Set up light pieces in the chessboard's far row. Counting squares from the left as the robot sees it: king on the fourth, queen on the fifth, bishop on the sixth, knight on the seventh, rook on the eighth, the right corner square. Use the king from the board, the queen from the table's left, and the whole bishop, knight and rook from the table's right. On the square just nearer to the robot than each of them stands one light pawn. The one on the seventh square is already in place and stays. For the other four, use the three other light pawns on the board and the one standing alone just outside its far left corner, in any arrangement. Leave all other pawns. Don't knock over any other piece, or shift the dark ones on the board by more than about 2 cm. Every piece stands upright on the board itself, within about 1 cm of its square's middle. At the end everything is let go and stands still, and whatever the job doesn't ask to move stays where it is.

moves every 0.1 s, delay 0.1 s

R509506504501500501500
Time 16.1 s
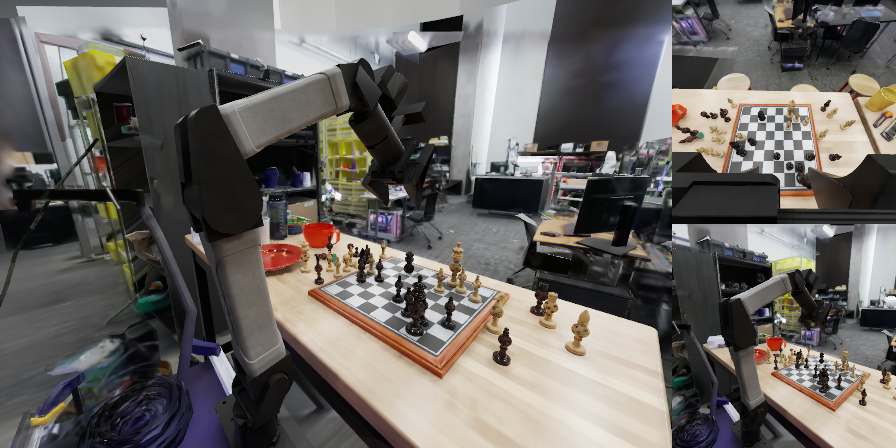C514 R539526385558566548565498424074

R518513509503500502500
R528521515502499502495
R536531520501498502495
R535538521498497504500
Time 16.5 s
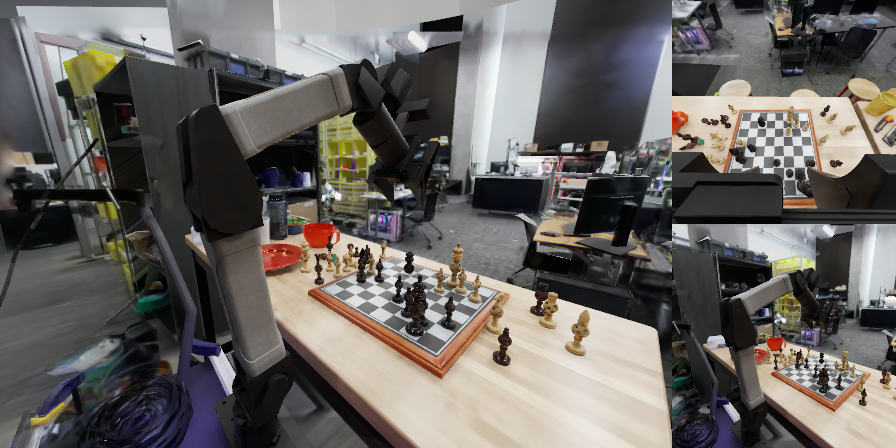C514 R544526387560562551565500424066

R535543522497496504496
R536540522498496502493
R536538521498496501500
R538539521498496501496
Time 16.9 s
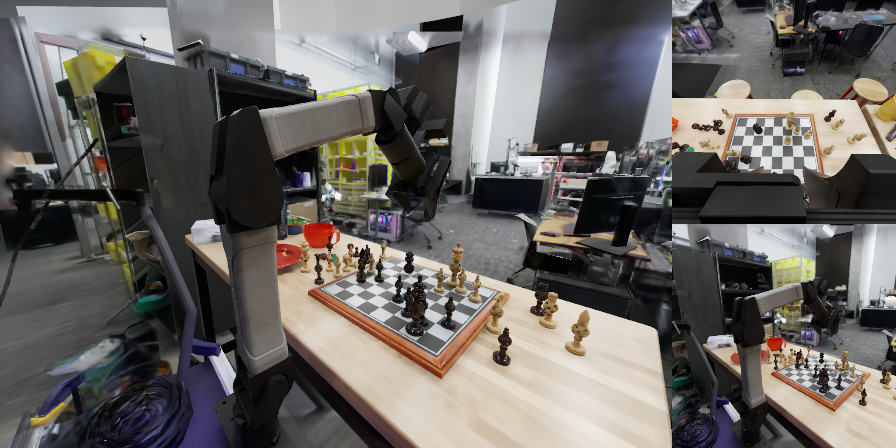C514 R554534393558562552566501425063

R539541521498496502492
R538541519498496502500
R537541519498496502500
R534536518499496501494
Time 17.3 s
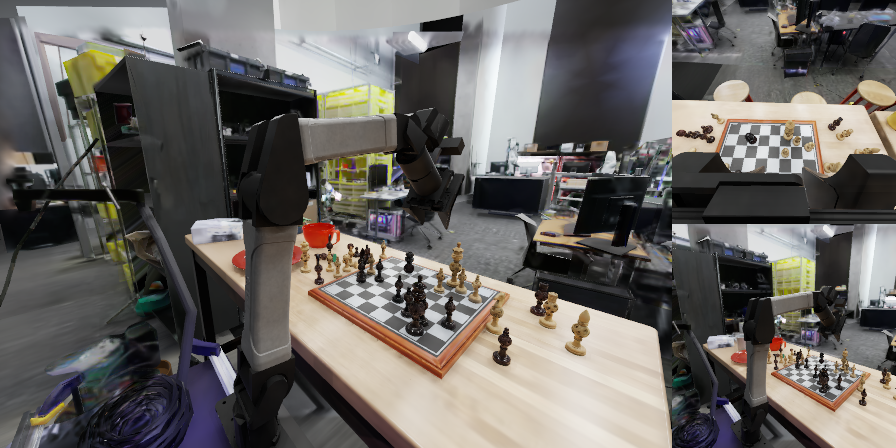C514 R565543399557563553568501427054

R531531517499496500500
R527524514500497499500
R524519512
R521516510
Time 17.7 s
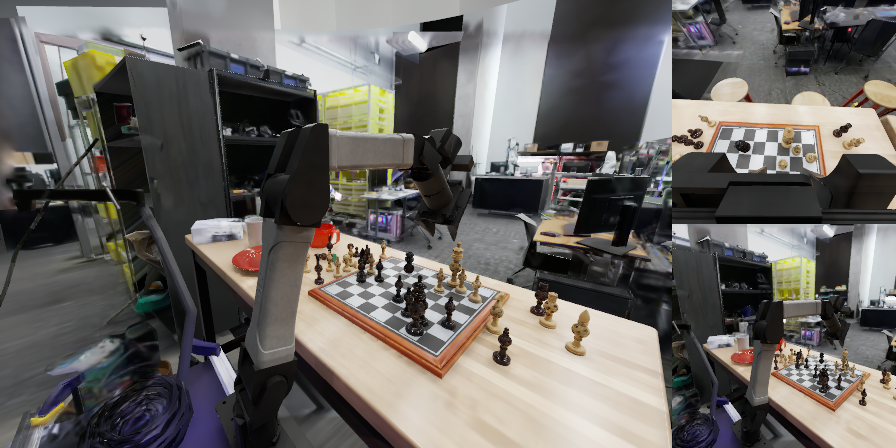C514 R571550403556563555569501428049

R519516509
R517518507
R515520505498498502500
R514520504498498502500
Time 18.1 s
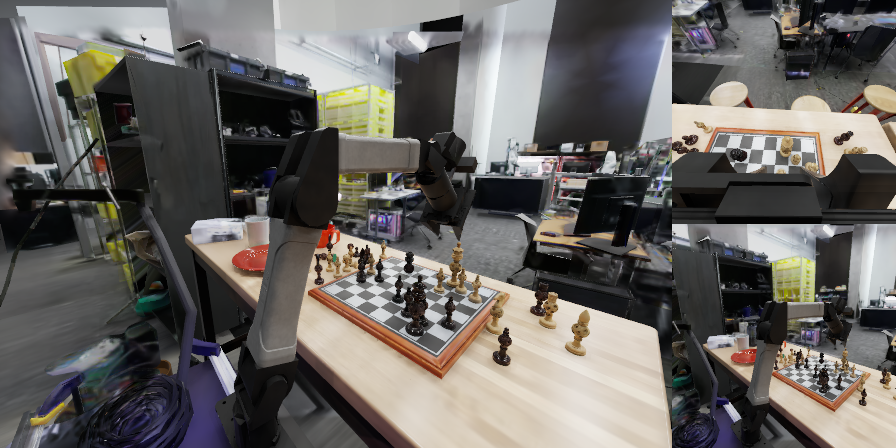C514 R575550406556561556570501428049

R513520504498498502500
R512520504498498502500
R510519504498498502500
R509518502498499502500
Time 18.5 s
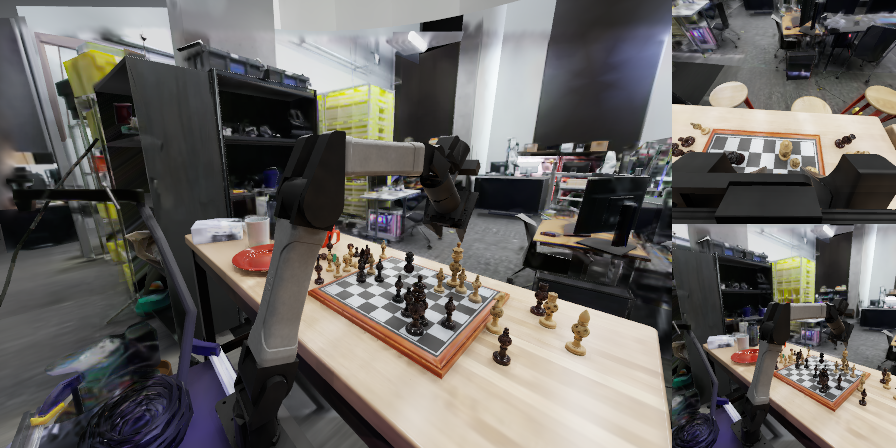C514 R577552407556561556570501429049

R507517501498499502500
R507516500498499502500
R506516500497499502500
R506517500497499503500
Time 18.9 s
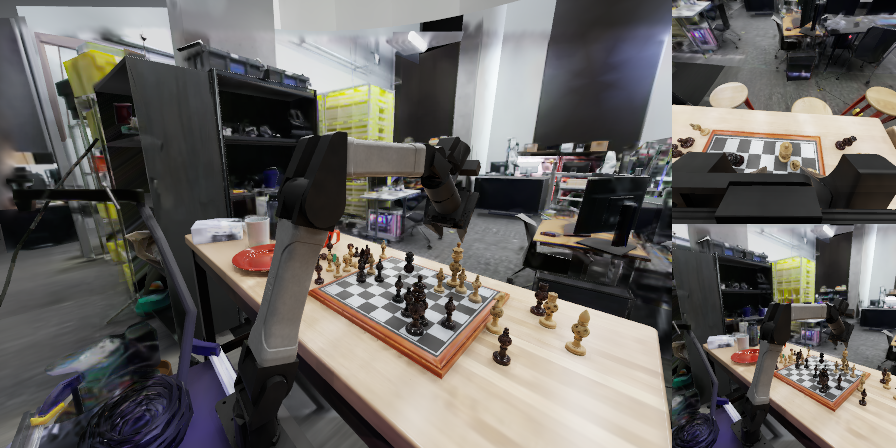C514 R578552407556560557571501429049

R505515500497499503500
R502511499
R499505498
R497500499
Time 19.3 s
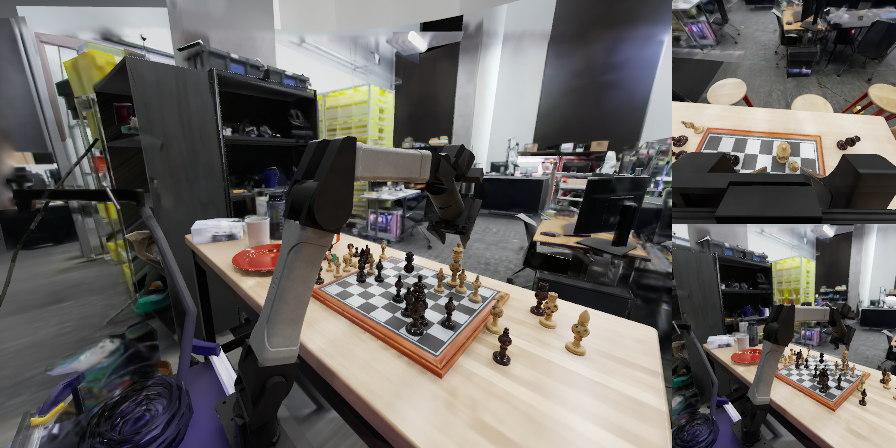C514 R580556407555563556571501430049

R497499499
R497499499
R497499499
R497500499
R497500499
R498500499
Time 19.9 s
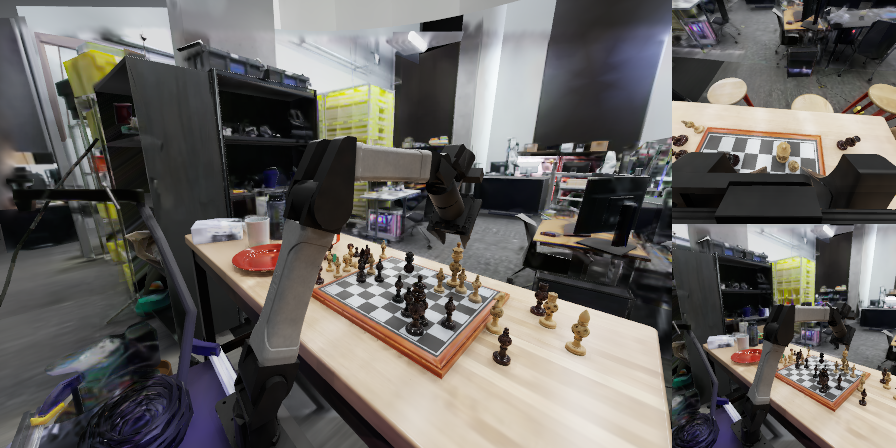C514 R579556407554563556571501430049

hold
hold
hold
hold
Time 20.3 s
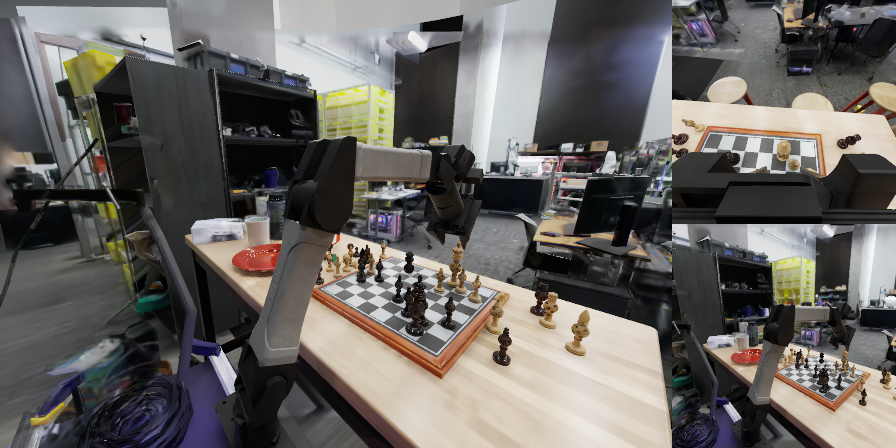C514 R579556407554563555571501430049

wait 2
R503505505501500499500
R507512510
R510518514
R514522516
R515525516
R512521514
R511515514
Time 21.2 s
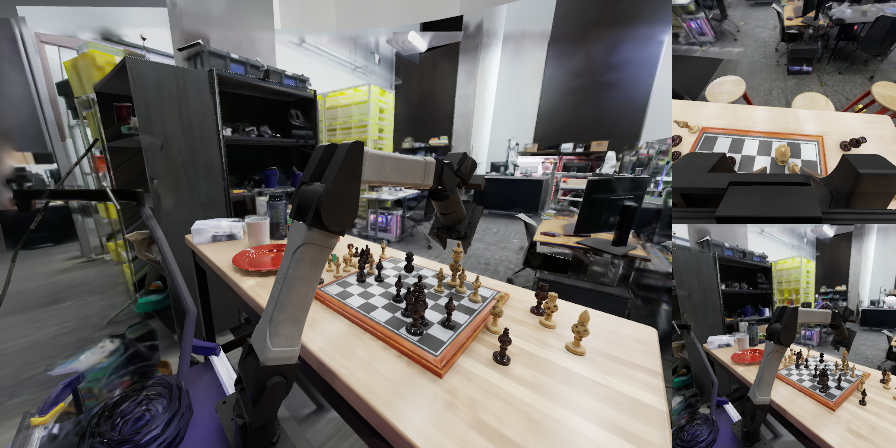C514 R582562409553565555571501430049

R511510514502500497500
R511510515502501497500
R511512514502501497500
R511512514
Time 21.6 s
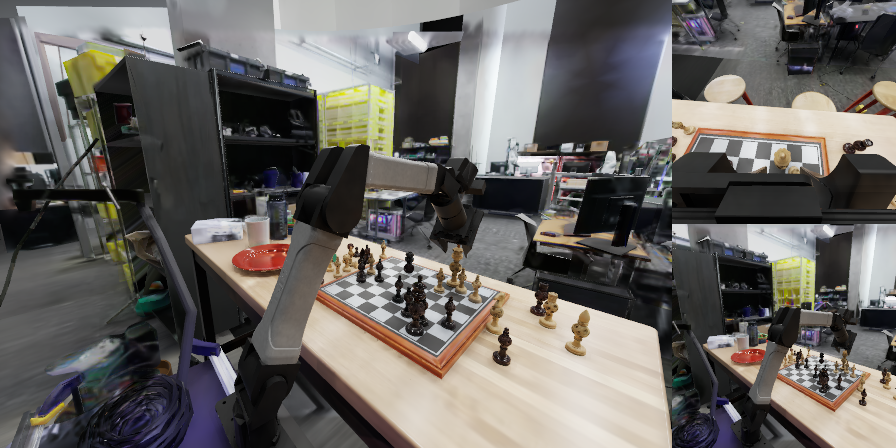C514 R583564411553564556572501430049

R511512514
R510511512
R508509511
R507506510
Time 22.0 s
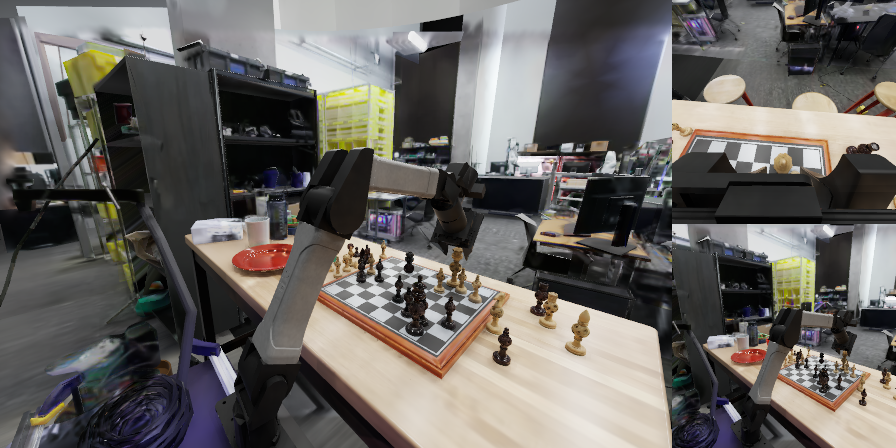C514 R584566412553564556572501430049

R507504509
R506504509
R506504509
R505504507
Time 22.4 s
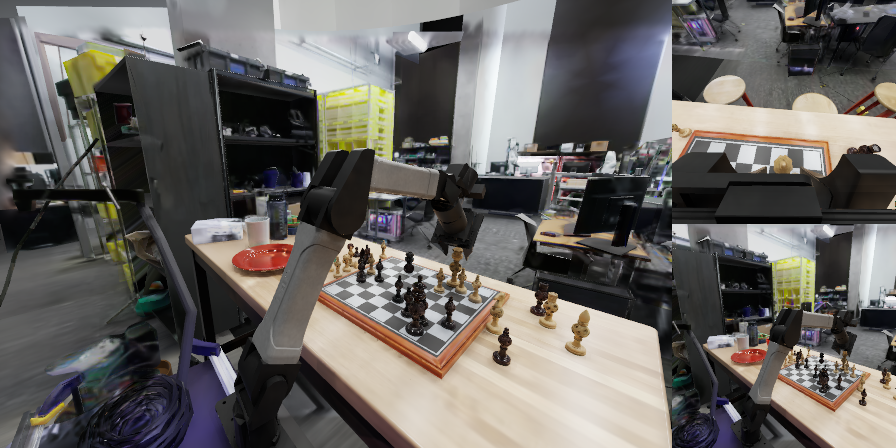C514 R585566413554563557572501431049

R504504504
R503502501
R502500499
hold
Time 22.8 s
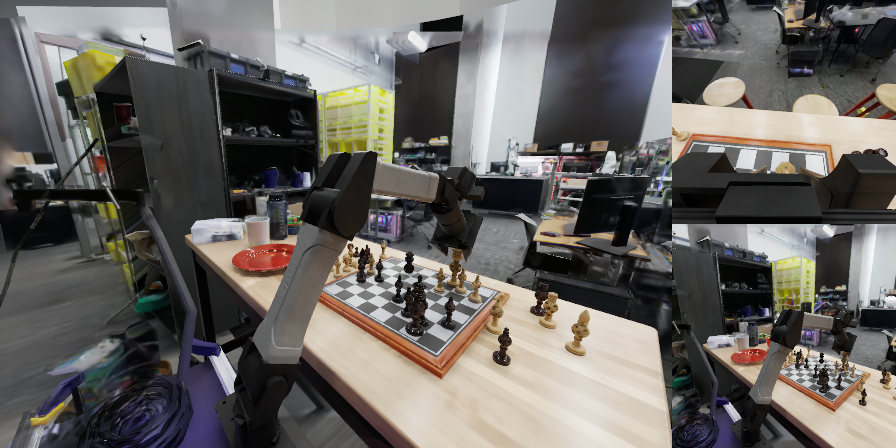C514 R586567414555562556571501430049

hold
hold
hold
R499500499500500501495
R499500499500500501495
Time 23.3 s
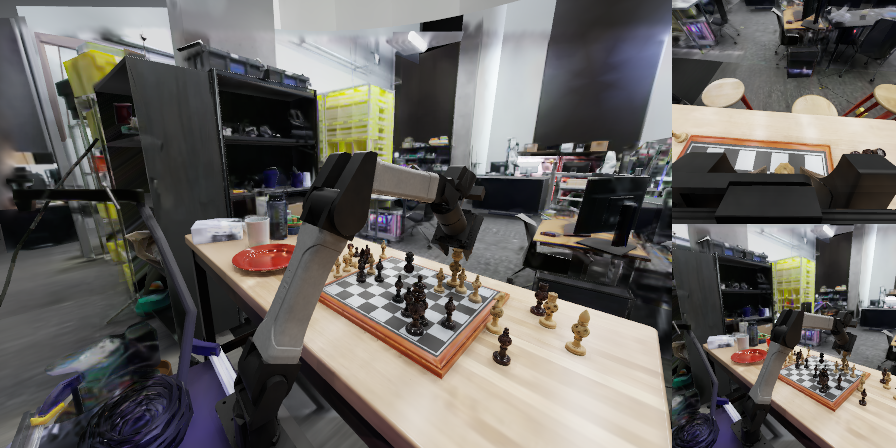C514 R586567414555562556571501430047

R499500499500499501490
R499500499500499501490
R499500499500499501495
R499501499499500501490
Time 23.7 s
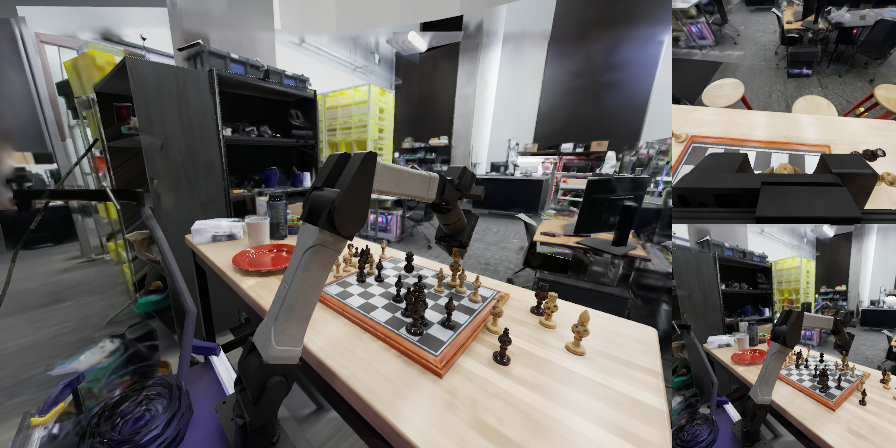C514 R586566414555561556571501430034

R499502499499500501490
R499503498499500501490
R498504498499500501490
R498504498499500501495
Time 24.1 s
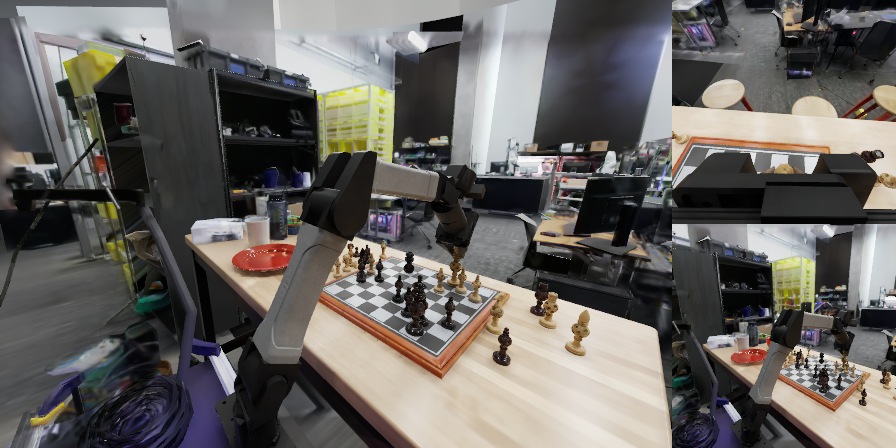C514 R586566415556561557571501430024

R498504499499499501490
R498504498499500501495
R498504499499500501495
R498491502499500501495
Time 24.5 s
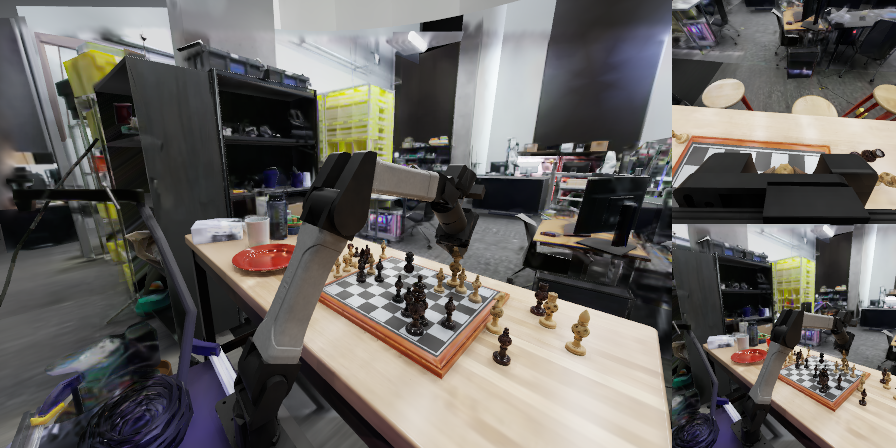C514 R586566414555561556571501430024

R498479504499500501505
R494470514
R488465523501499499500
R479475532
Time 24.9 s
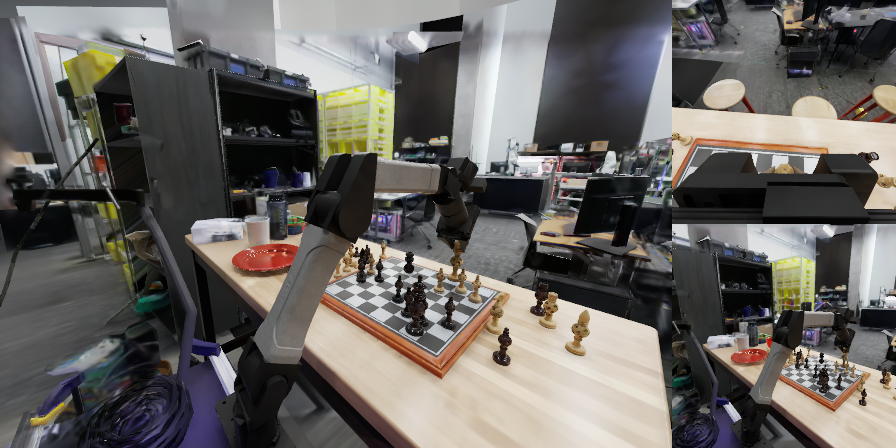C514 R586558417555561557571500430024

R473489538500499502500
R477501532498500503500
R481511526498501503500
R487513518498503502500
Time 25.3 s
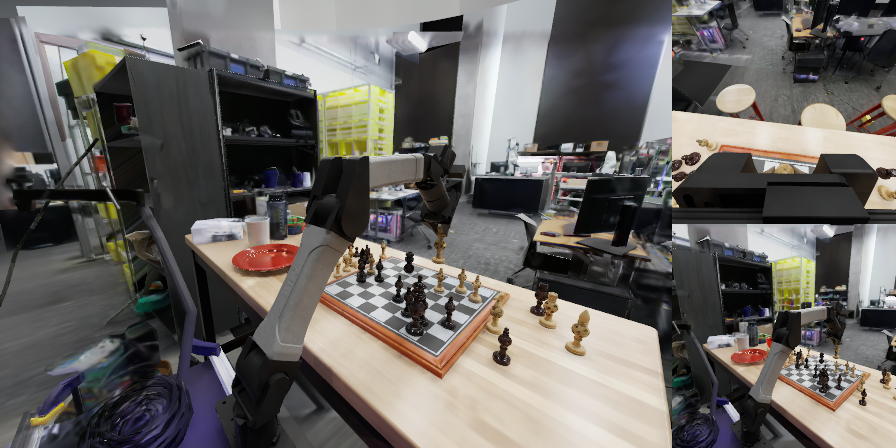C514 R578556430552561559575501434024

R490511514499504501500
R494509511500503500500
R496512509
R499515506
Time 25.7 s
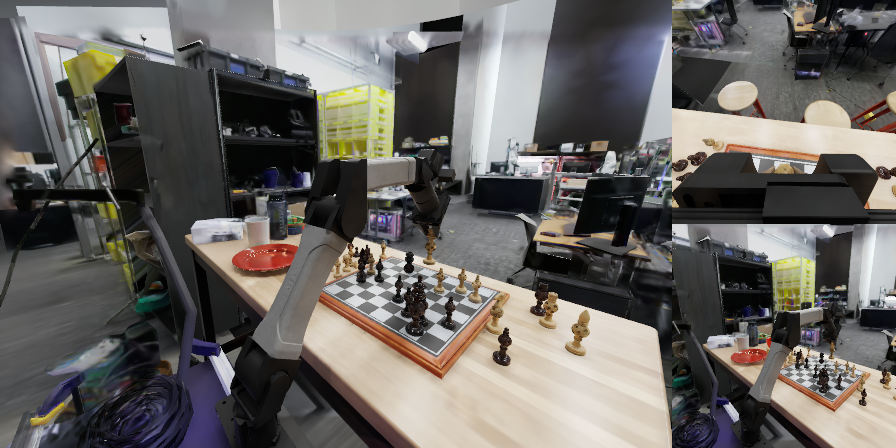C514 R574558433552563558574501433024

R502514505
R503508506503502498500
R504502508504502496500
R503500509504502496500
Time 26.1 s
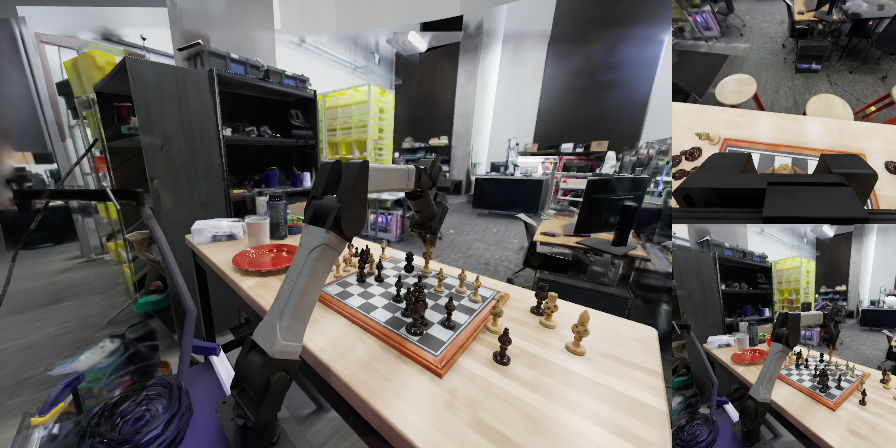C514 R574565433550566556573501432024

R503498509504501496500
R502497508504501496500
R501496507504501497500
R500496505503501497500
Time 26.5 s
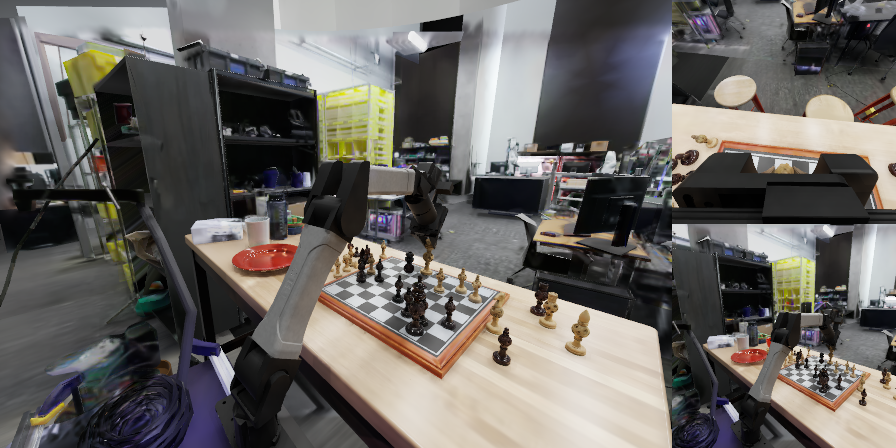C514 R575566434552564557573501432024

R499496504502501498500
R498497503
R498496503
R498497502
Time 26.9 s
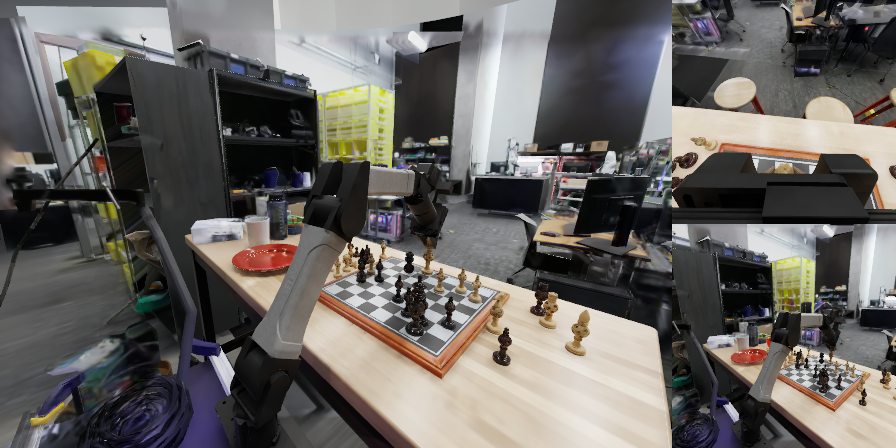C514 R575566435553563557573501432024

R497497501
R497497500
R498497500
R498497500
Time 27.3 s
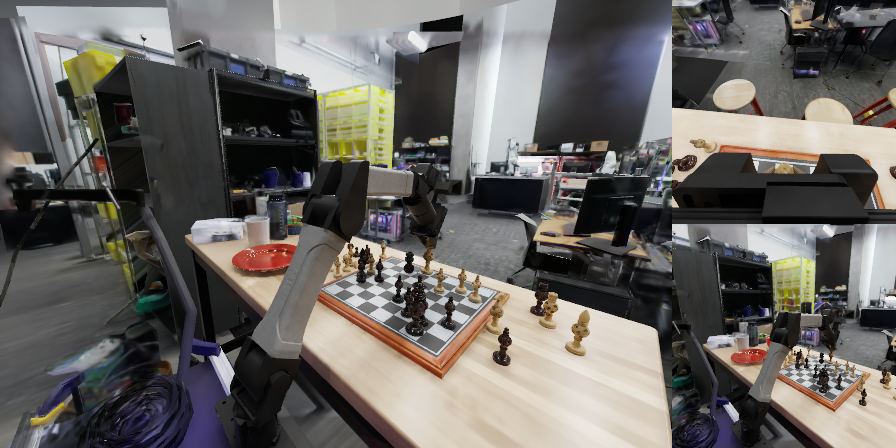C514 R575566435554562557572501431024

R498497499
R498497499
R498497500
R498497500
R498497500
R498497499
R498498499
R499500499
R499500499500500500524
R500500499500500500524
R501500499500500499516
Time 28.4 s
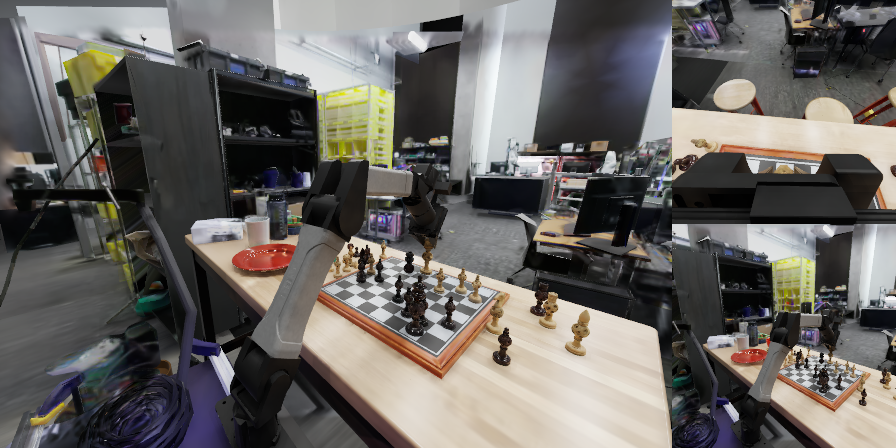C514 R574567435553563557572501431050

R502498499
R503496499
R503494500
R504493501
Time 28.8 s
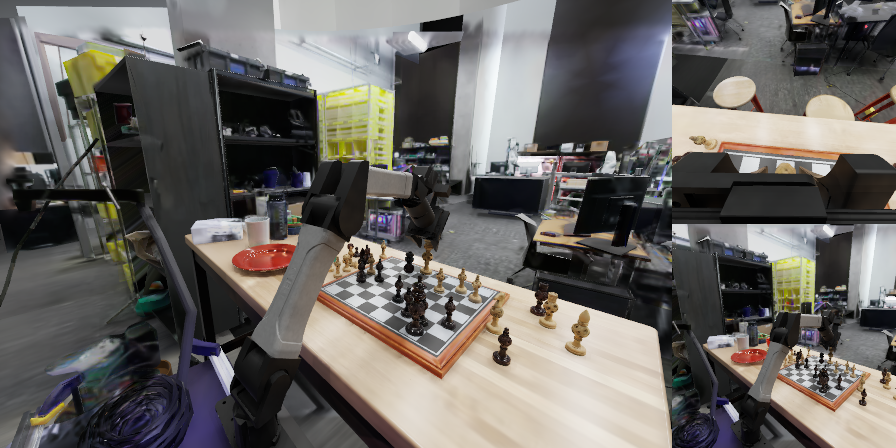C514 R574568435553564556572501431047

R504493501
R497486494
R491480488
R481470479501499499500
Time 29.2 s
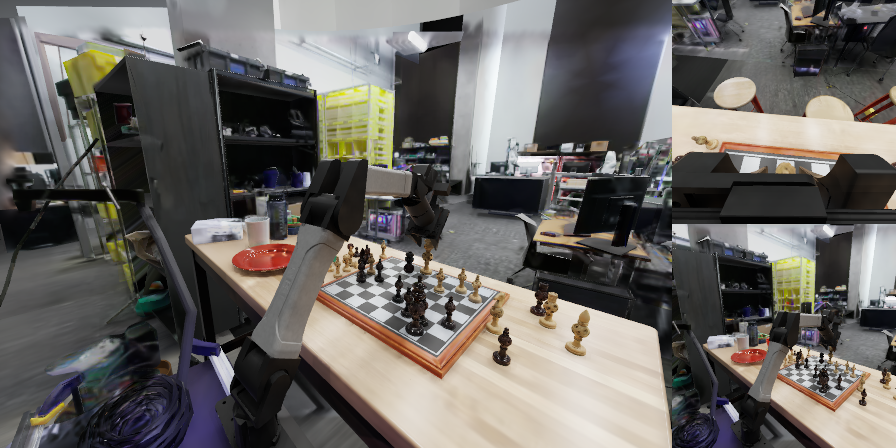C514 R572565433553563556572501431047

R475463474501497499500
R467469477501495499500
R461480483499492500500
R467497491497492501500
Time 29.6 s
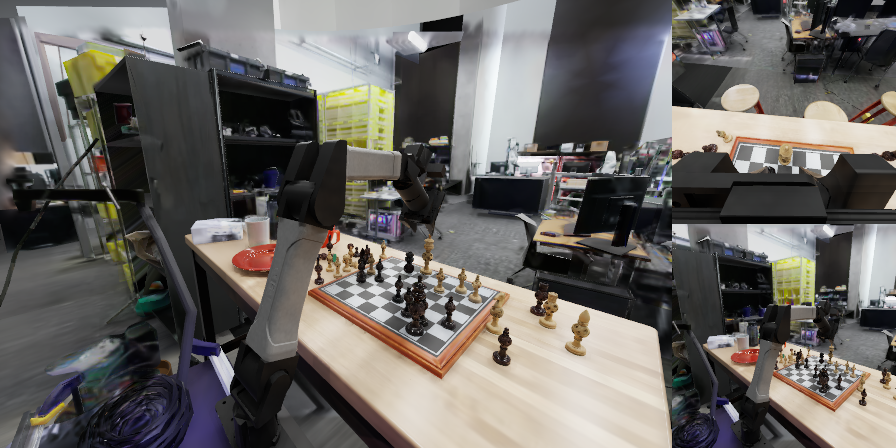C514 R564550426555558560573501432047

R465507503497490502500
R461512508496489503500
R457510510497488502500
R455503512499487500500
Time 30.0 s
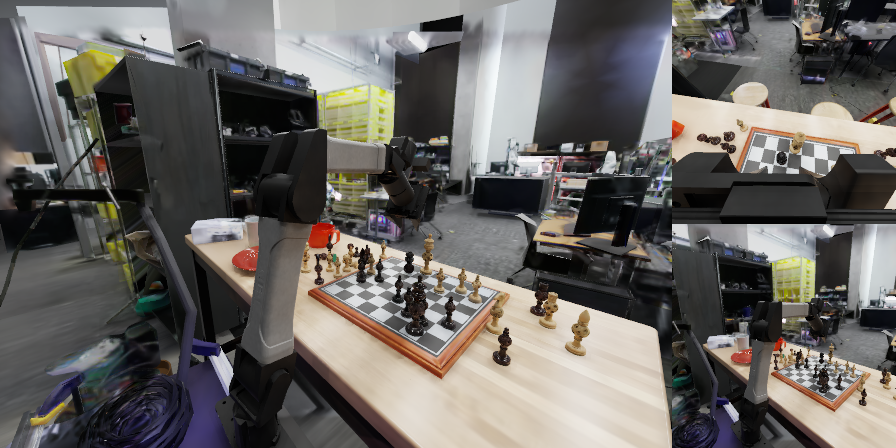C514 R552550427548559565579501439047

R455498513500487499500
R458495515501487499500
R460496517501486498500
R460499517501486499500
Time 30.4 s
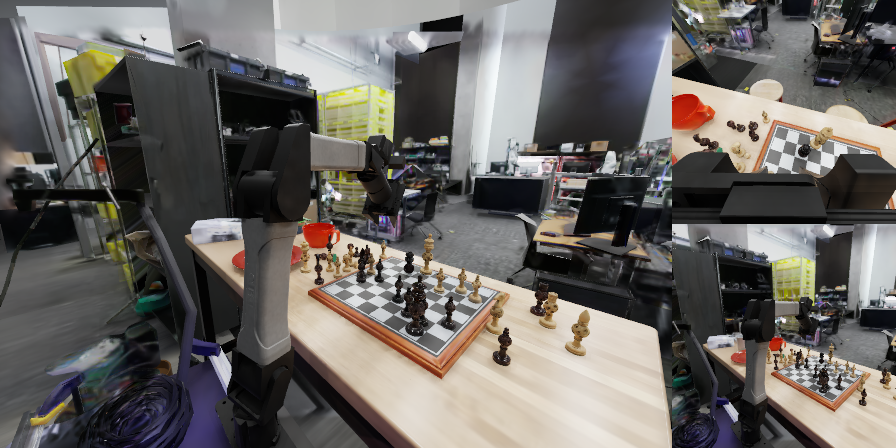C514 R537547431540558571587502450047

R460500516501486499500
R459500517501486498500
R459499517502486498500
R459499517502486498500
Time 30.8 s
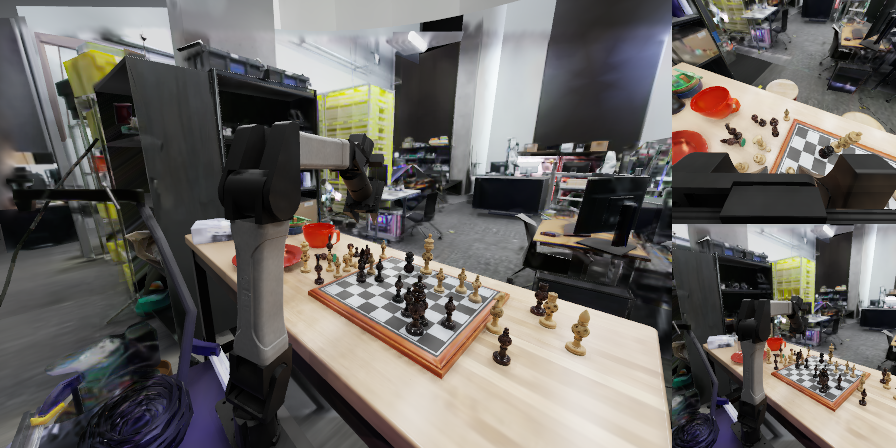C514 R522547435530557576593502463047

R459502515503486498500
R459506513503486498500
R459509511503486498500
R459511510503486498500
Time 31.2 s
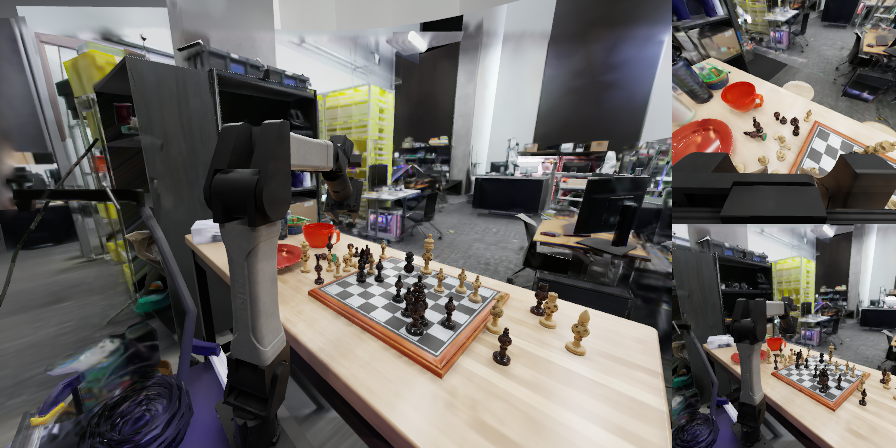C514 R508548438519556581597502476047

R460513509504487498500
R461514508504487498500
R461516507505488498500
R465515508505489498500
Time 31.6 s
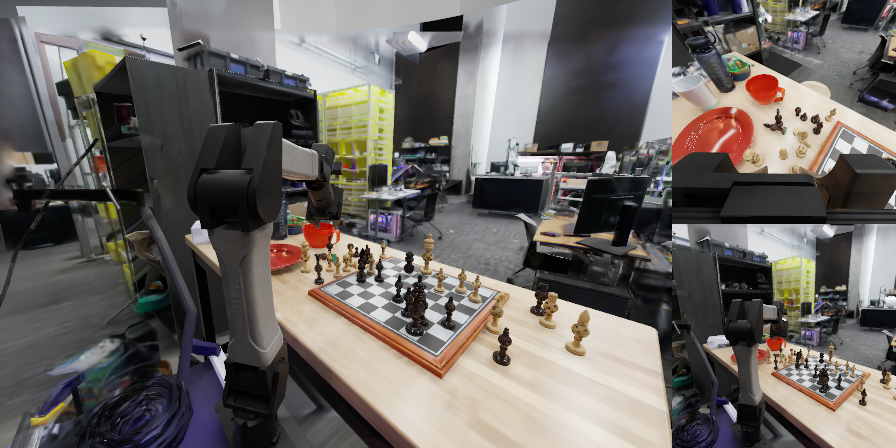C514 R494553438509555583599502489047

R469514507505491498500
R477509508505493499500
R482507508505495499500
R486505508504496499500
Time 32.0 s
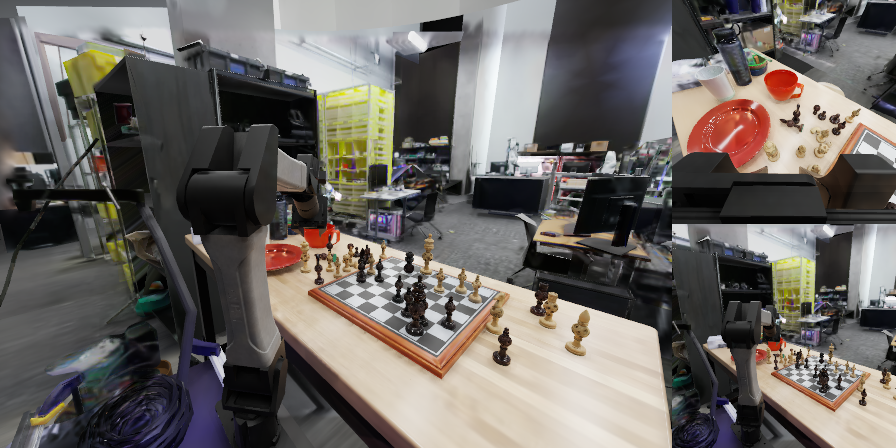C514 R484558437502554584600502497047

R488505507503497499500
R490505507503497499500
R492506506502498499500
R493506505
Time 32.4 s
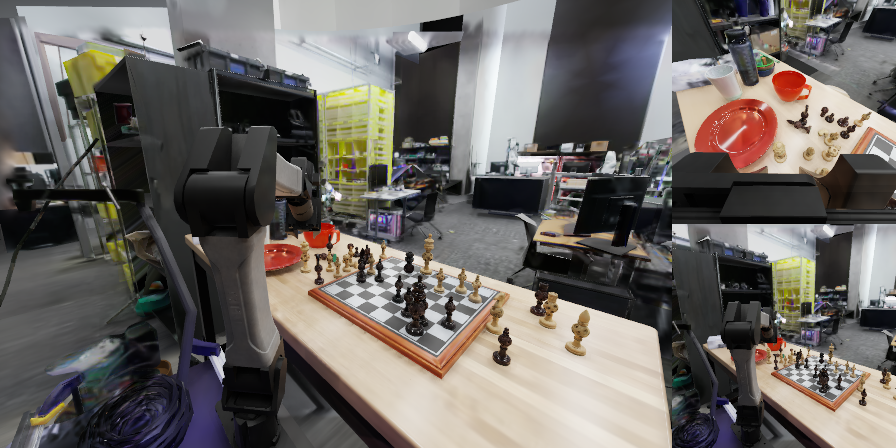C514 R480559438499552585600501501047

R493506505
R493506504502499500500
R496505504
R499504505
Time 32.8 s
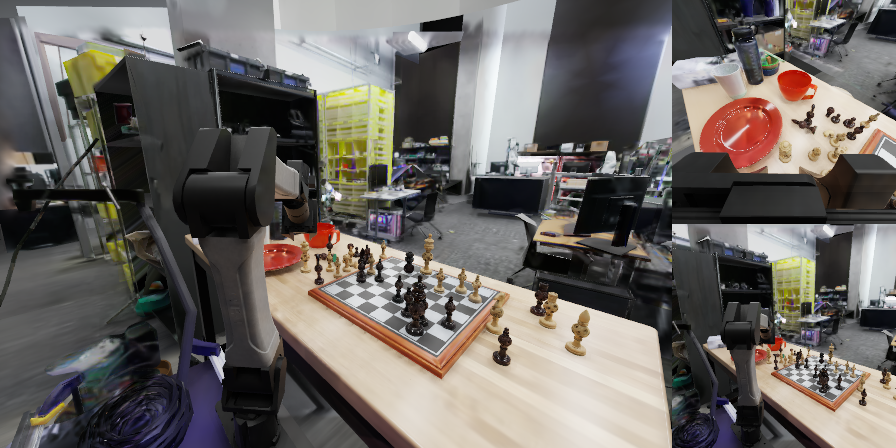C514 R478561437497552585600501503047

R500502506
R500502506
R500503505
R501503505
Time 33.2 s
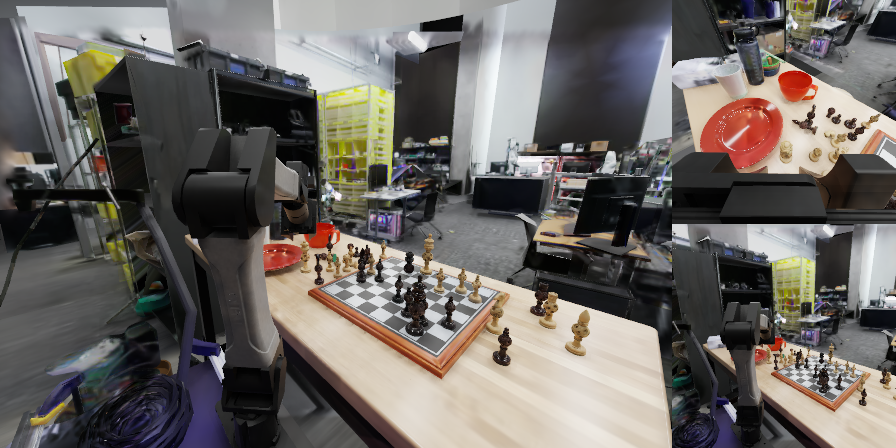C514 R477560438496551586600501503047

R501504504
R501504503
R501505502
R501506501
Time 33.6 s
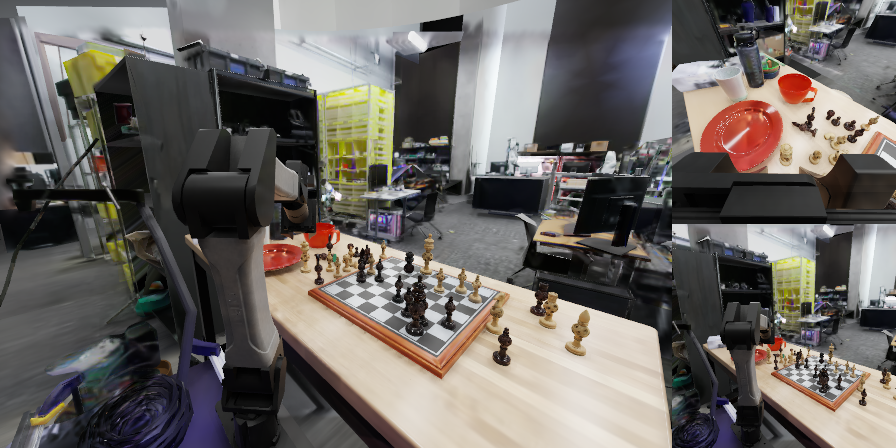C514 R477559439497549587600501503047

R501506501
R501506501
R500506501
R500506500
R500504500
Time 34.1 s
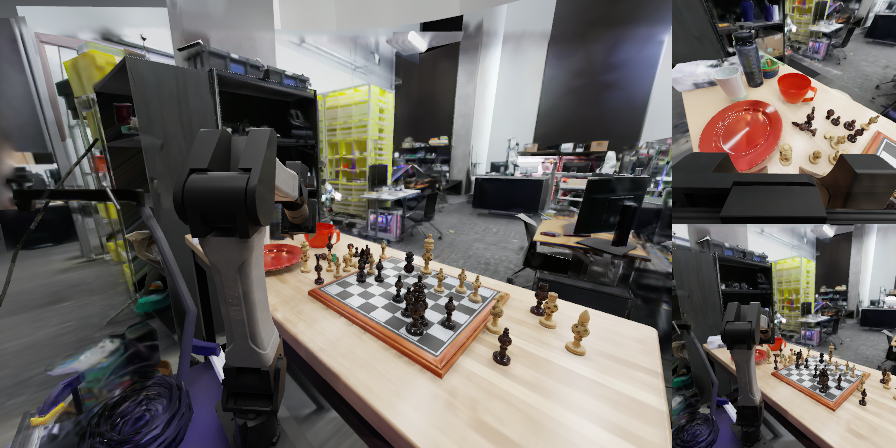C514 R477561439497550587600501502047

hold
hold
hold
R502506508
R504513516
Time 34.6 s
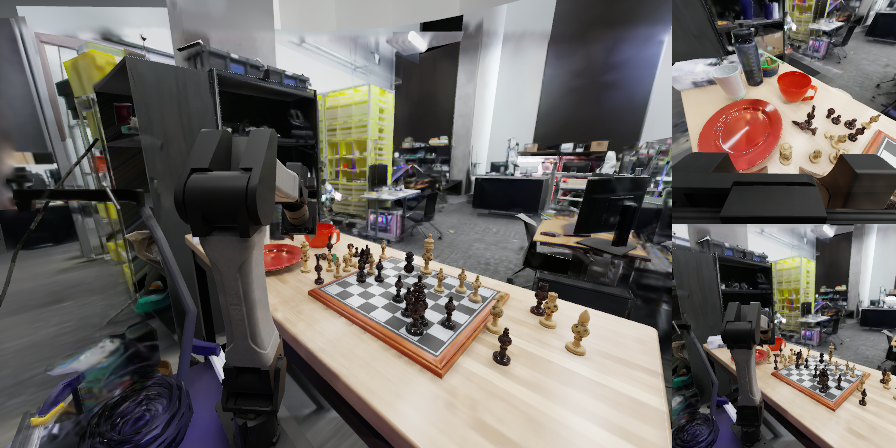C514 R477561439497550586600501502047

R504518521
R503514522
R503505520
R503496516504500499500
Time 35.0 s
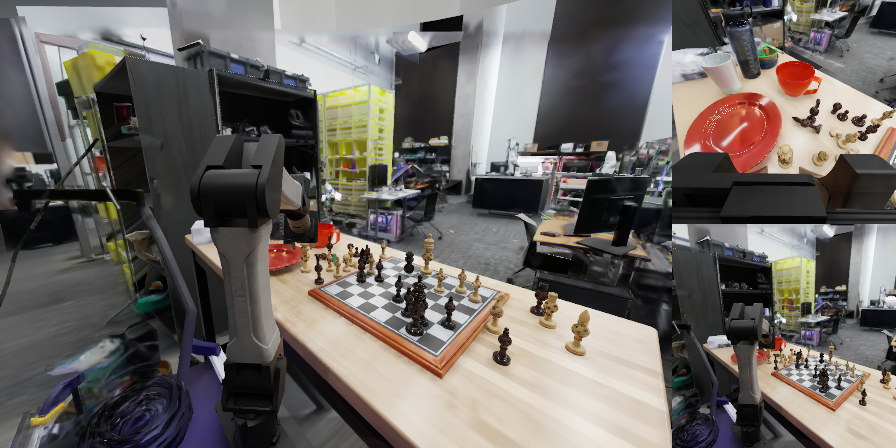C514 R478571444497554584600502502047

R502492516505500499500
R502491516505500499500
R502491516505500499500
R502491516504500499500
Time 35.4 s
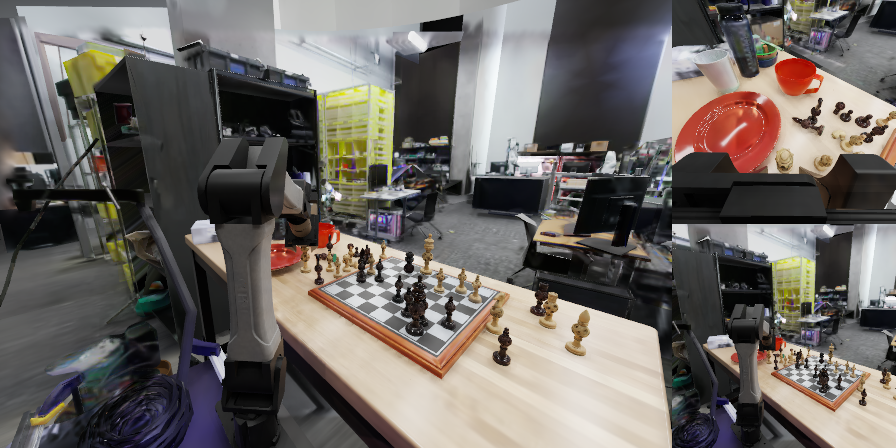C514 R478574446497554584600502502047

R501489516505500499500
R501488517505500499500
R501487516505500499500
R500486514505499499500
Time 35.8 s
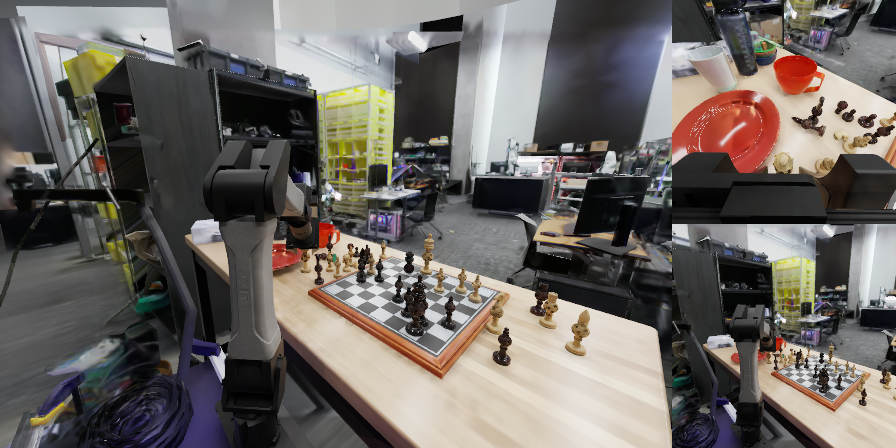C514 R478576448498555584600501502047

R500484512505499499500
R500483510505499499500
R500483510505499499500
R500484509505499499500
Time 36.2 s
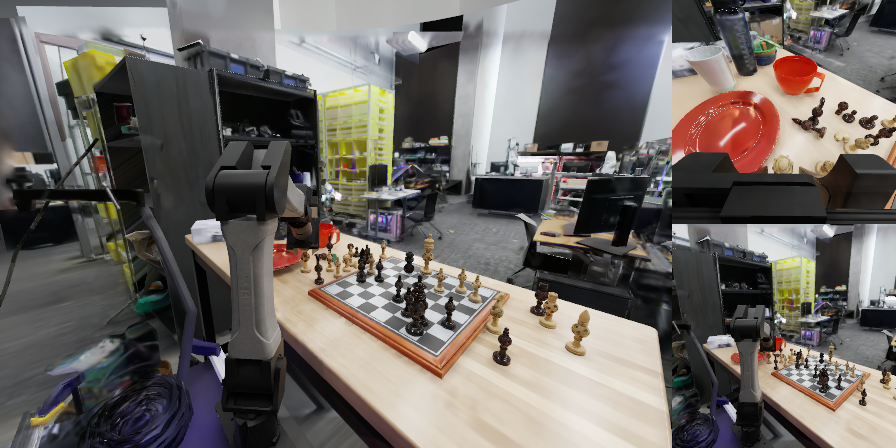C514 R479576449498555584600501502047

R500484509505499499500
R500486508504499499500
R499491505
R499496502
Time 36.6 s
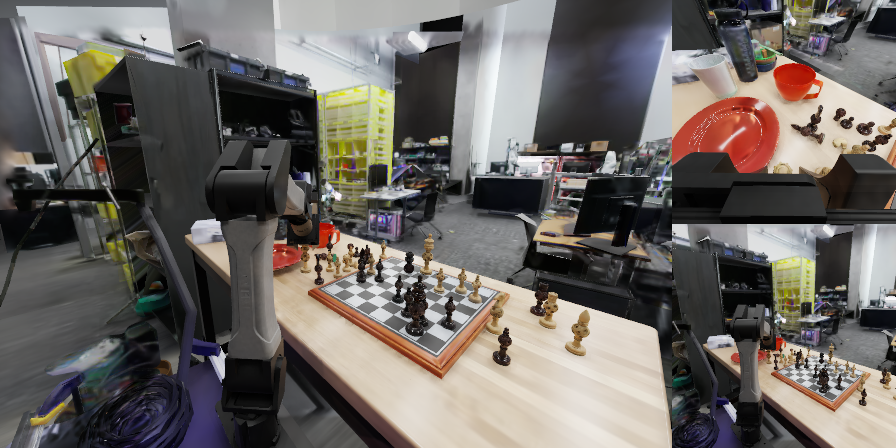C514 R479572451498551586600501502047

hold
R500502499
R500502499
R500502499
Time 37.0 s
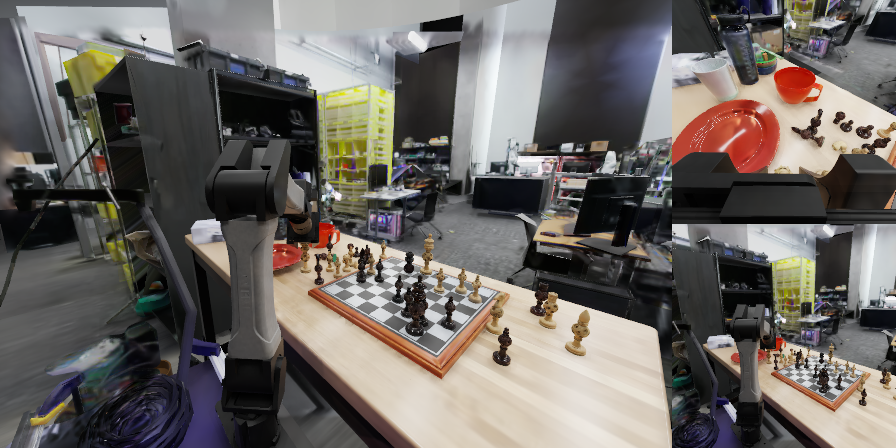C514 R478571451498550586600501502047

R500502499
R500502499
R500502499
R500502499
R500502499
R500502499
R500501499499501501495
R500501499499501501495
R500501499499500501490
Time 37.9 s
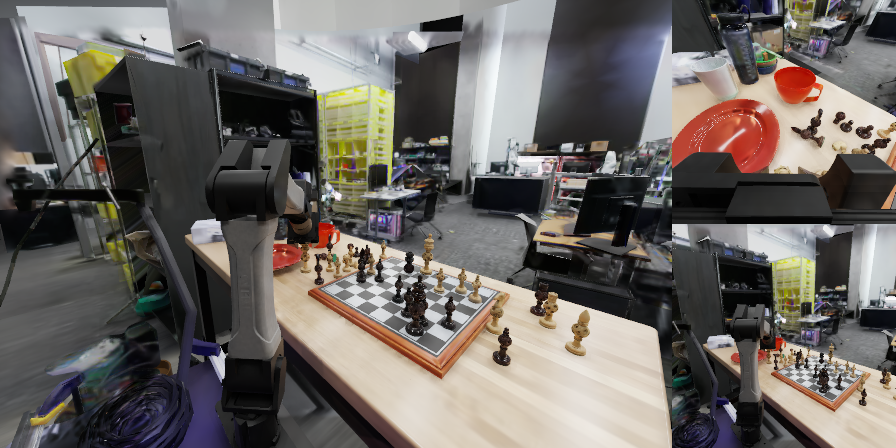C514 R479572451498551586600500503039

R500501499500500501490
R500501499500500501490
R500501499500501500490
R501501499500501500490
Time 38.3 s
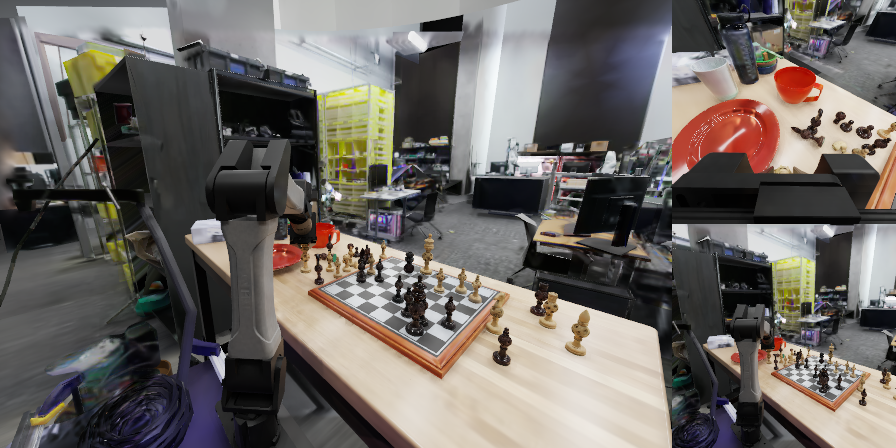C514 R479572451498551586600500503025

R501501499500501500490
R500500499500500500490
R500501499500500500495
R500501499500500500495
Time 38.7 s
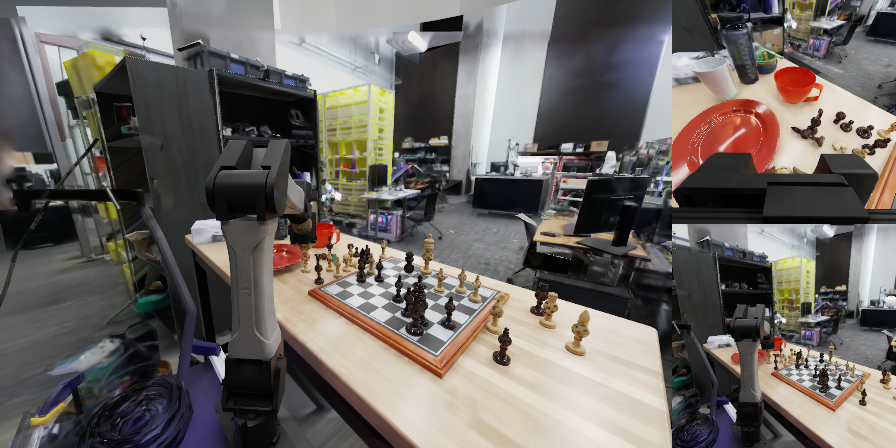C514 R479572451498551586600500503024

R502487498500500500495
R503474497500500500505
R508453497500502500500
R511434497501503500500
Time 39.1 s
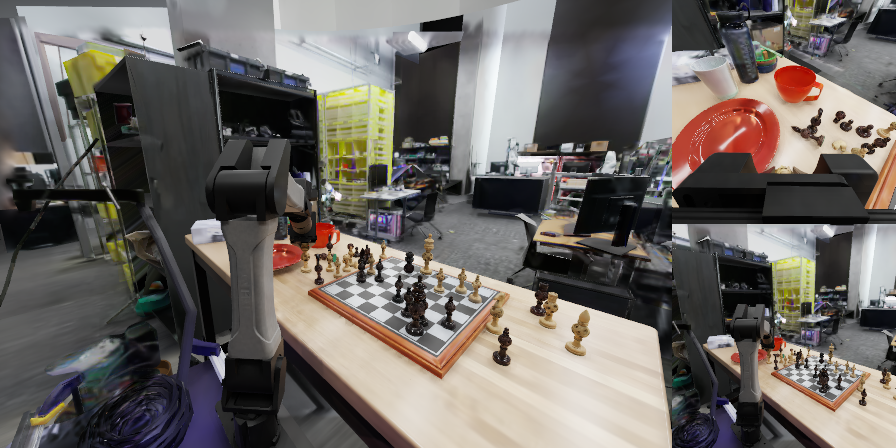C514 R479569451498553585600501503024

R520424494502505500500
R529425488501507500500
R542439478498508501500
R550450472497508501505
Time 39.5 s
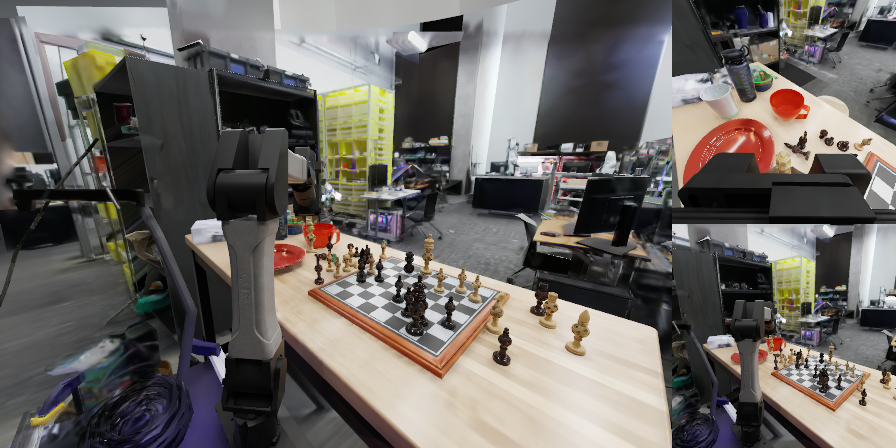C514 R486545454503548588600500497014

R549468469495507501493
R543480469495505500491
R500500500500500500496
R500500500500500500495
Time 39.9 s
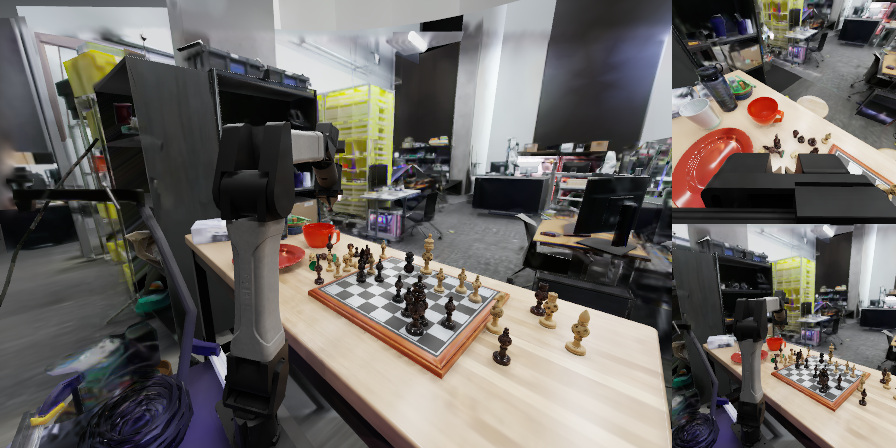C514 R503537448512549586599501485000

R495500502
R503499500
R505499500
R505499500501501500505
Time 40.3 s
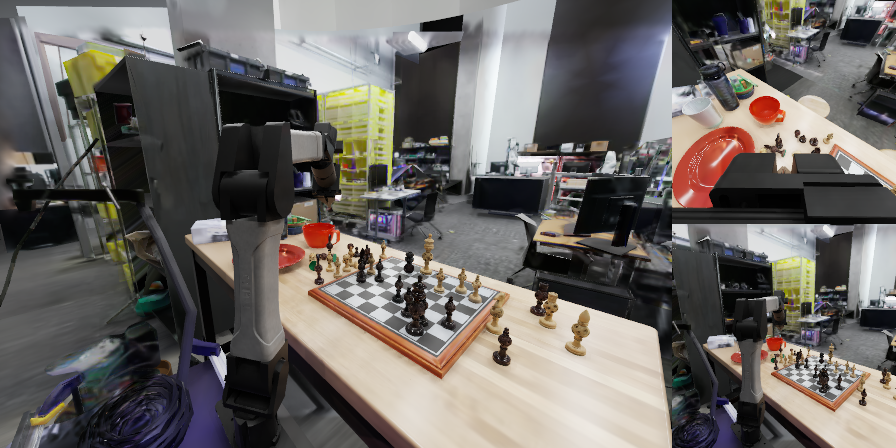C514 R499537449510549587599501488000

R499511504497501500514
R492522508493501501507
R485534512488500502514
R480542513484500502505
R478537510483500502511
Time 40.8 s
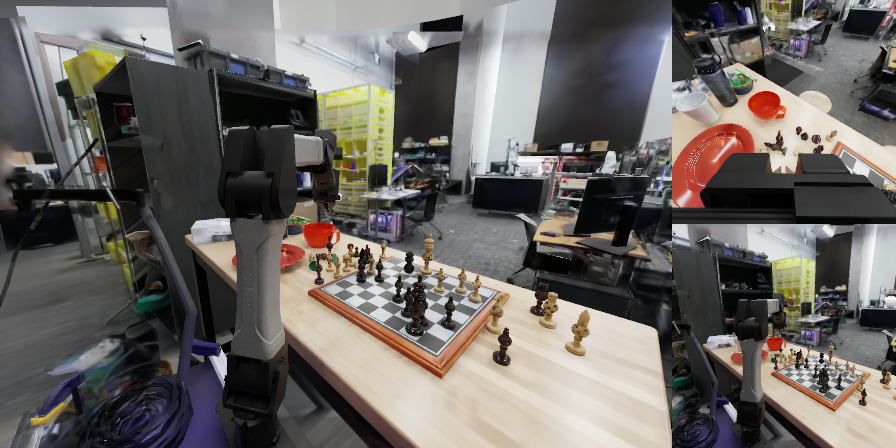C514 R496545452509556582599501489020

R479535506482501502511
R482534505481502502514
R486531502483502501508
R487538499481502501510
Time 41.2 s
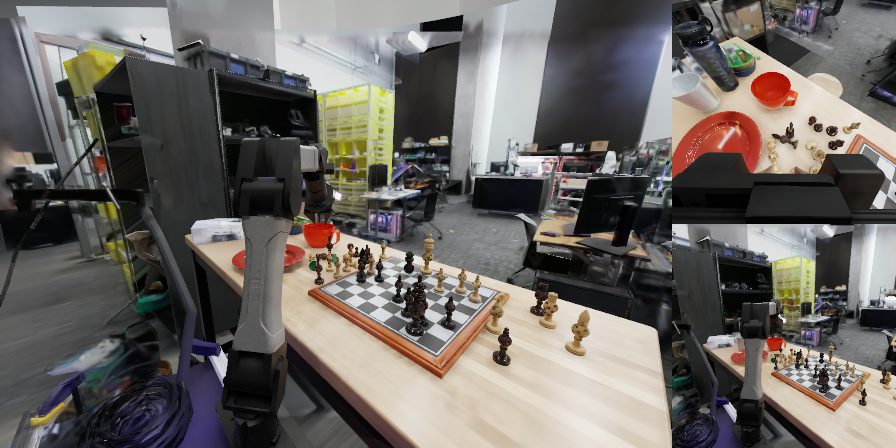C514 R490556457506569573599502490032

R488540496481502501512
R490537497482501501507
R492528495486501501500
R494523494489501500500
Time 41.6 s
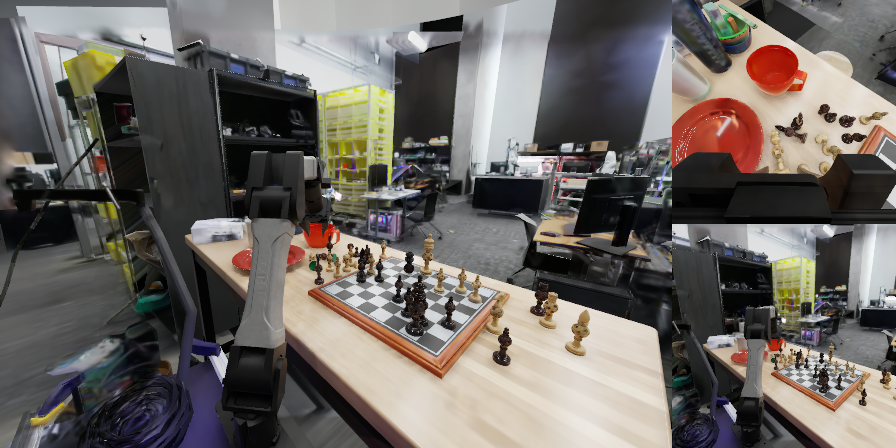C514 R487567458505580560599502490043

R496518494491501500500
R496515498493501499500
R496514500494501499500
R496513499494500499500
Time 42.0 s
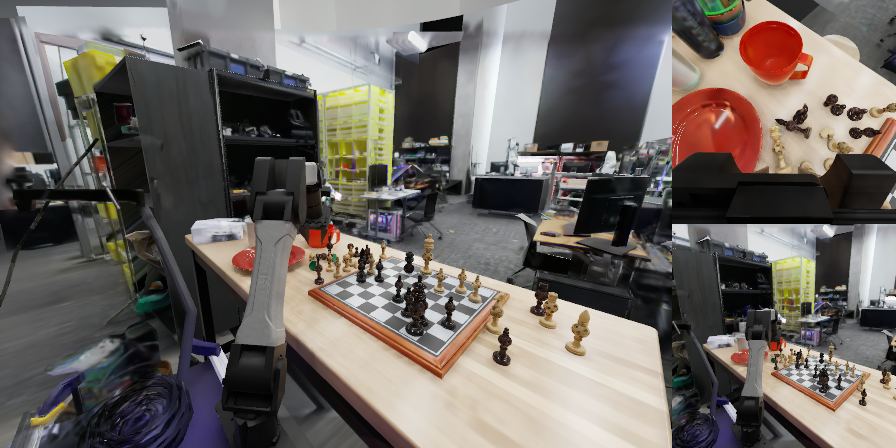C514 R486572458505583555599502489043

R496512498495500500500
R497511499496500500500
R497511499496500500500
R497511499496500500500
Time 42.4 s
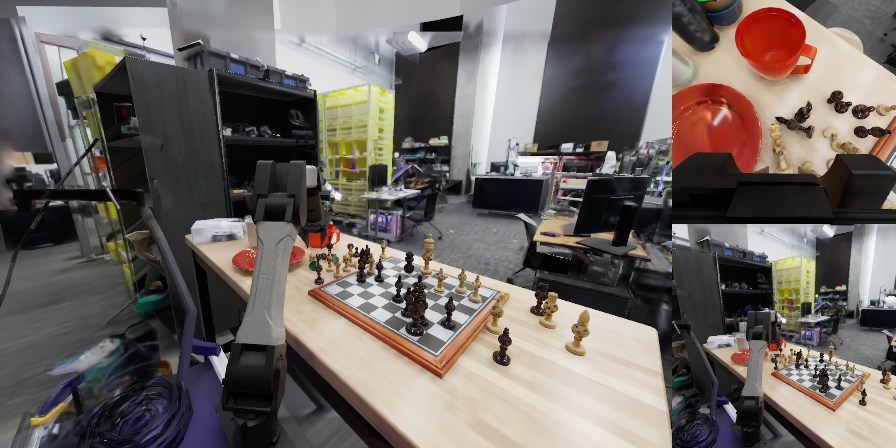C514 R486575458504585553599502489043

R497509499496500500500
R497505499497500500500
R497502499
R497501499
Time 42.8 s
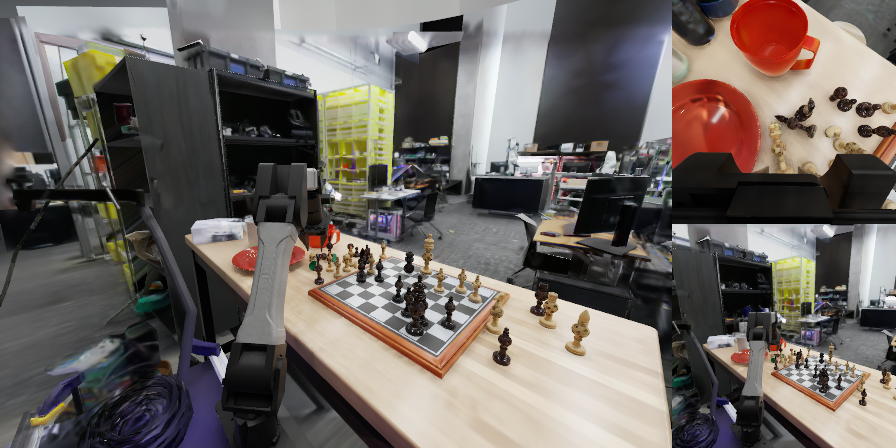C514 R486577458504586551599502489043

R497501499
R497501500
R498501500
R499502499
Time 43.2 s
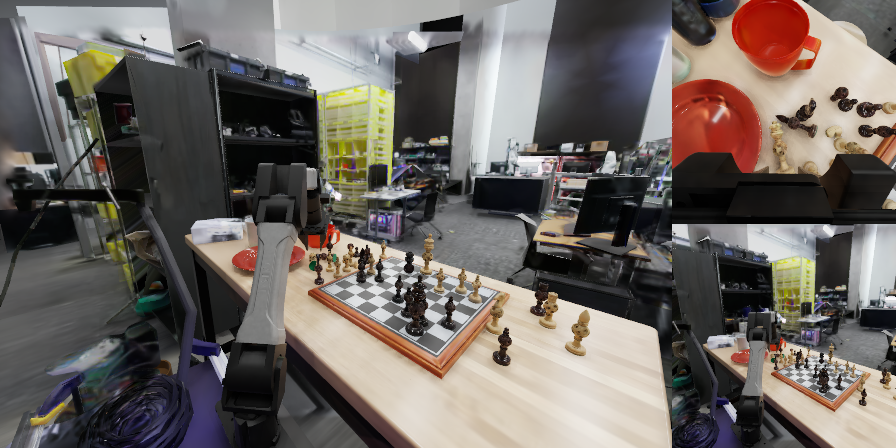C514 R485577458504586550599502489043

R501502499
R502502499
hold
hold
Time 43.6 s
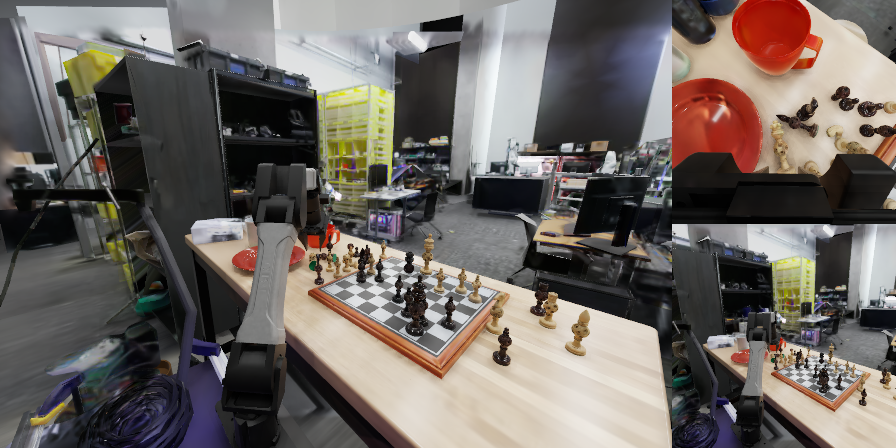C514 R485577457504587550599502489043

hold
R502493499500497499500
R503485498500494499500
R505484503500490499500
R507486509500488499500
R503501508499486499500
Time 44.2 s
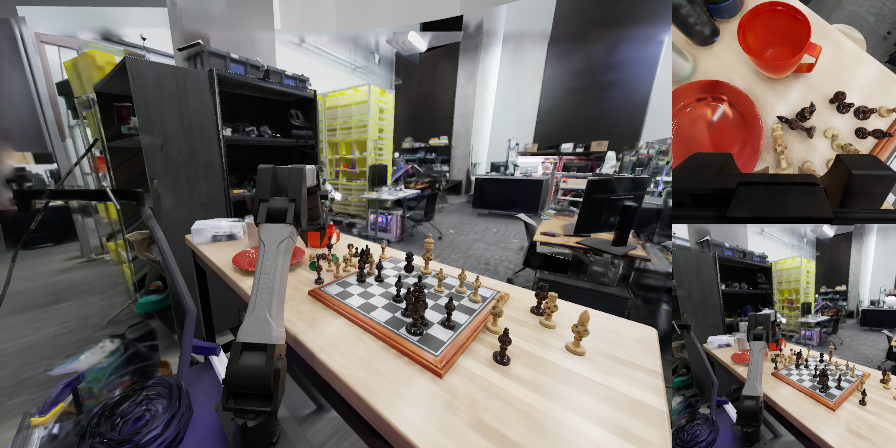C514 R486572460504586551600499494043

R501516502497485500500
R499528496496488501500
R498531498497491502500
R499524503500493502500
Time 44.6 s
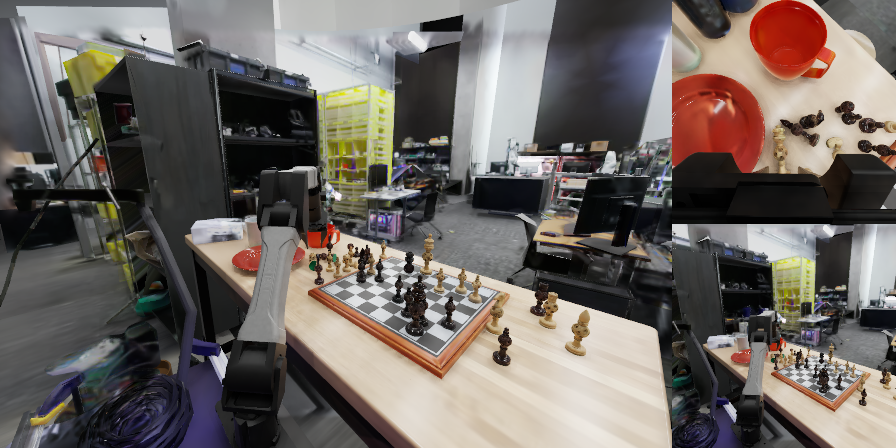C514 R485580459499589546600499503043

R500512512505495501500
R500507517507496501500
R500509516506497501500
R500511514505497501500
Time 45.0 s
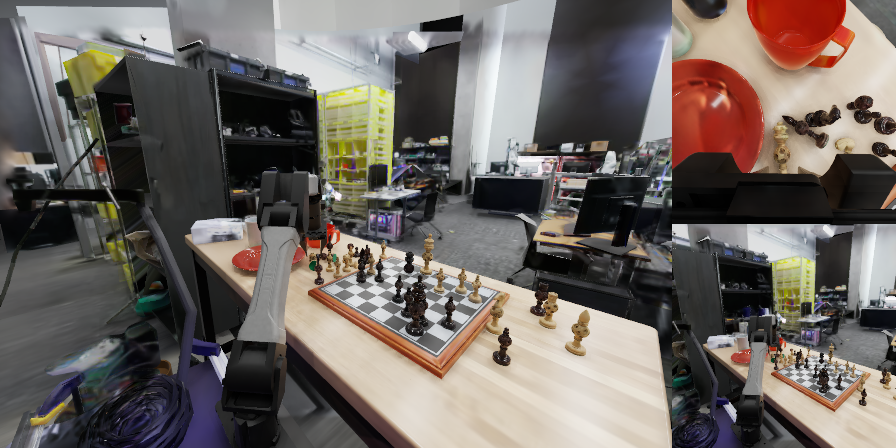C514 R485582460499588547600499505043

R499513512503497501500
R499514510502497501500
R499514510502497501500
R500511510503497501500
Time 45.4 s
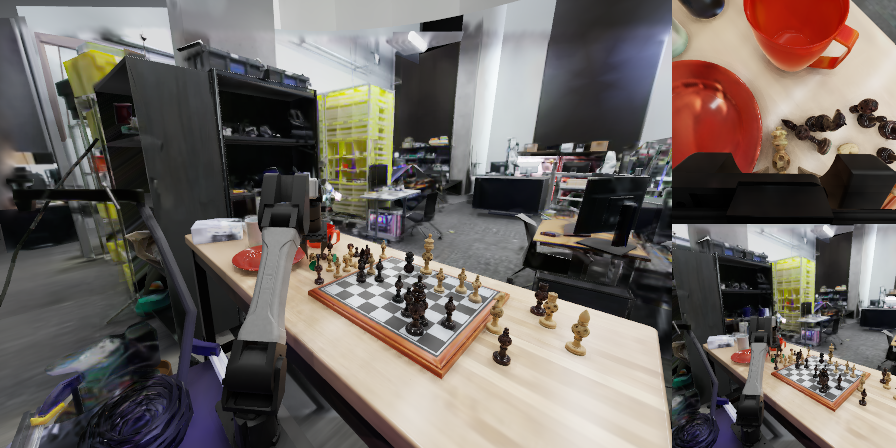C514 R485586461499589546600499505043

R500507510504497501500
R500505508504497501500
R499505507503497501500
R499504506502497501500
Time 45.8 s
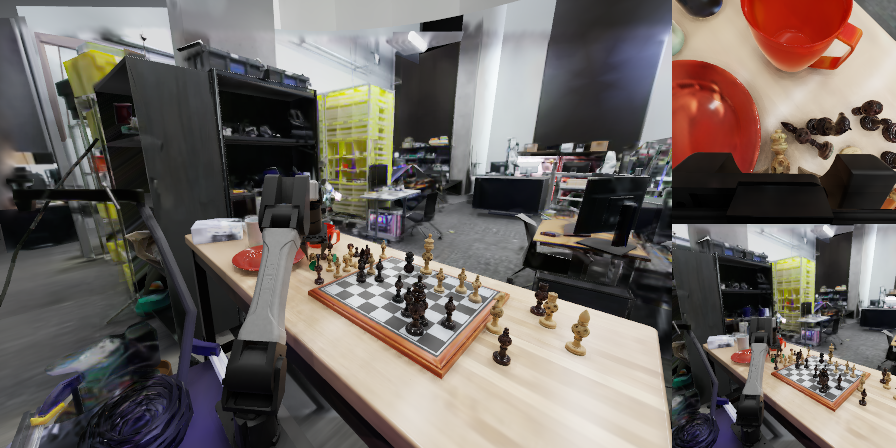C514 R485587462499588547600499505043

R500503506503497501500
R500502506503497501500
R499502505503497501500
R498501503
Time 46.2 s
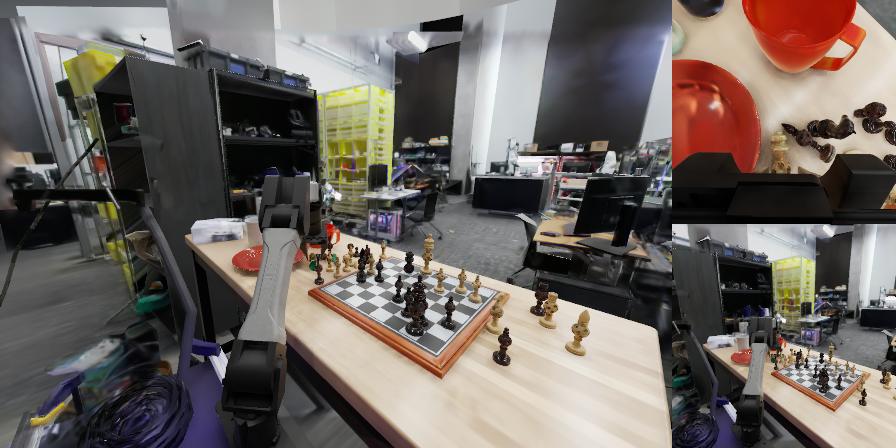C514 R485588463497587549600499507043

hold
R500497501
R501496500
R501497499
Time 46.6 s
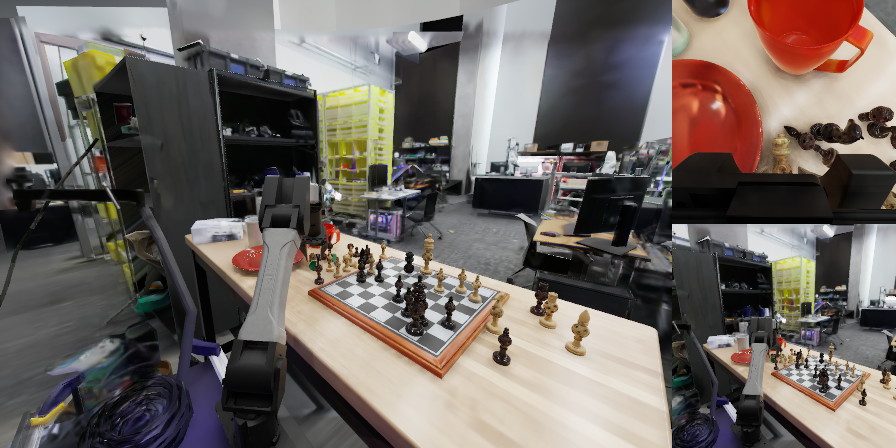C514 R484589464496587549600500509043

R501497499
R501497499
R501497499
R501497499
R501497499
R501496500
R501496500
R500498500
R500500499
R500501500
R500502500
R500498502
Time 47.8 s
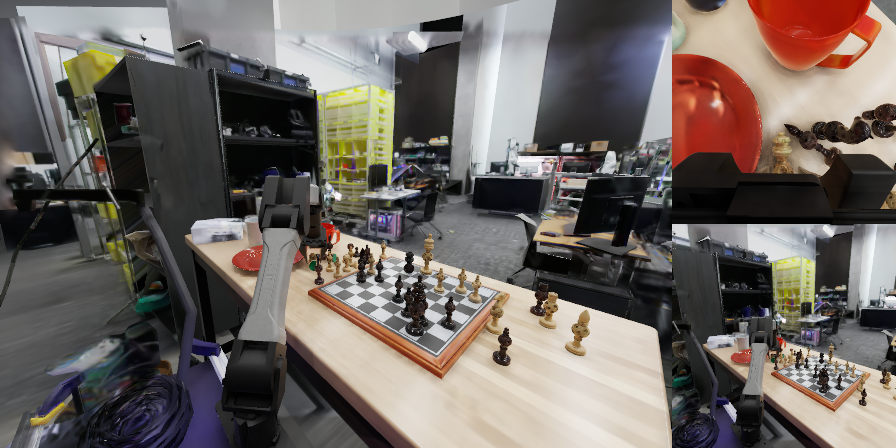C514 R484590463496588548600500509043

R500497502
R500495502
R500494502
R500495502
R500495502
R500495502
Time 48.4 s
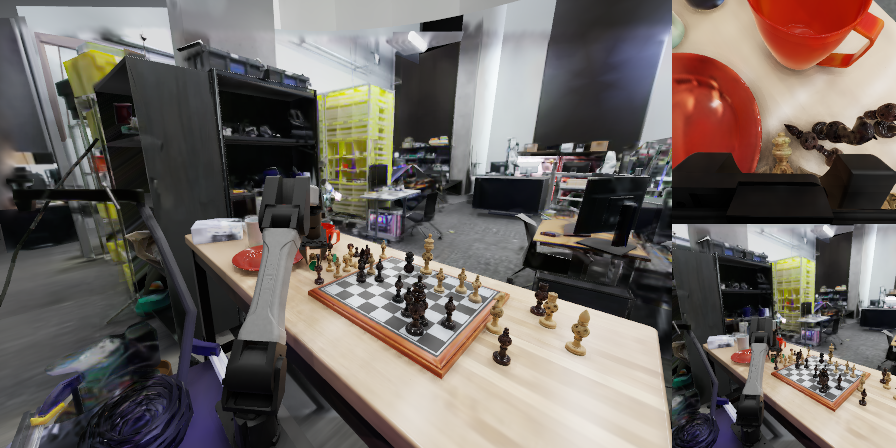C514 R484591464496587548600500509043

R500495501
R500495500
R500495500
R500495500
R500496500
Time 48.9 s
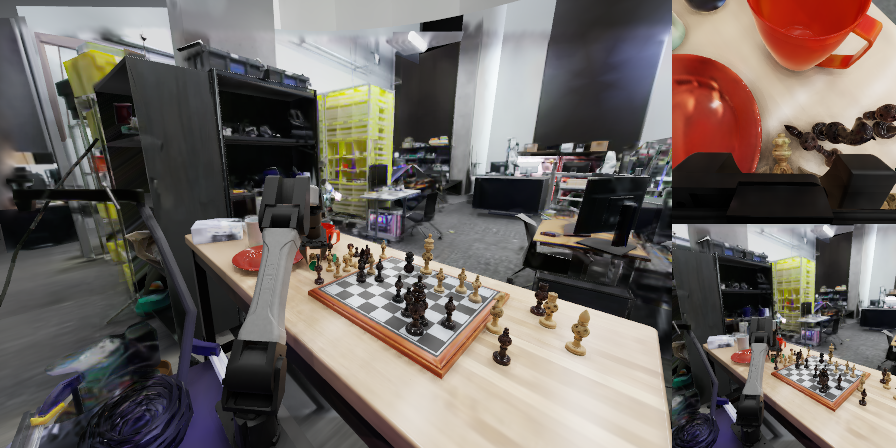C514 R484590464496587549600500509043

R500497500
hold
hold
hold
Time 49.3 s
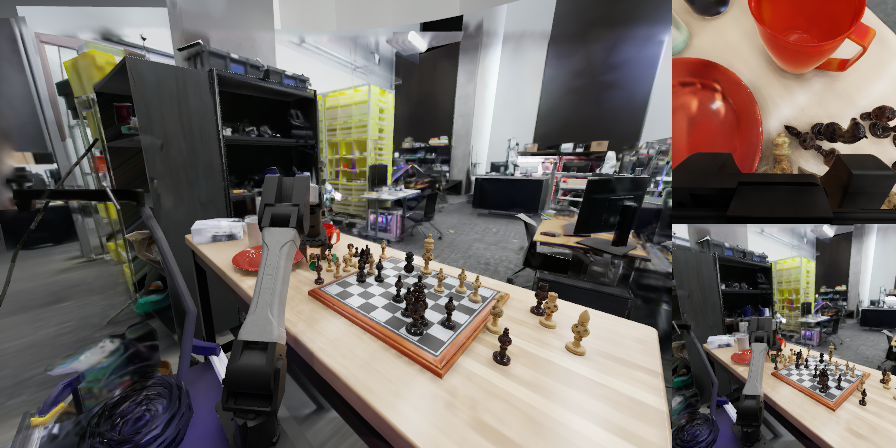C514 R484589464496587550600500509043

hold
R500501500499500500495
R500501500499500500495
R499501500499500500490
R500501500499500500490
R500501500499500500495
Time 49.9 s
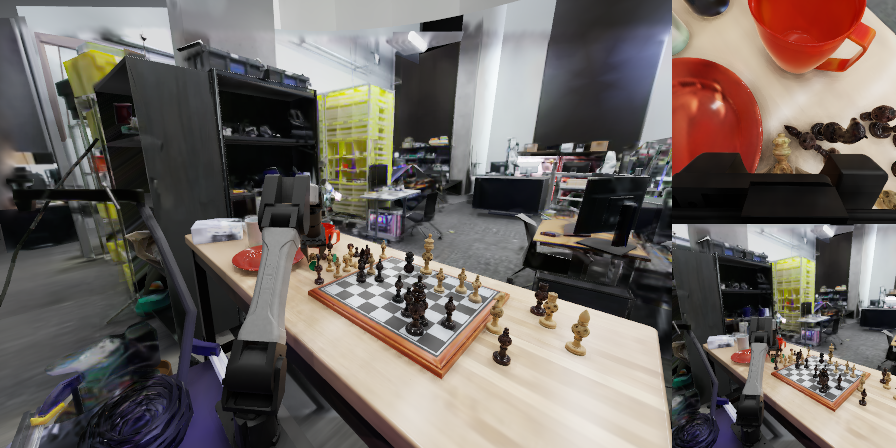C514 R484589464496587550600500509028

R500501500499500500490
R499501500499500500495
R499502500499500501495
R498494498499500501490
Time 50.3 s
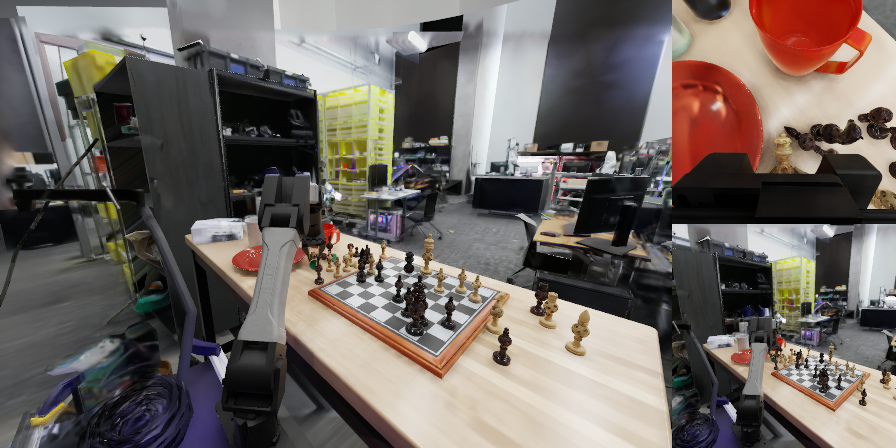C514 R484588465496586551600500509027

R496485496498500501495
R493474494498500500495
R492469493498500500495
R485469482496498500505
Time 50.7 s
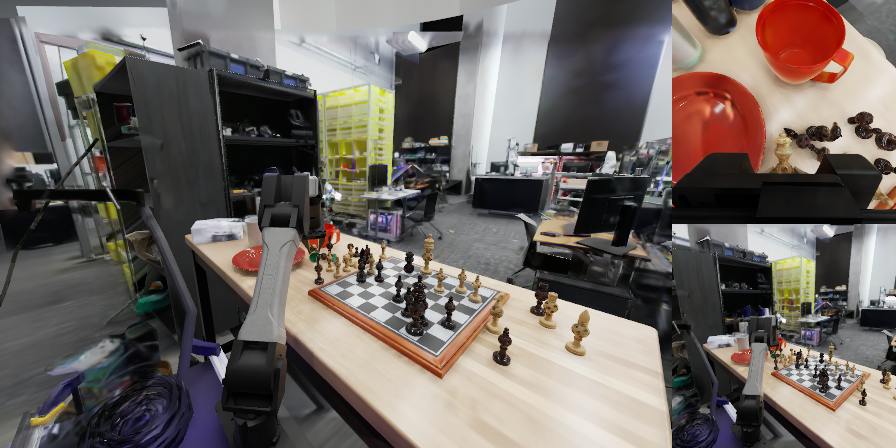C514 R484578465496584554600499508027

R476471470494496501500
R470480459493494501500
R468478454495493500500
R471475454498493500500
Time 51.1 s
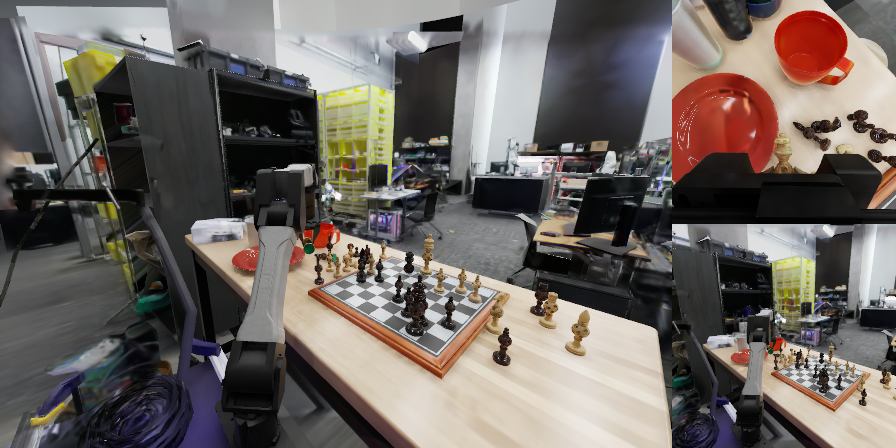C514 R477572457493587548599500513027

R476478457501493500500
R479486457501493500500
R481493458501493500500
R490495462503492499500
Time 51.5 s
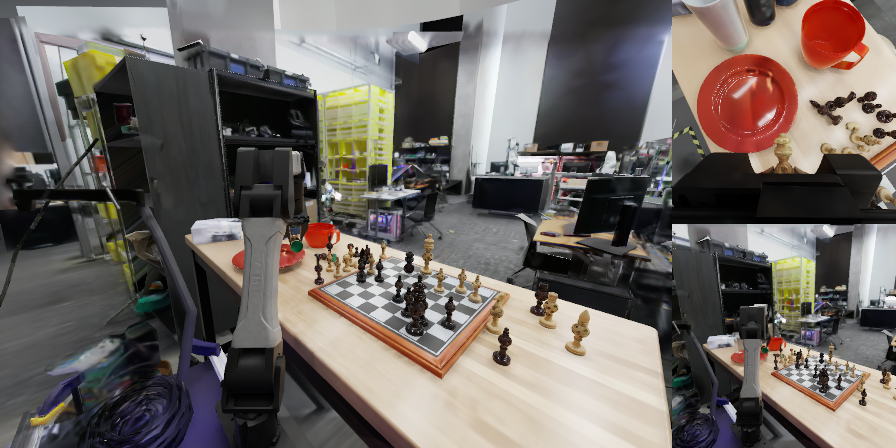C514 R470566440491589545598501518027

R497495465504491500500
R503495468505490500500
R510497470505489500500
R517500470505489500500
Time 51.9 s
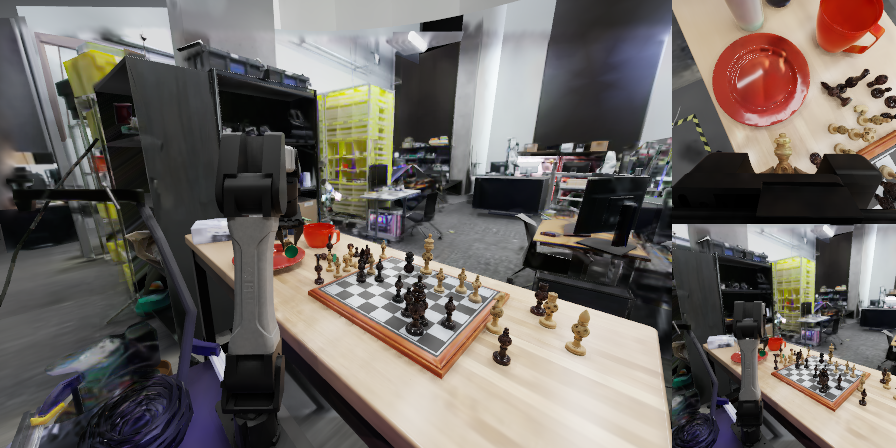C514 R469565427488589544597501525027

R523503469505489500500
R526505470504489500500
R526505471504487500500
R526506472504486500500
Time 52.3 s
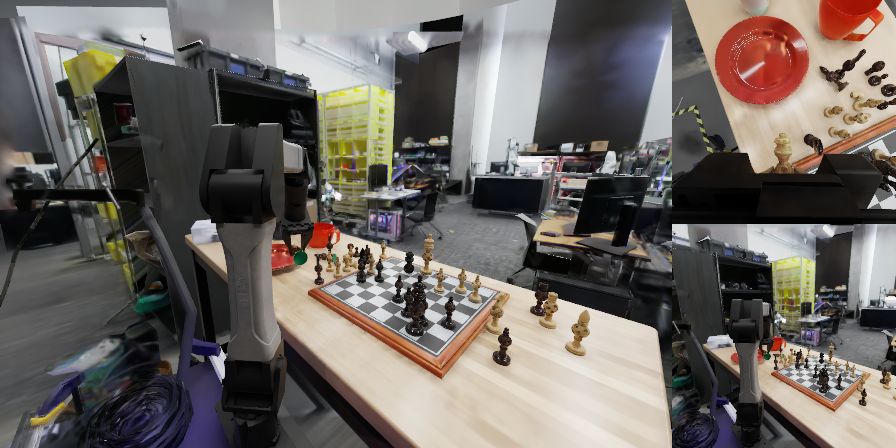C514 R478565416485589544595501531027

R528508472503486499500
R529509471502486499500
R529510470501486500500
R517509476500488500500
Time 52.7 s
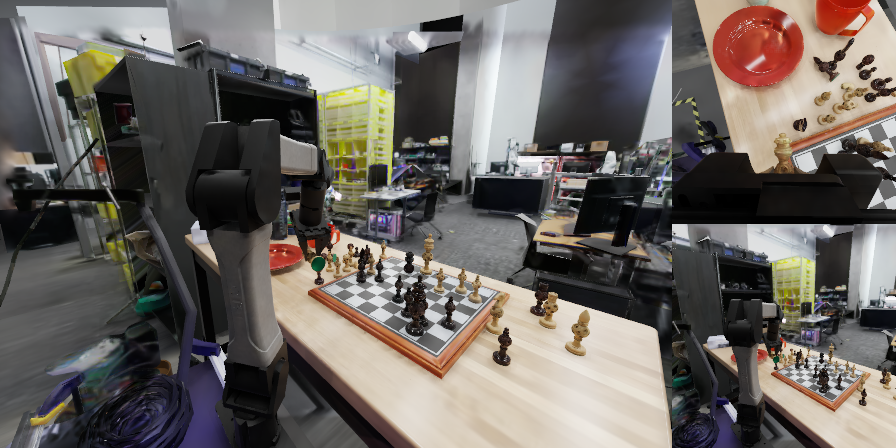C514 R490566408483587546593498538027

R517511476499488501500
R519512475499487501500
R525514471499487501500
R519512475499490501500
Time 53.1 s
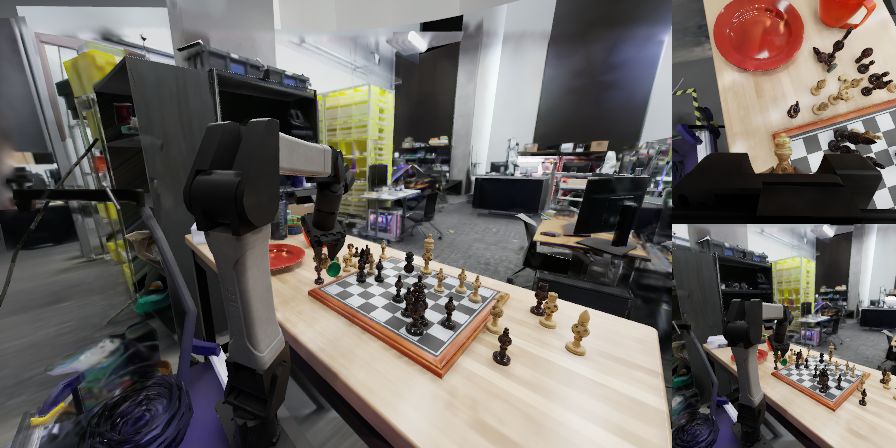C514 R499568402481588544590498544027

R517514476499489501500
R518515476499488501500
R523518473499488502500
R518517477498491502500
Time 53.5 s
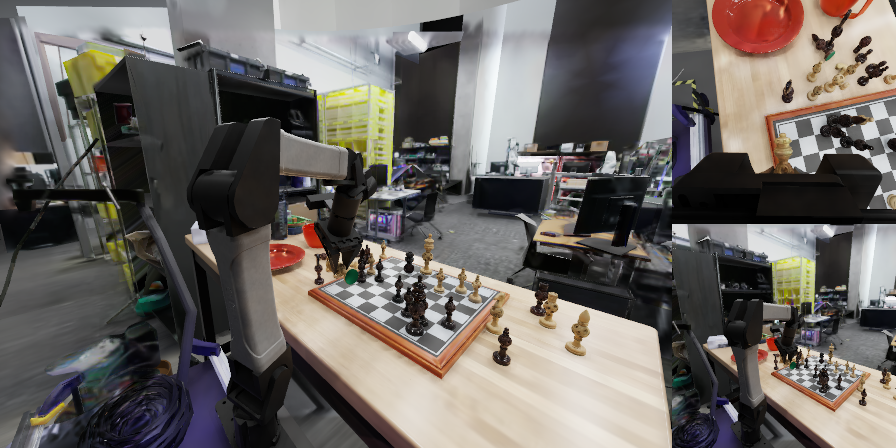C514 R508569395480588544587496549027

R516521479498490503500
R517525479497489504500
R517527479497490504500
R519527478497493504500
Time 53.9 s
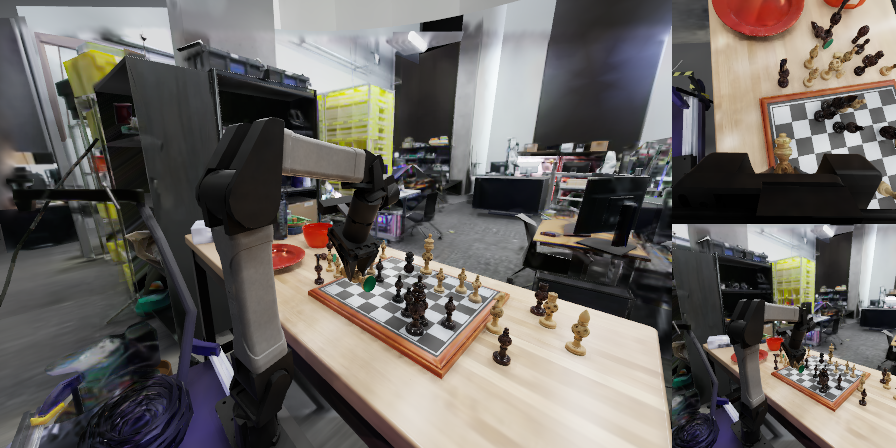C514 R516572389479588542585495552027

R513524483498493504500
R508522486499494504500
R504521489499495504500
R499522492499495504500
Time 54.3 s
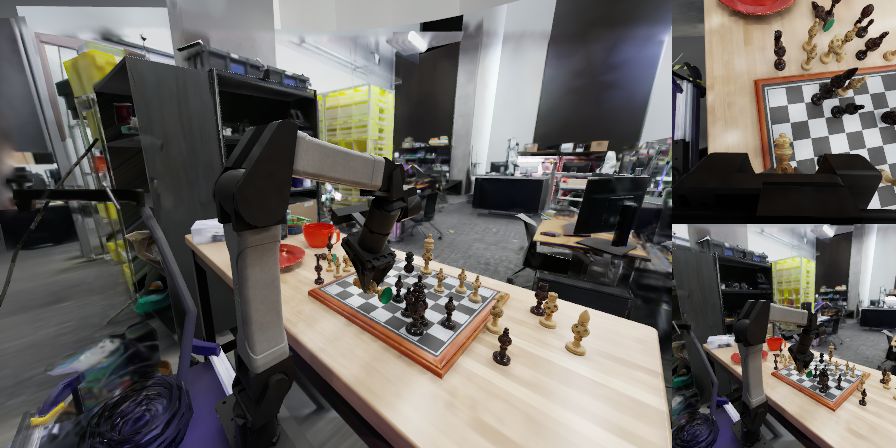C514 R522575384478588542584495555027

R497523495499496505500
R496524497499497505500
R498523498499498504500
R499522499500498503500
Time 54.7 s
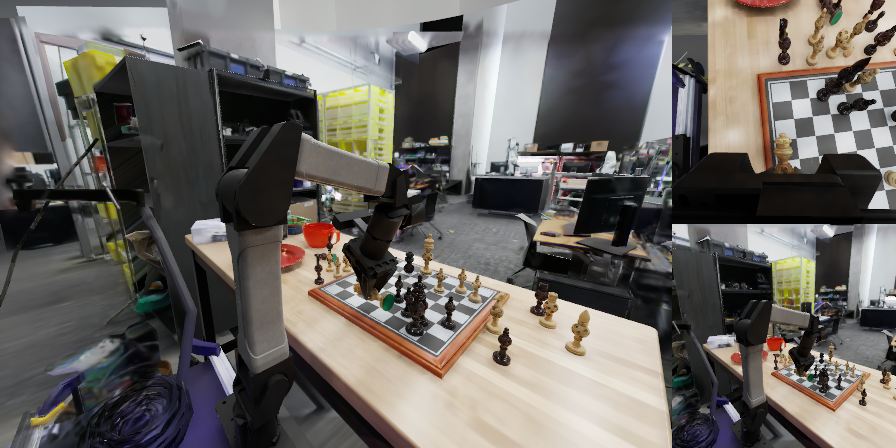C514 R521578382475588540583498556027

R501522501
R503521501
R503518502
R503516502
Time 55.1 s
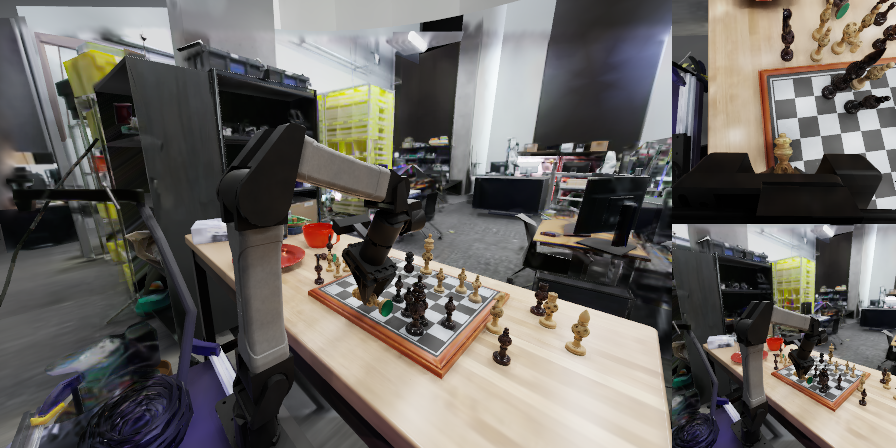C514 R521580382474588539582499557027

R502514502
R501514502
R500514502
R500514502
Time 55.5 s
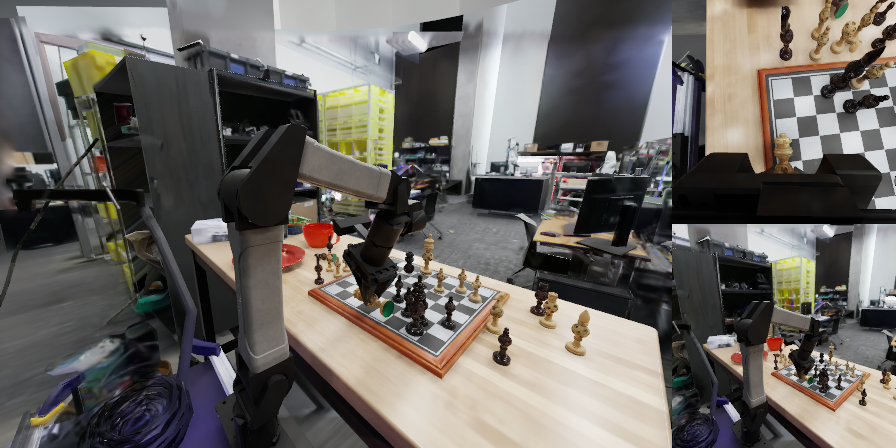C514 R522581382474588540582498557027

R500511501
R501506501
R501501502
R501500501
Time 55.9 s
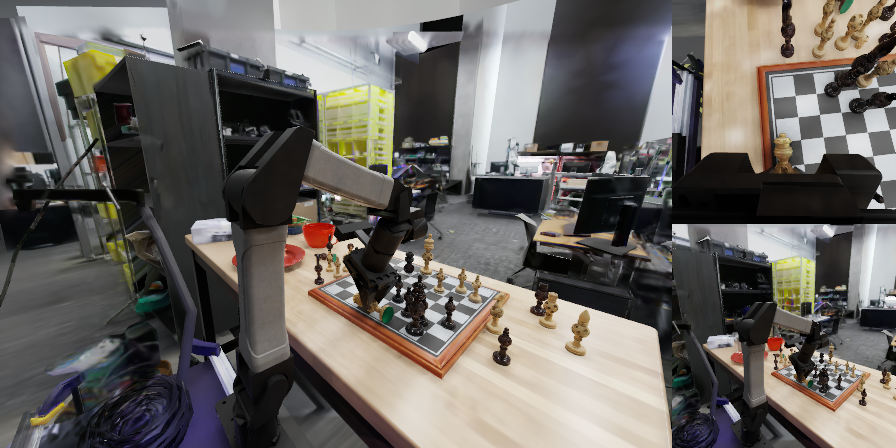C514 R522584382473588540582499558027

hold
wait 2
R499502499
R499504499499500501500
R499504499499500501528
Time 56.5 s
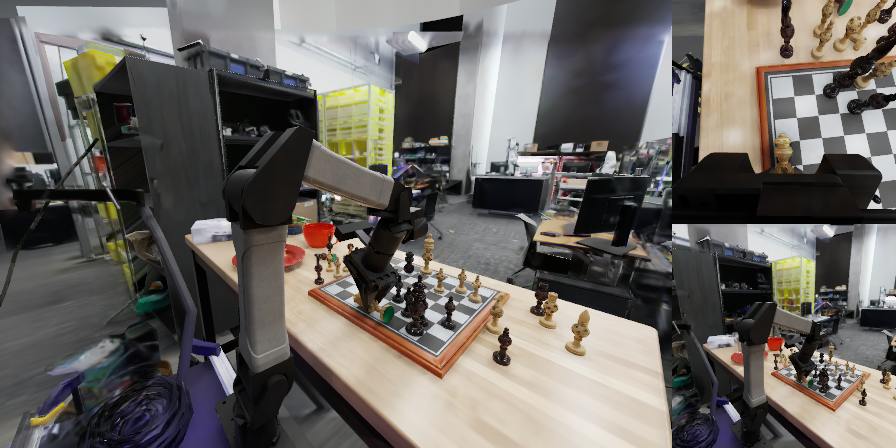C514 R522584383473588540582499558027

R500503500499500501528
R500502500499500500519
hold
hold
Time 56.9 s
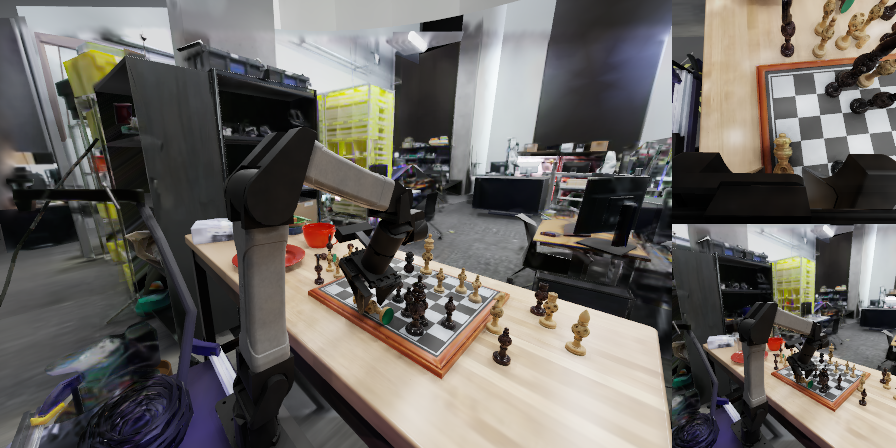C514 R522585383472588540582500558055

hold
R499488499
R499476498
R496468498496500497500
R495463497492500495500
R490469492486501491500
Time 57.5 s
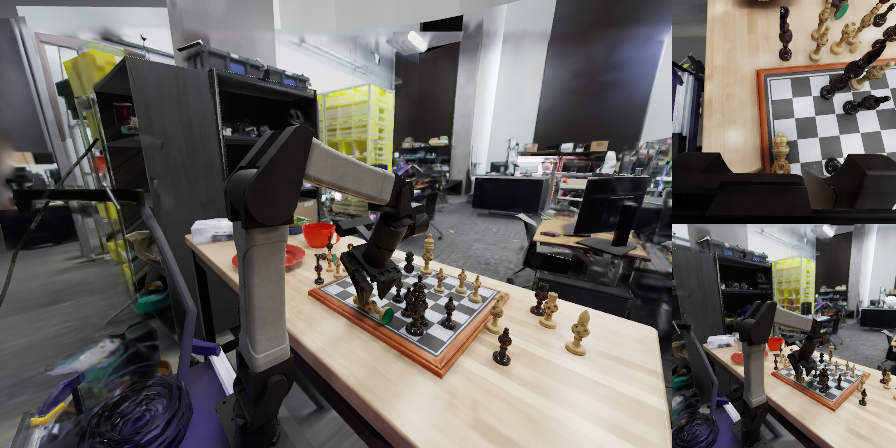C514 R523580384474588539581498558055

R485473488480501488500
R486476484477502486500
R492474483476504484500
R502472484477505481500
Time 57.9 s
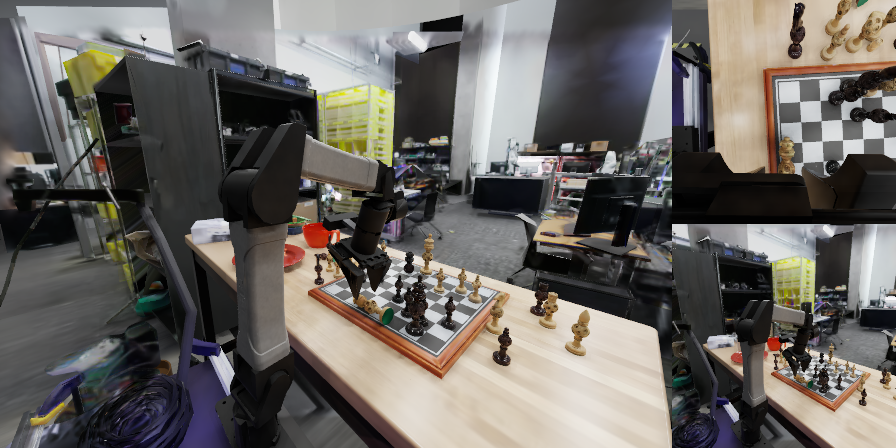C514 R518576384481596521579502562055

R507474485477506481500
R511483487476506481500
R513492488476506483500
R511495488480505487500
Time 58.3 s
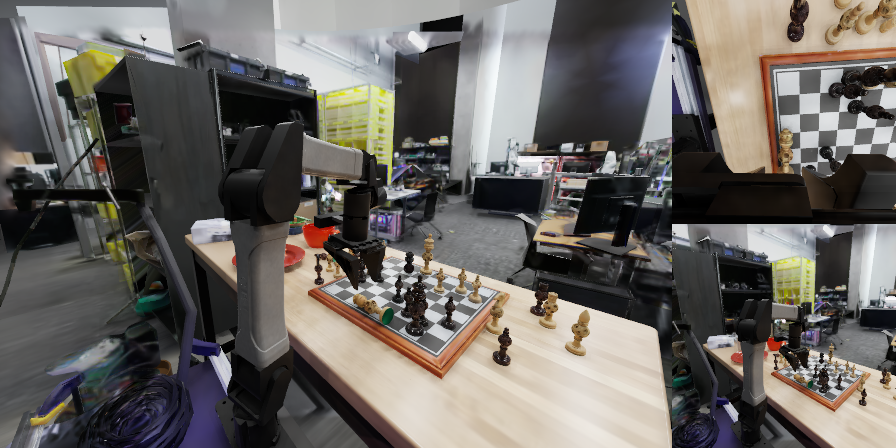C514 R520572384498600502580500560055

R509495489484504488504
R508493490487504489500
R506495493488503489500
R504498494488502490500
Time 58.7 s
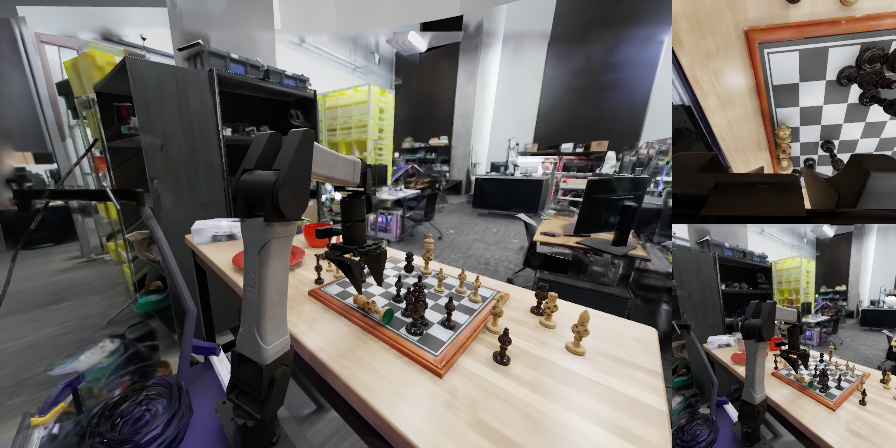C514 R522574382507599489581501559058

R504497495489502491500
R503495495492502493500
R502494495495502495500
R501492495497502496500
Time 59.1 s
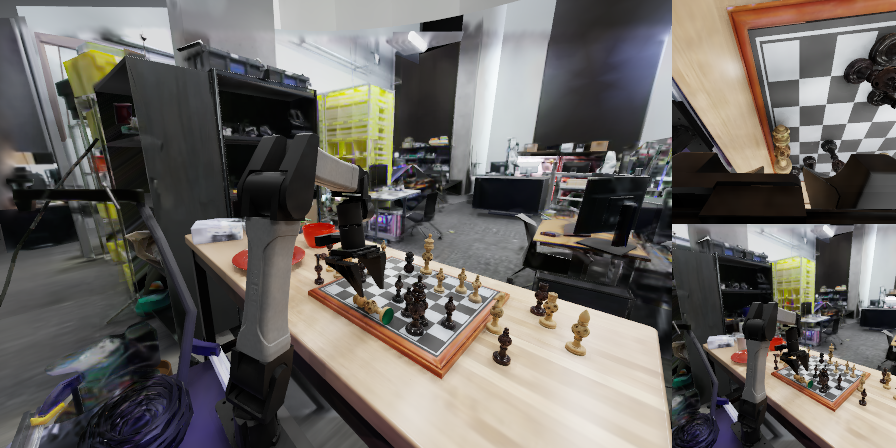C514 R523576382512598483581501558058

R500492496497501497500
R499493496497501497500
R499493496497501497500
R499493497498501498500
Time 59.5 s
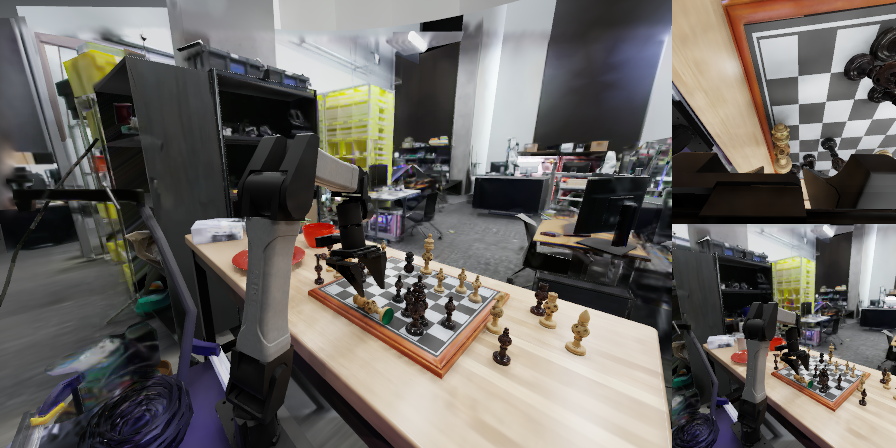C514 R523575382513597481582500558058

R500494498
R501495499
R501497500
hold
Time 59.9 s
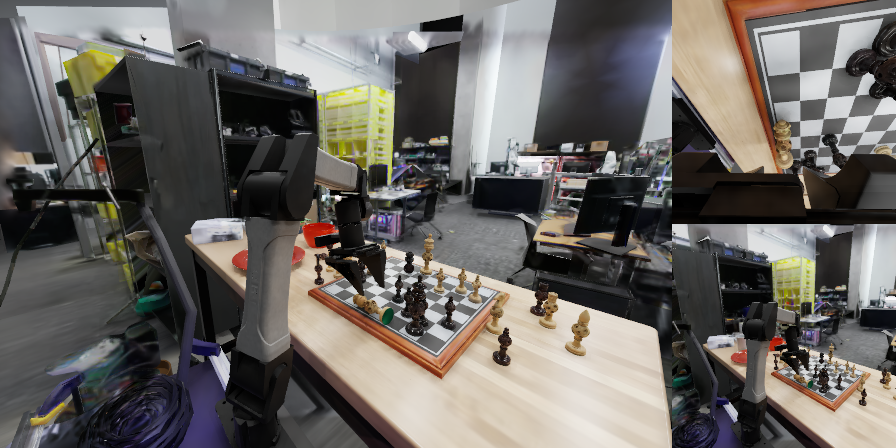C514 R523574381514597479582500557058

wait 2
R500508501
R500515502
R500520501
R499523501
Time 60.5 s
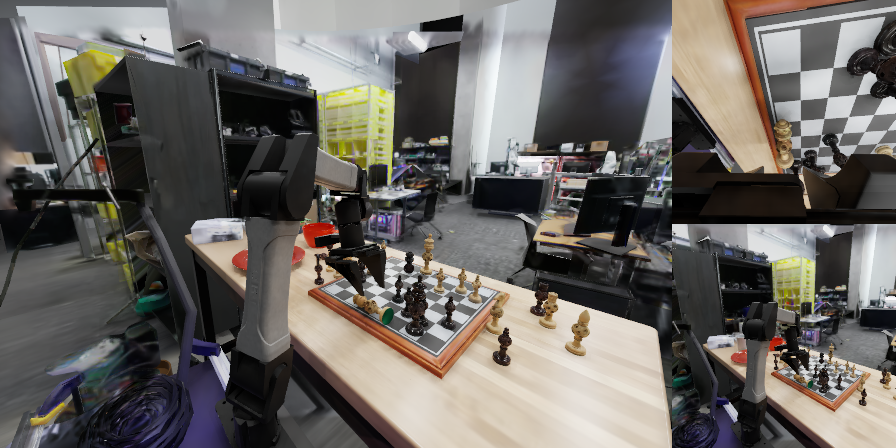C514 R522575381514597478582501557058

R500522503
R501520504
R501519505
R501519504
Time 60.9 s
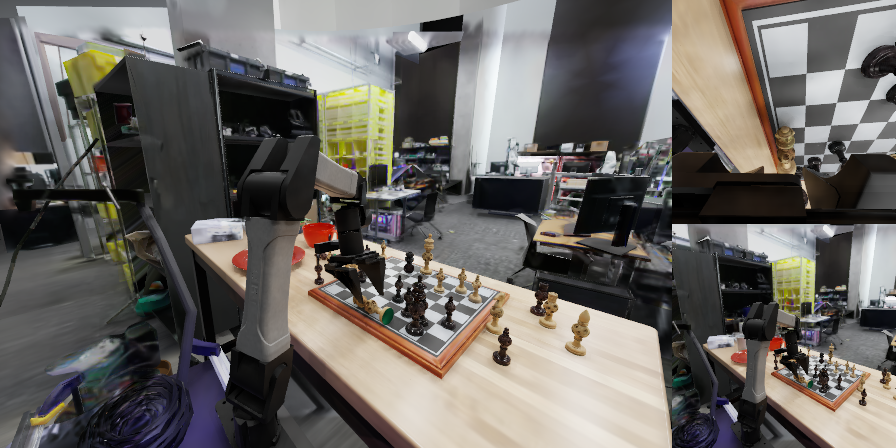C514 R522579380513597478582501557058

R501519504
R501519503
R501516503
R501514503
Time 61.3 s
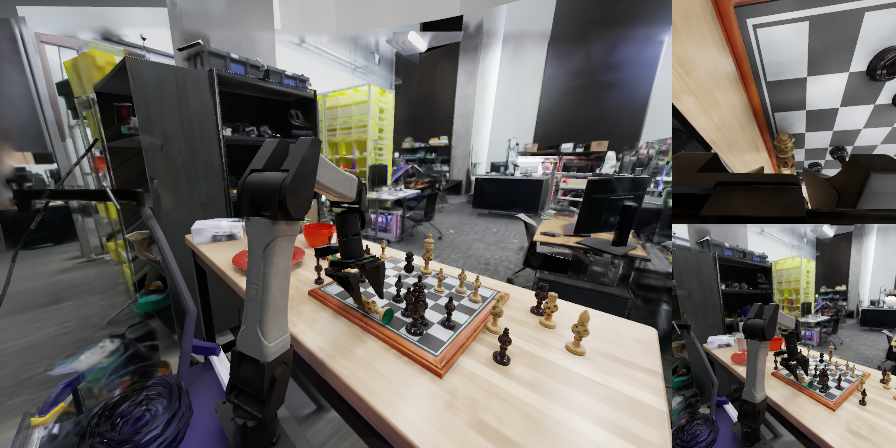C514 R522582380514597479582501557058

R500512503
R500511502
R499511501
R499511501
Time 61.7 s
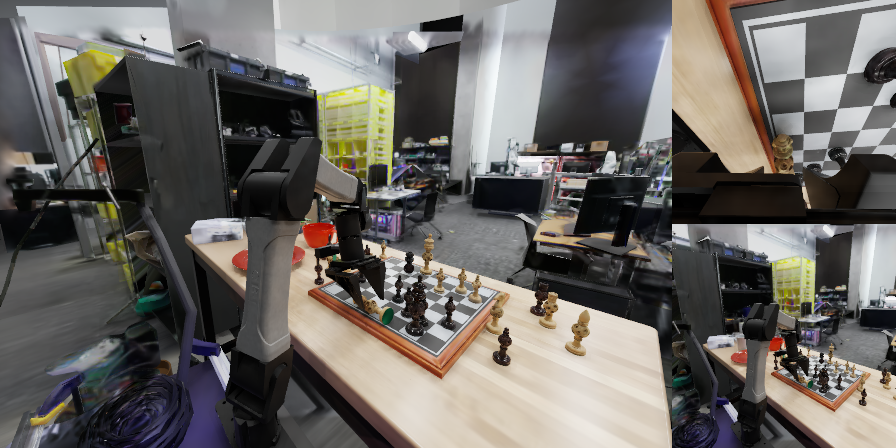C514 R523582381514597480582500557058

R499509501
R500506502
R500502502
hold
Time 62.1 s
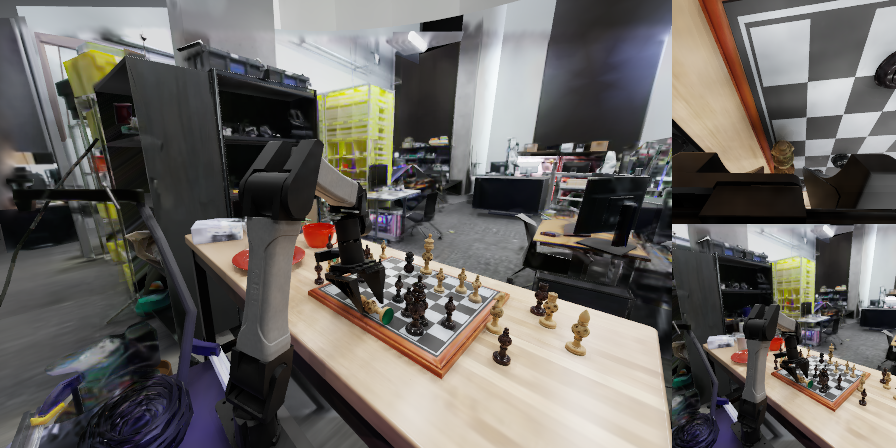C514 R523584381514597479582500557058

hold
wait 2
R499502499
R499504499
R499505499
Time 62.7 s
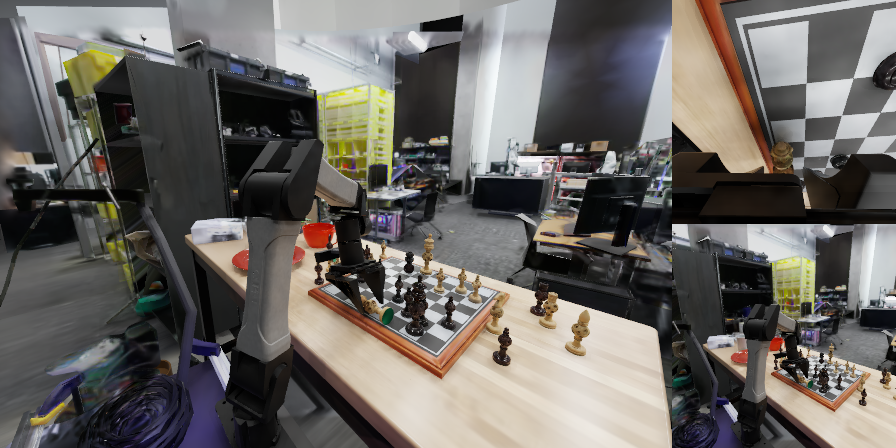C514 R522585381514597479582500557058

R500505500
R501503502
R501502502
R501501502
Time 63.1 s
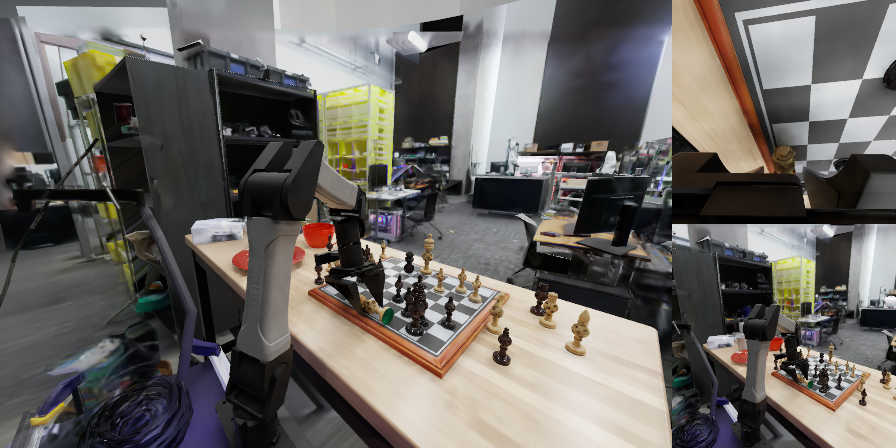C514 R522586381514597479582500557058

hold
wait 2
R500501500500500500495
R500500500500500500495
R500500500500500500490
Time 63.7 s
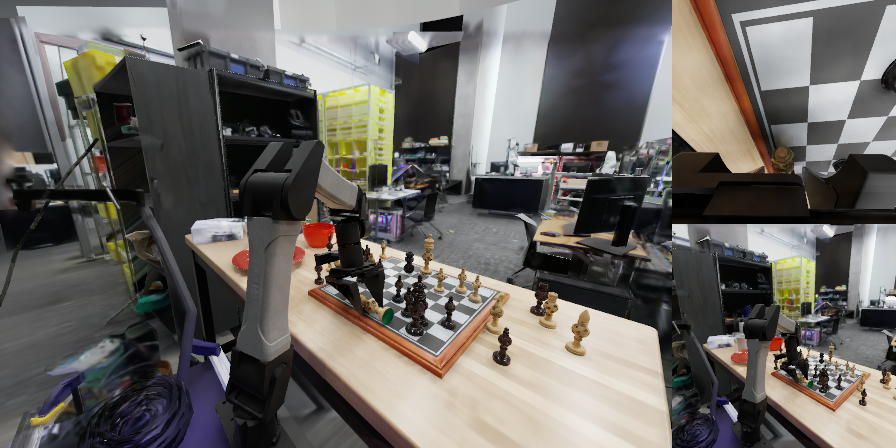C514 R523586381514597479582500557050

R500500500500500500490
R500500500500500500495
R500500500500500500490
R500500500500500500490
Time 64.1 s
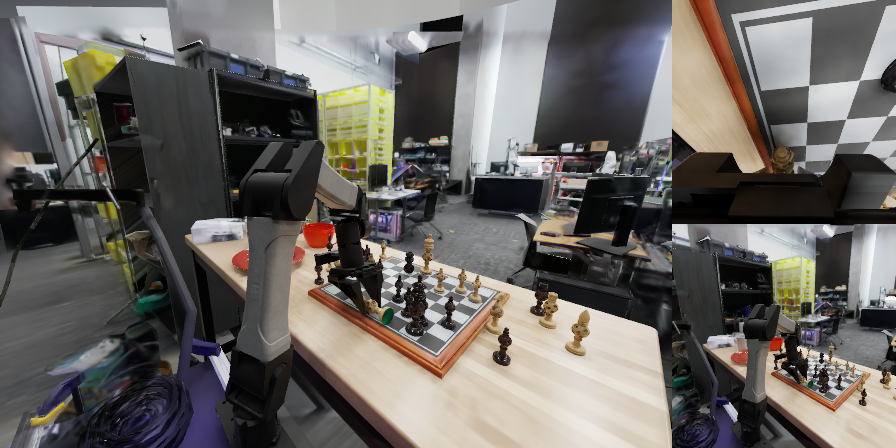C514 R523586381514597479582500557036

R500500500500500500490
R500500500500500500490
R500500500500500500490
R500500500500500500490
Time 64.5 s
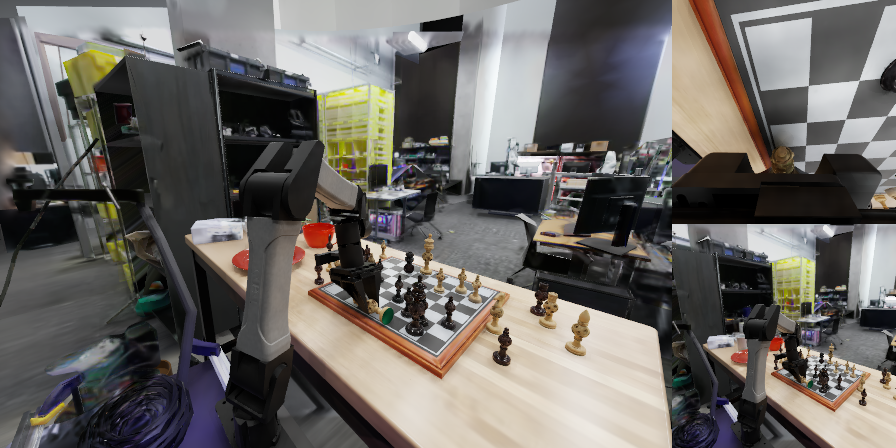C514 R523586381514597479582500557027

R500500500500500500490
R500500500500500500495
R500500500500500500495
R499488499500500500495
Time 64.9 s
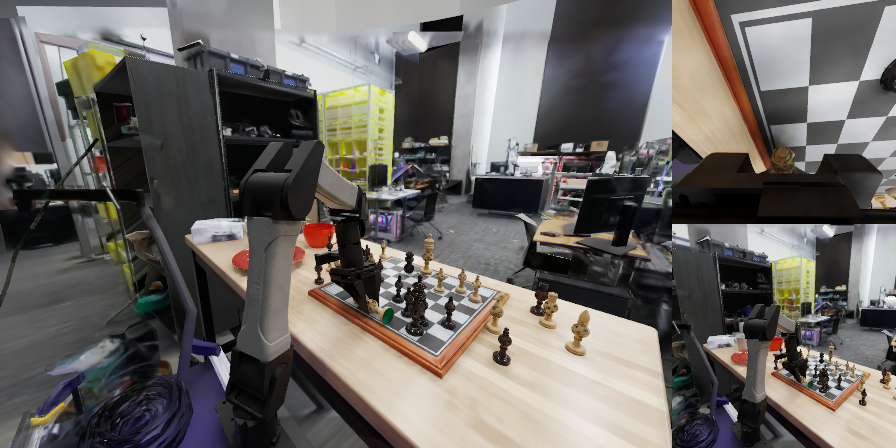C514 R523586381514597479582500557027

R498476498500500500505
R497468498
R497462499502501501500
R495466498507504505500
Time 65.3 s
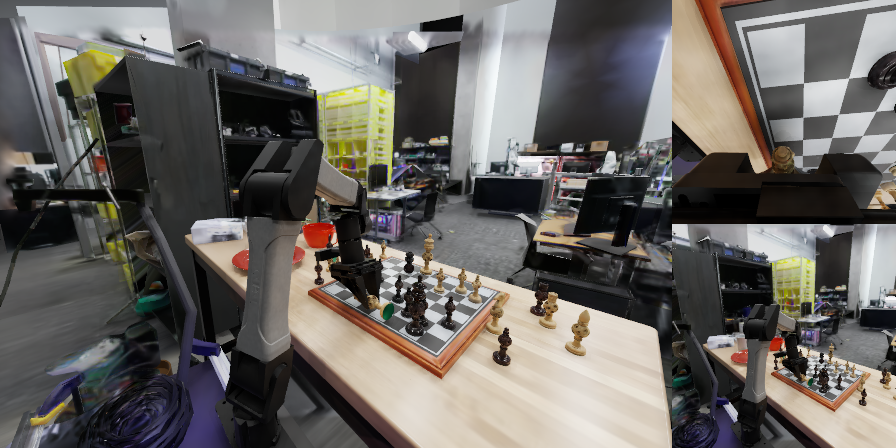C514 R523582382515597480582499557027

R493471496512507509500
R492475496517509512500
R494474496521510512500
R493473500523509512500
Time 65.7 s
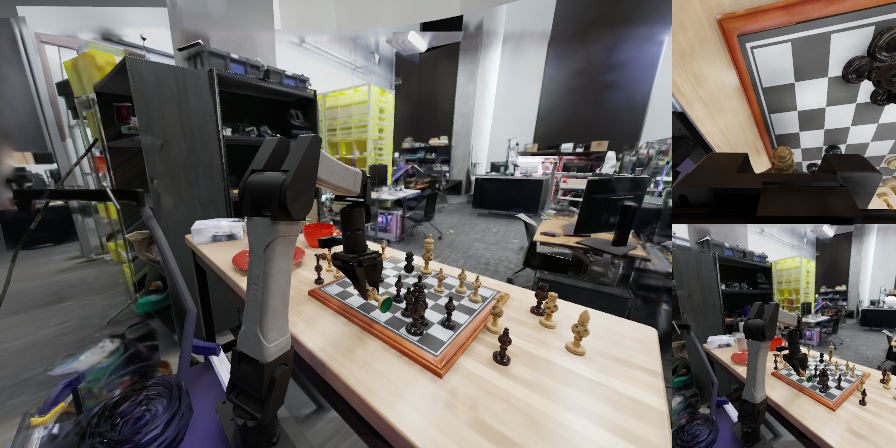C514 R522578382504599490587501550027

R492474504524508511500
R492475507525507511500
R492476507526507510500
R493476508527507509500
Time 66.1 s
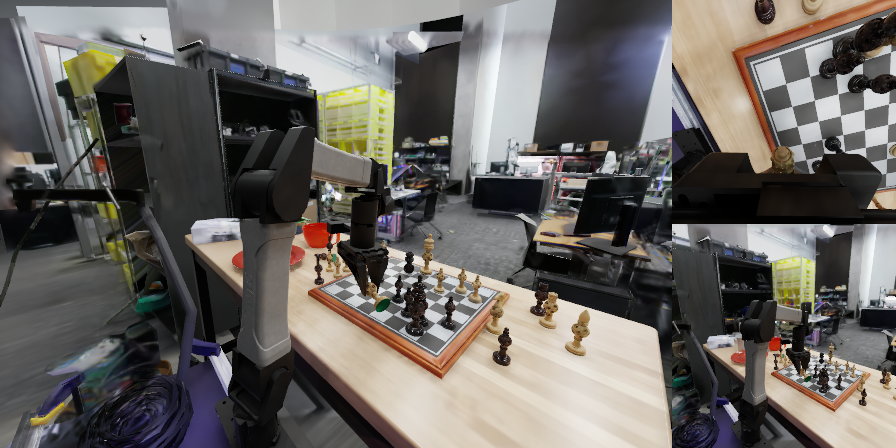C514 R521575382492599509592504540027

R494477509527507507500
R494481510527507507500
R494484510527507506500
R495484511528507505500
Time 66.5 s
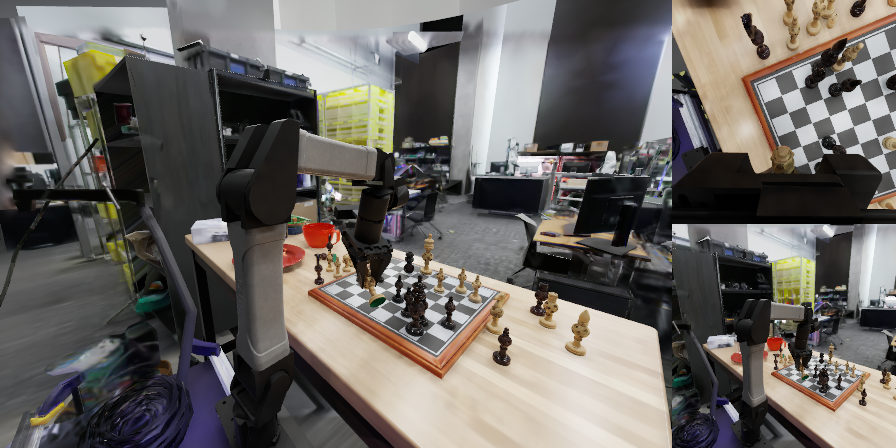C514 R520571383486594532595504531027

R496482512528508504500
R497480513529508503500
R497480514529509503500
R497480514529509502500
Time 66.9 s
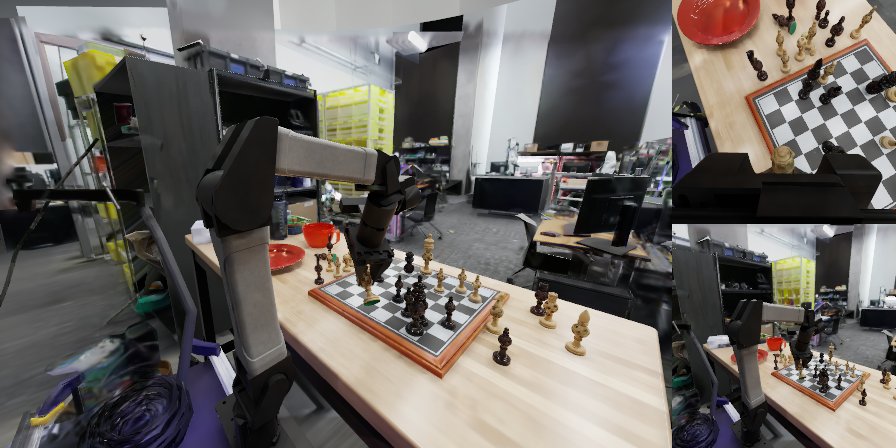C514 R519570384484583554597504523027

R498480515529509502500
R499479515529509501500
R500479515529509500500
R500479516530509499500
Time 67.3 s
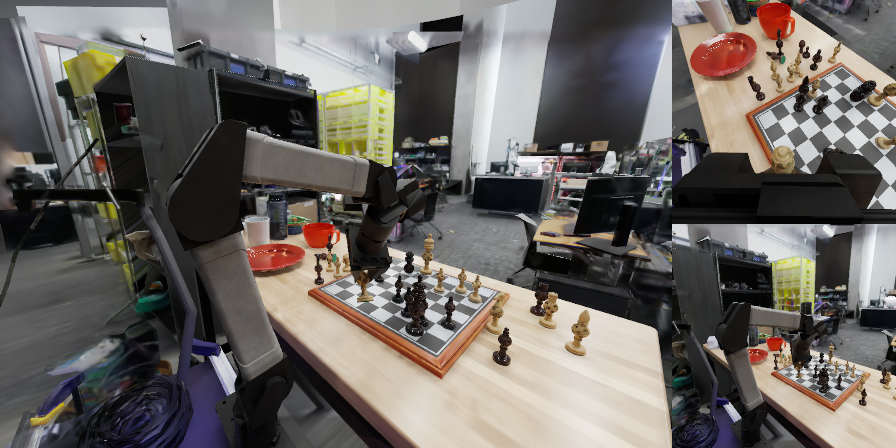C514 R517569386488567573599505513027

R500479516530509498500
R502479516530509497500
R504478516530510496500
R505478516529510495500
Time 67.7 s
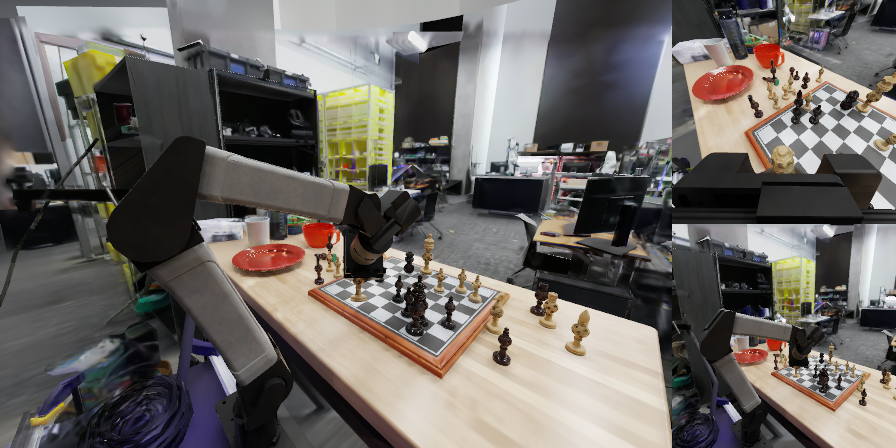C514 R515570389495548588600505503027

R506478516529510494500
R506481519525508494500
R507484520521506493500
R507481517516503493500
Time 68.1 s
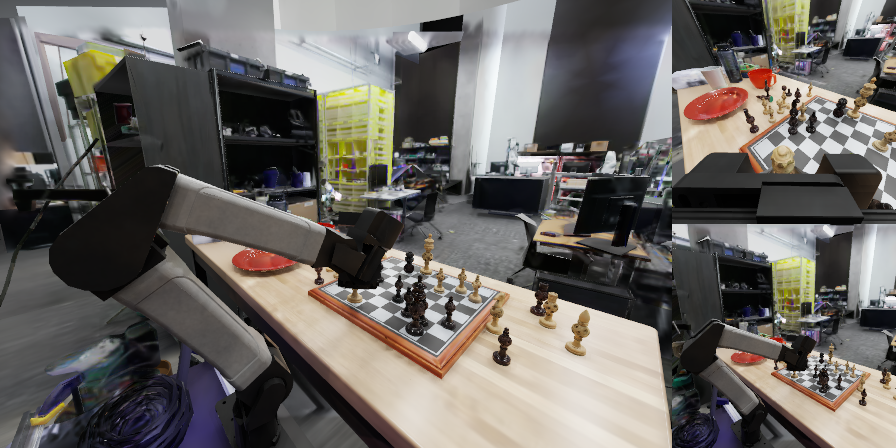C514 R515572392504529596600507494027

R507484513512502492500
R508488509508502493500
R505496506505502495500
R504502504503502497500
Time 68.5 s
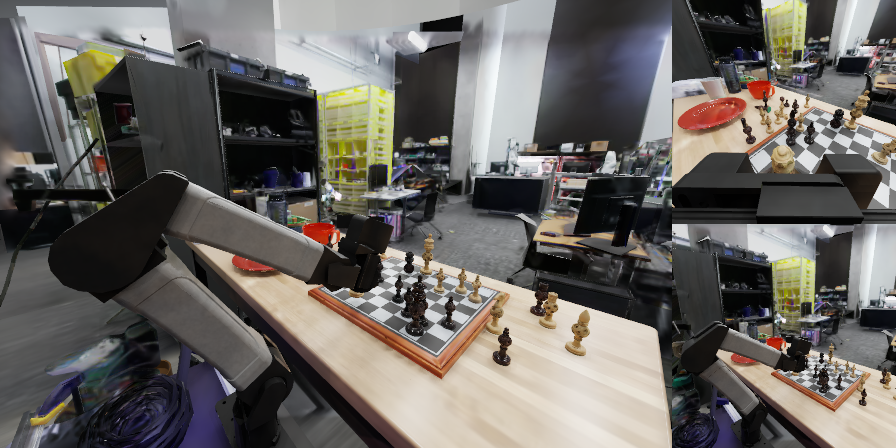C514 R515570395505521598600503494027

R503504503502502497500
R504504502501502497500
R504503502501502497500
R504502502501502497500
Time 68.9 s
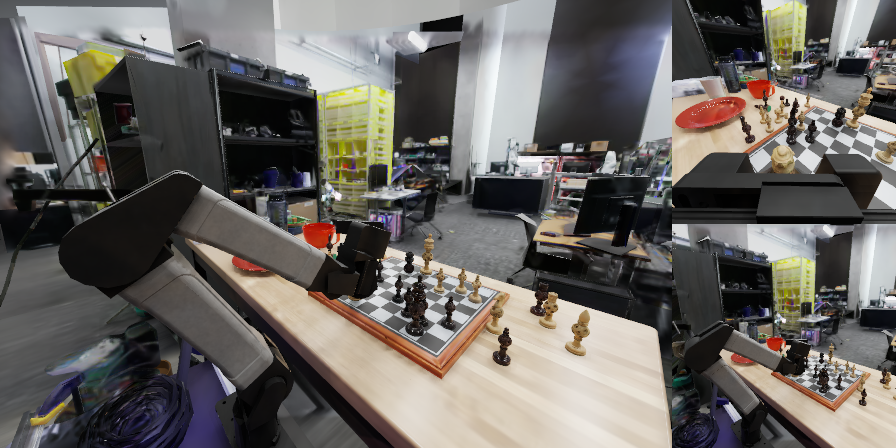C514 R515573396505520598600503494027

R503501501501502497500
R503499501501501497500
R503497501501501497500
R503496501501501498500
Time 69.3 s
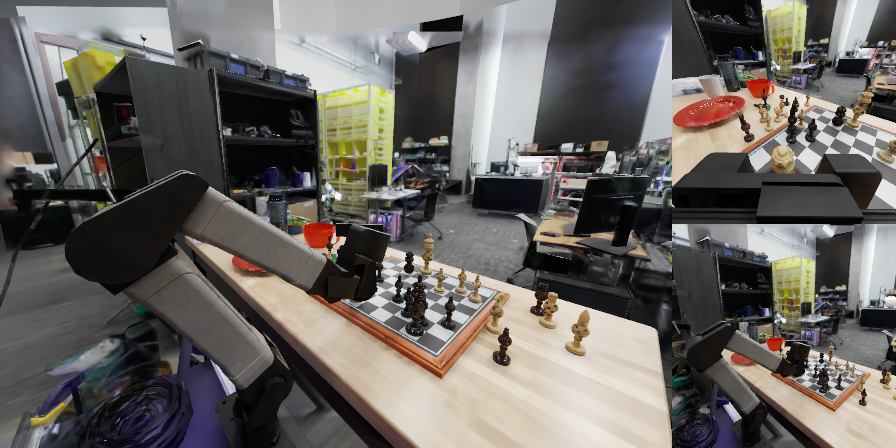C514 R515574396505520598600503494027

R503496500
R503496500
R503497500
R503497500
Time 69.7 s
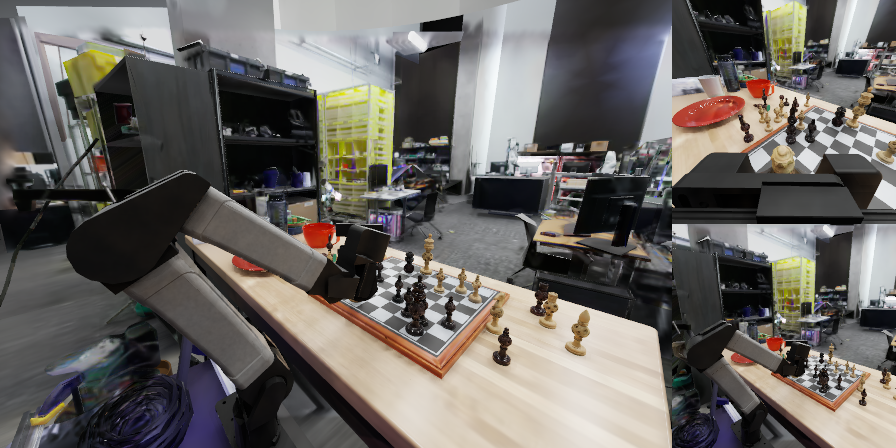C514 R515574396506520598600502494027

R502498500
R501498500
hold
hold
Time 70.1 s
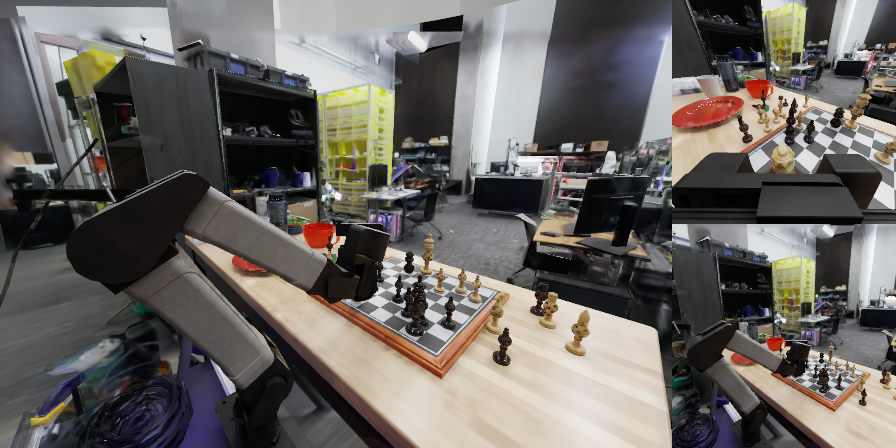C514 R516574396506520598600501493027

hold
R500500500
R500502500
R500502500500500499531
R500503500500500500531
R499504499500500500522
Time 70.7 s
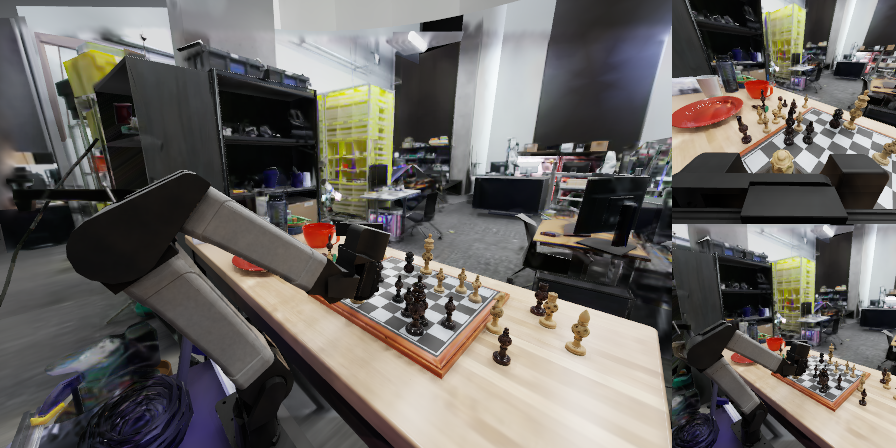C514 R516573397507519598600500493057

R498504499
R498505499
R499504499
R499503499
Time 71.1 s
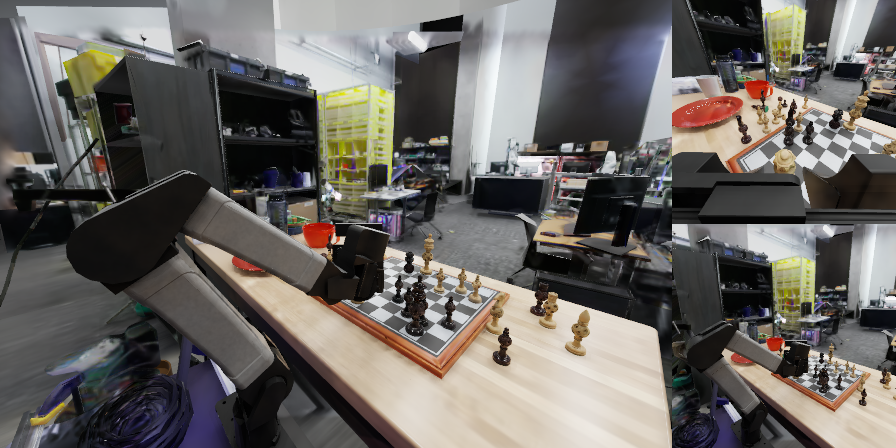C514 R516574396507519598600500493058

R499489498
R498476496
R497464495499502501500
R498453495499503500500
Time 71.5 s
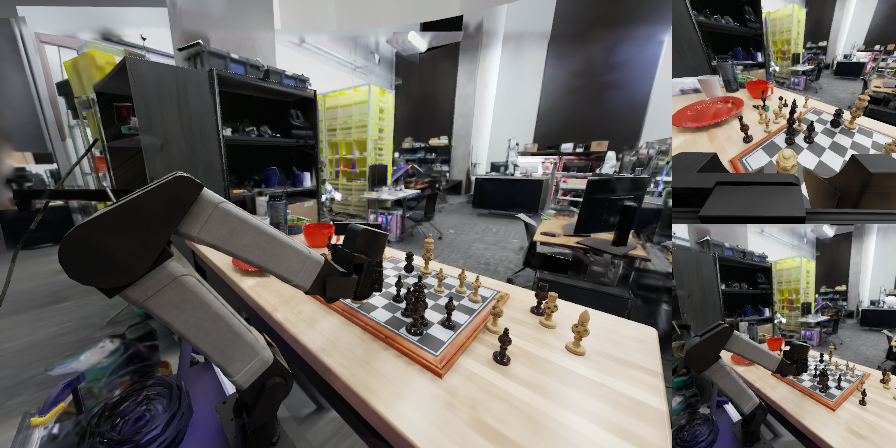C514 R515570396507519598600500493058

R499462491496509502500
R500478485492516505500
R496493481489521508500
R494499480487524510500
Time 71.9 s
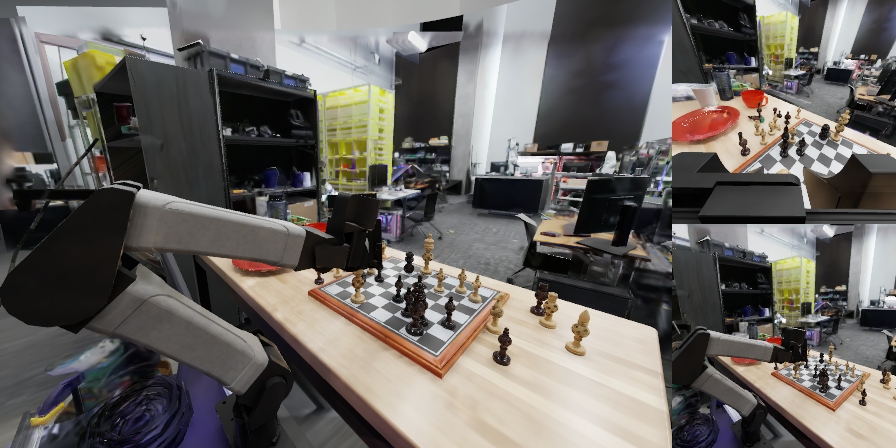C514 R515558394518519596598496482058

R493499481488526510495
R495499481488526509495
R498501482490522508500
R500501482491520507500
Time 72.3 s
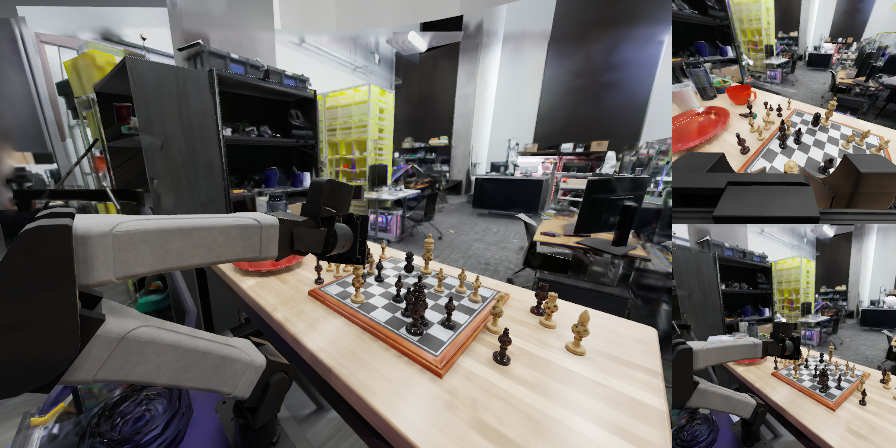C514 R511557391534529590594500465053

R500501483492518506500
R497498486494515505500
R496494486495514504500
R497493486495514503500
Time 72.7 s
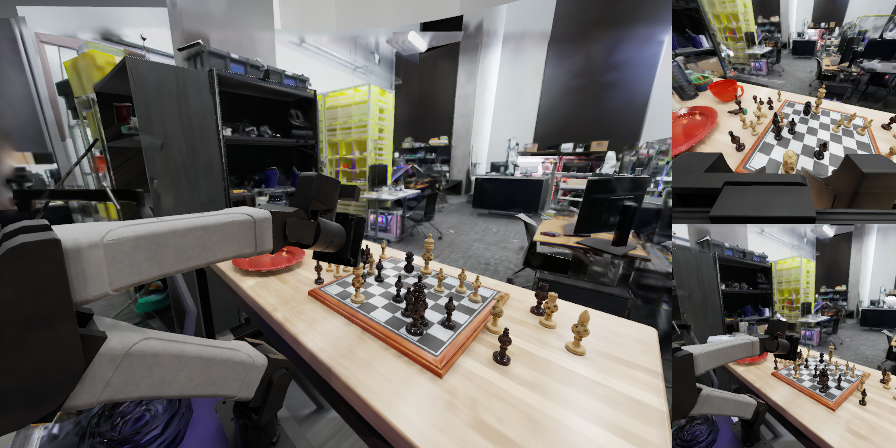C514 R510558389544536582588501452053

R497493488496511502500
R500494489497508502500
R501495490498506501500
R501494492499504501500
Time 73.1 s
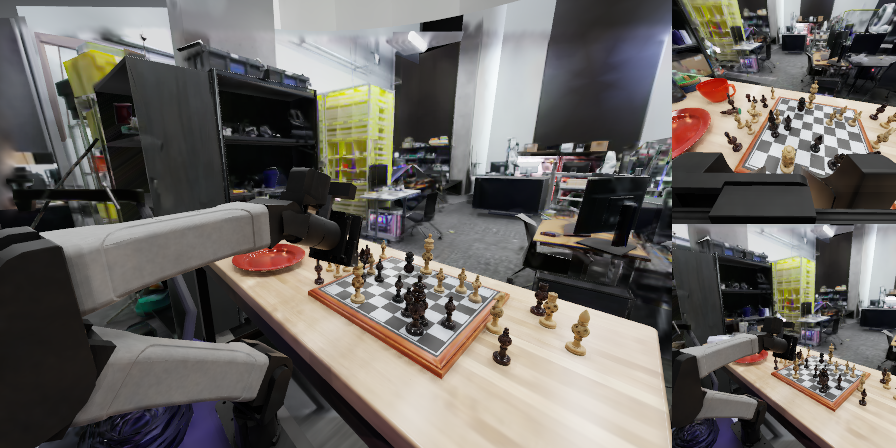C514 R510558387550539578584501446053

R499493494
R498493495
R498493496
R498496498
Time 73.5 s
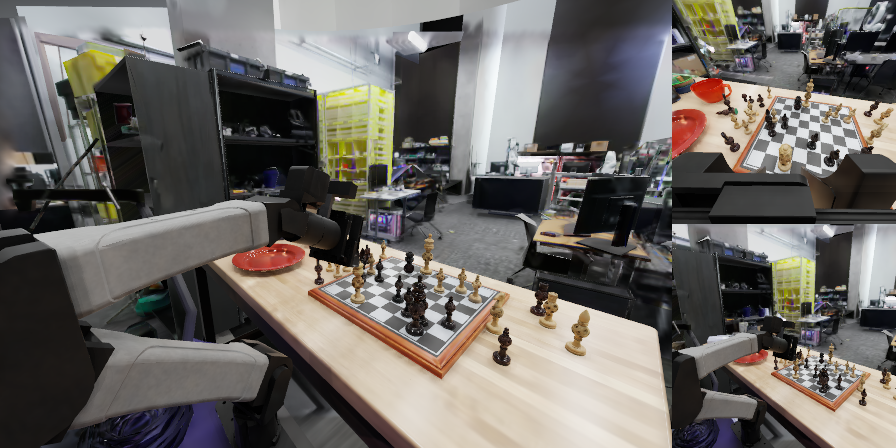C514 R510557386552538577583501444053

hold
hold
hold
hold
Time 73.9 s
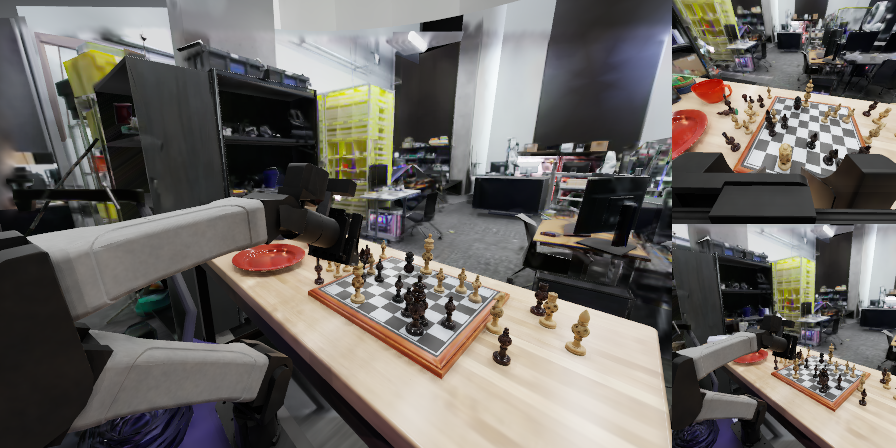C514 R509557385551539576583501444053

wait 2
R507506507
R514512513
R518517518
R518520521
R515521520
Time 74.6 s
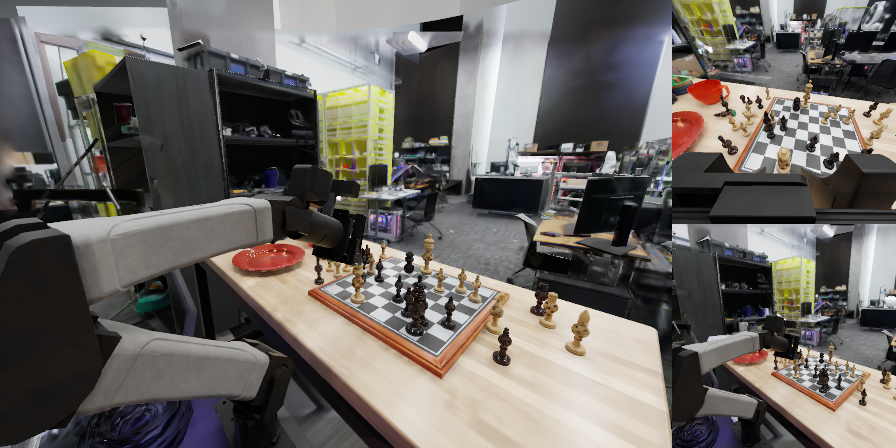C514 R513559388552540575582501443053

R511513515
R510509514502499498500
R509507513503499498500
R509509512
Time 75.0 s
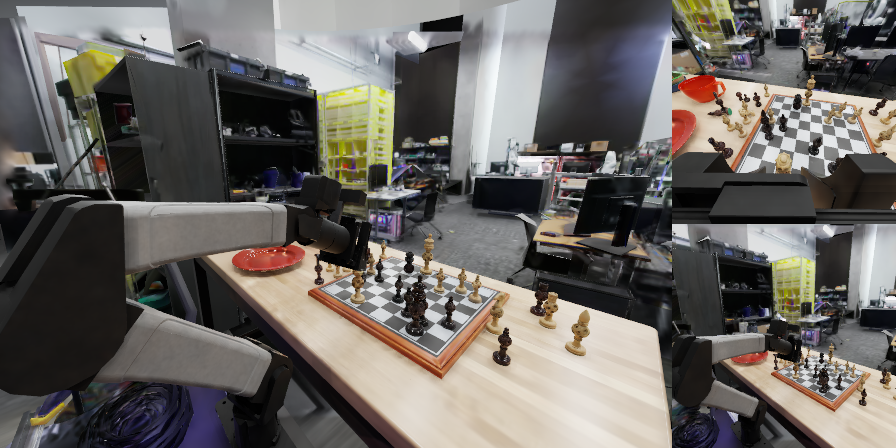C514 R515562392552540575582501443053

R508512511
R507512509
R507513509
R507513509
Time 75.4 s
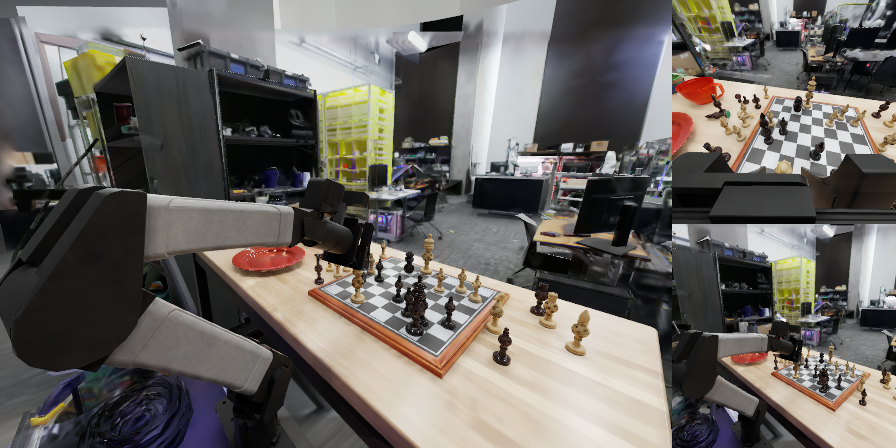C514 R517564395552540576582501443053

R506512507
R504510505
R503508503
R502508502
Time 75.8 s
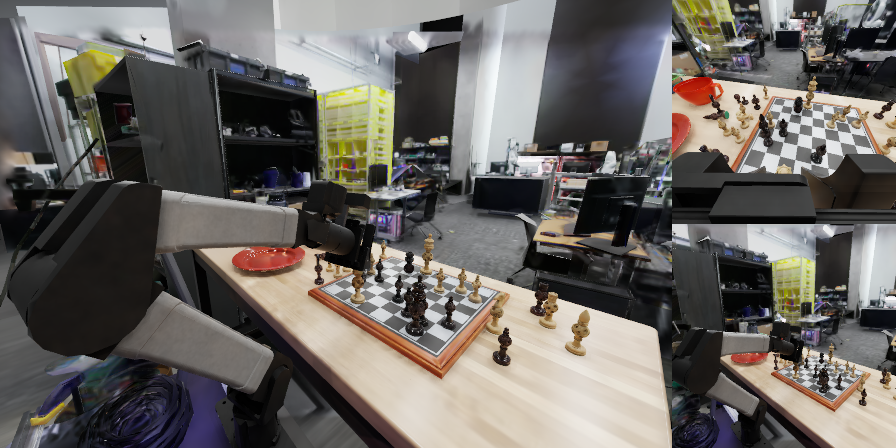C514 R518564396552539576582501443053

R502509502
R502509502
R502509501
R501505501
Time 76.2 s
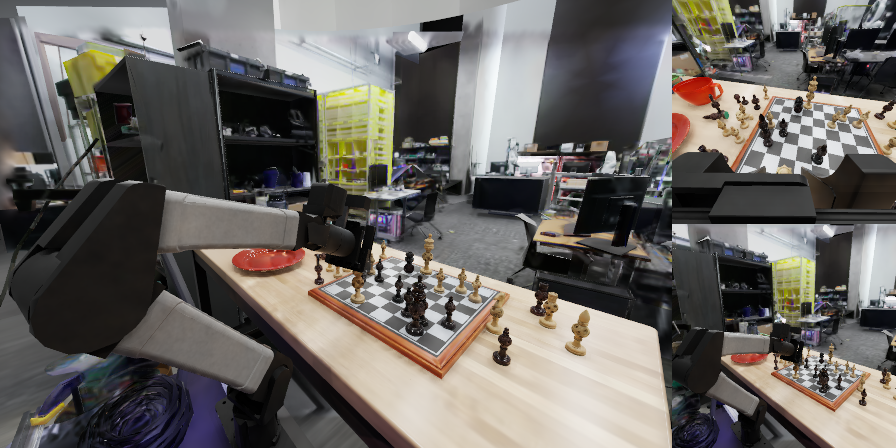C514 R518566396552540576582502443053

hold
hold
hold
hold
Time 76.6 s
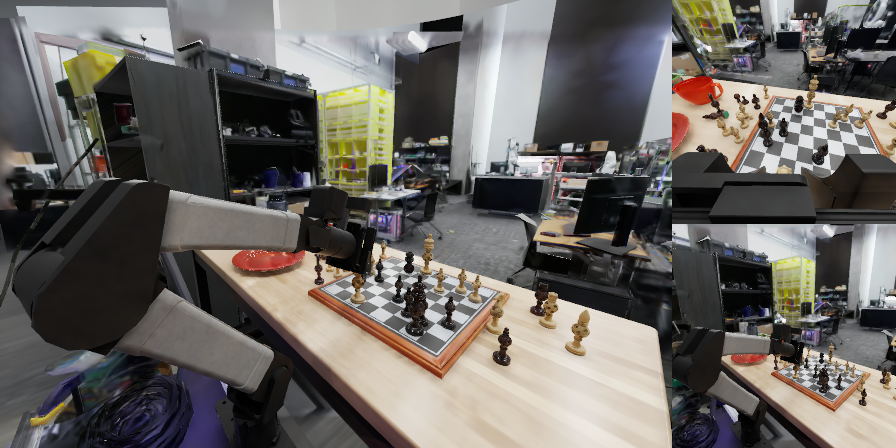C514 R518566397551539576582502443053

hold
R500502499
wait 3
R500501499499500500495
R500501499499500500495
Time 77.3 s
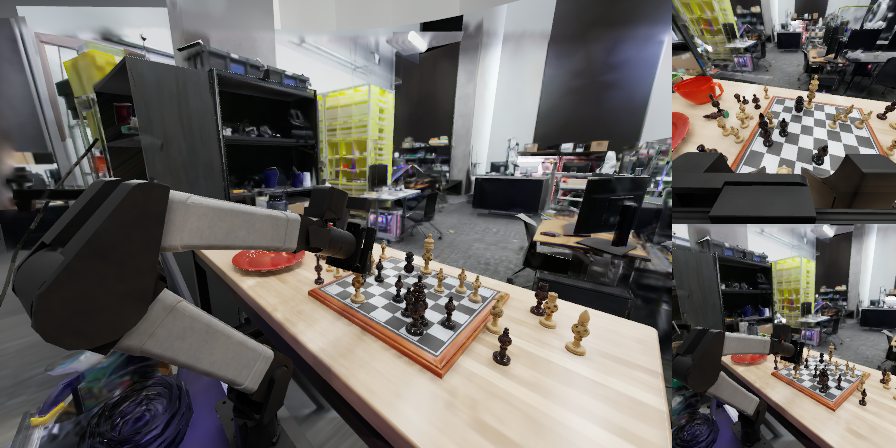C514 R518566396551539576583501444051

R500501499499500500490
R500501499500500500490
R500501499500500500495
R500501499500500500490
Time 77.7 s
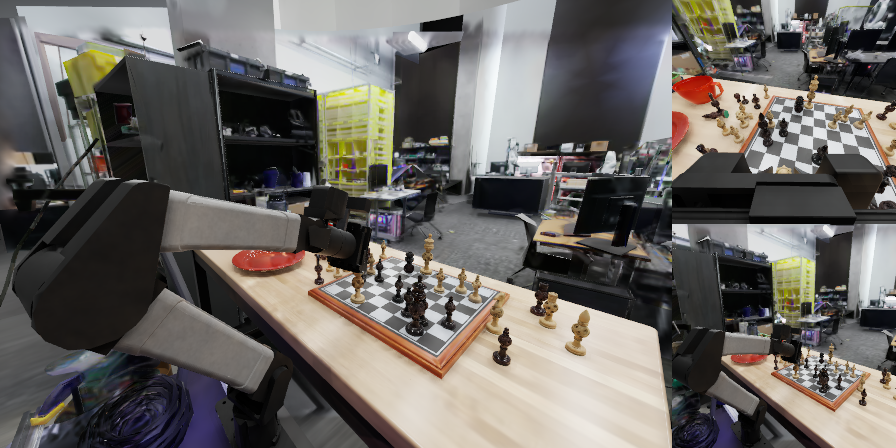C514 R518567396552539576583501444037

R499500500500500500490
R499499500500500500490
R500499500500500500490
R500499500500500500495
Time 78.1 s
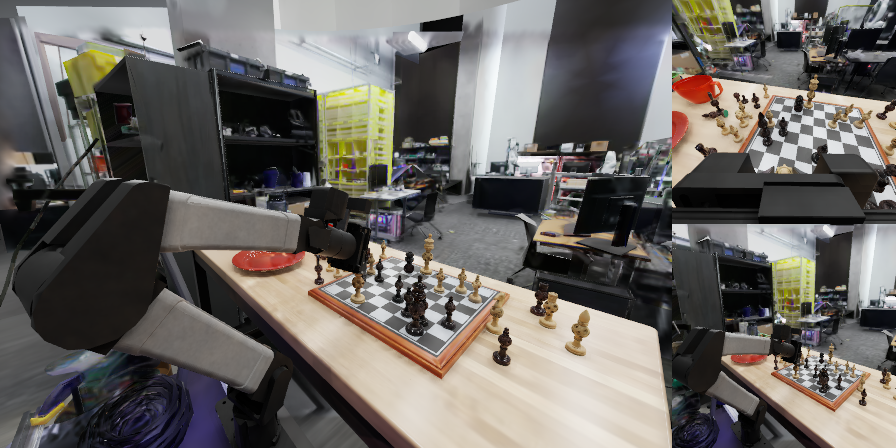C514 R518567396551539576583501444025

R500499500500500500490
R500499500500500500495
R500499500500500500495
R501488501500500500495
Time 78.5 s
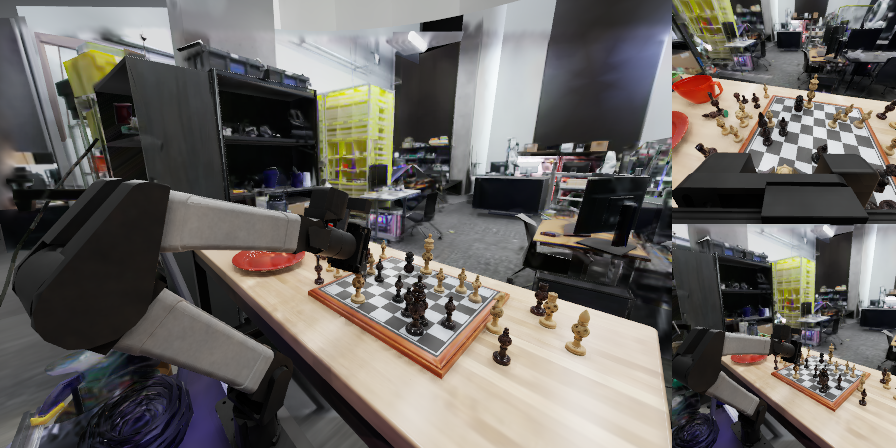C514 R518567396551539576583501444024

R503477502500500500505
R512468508
R521461516
R533459523
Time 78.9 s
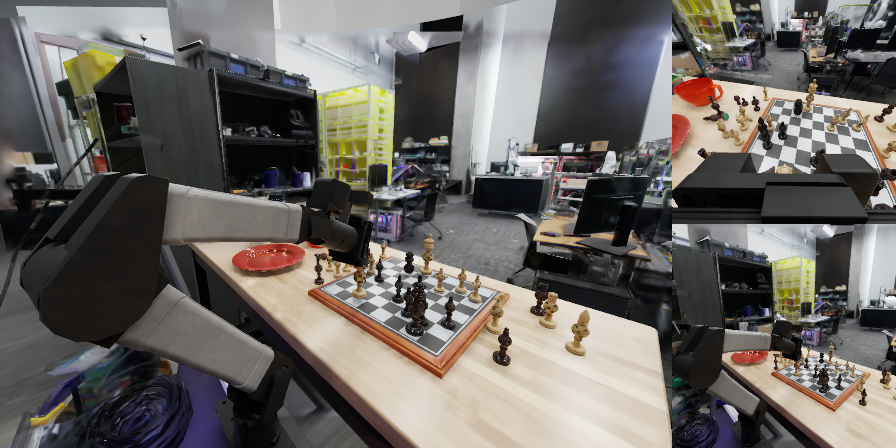C514 R522560398552539576582501443025

R538459528
R543458529500497500500
R545456528500497499500
R542464521500496500500
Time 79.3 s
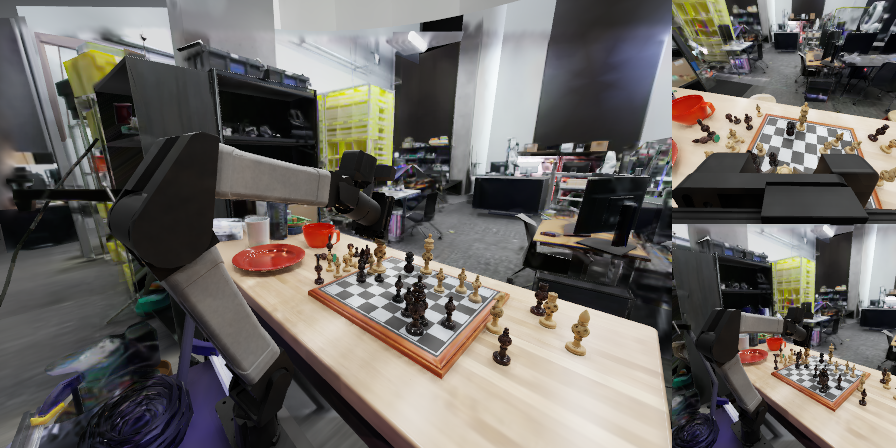C514 R537548407553539575582501442025

R538472515500496500500
R535481509499496501500
R521490506498496502500
R523491506499496501500
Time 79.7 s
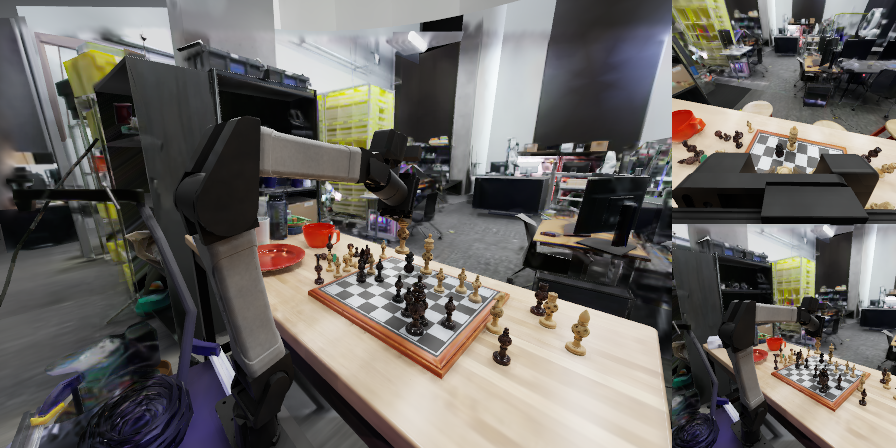C514 R550540411553538576582500443025

R527491506499496501500
R538487507
R529489505
R527491505
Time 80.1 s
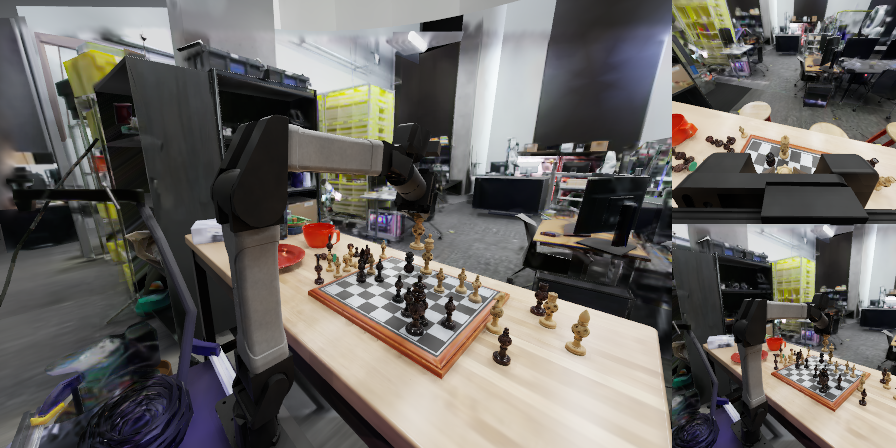C514 R562538413552538576582500443025

R527492506499497501500
R530492507500497501500
R534501508
R533510511
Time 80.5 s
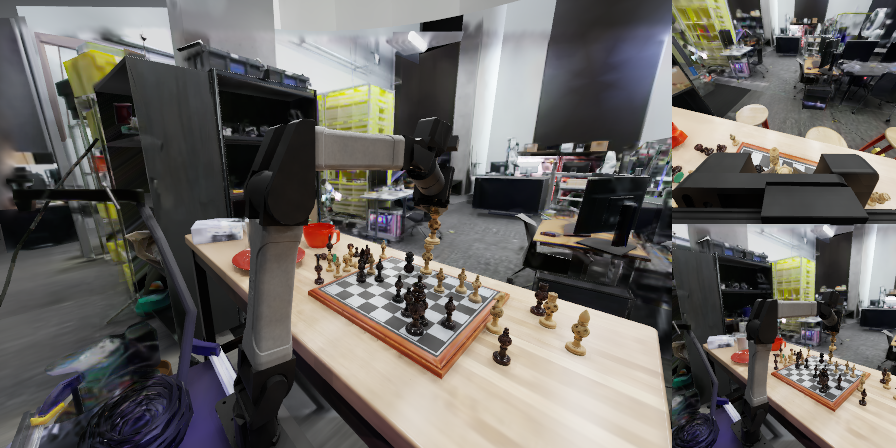C514 R571536414552538577583500444025

R528511513
R525519515
R522524516
R521521516501498499500
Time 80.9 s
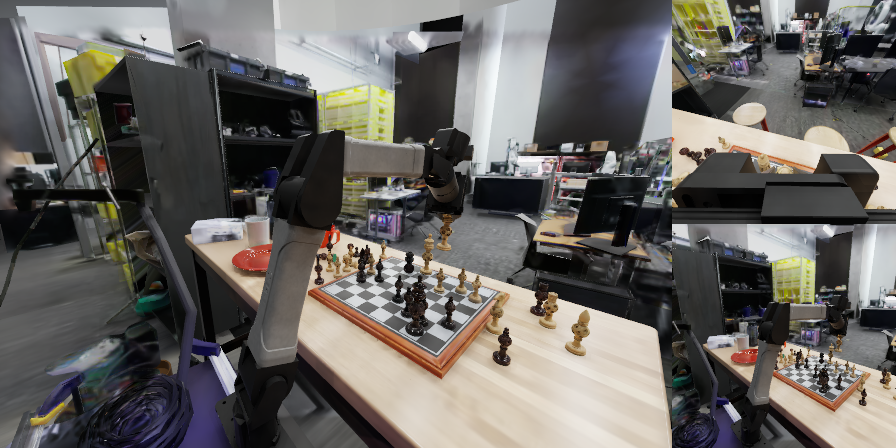C514 R579544418549542576584502445025

R518523519502498497500
R513521521503498495500
R508519521504498494500
R506521519503498496500
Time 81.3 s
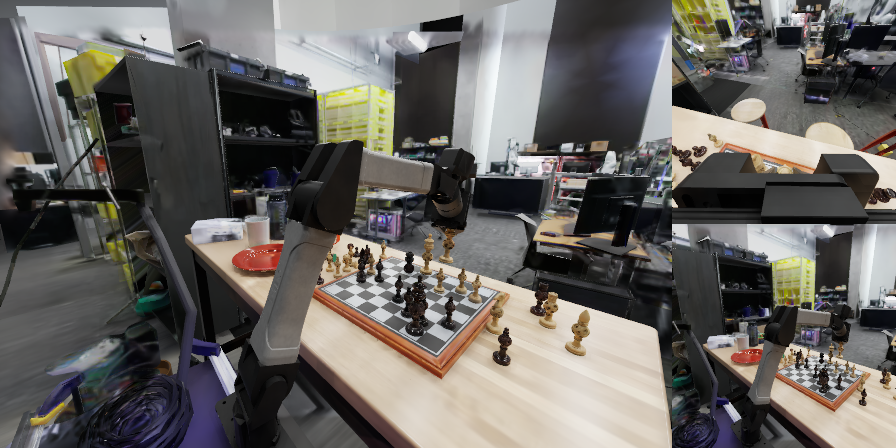C514 R583552421549542577584502446025

R504522518502499497500
R502520517502499497500
R501517515502499497500
R502513513502500498500
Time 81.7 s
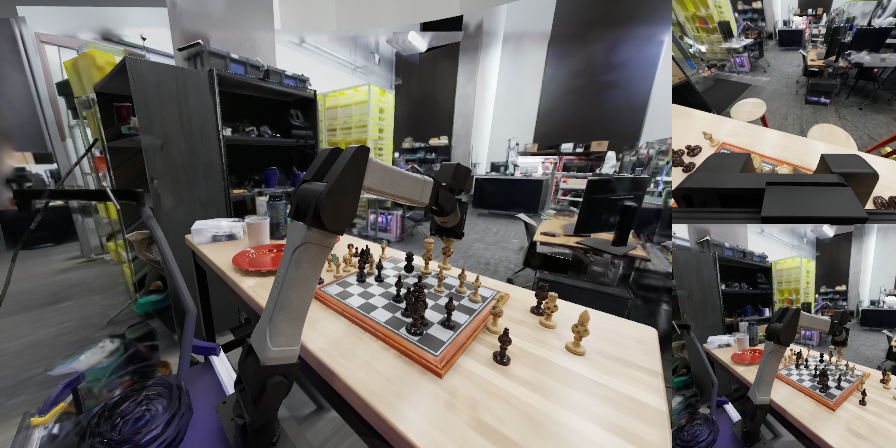C514 R582559424548541578585502447025

R502511512
R502511511
R501513510
R501514510
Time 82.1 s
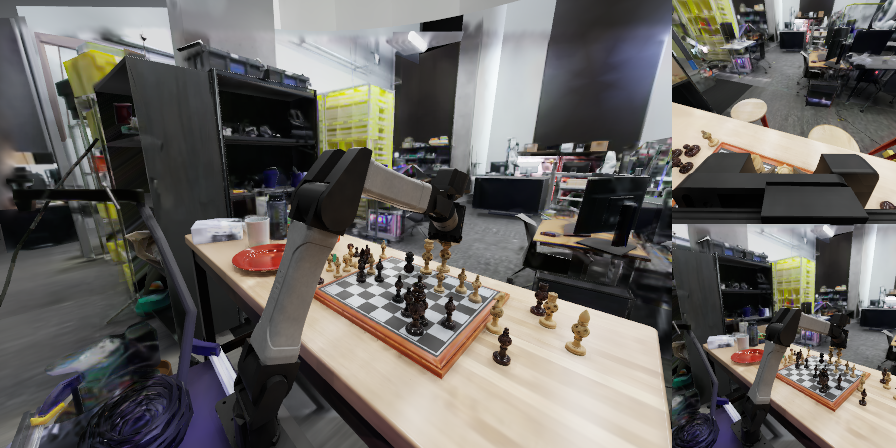C514 R582561425548540579585501448025

R501514509
R501512509
R501509508
R502506507
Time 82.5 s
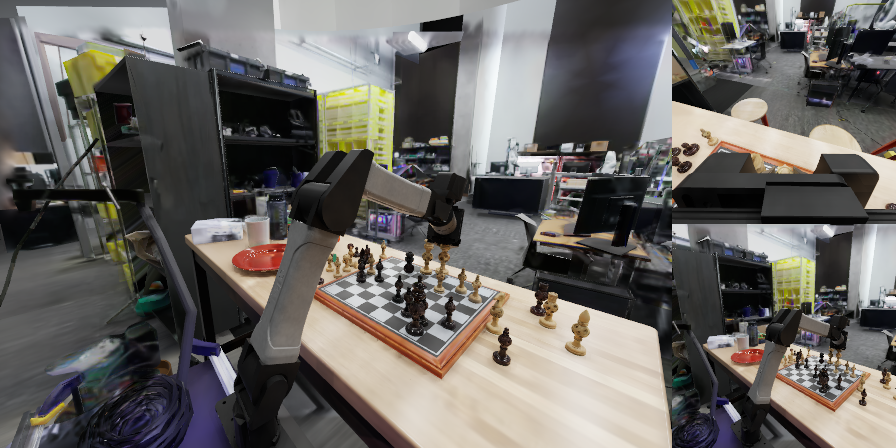C514 R582563426547539579586501448025

R502506507
R502506506
R502506506
R501506505
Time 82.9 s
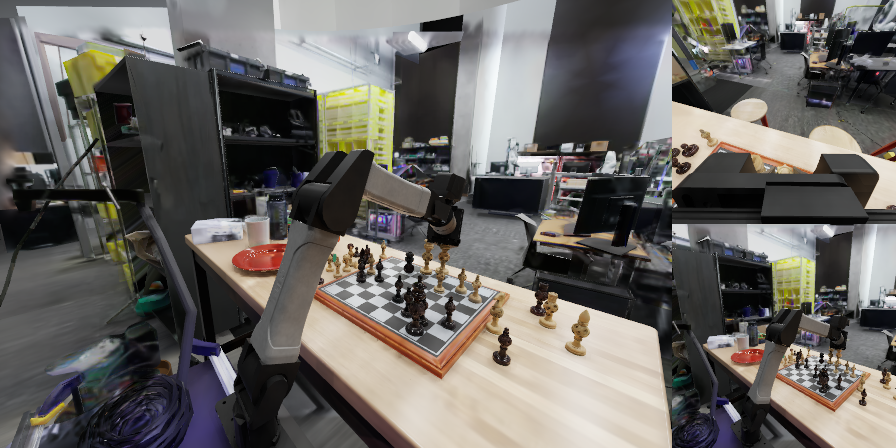C514 R582563426548539579585501448025

R500505503
R500502501
hold
hold
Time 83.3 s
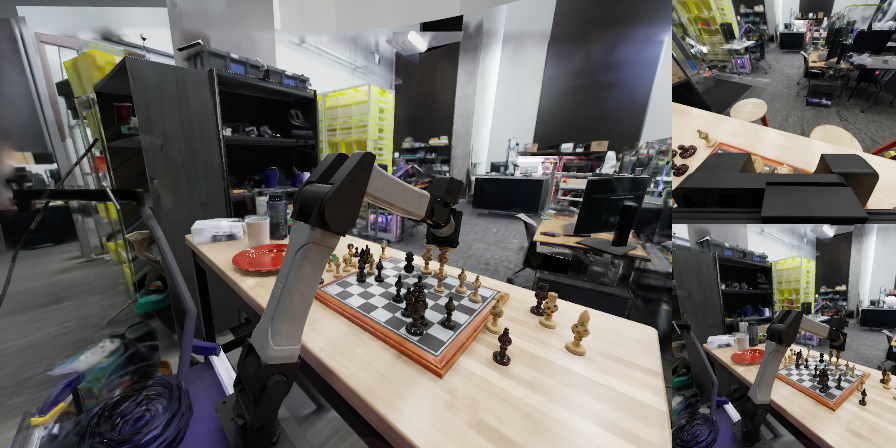C514 R582564427548539578585501447025

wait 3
R500503500
R500506500
R500506500500500500514
R500505500499500500514
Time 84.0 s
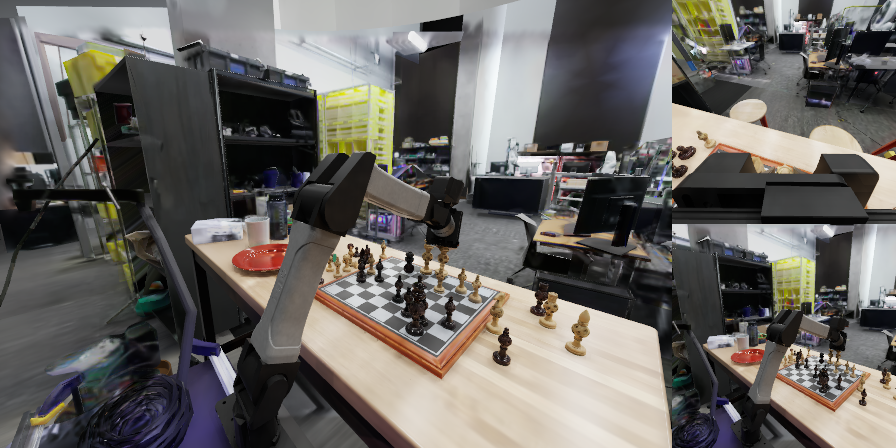C514 R582565427548539578585501447028

R500503500500500500510
hold
hold
R500502500
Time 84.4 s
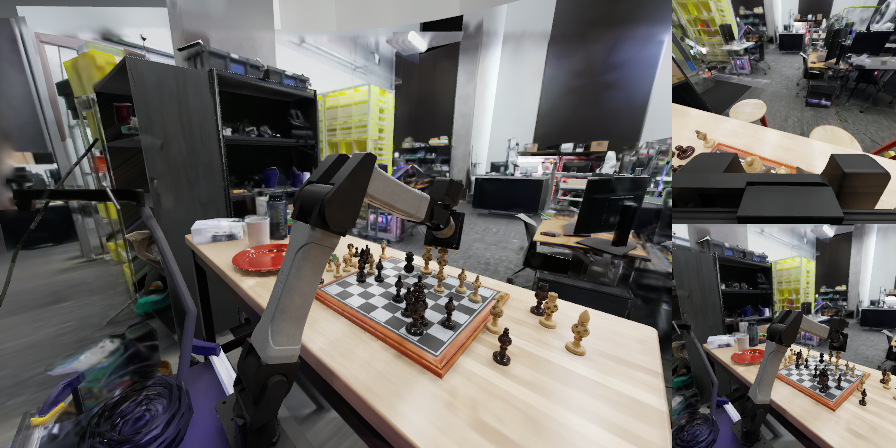C514 R582565427549538579585501447038

hold
R497489498
R495475496
R492462492499501500500
R490448489499502500500
R487444477498505500500
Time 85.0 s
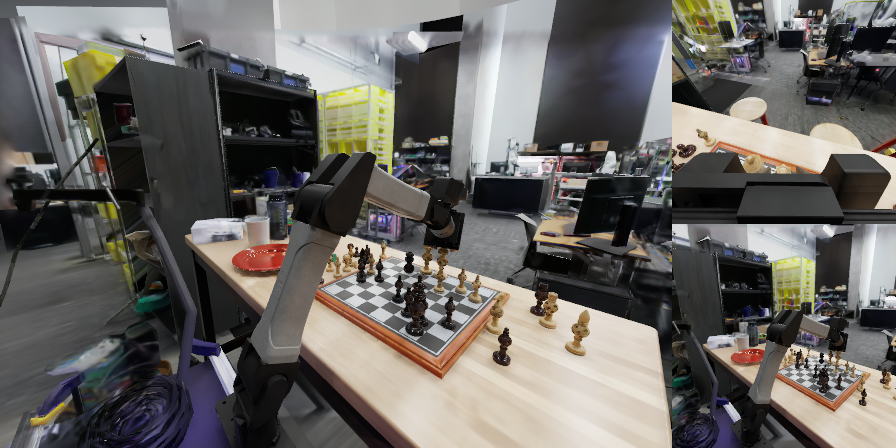C514 R582564427548541577584502446038

R483443465498508500500
R484451468499507500500
R484463462498510500500
R483481455496512503500
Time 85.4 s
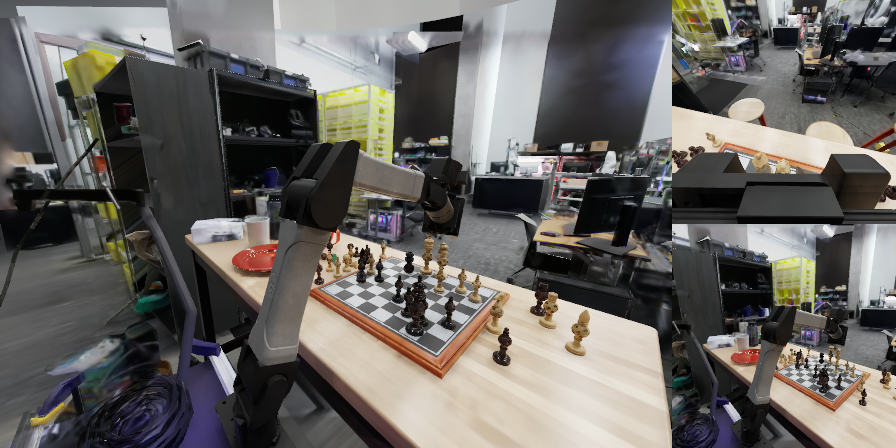C514 R579552422553541575582501442038

R481495447494514506500
R484499441493516507506
R487496440494517506506
R489494442495517505500
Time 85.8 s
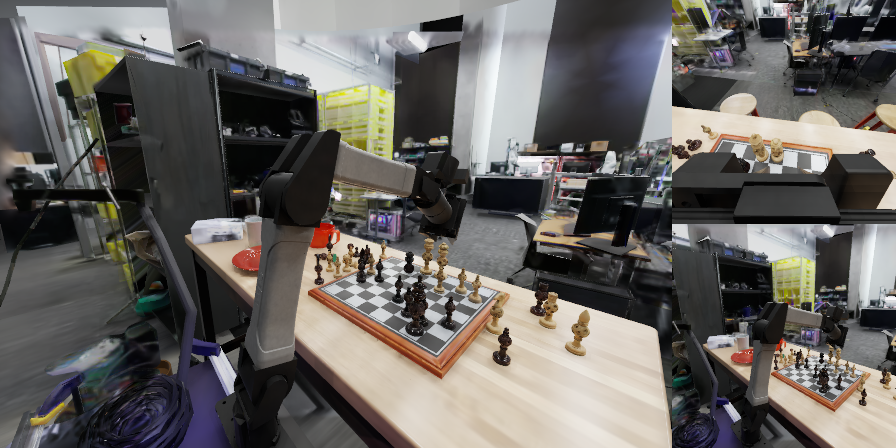C514 R575556408559549564573501432044

R489494442495517506500
R489497443495517506500
R489499445495517506500
R490502445495517507505
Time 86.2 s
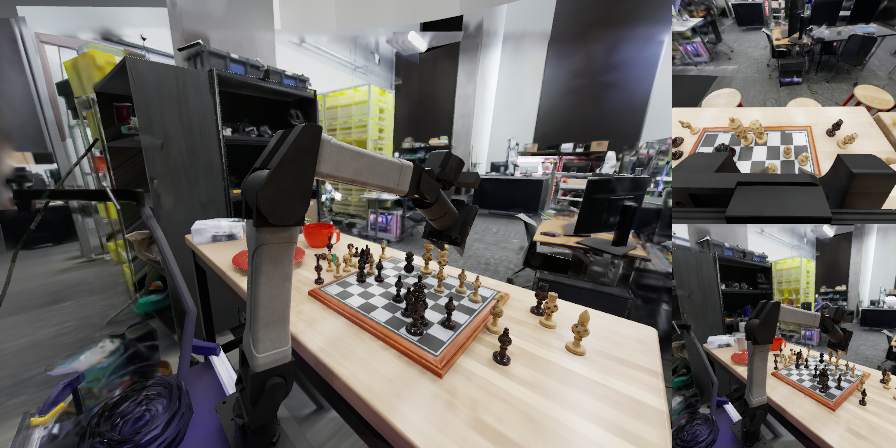C514 R574558394565555552561501421044

R491504445495516507505
R493503448496515507500
R498507452496515507500
R502508460497513506500
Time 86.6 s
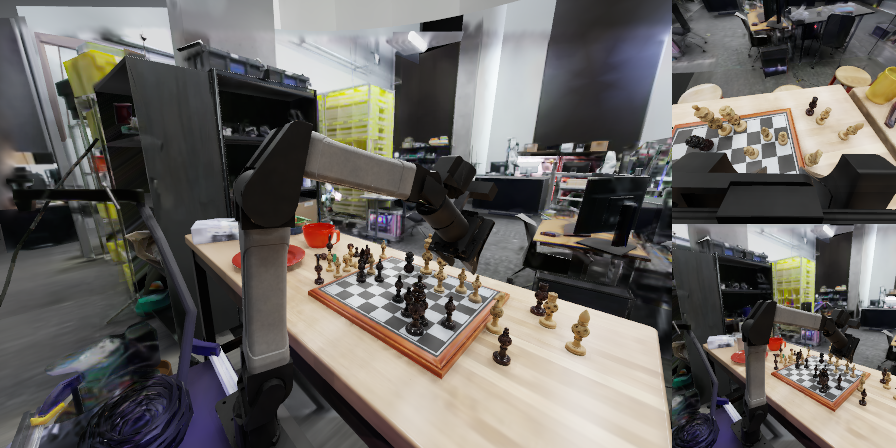C514 R575563380568562539549501413049

R504509467498511505500
R502509475498508504500
R503512480498506505500
R504514485498505505500
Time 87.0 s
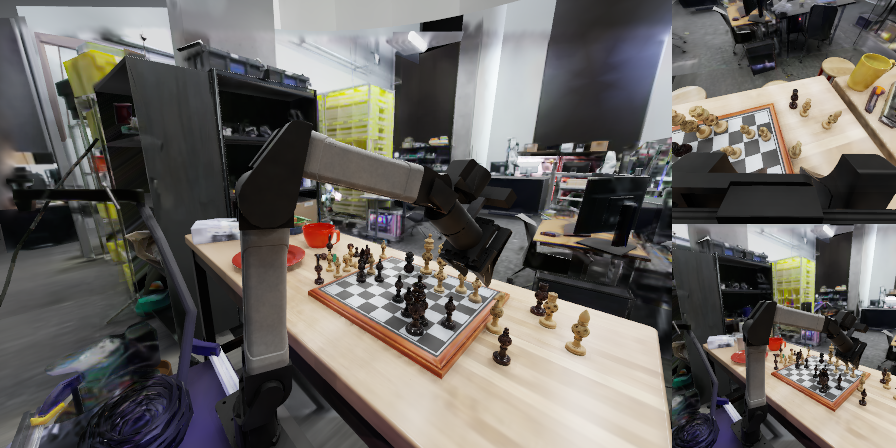C514 R577564373570564532541501409049

R506514486498505505500
R506510487499505503500
R506505488499504502500
R506501489500504501500
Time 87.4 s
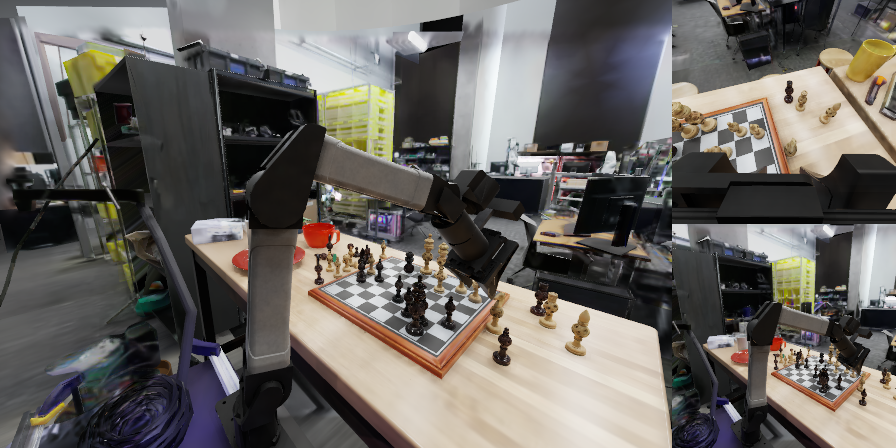C514 R579569371568568529538502407049

R507501489500504501500
R508501490500504501500
R508499491500503500500
R507495493
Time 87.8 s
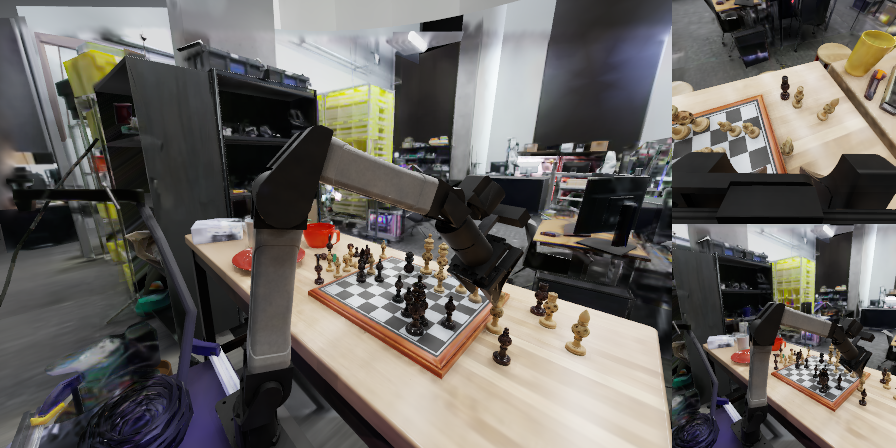C514 R579573369566570527536502407049

R507491494
R506489494500502497500
R506489495500502497500
R506489495501502497500
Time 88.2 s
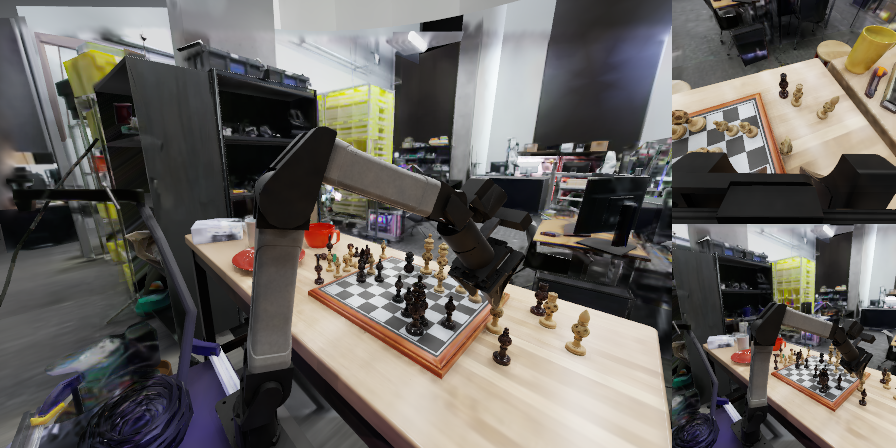C514 R580573369566570526535502406049

R506489495
R506489496
R505490498
R503490501
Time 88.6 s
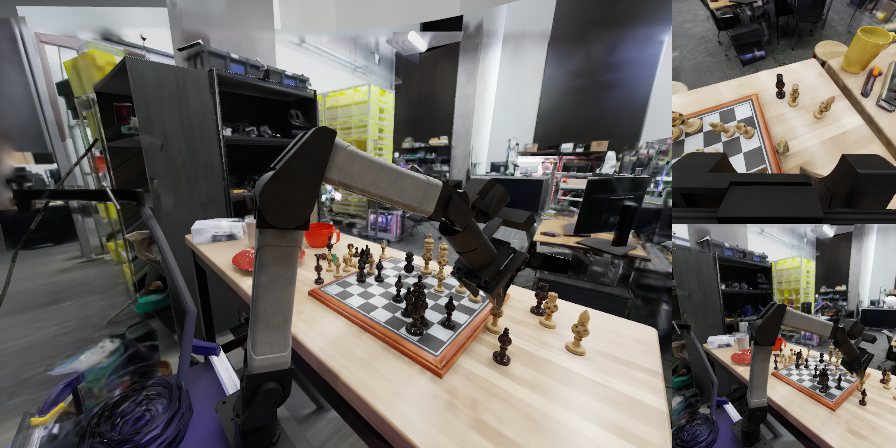C514 R581572367567569525534502406049

R502493501
R500495501
R500496501
R500496501
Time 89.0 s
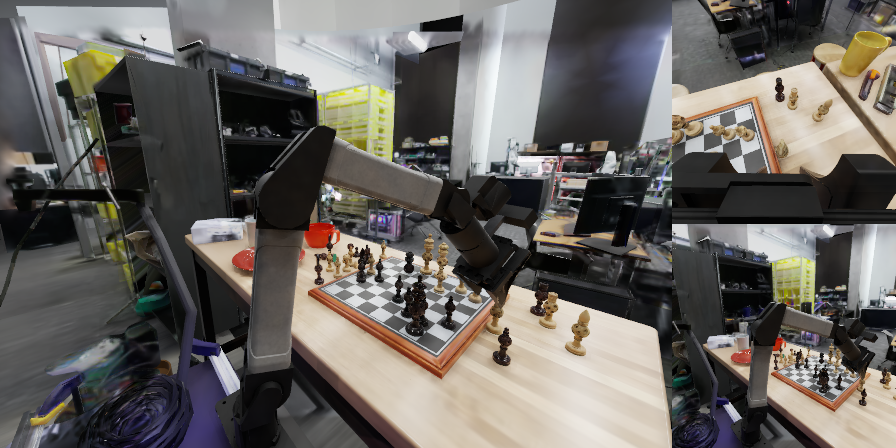C514 R581571368568568526534502406049

R500497501
R499497501
R499497500
R499498500
R499498500
R499498500
R499498500
R499498500
R499498500
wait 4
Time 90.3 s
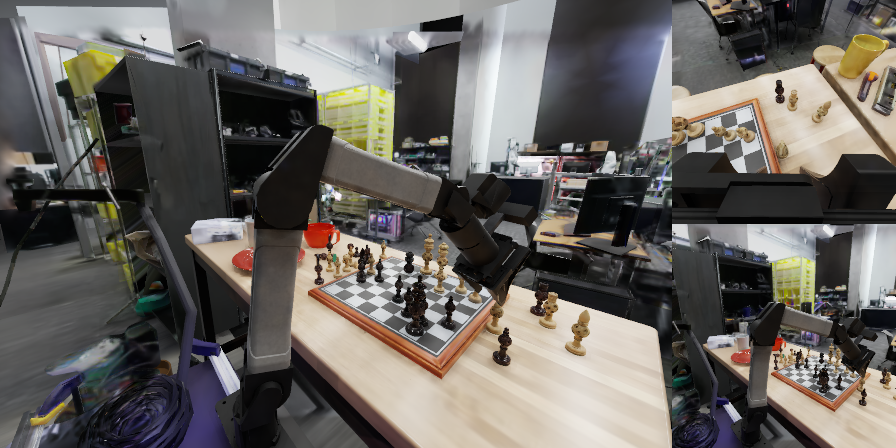C514 R581570368569568526534502406049

hold
R505509502
R510516504
R514523505
R516529506
R515536505498500504500
R510534504498500505500
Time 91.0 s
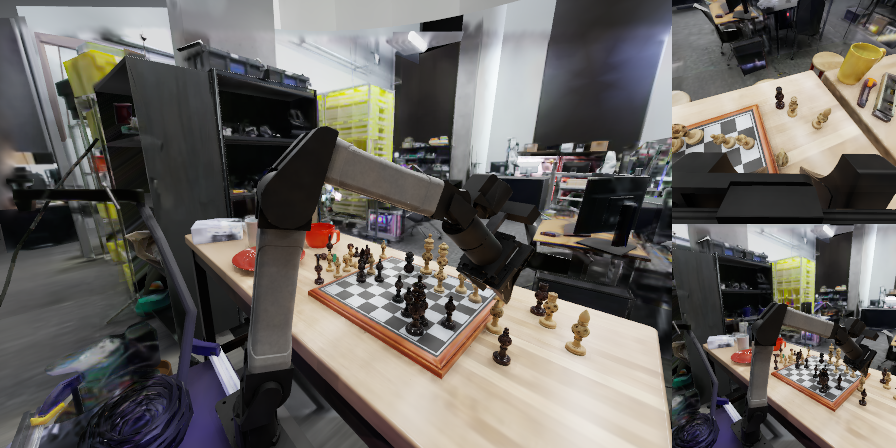C514 R585572369571565527534502406049

R509529503498500505500
R509524503498500503500
R509524503499500503500
R510524504499500503500
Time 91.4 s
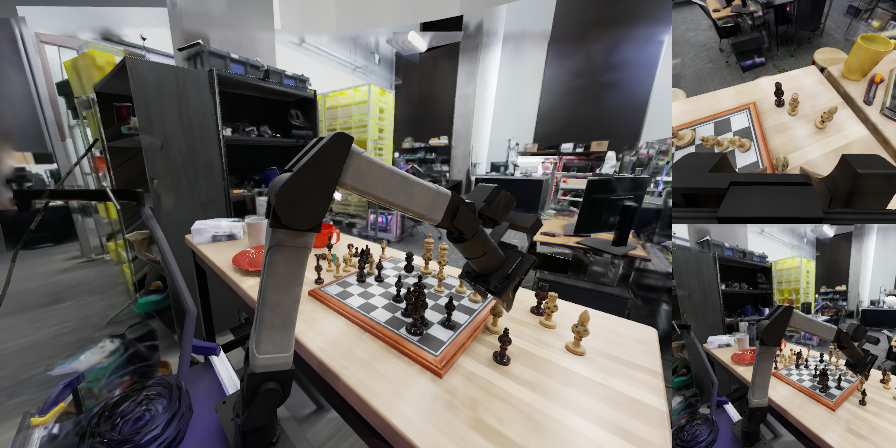C514 R587576370570566526534502406049

R510524503499500503500
R509525503498500504500
R508523503498500503500
R507519503499500503500
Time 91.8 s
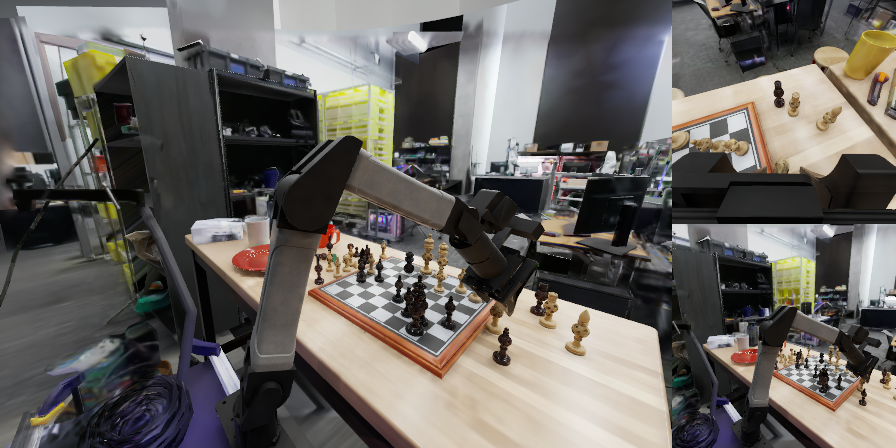C514 R589578370570567526534502406049

R506517502499500503500
R505516502499500503500
R504517502499500503500
R503517501498500503500
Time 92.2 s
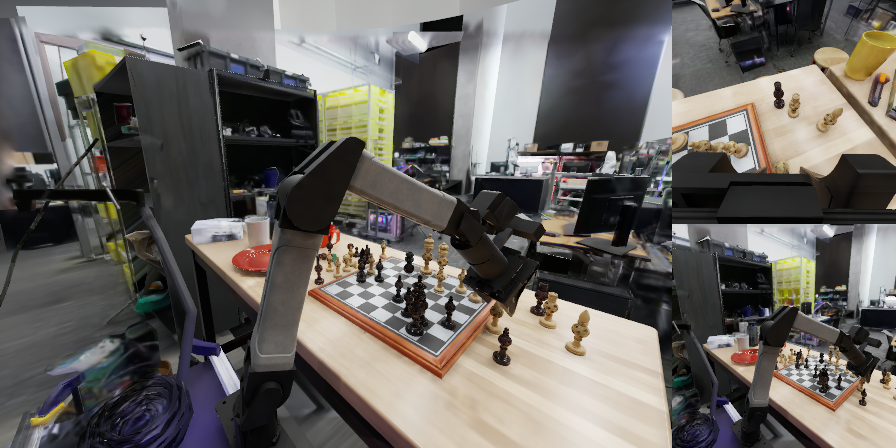C514 R589578370570566526534502406049

R503518501498500504500
R502516501498500504500
R501511500
R499503500
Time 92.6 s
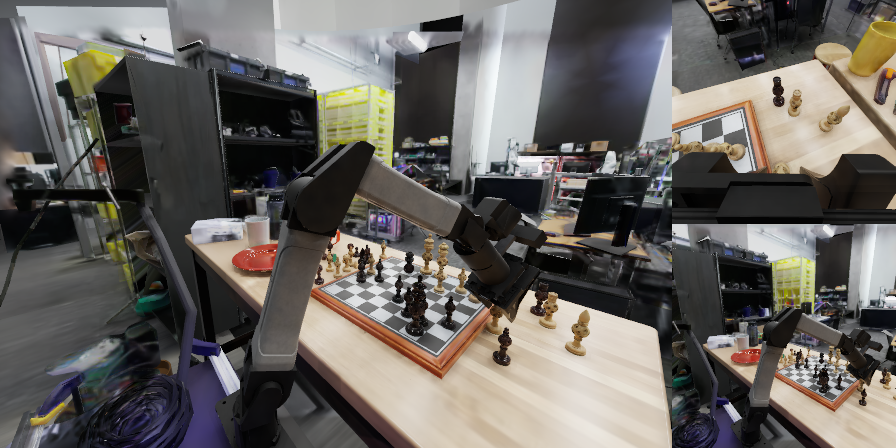C514 R590583371568568526534502406049

hold
R499499499
R499500498
R498500498
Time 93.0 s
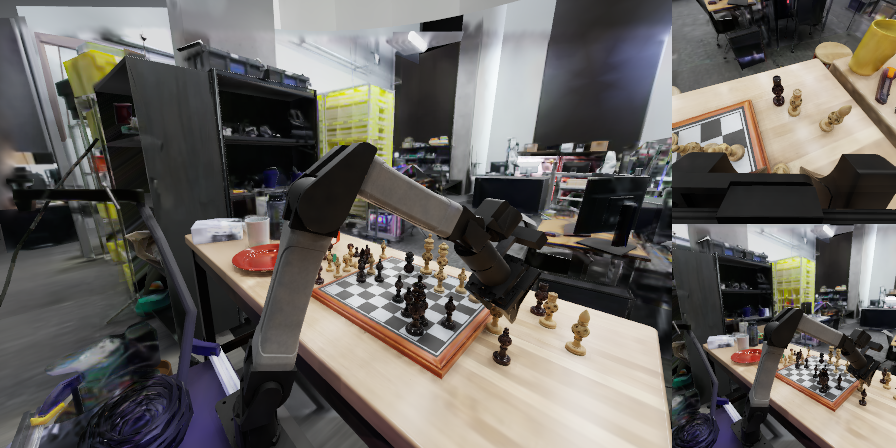C514 R591582371569568525533501406049

R498500499
R498501499
R498501499
R498501499
R498500499
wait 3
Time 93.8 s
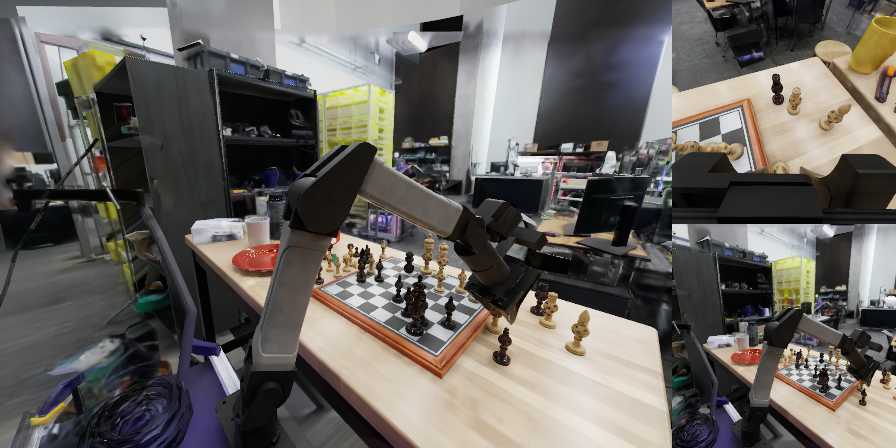C514 R590583370568569525533501406049

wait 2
R500499500501500499495
R500499500501500499495
R500499501501500499490
R500499501500499499490
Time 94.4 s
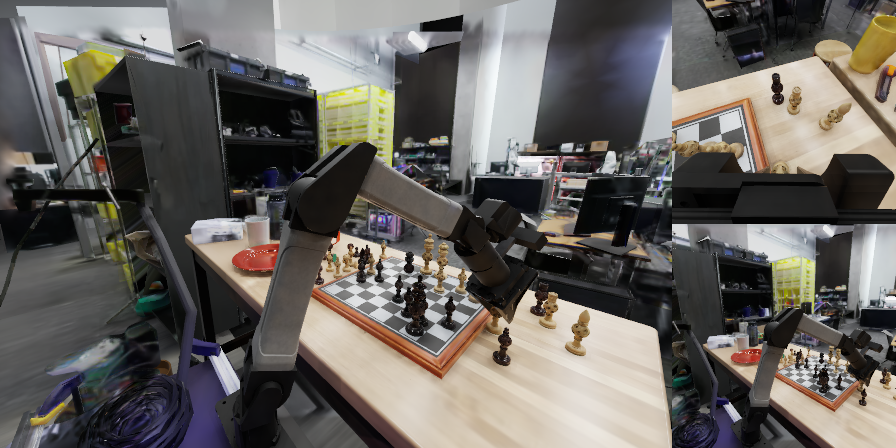C514 R590583370568569525533501406041

R500499501500499499495
R500499500501500499490
R500499500501500499490
R500499501501500499490
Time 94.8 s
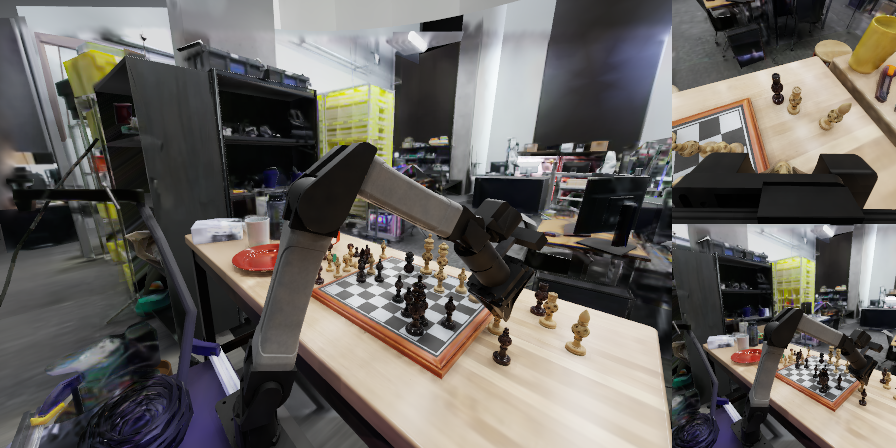C514 R590583370568569525533501406023

R500499501500499499490
R500499501500499499495
R500499500500500500490
R499499500500500500495
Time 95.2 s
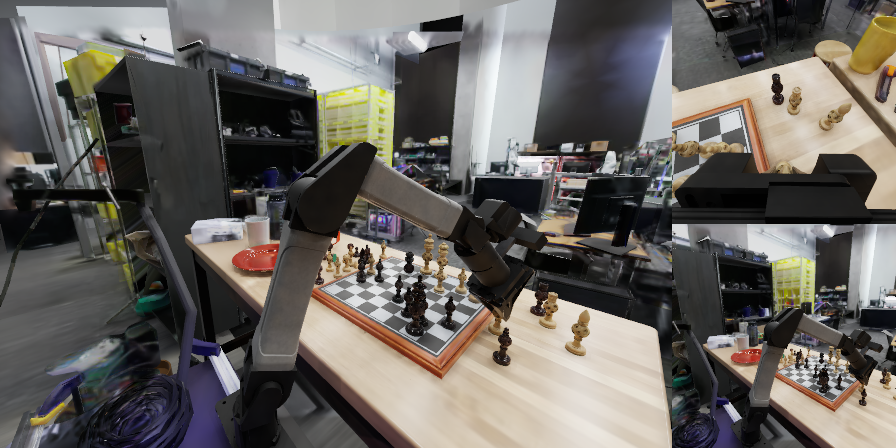C514 R590583371568569525533501406022

R499499500500500500495
R501488499500500500495
R503476496500500500505
R512463501500498500500
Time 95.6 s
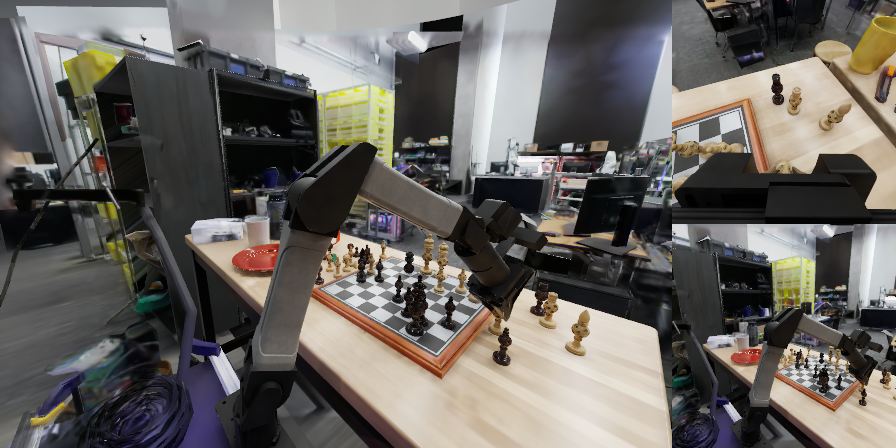C514 R590583370568569525533501406022

R522452506500496499500
R531451517500492499500
R532469527499489503500
R522502533496488510500
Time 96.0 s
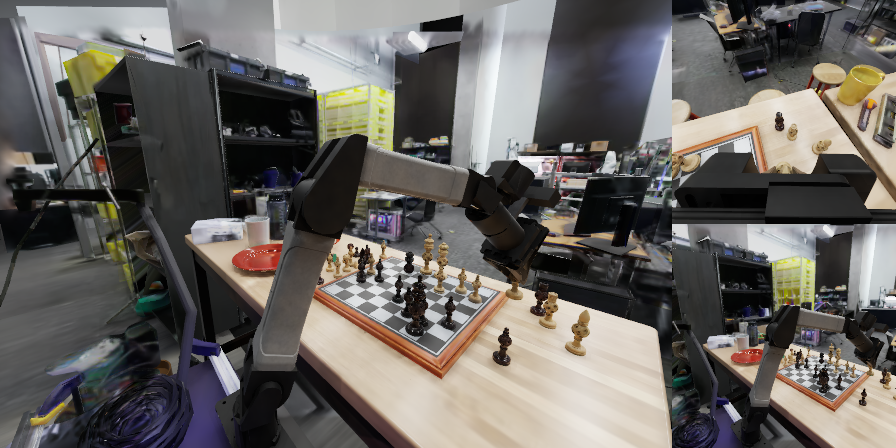C514 R602557375575558531537500407022

R512525536494487514500
R502534534494488515500
R496533540495487513500
R494529543496488510500
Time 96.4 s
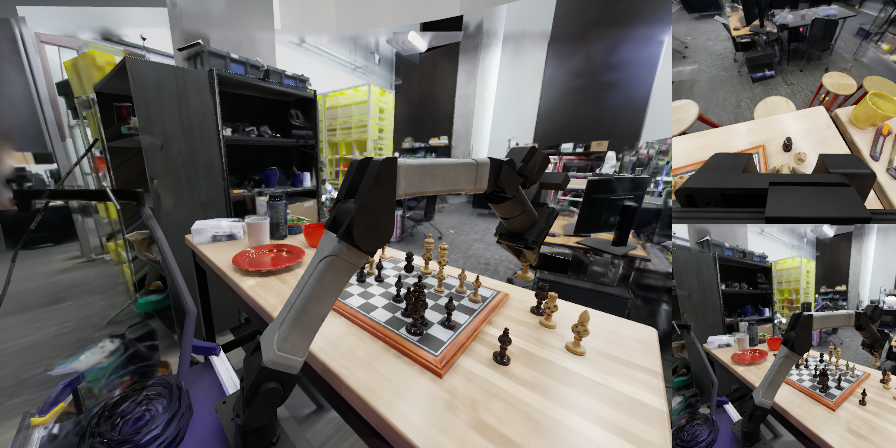C514 R609559386569562536546500411022

R495525538496490508500
R487525539497490507500
R479527539496490508500
R478526532496491508500
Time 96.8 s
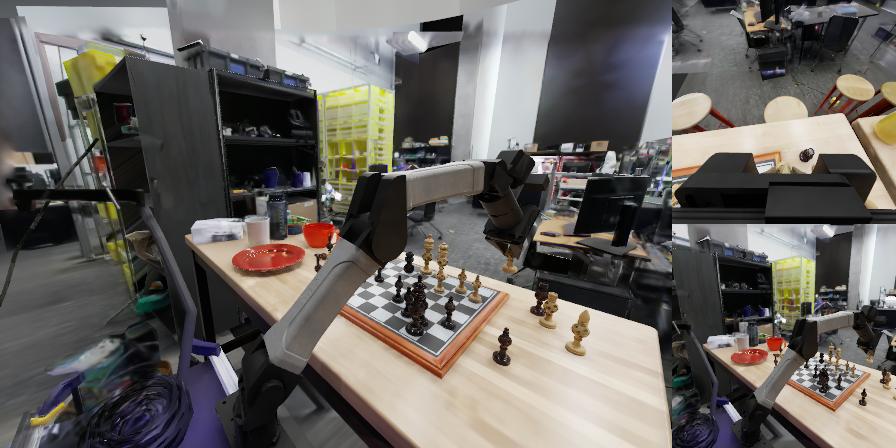C514 R607559398565563542554500416022

R475528532497492507500
R476528529497494506500
R480527522497496506500
R483518518499498503500
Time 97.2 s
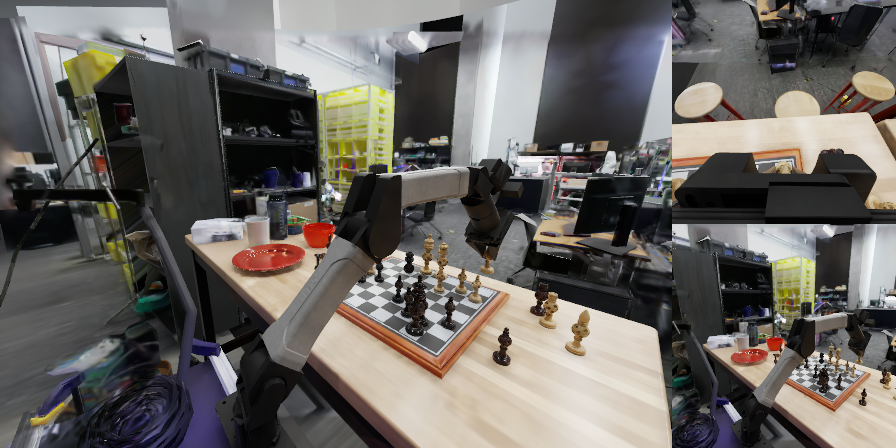C514 R599568407557569545561501421022

R489508514
R491509511
R495501509502501498500
R500494508503502496500
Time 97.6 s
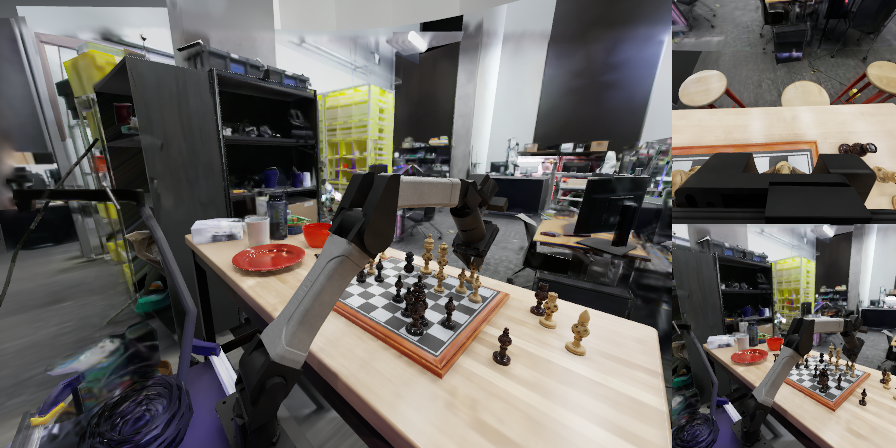C514 R595575410553572545563502422022

R502490505503502495500
R503491503503502495500
R502493503502502496500
R502496503502502497500
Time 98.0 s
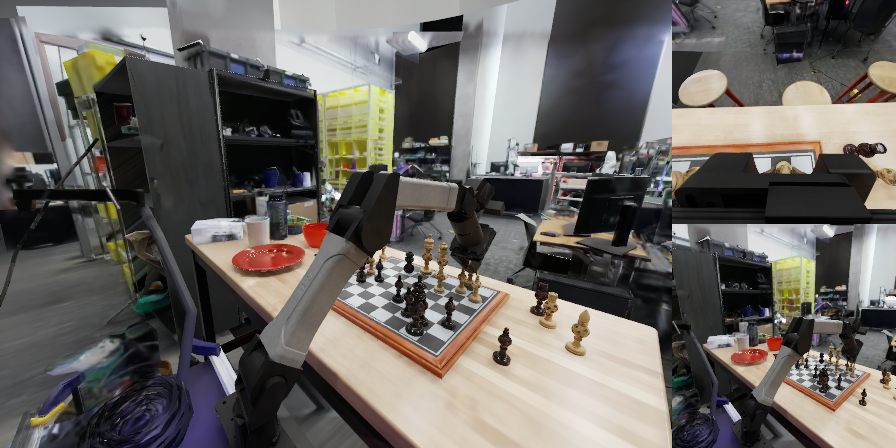C514 R595576411555570546563502422022

R501497503502502497500
R501496503502502497500
R501492503502502497500
R501492503501502498500
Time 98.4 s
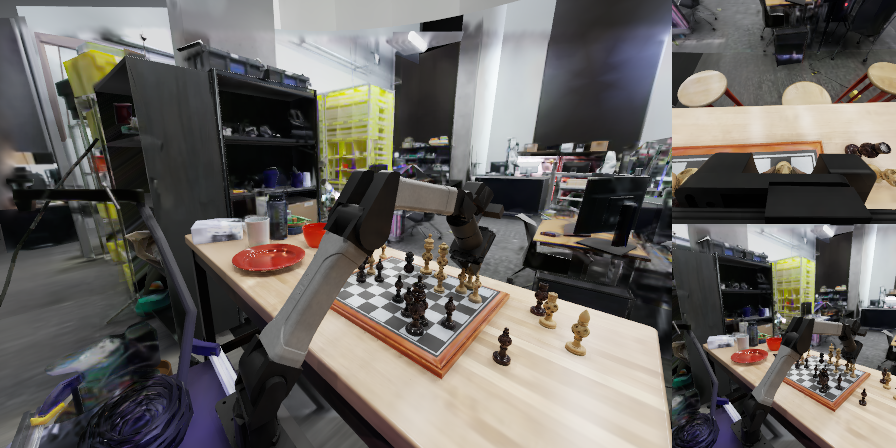C514 R595578411555569546563502422023

R500492502
R500492502
R500492502
R500493502
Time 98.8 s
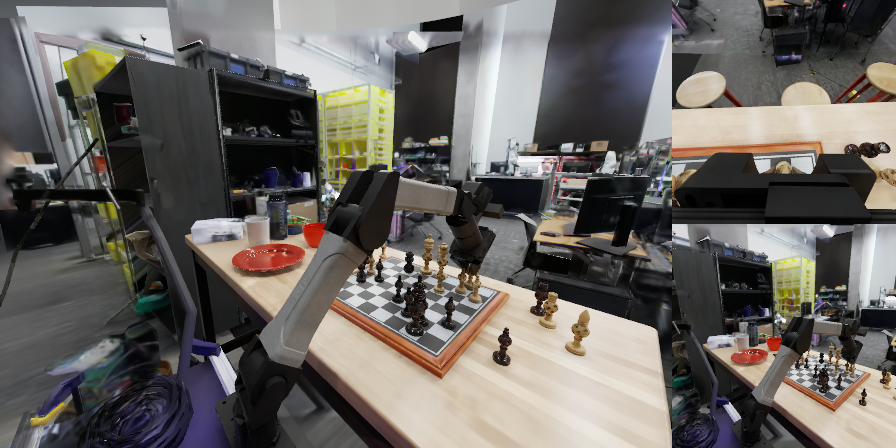C514 R595578411556569545562501421023

R501493501
R501494500
R501495500
R501497500
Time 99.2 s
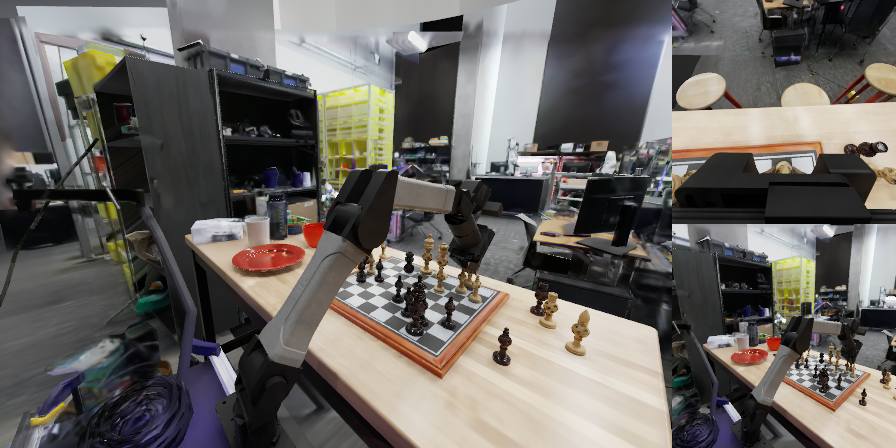C514 R595576411557569545561501421023

R501498500
hold
hold
hold
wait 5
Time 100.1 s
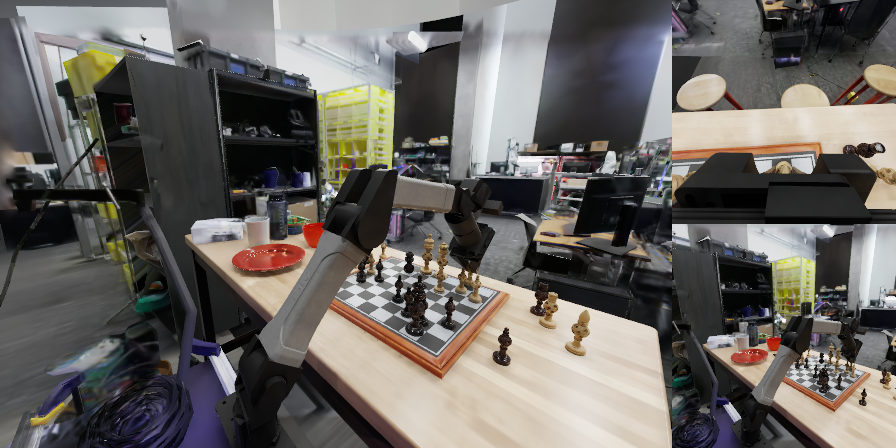C514 R595576412557568546561501421023

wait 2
R500506500
R500510500
R500510500500500500525
R500510500500500501525
R498512498499500502518
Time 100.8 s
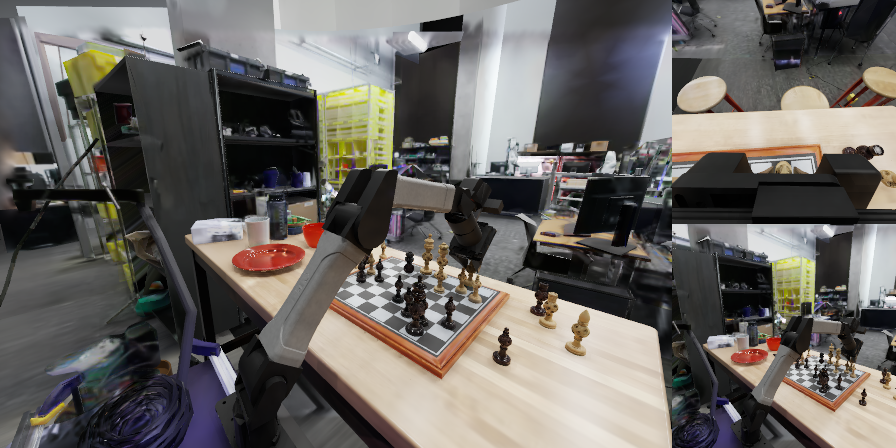C514 R596575412559567546561501421050

R497513498
R497513498
R497513498
R497513498
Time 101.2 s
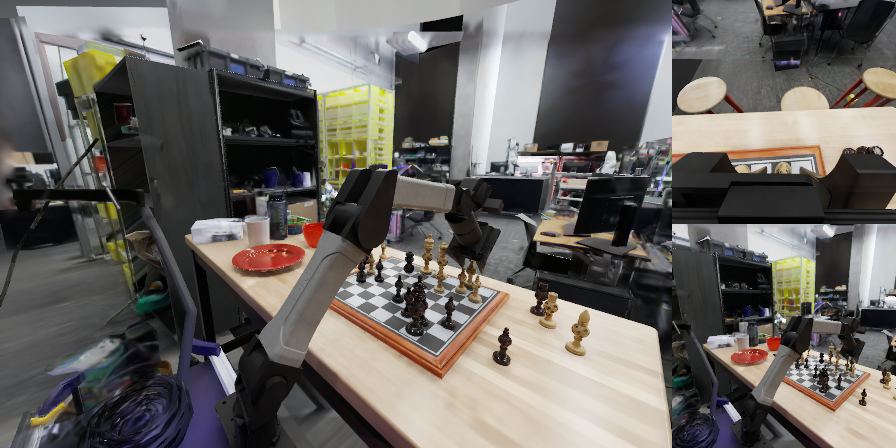C514 R596575412559567546561501421048

R489503493
R483490488
R478473484500501500500
R478456484502502498500
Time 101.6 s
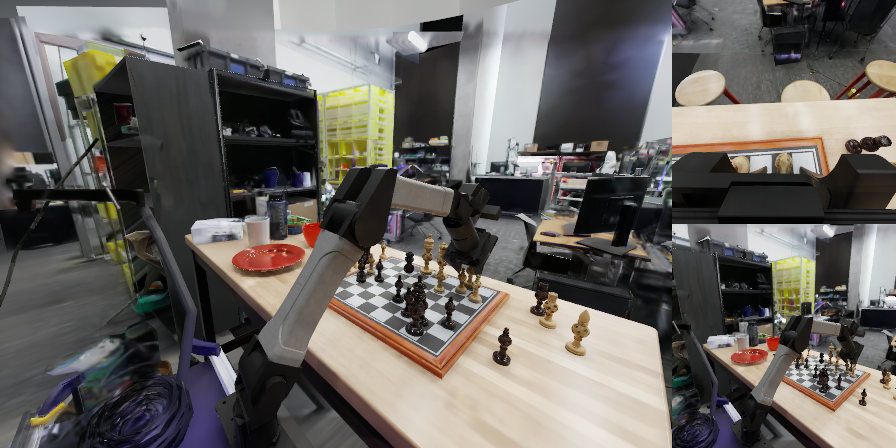C514 R592577409556569545561501421048

R478442483502504497500
R478439481502507498500
R479444478500510500500
R480445478500511501500
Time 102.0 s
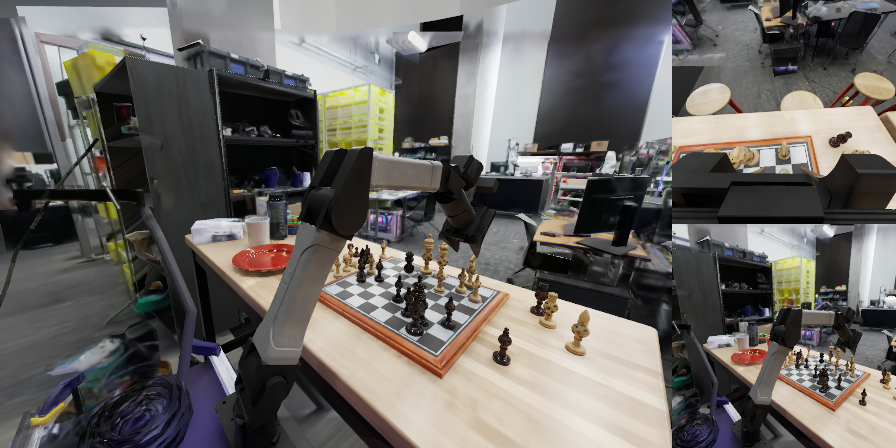C514 R587557405563563546558501418048

R483452476499511501500
R484459472499511501500
R489477467499510502500
R495492463498510502500
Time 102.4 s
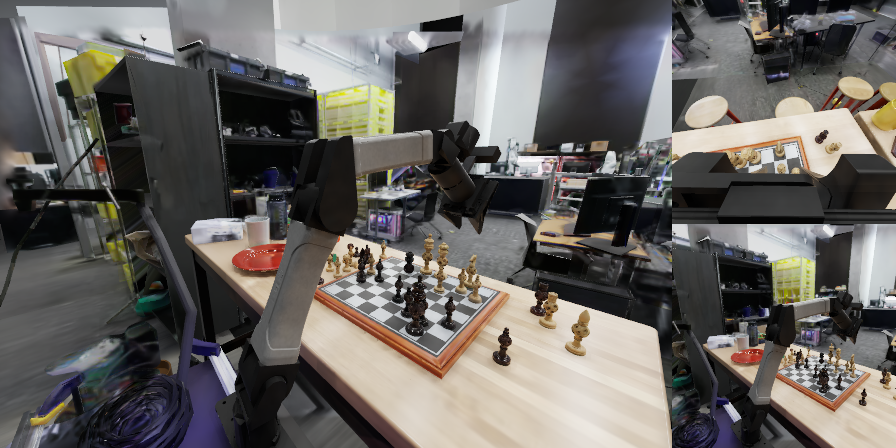C514 R584542400569559542551502414048

R505507459499510502500
R515519454498511502500
R520521460499510500500
R524518465500510498500
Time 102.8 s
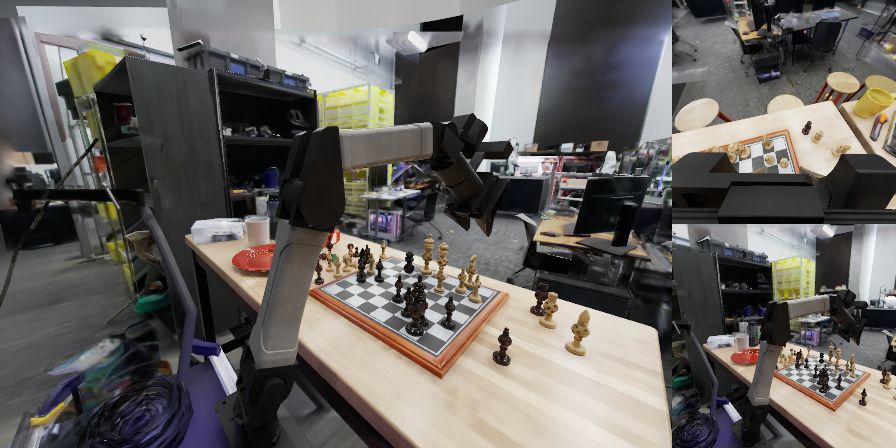C514 R586545387571562534541502409048

R525513468502509495500
R527508467502509493500
R521500476502507493500
R522502476502506493500
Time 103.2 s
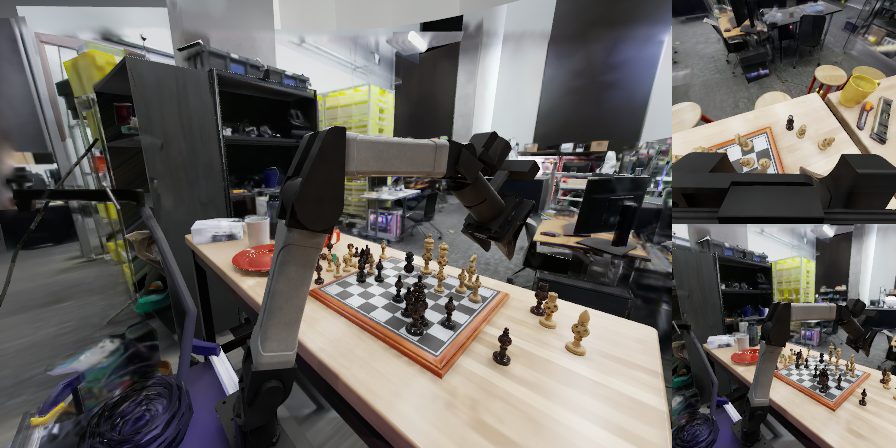C514 R592552376575561527533502406048

R522506475502506493500
R523513469501507494500
R519510474501506496500
R520510474501505495500
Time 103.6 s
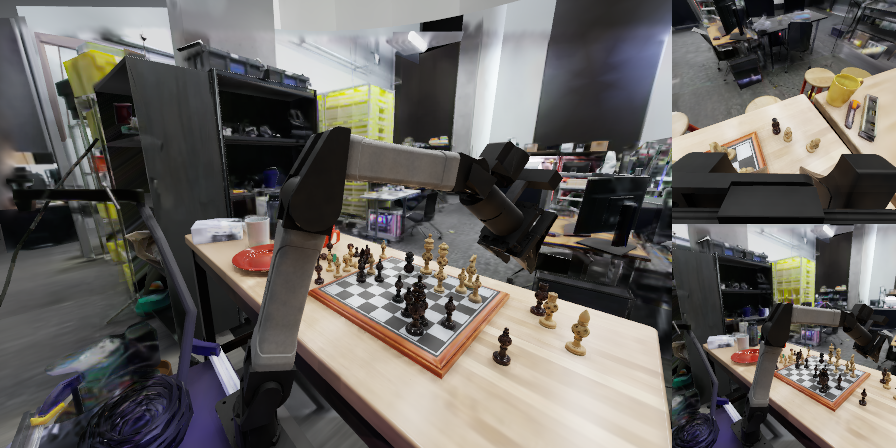C514 R597557368579558522526502403048

R520510477501504495500
R520516476500504496500
R518515476500504497500
R517514481500502497500
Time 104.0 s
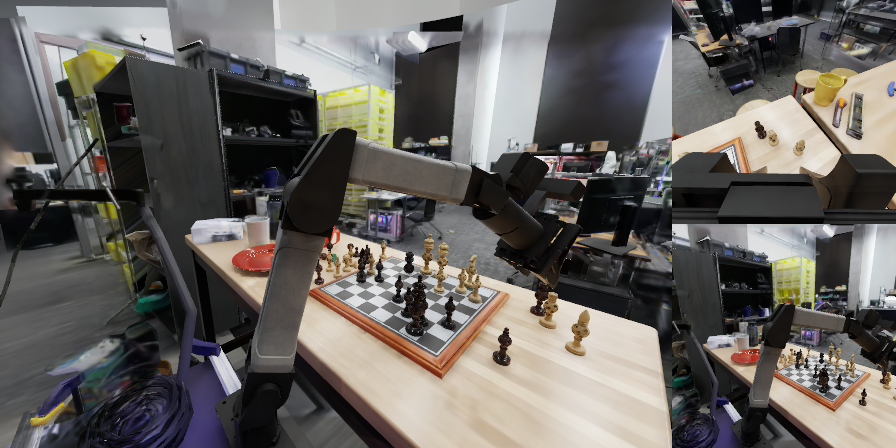C514 R602559360582554517519502402048

R514515486
R512517489499500500500
R511518490
R510520492
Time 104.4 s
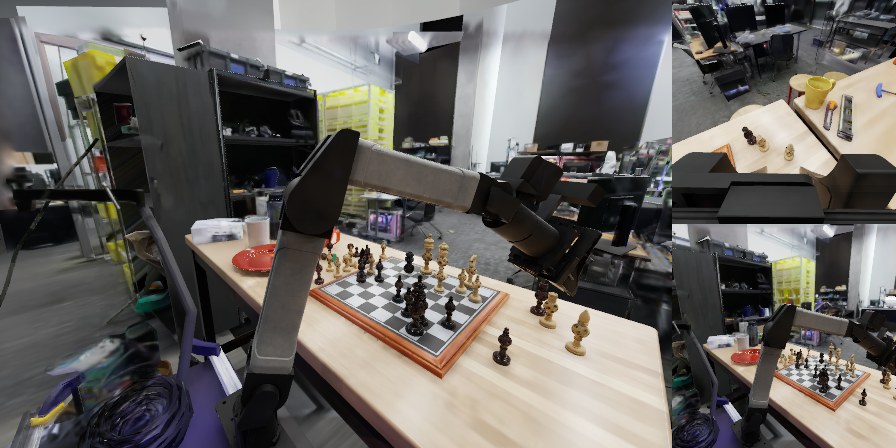C514 R605558356585550515516502401048

R509523492498499502500
R509526492498499503500
R508528492498499504500
R508527493498499504500
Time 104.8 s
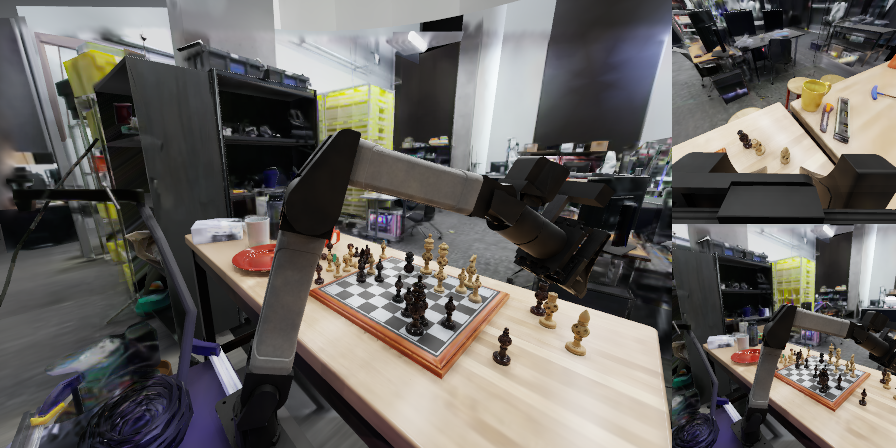C514 R606558354586549514515502401048

R507526496498498504500
R506527498498498505500
R505527499498498505500
R504527499498498505500
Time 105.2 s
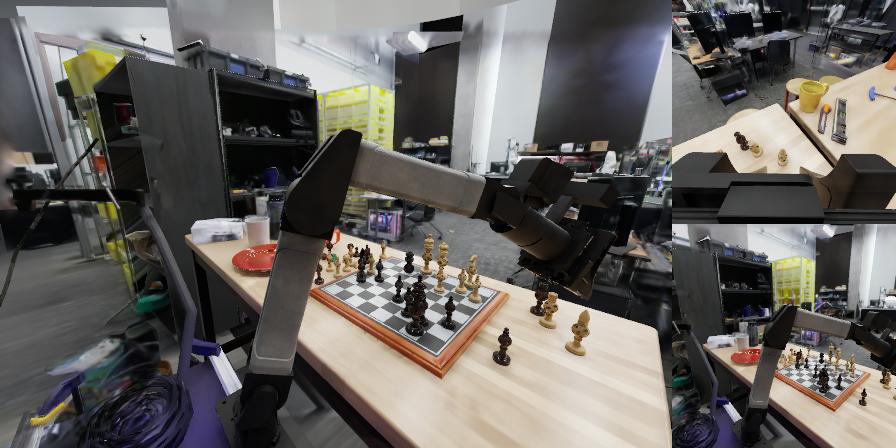C514 R607559353587548514515502401048

R504526499499498505500
R504526499499498505500
R503523499499498505500
R501515499499499504500
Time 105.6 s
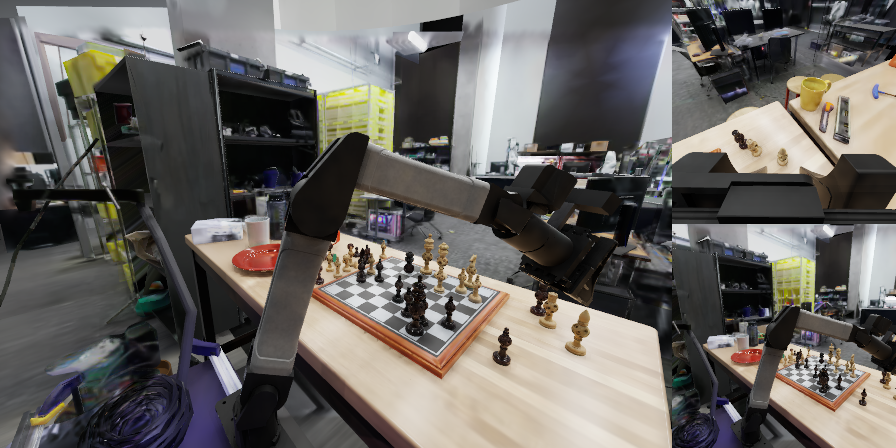C514 R608564353585551515516502401048

R500505500
R499498500
R499497500
R499497500
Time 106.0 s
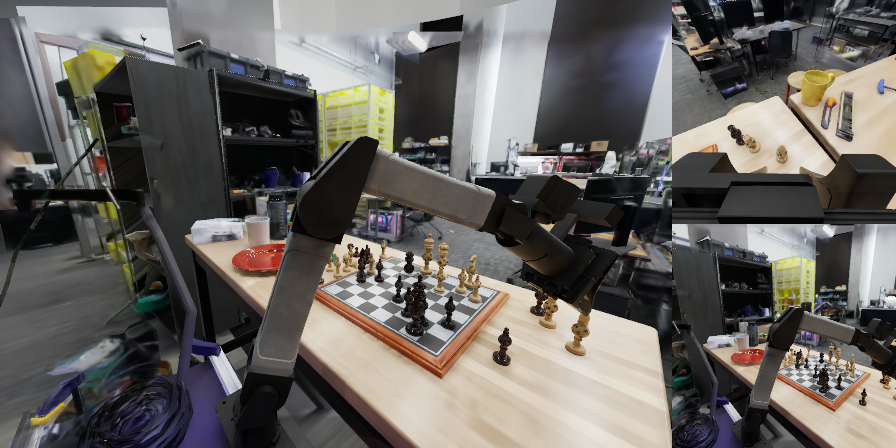C514 R608566353584552515517501401048

R499497500
R499497500
R499497500
R499497500
R499497500
R499497500
R499497500
R500497500
R500496500
R501496500
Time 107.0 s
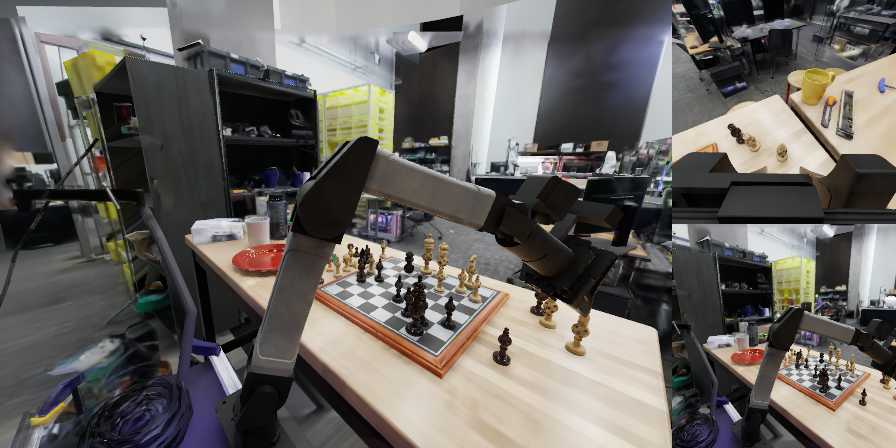C514 R607566352583553515517501401048

R501495500
R508502503
R514509506
R520516508
R522525508
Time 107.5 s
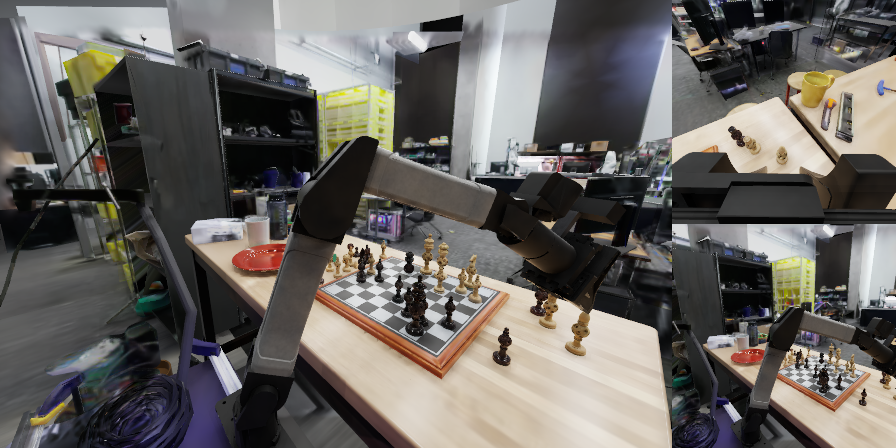C514 R609565353584552515517501401048

R521527507
R517519505
R517510505501500497500
R518504505501500495500
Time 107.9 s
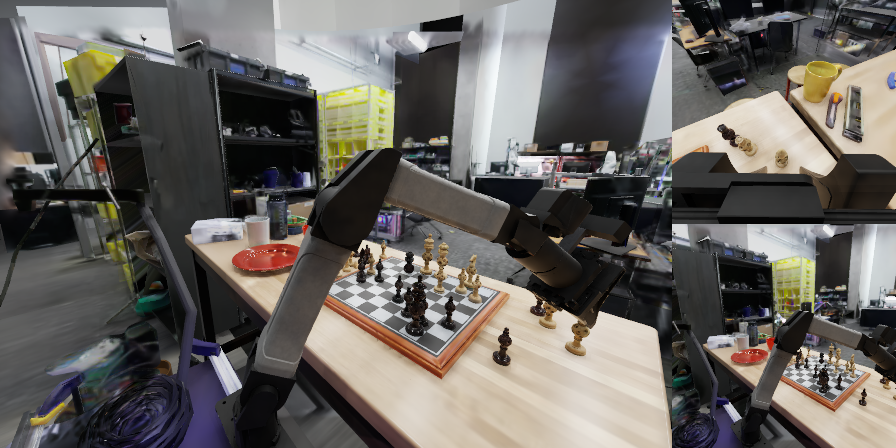C514 R612573353582556515517501401048

R519504505501500495500
R518508505501500496500
R516512505
R515513505
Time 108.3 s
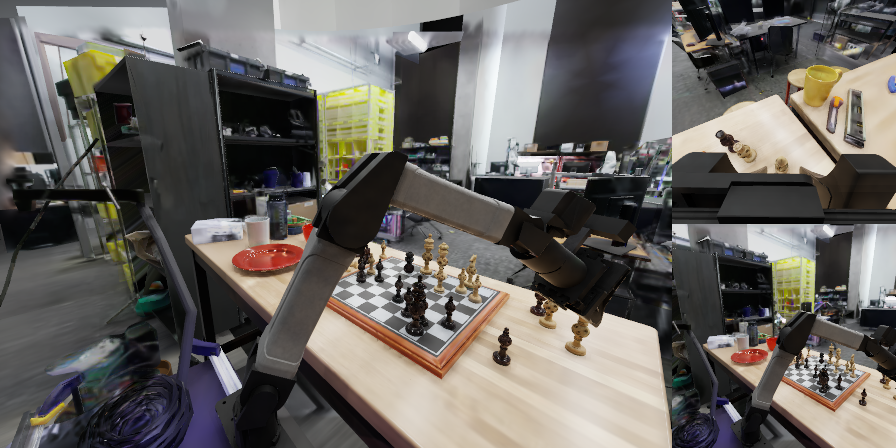C514 R615573354583554515517501401048

R514511505
R513508505
R511505504
R510504504501500497500
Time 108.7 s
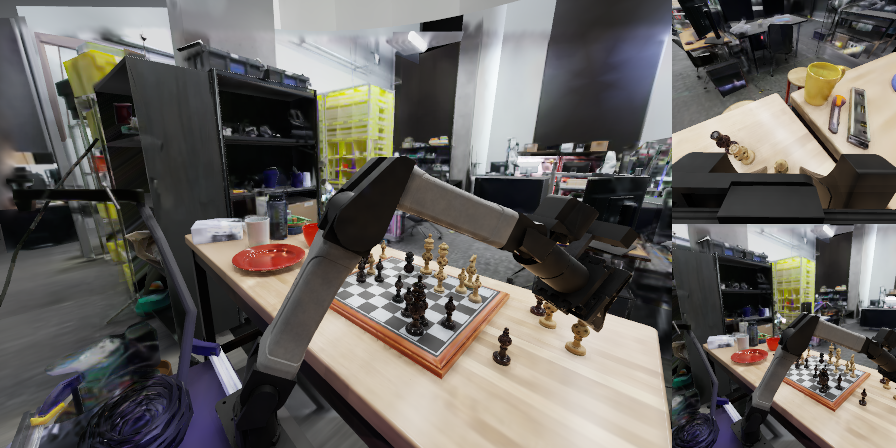C514 R617575354583554515517501401048

R510504504
R509505504
R508505503
R504504502
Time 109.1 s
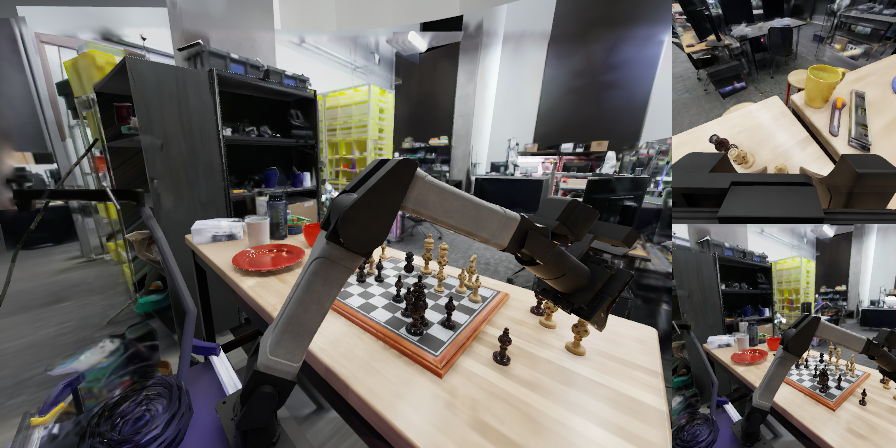C514 R619576354584553515517501401048

R502501502
hold
hold
hold
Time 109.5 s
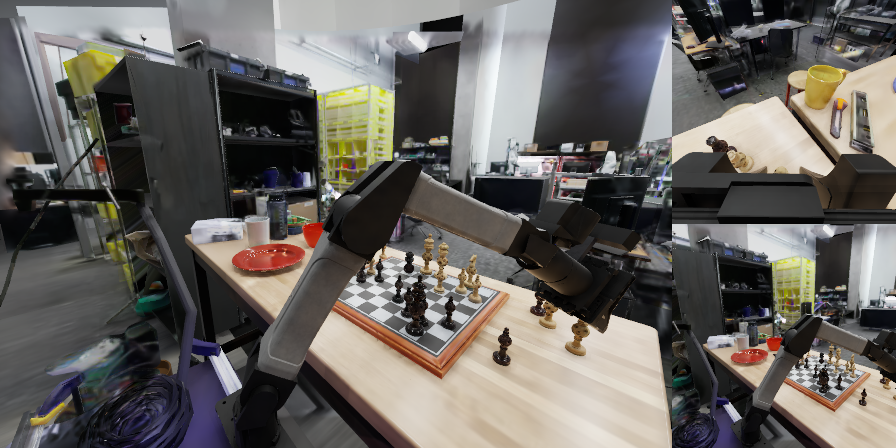C514 R619576355584552515517501401048

hold
R499501501500500500495
R499500501500500500495
R499501501500500500490
R499501500500500501490
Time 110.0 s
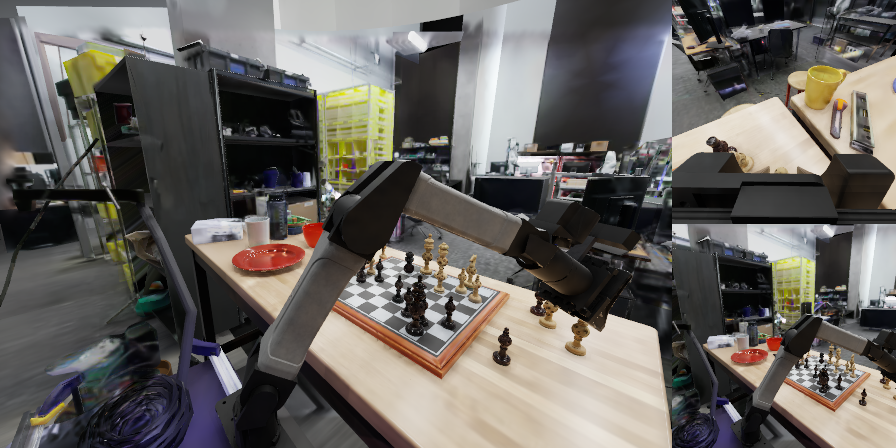C514 R619576355584552515517501401039

R499501500500500501490
R499501499500500501490
R499501499500500501490
R499501499500500501492
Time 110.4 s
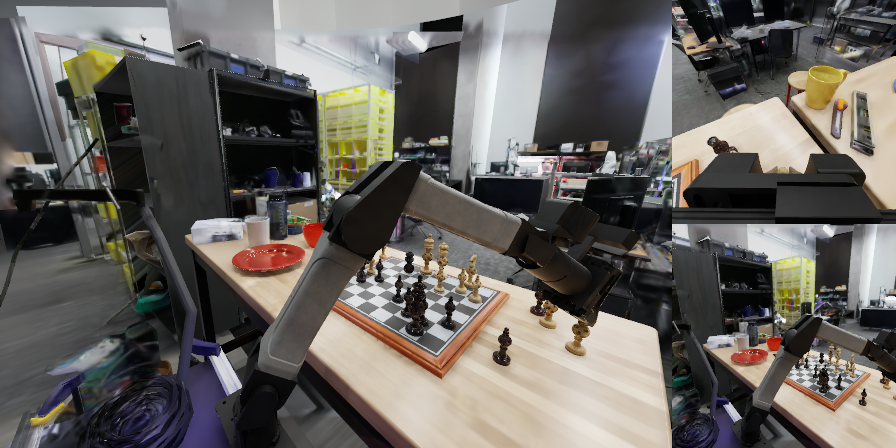C514 R619576355584552515517502401018

R499501499500500500491
R499501499500500500493
R499501499500500501494
R499501499500500500495
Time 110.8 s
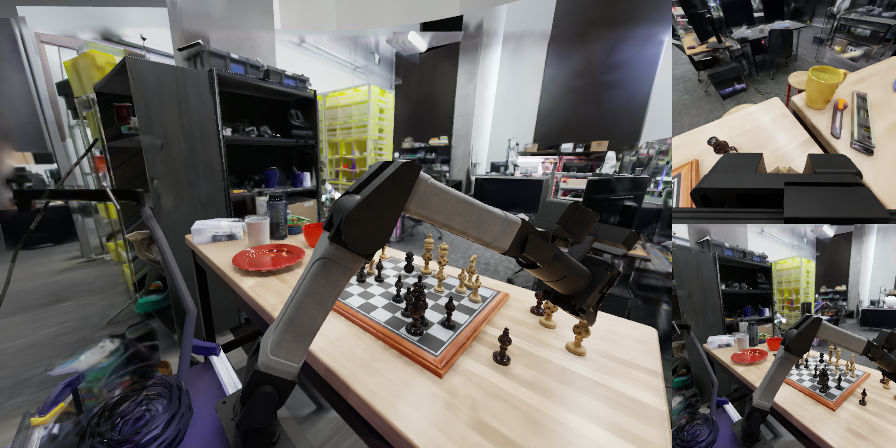C514 R619576355584552515517502401012

R499501499500500500495
R497489502500500500505
R496477505
R489466513500498500500
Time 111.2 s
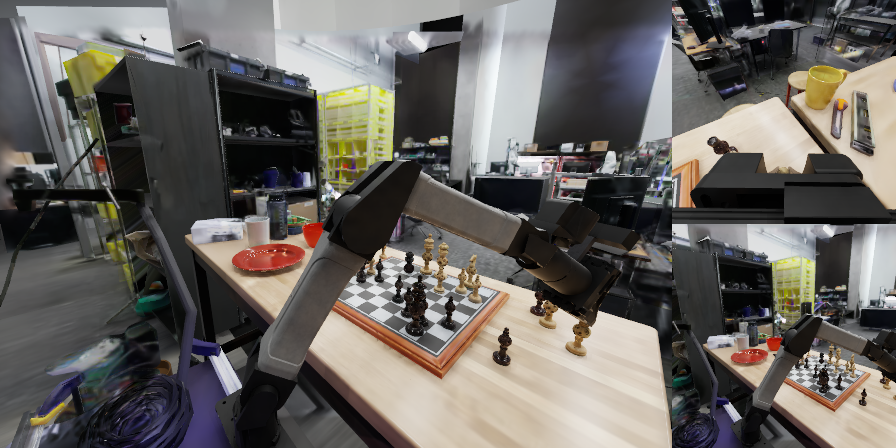C514 R619575355584552515517502401012

R482457520500497500500
R470449530499494500500
R461440534499492499500
R457429536500490497500
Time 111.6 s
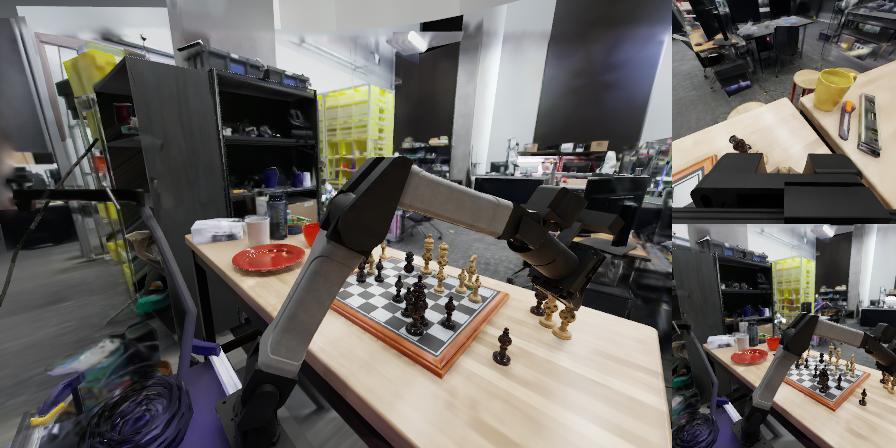C514 R614569364581555521523502403012

R468438522500494496500
R468440521500493496500
R464447524500491499500
R456449532499488501500
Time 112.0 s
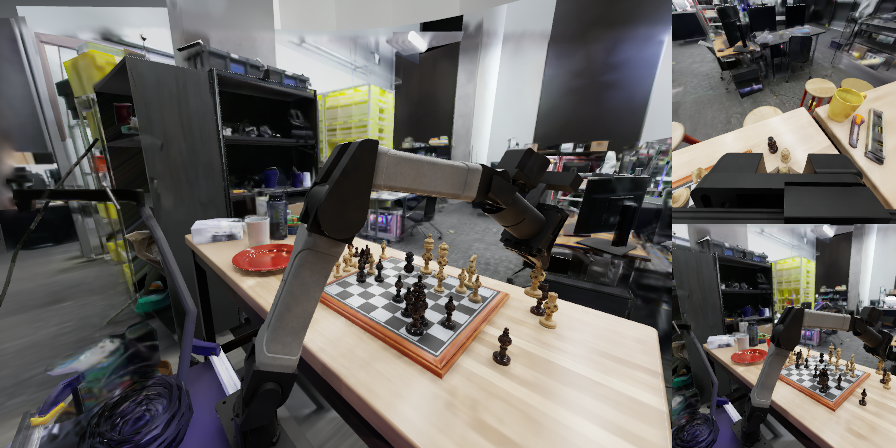C514 R607554374581552527531502405012

R454452536499487500500
R454456536499487499500
R457462532499488499500
R469472517499492499500
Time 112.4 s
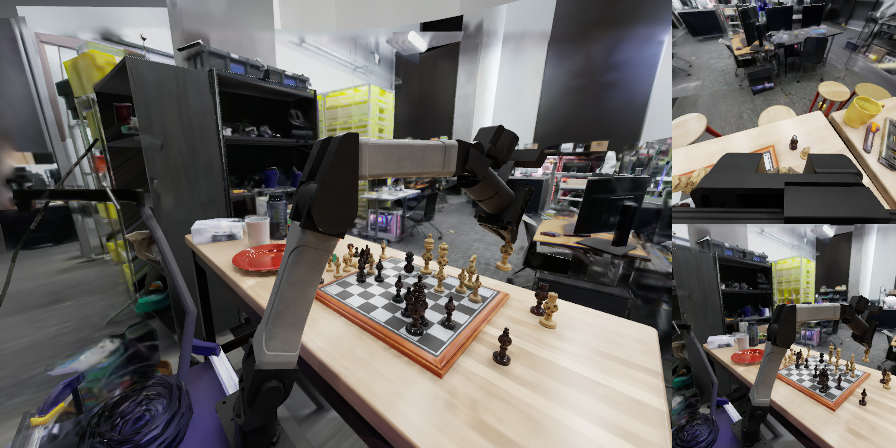C514 R596544387577552537542502409012

R471478517499493499500
R469482520499492498500
R465481528500491498500
R470480521500492497500
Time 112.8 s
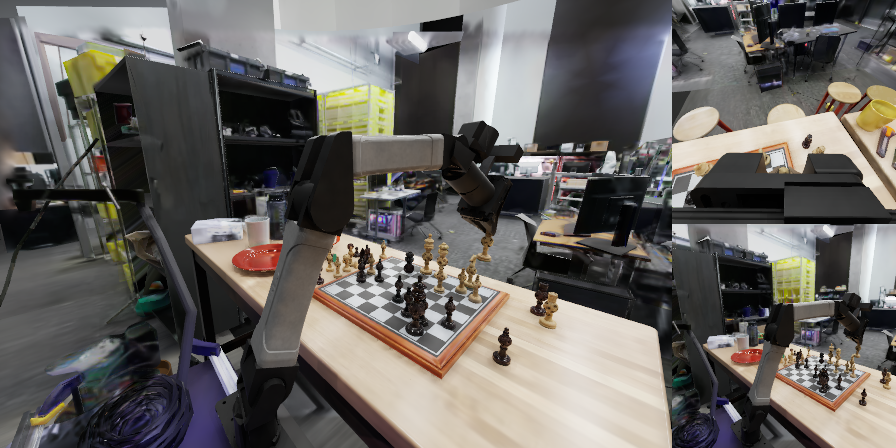C514 R590543396573553543549502413012

R471485521500493497500
R472492520500493498500
R472497522500493498500
R478503526500493498500
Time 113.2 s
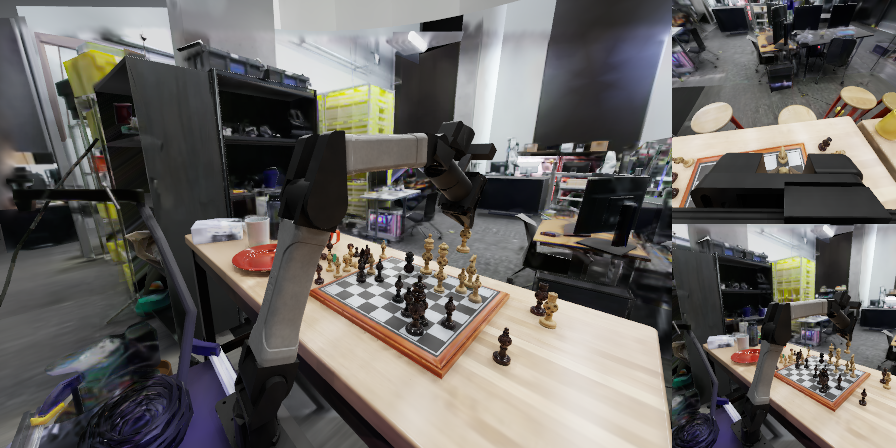C514 R583544405569554548556502417012

R484506529501493497500
R502511523502494495500
R516521516502495496500
R520524510501496497500
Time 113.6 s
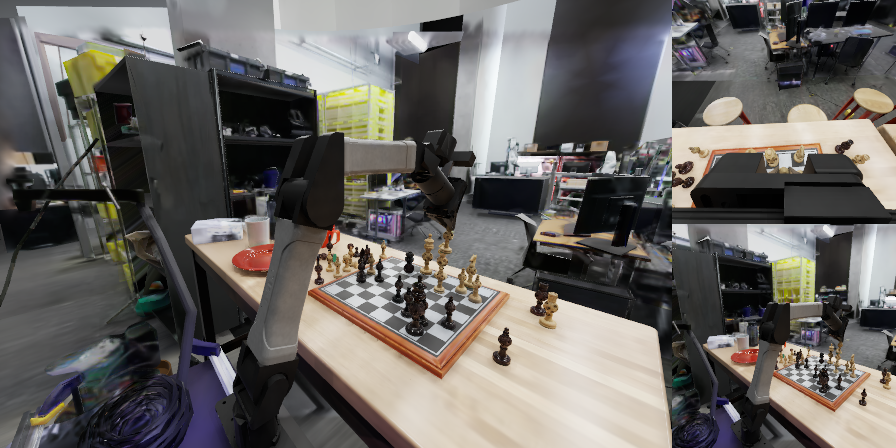C514 R579547414566552554562503421012

R521535510499495498500
R520539507499495498500
R519536506499495498500
R517530505500496498500
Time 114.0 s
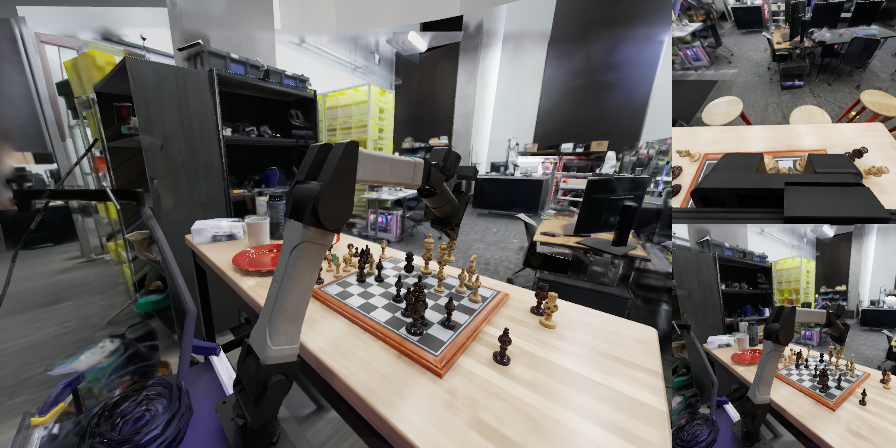C514 R584557417564553555564503423012

R515523504500497497500
R512519503500497497500
R510517503500498497500
R509517502
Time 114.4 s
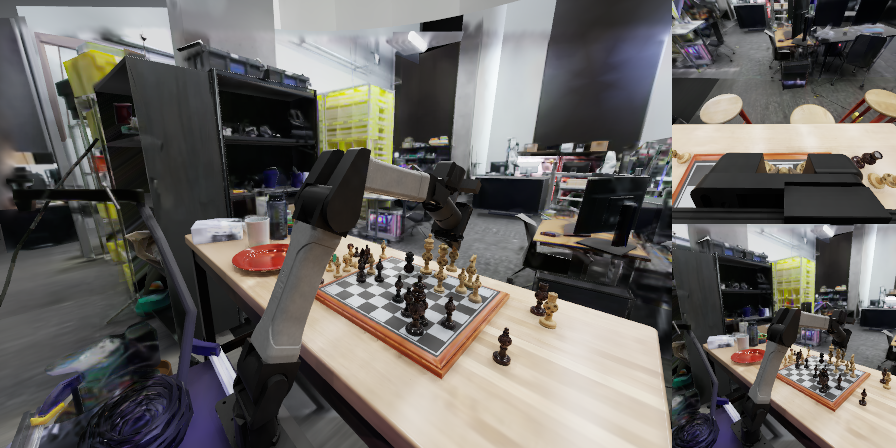C514 R587562419563552557566503424012

R507518500
R506518500
R506518499
R506518500
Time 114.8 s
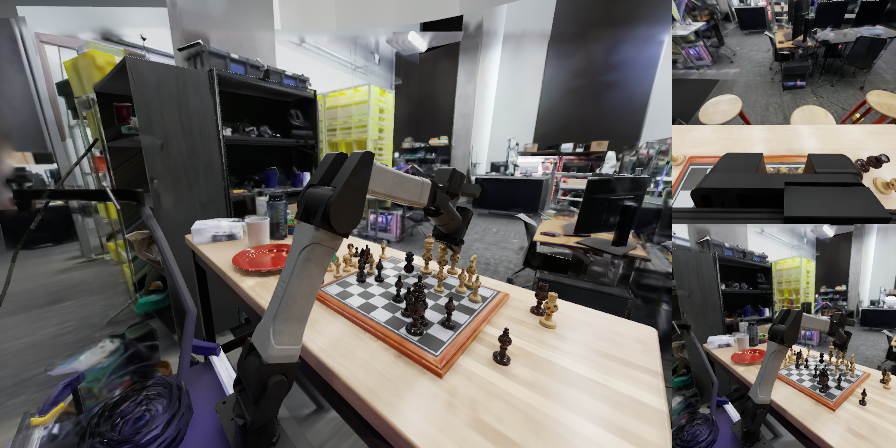C514 R588565420564552557566503425012

R506516499
R505514498
R504511497
R503510497
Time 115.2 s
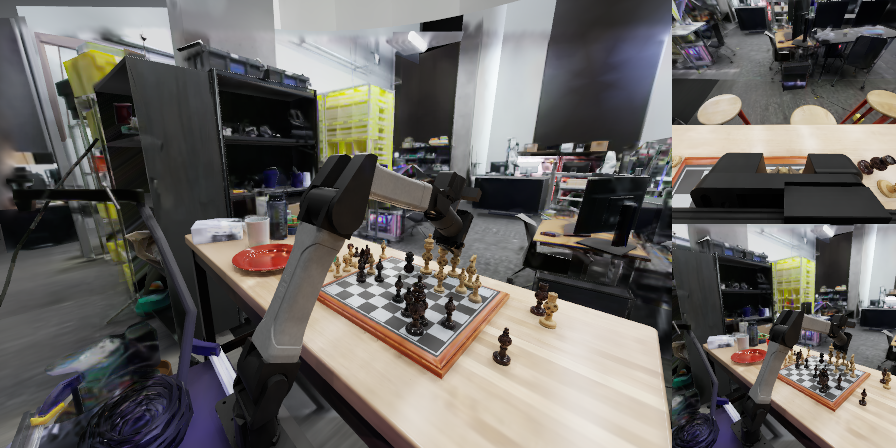C514 R589567420564551557566503425012

R503510497
R502510497
R502509497
R502506497
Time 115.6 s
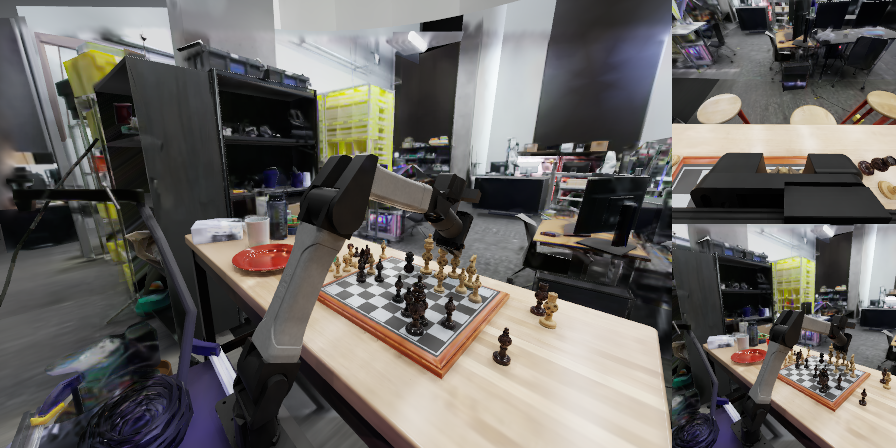C514 R589569420564552557566502425012

R502503498
hold
hold
hold
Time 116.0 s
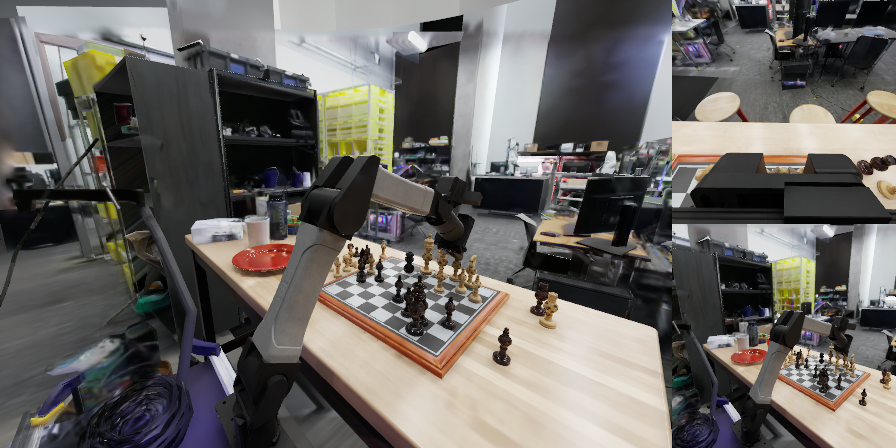C514 R590569419564552557566501425012

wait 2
R499503501
R499506501
R499506500500500500515
R499505500500500500515
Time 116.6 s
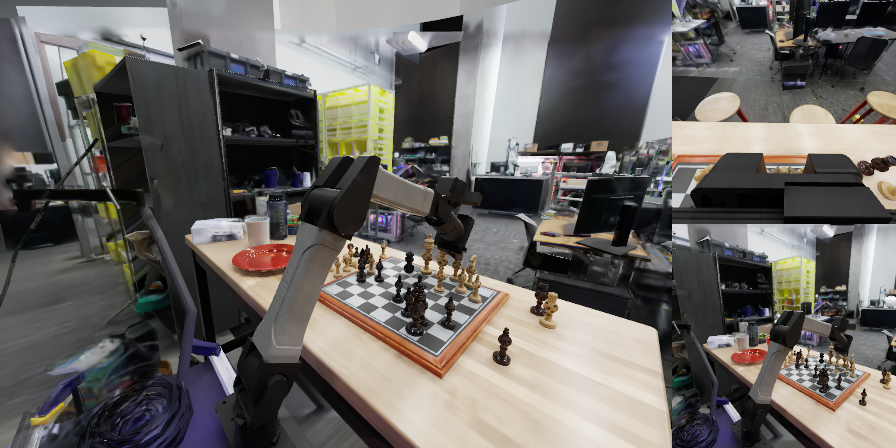C514 R589570419564552557566501425015

R500501501500500500511
hold
hold
hold
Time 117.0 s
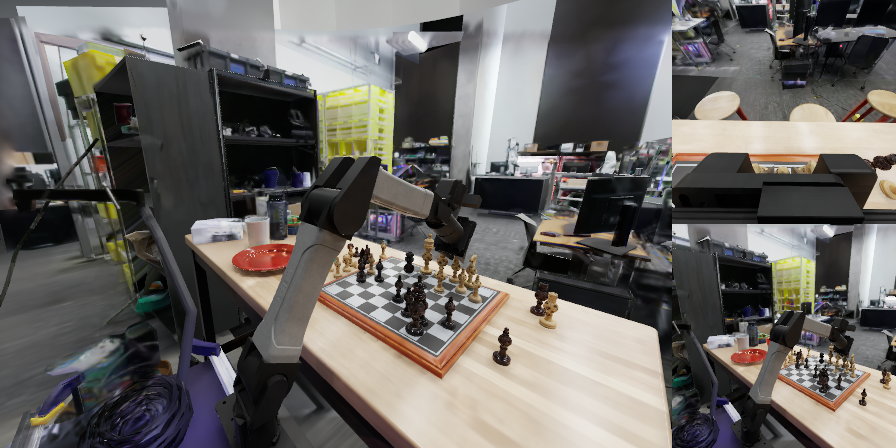C514 R589571419563552557566501425027

hold
R493491496
R487483491
R478473484
R470460478501501499500
R470442473502503498500
R474432470503505497500
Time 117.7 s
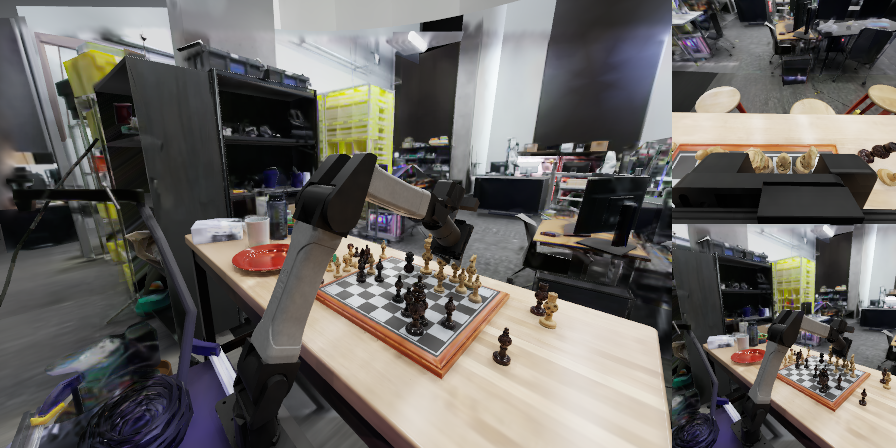C514 R584569415562554556566501425027

R488437467502507498506
R498450463500508500506
R512467458499509502509
R518477454499510502500
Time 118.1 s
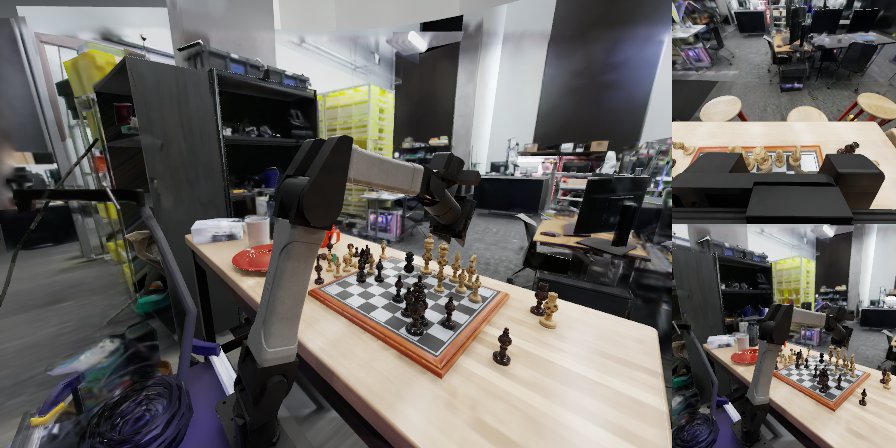C514 R585554408567550555563501422034

R513484463499508502500
R513491466499507502506
R515496470499506502506
R519499469499505502500
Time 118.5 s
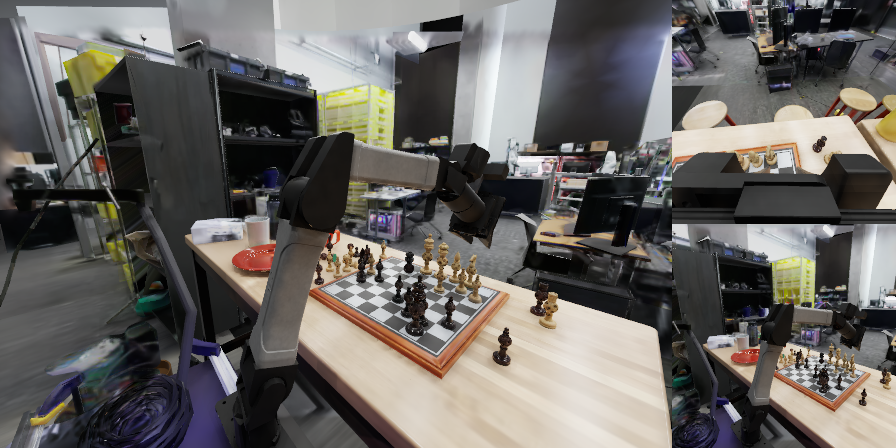C514 R591552396572551548555501417044

R524504466499506501504
R525509464499506502500
R523510468499505501500
R522510472500505500500
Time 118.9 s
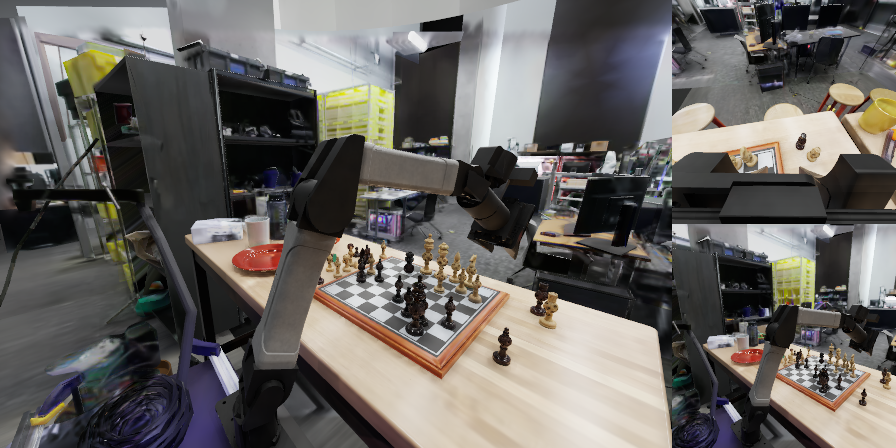C514 R600557384574553541548501412047

R521507476501504499500
R520504479501503497500
R517503483501502497500
R514503486501502497500
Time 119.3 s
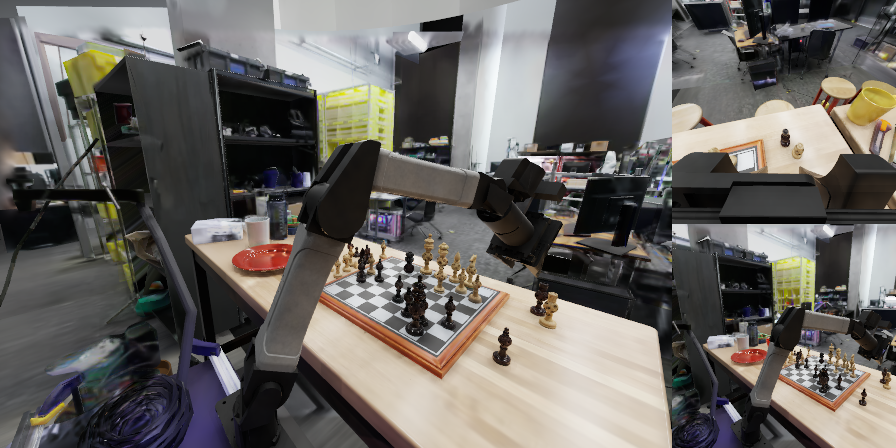C514 R606561376576553538544501410047

R510504490
R508505492
R506507493
R504509492500501500500
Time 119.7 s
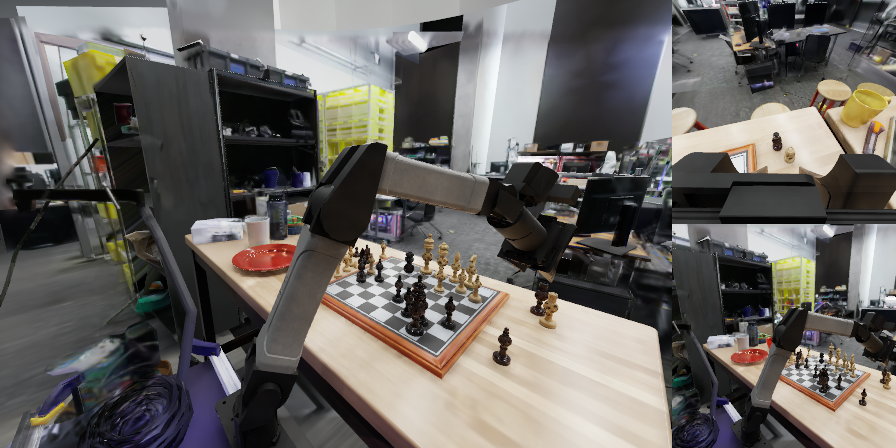C514 R609561374577551537543501410047

R503510492
R503510492
R504509492
R503507494
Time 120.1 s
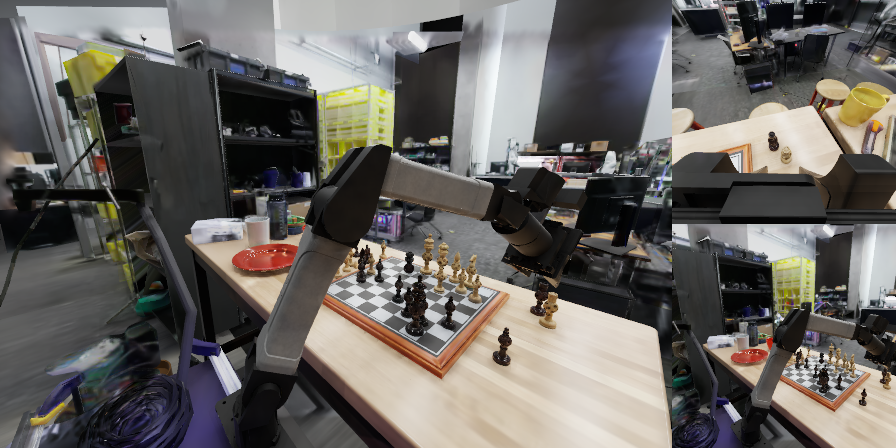C514 R610564372578551537542501409047

R501506495
R500504498
R499503498
R499503498
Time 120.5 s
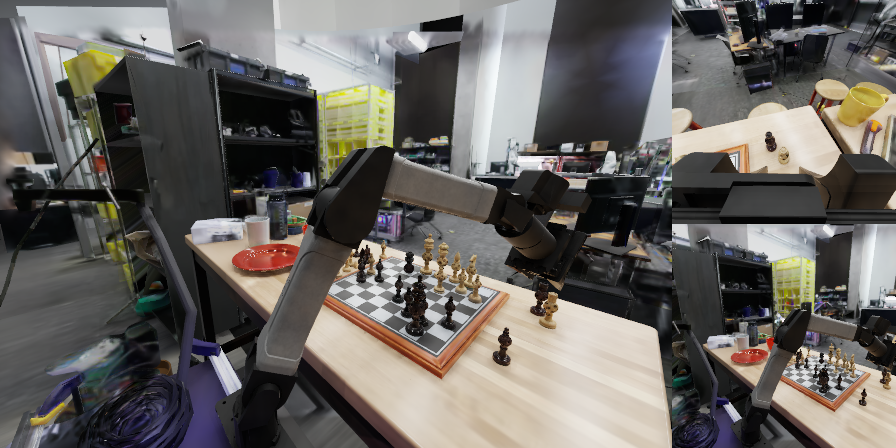C514 R611564371578551537542501409047

R499504498
R499504498
R499503498
hold
hold
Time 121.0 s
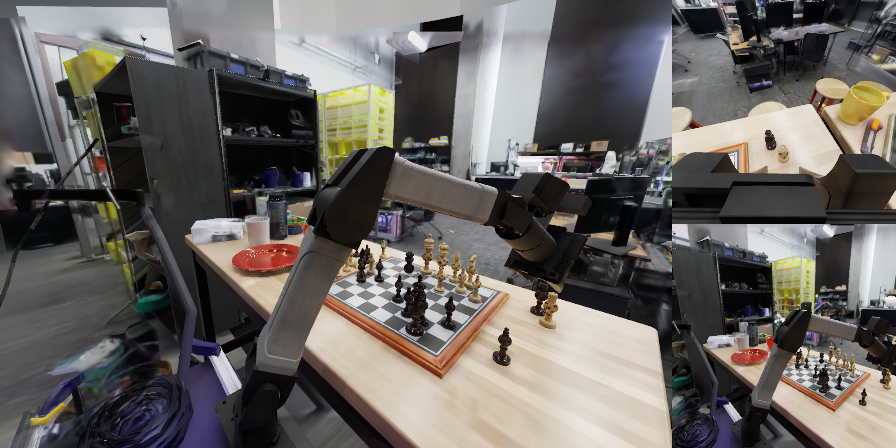C514 R611565370577552537542501409047

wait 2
R506505505
R512512509
R517517512
R519515514
R520504513
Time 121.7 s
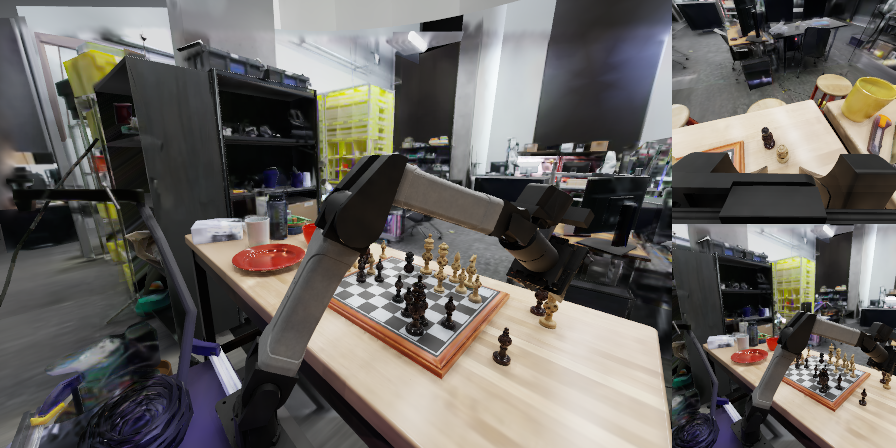C514 R613575371575556536542502409047

R517490511501501495500
R516484511502500494500
R514484512502500494500
R514488512501500495500
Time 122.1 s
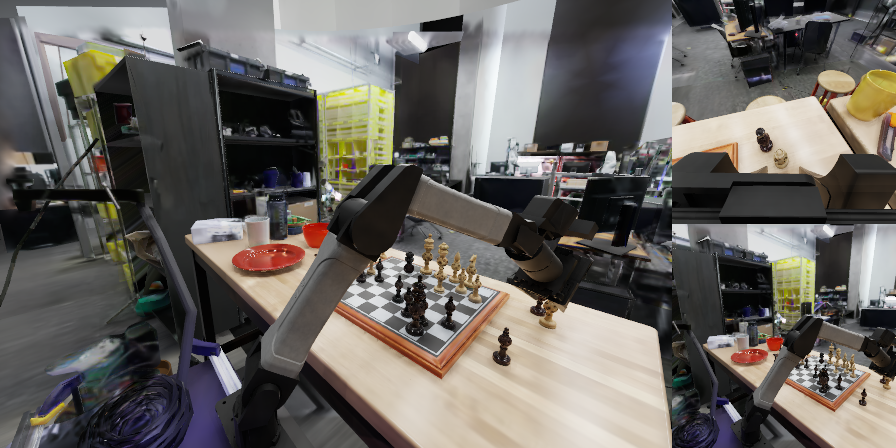C514 R617576372576554536542502409047

R512493511501501497500
R511495512
R510494512
R509492512501500497500
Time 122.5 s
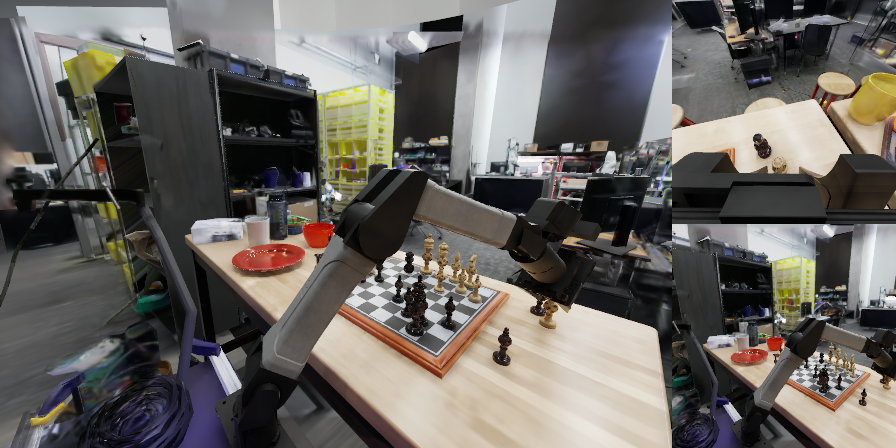C514 R619578373576554536542502409047

R508490511501500497500
R506488509501500497500
R506487509501501497500
R505487508501501497500
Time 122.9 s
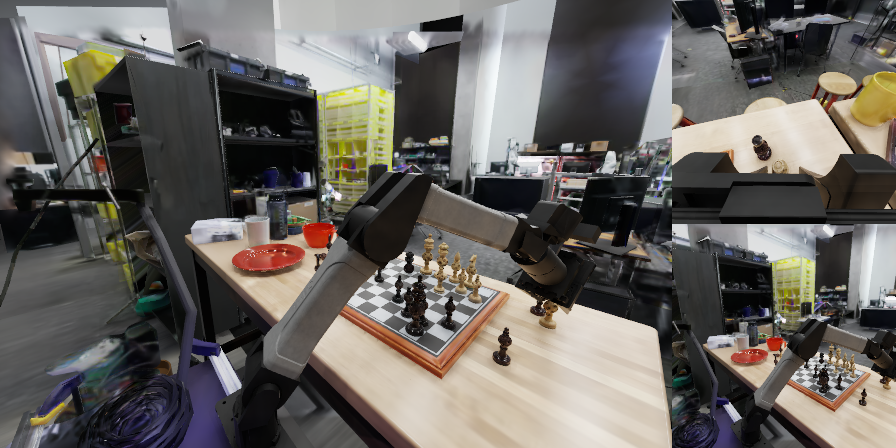C514 R620579374576554537542502409047

R505487508501501497500
R504488508501501497500
R503489507
R502494505
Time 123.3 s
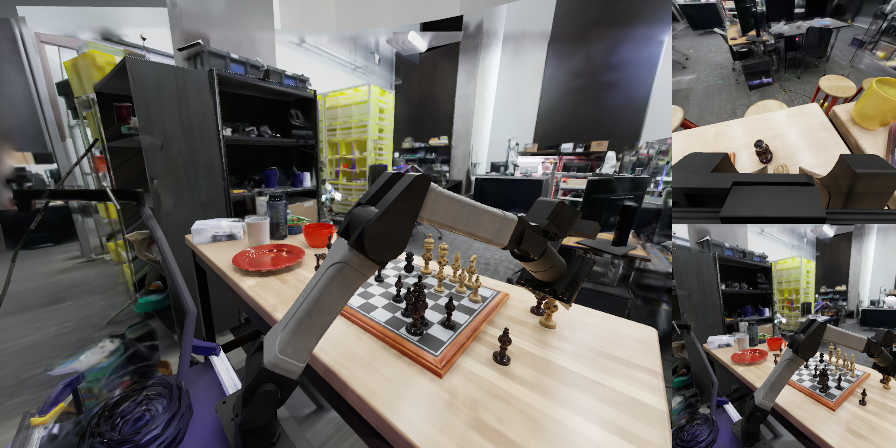C514 R621577376577552537543501410047

R501497501
R501499498
R501500497
R501500498
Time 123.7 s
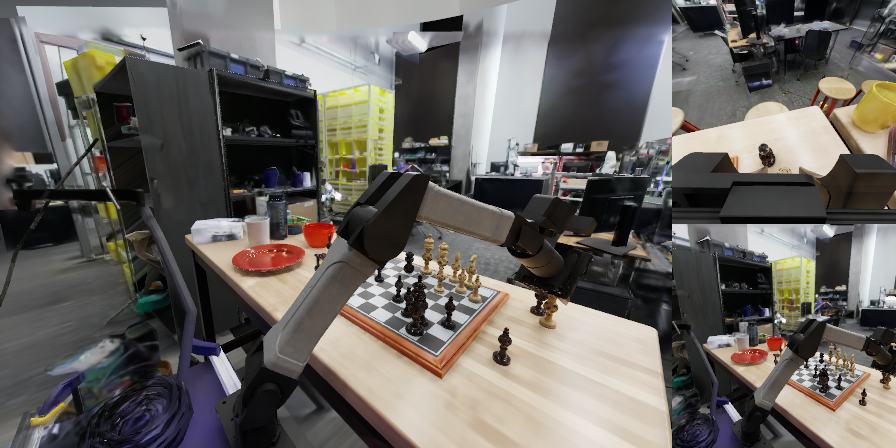C514 R621576376577552537542501409047

hold
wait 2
R500500499500499500495
R500500499500499500495
R500500500500499500490
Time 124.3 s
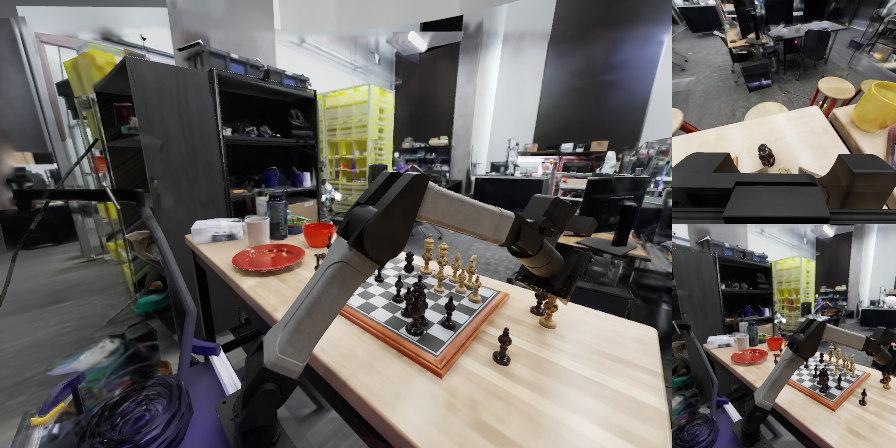C514 R621576376577552536542501409039

R499500501500499500490
R499500501500499500495
R499501501500499500490
R499501501500499500490
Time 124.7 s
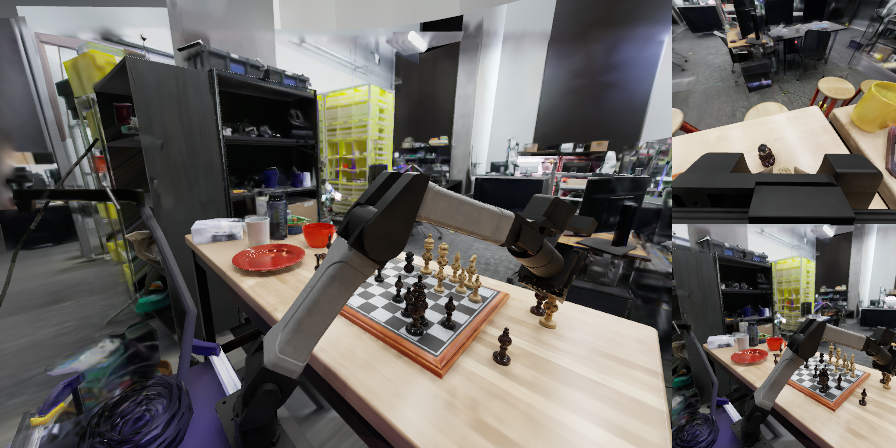C514 R621576376577552536542501409025

R500501500500500500490
R500500500500500500493
R500501500500500500490
R500501500500500500494
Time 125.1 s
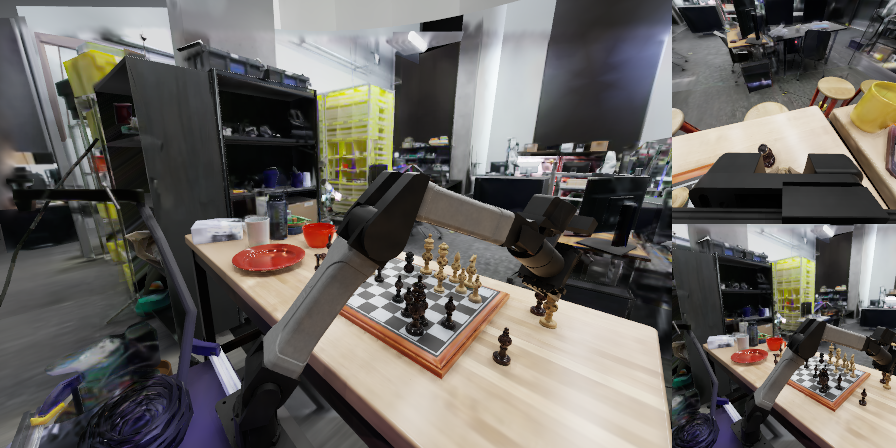C514 R621576376577552537542501409013

R500500500500500500495
R500501500500500500495
R498488500500500500505
R495475500
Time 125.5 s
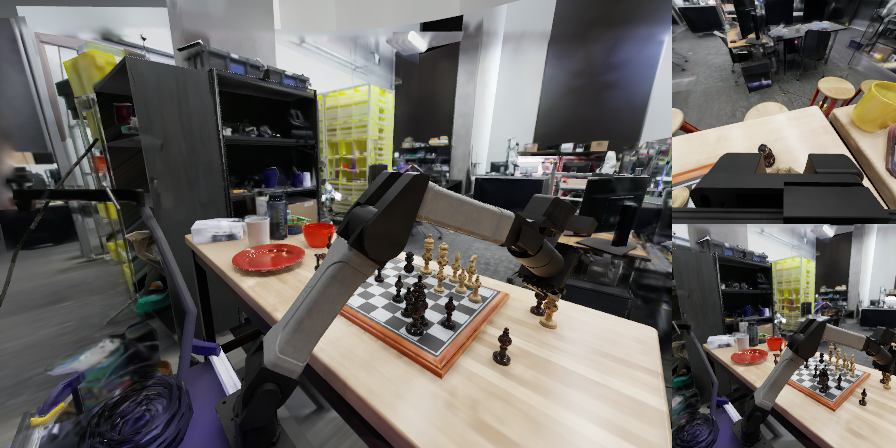C514 R621576376577552537542501409012

R484464505500495500500
R472456510500491500500
R463459518499485501500
R458454528499481500500
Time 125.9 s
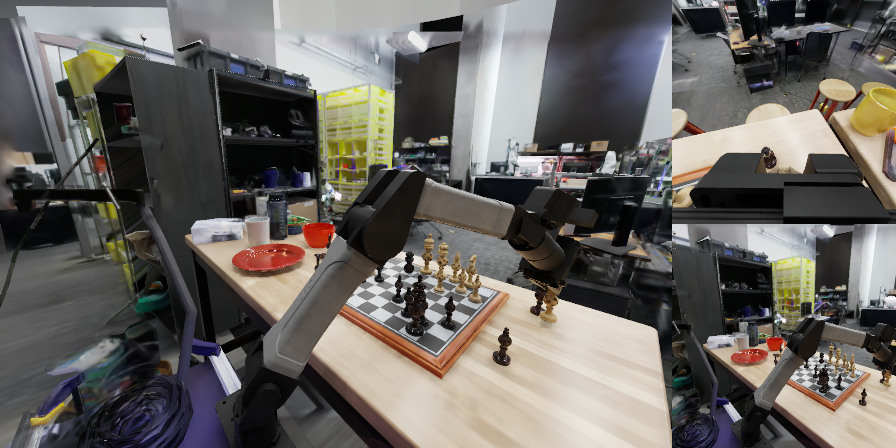C514 R619571377576552540545502411012

R461455531500481499500
R463464538500480499500
R466473540500480499500
R469478538500481499500
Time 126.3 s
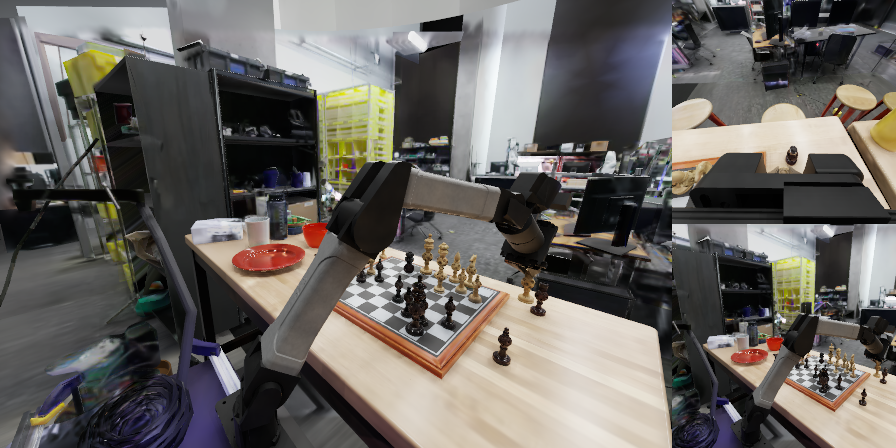C514 R612566388567552552560502420012

R472484536500485499500
R477488531500489499500
R480493526500493499500
R484495520500495499500
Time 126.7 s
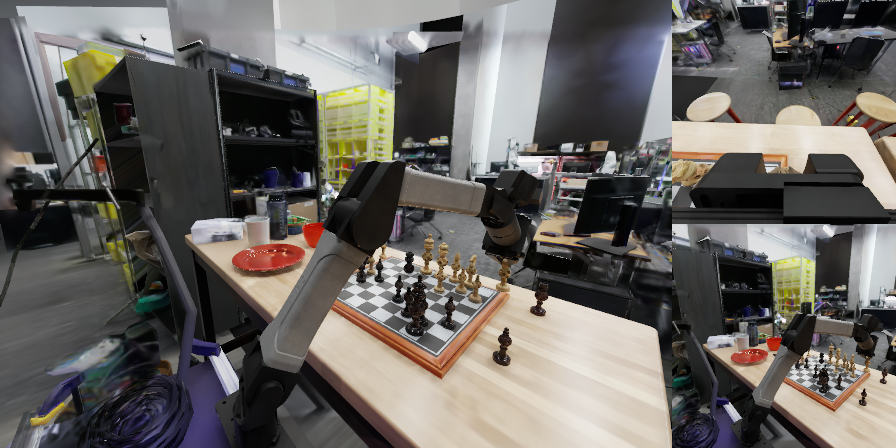C514 R606565399561552560569502428012

R487500513500497499500
R490503508
R492506505
R493502504
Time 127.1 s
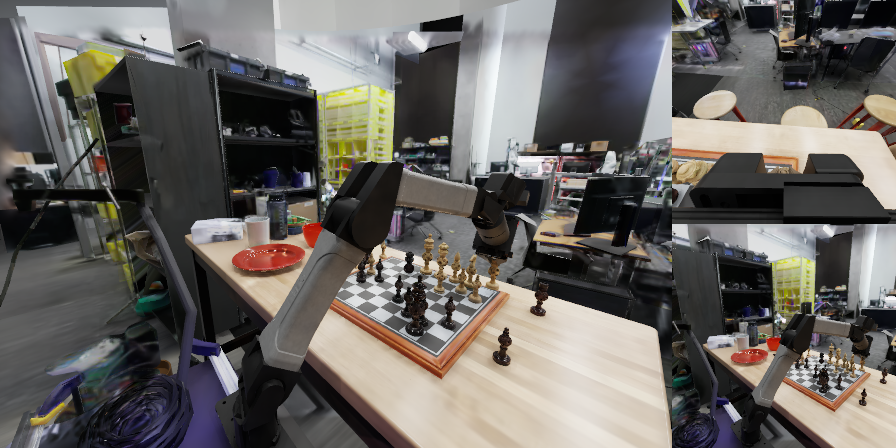C514 R604568403559553561571502430012

R494499505
R494499505
R493501505
R493500504
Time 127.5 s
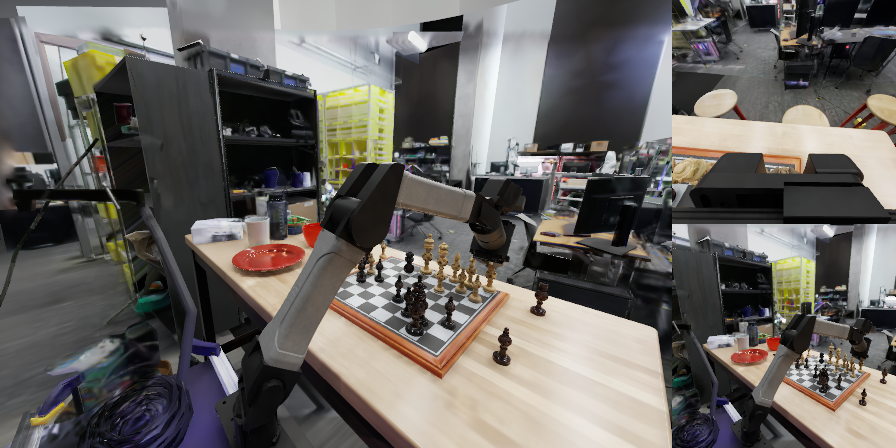C514 R603570405558552562572502431012

R494497502
R495495500
R494495499
R494495499
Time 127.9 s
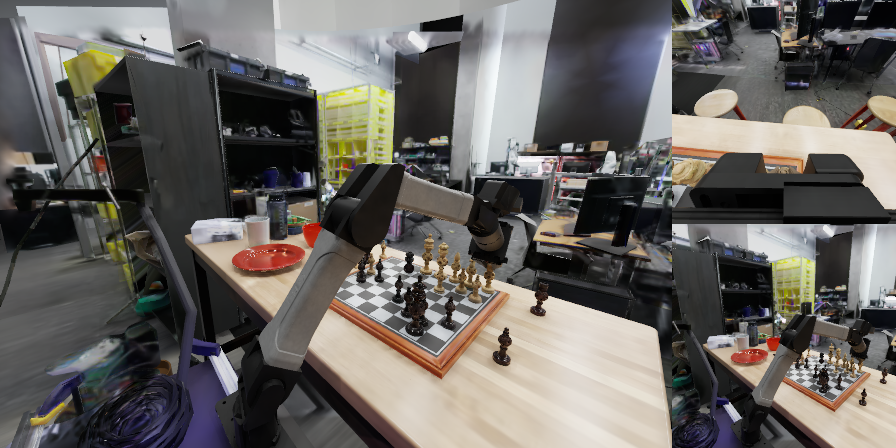C514 R604571405559551563572501431012

R494495499
R494495499
R494496499
R495496498
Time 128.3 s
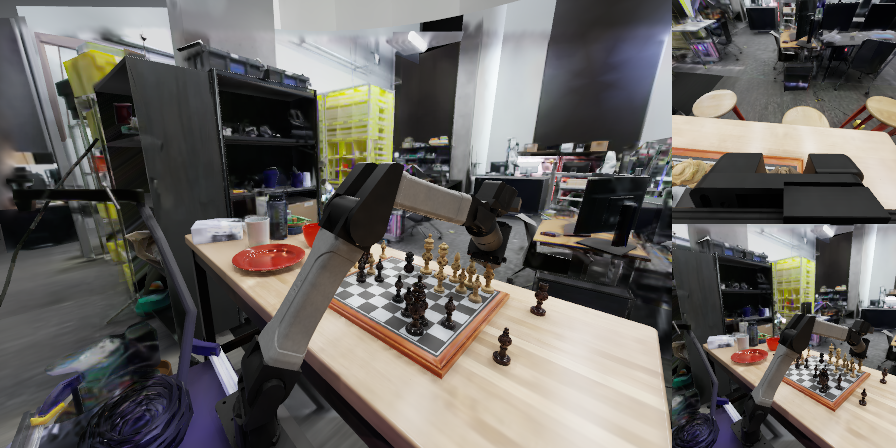C514 R603571405560551562572501430012

R497496498
R498496498
R499496499
R500496499
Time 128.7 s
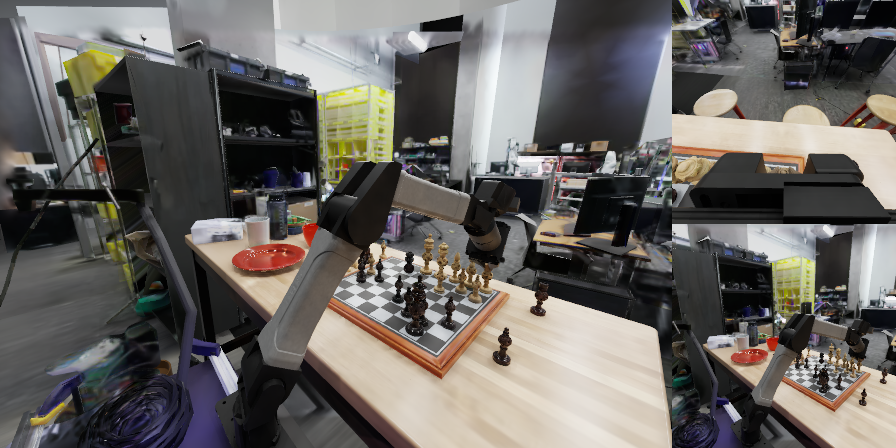C514 R602571405559552562572501430012

R501496500
R501497500
R501497500
R502497500
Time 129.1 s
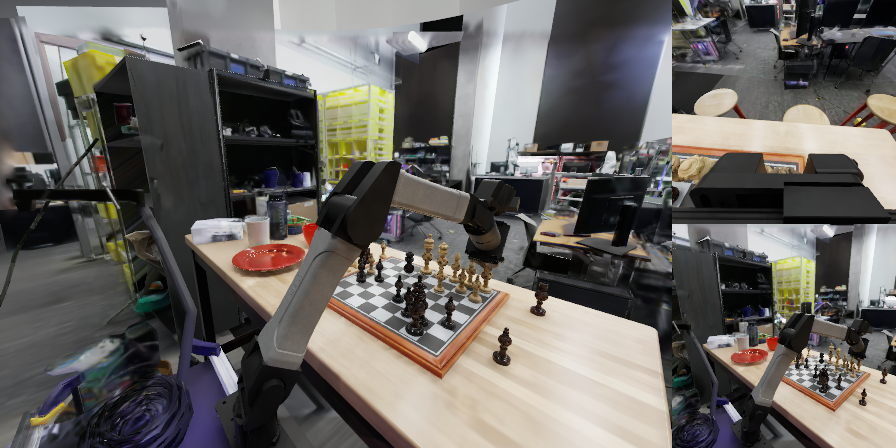C514 R602570405559552562572502430012

R502497500
R502497500
R502497500
R502497500
R502499500
R502500500
R502500501500500499515
R502500501500500499515
R501500501500500499510
R502500500
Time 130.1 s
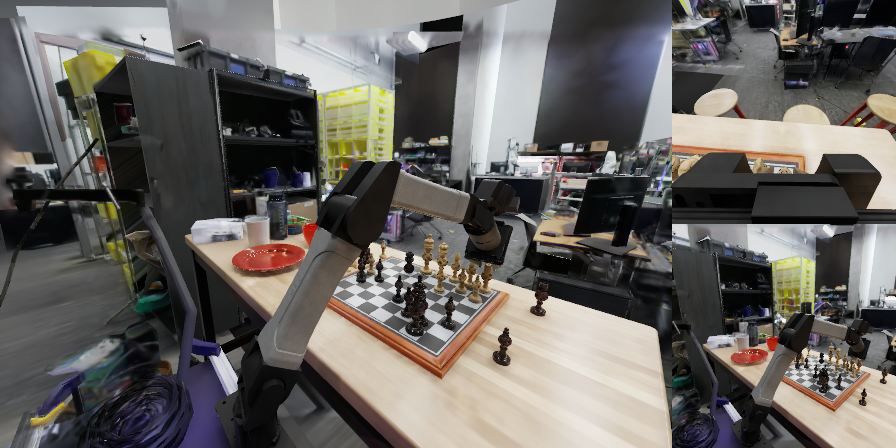C514 R602570405559552562572502430026

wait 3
R499489499
R497477498
R494464494
R491453490
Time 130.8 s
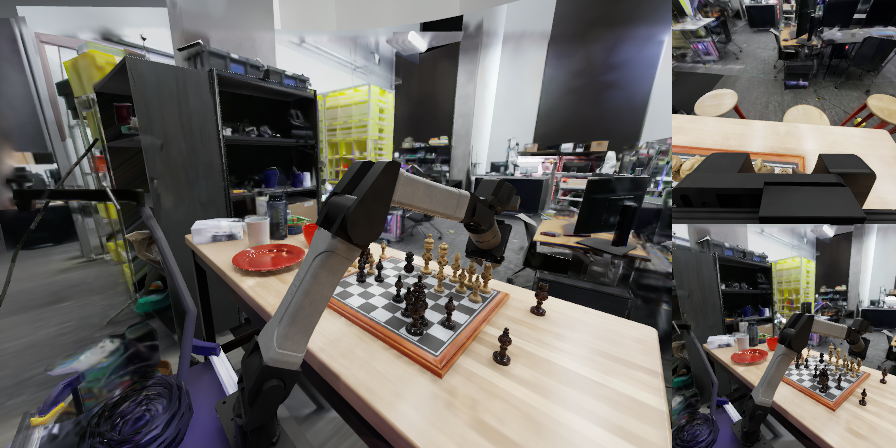C514 R602567405559552562572501430026

R484455480499501501500
R479464472498502503500
R470483471496503505508
R464498475496503506508
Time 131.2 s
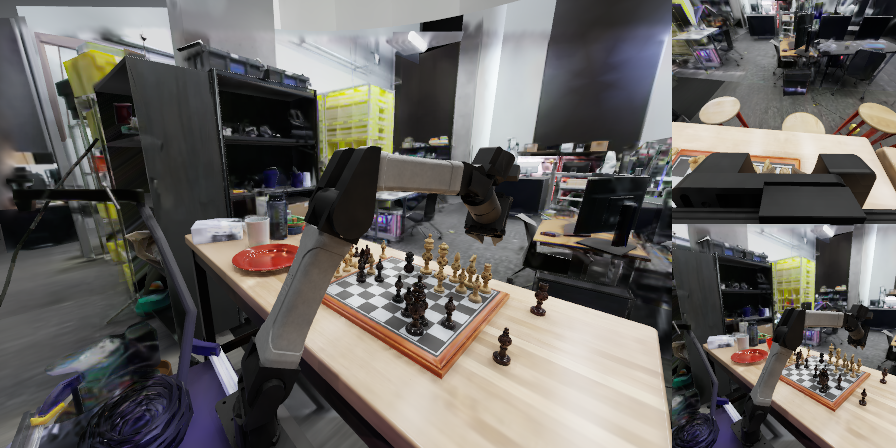C514 R597549400563547562571500429029

R455515486495502508510
R452525494494503510500
R457527500495503509500
R457529505496503508505
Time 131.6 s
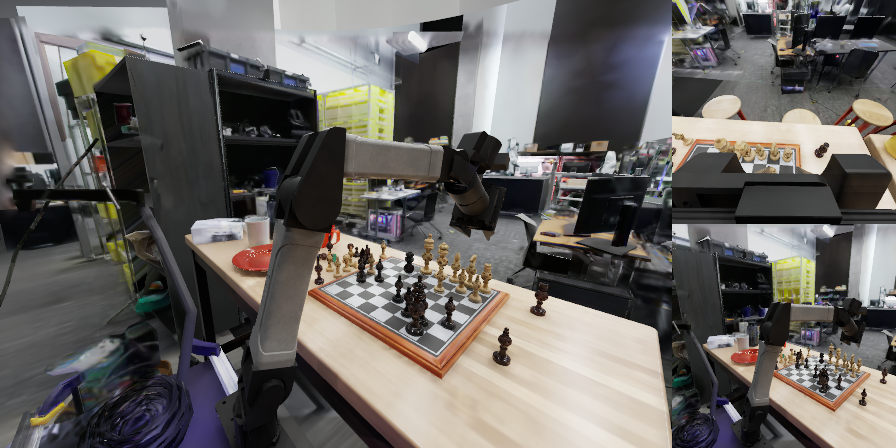C514 R584548397562551560569500428039

R460529503496504507505
R468526500497505505500
R477520501498505503500
R484516501499504501500
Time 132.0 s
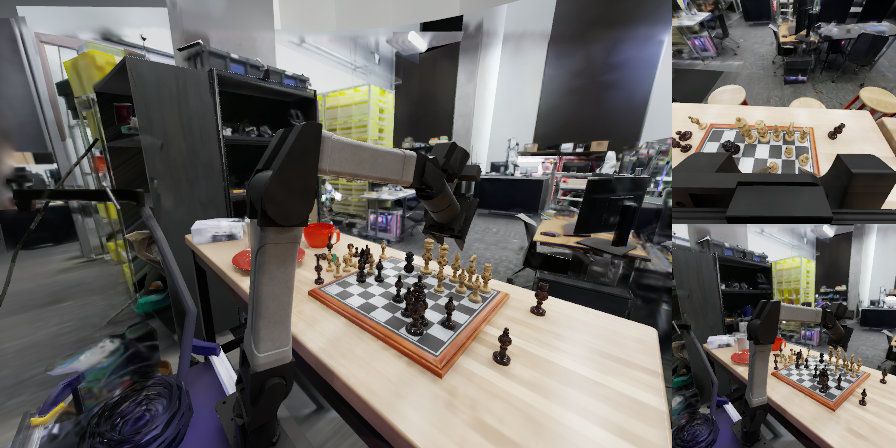C514 R571554398560557557568501427044

R488514501500503501500
R489514502
R491513502
R492513503
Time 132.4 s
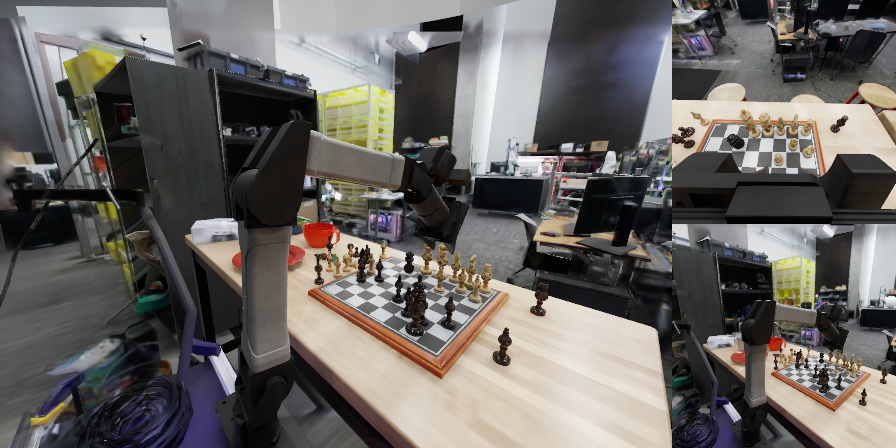C514 R568556398561557556567501426044

R492513503500502501500
R492513502
R491513502
R494512502
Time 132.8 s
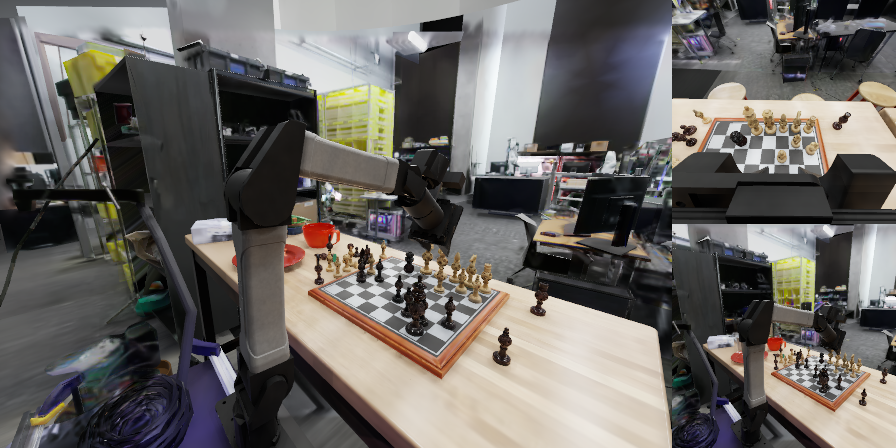C514 R565557398561557555567501425044

R496511502
R499510502
R499510501
R499510501
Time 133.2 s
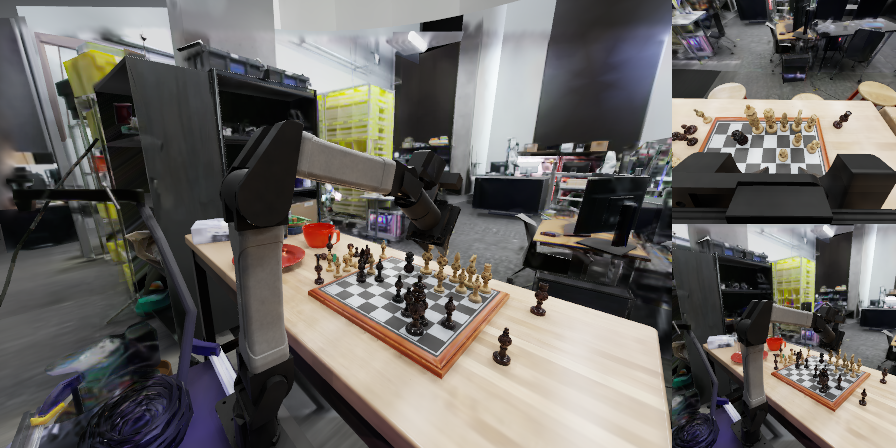C514 R564557398561556555566501425044

R498510501
R498509501
R499506501
R500503501
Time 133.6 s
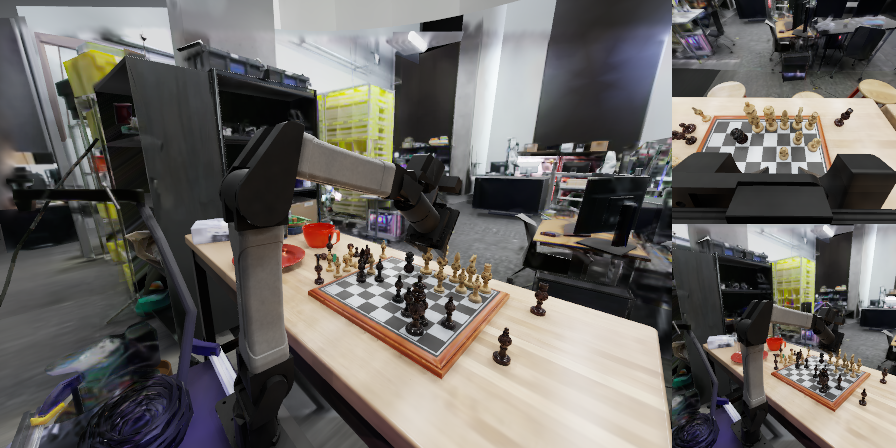C514 R564560398561557555566502425044

R501502501
R501502501
R500502500
R500502500
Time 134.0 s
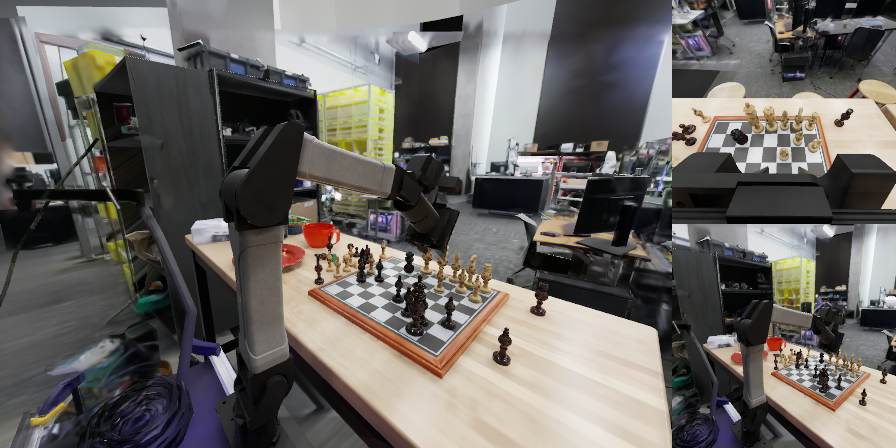C514 R564559398562557555566502425044

R500502500
R500502500
R500502500
R500502500
R500502500
R500502500
R505510505
R510517509
R515523513
R516527514
R515524512
R511514509
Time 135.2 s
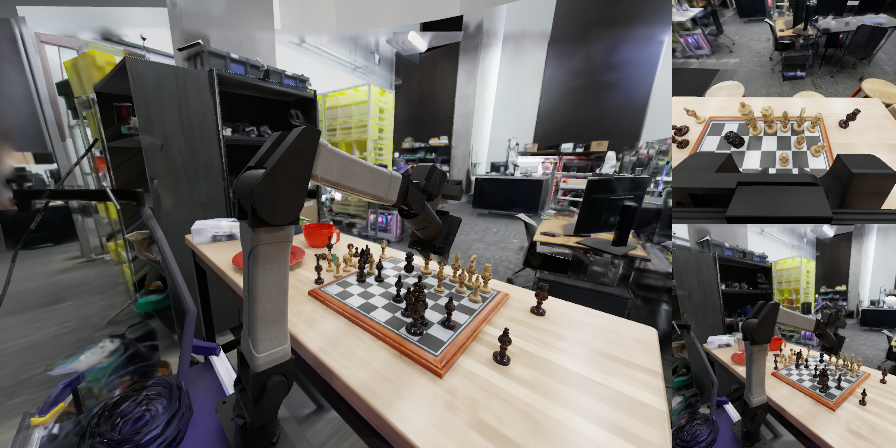C514 R568566402561558555566502425044

R510509508
R510508508
R510510508
R510512508
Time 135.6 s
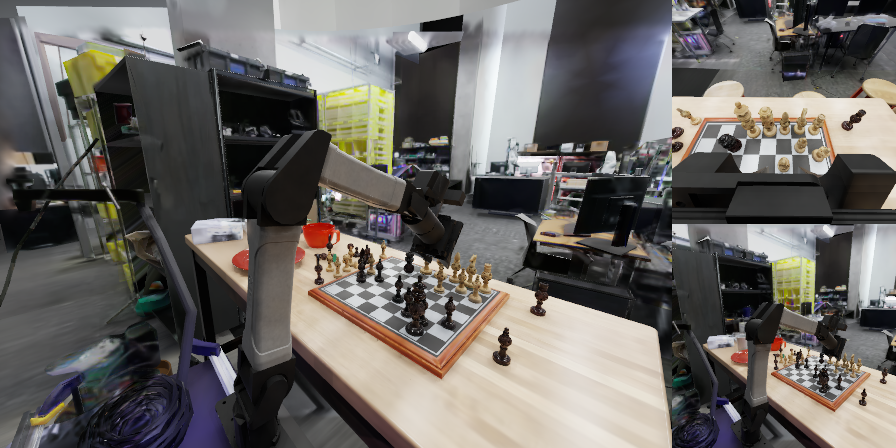C514 R570568403561557555566502425044

R510510508
R510509508
R510506508
R508503507
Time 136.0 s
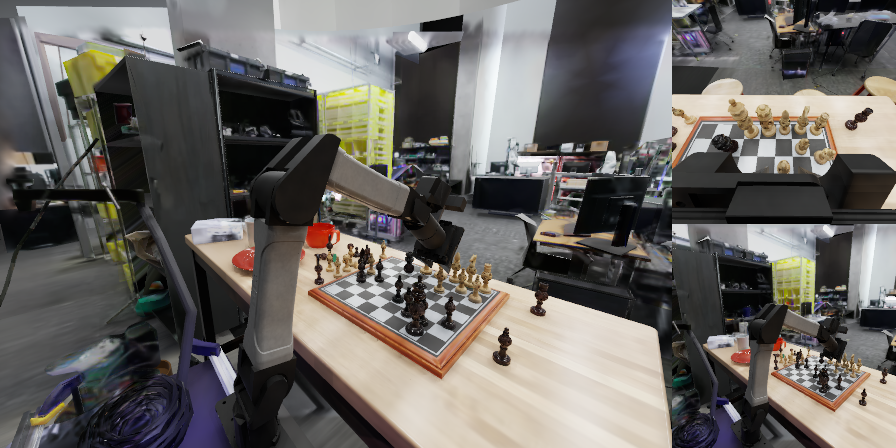C514 R571572404560558554566502425044

R507500506
R507498505
R506498505
R506499505
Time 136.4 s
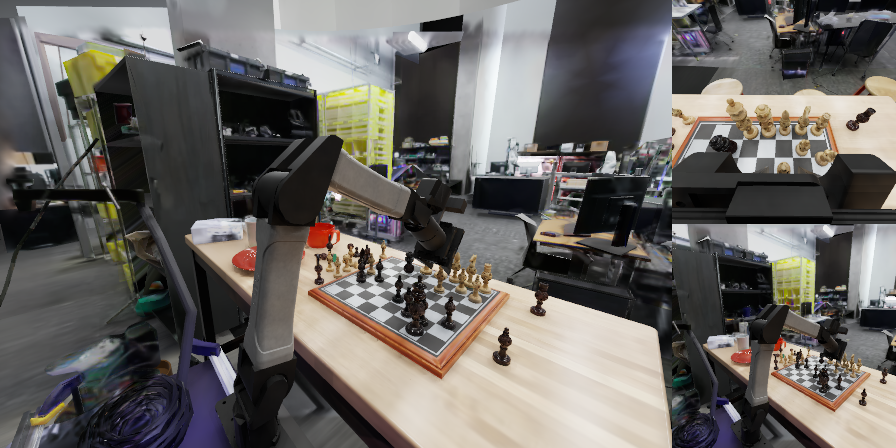C514 R571572404560558555566502425044

R506499504
R506498504
R505497503
R503496502
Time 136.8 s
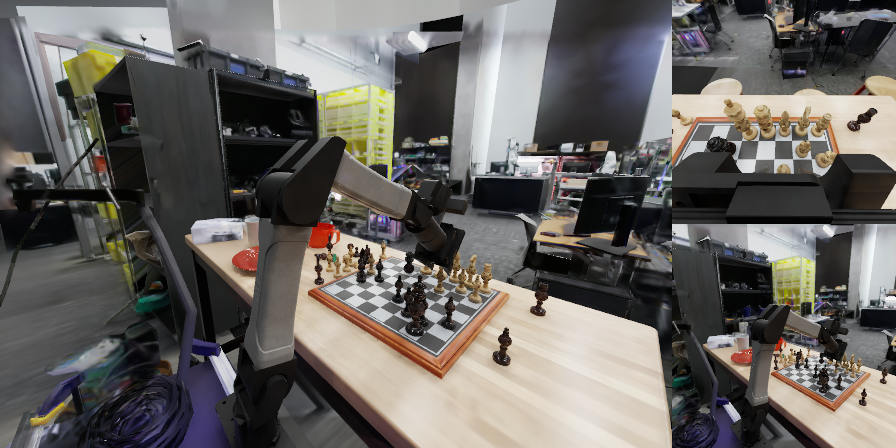C514 R572572405561558554566502425044

R501497501
hold
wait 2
R500500500499500500495
R500500500499500500495
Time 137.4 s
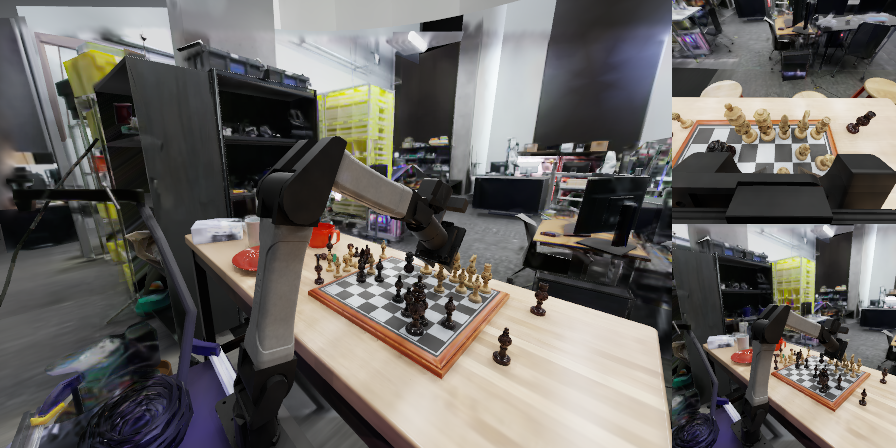C514 R573572406561557555566502425041

R500500500499500500490
R499502499499500501490
R499503498499500501495
R499503498499500501490
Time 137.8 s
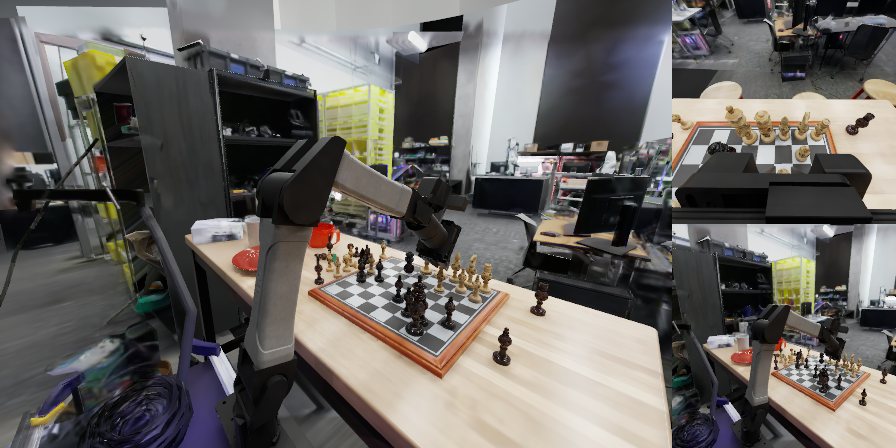C514 R573571406562556555566501425028

R499503499499500501490
R499503498499500501490
R499503499499500501495
R498502499499500501491
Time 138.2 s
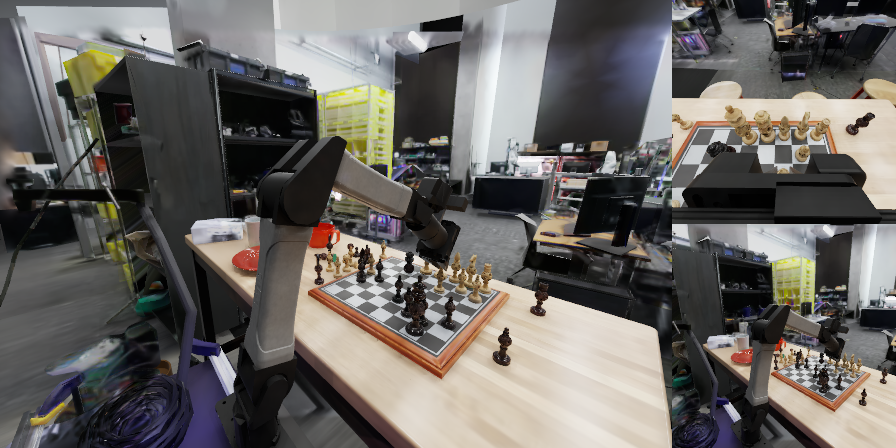C514 R573571406562557555566501425005

R498501499499500501495
R499502499499500501495
R499502499499500501495
R498490500500500501505
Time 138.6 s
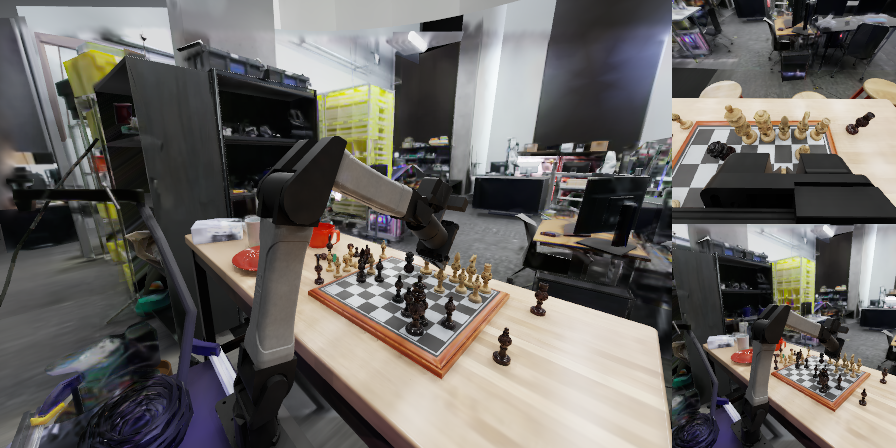C514 R573571406562557554566501425005

R498479501
R497471511500497500500
R496468521500493499500
R492480533500487500500
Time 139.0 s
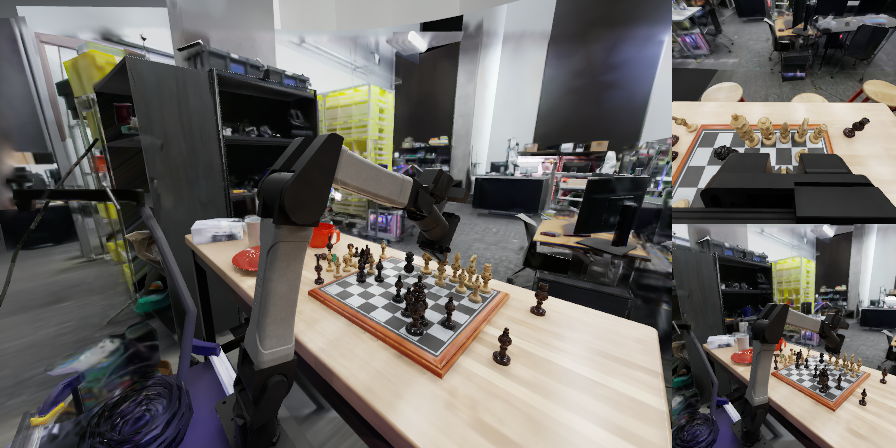C514 R574562409562556556567501425005

R488494539498482502500
R488506529497484503500
R487515525497486503500
R487515521498489502500
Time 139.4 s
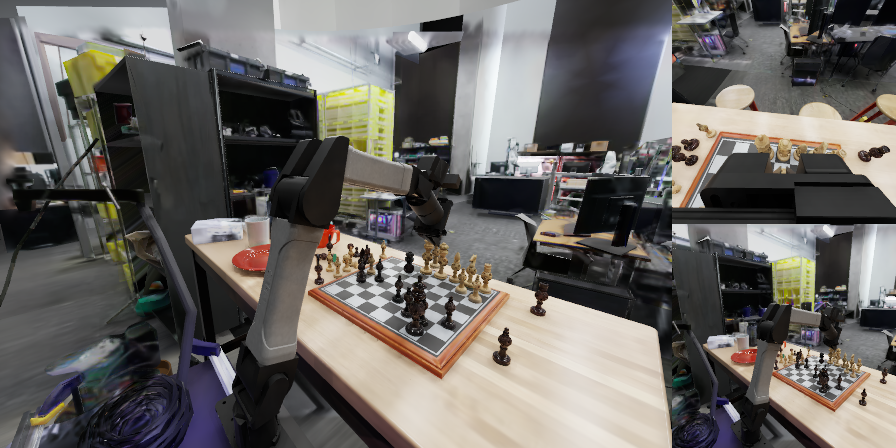C514 R572561419554557562575500434005

R490512522500491501500
R492506520501492500500
R495505515502494499500
R497503512503496498500
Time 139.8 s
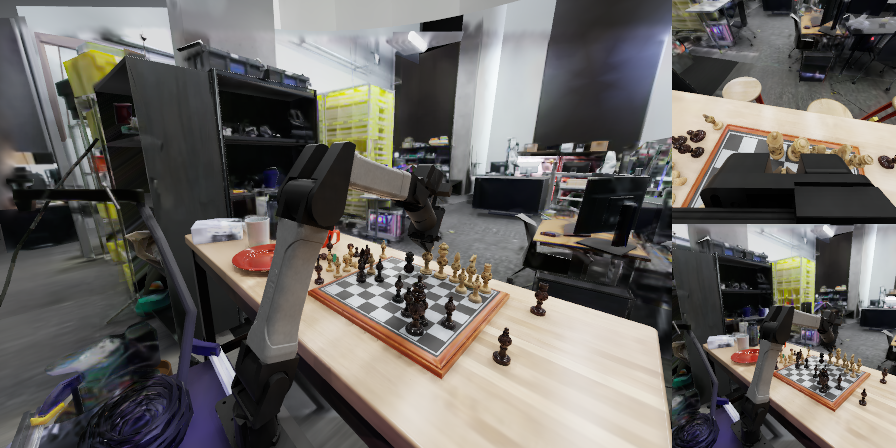C514 R569566424549560563579501438005

R499504510503497498500
R499506510503497498500
R499510510502497498500
R498513509502497499500
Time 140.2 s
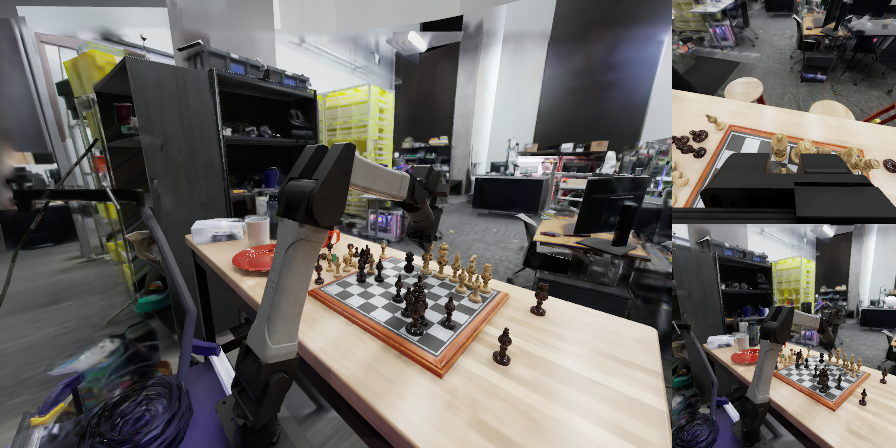C514 R569566425549559564579501439005

R498515508502498499500
R498514507
R499510506
R500506505
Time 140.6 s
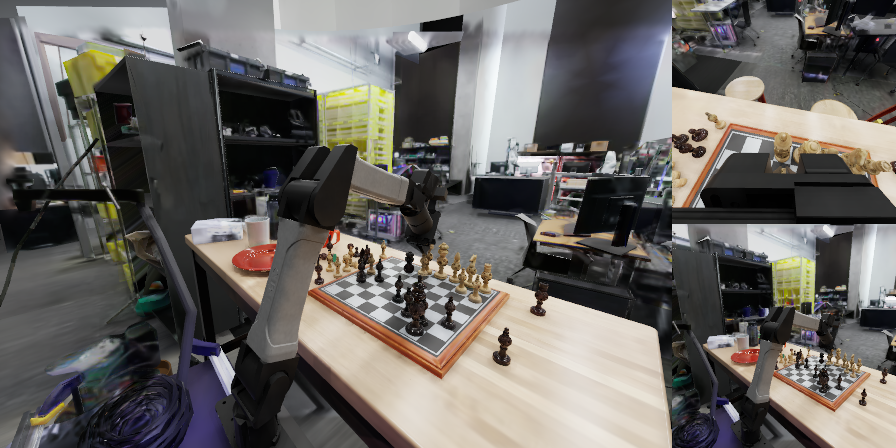C514 R568569426548559565580501440005

R501504504
R500505504
R500505504
R500504503
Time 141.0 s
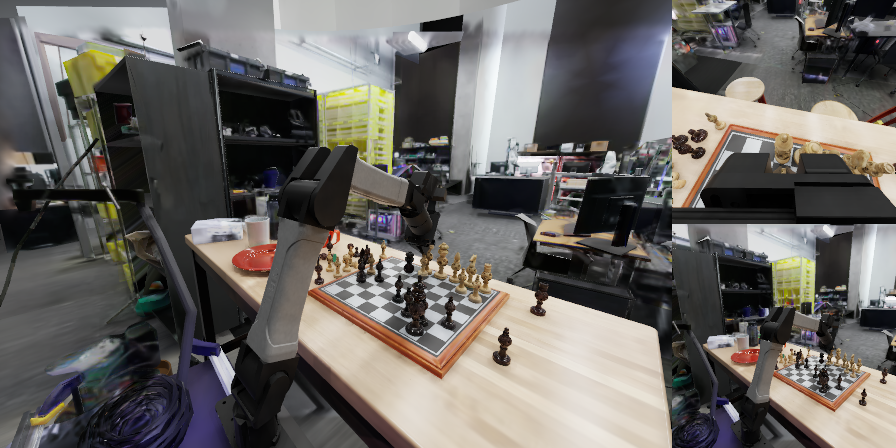C514 R568570427549558565580501440005

R500501503
R500500502
hold
hold
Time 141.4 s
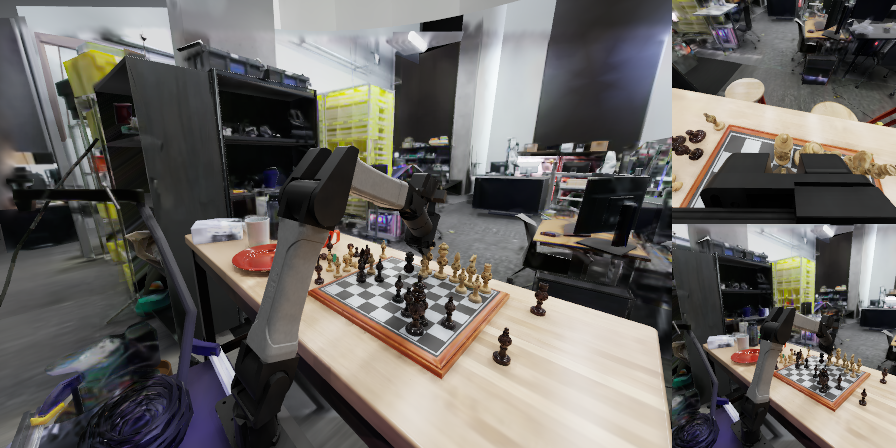C514 R569570427549557566580500440005

hold
hold
hold
hold
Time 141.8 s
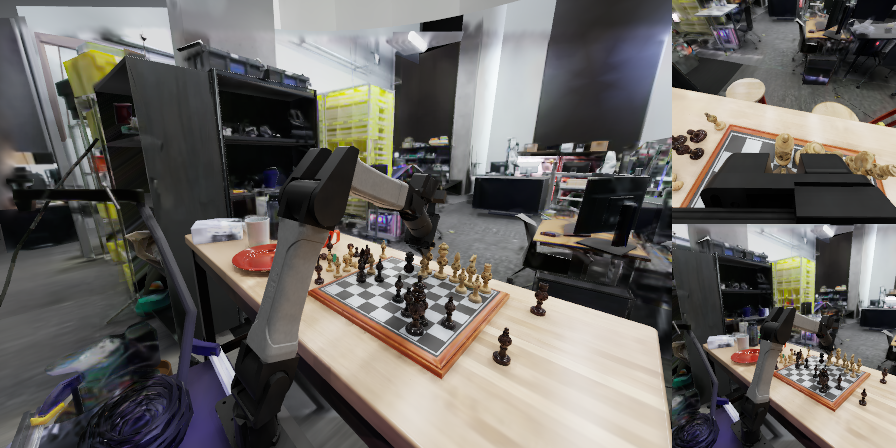C514 R569570428549557566580501440005

hold
R500502500
R500505500
R500505500499500500518
R500504500500500500518
R501502500500500500513
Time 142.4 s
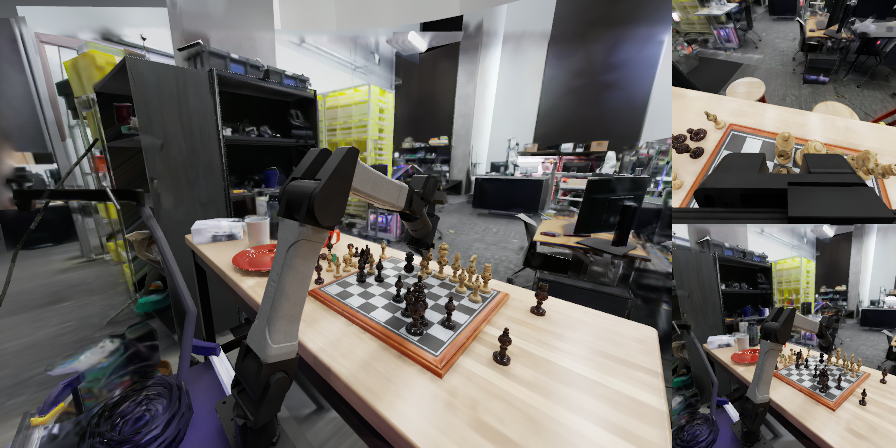C514 R568571427548557566580501441026

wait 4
R497489496
R493478492
R491466485500503500500
R489454477499505500500
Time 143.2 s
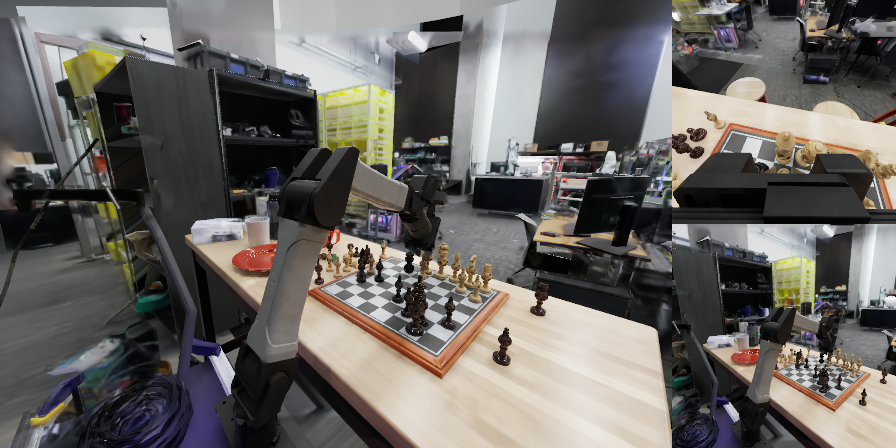C514 R568572427548559566580501441023

R495449465500509500505
R503446456501513498505
R506453461502513498500
R515466455500516499508
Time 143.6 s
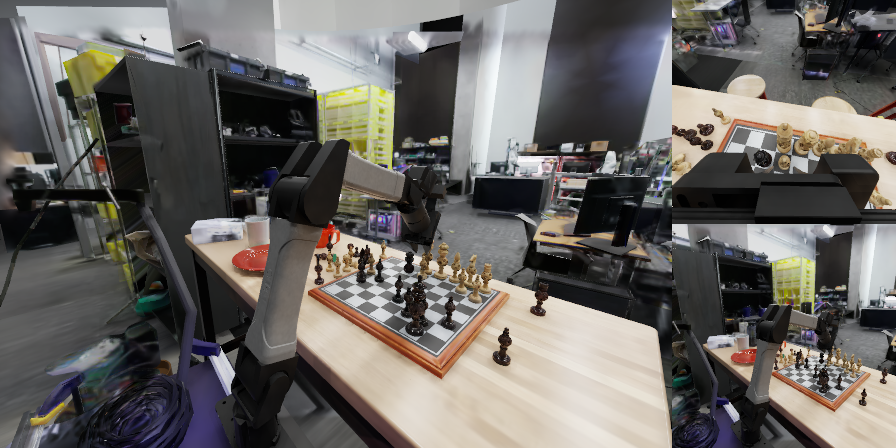C514 R566564420550559563578502437028

R517478451498518500508
R517483449498519501505
R518483446498520501506
R516483447499519500506
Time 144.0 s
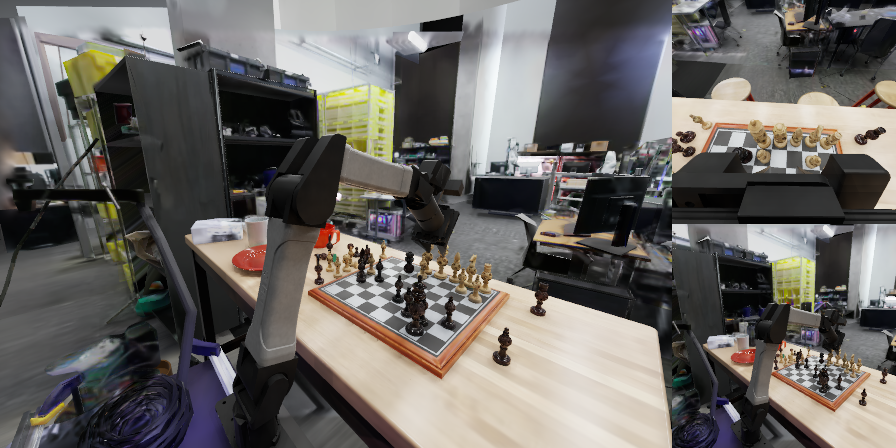C514 R573563409557561555568502426038

R513485451498518500500
R508487458498515501500
R505487464498512501500
R503487468499510500500
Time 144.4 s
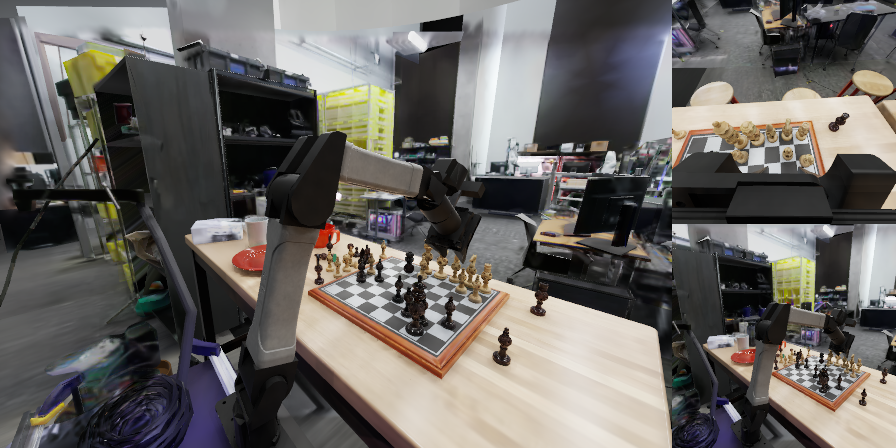C514 R578563399563562546558502418043

R502486471499509500500
R501486473499508500500
R500485475499507499500
R499485477499507499500
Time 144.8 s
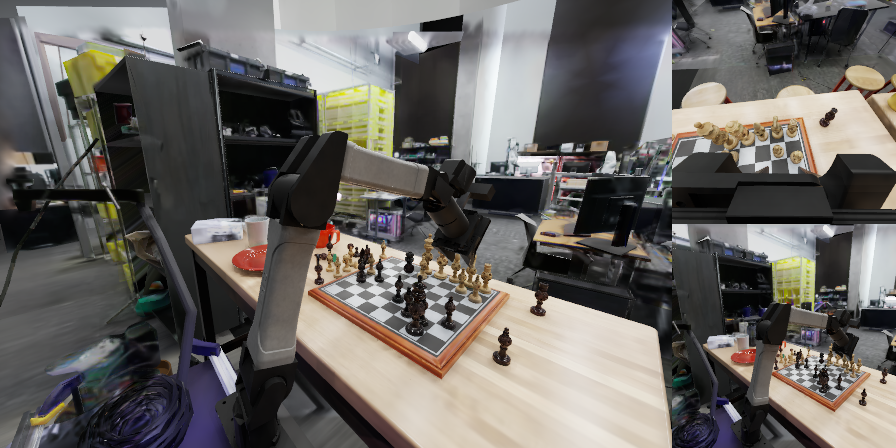C514 R580564395564563543554502416043

R499485477499507499500
R499486477499507499500
R498486478499506499500
R497485480500506499500
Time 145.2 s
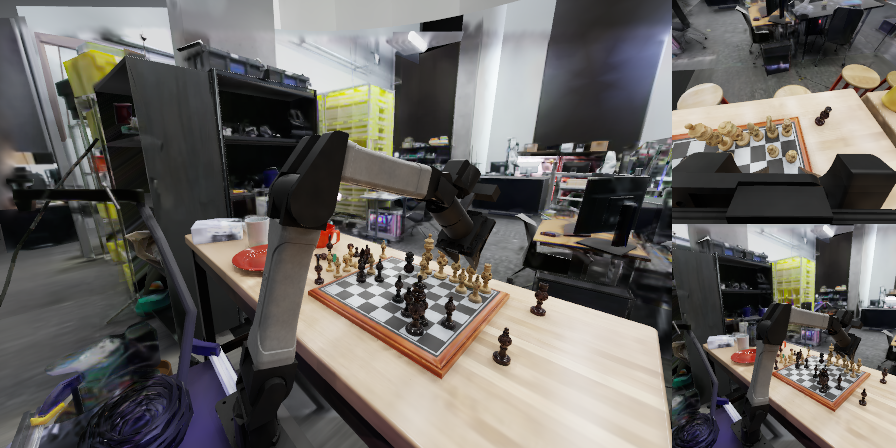C514 R581564393565563541552502415043

R496484483500505499500
R496483485500505499500
R495483486500504499500
R495483485500504499500
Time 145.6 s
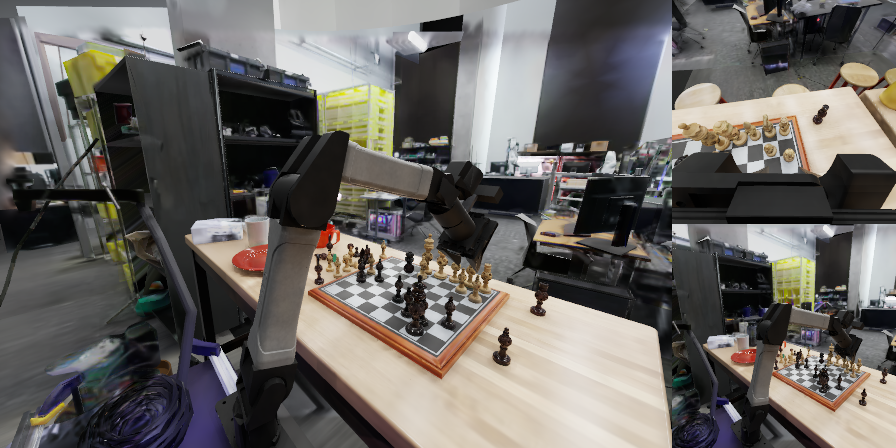C514 R581564392565564541551502414043

R496484487500504498500
R498489491500503499500
R499497496
R499505499
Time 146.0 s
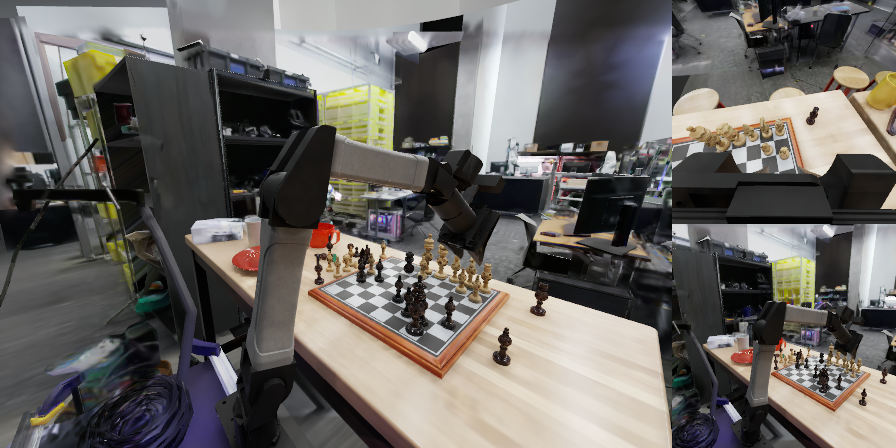C514 R581559388568562539549502413043

R500506500
R501504501
R502503502
R502503502
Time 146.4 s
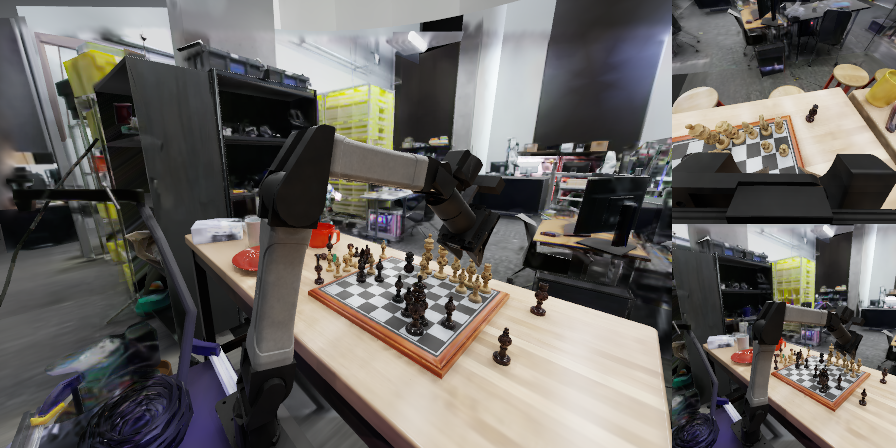C514 R580559388568563538548502412043

R502503502
R502503502
R502503502
R502503502
R502502502
R502502501
R502500501
R501498501
R501497501
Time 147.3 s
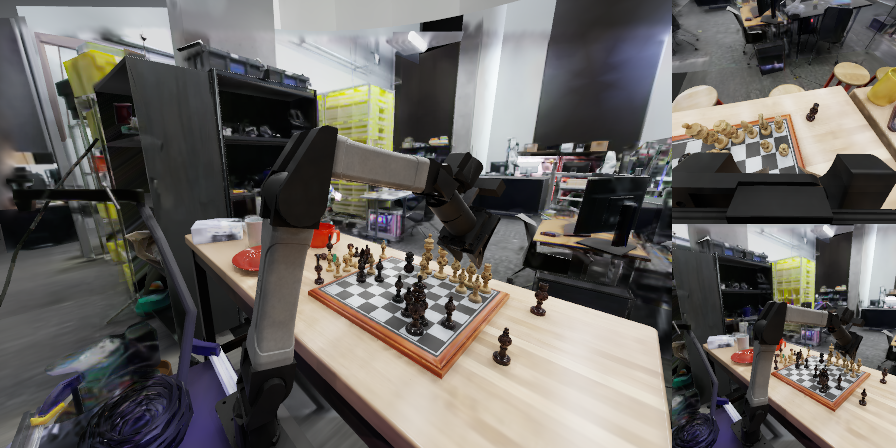C514 R580561388567564538548502412043

R501498501
R507505504
R513512507
R518517510
R519516511
R518510510501500497500
R515499509502500495500
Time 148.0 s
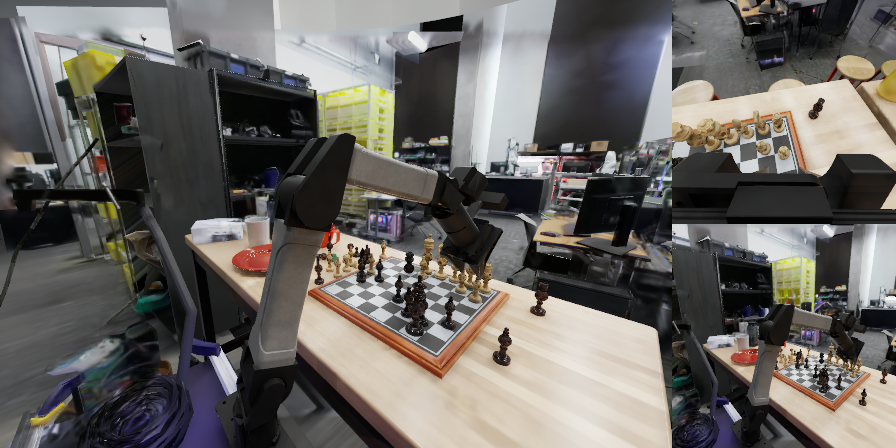C514 R583570390564567537548502412043

R515495508503500494500
R514495508503500494500
R514497508502500495500
R513500507502500496500
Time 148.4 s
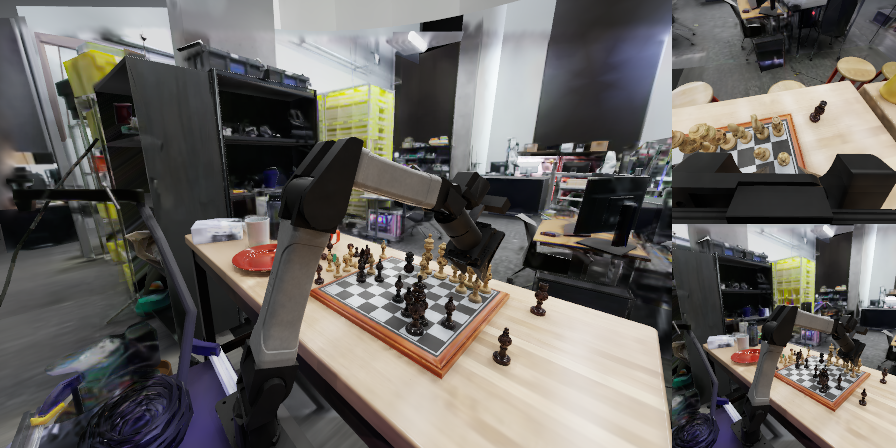C514 R586571391566566537548502412043

R512501507501500497500
R511500507501500497500
R511499506502500496500
R509497505502500496500
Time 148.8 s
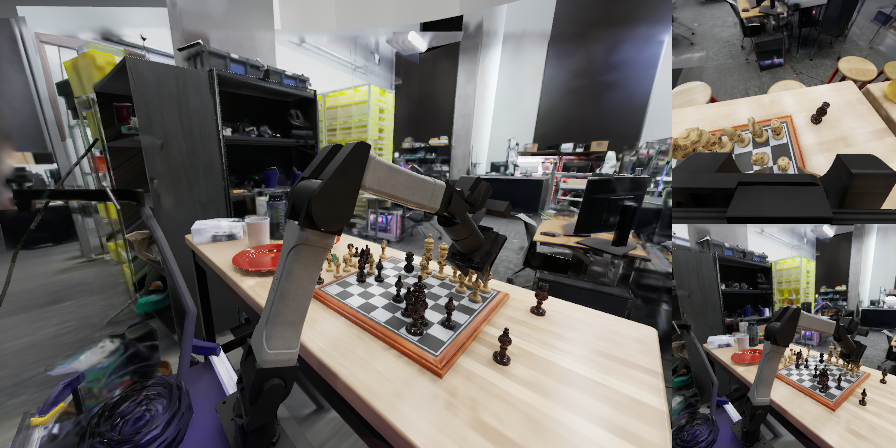C514 R588573392565566537548502412043

R507495504502500496500
R505496503501500497500
R505497503
R504497503
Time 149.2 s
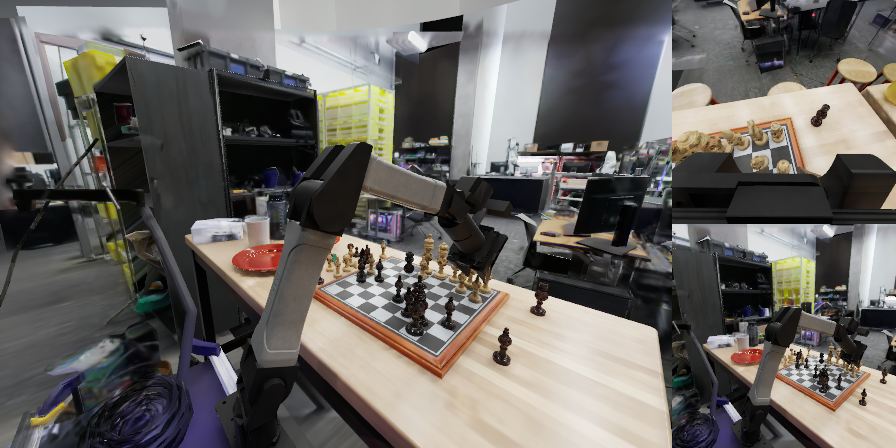C514 R589572393566565538548502412043

R504497503
R504497503
R503497502
R502498502
hold
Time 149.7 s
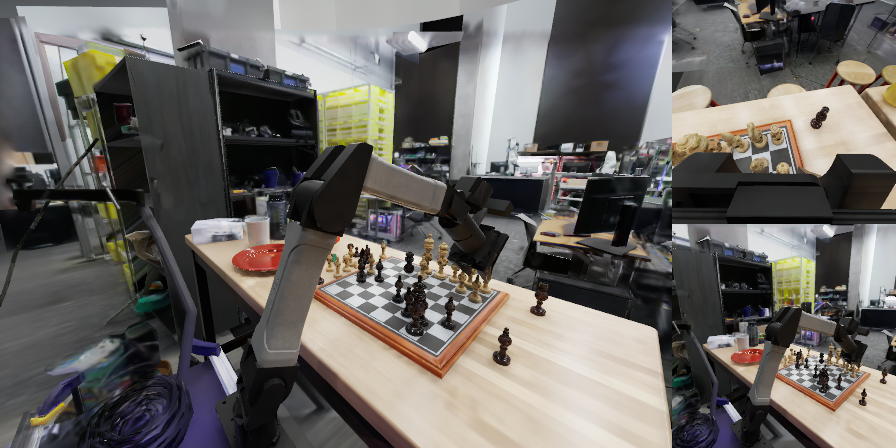C514 R590572393567563538548501412043

hold
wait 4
R500501499500500500495
R500501499500500500495
R499501500500500500490
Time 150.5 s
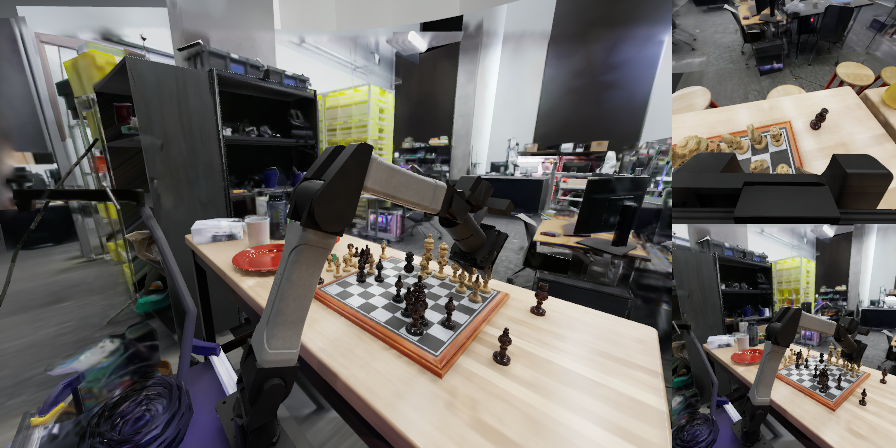C514 R590572393568563538548501412036

R499501500500499500490
R499501500500500500490
R499501499500500501490
R499501500500500501490
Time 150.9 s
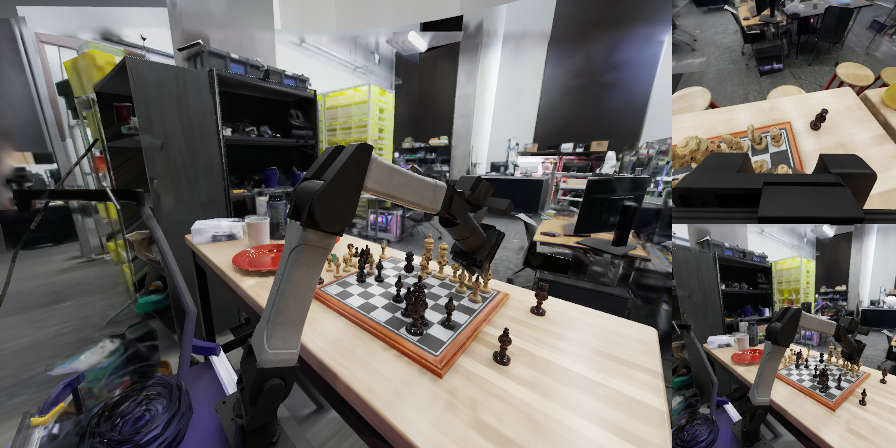C514 R590571393568563538548501412013

R499502499500500501494
R499502500500499501493
R498502500500499501495
R498501500500499501495
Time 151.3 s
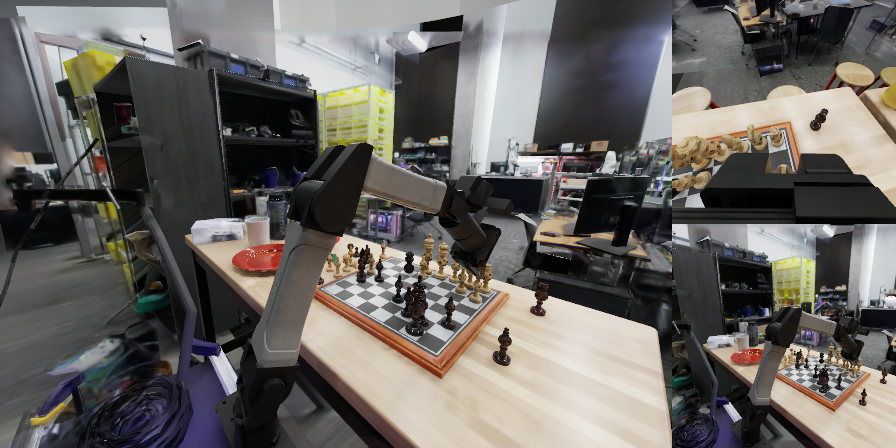C514 R590571393568563538548501412006

R498501501500499501495
R498501500500500501495
R499492499500500501505
R500483498
R503477501
R506475503
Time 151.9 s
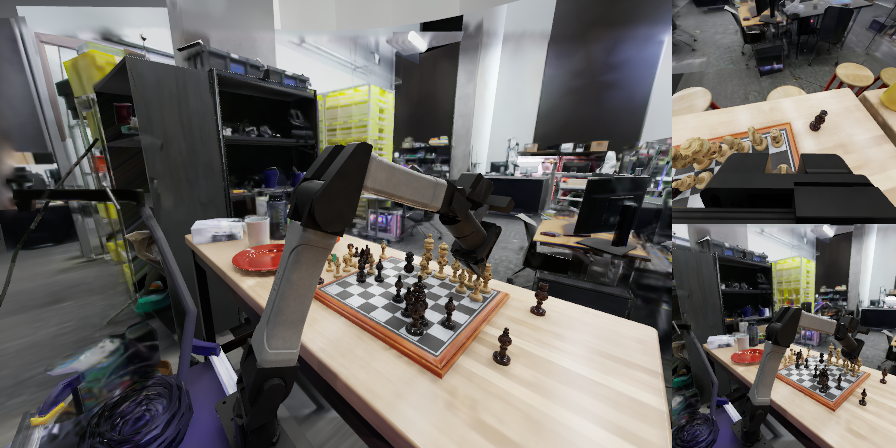C514 R591567394569562538548501412006

R506489506
R504504508498499504500
R499514505497499505500
R497518502497500505500
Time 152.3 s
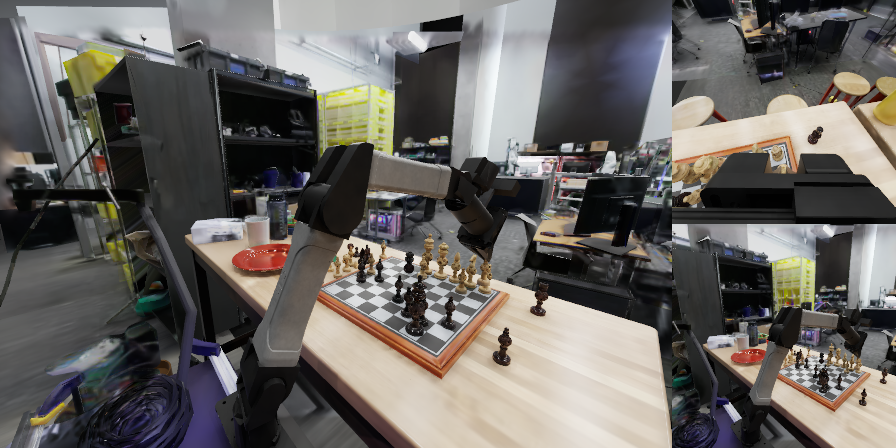C514 R595563396570560539548501412006

R496515501498500504500
R496511503
R496513504
R497515505
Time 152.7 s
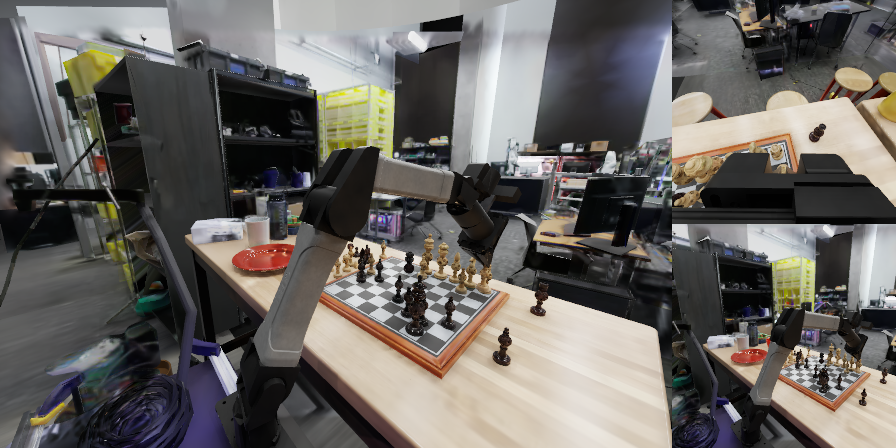C514 R595565396569562538548501412006

R497517506
R498517506
R498514505
R498511505
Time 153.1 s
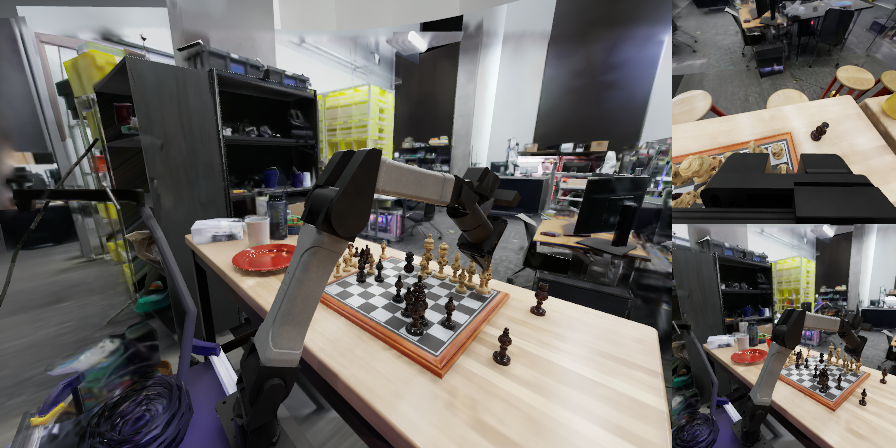C514 R595568397568563538548501412006

R498508504
R498507504
R497508504
R497508503
R497507503
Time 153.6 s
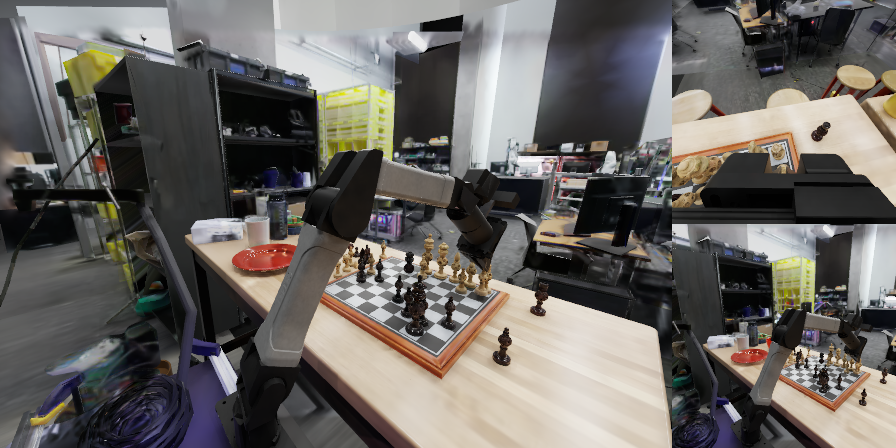C514 R595569397567563538549501413006

R499503502
hold
hold
hold
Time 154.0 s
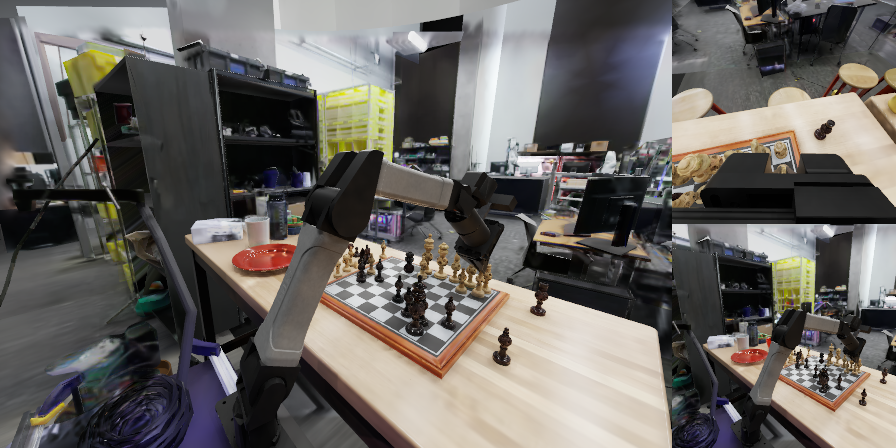C514 R595570398567563539549502413006

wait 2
R500504499
R500507499
R500506499499500500524
R500504499499500500524
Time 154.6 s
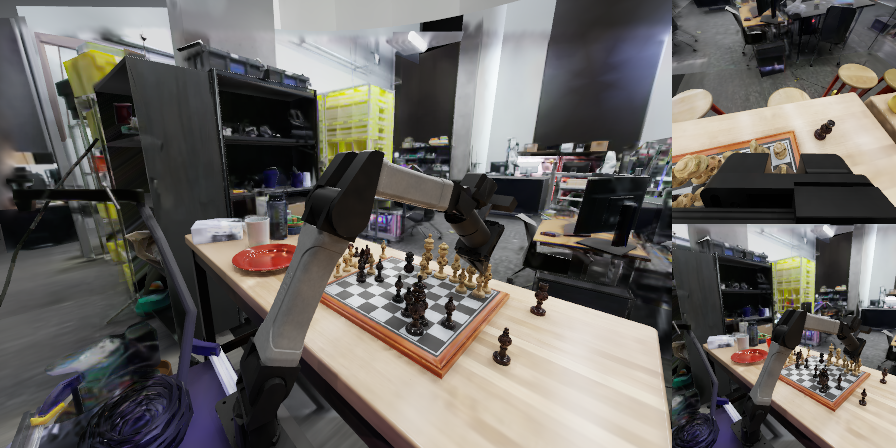C514 R595571398567563538548502412012

R500501499500500500517
hold
hold
hold
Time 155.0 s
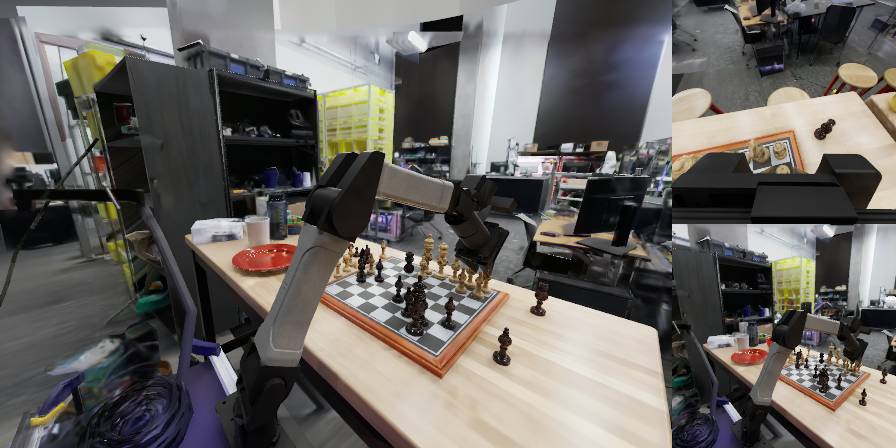C514 R595572398567563538548502412030

hold
R492492495
R484483491
R473472487500499500500
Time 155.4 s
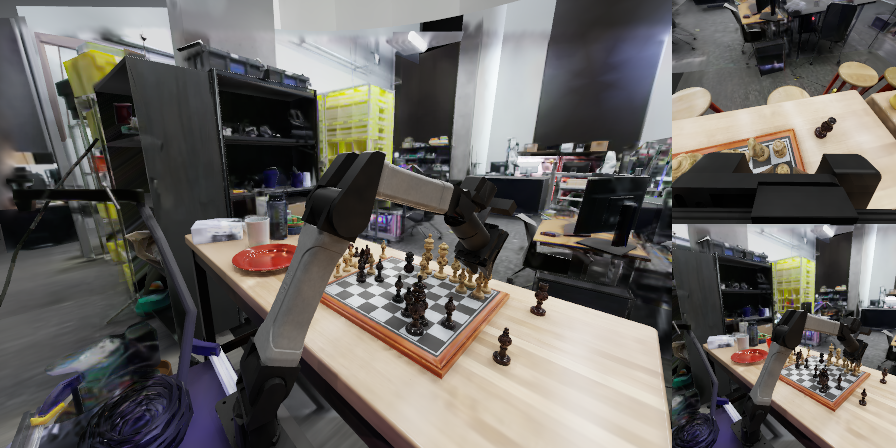C514 R594574397566565537548502412030

R464455485
R457447494501497498500
R453448504501496498500
R458464508500497500500
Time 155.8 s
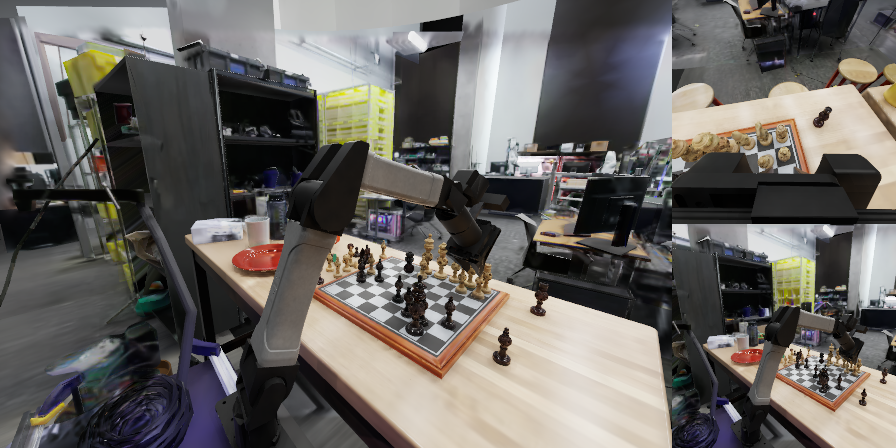C514 R585565396566564539550501413030

R456480511498497504505
R456489510496498506505
R454489510496498506500
R453483514497498505500
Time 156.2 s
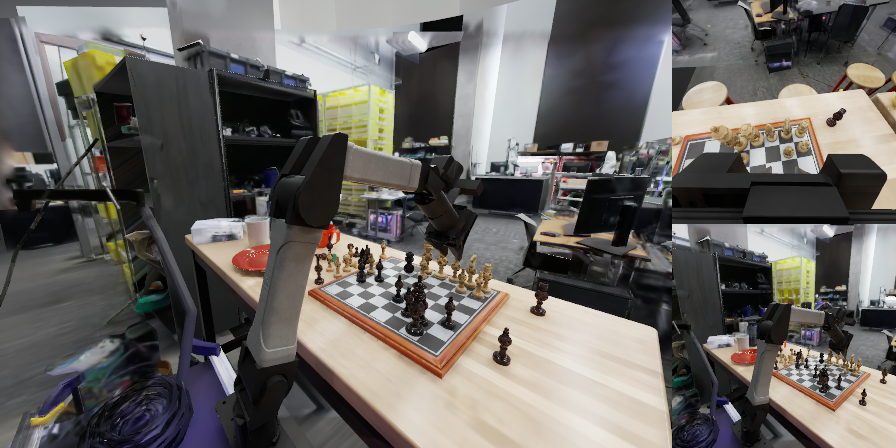C514 R574563404562567541554501416035

R453477515498498504500
R456474514498498503500
R458471515498498502505
R460468516499499501505
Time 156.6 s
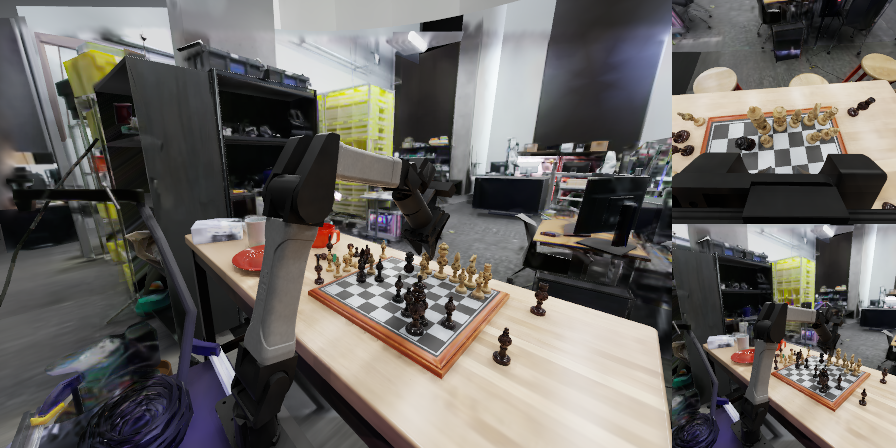C514 R560564412555572541559501419036

R461469516500499501500
R460473515499499502500
R460477514498499503500
R461480514497499503500
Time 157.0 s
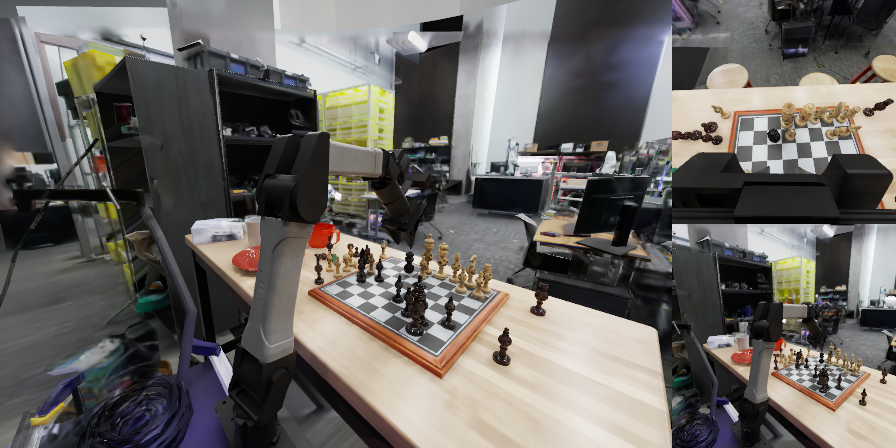C514 R548558421553573543562501422039

R461487514497499504500
R464497511496500504500
R467504506495500505500
R474503503495501504500
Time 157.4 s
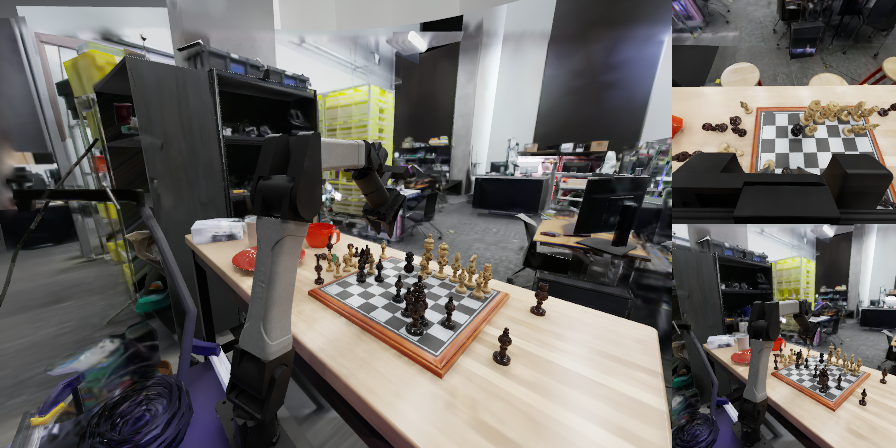C514 R536556428549574545565502424039

R480502499496501503500
R484500497497501502500
R486499496
R487501494
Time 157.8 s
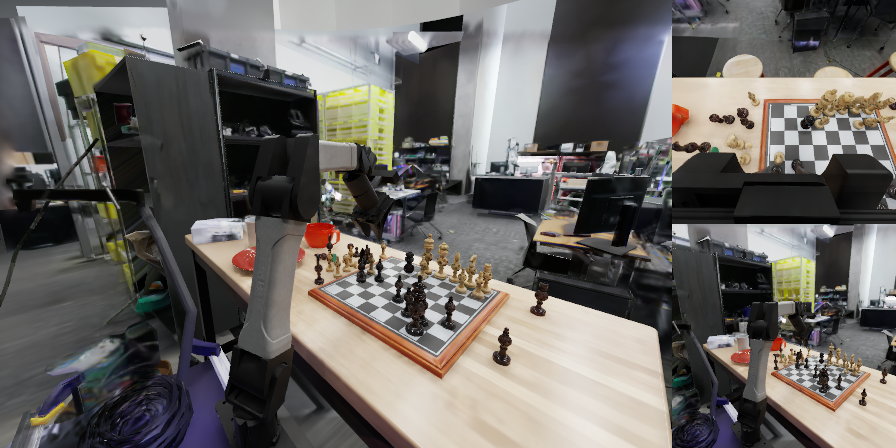C514 R531558430548576544566502425039

R487502493
R488502492
R489498493
R489496494
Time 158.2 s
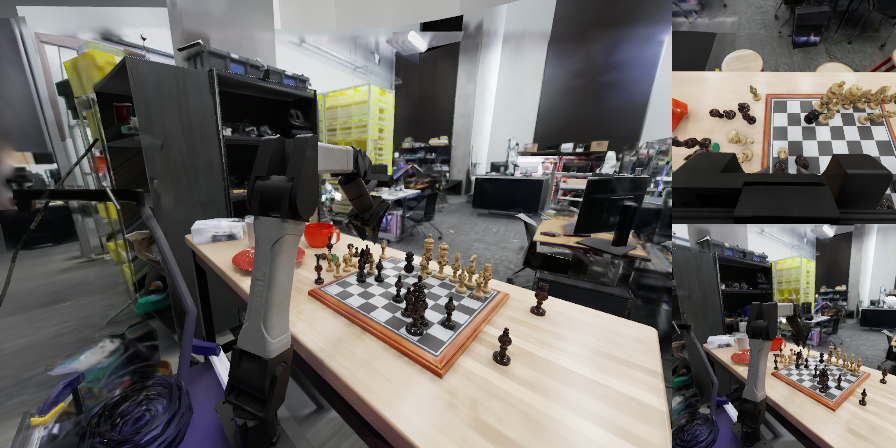C514 R528561430547578541565501424039

R491493494501500500500
R494489495
R497485496
R498484496503500499500
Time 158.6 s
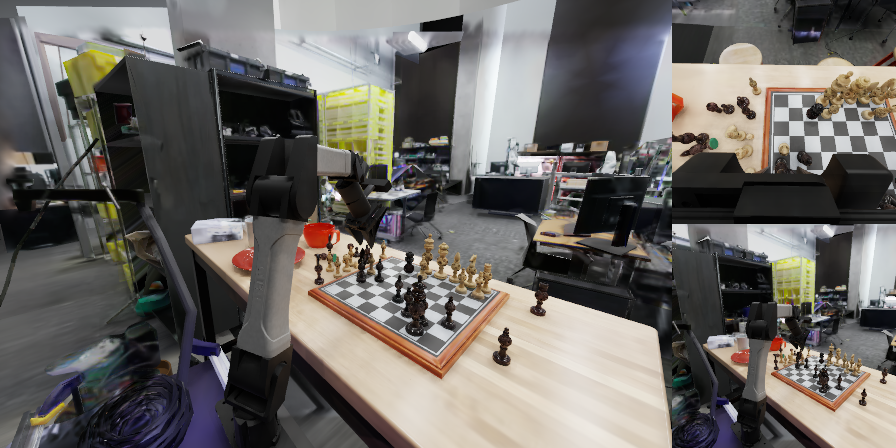C514 R526564429546580540566500424039

R498483496503500499500
R498484496503500499500
R498485496
R499490497
R499496498
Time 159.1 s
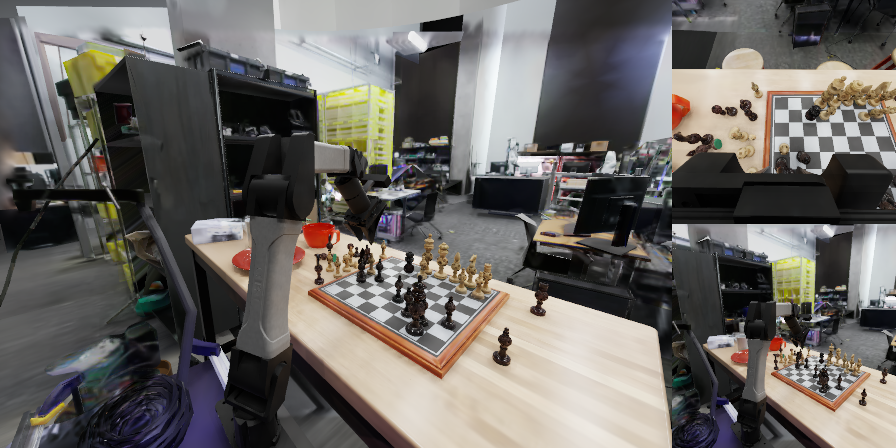C514 R526559429547577543565502424039

hold
R500502499
hold
hold
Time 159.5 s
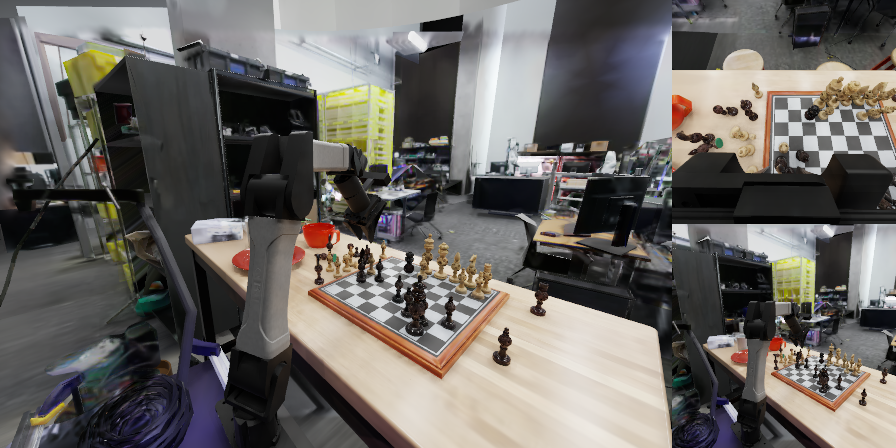C514 R526559428547578542565502424039

R501501502
R501502502
R501503501
R500504501
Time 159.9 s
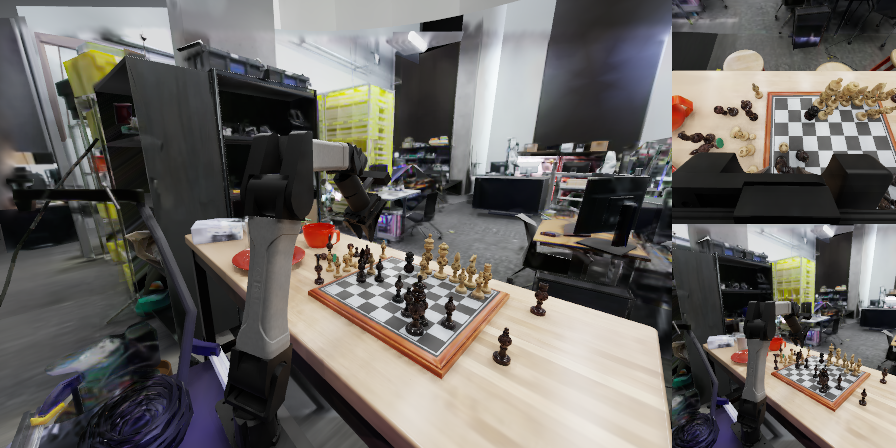C514 R526559428547578542565502424039

R500504501
R505512504
R510519506
R512526510499501500500
R513531512
R513532511
R511526508
R511521508
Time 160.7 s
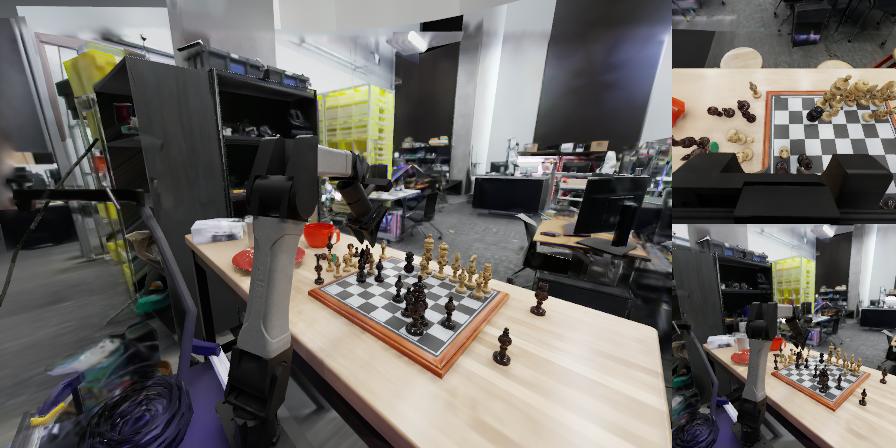C514 R528565431547578541565501424039

R509518508
R509519508
R509522506
R509523506
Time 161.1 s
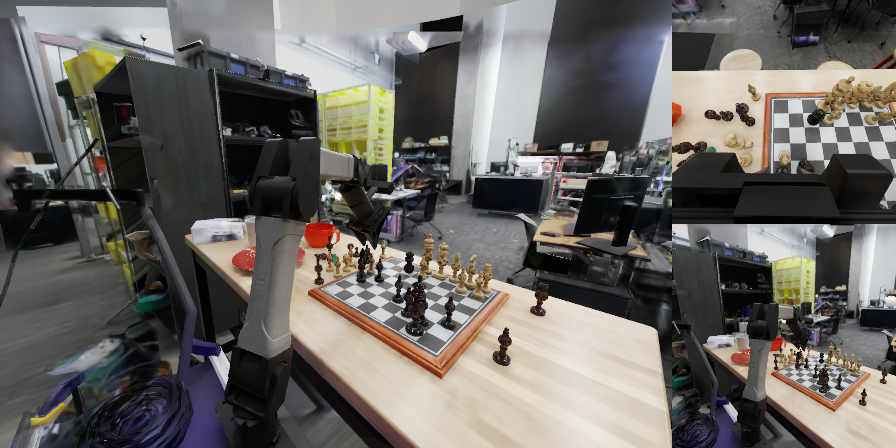C514 R530566432548577542564502423039

R508523505
R507521505
R505519504
R505516503
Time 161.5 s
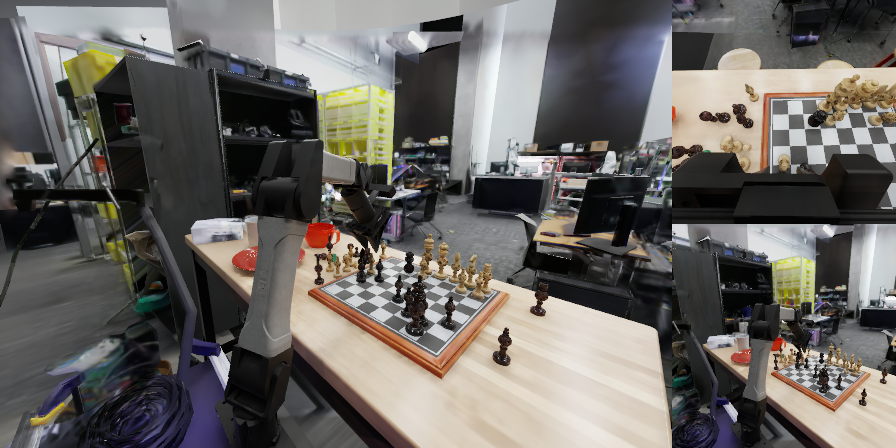C514 R531568433548577542564502423039

R504515502
R504515502
R504515502
R503514501
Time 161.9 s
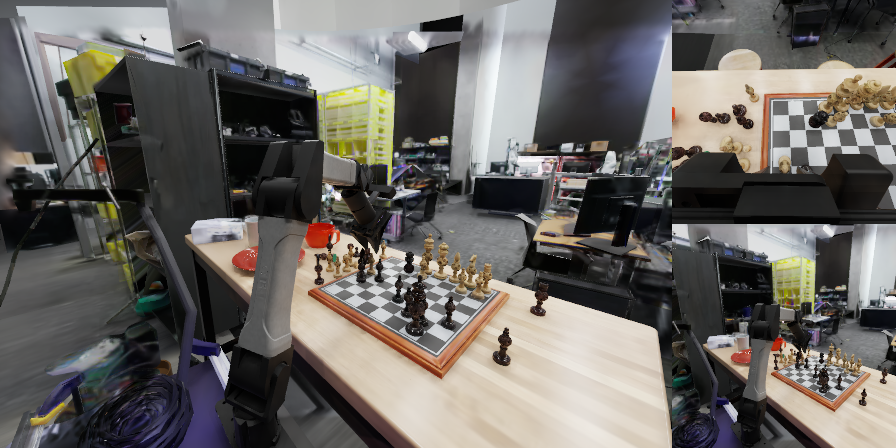C514 R531570433547578542564502423039

R502509501
R501502501
R501498502
R500497501
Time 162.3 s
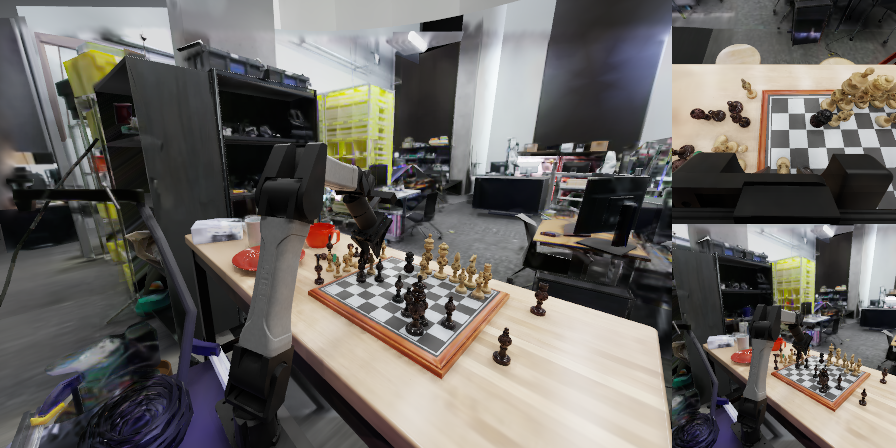C514 R532573434547578541565501424039

R500498500
hold
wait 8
R500498499500500500495
R500498500500500500495
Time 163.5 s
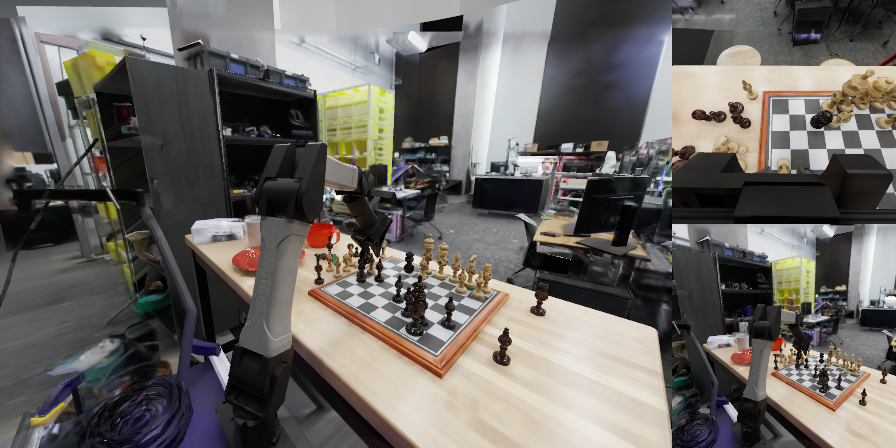C514 R532573434547578542565501424037

R500498500500500500490
R500499500500500500490
R500499500500500500495
R500499500500500500491
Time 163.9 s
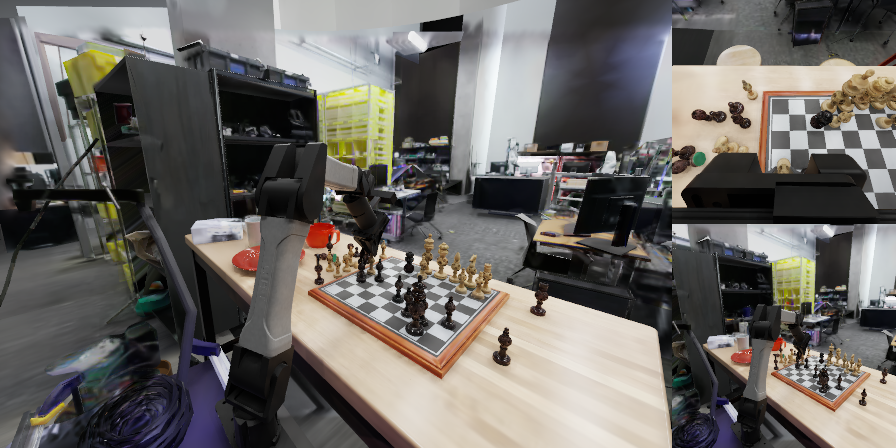C514 R532573434547578542565501424024

R500499499500500500490
R500499500500500500492
R500499500500500500495
R500499499500500500494
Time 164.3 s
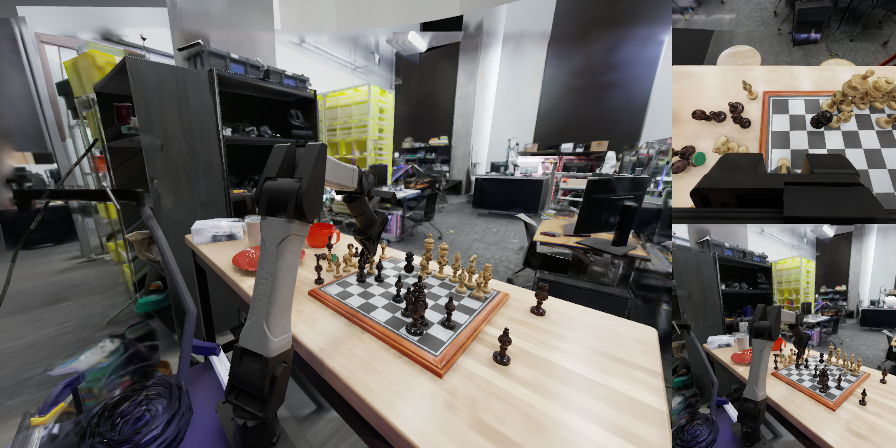C514 R532573434547578542565501424007

R500499500500500500495
R500499500500500500495
R500499500500500500495
R500499500500500500505
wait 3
R502487500
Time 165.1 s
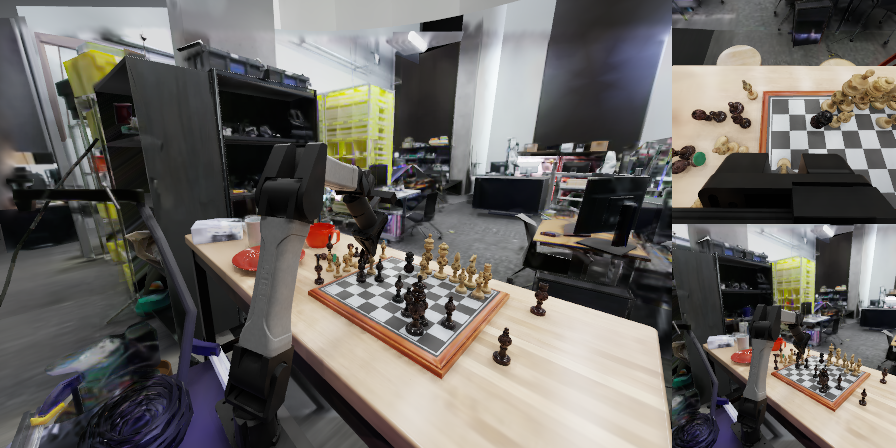C514 R532573434547578542565501424007

R504475501
R515467505
R523471507
R530489501496499502500
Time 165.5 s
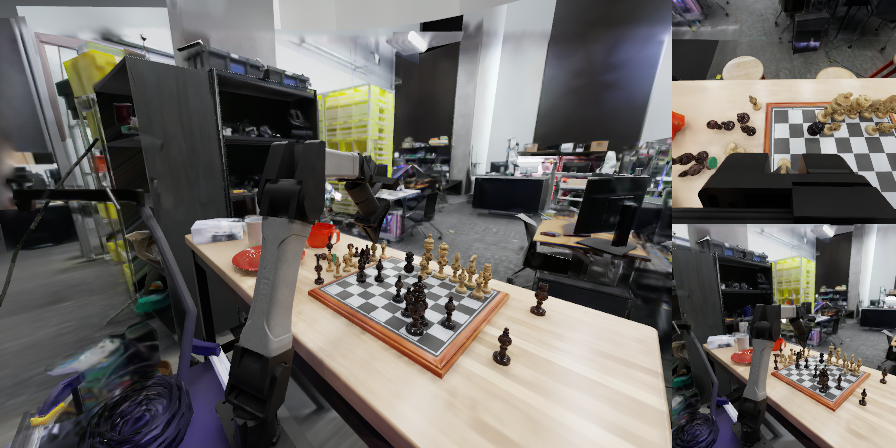C514 R537558437550574546565504424007

R531504492493498503500
R526515476491498504500
R522515467492497504500
R512513473494497503500
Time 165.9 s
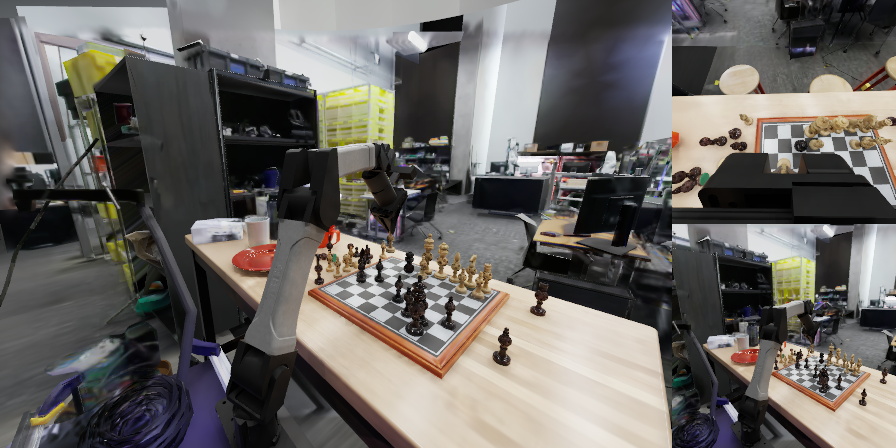C514 R548556433550575543563502423007

R508512470496496503500
R506505467498496501500
R509498464501496500500
R521489467504497497500
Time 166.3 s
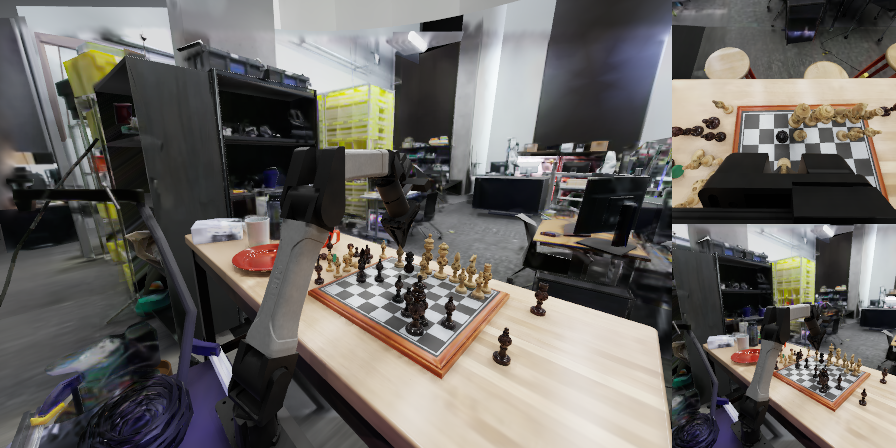C514 R551564421544582537564500423007

R530487471506497495500
R529489478505496495500
R529495484504495496500
R530498488503495496500
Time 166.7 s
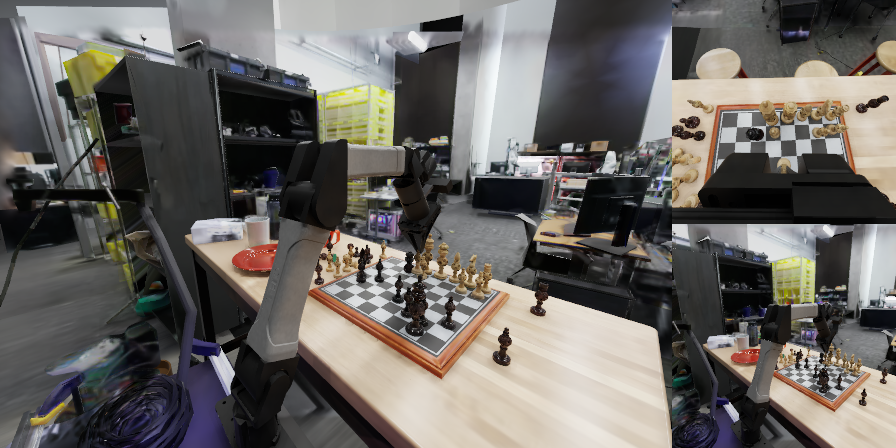C514 R561562410546580538563501422007

R530501503503495496500
R532505516503496496500
R527510530503496497500
R519516532501496499500
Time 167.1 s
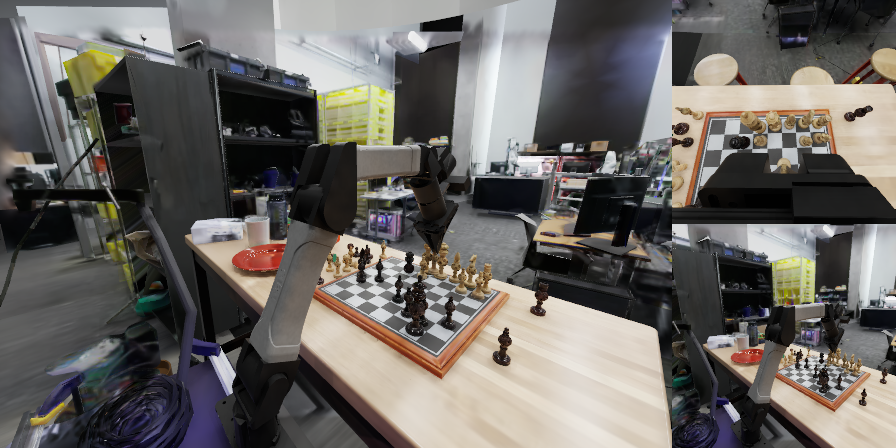C514 R571561410548578540564501423007

R512517530501497500500
R506513525500497500500
R500513520
R498514516
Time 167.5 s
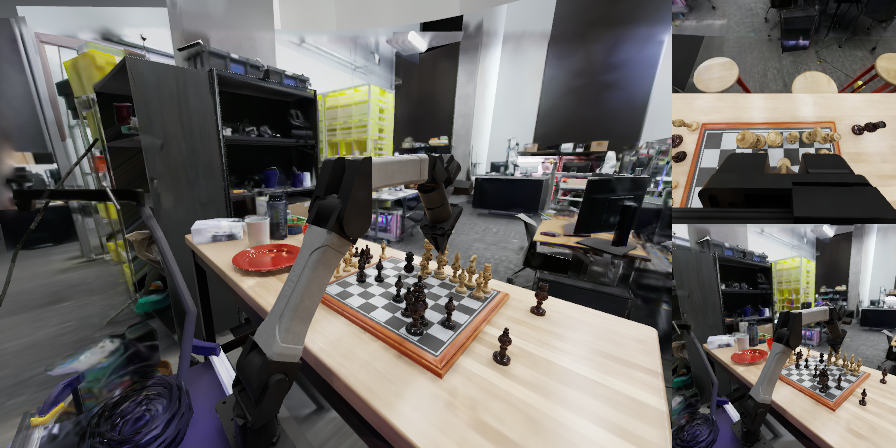C514 R575564416548577542565501424007

R497517512
R499519512
R500521513
R500523513
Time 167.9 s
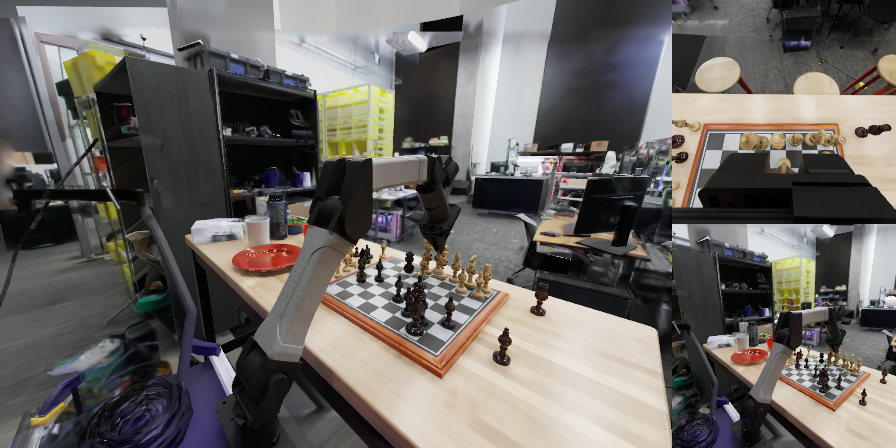C514 R575565417547578542566501425007

R500524514
R500522513
R500520511
R500518510
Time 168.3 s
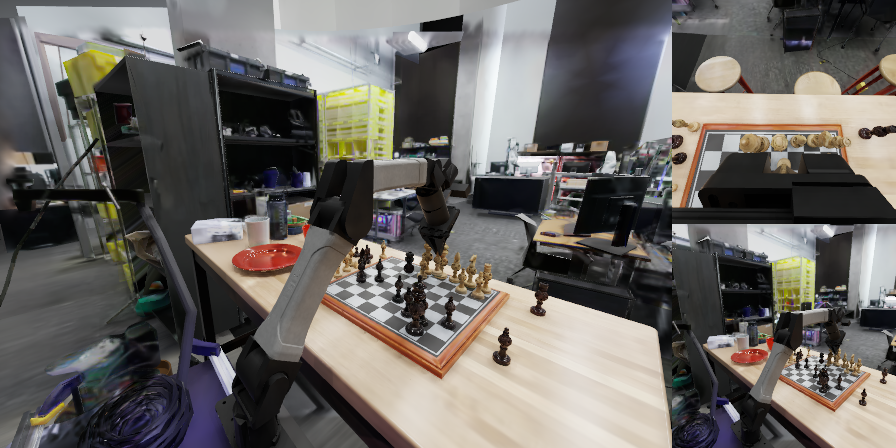C514 R575566418547578542566501425007

R500518510
R499518509
R499518509
R499516508
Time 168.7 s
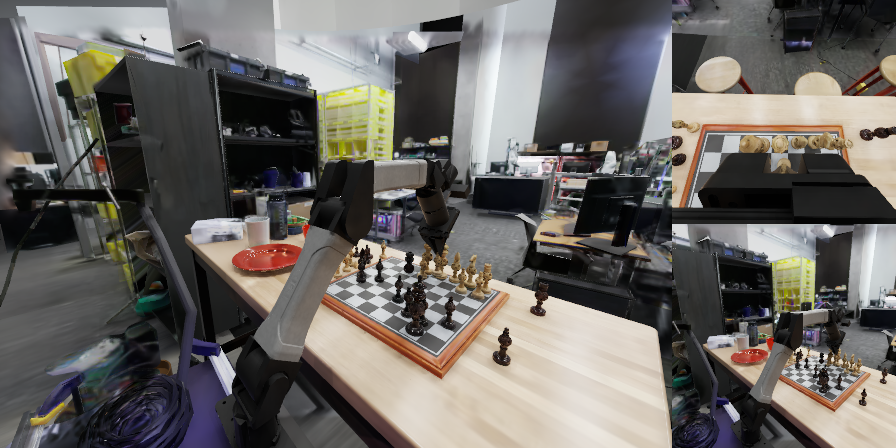C514 R575568419547578542567501425007

R499511506
R501503503
R501497500
R502496499
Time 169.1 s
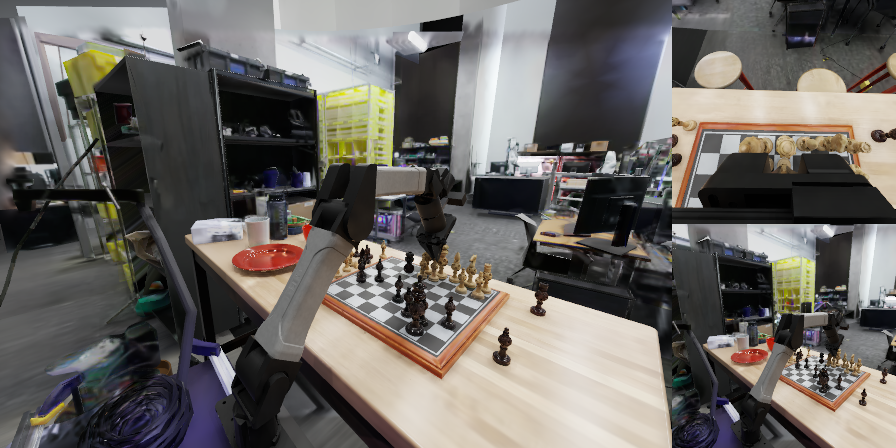C514 R574572421545578542567501426007

R501496499
R500497498
R500497498
R500497498
R500497498
R500497498
R500497498
R500499498
R500500499
R500500499501500499523
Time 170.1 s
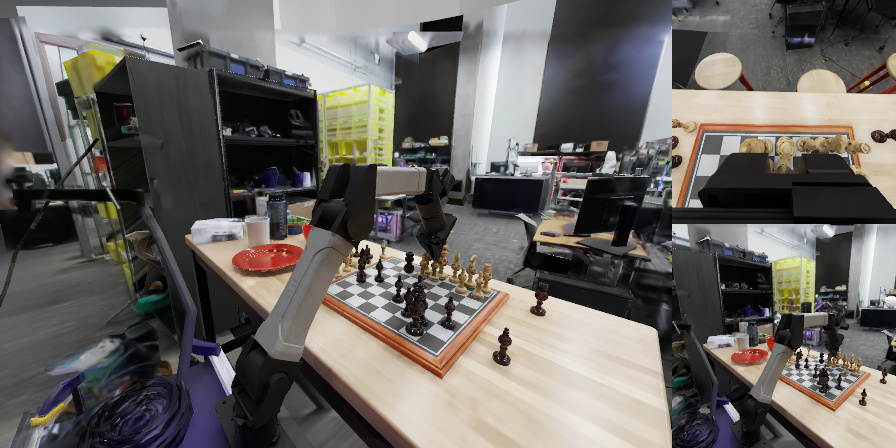C514 R574572421545579542567501426007

R501498499501500499523
R501496500501500499516
R501491501
R501491501
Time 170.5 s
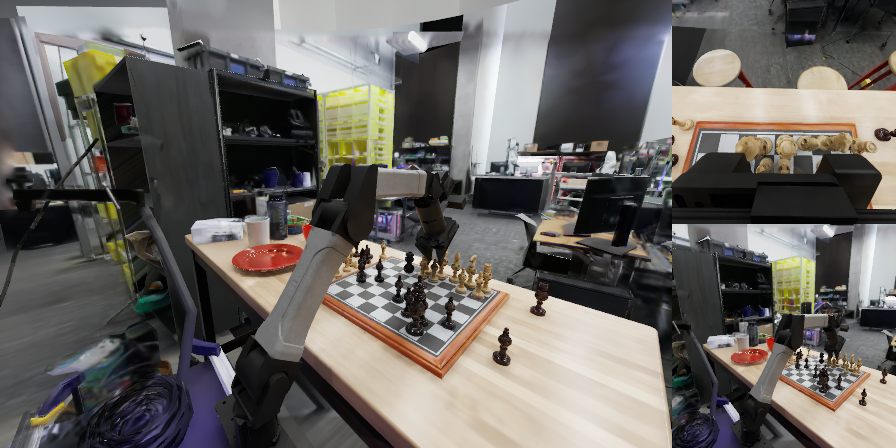C514 R574574420545579542567501426030

R501491501
R501491501
R495482496
R490472491
R480462486502499497500
R470457483502498497500
R460464488502497498500
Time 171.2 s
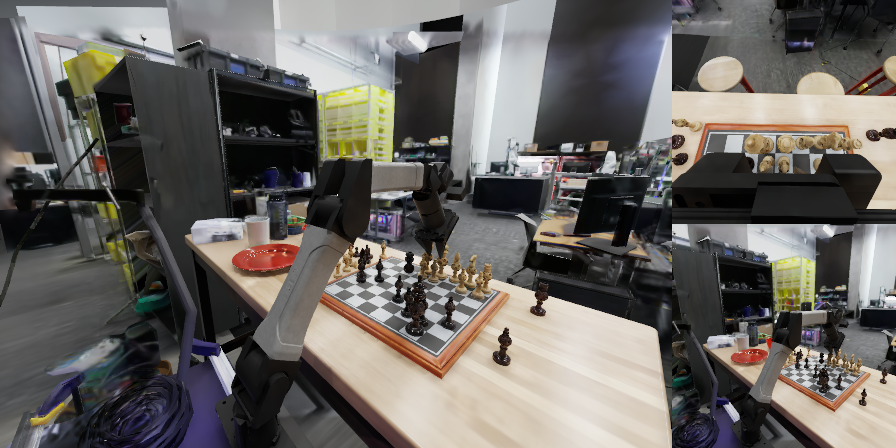C514 R572564418548575545567501426030

R455475497502496498500
R455487505501495500500
R458495514501495499505
R464495520503495497505
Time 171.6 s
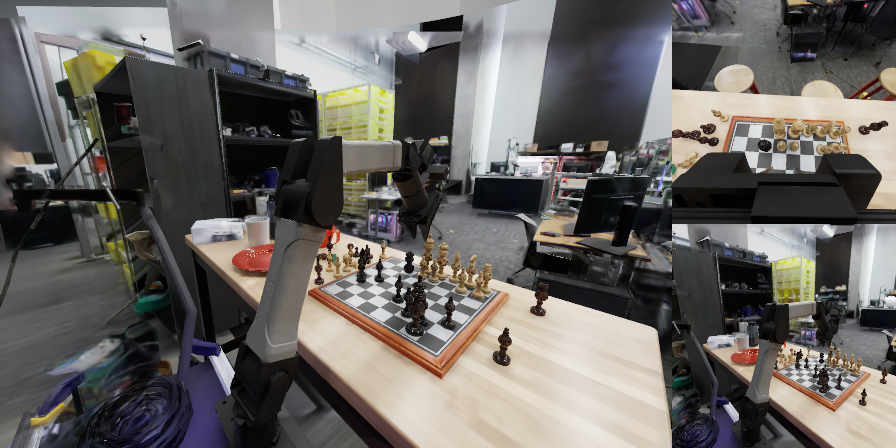C514 R558554419548572551571502430031

R466494521503496496500
R469491527505496495500
R472489531506496494500
R475491532507496494500
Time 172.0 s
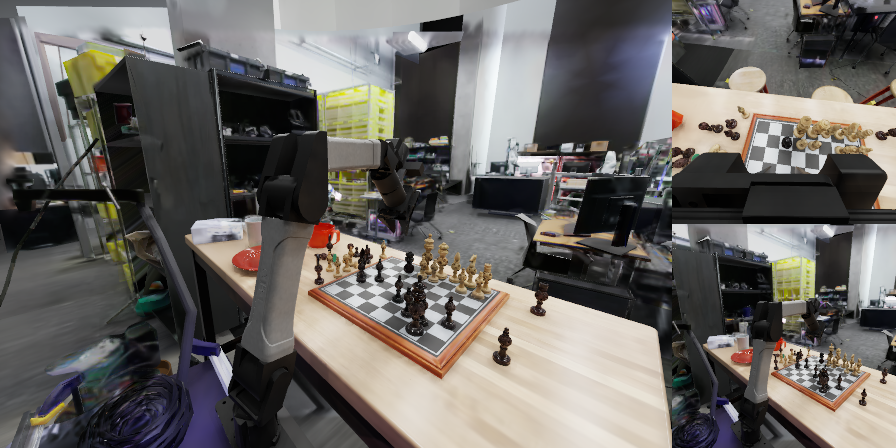C514 R547551428547567557576501435035

R480498535507496494505
R484503538507496495505
R488505537506497495500
R495513540506497495500
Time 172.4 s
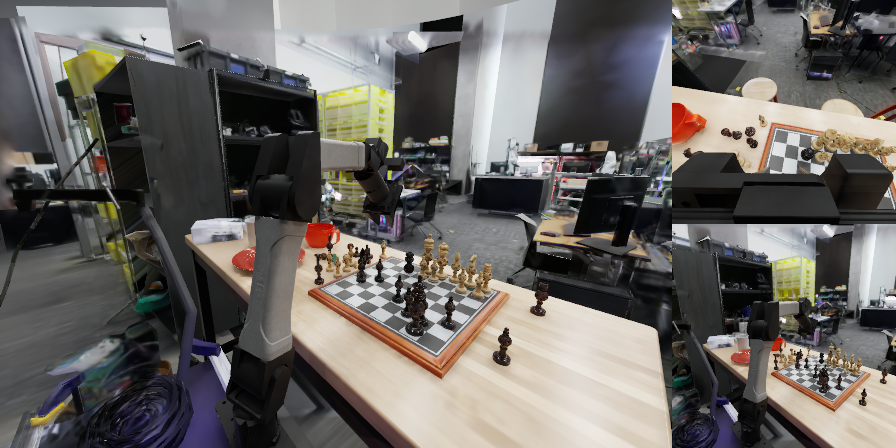C514 R540548439548559565580502440040

R501524543505497496500
R505535545503496496500
R508546545501496497500
R507547542500496498500
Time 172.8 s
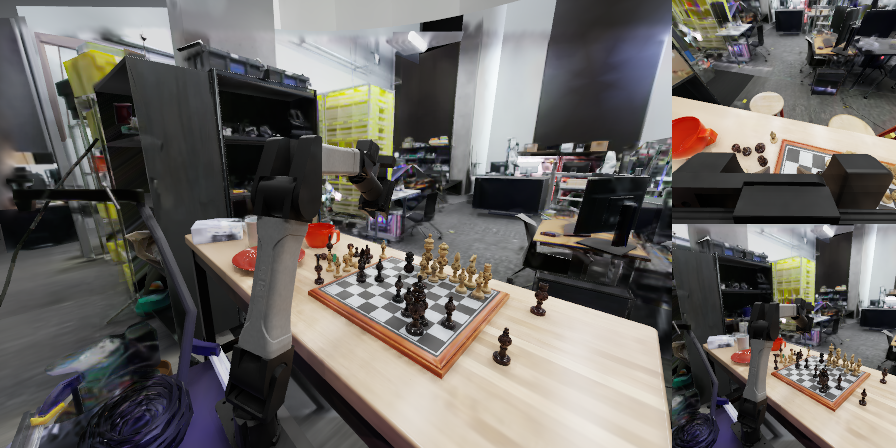C514 R540550451548550572582503443040

R506542537501496498500
R505535531500496498500
R504529527500496497500
R502527524500496498500
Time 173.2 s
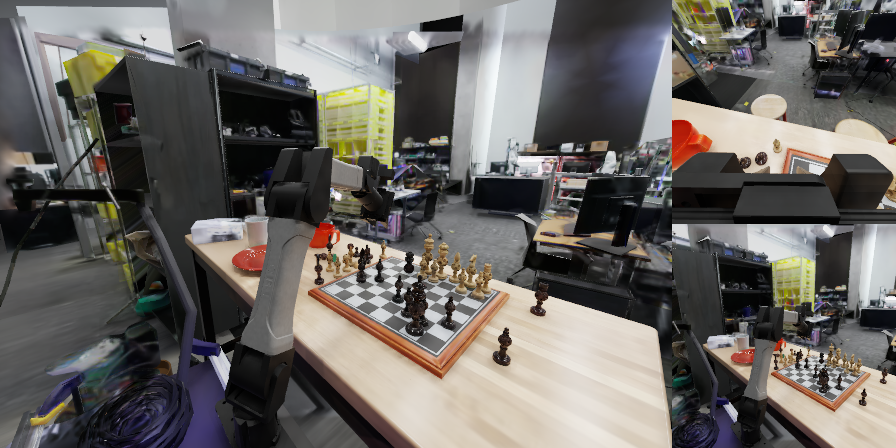C514 R542557459548547574583503444040

R501525523499496498500
R501524520499496498500
R500522519498496499500
R500520518498496499500
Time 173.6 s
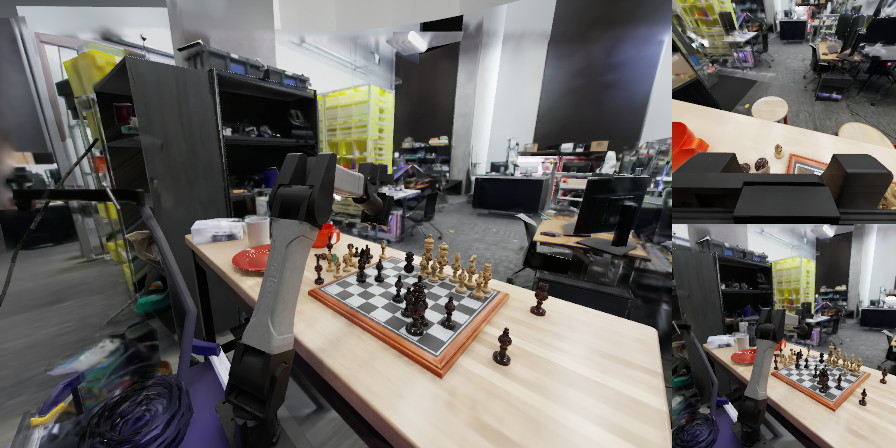C514 R543560462548545575584503445040

R500520517498496499500
R499521517498496499500
R498521515498496499500
R498520513497496499500
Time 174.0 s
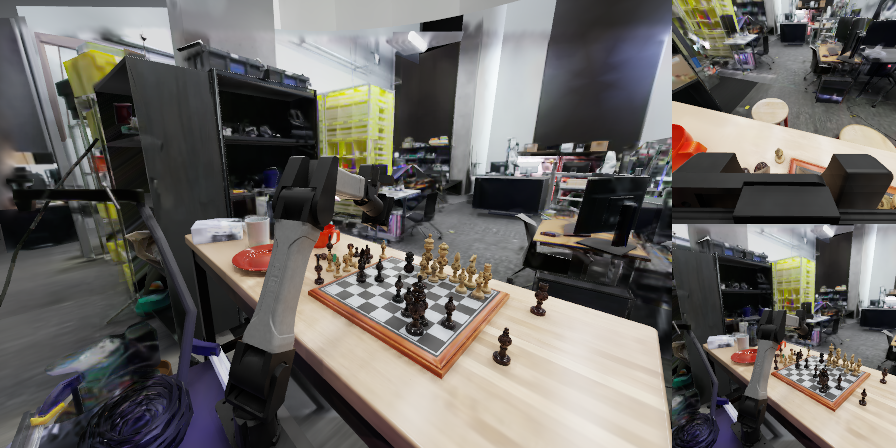C514 R544561465548544576584503445040

R497519511497496500500
R498518509497496500500
R498518509497496500500
R498519509497497500500
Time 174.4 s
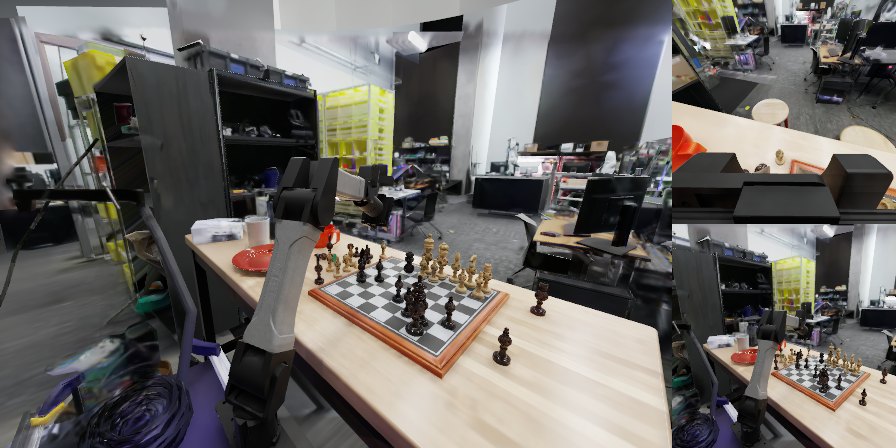C514 R544561466548543576584502446040

R497518507497497500500
R496513504497498500500
R497504502
R499498501
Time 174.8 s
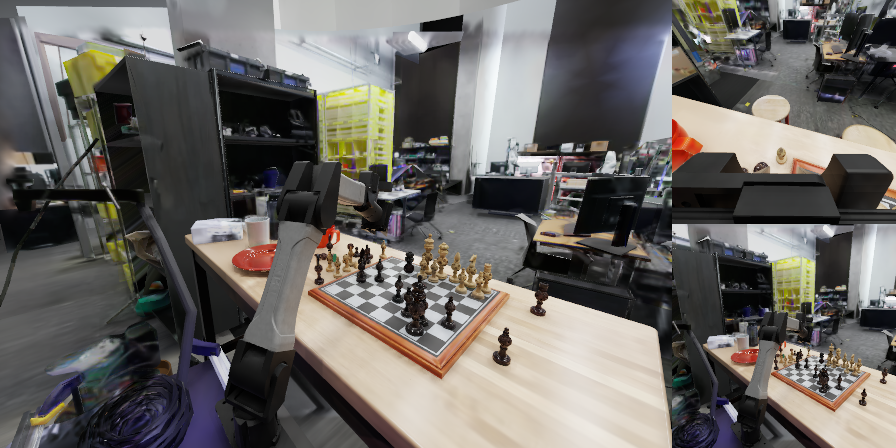C514 R543566468546546576585501448040

R501497500
R501499499
R501501498
R500502498
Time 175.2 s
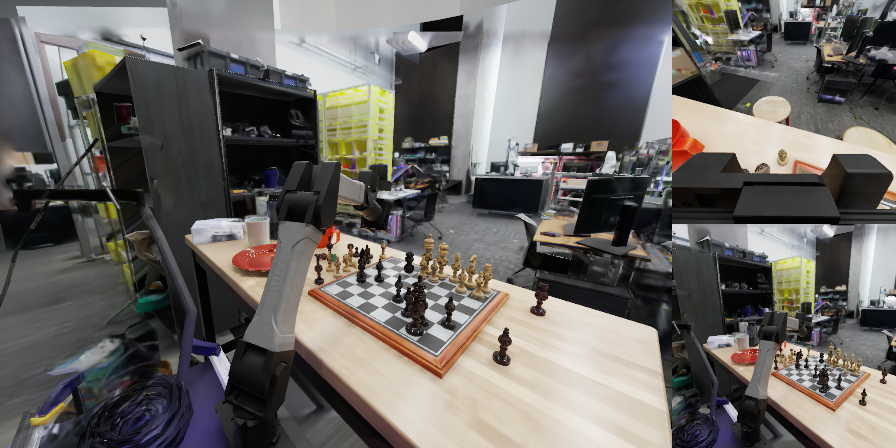C514 R543565468546545576585500448040

R501502498
R500502498
R500502498
R500502498
R500502498
R504508505
R507515512
R511520518
R511521518
R511517515
R508508510
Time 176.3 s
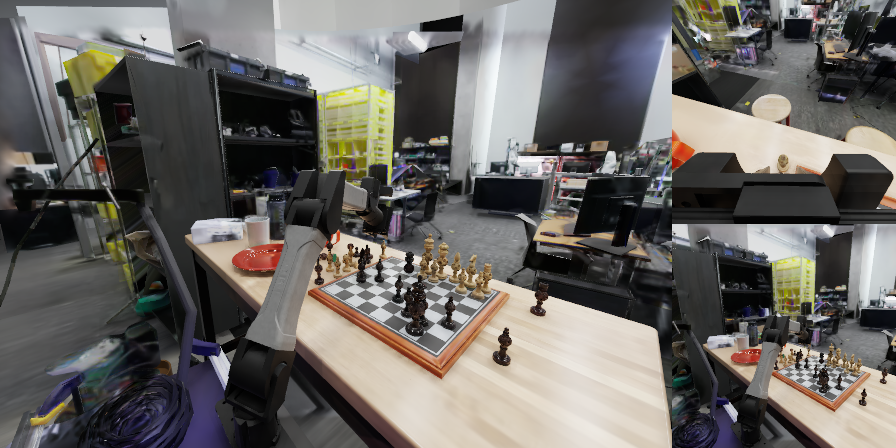C514 R546572473546547576585500448040

R507502509
R506501508
R506503509
R506507507
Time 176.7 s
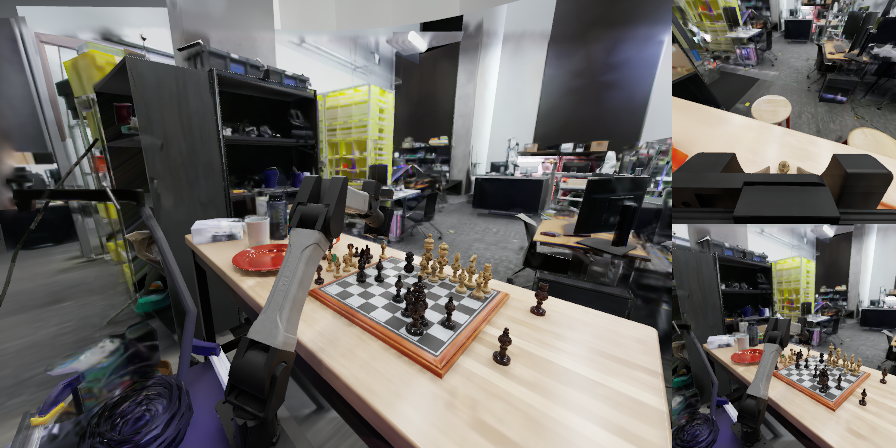C514 R547572476546545576585500448040

R506510507
R505510506
R505509506
R503506503
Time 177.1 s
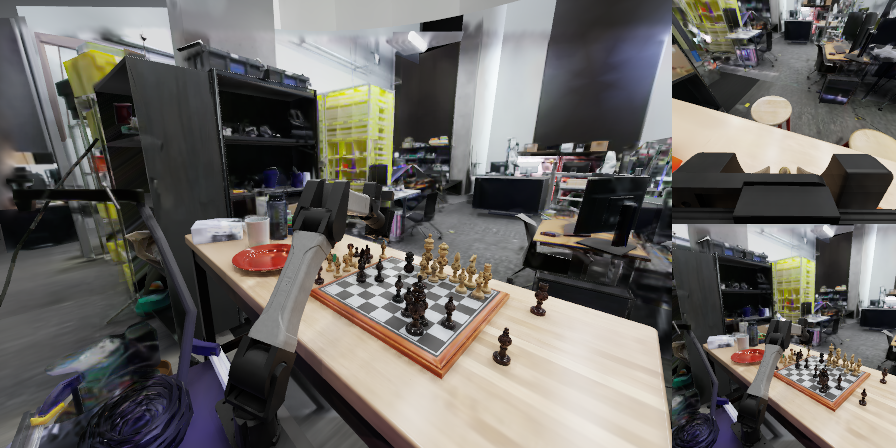C514 R548575479546545577585500448040

R502505501
R502504500
R502504500
R501504500
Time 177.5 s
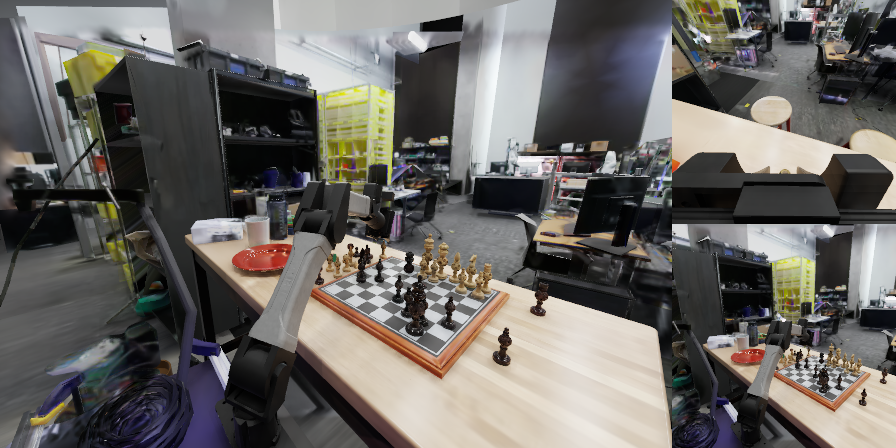C514 R548575479546544577585500448040

R501504499
R501505499
R501505498
R501503498
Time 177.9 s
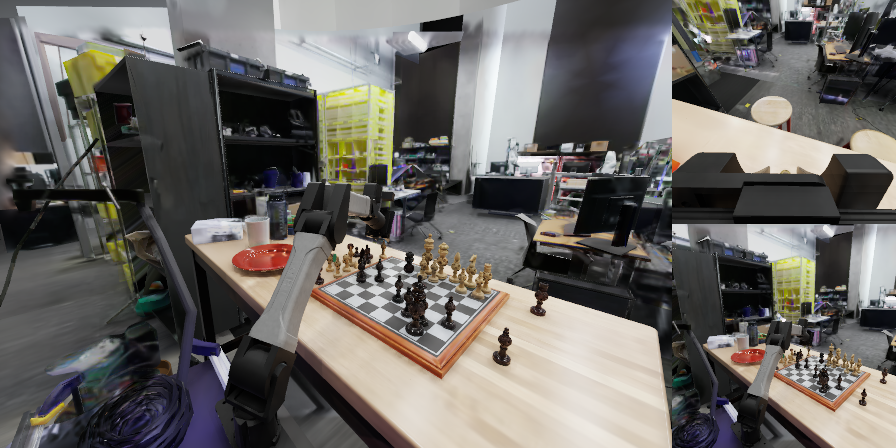C514 R548575479546545577586501448040

R502501498
R502500499
R502500499
R502499499
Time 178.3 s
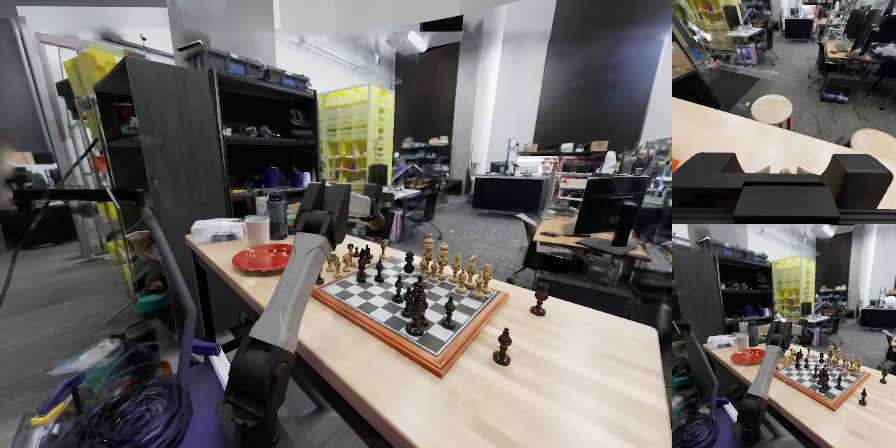C514 R548576479546546576586500449040

hold
hold
hold
hold
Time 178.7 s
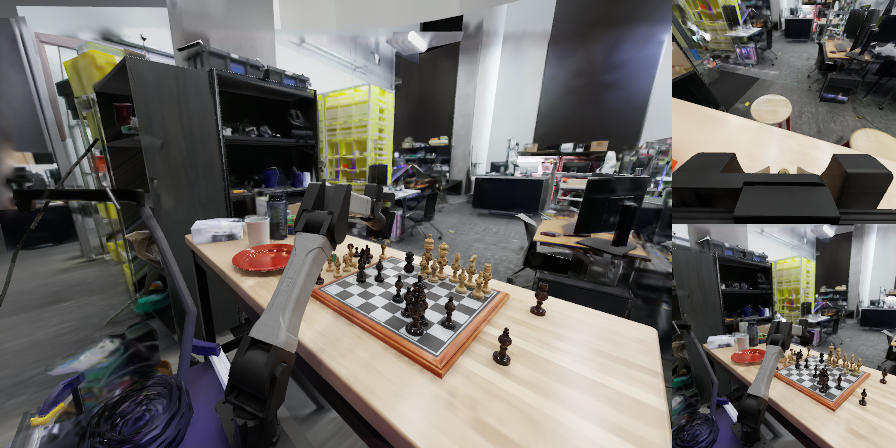C514 R549576479546546576586500448040

R500499500501500500495
R500499501501500500495
R499499501501500500490
R499500500501500500490
R500500500501500500495
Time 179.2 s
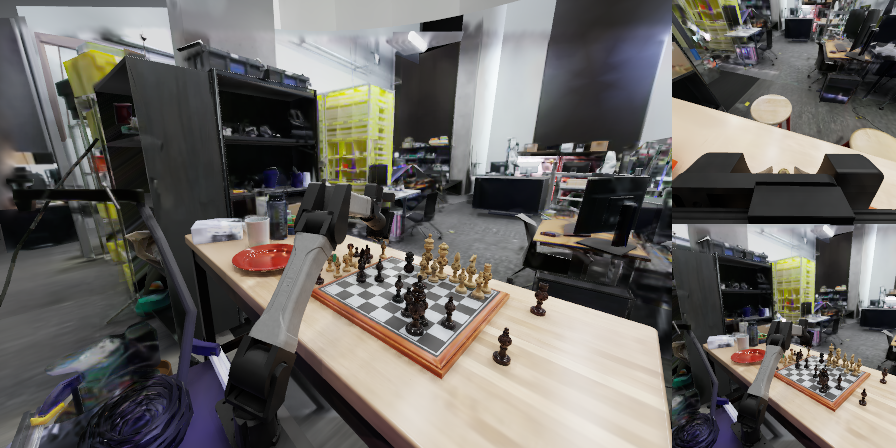C514 R549576479546546576586500448018

R500500500501500500491
R500499500501500500490
R500500500501500500492
R500500500500500500495
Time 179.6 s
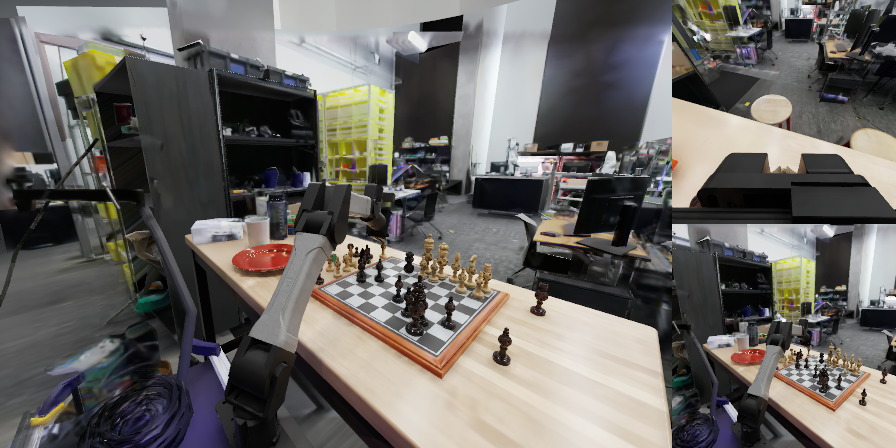C514 R549576479546546576586501449013

R500499500500500500494
R500498500500500500495
R500498500500500500495
R500498500500500500495
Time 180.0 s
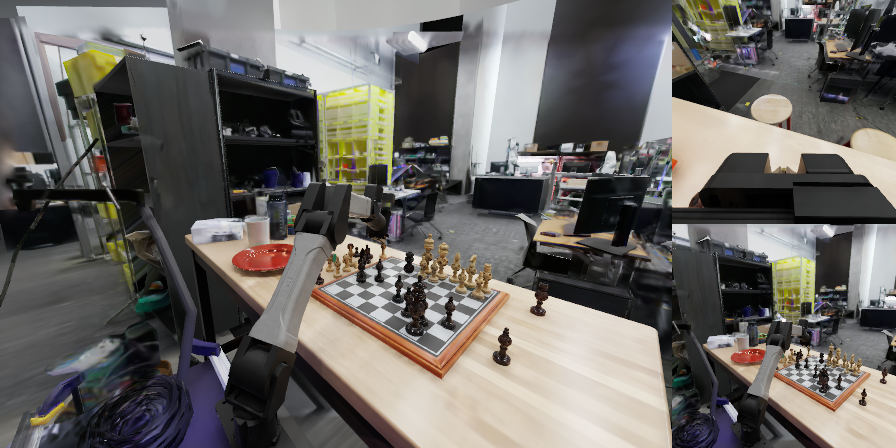C514 R549576479545546576586501449006

R503485498500500500505
R505473495
R506454486501502500500
R505441477501503500500
R501437461500505500500
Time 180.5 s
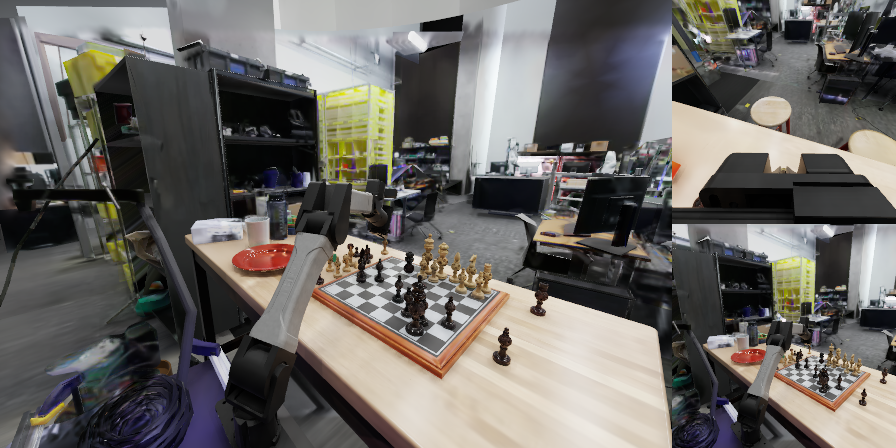C514 R551571477546546576585501448006

R497426450500506500500
R495432461503505499500
R496437456503506499500
R498451449501507500500
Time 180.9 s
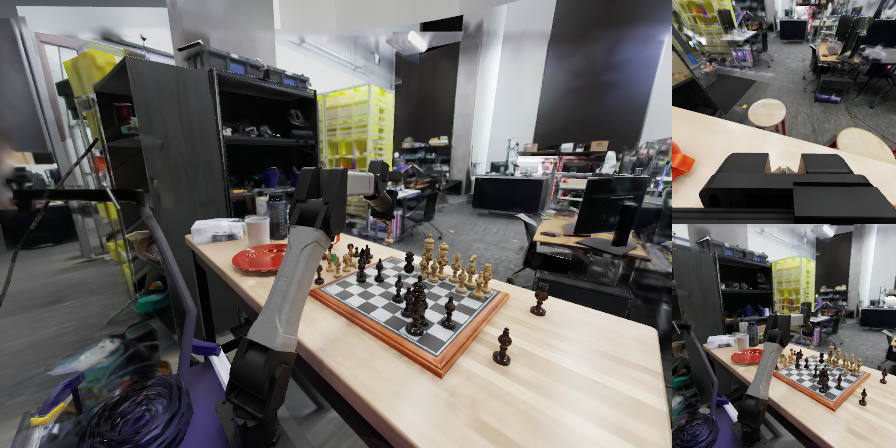C514 R551552467549543576583501445006

R501469444497508502500
R506472444497509502500
R507470447498509501500
R507472448499509501500
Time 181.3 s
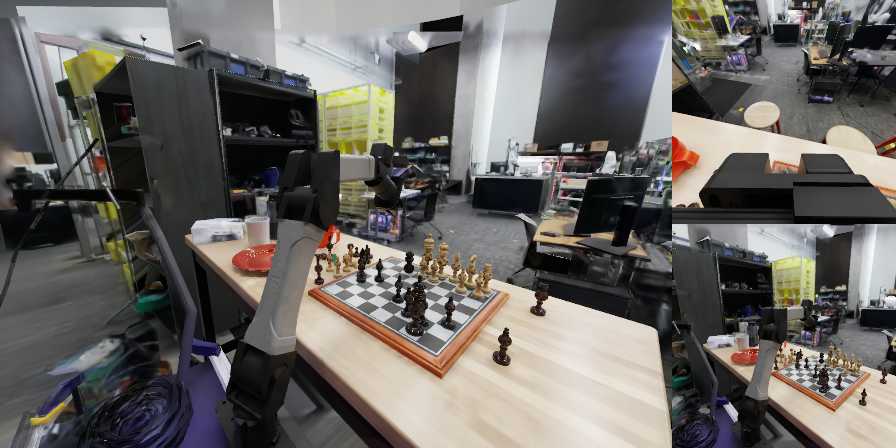C514 R554545452553545572580501440006

R507473448499508500500
R508475448499508500500
R510479448499508500500
R511482449499507500500
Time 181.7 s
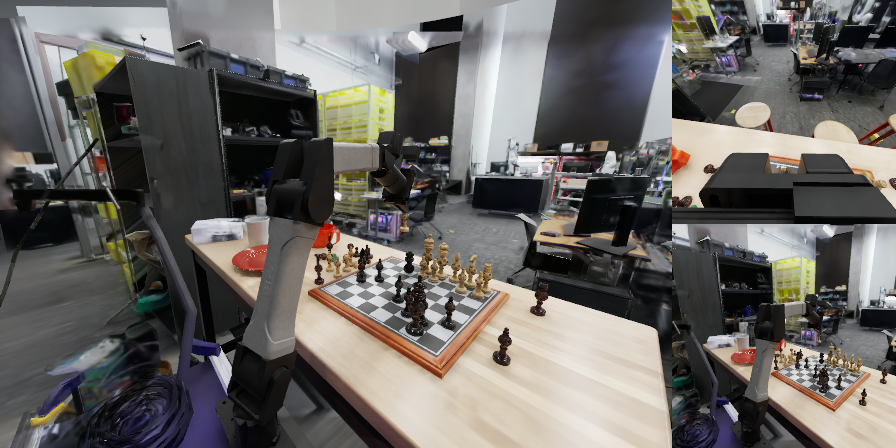C514 R559539438559545567575501433006

R511485450499506501500
R514489453499505500500
R515493455499504500500
R515496457499504500500
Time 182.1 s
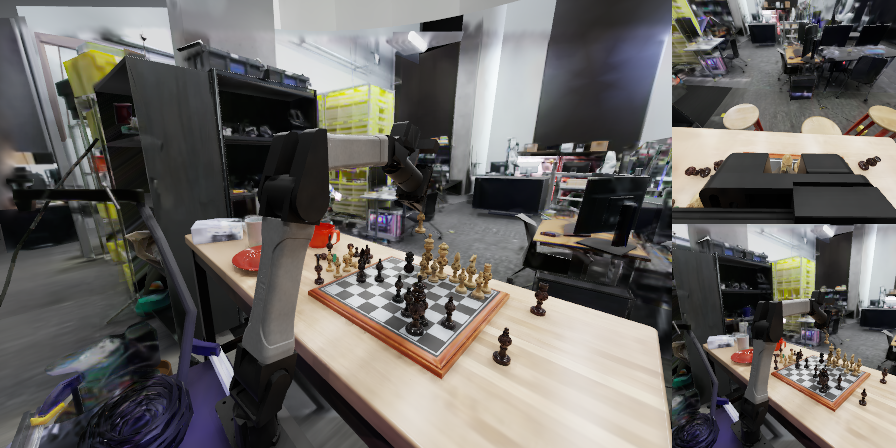C514 R566538424565546561568502427006

R518499462500503499500
R520500466500503498500
R519497473501502497500
R520499481502501496500
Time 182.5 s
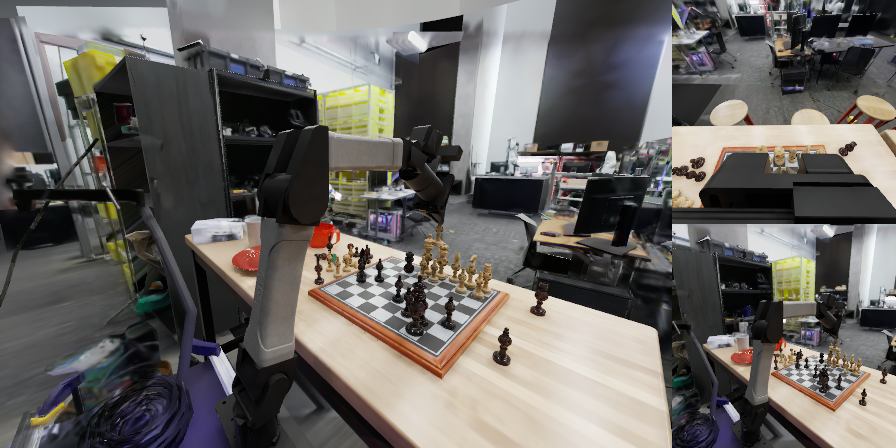C514 R574544411567550555563502422006

R521502487503501495500
R515514500503500496500
R509525509502500496500
R504519513502500497500
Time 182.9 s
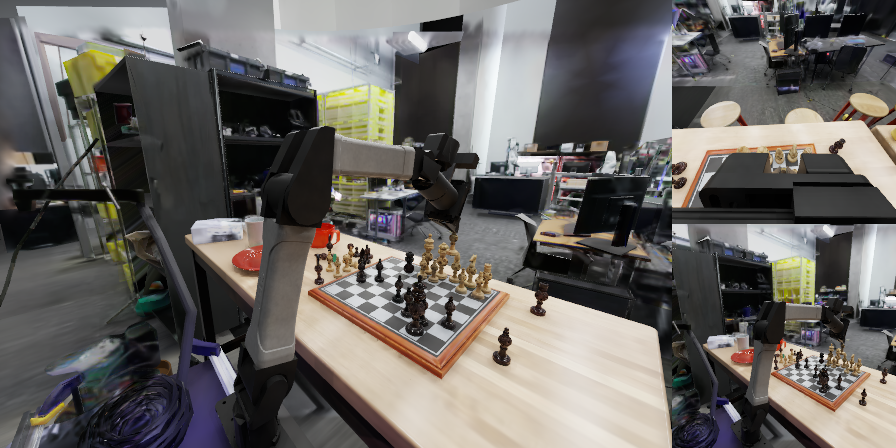C514 R580549407569548554561502421006

R504524513501501497500
R505524514502501496500
R503529515502501497500
R503529512
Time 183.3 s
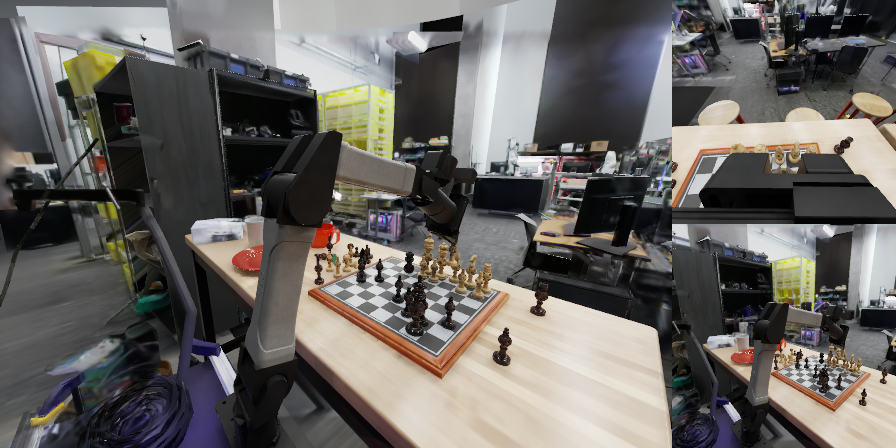C514 R580557409569547555562502421006

R505523511501502498500
R505517509502502497500
R504513509502502497500
R503512508501502498500
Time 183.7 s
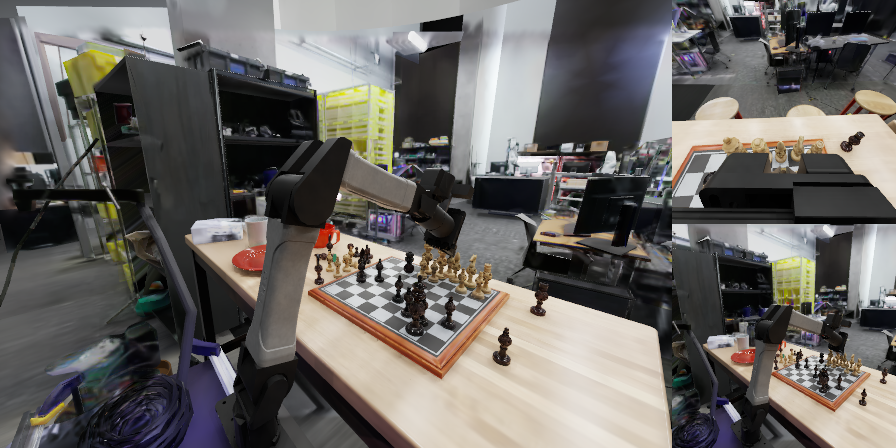C514 R580564410569547555562502421006

R502512508
R502512507
R501514506
R501515506
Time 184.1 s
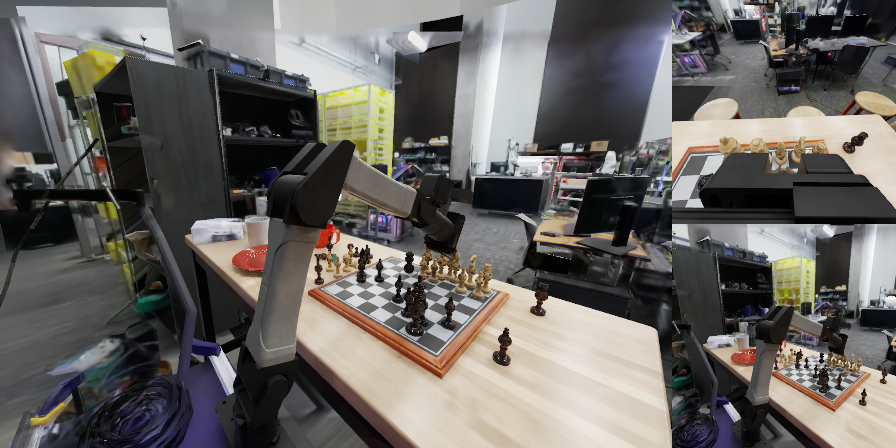C514 R581566411570546555562501421006

R500514505
R500511505
R499507505
R500505505
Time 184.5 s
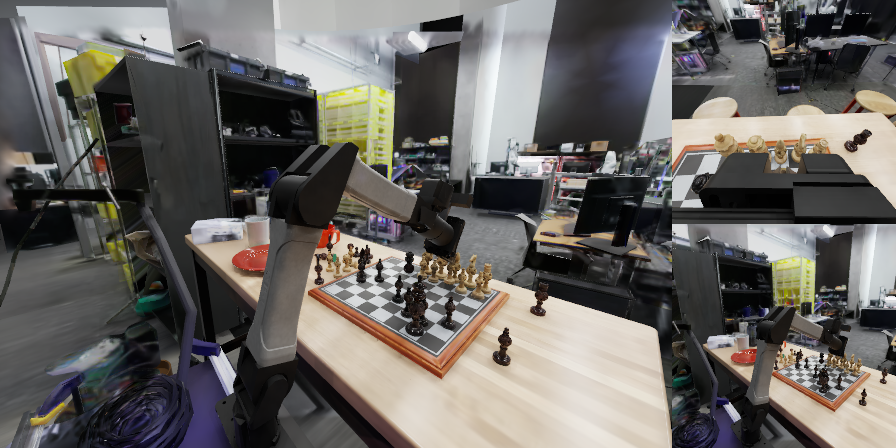C514 R581568411570546555562501421006

R499506505
R499506505
R499506504
R499505502
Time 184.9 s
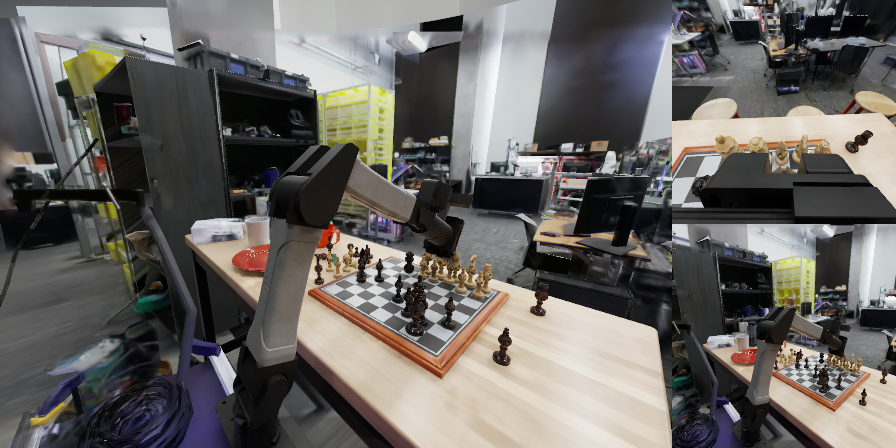C514 R581569413570546555561501421006

R500503499
hold
hold
R501498500
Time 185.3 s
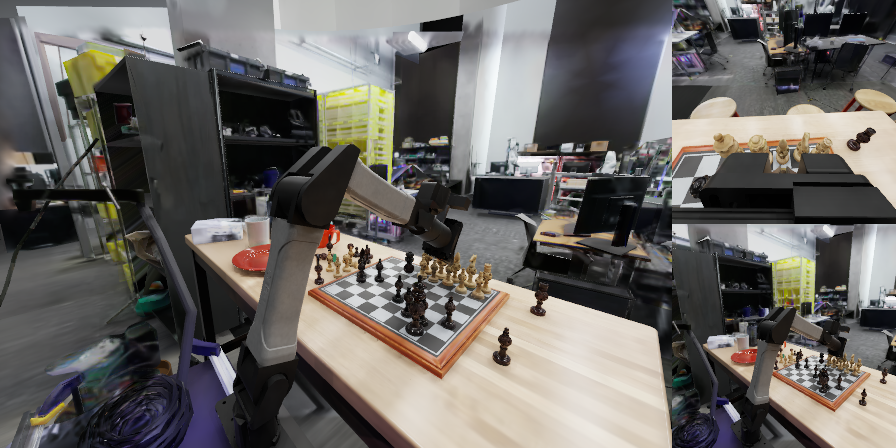C514 R581570413570546554560501420006

hold
R500501500
R500503500
R500503500500500500524
R500503500500500500524
R500502500500500500516
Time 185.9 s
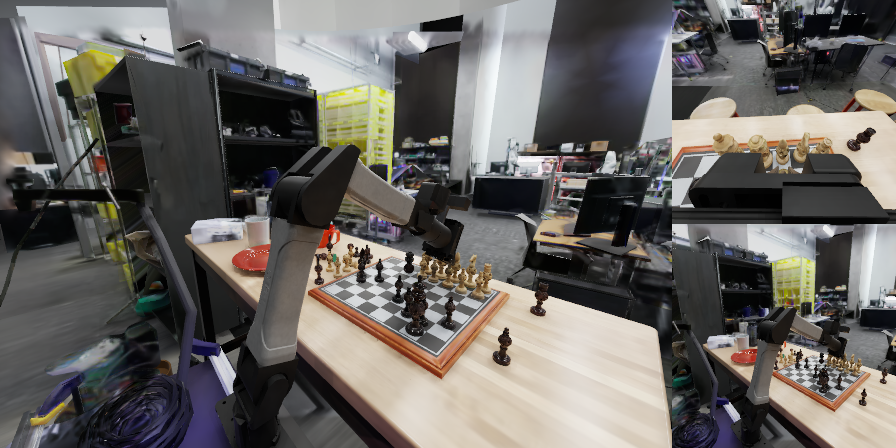C514 R581570413571546554560501420033

hold
R500503500
R500502499
R500502499
R493495494
R486487489
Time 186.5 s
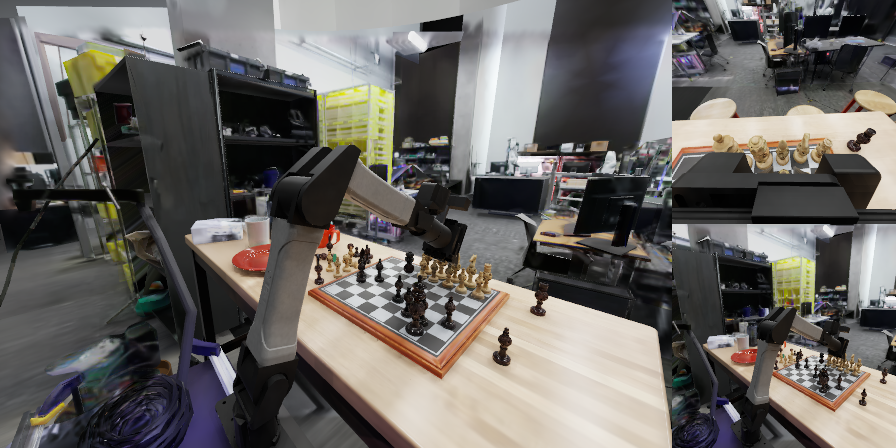C514 R581571413571546554560501420030

R475474483499499501500
R467455479499498501500
R458438480499496501500
R451434484498494503500
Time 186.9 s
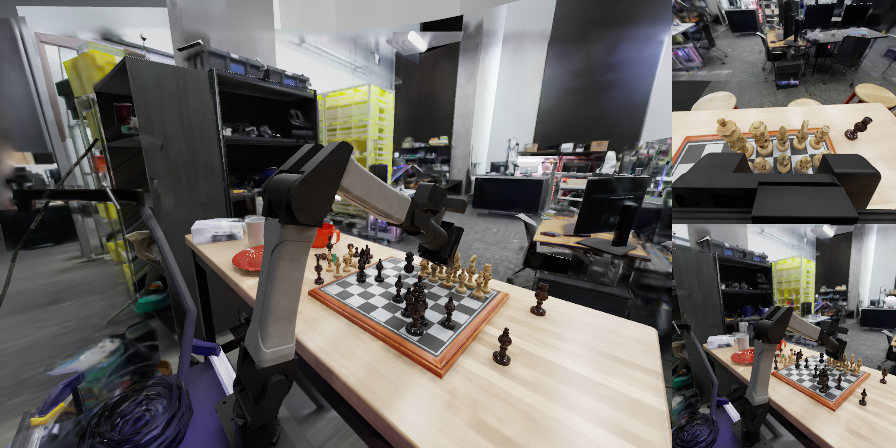C514 R575567408569549553560501420030

R449445489496493505500
R451455492495493506500
R463470492496495505500
R475480490497497504500
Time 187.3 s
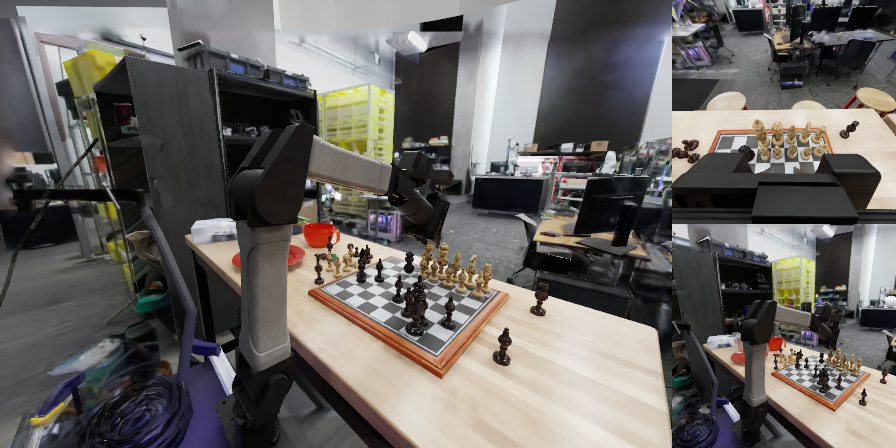C514 R563555407565553555565501424030

R484484490498498502500
R489482492
R491479494
R493477495
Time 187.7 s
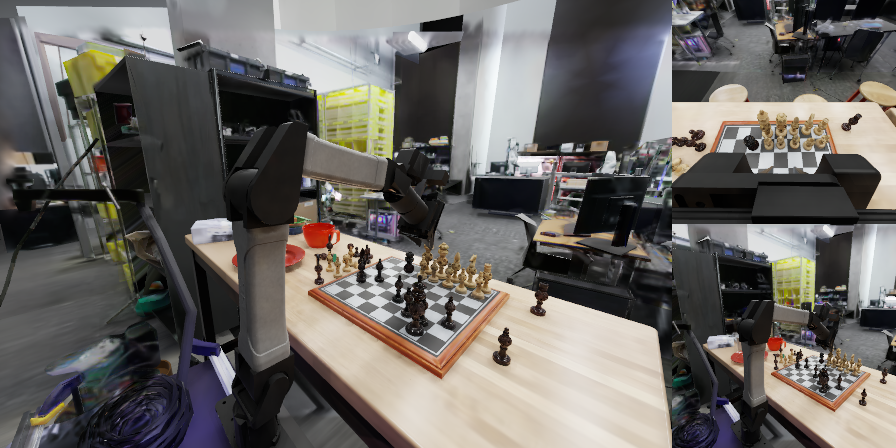C514 R561556406562557554565501424030

R494477497502499498500
R496481499503499498500
R498490500
hold
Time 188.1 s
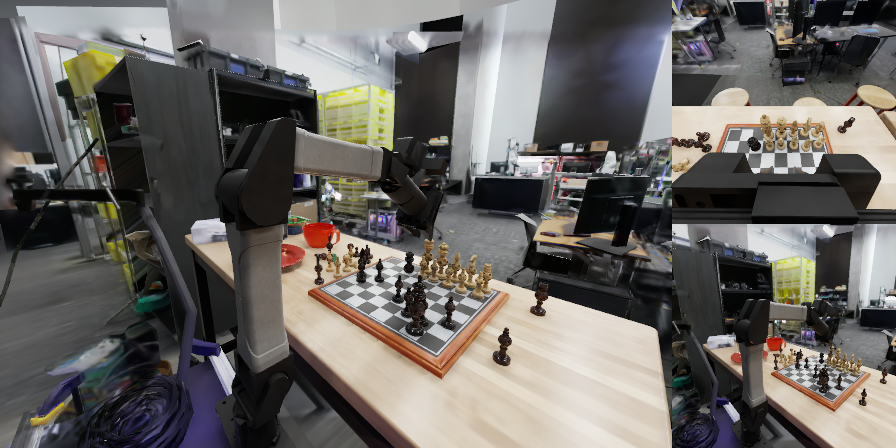C514 R559549405564553555565501424030

R500507501
R500507501
R500506501
R501506501
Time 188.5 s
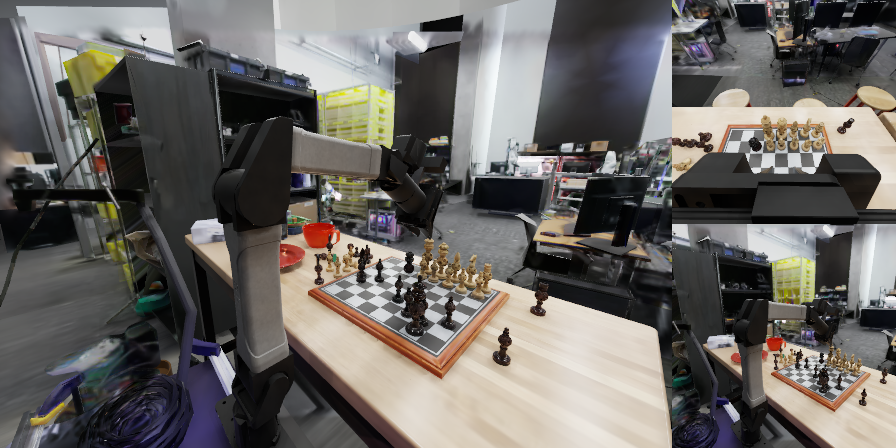C514 R559549405563554556565501424030

R501506500
R501506500
R501506500
R501505501
R501505501
R501505501
R501505500
R501504500
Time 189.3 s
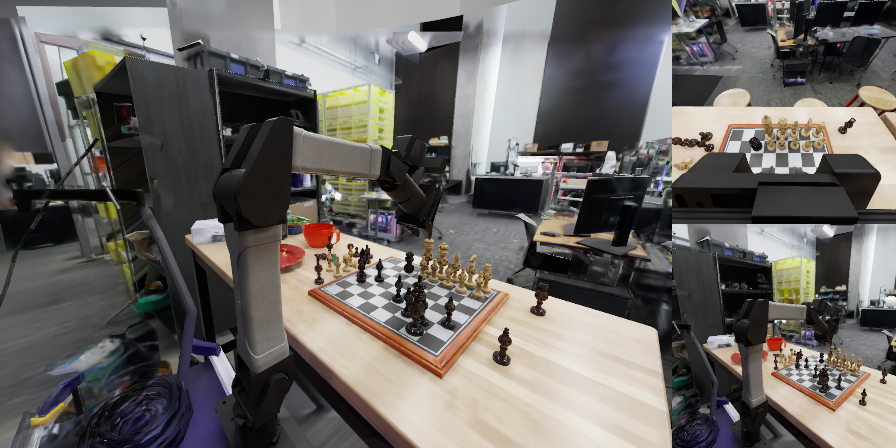C514 R559550405563554556566502425030

R500503500
hold
hold
hold
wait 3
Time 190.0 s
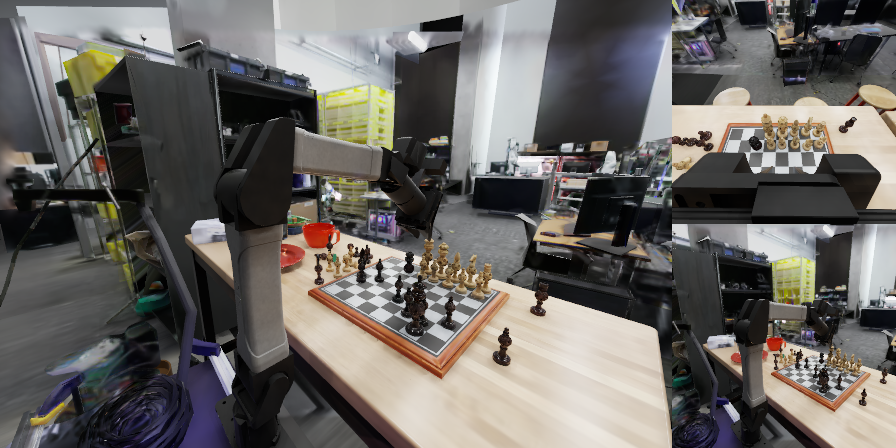C514 R559550405563555556566502425030

done
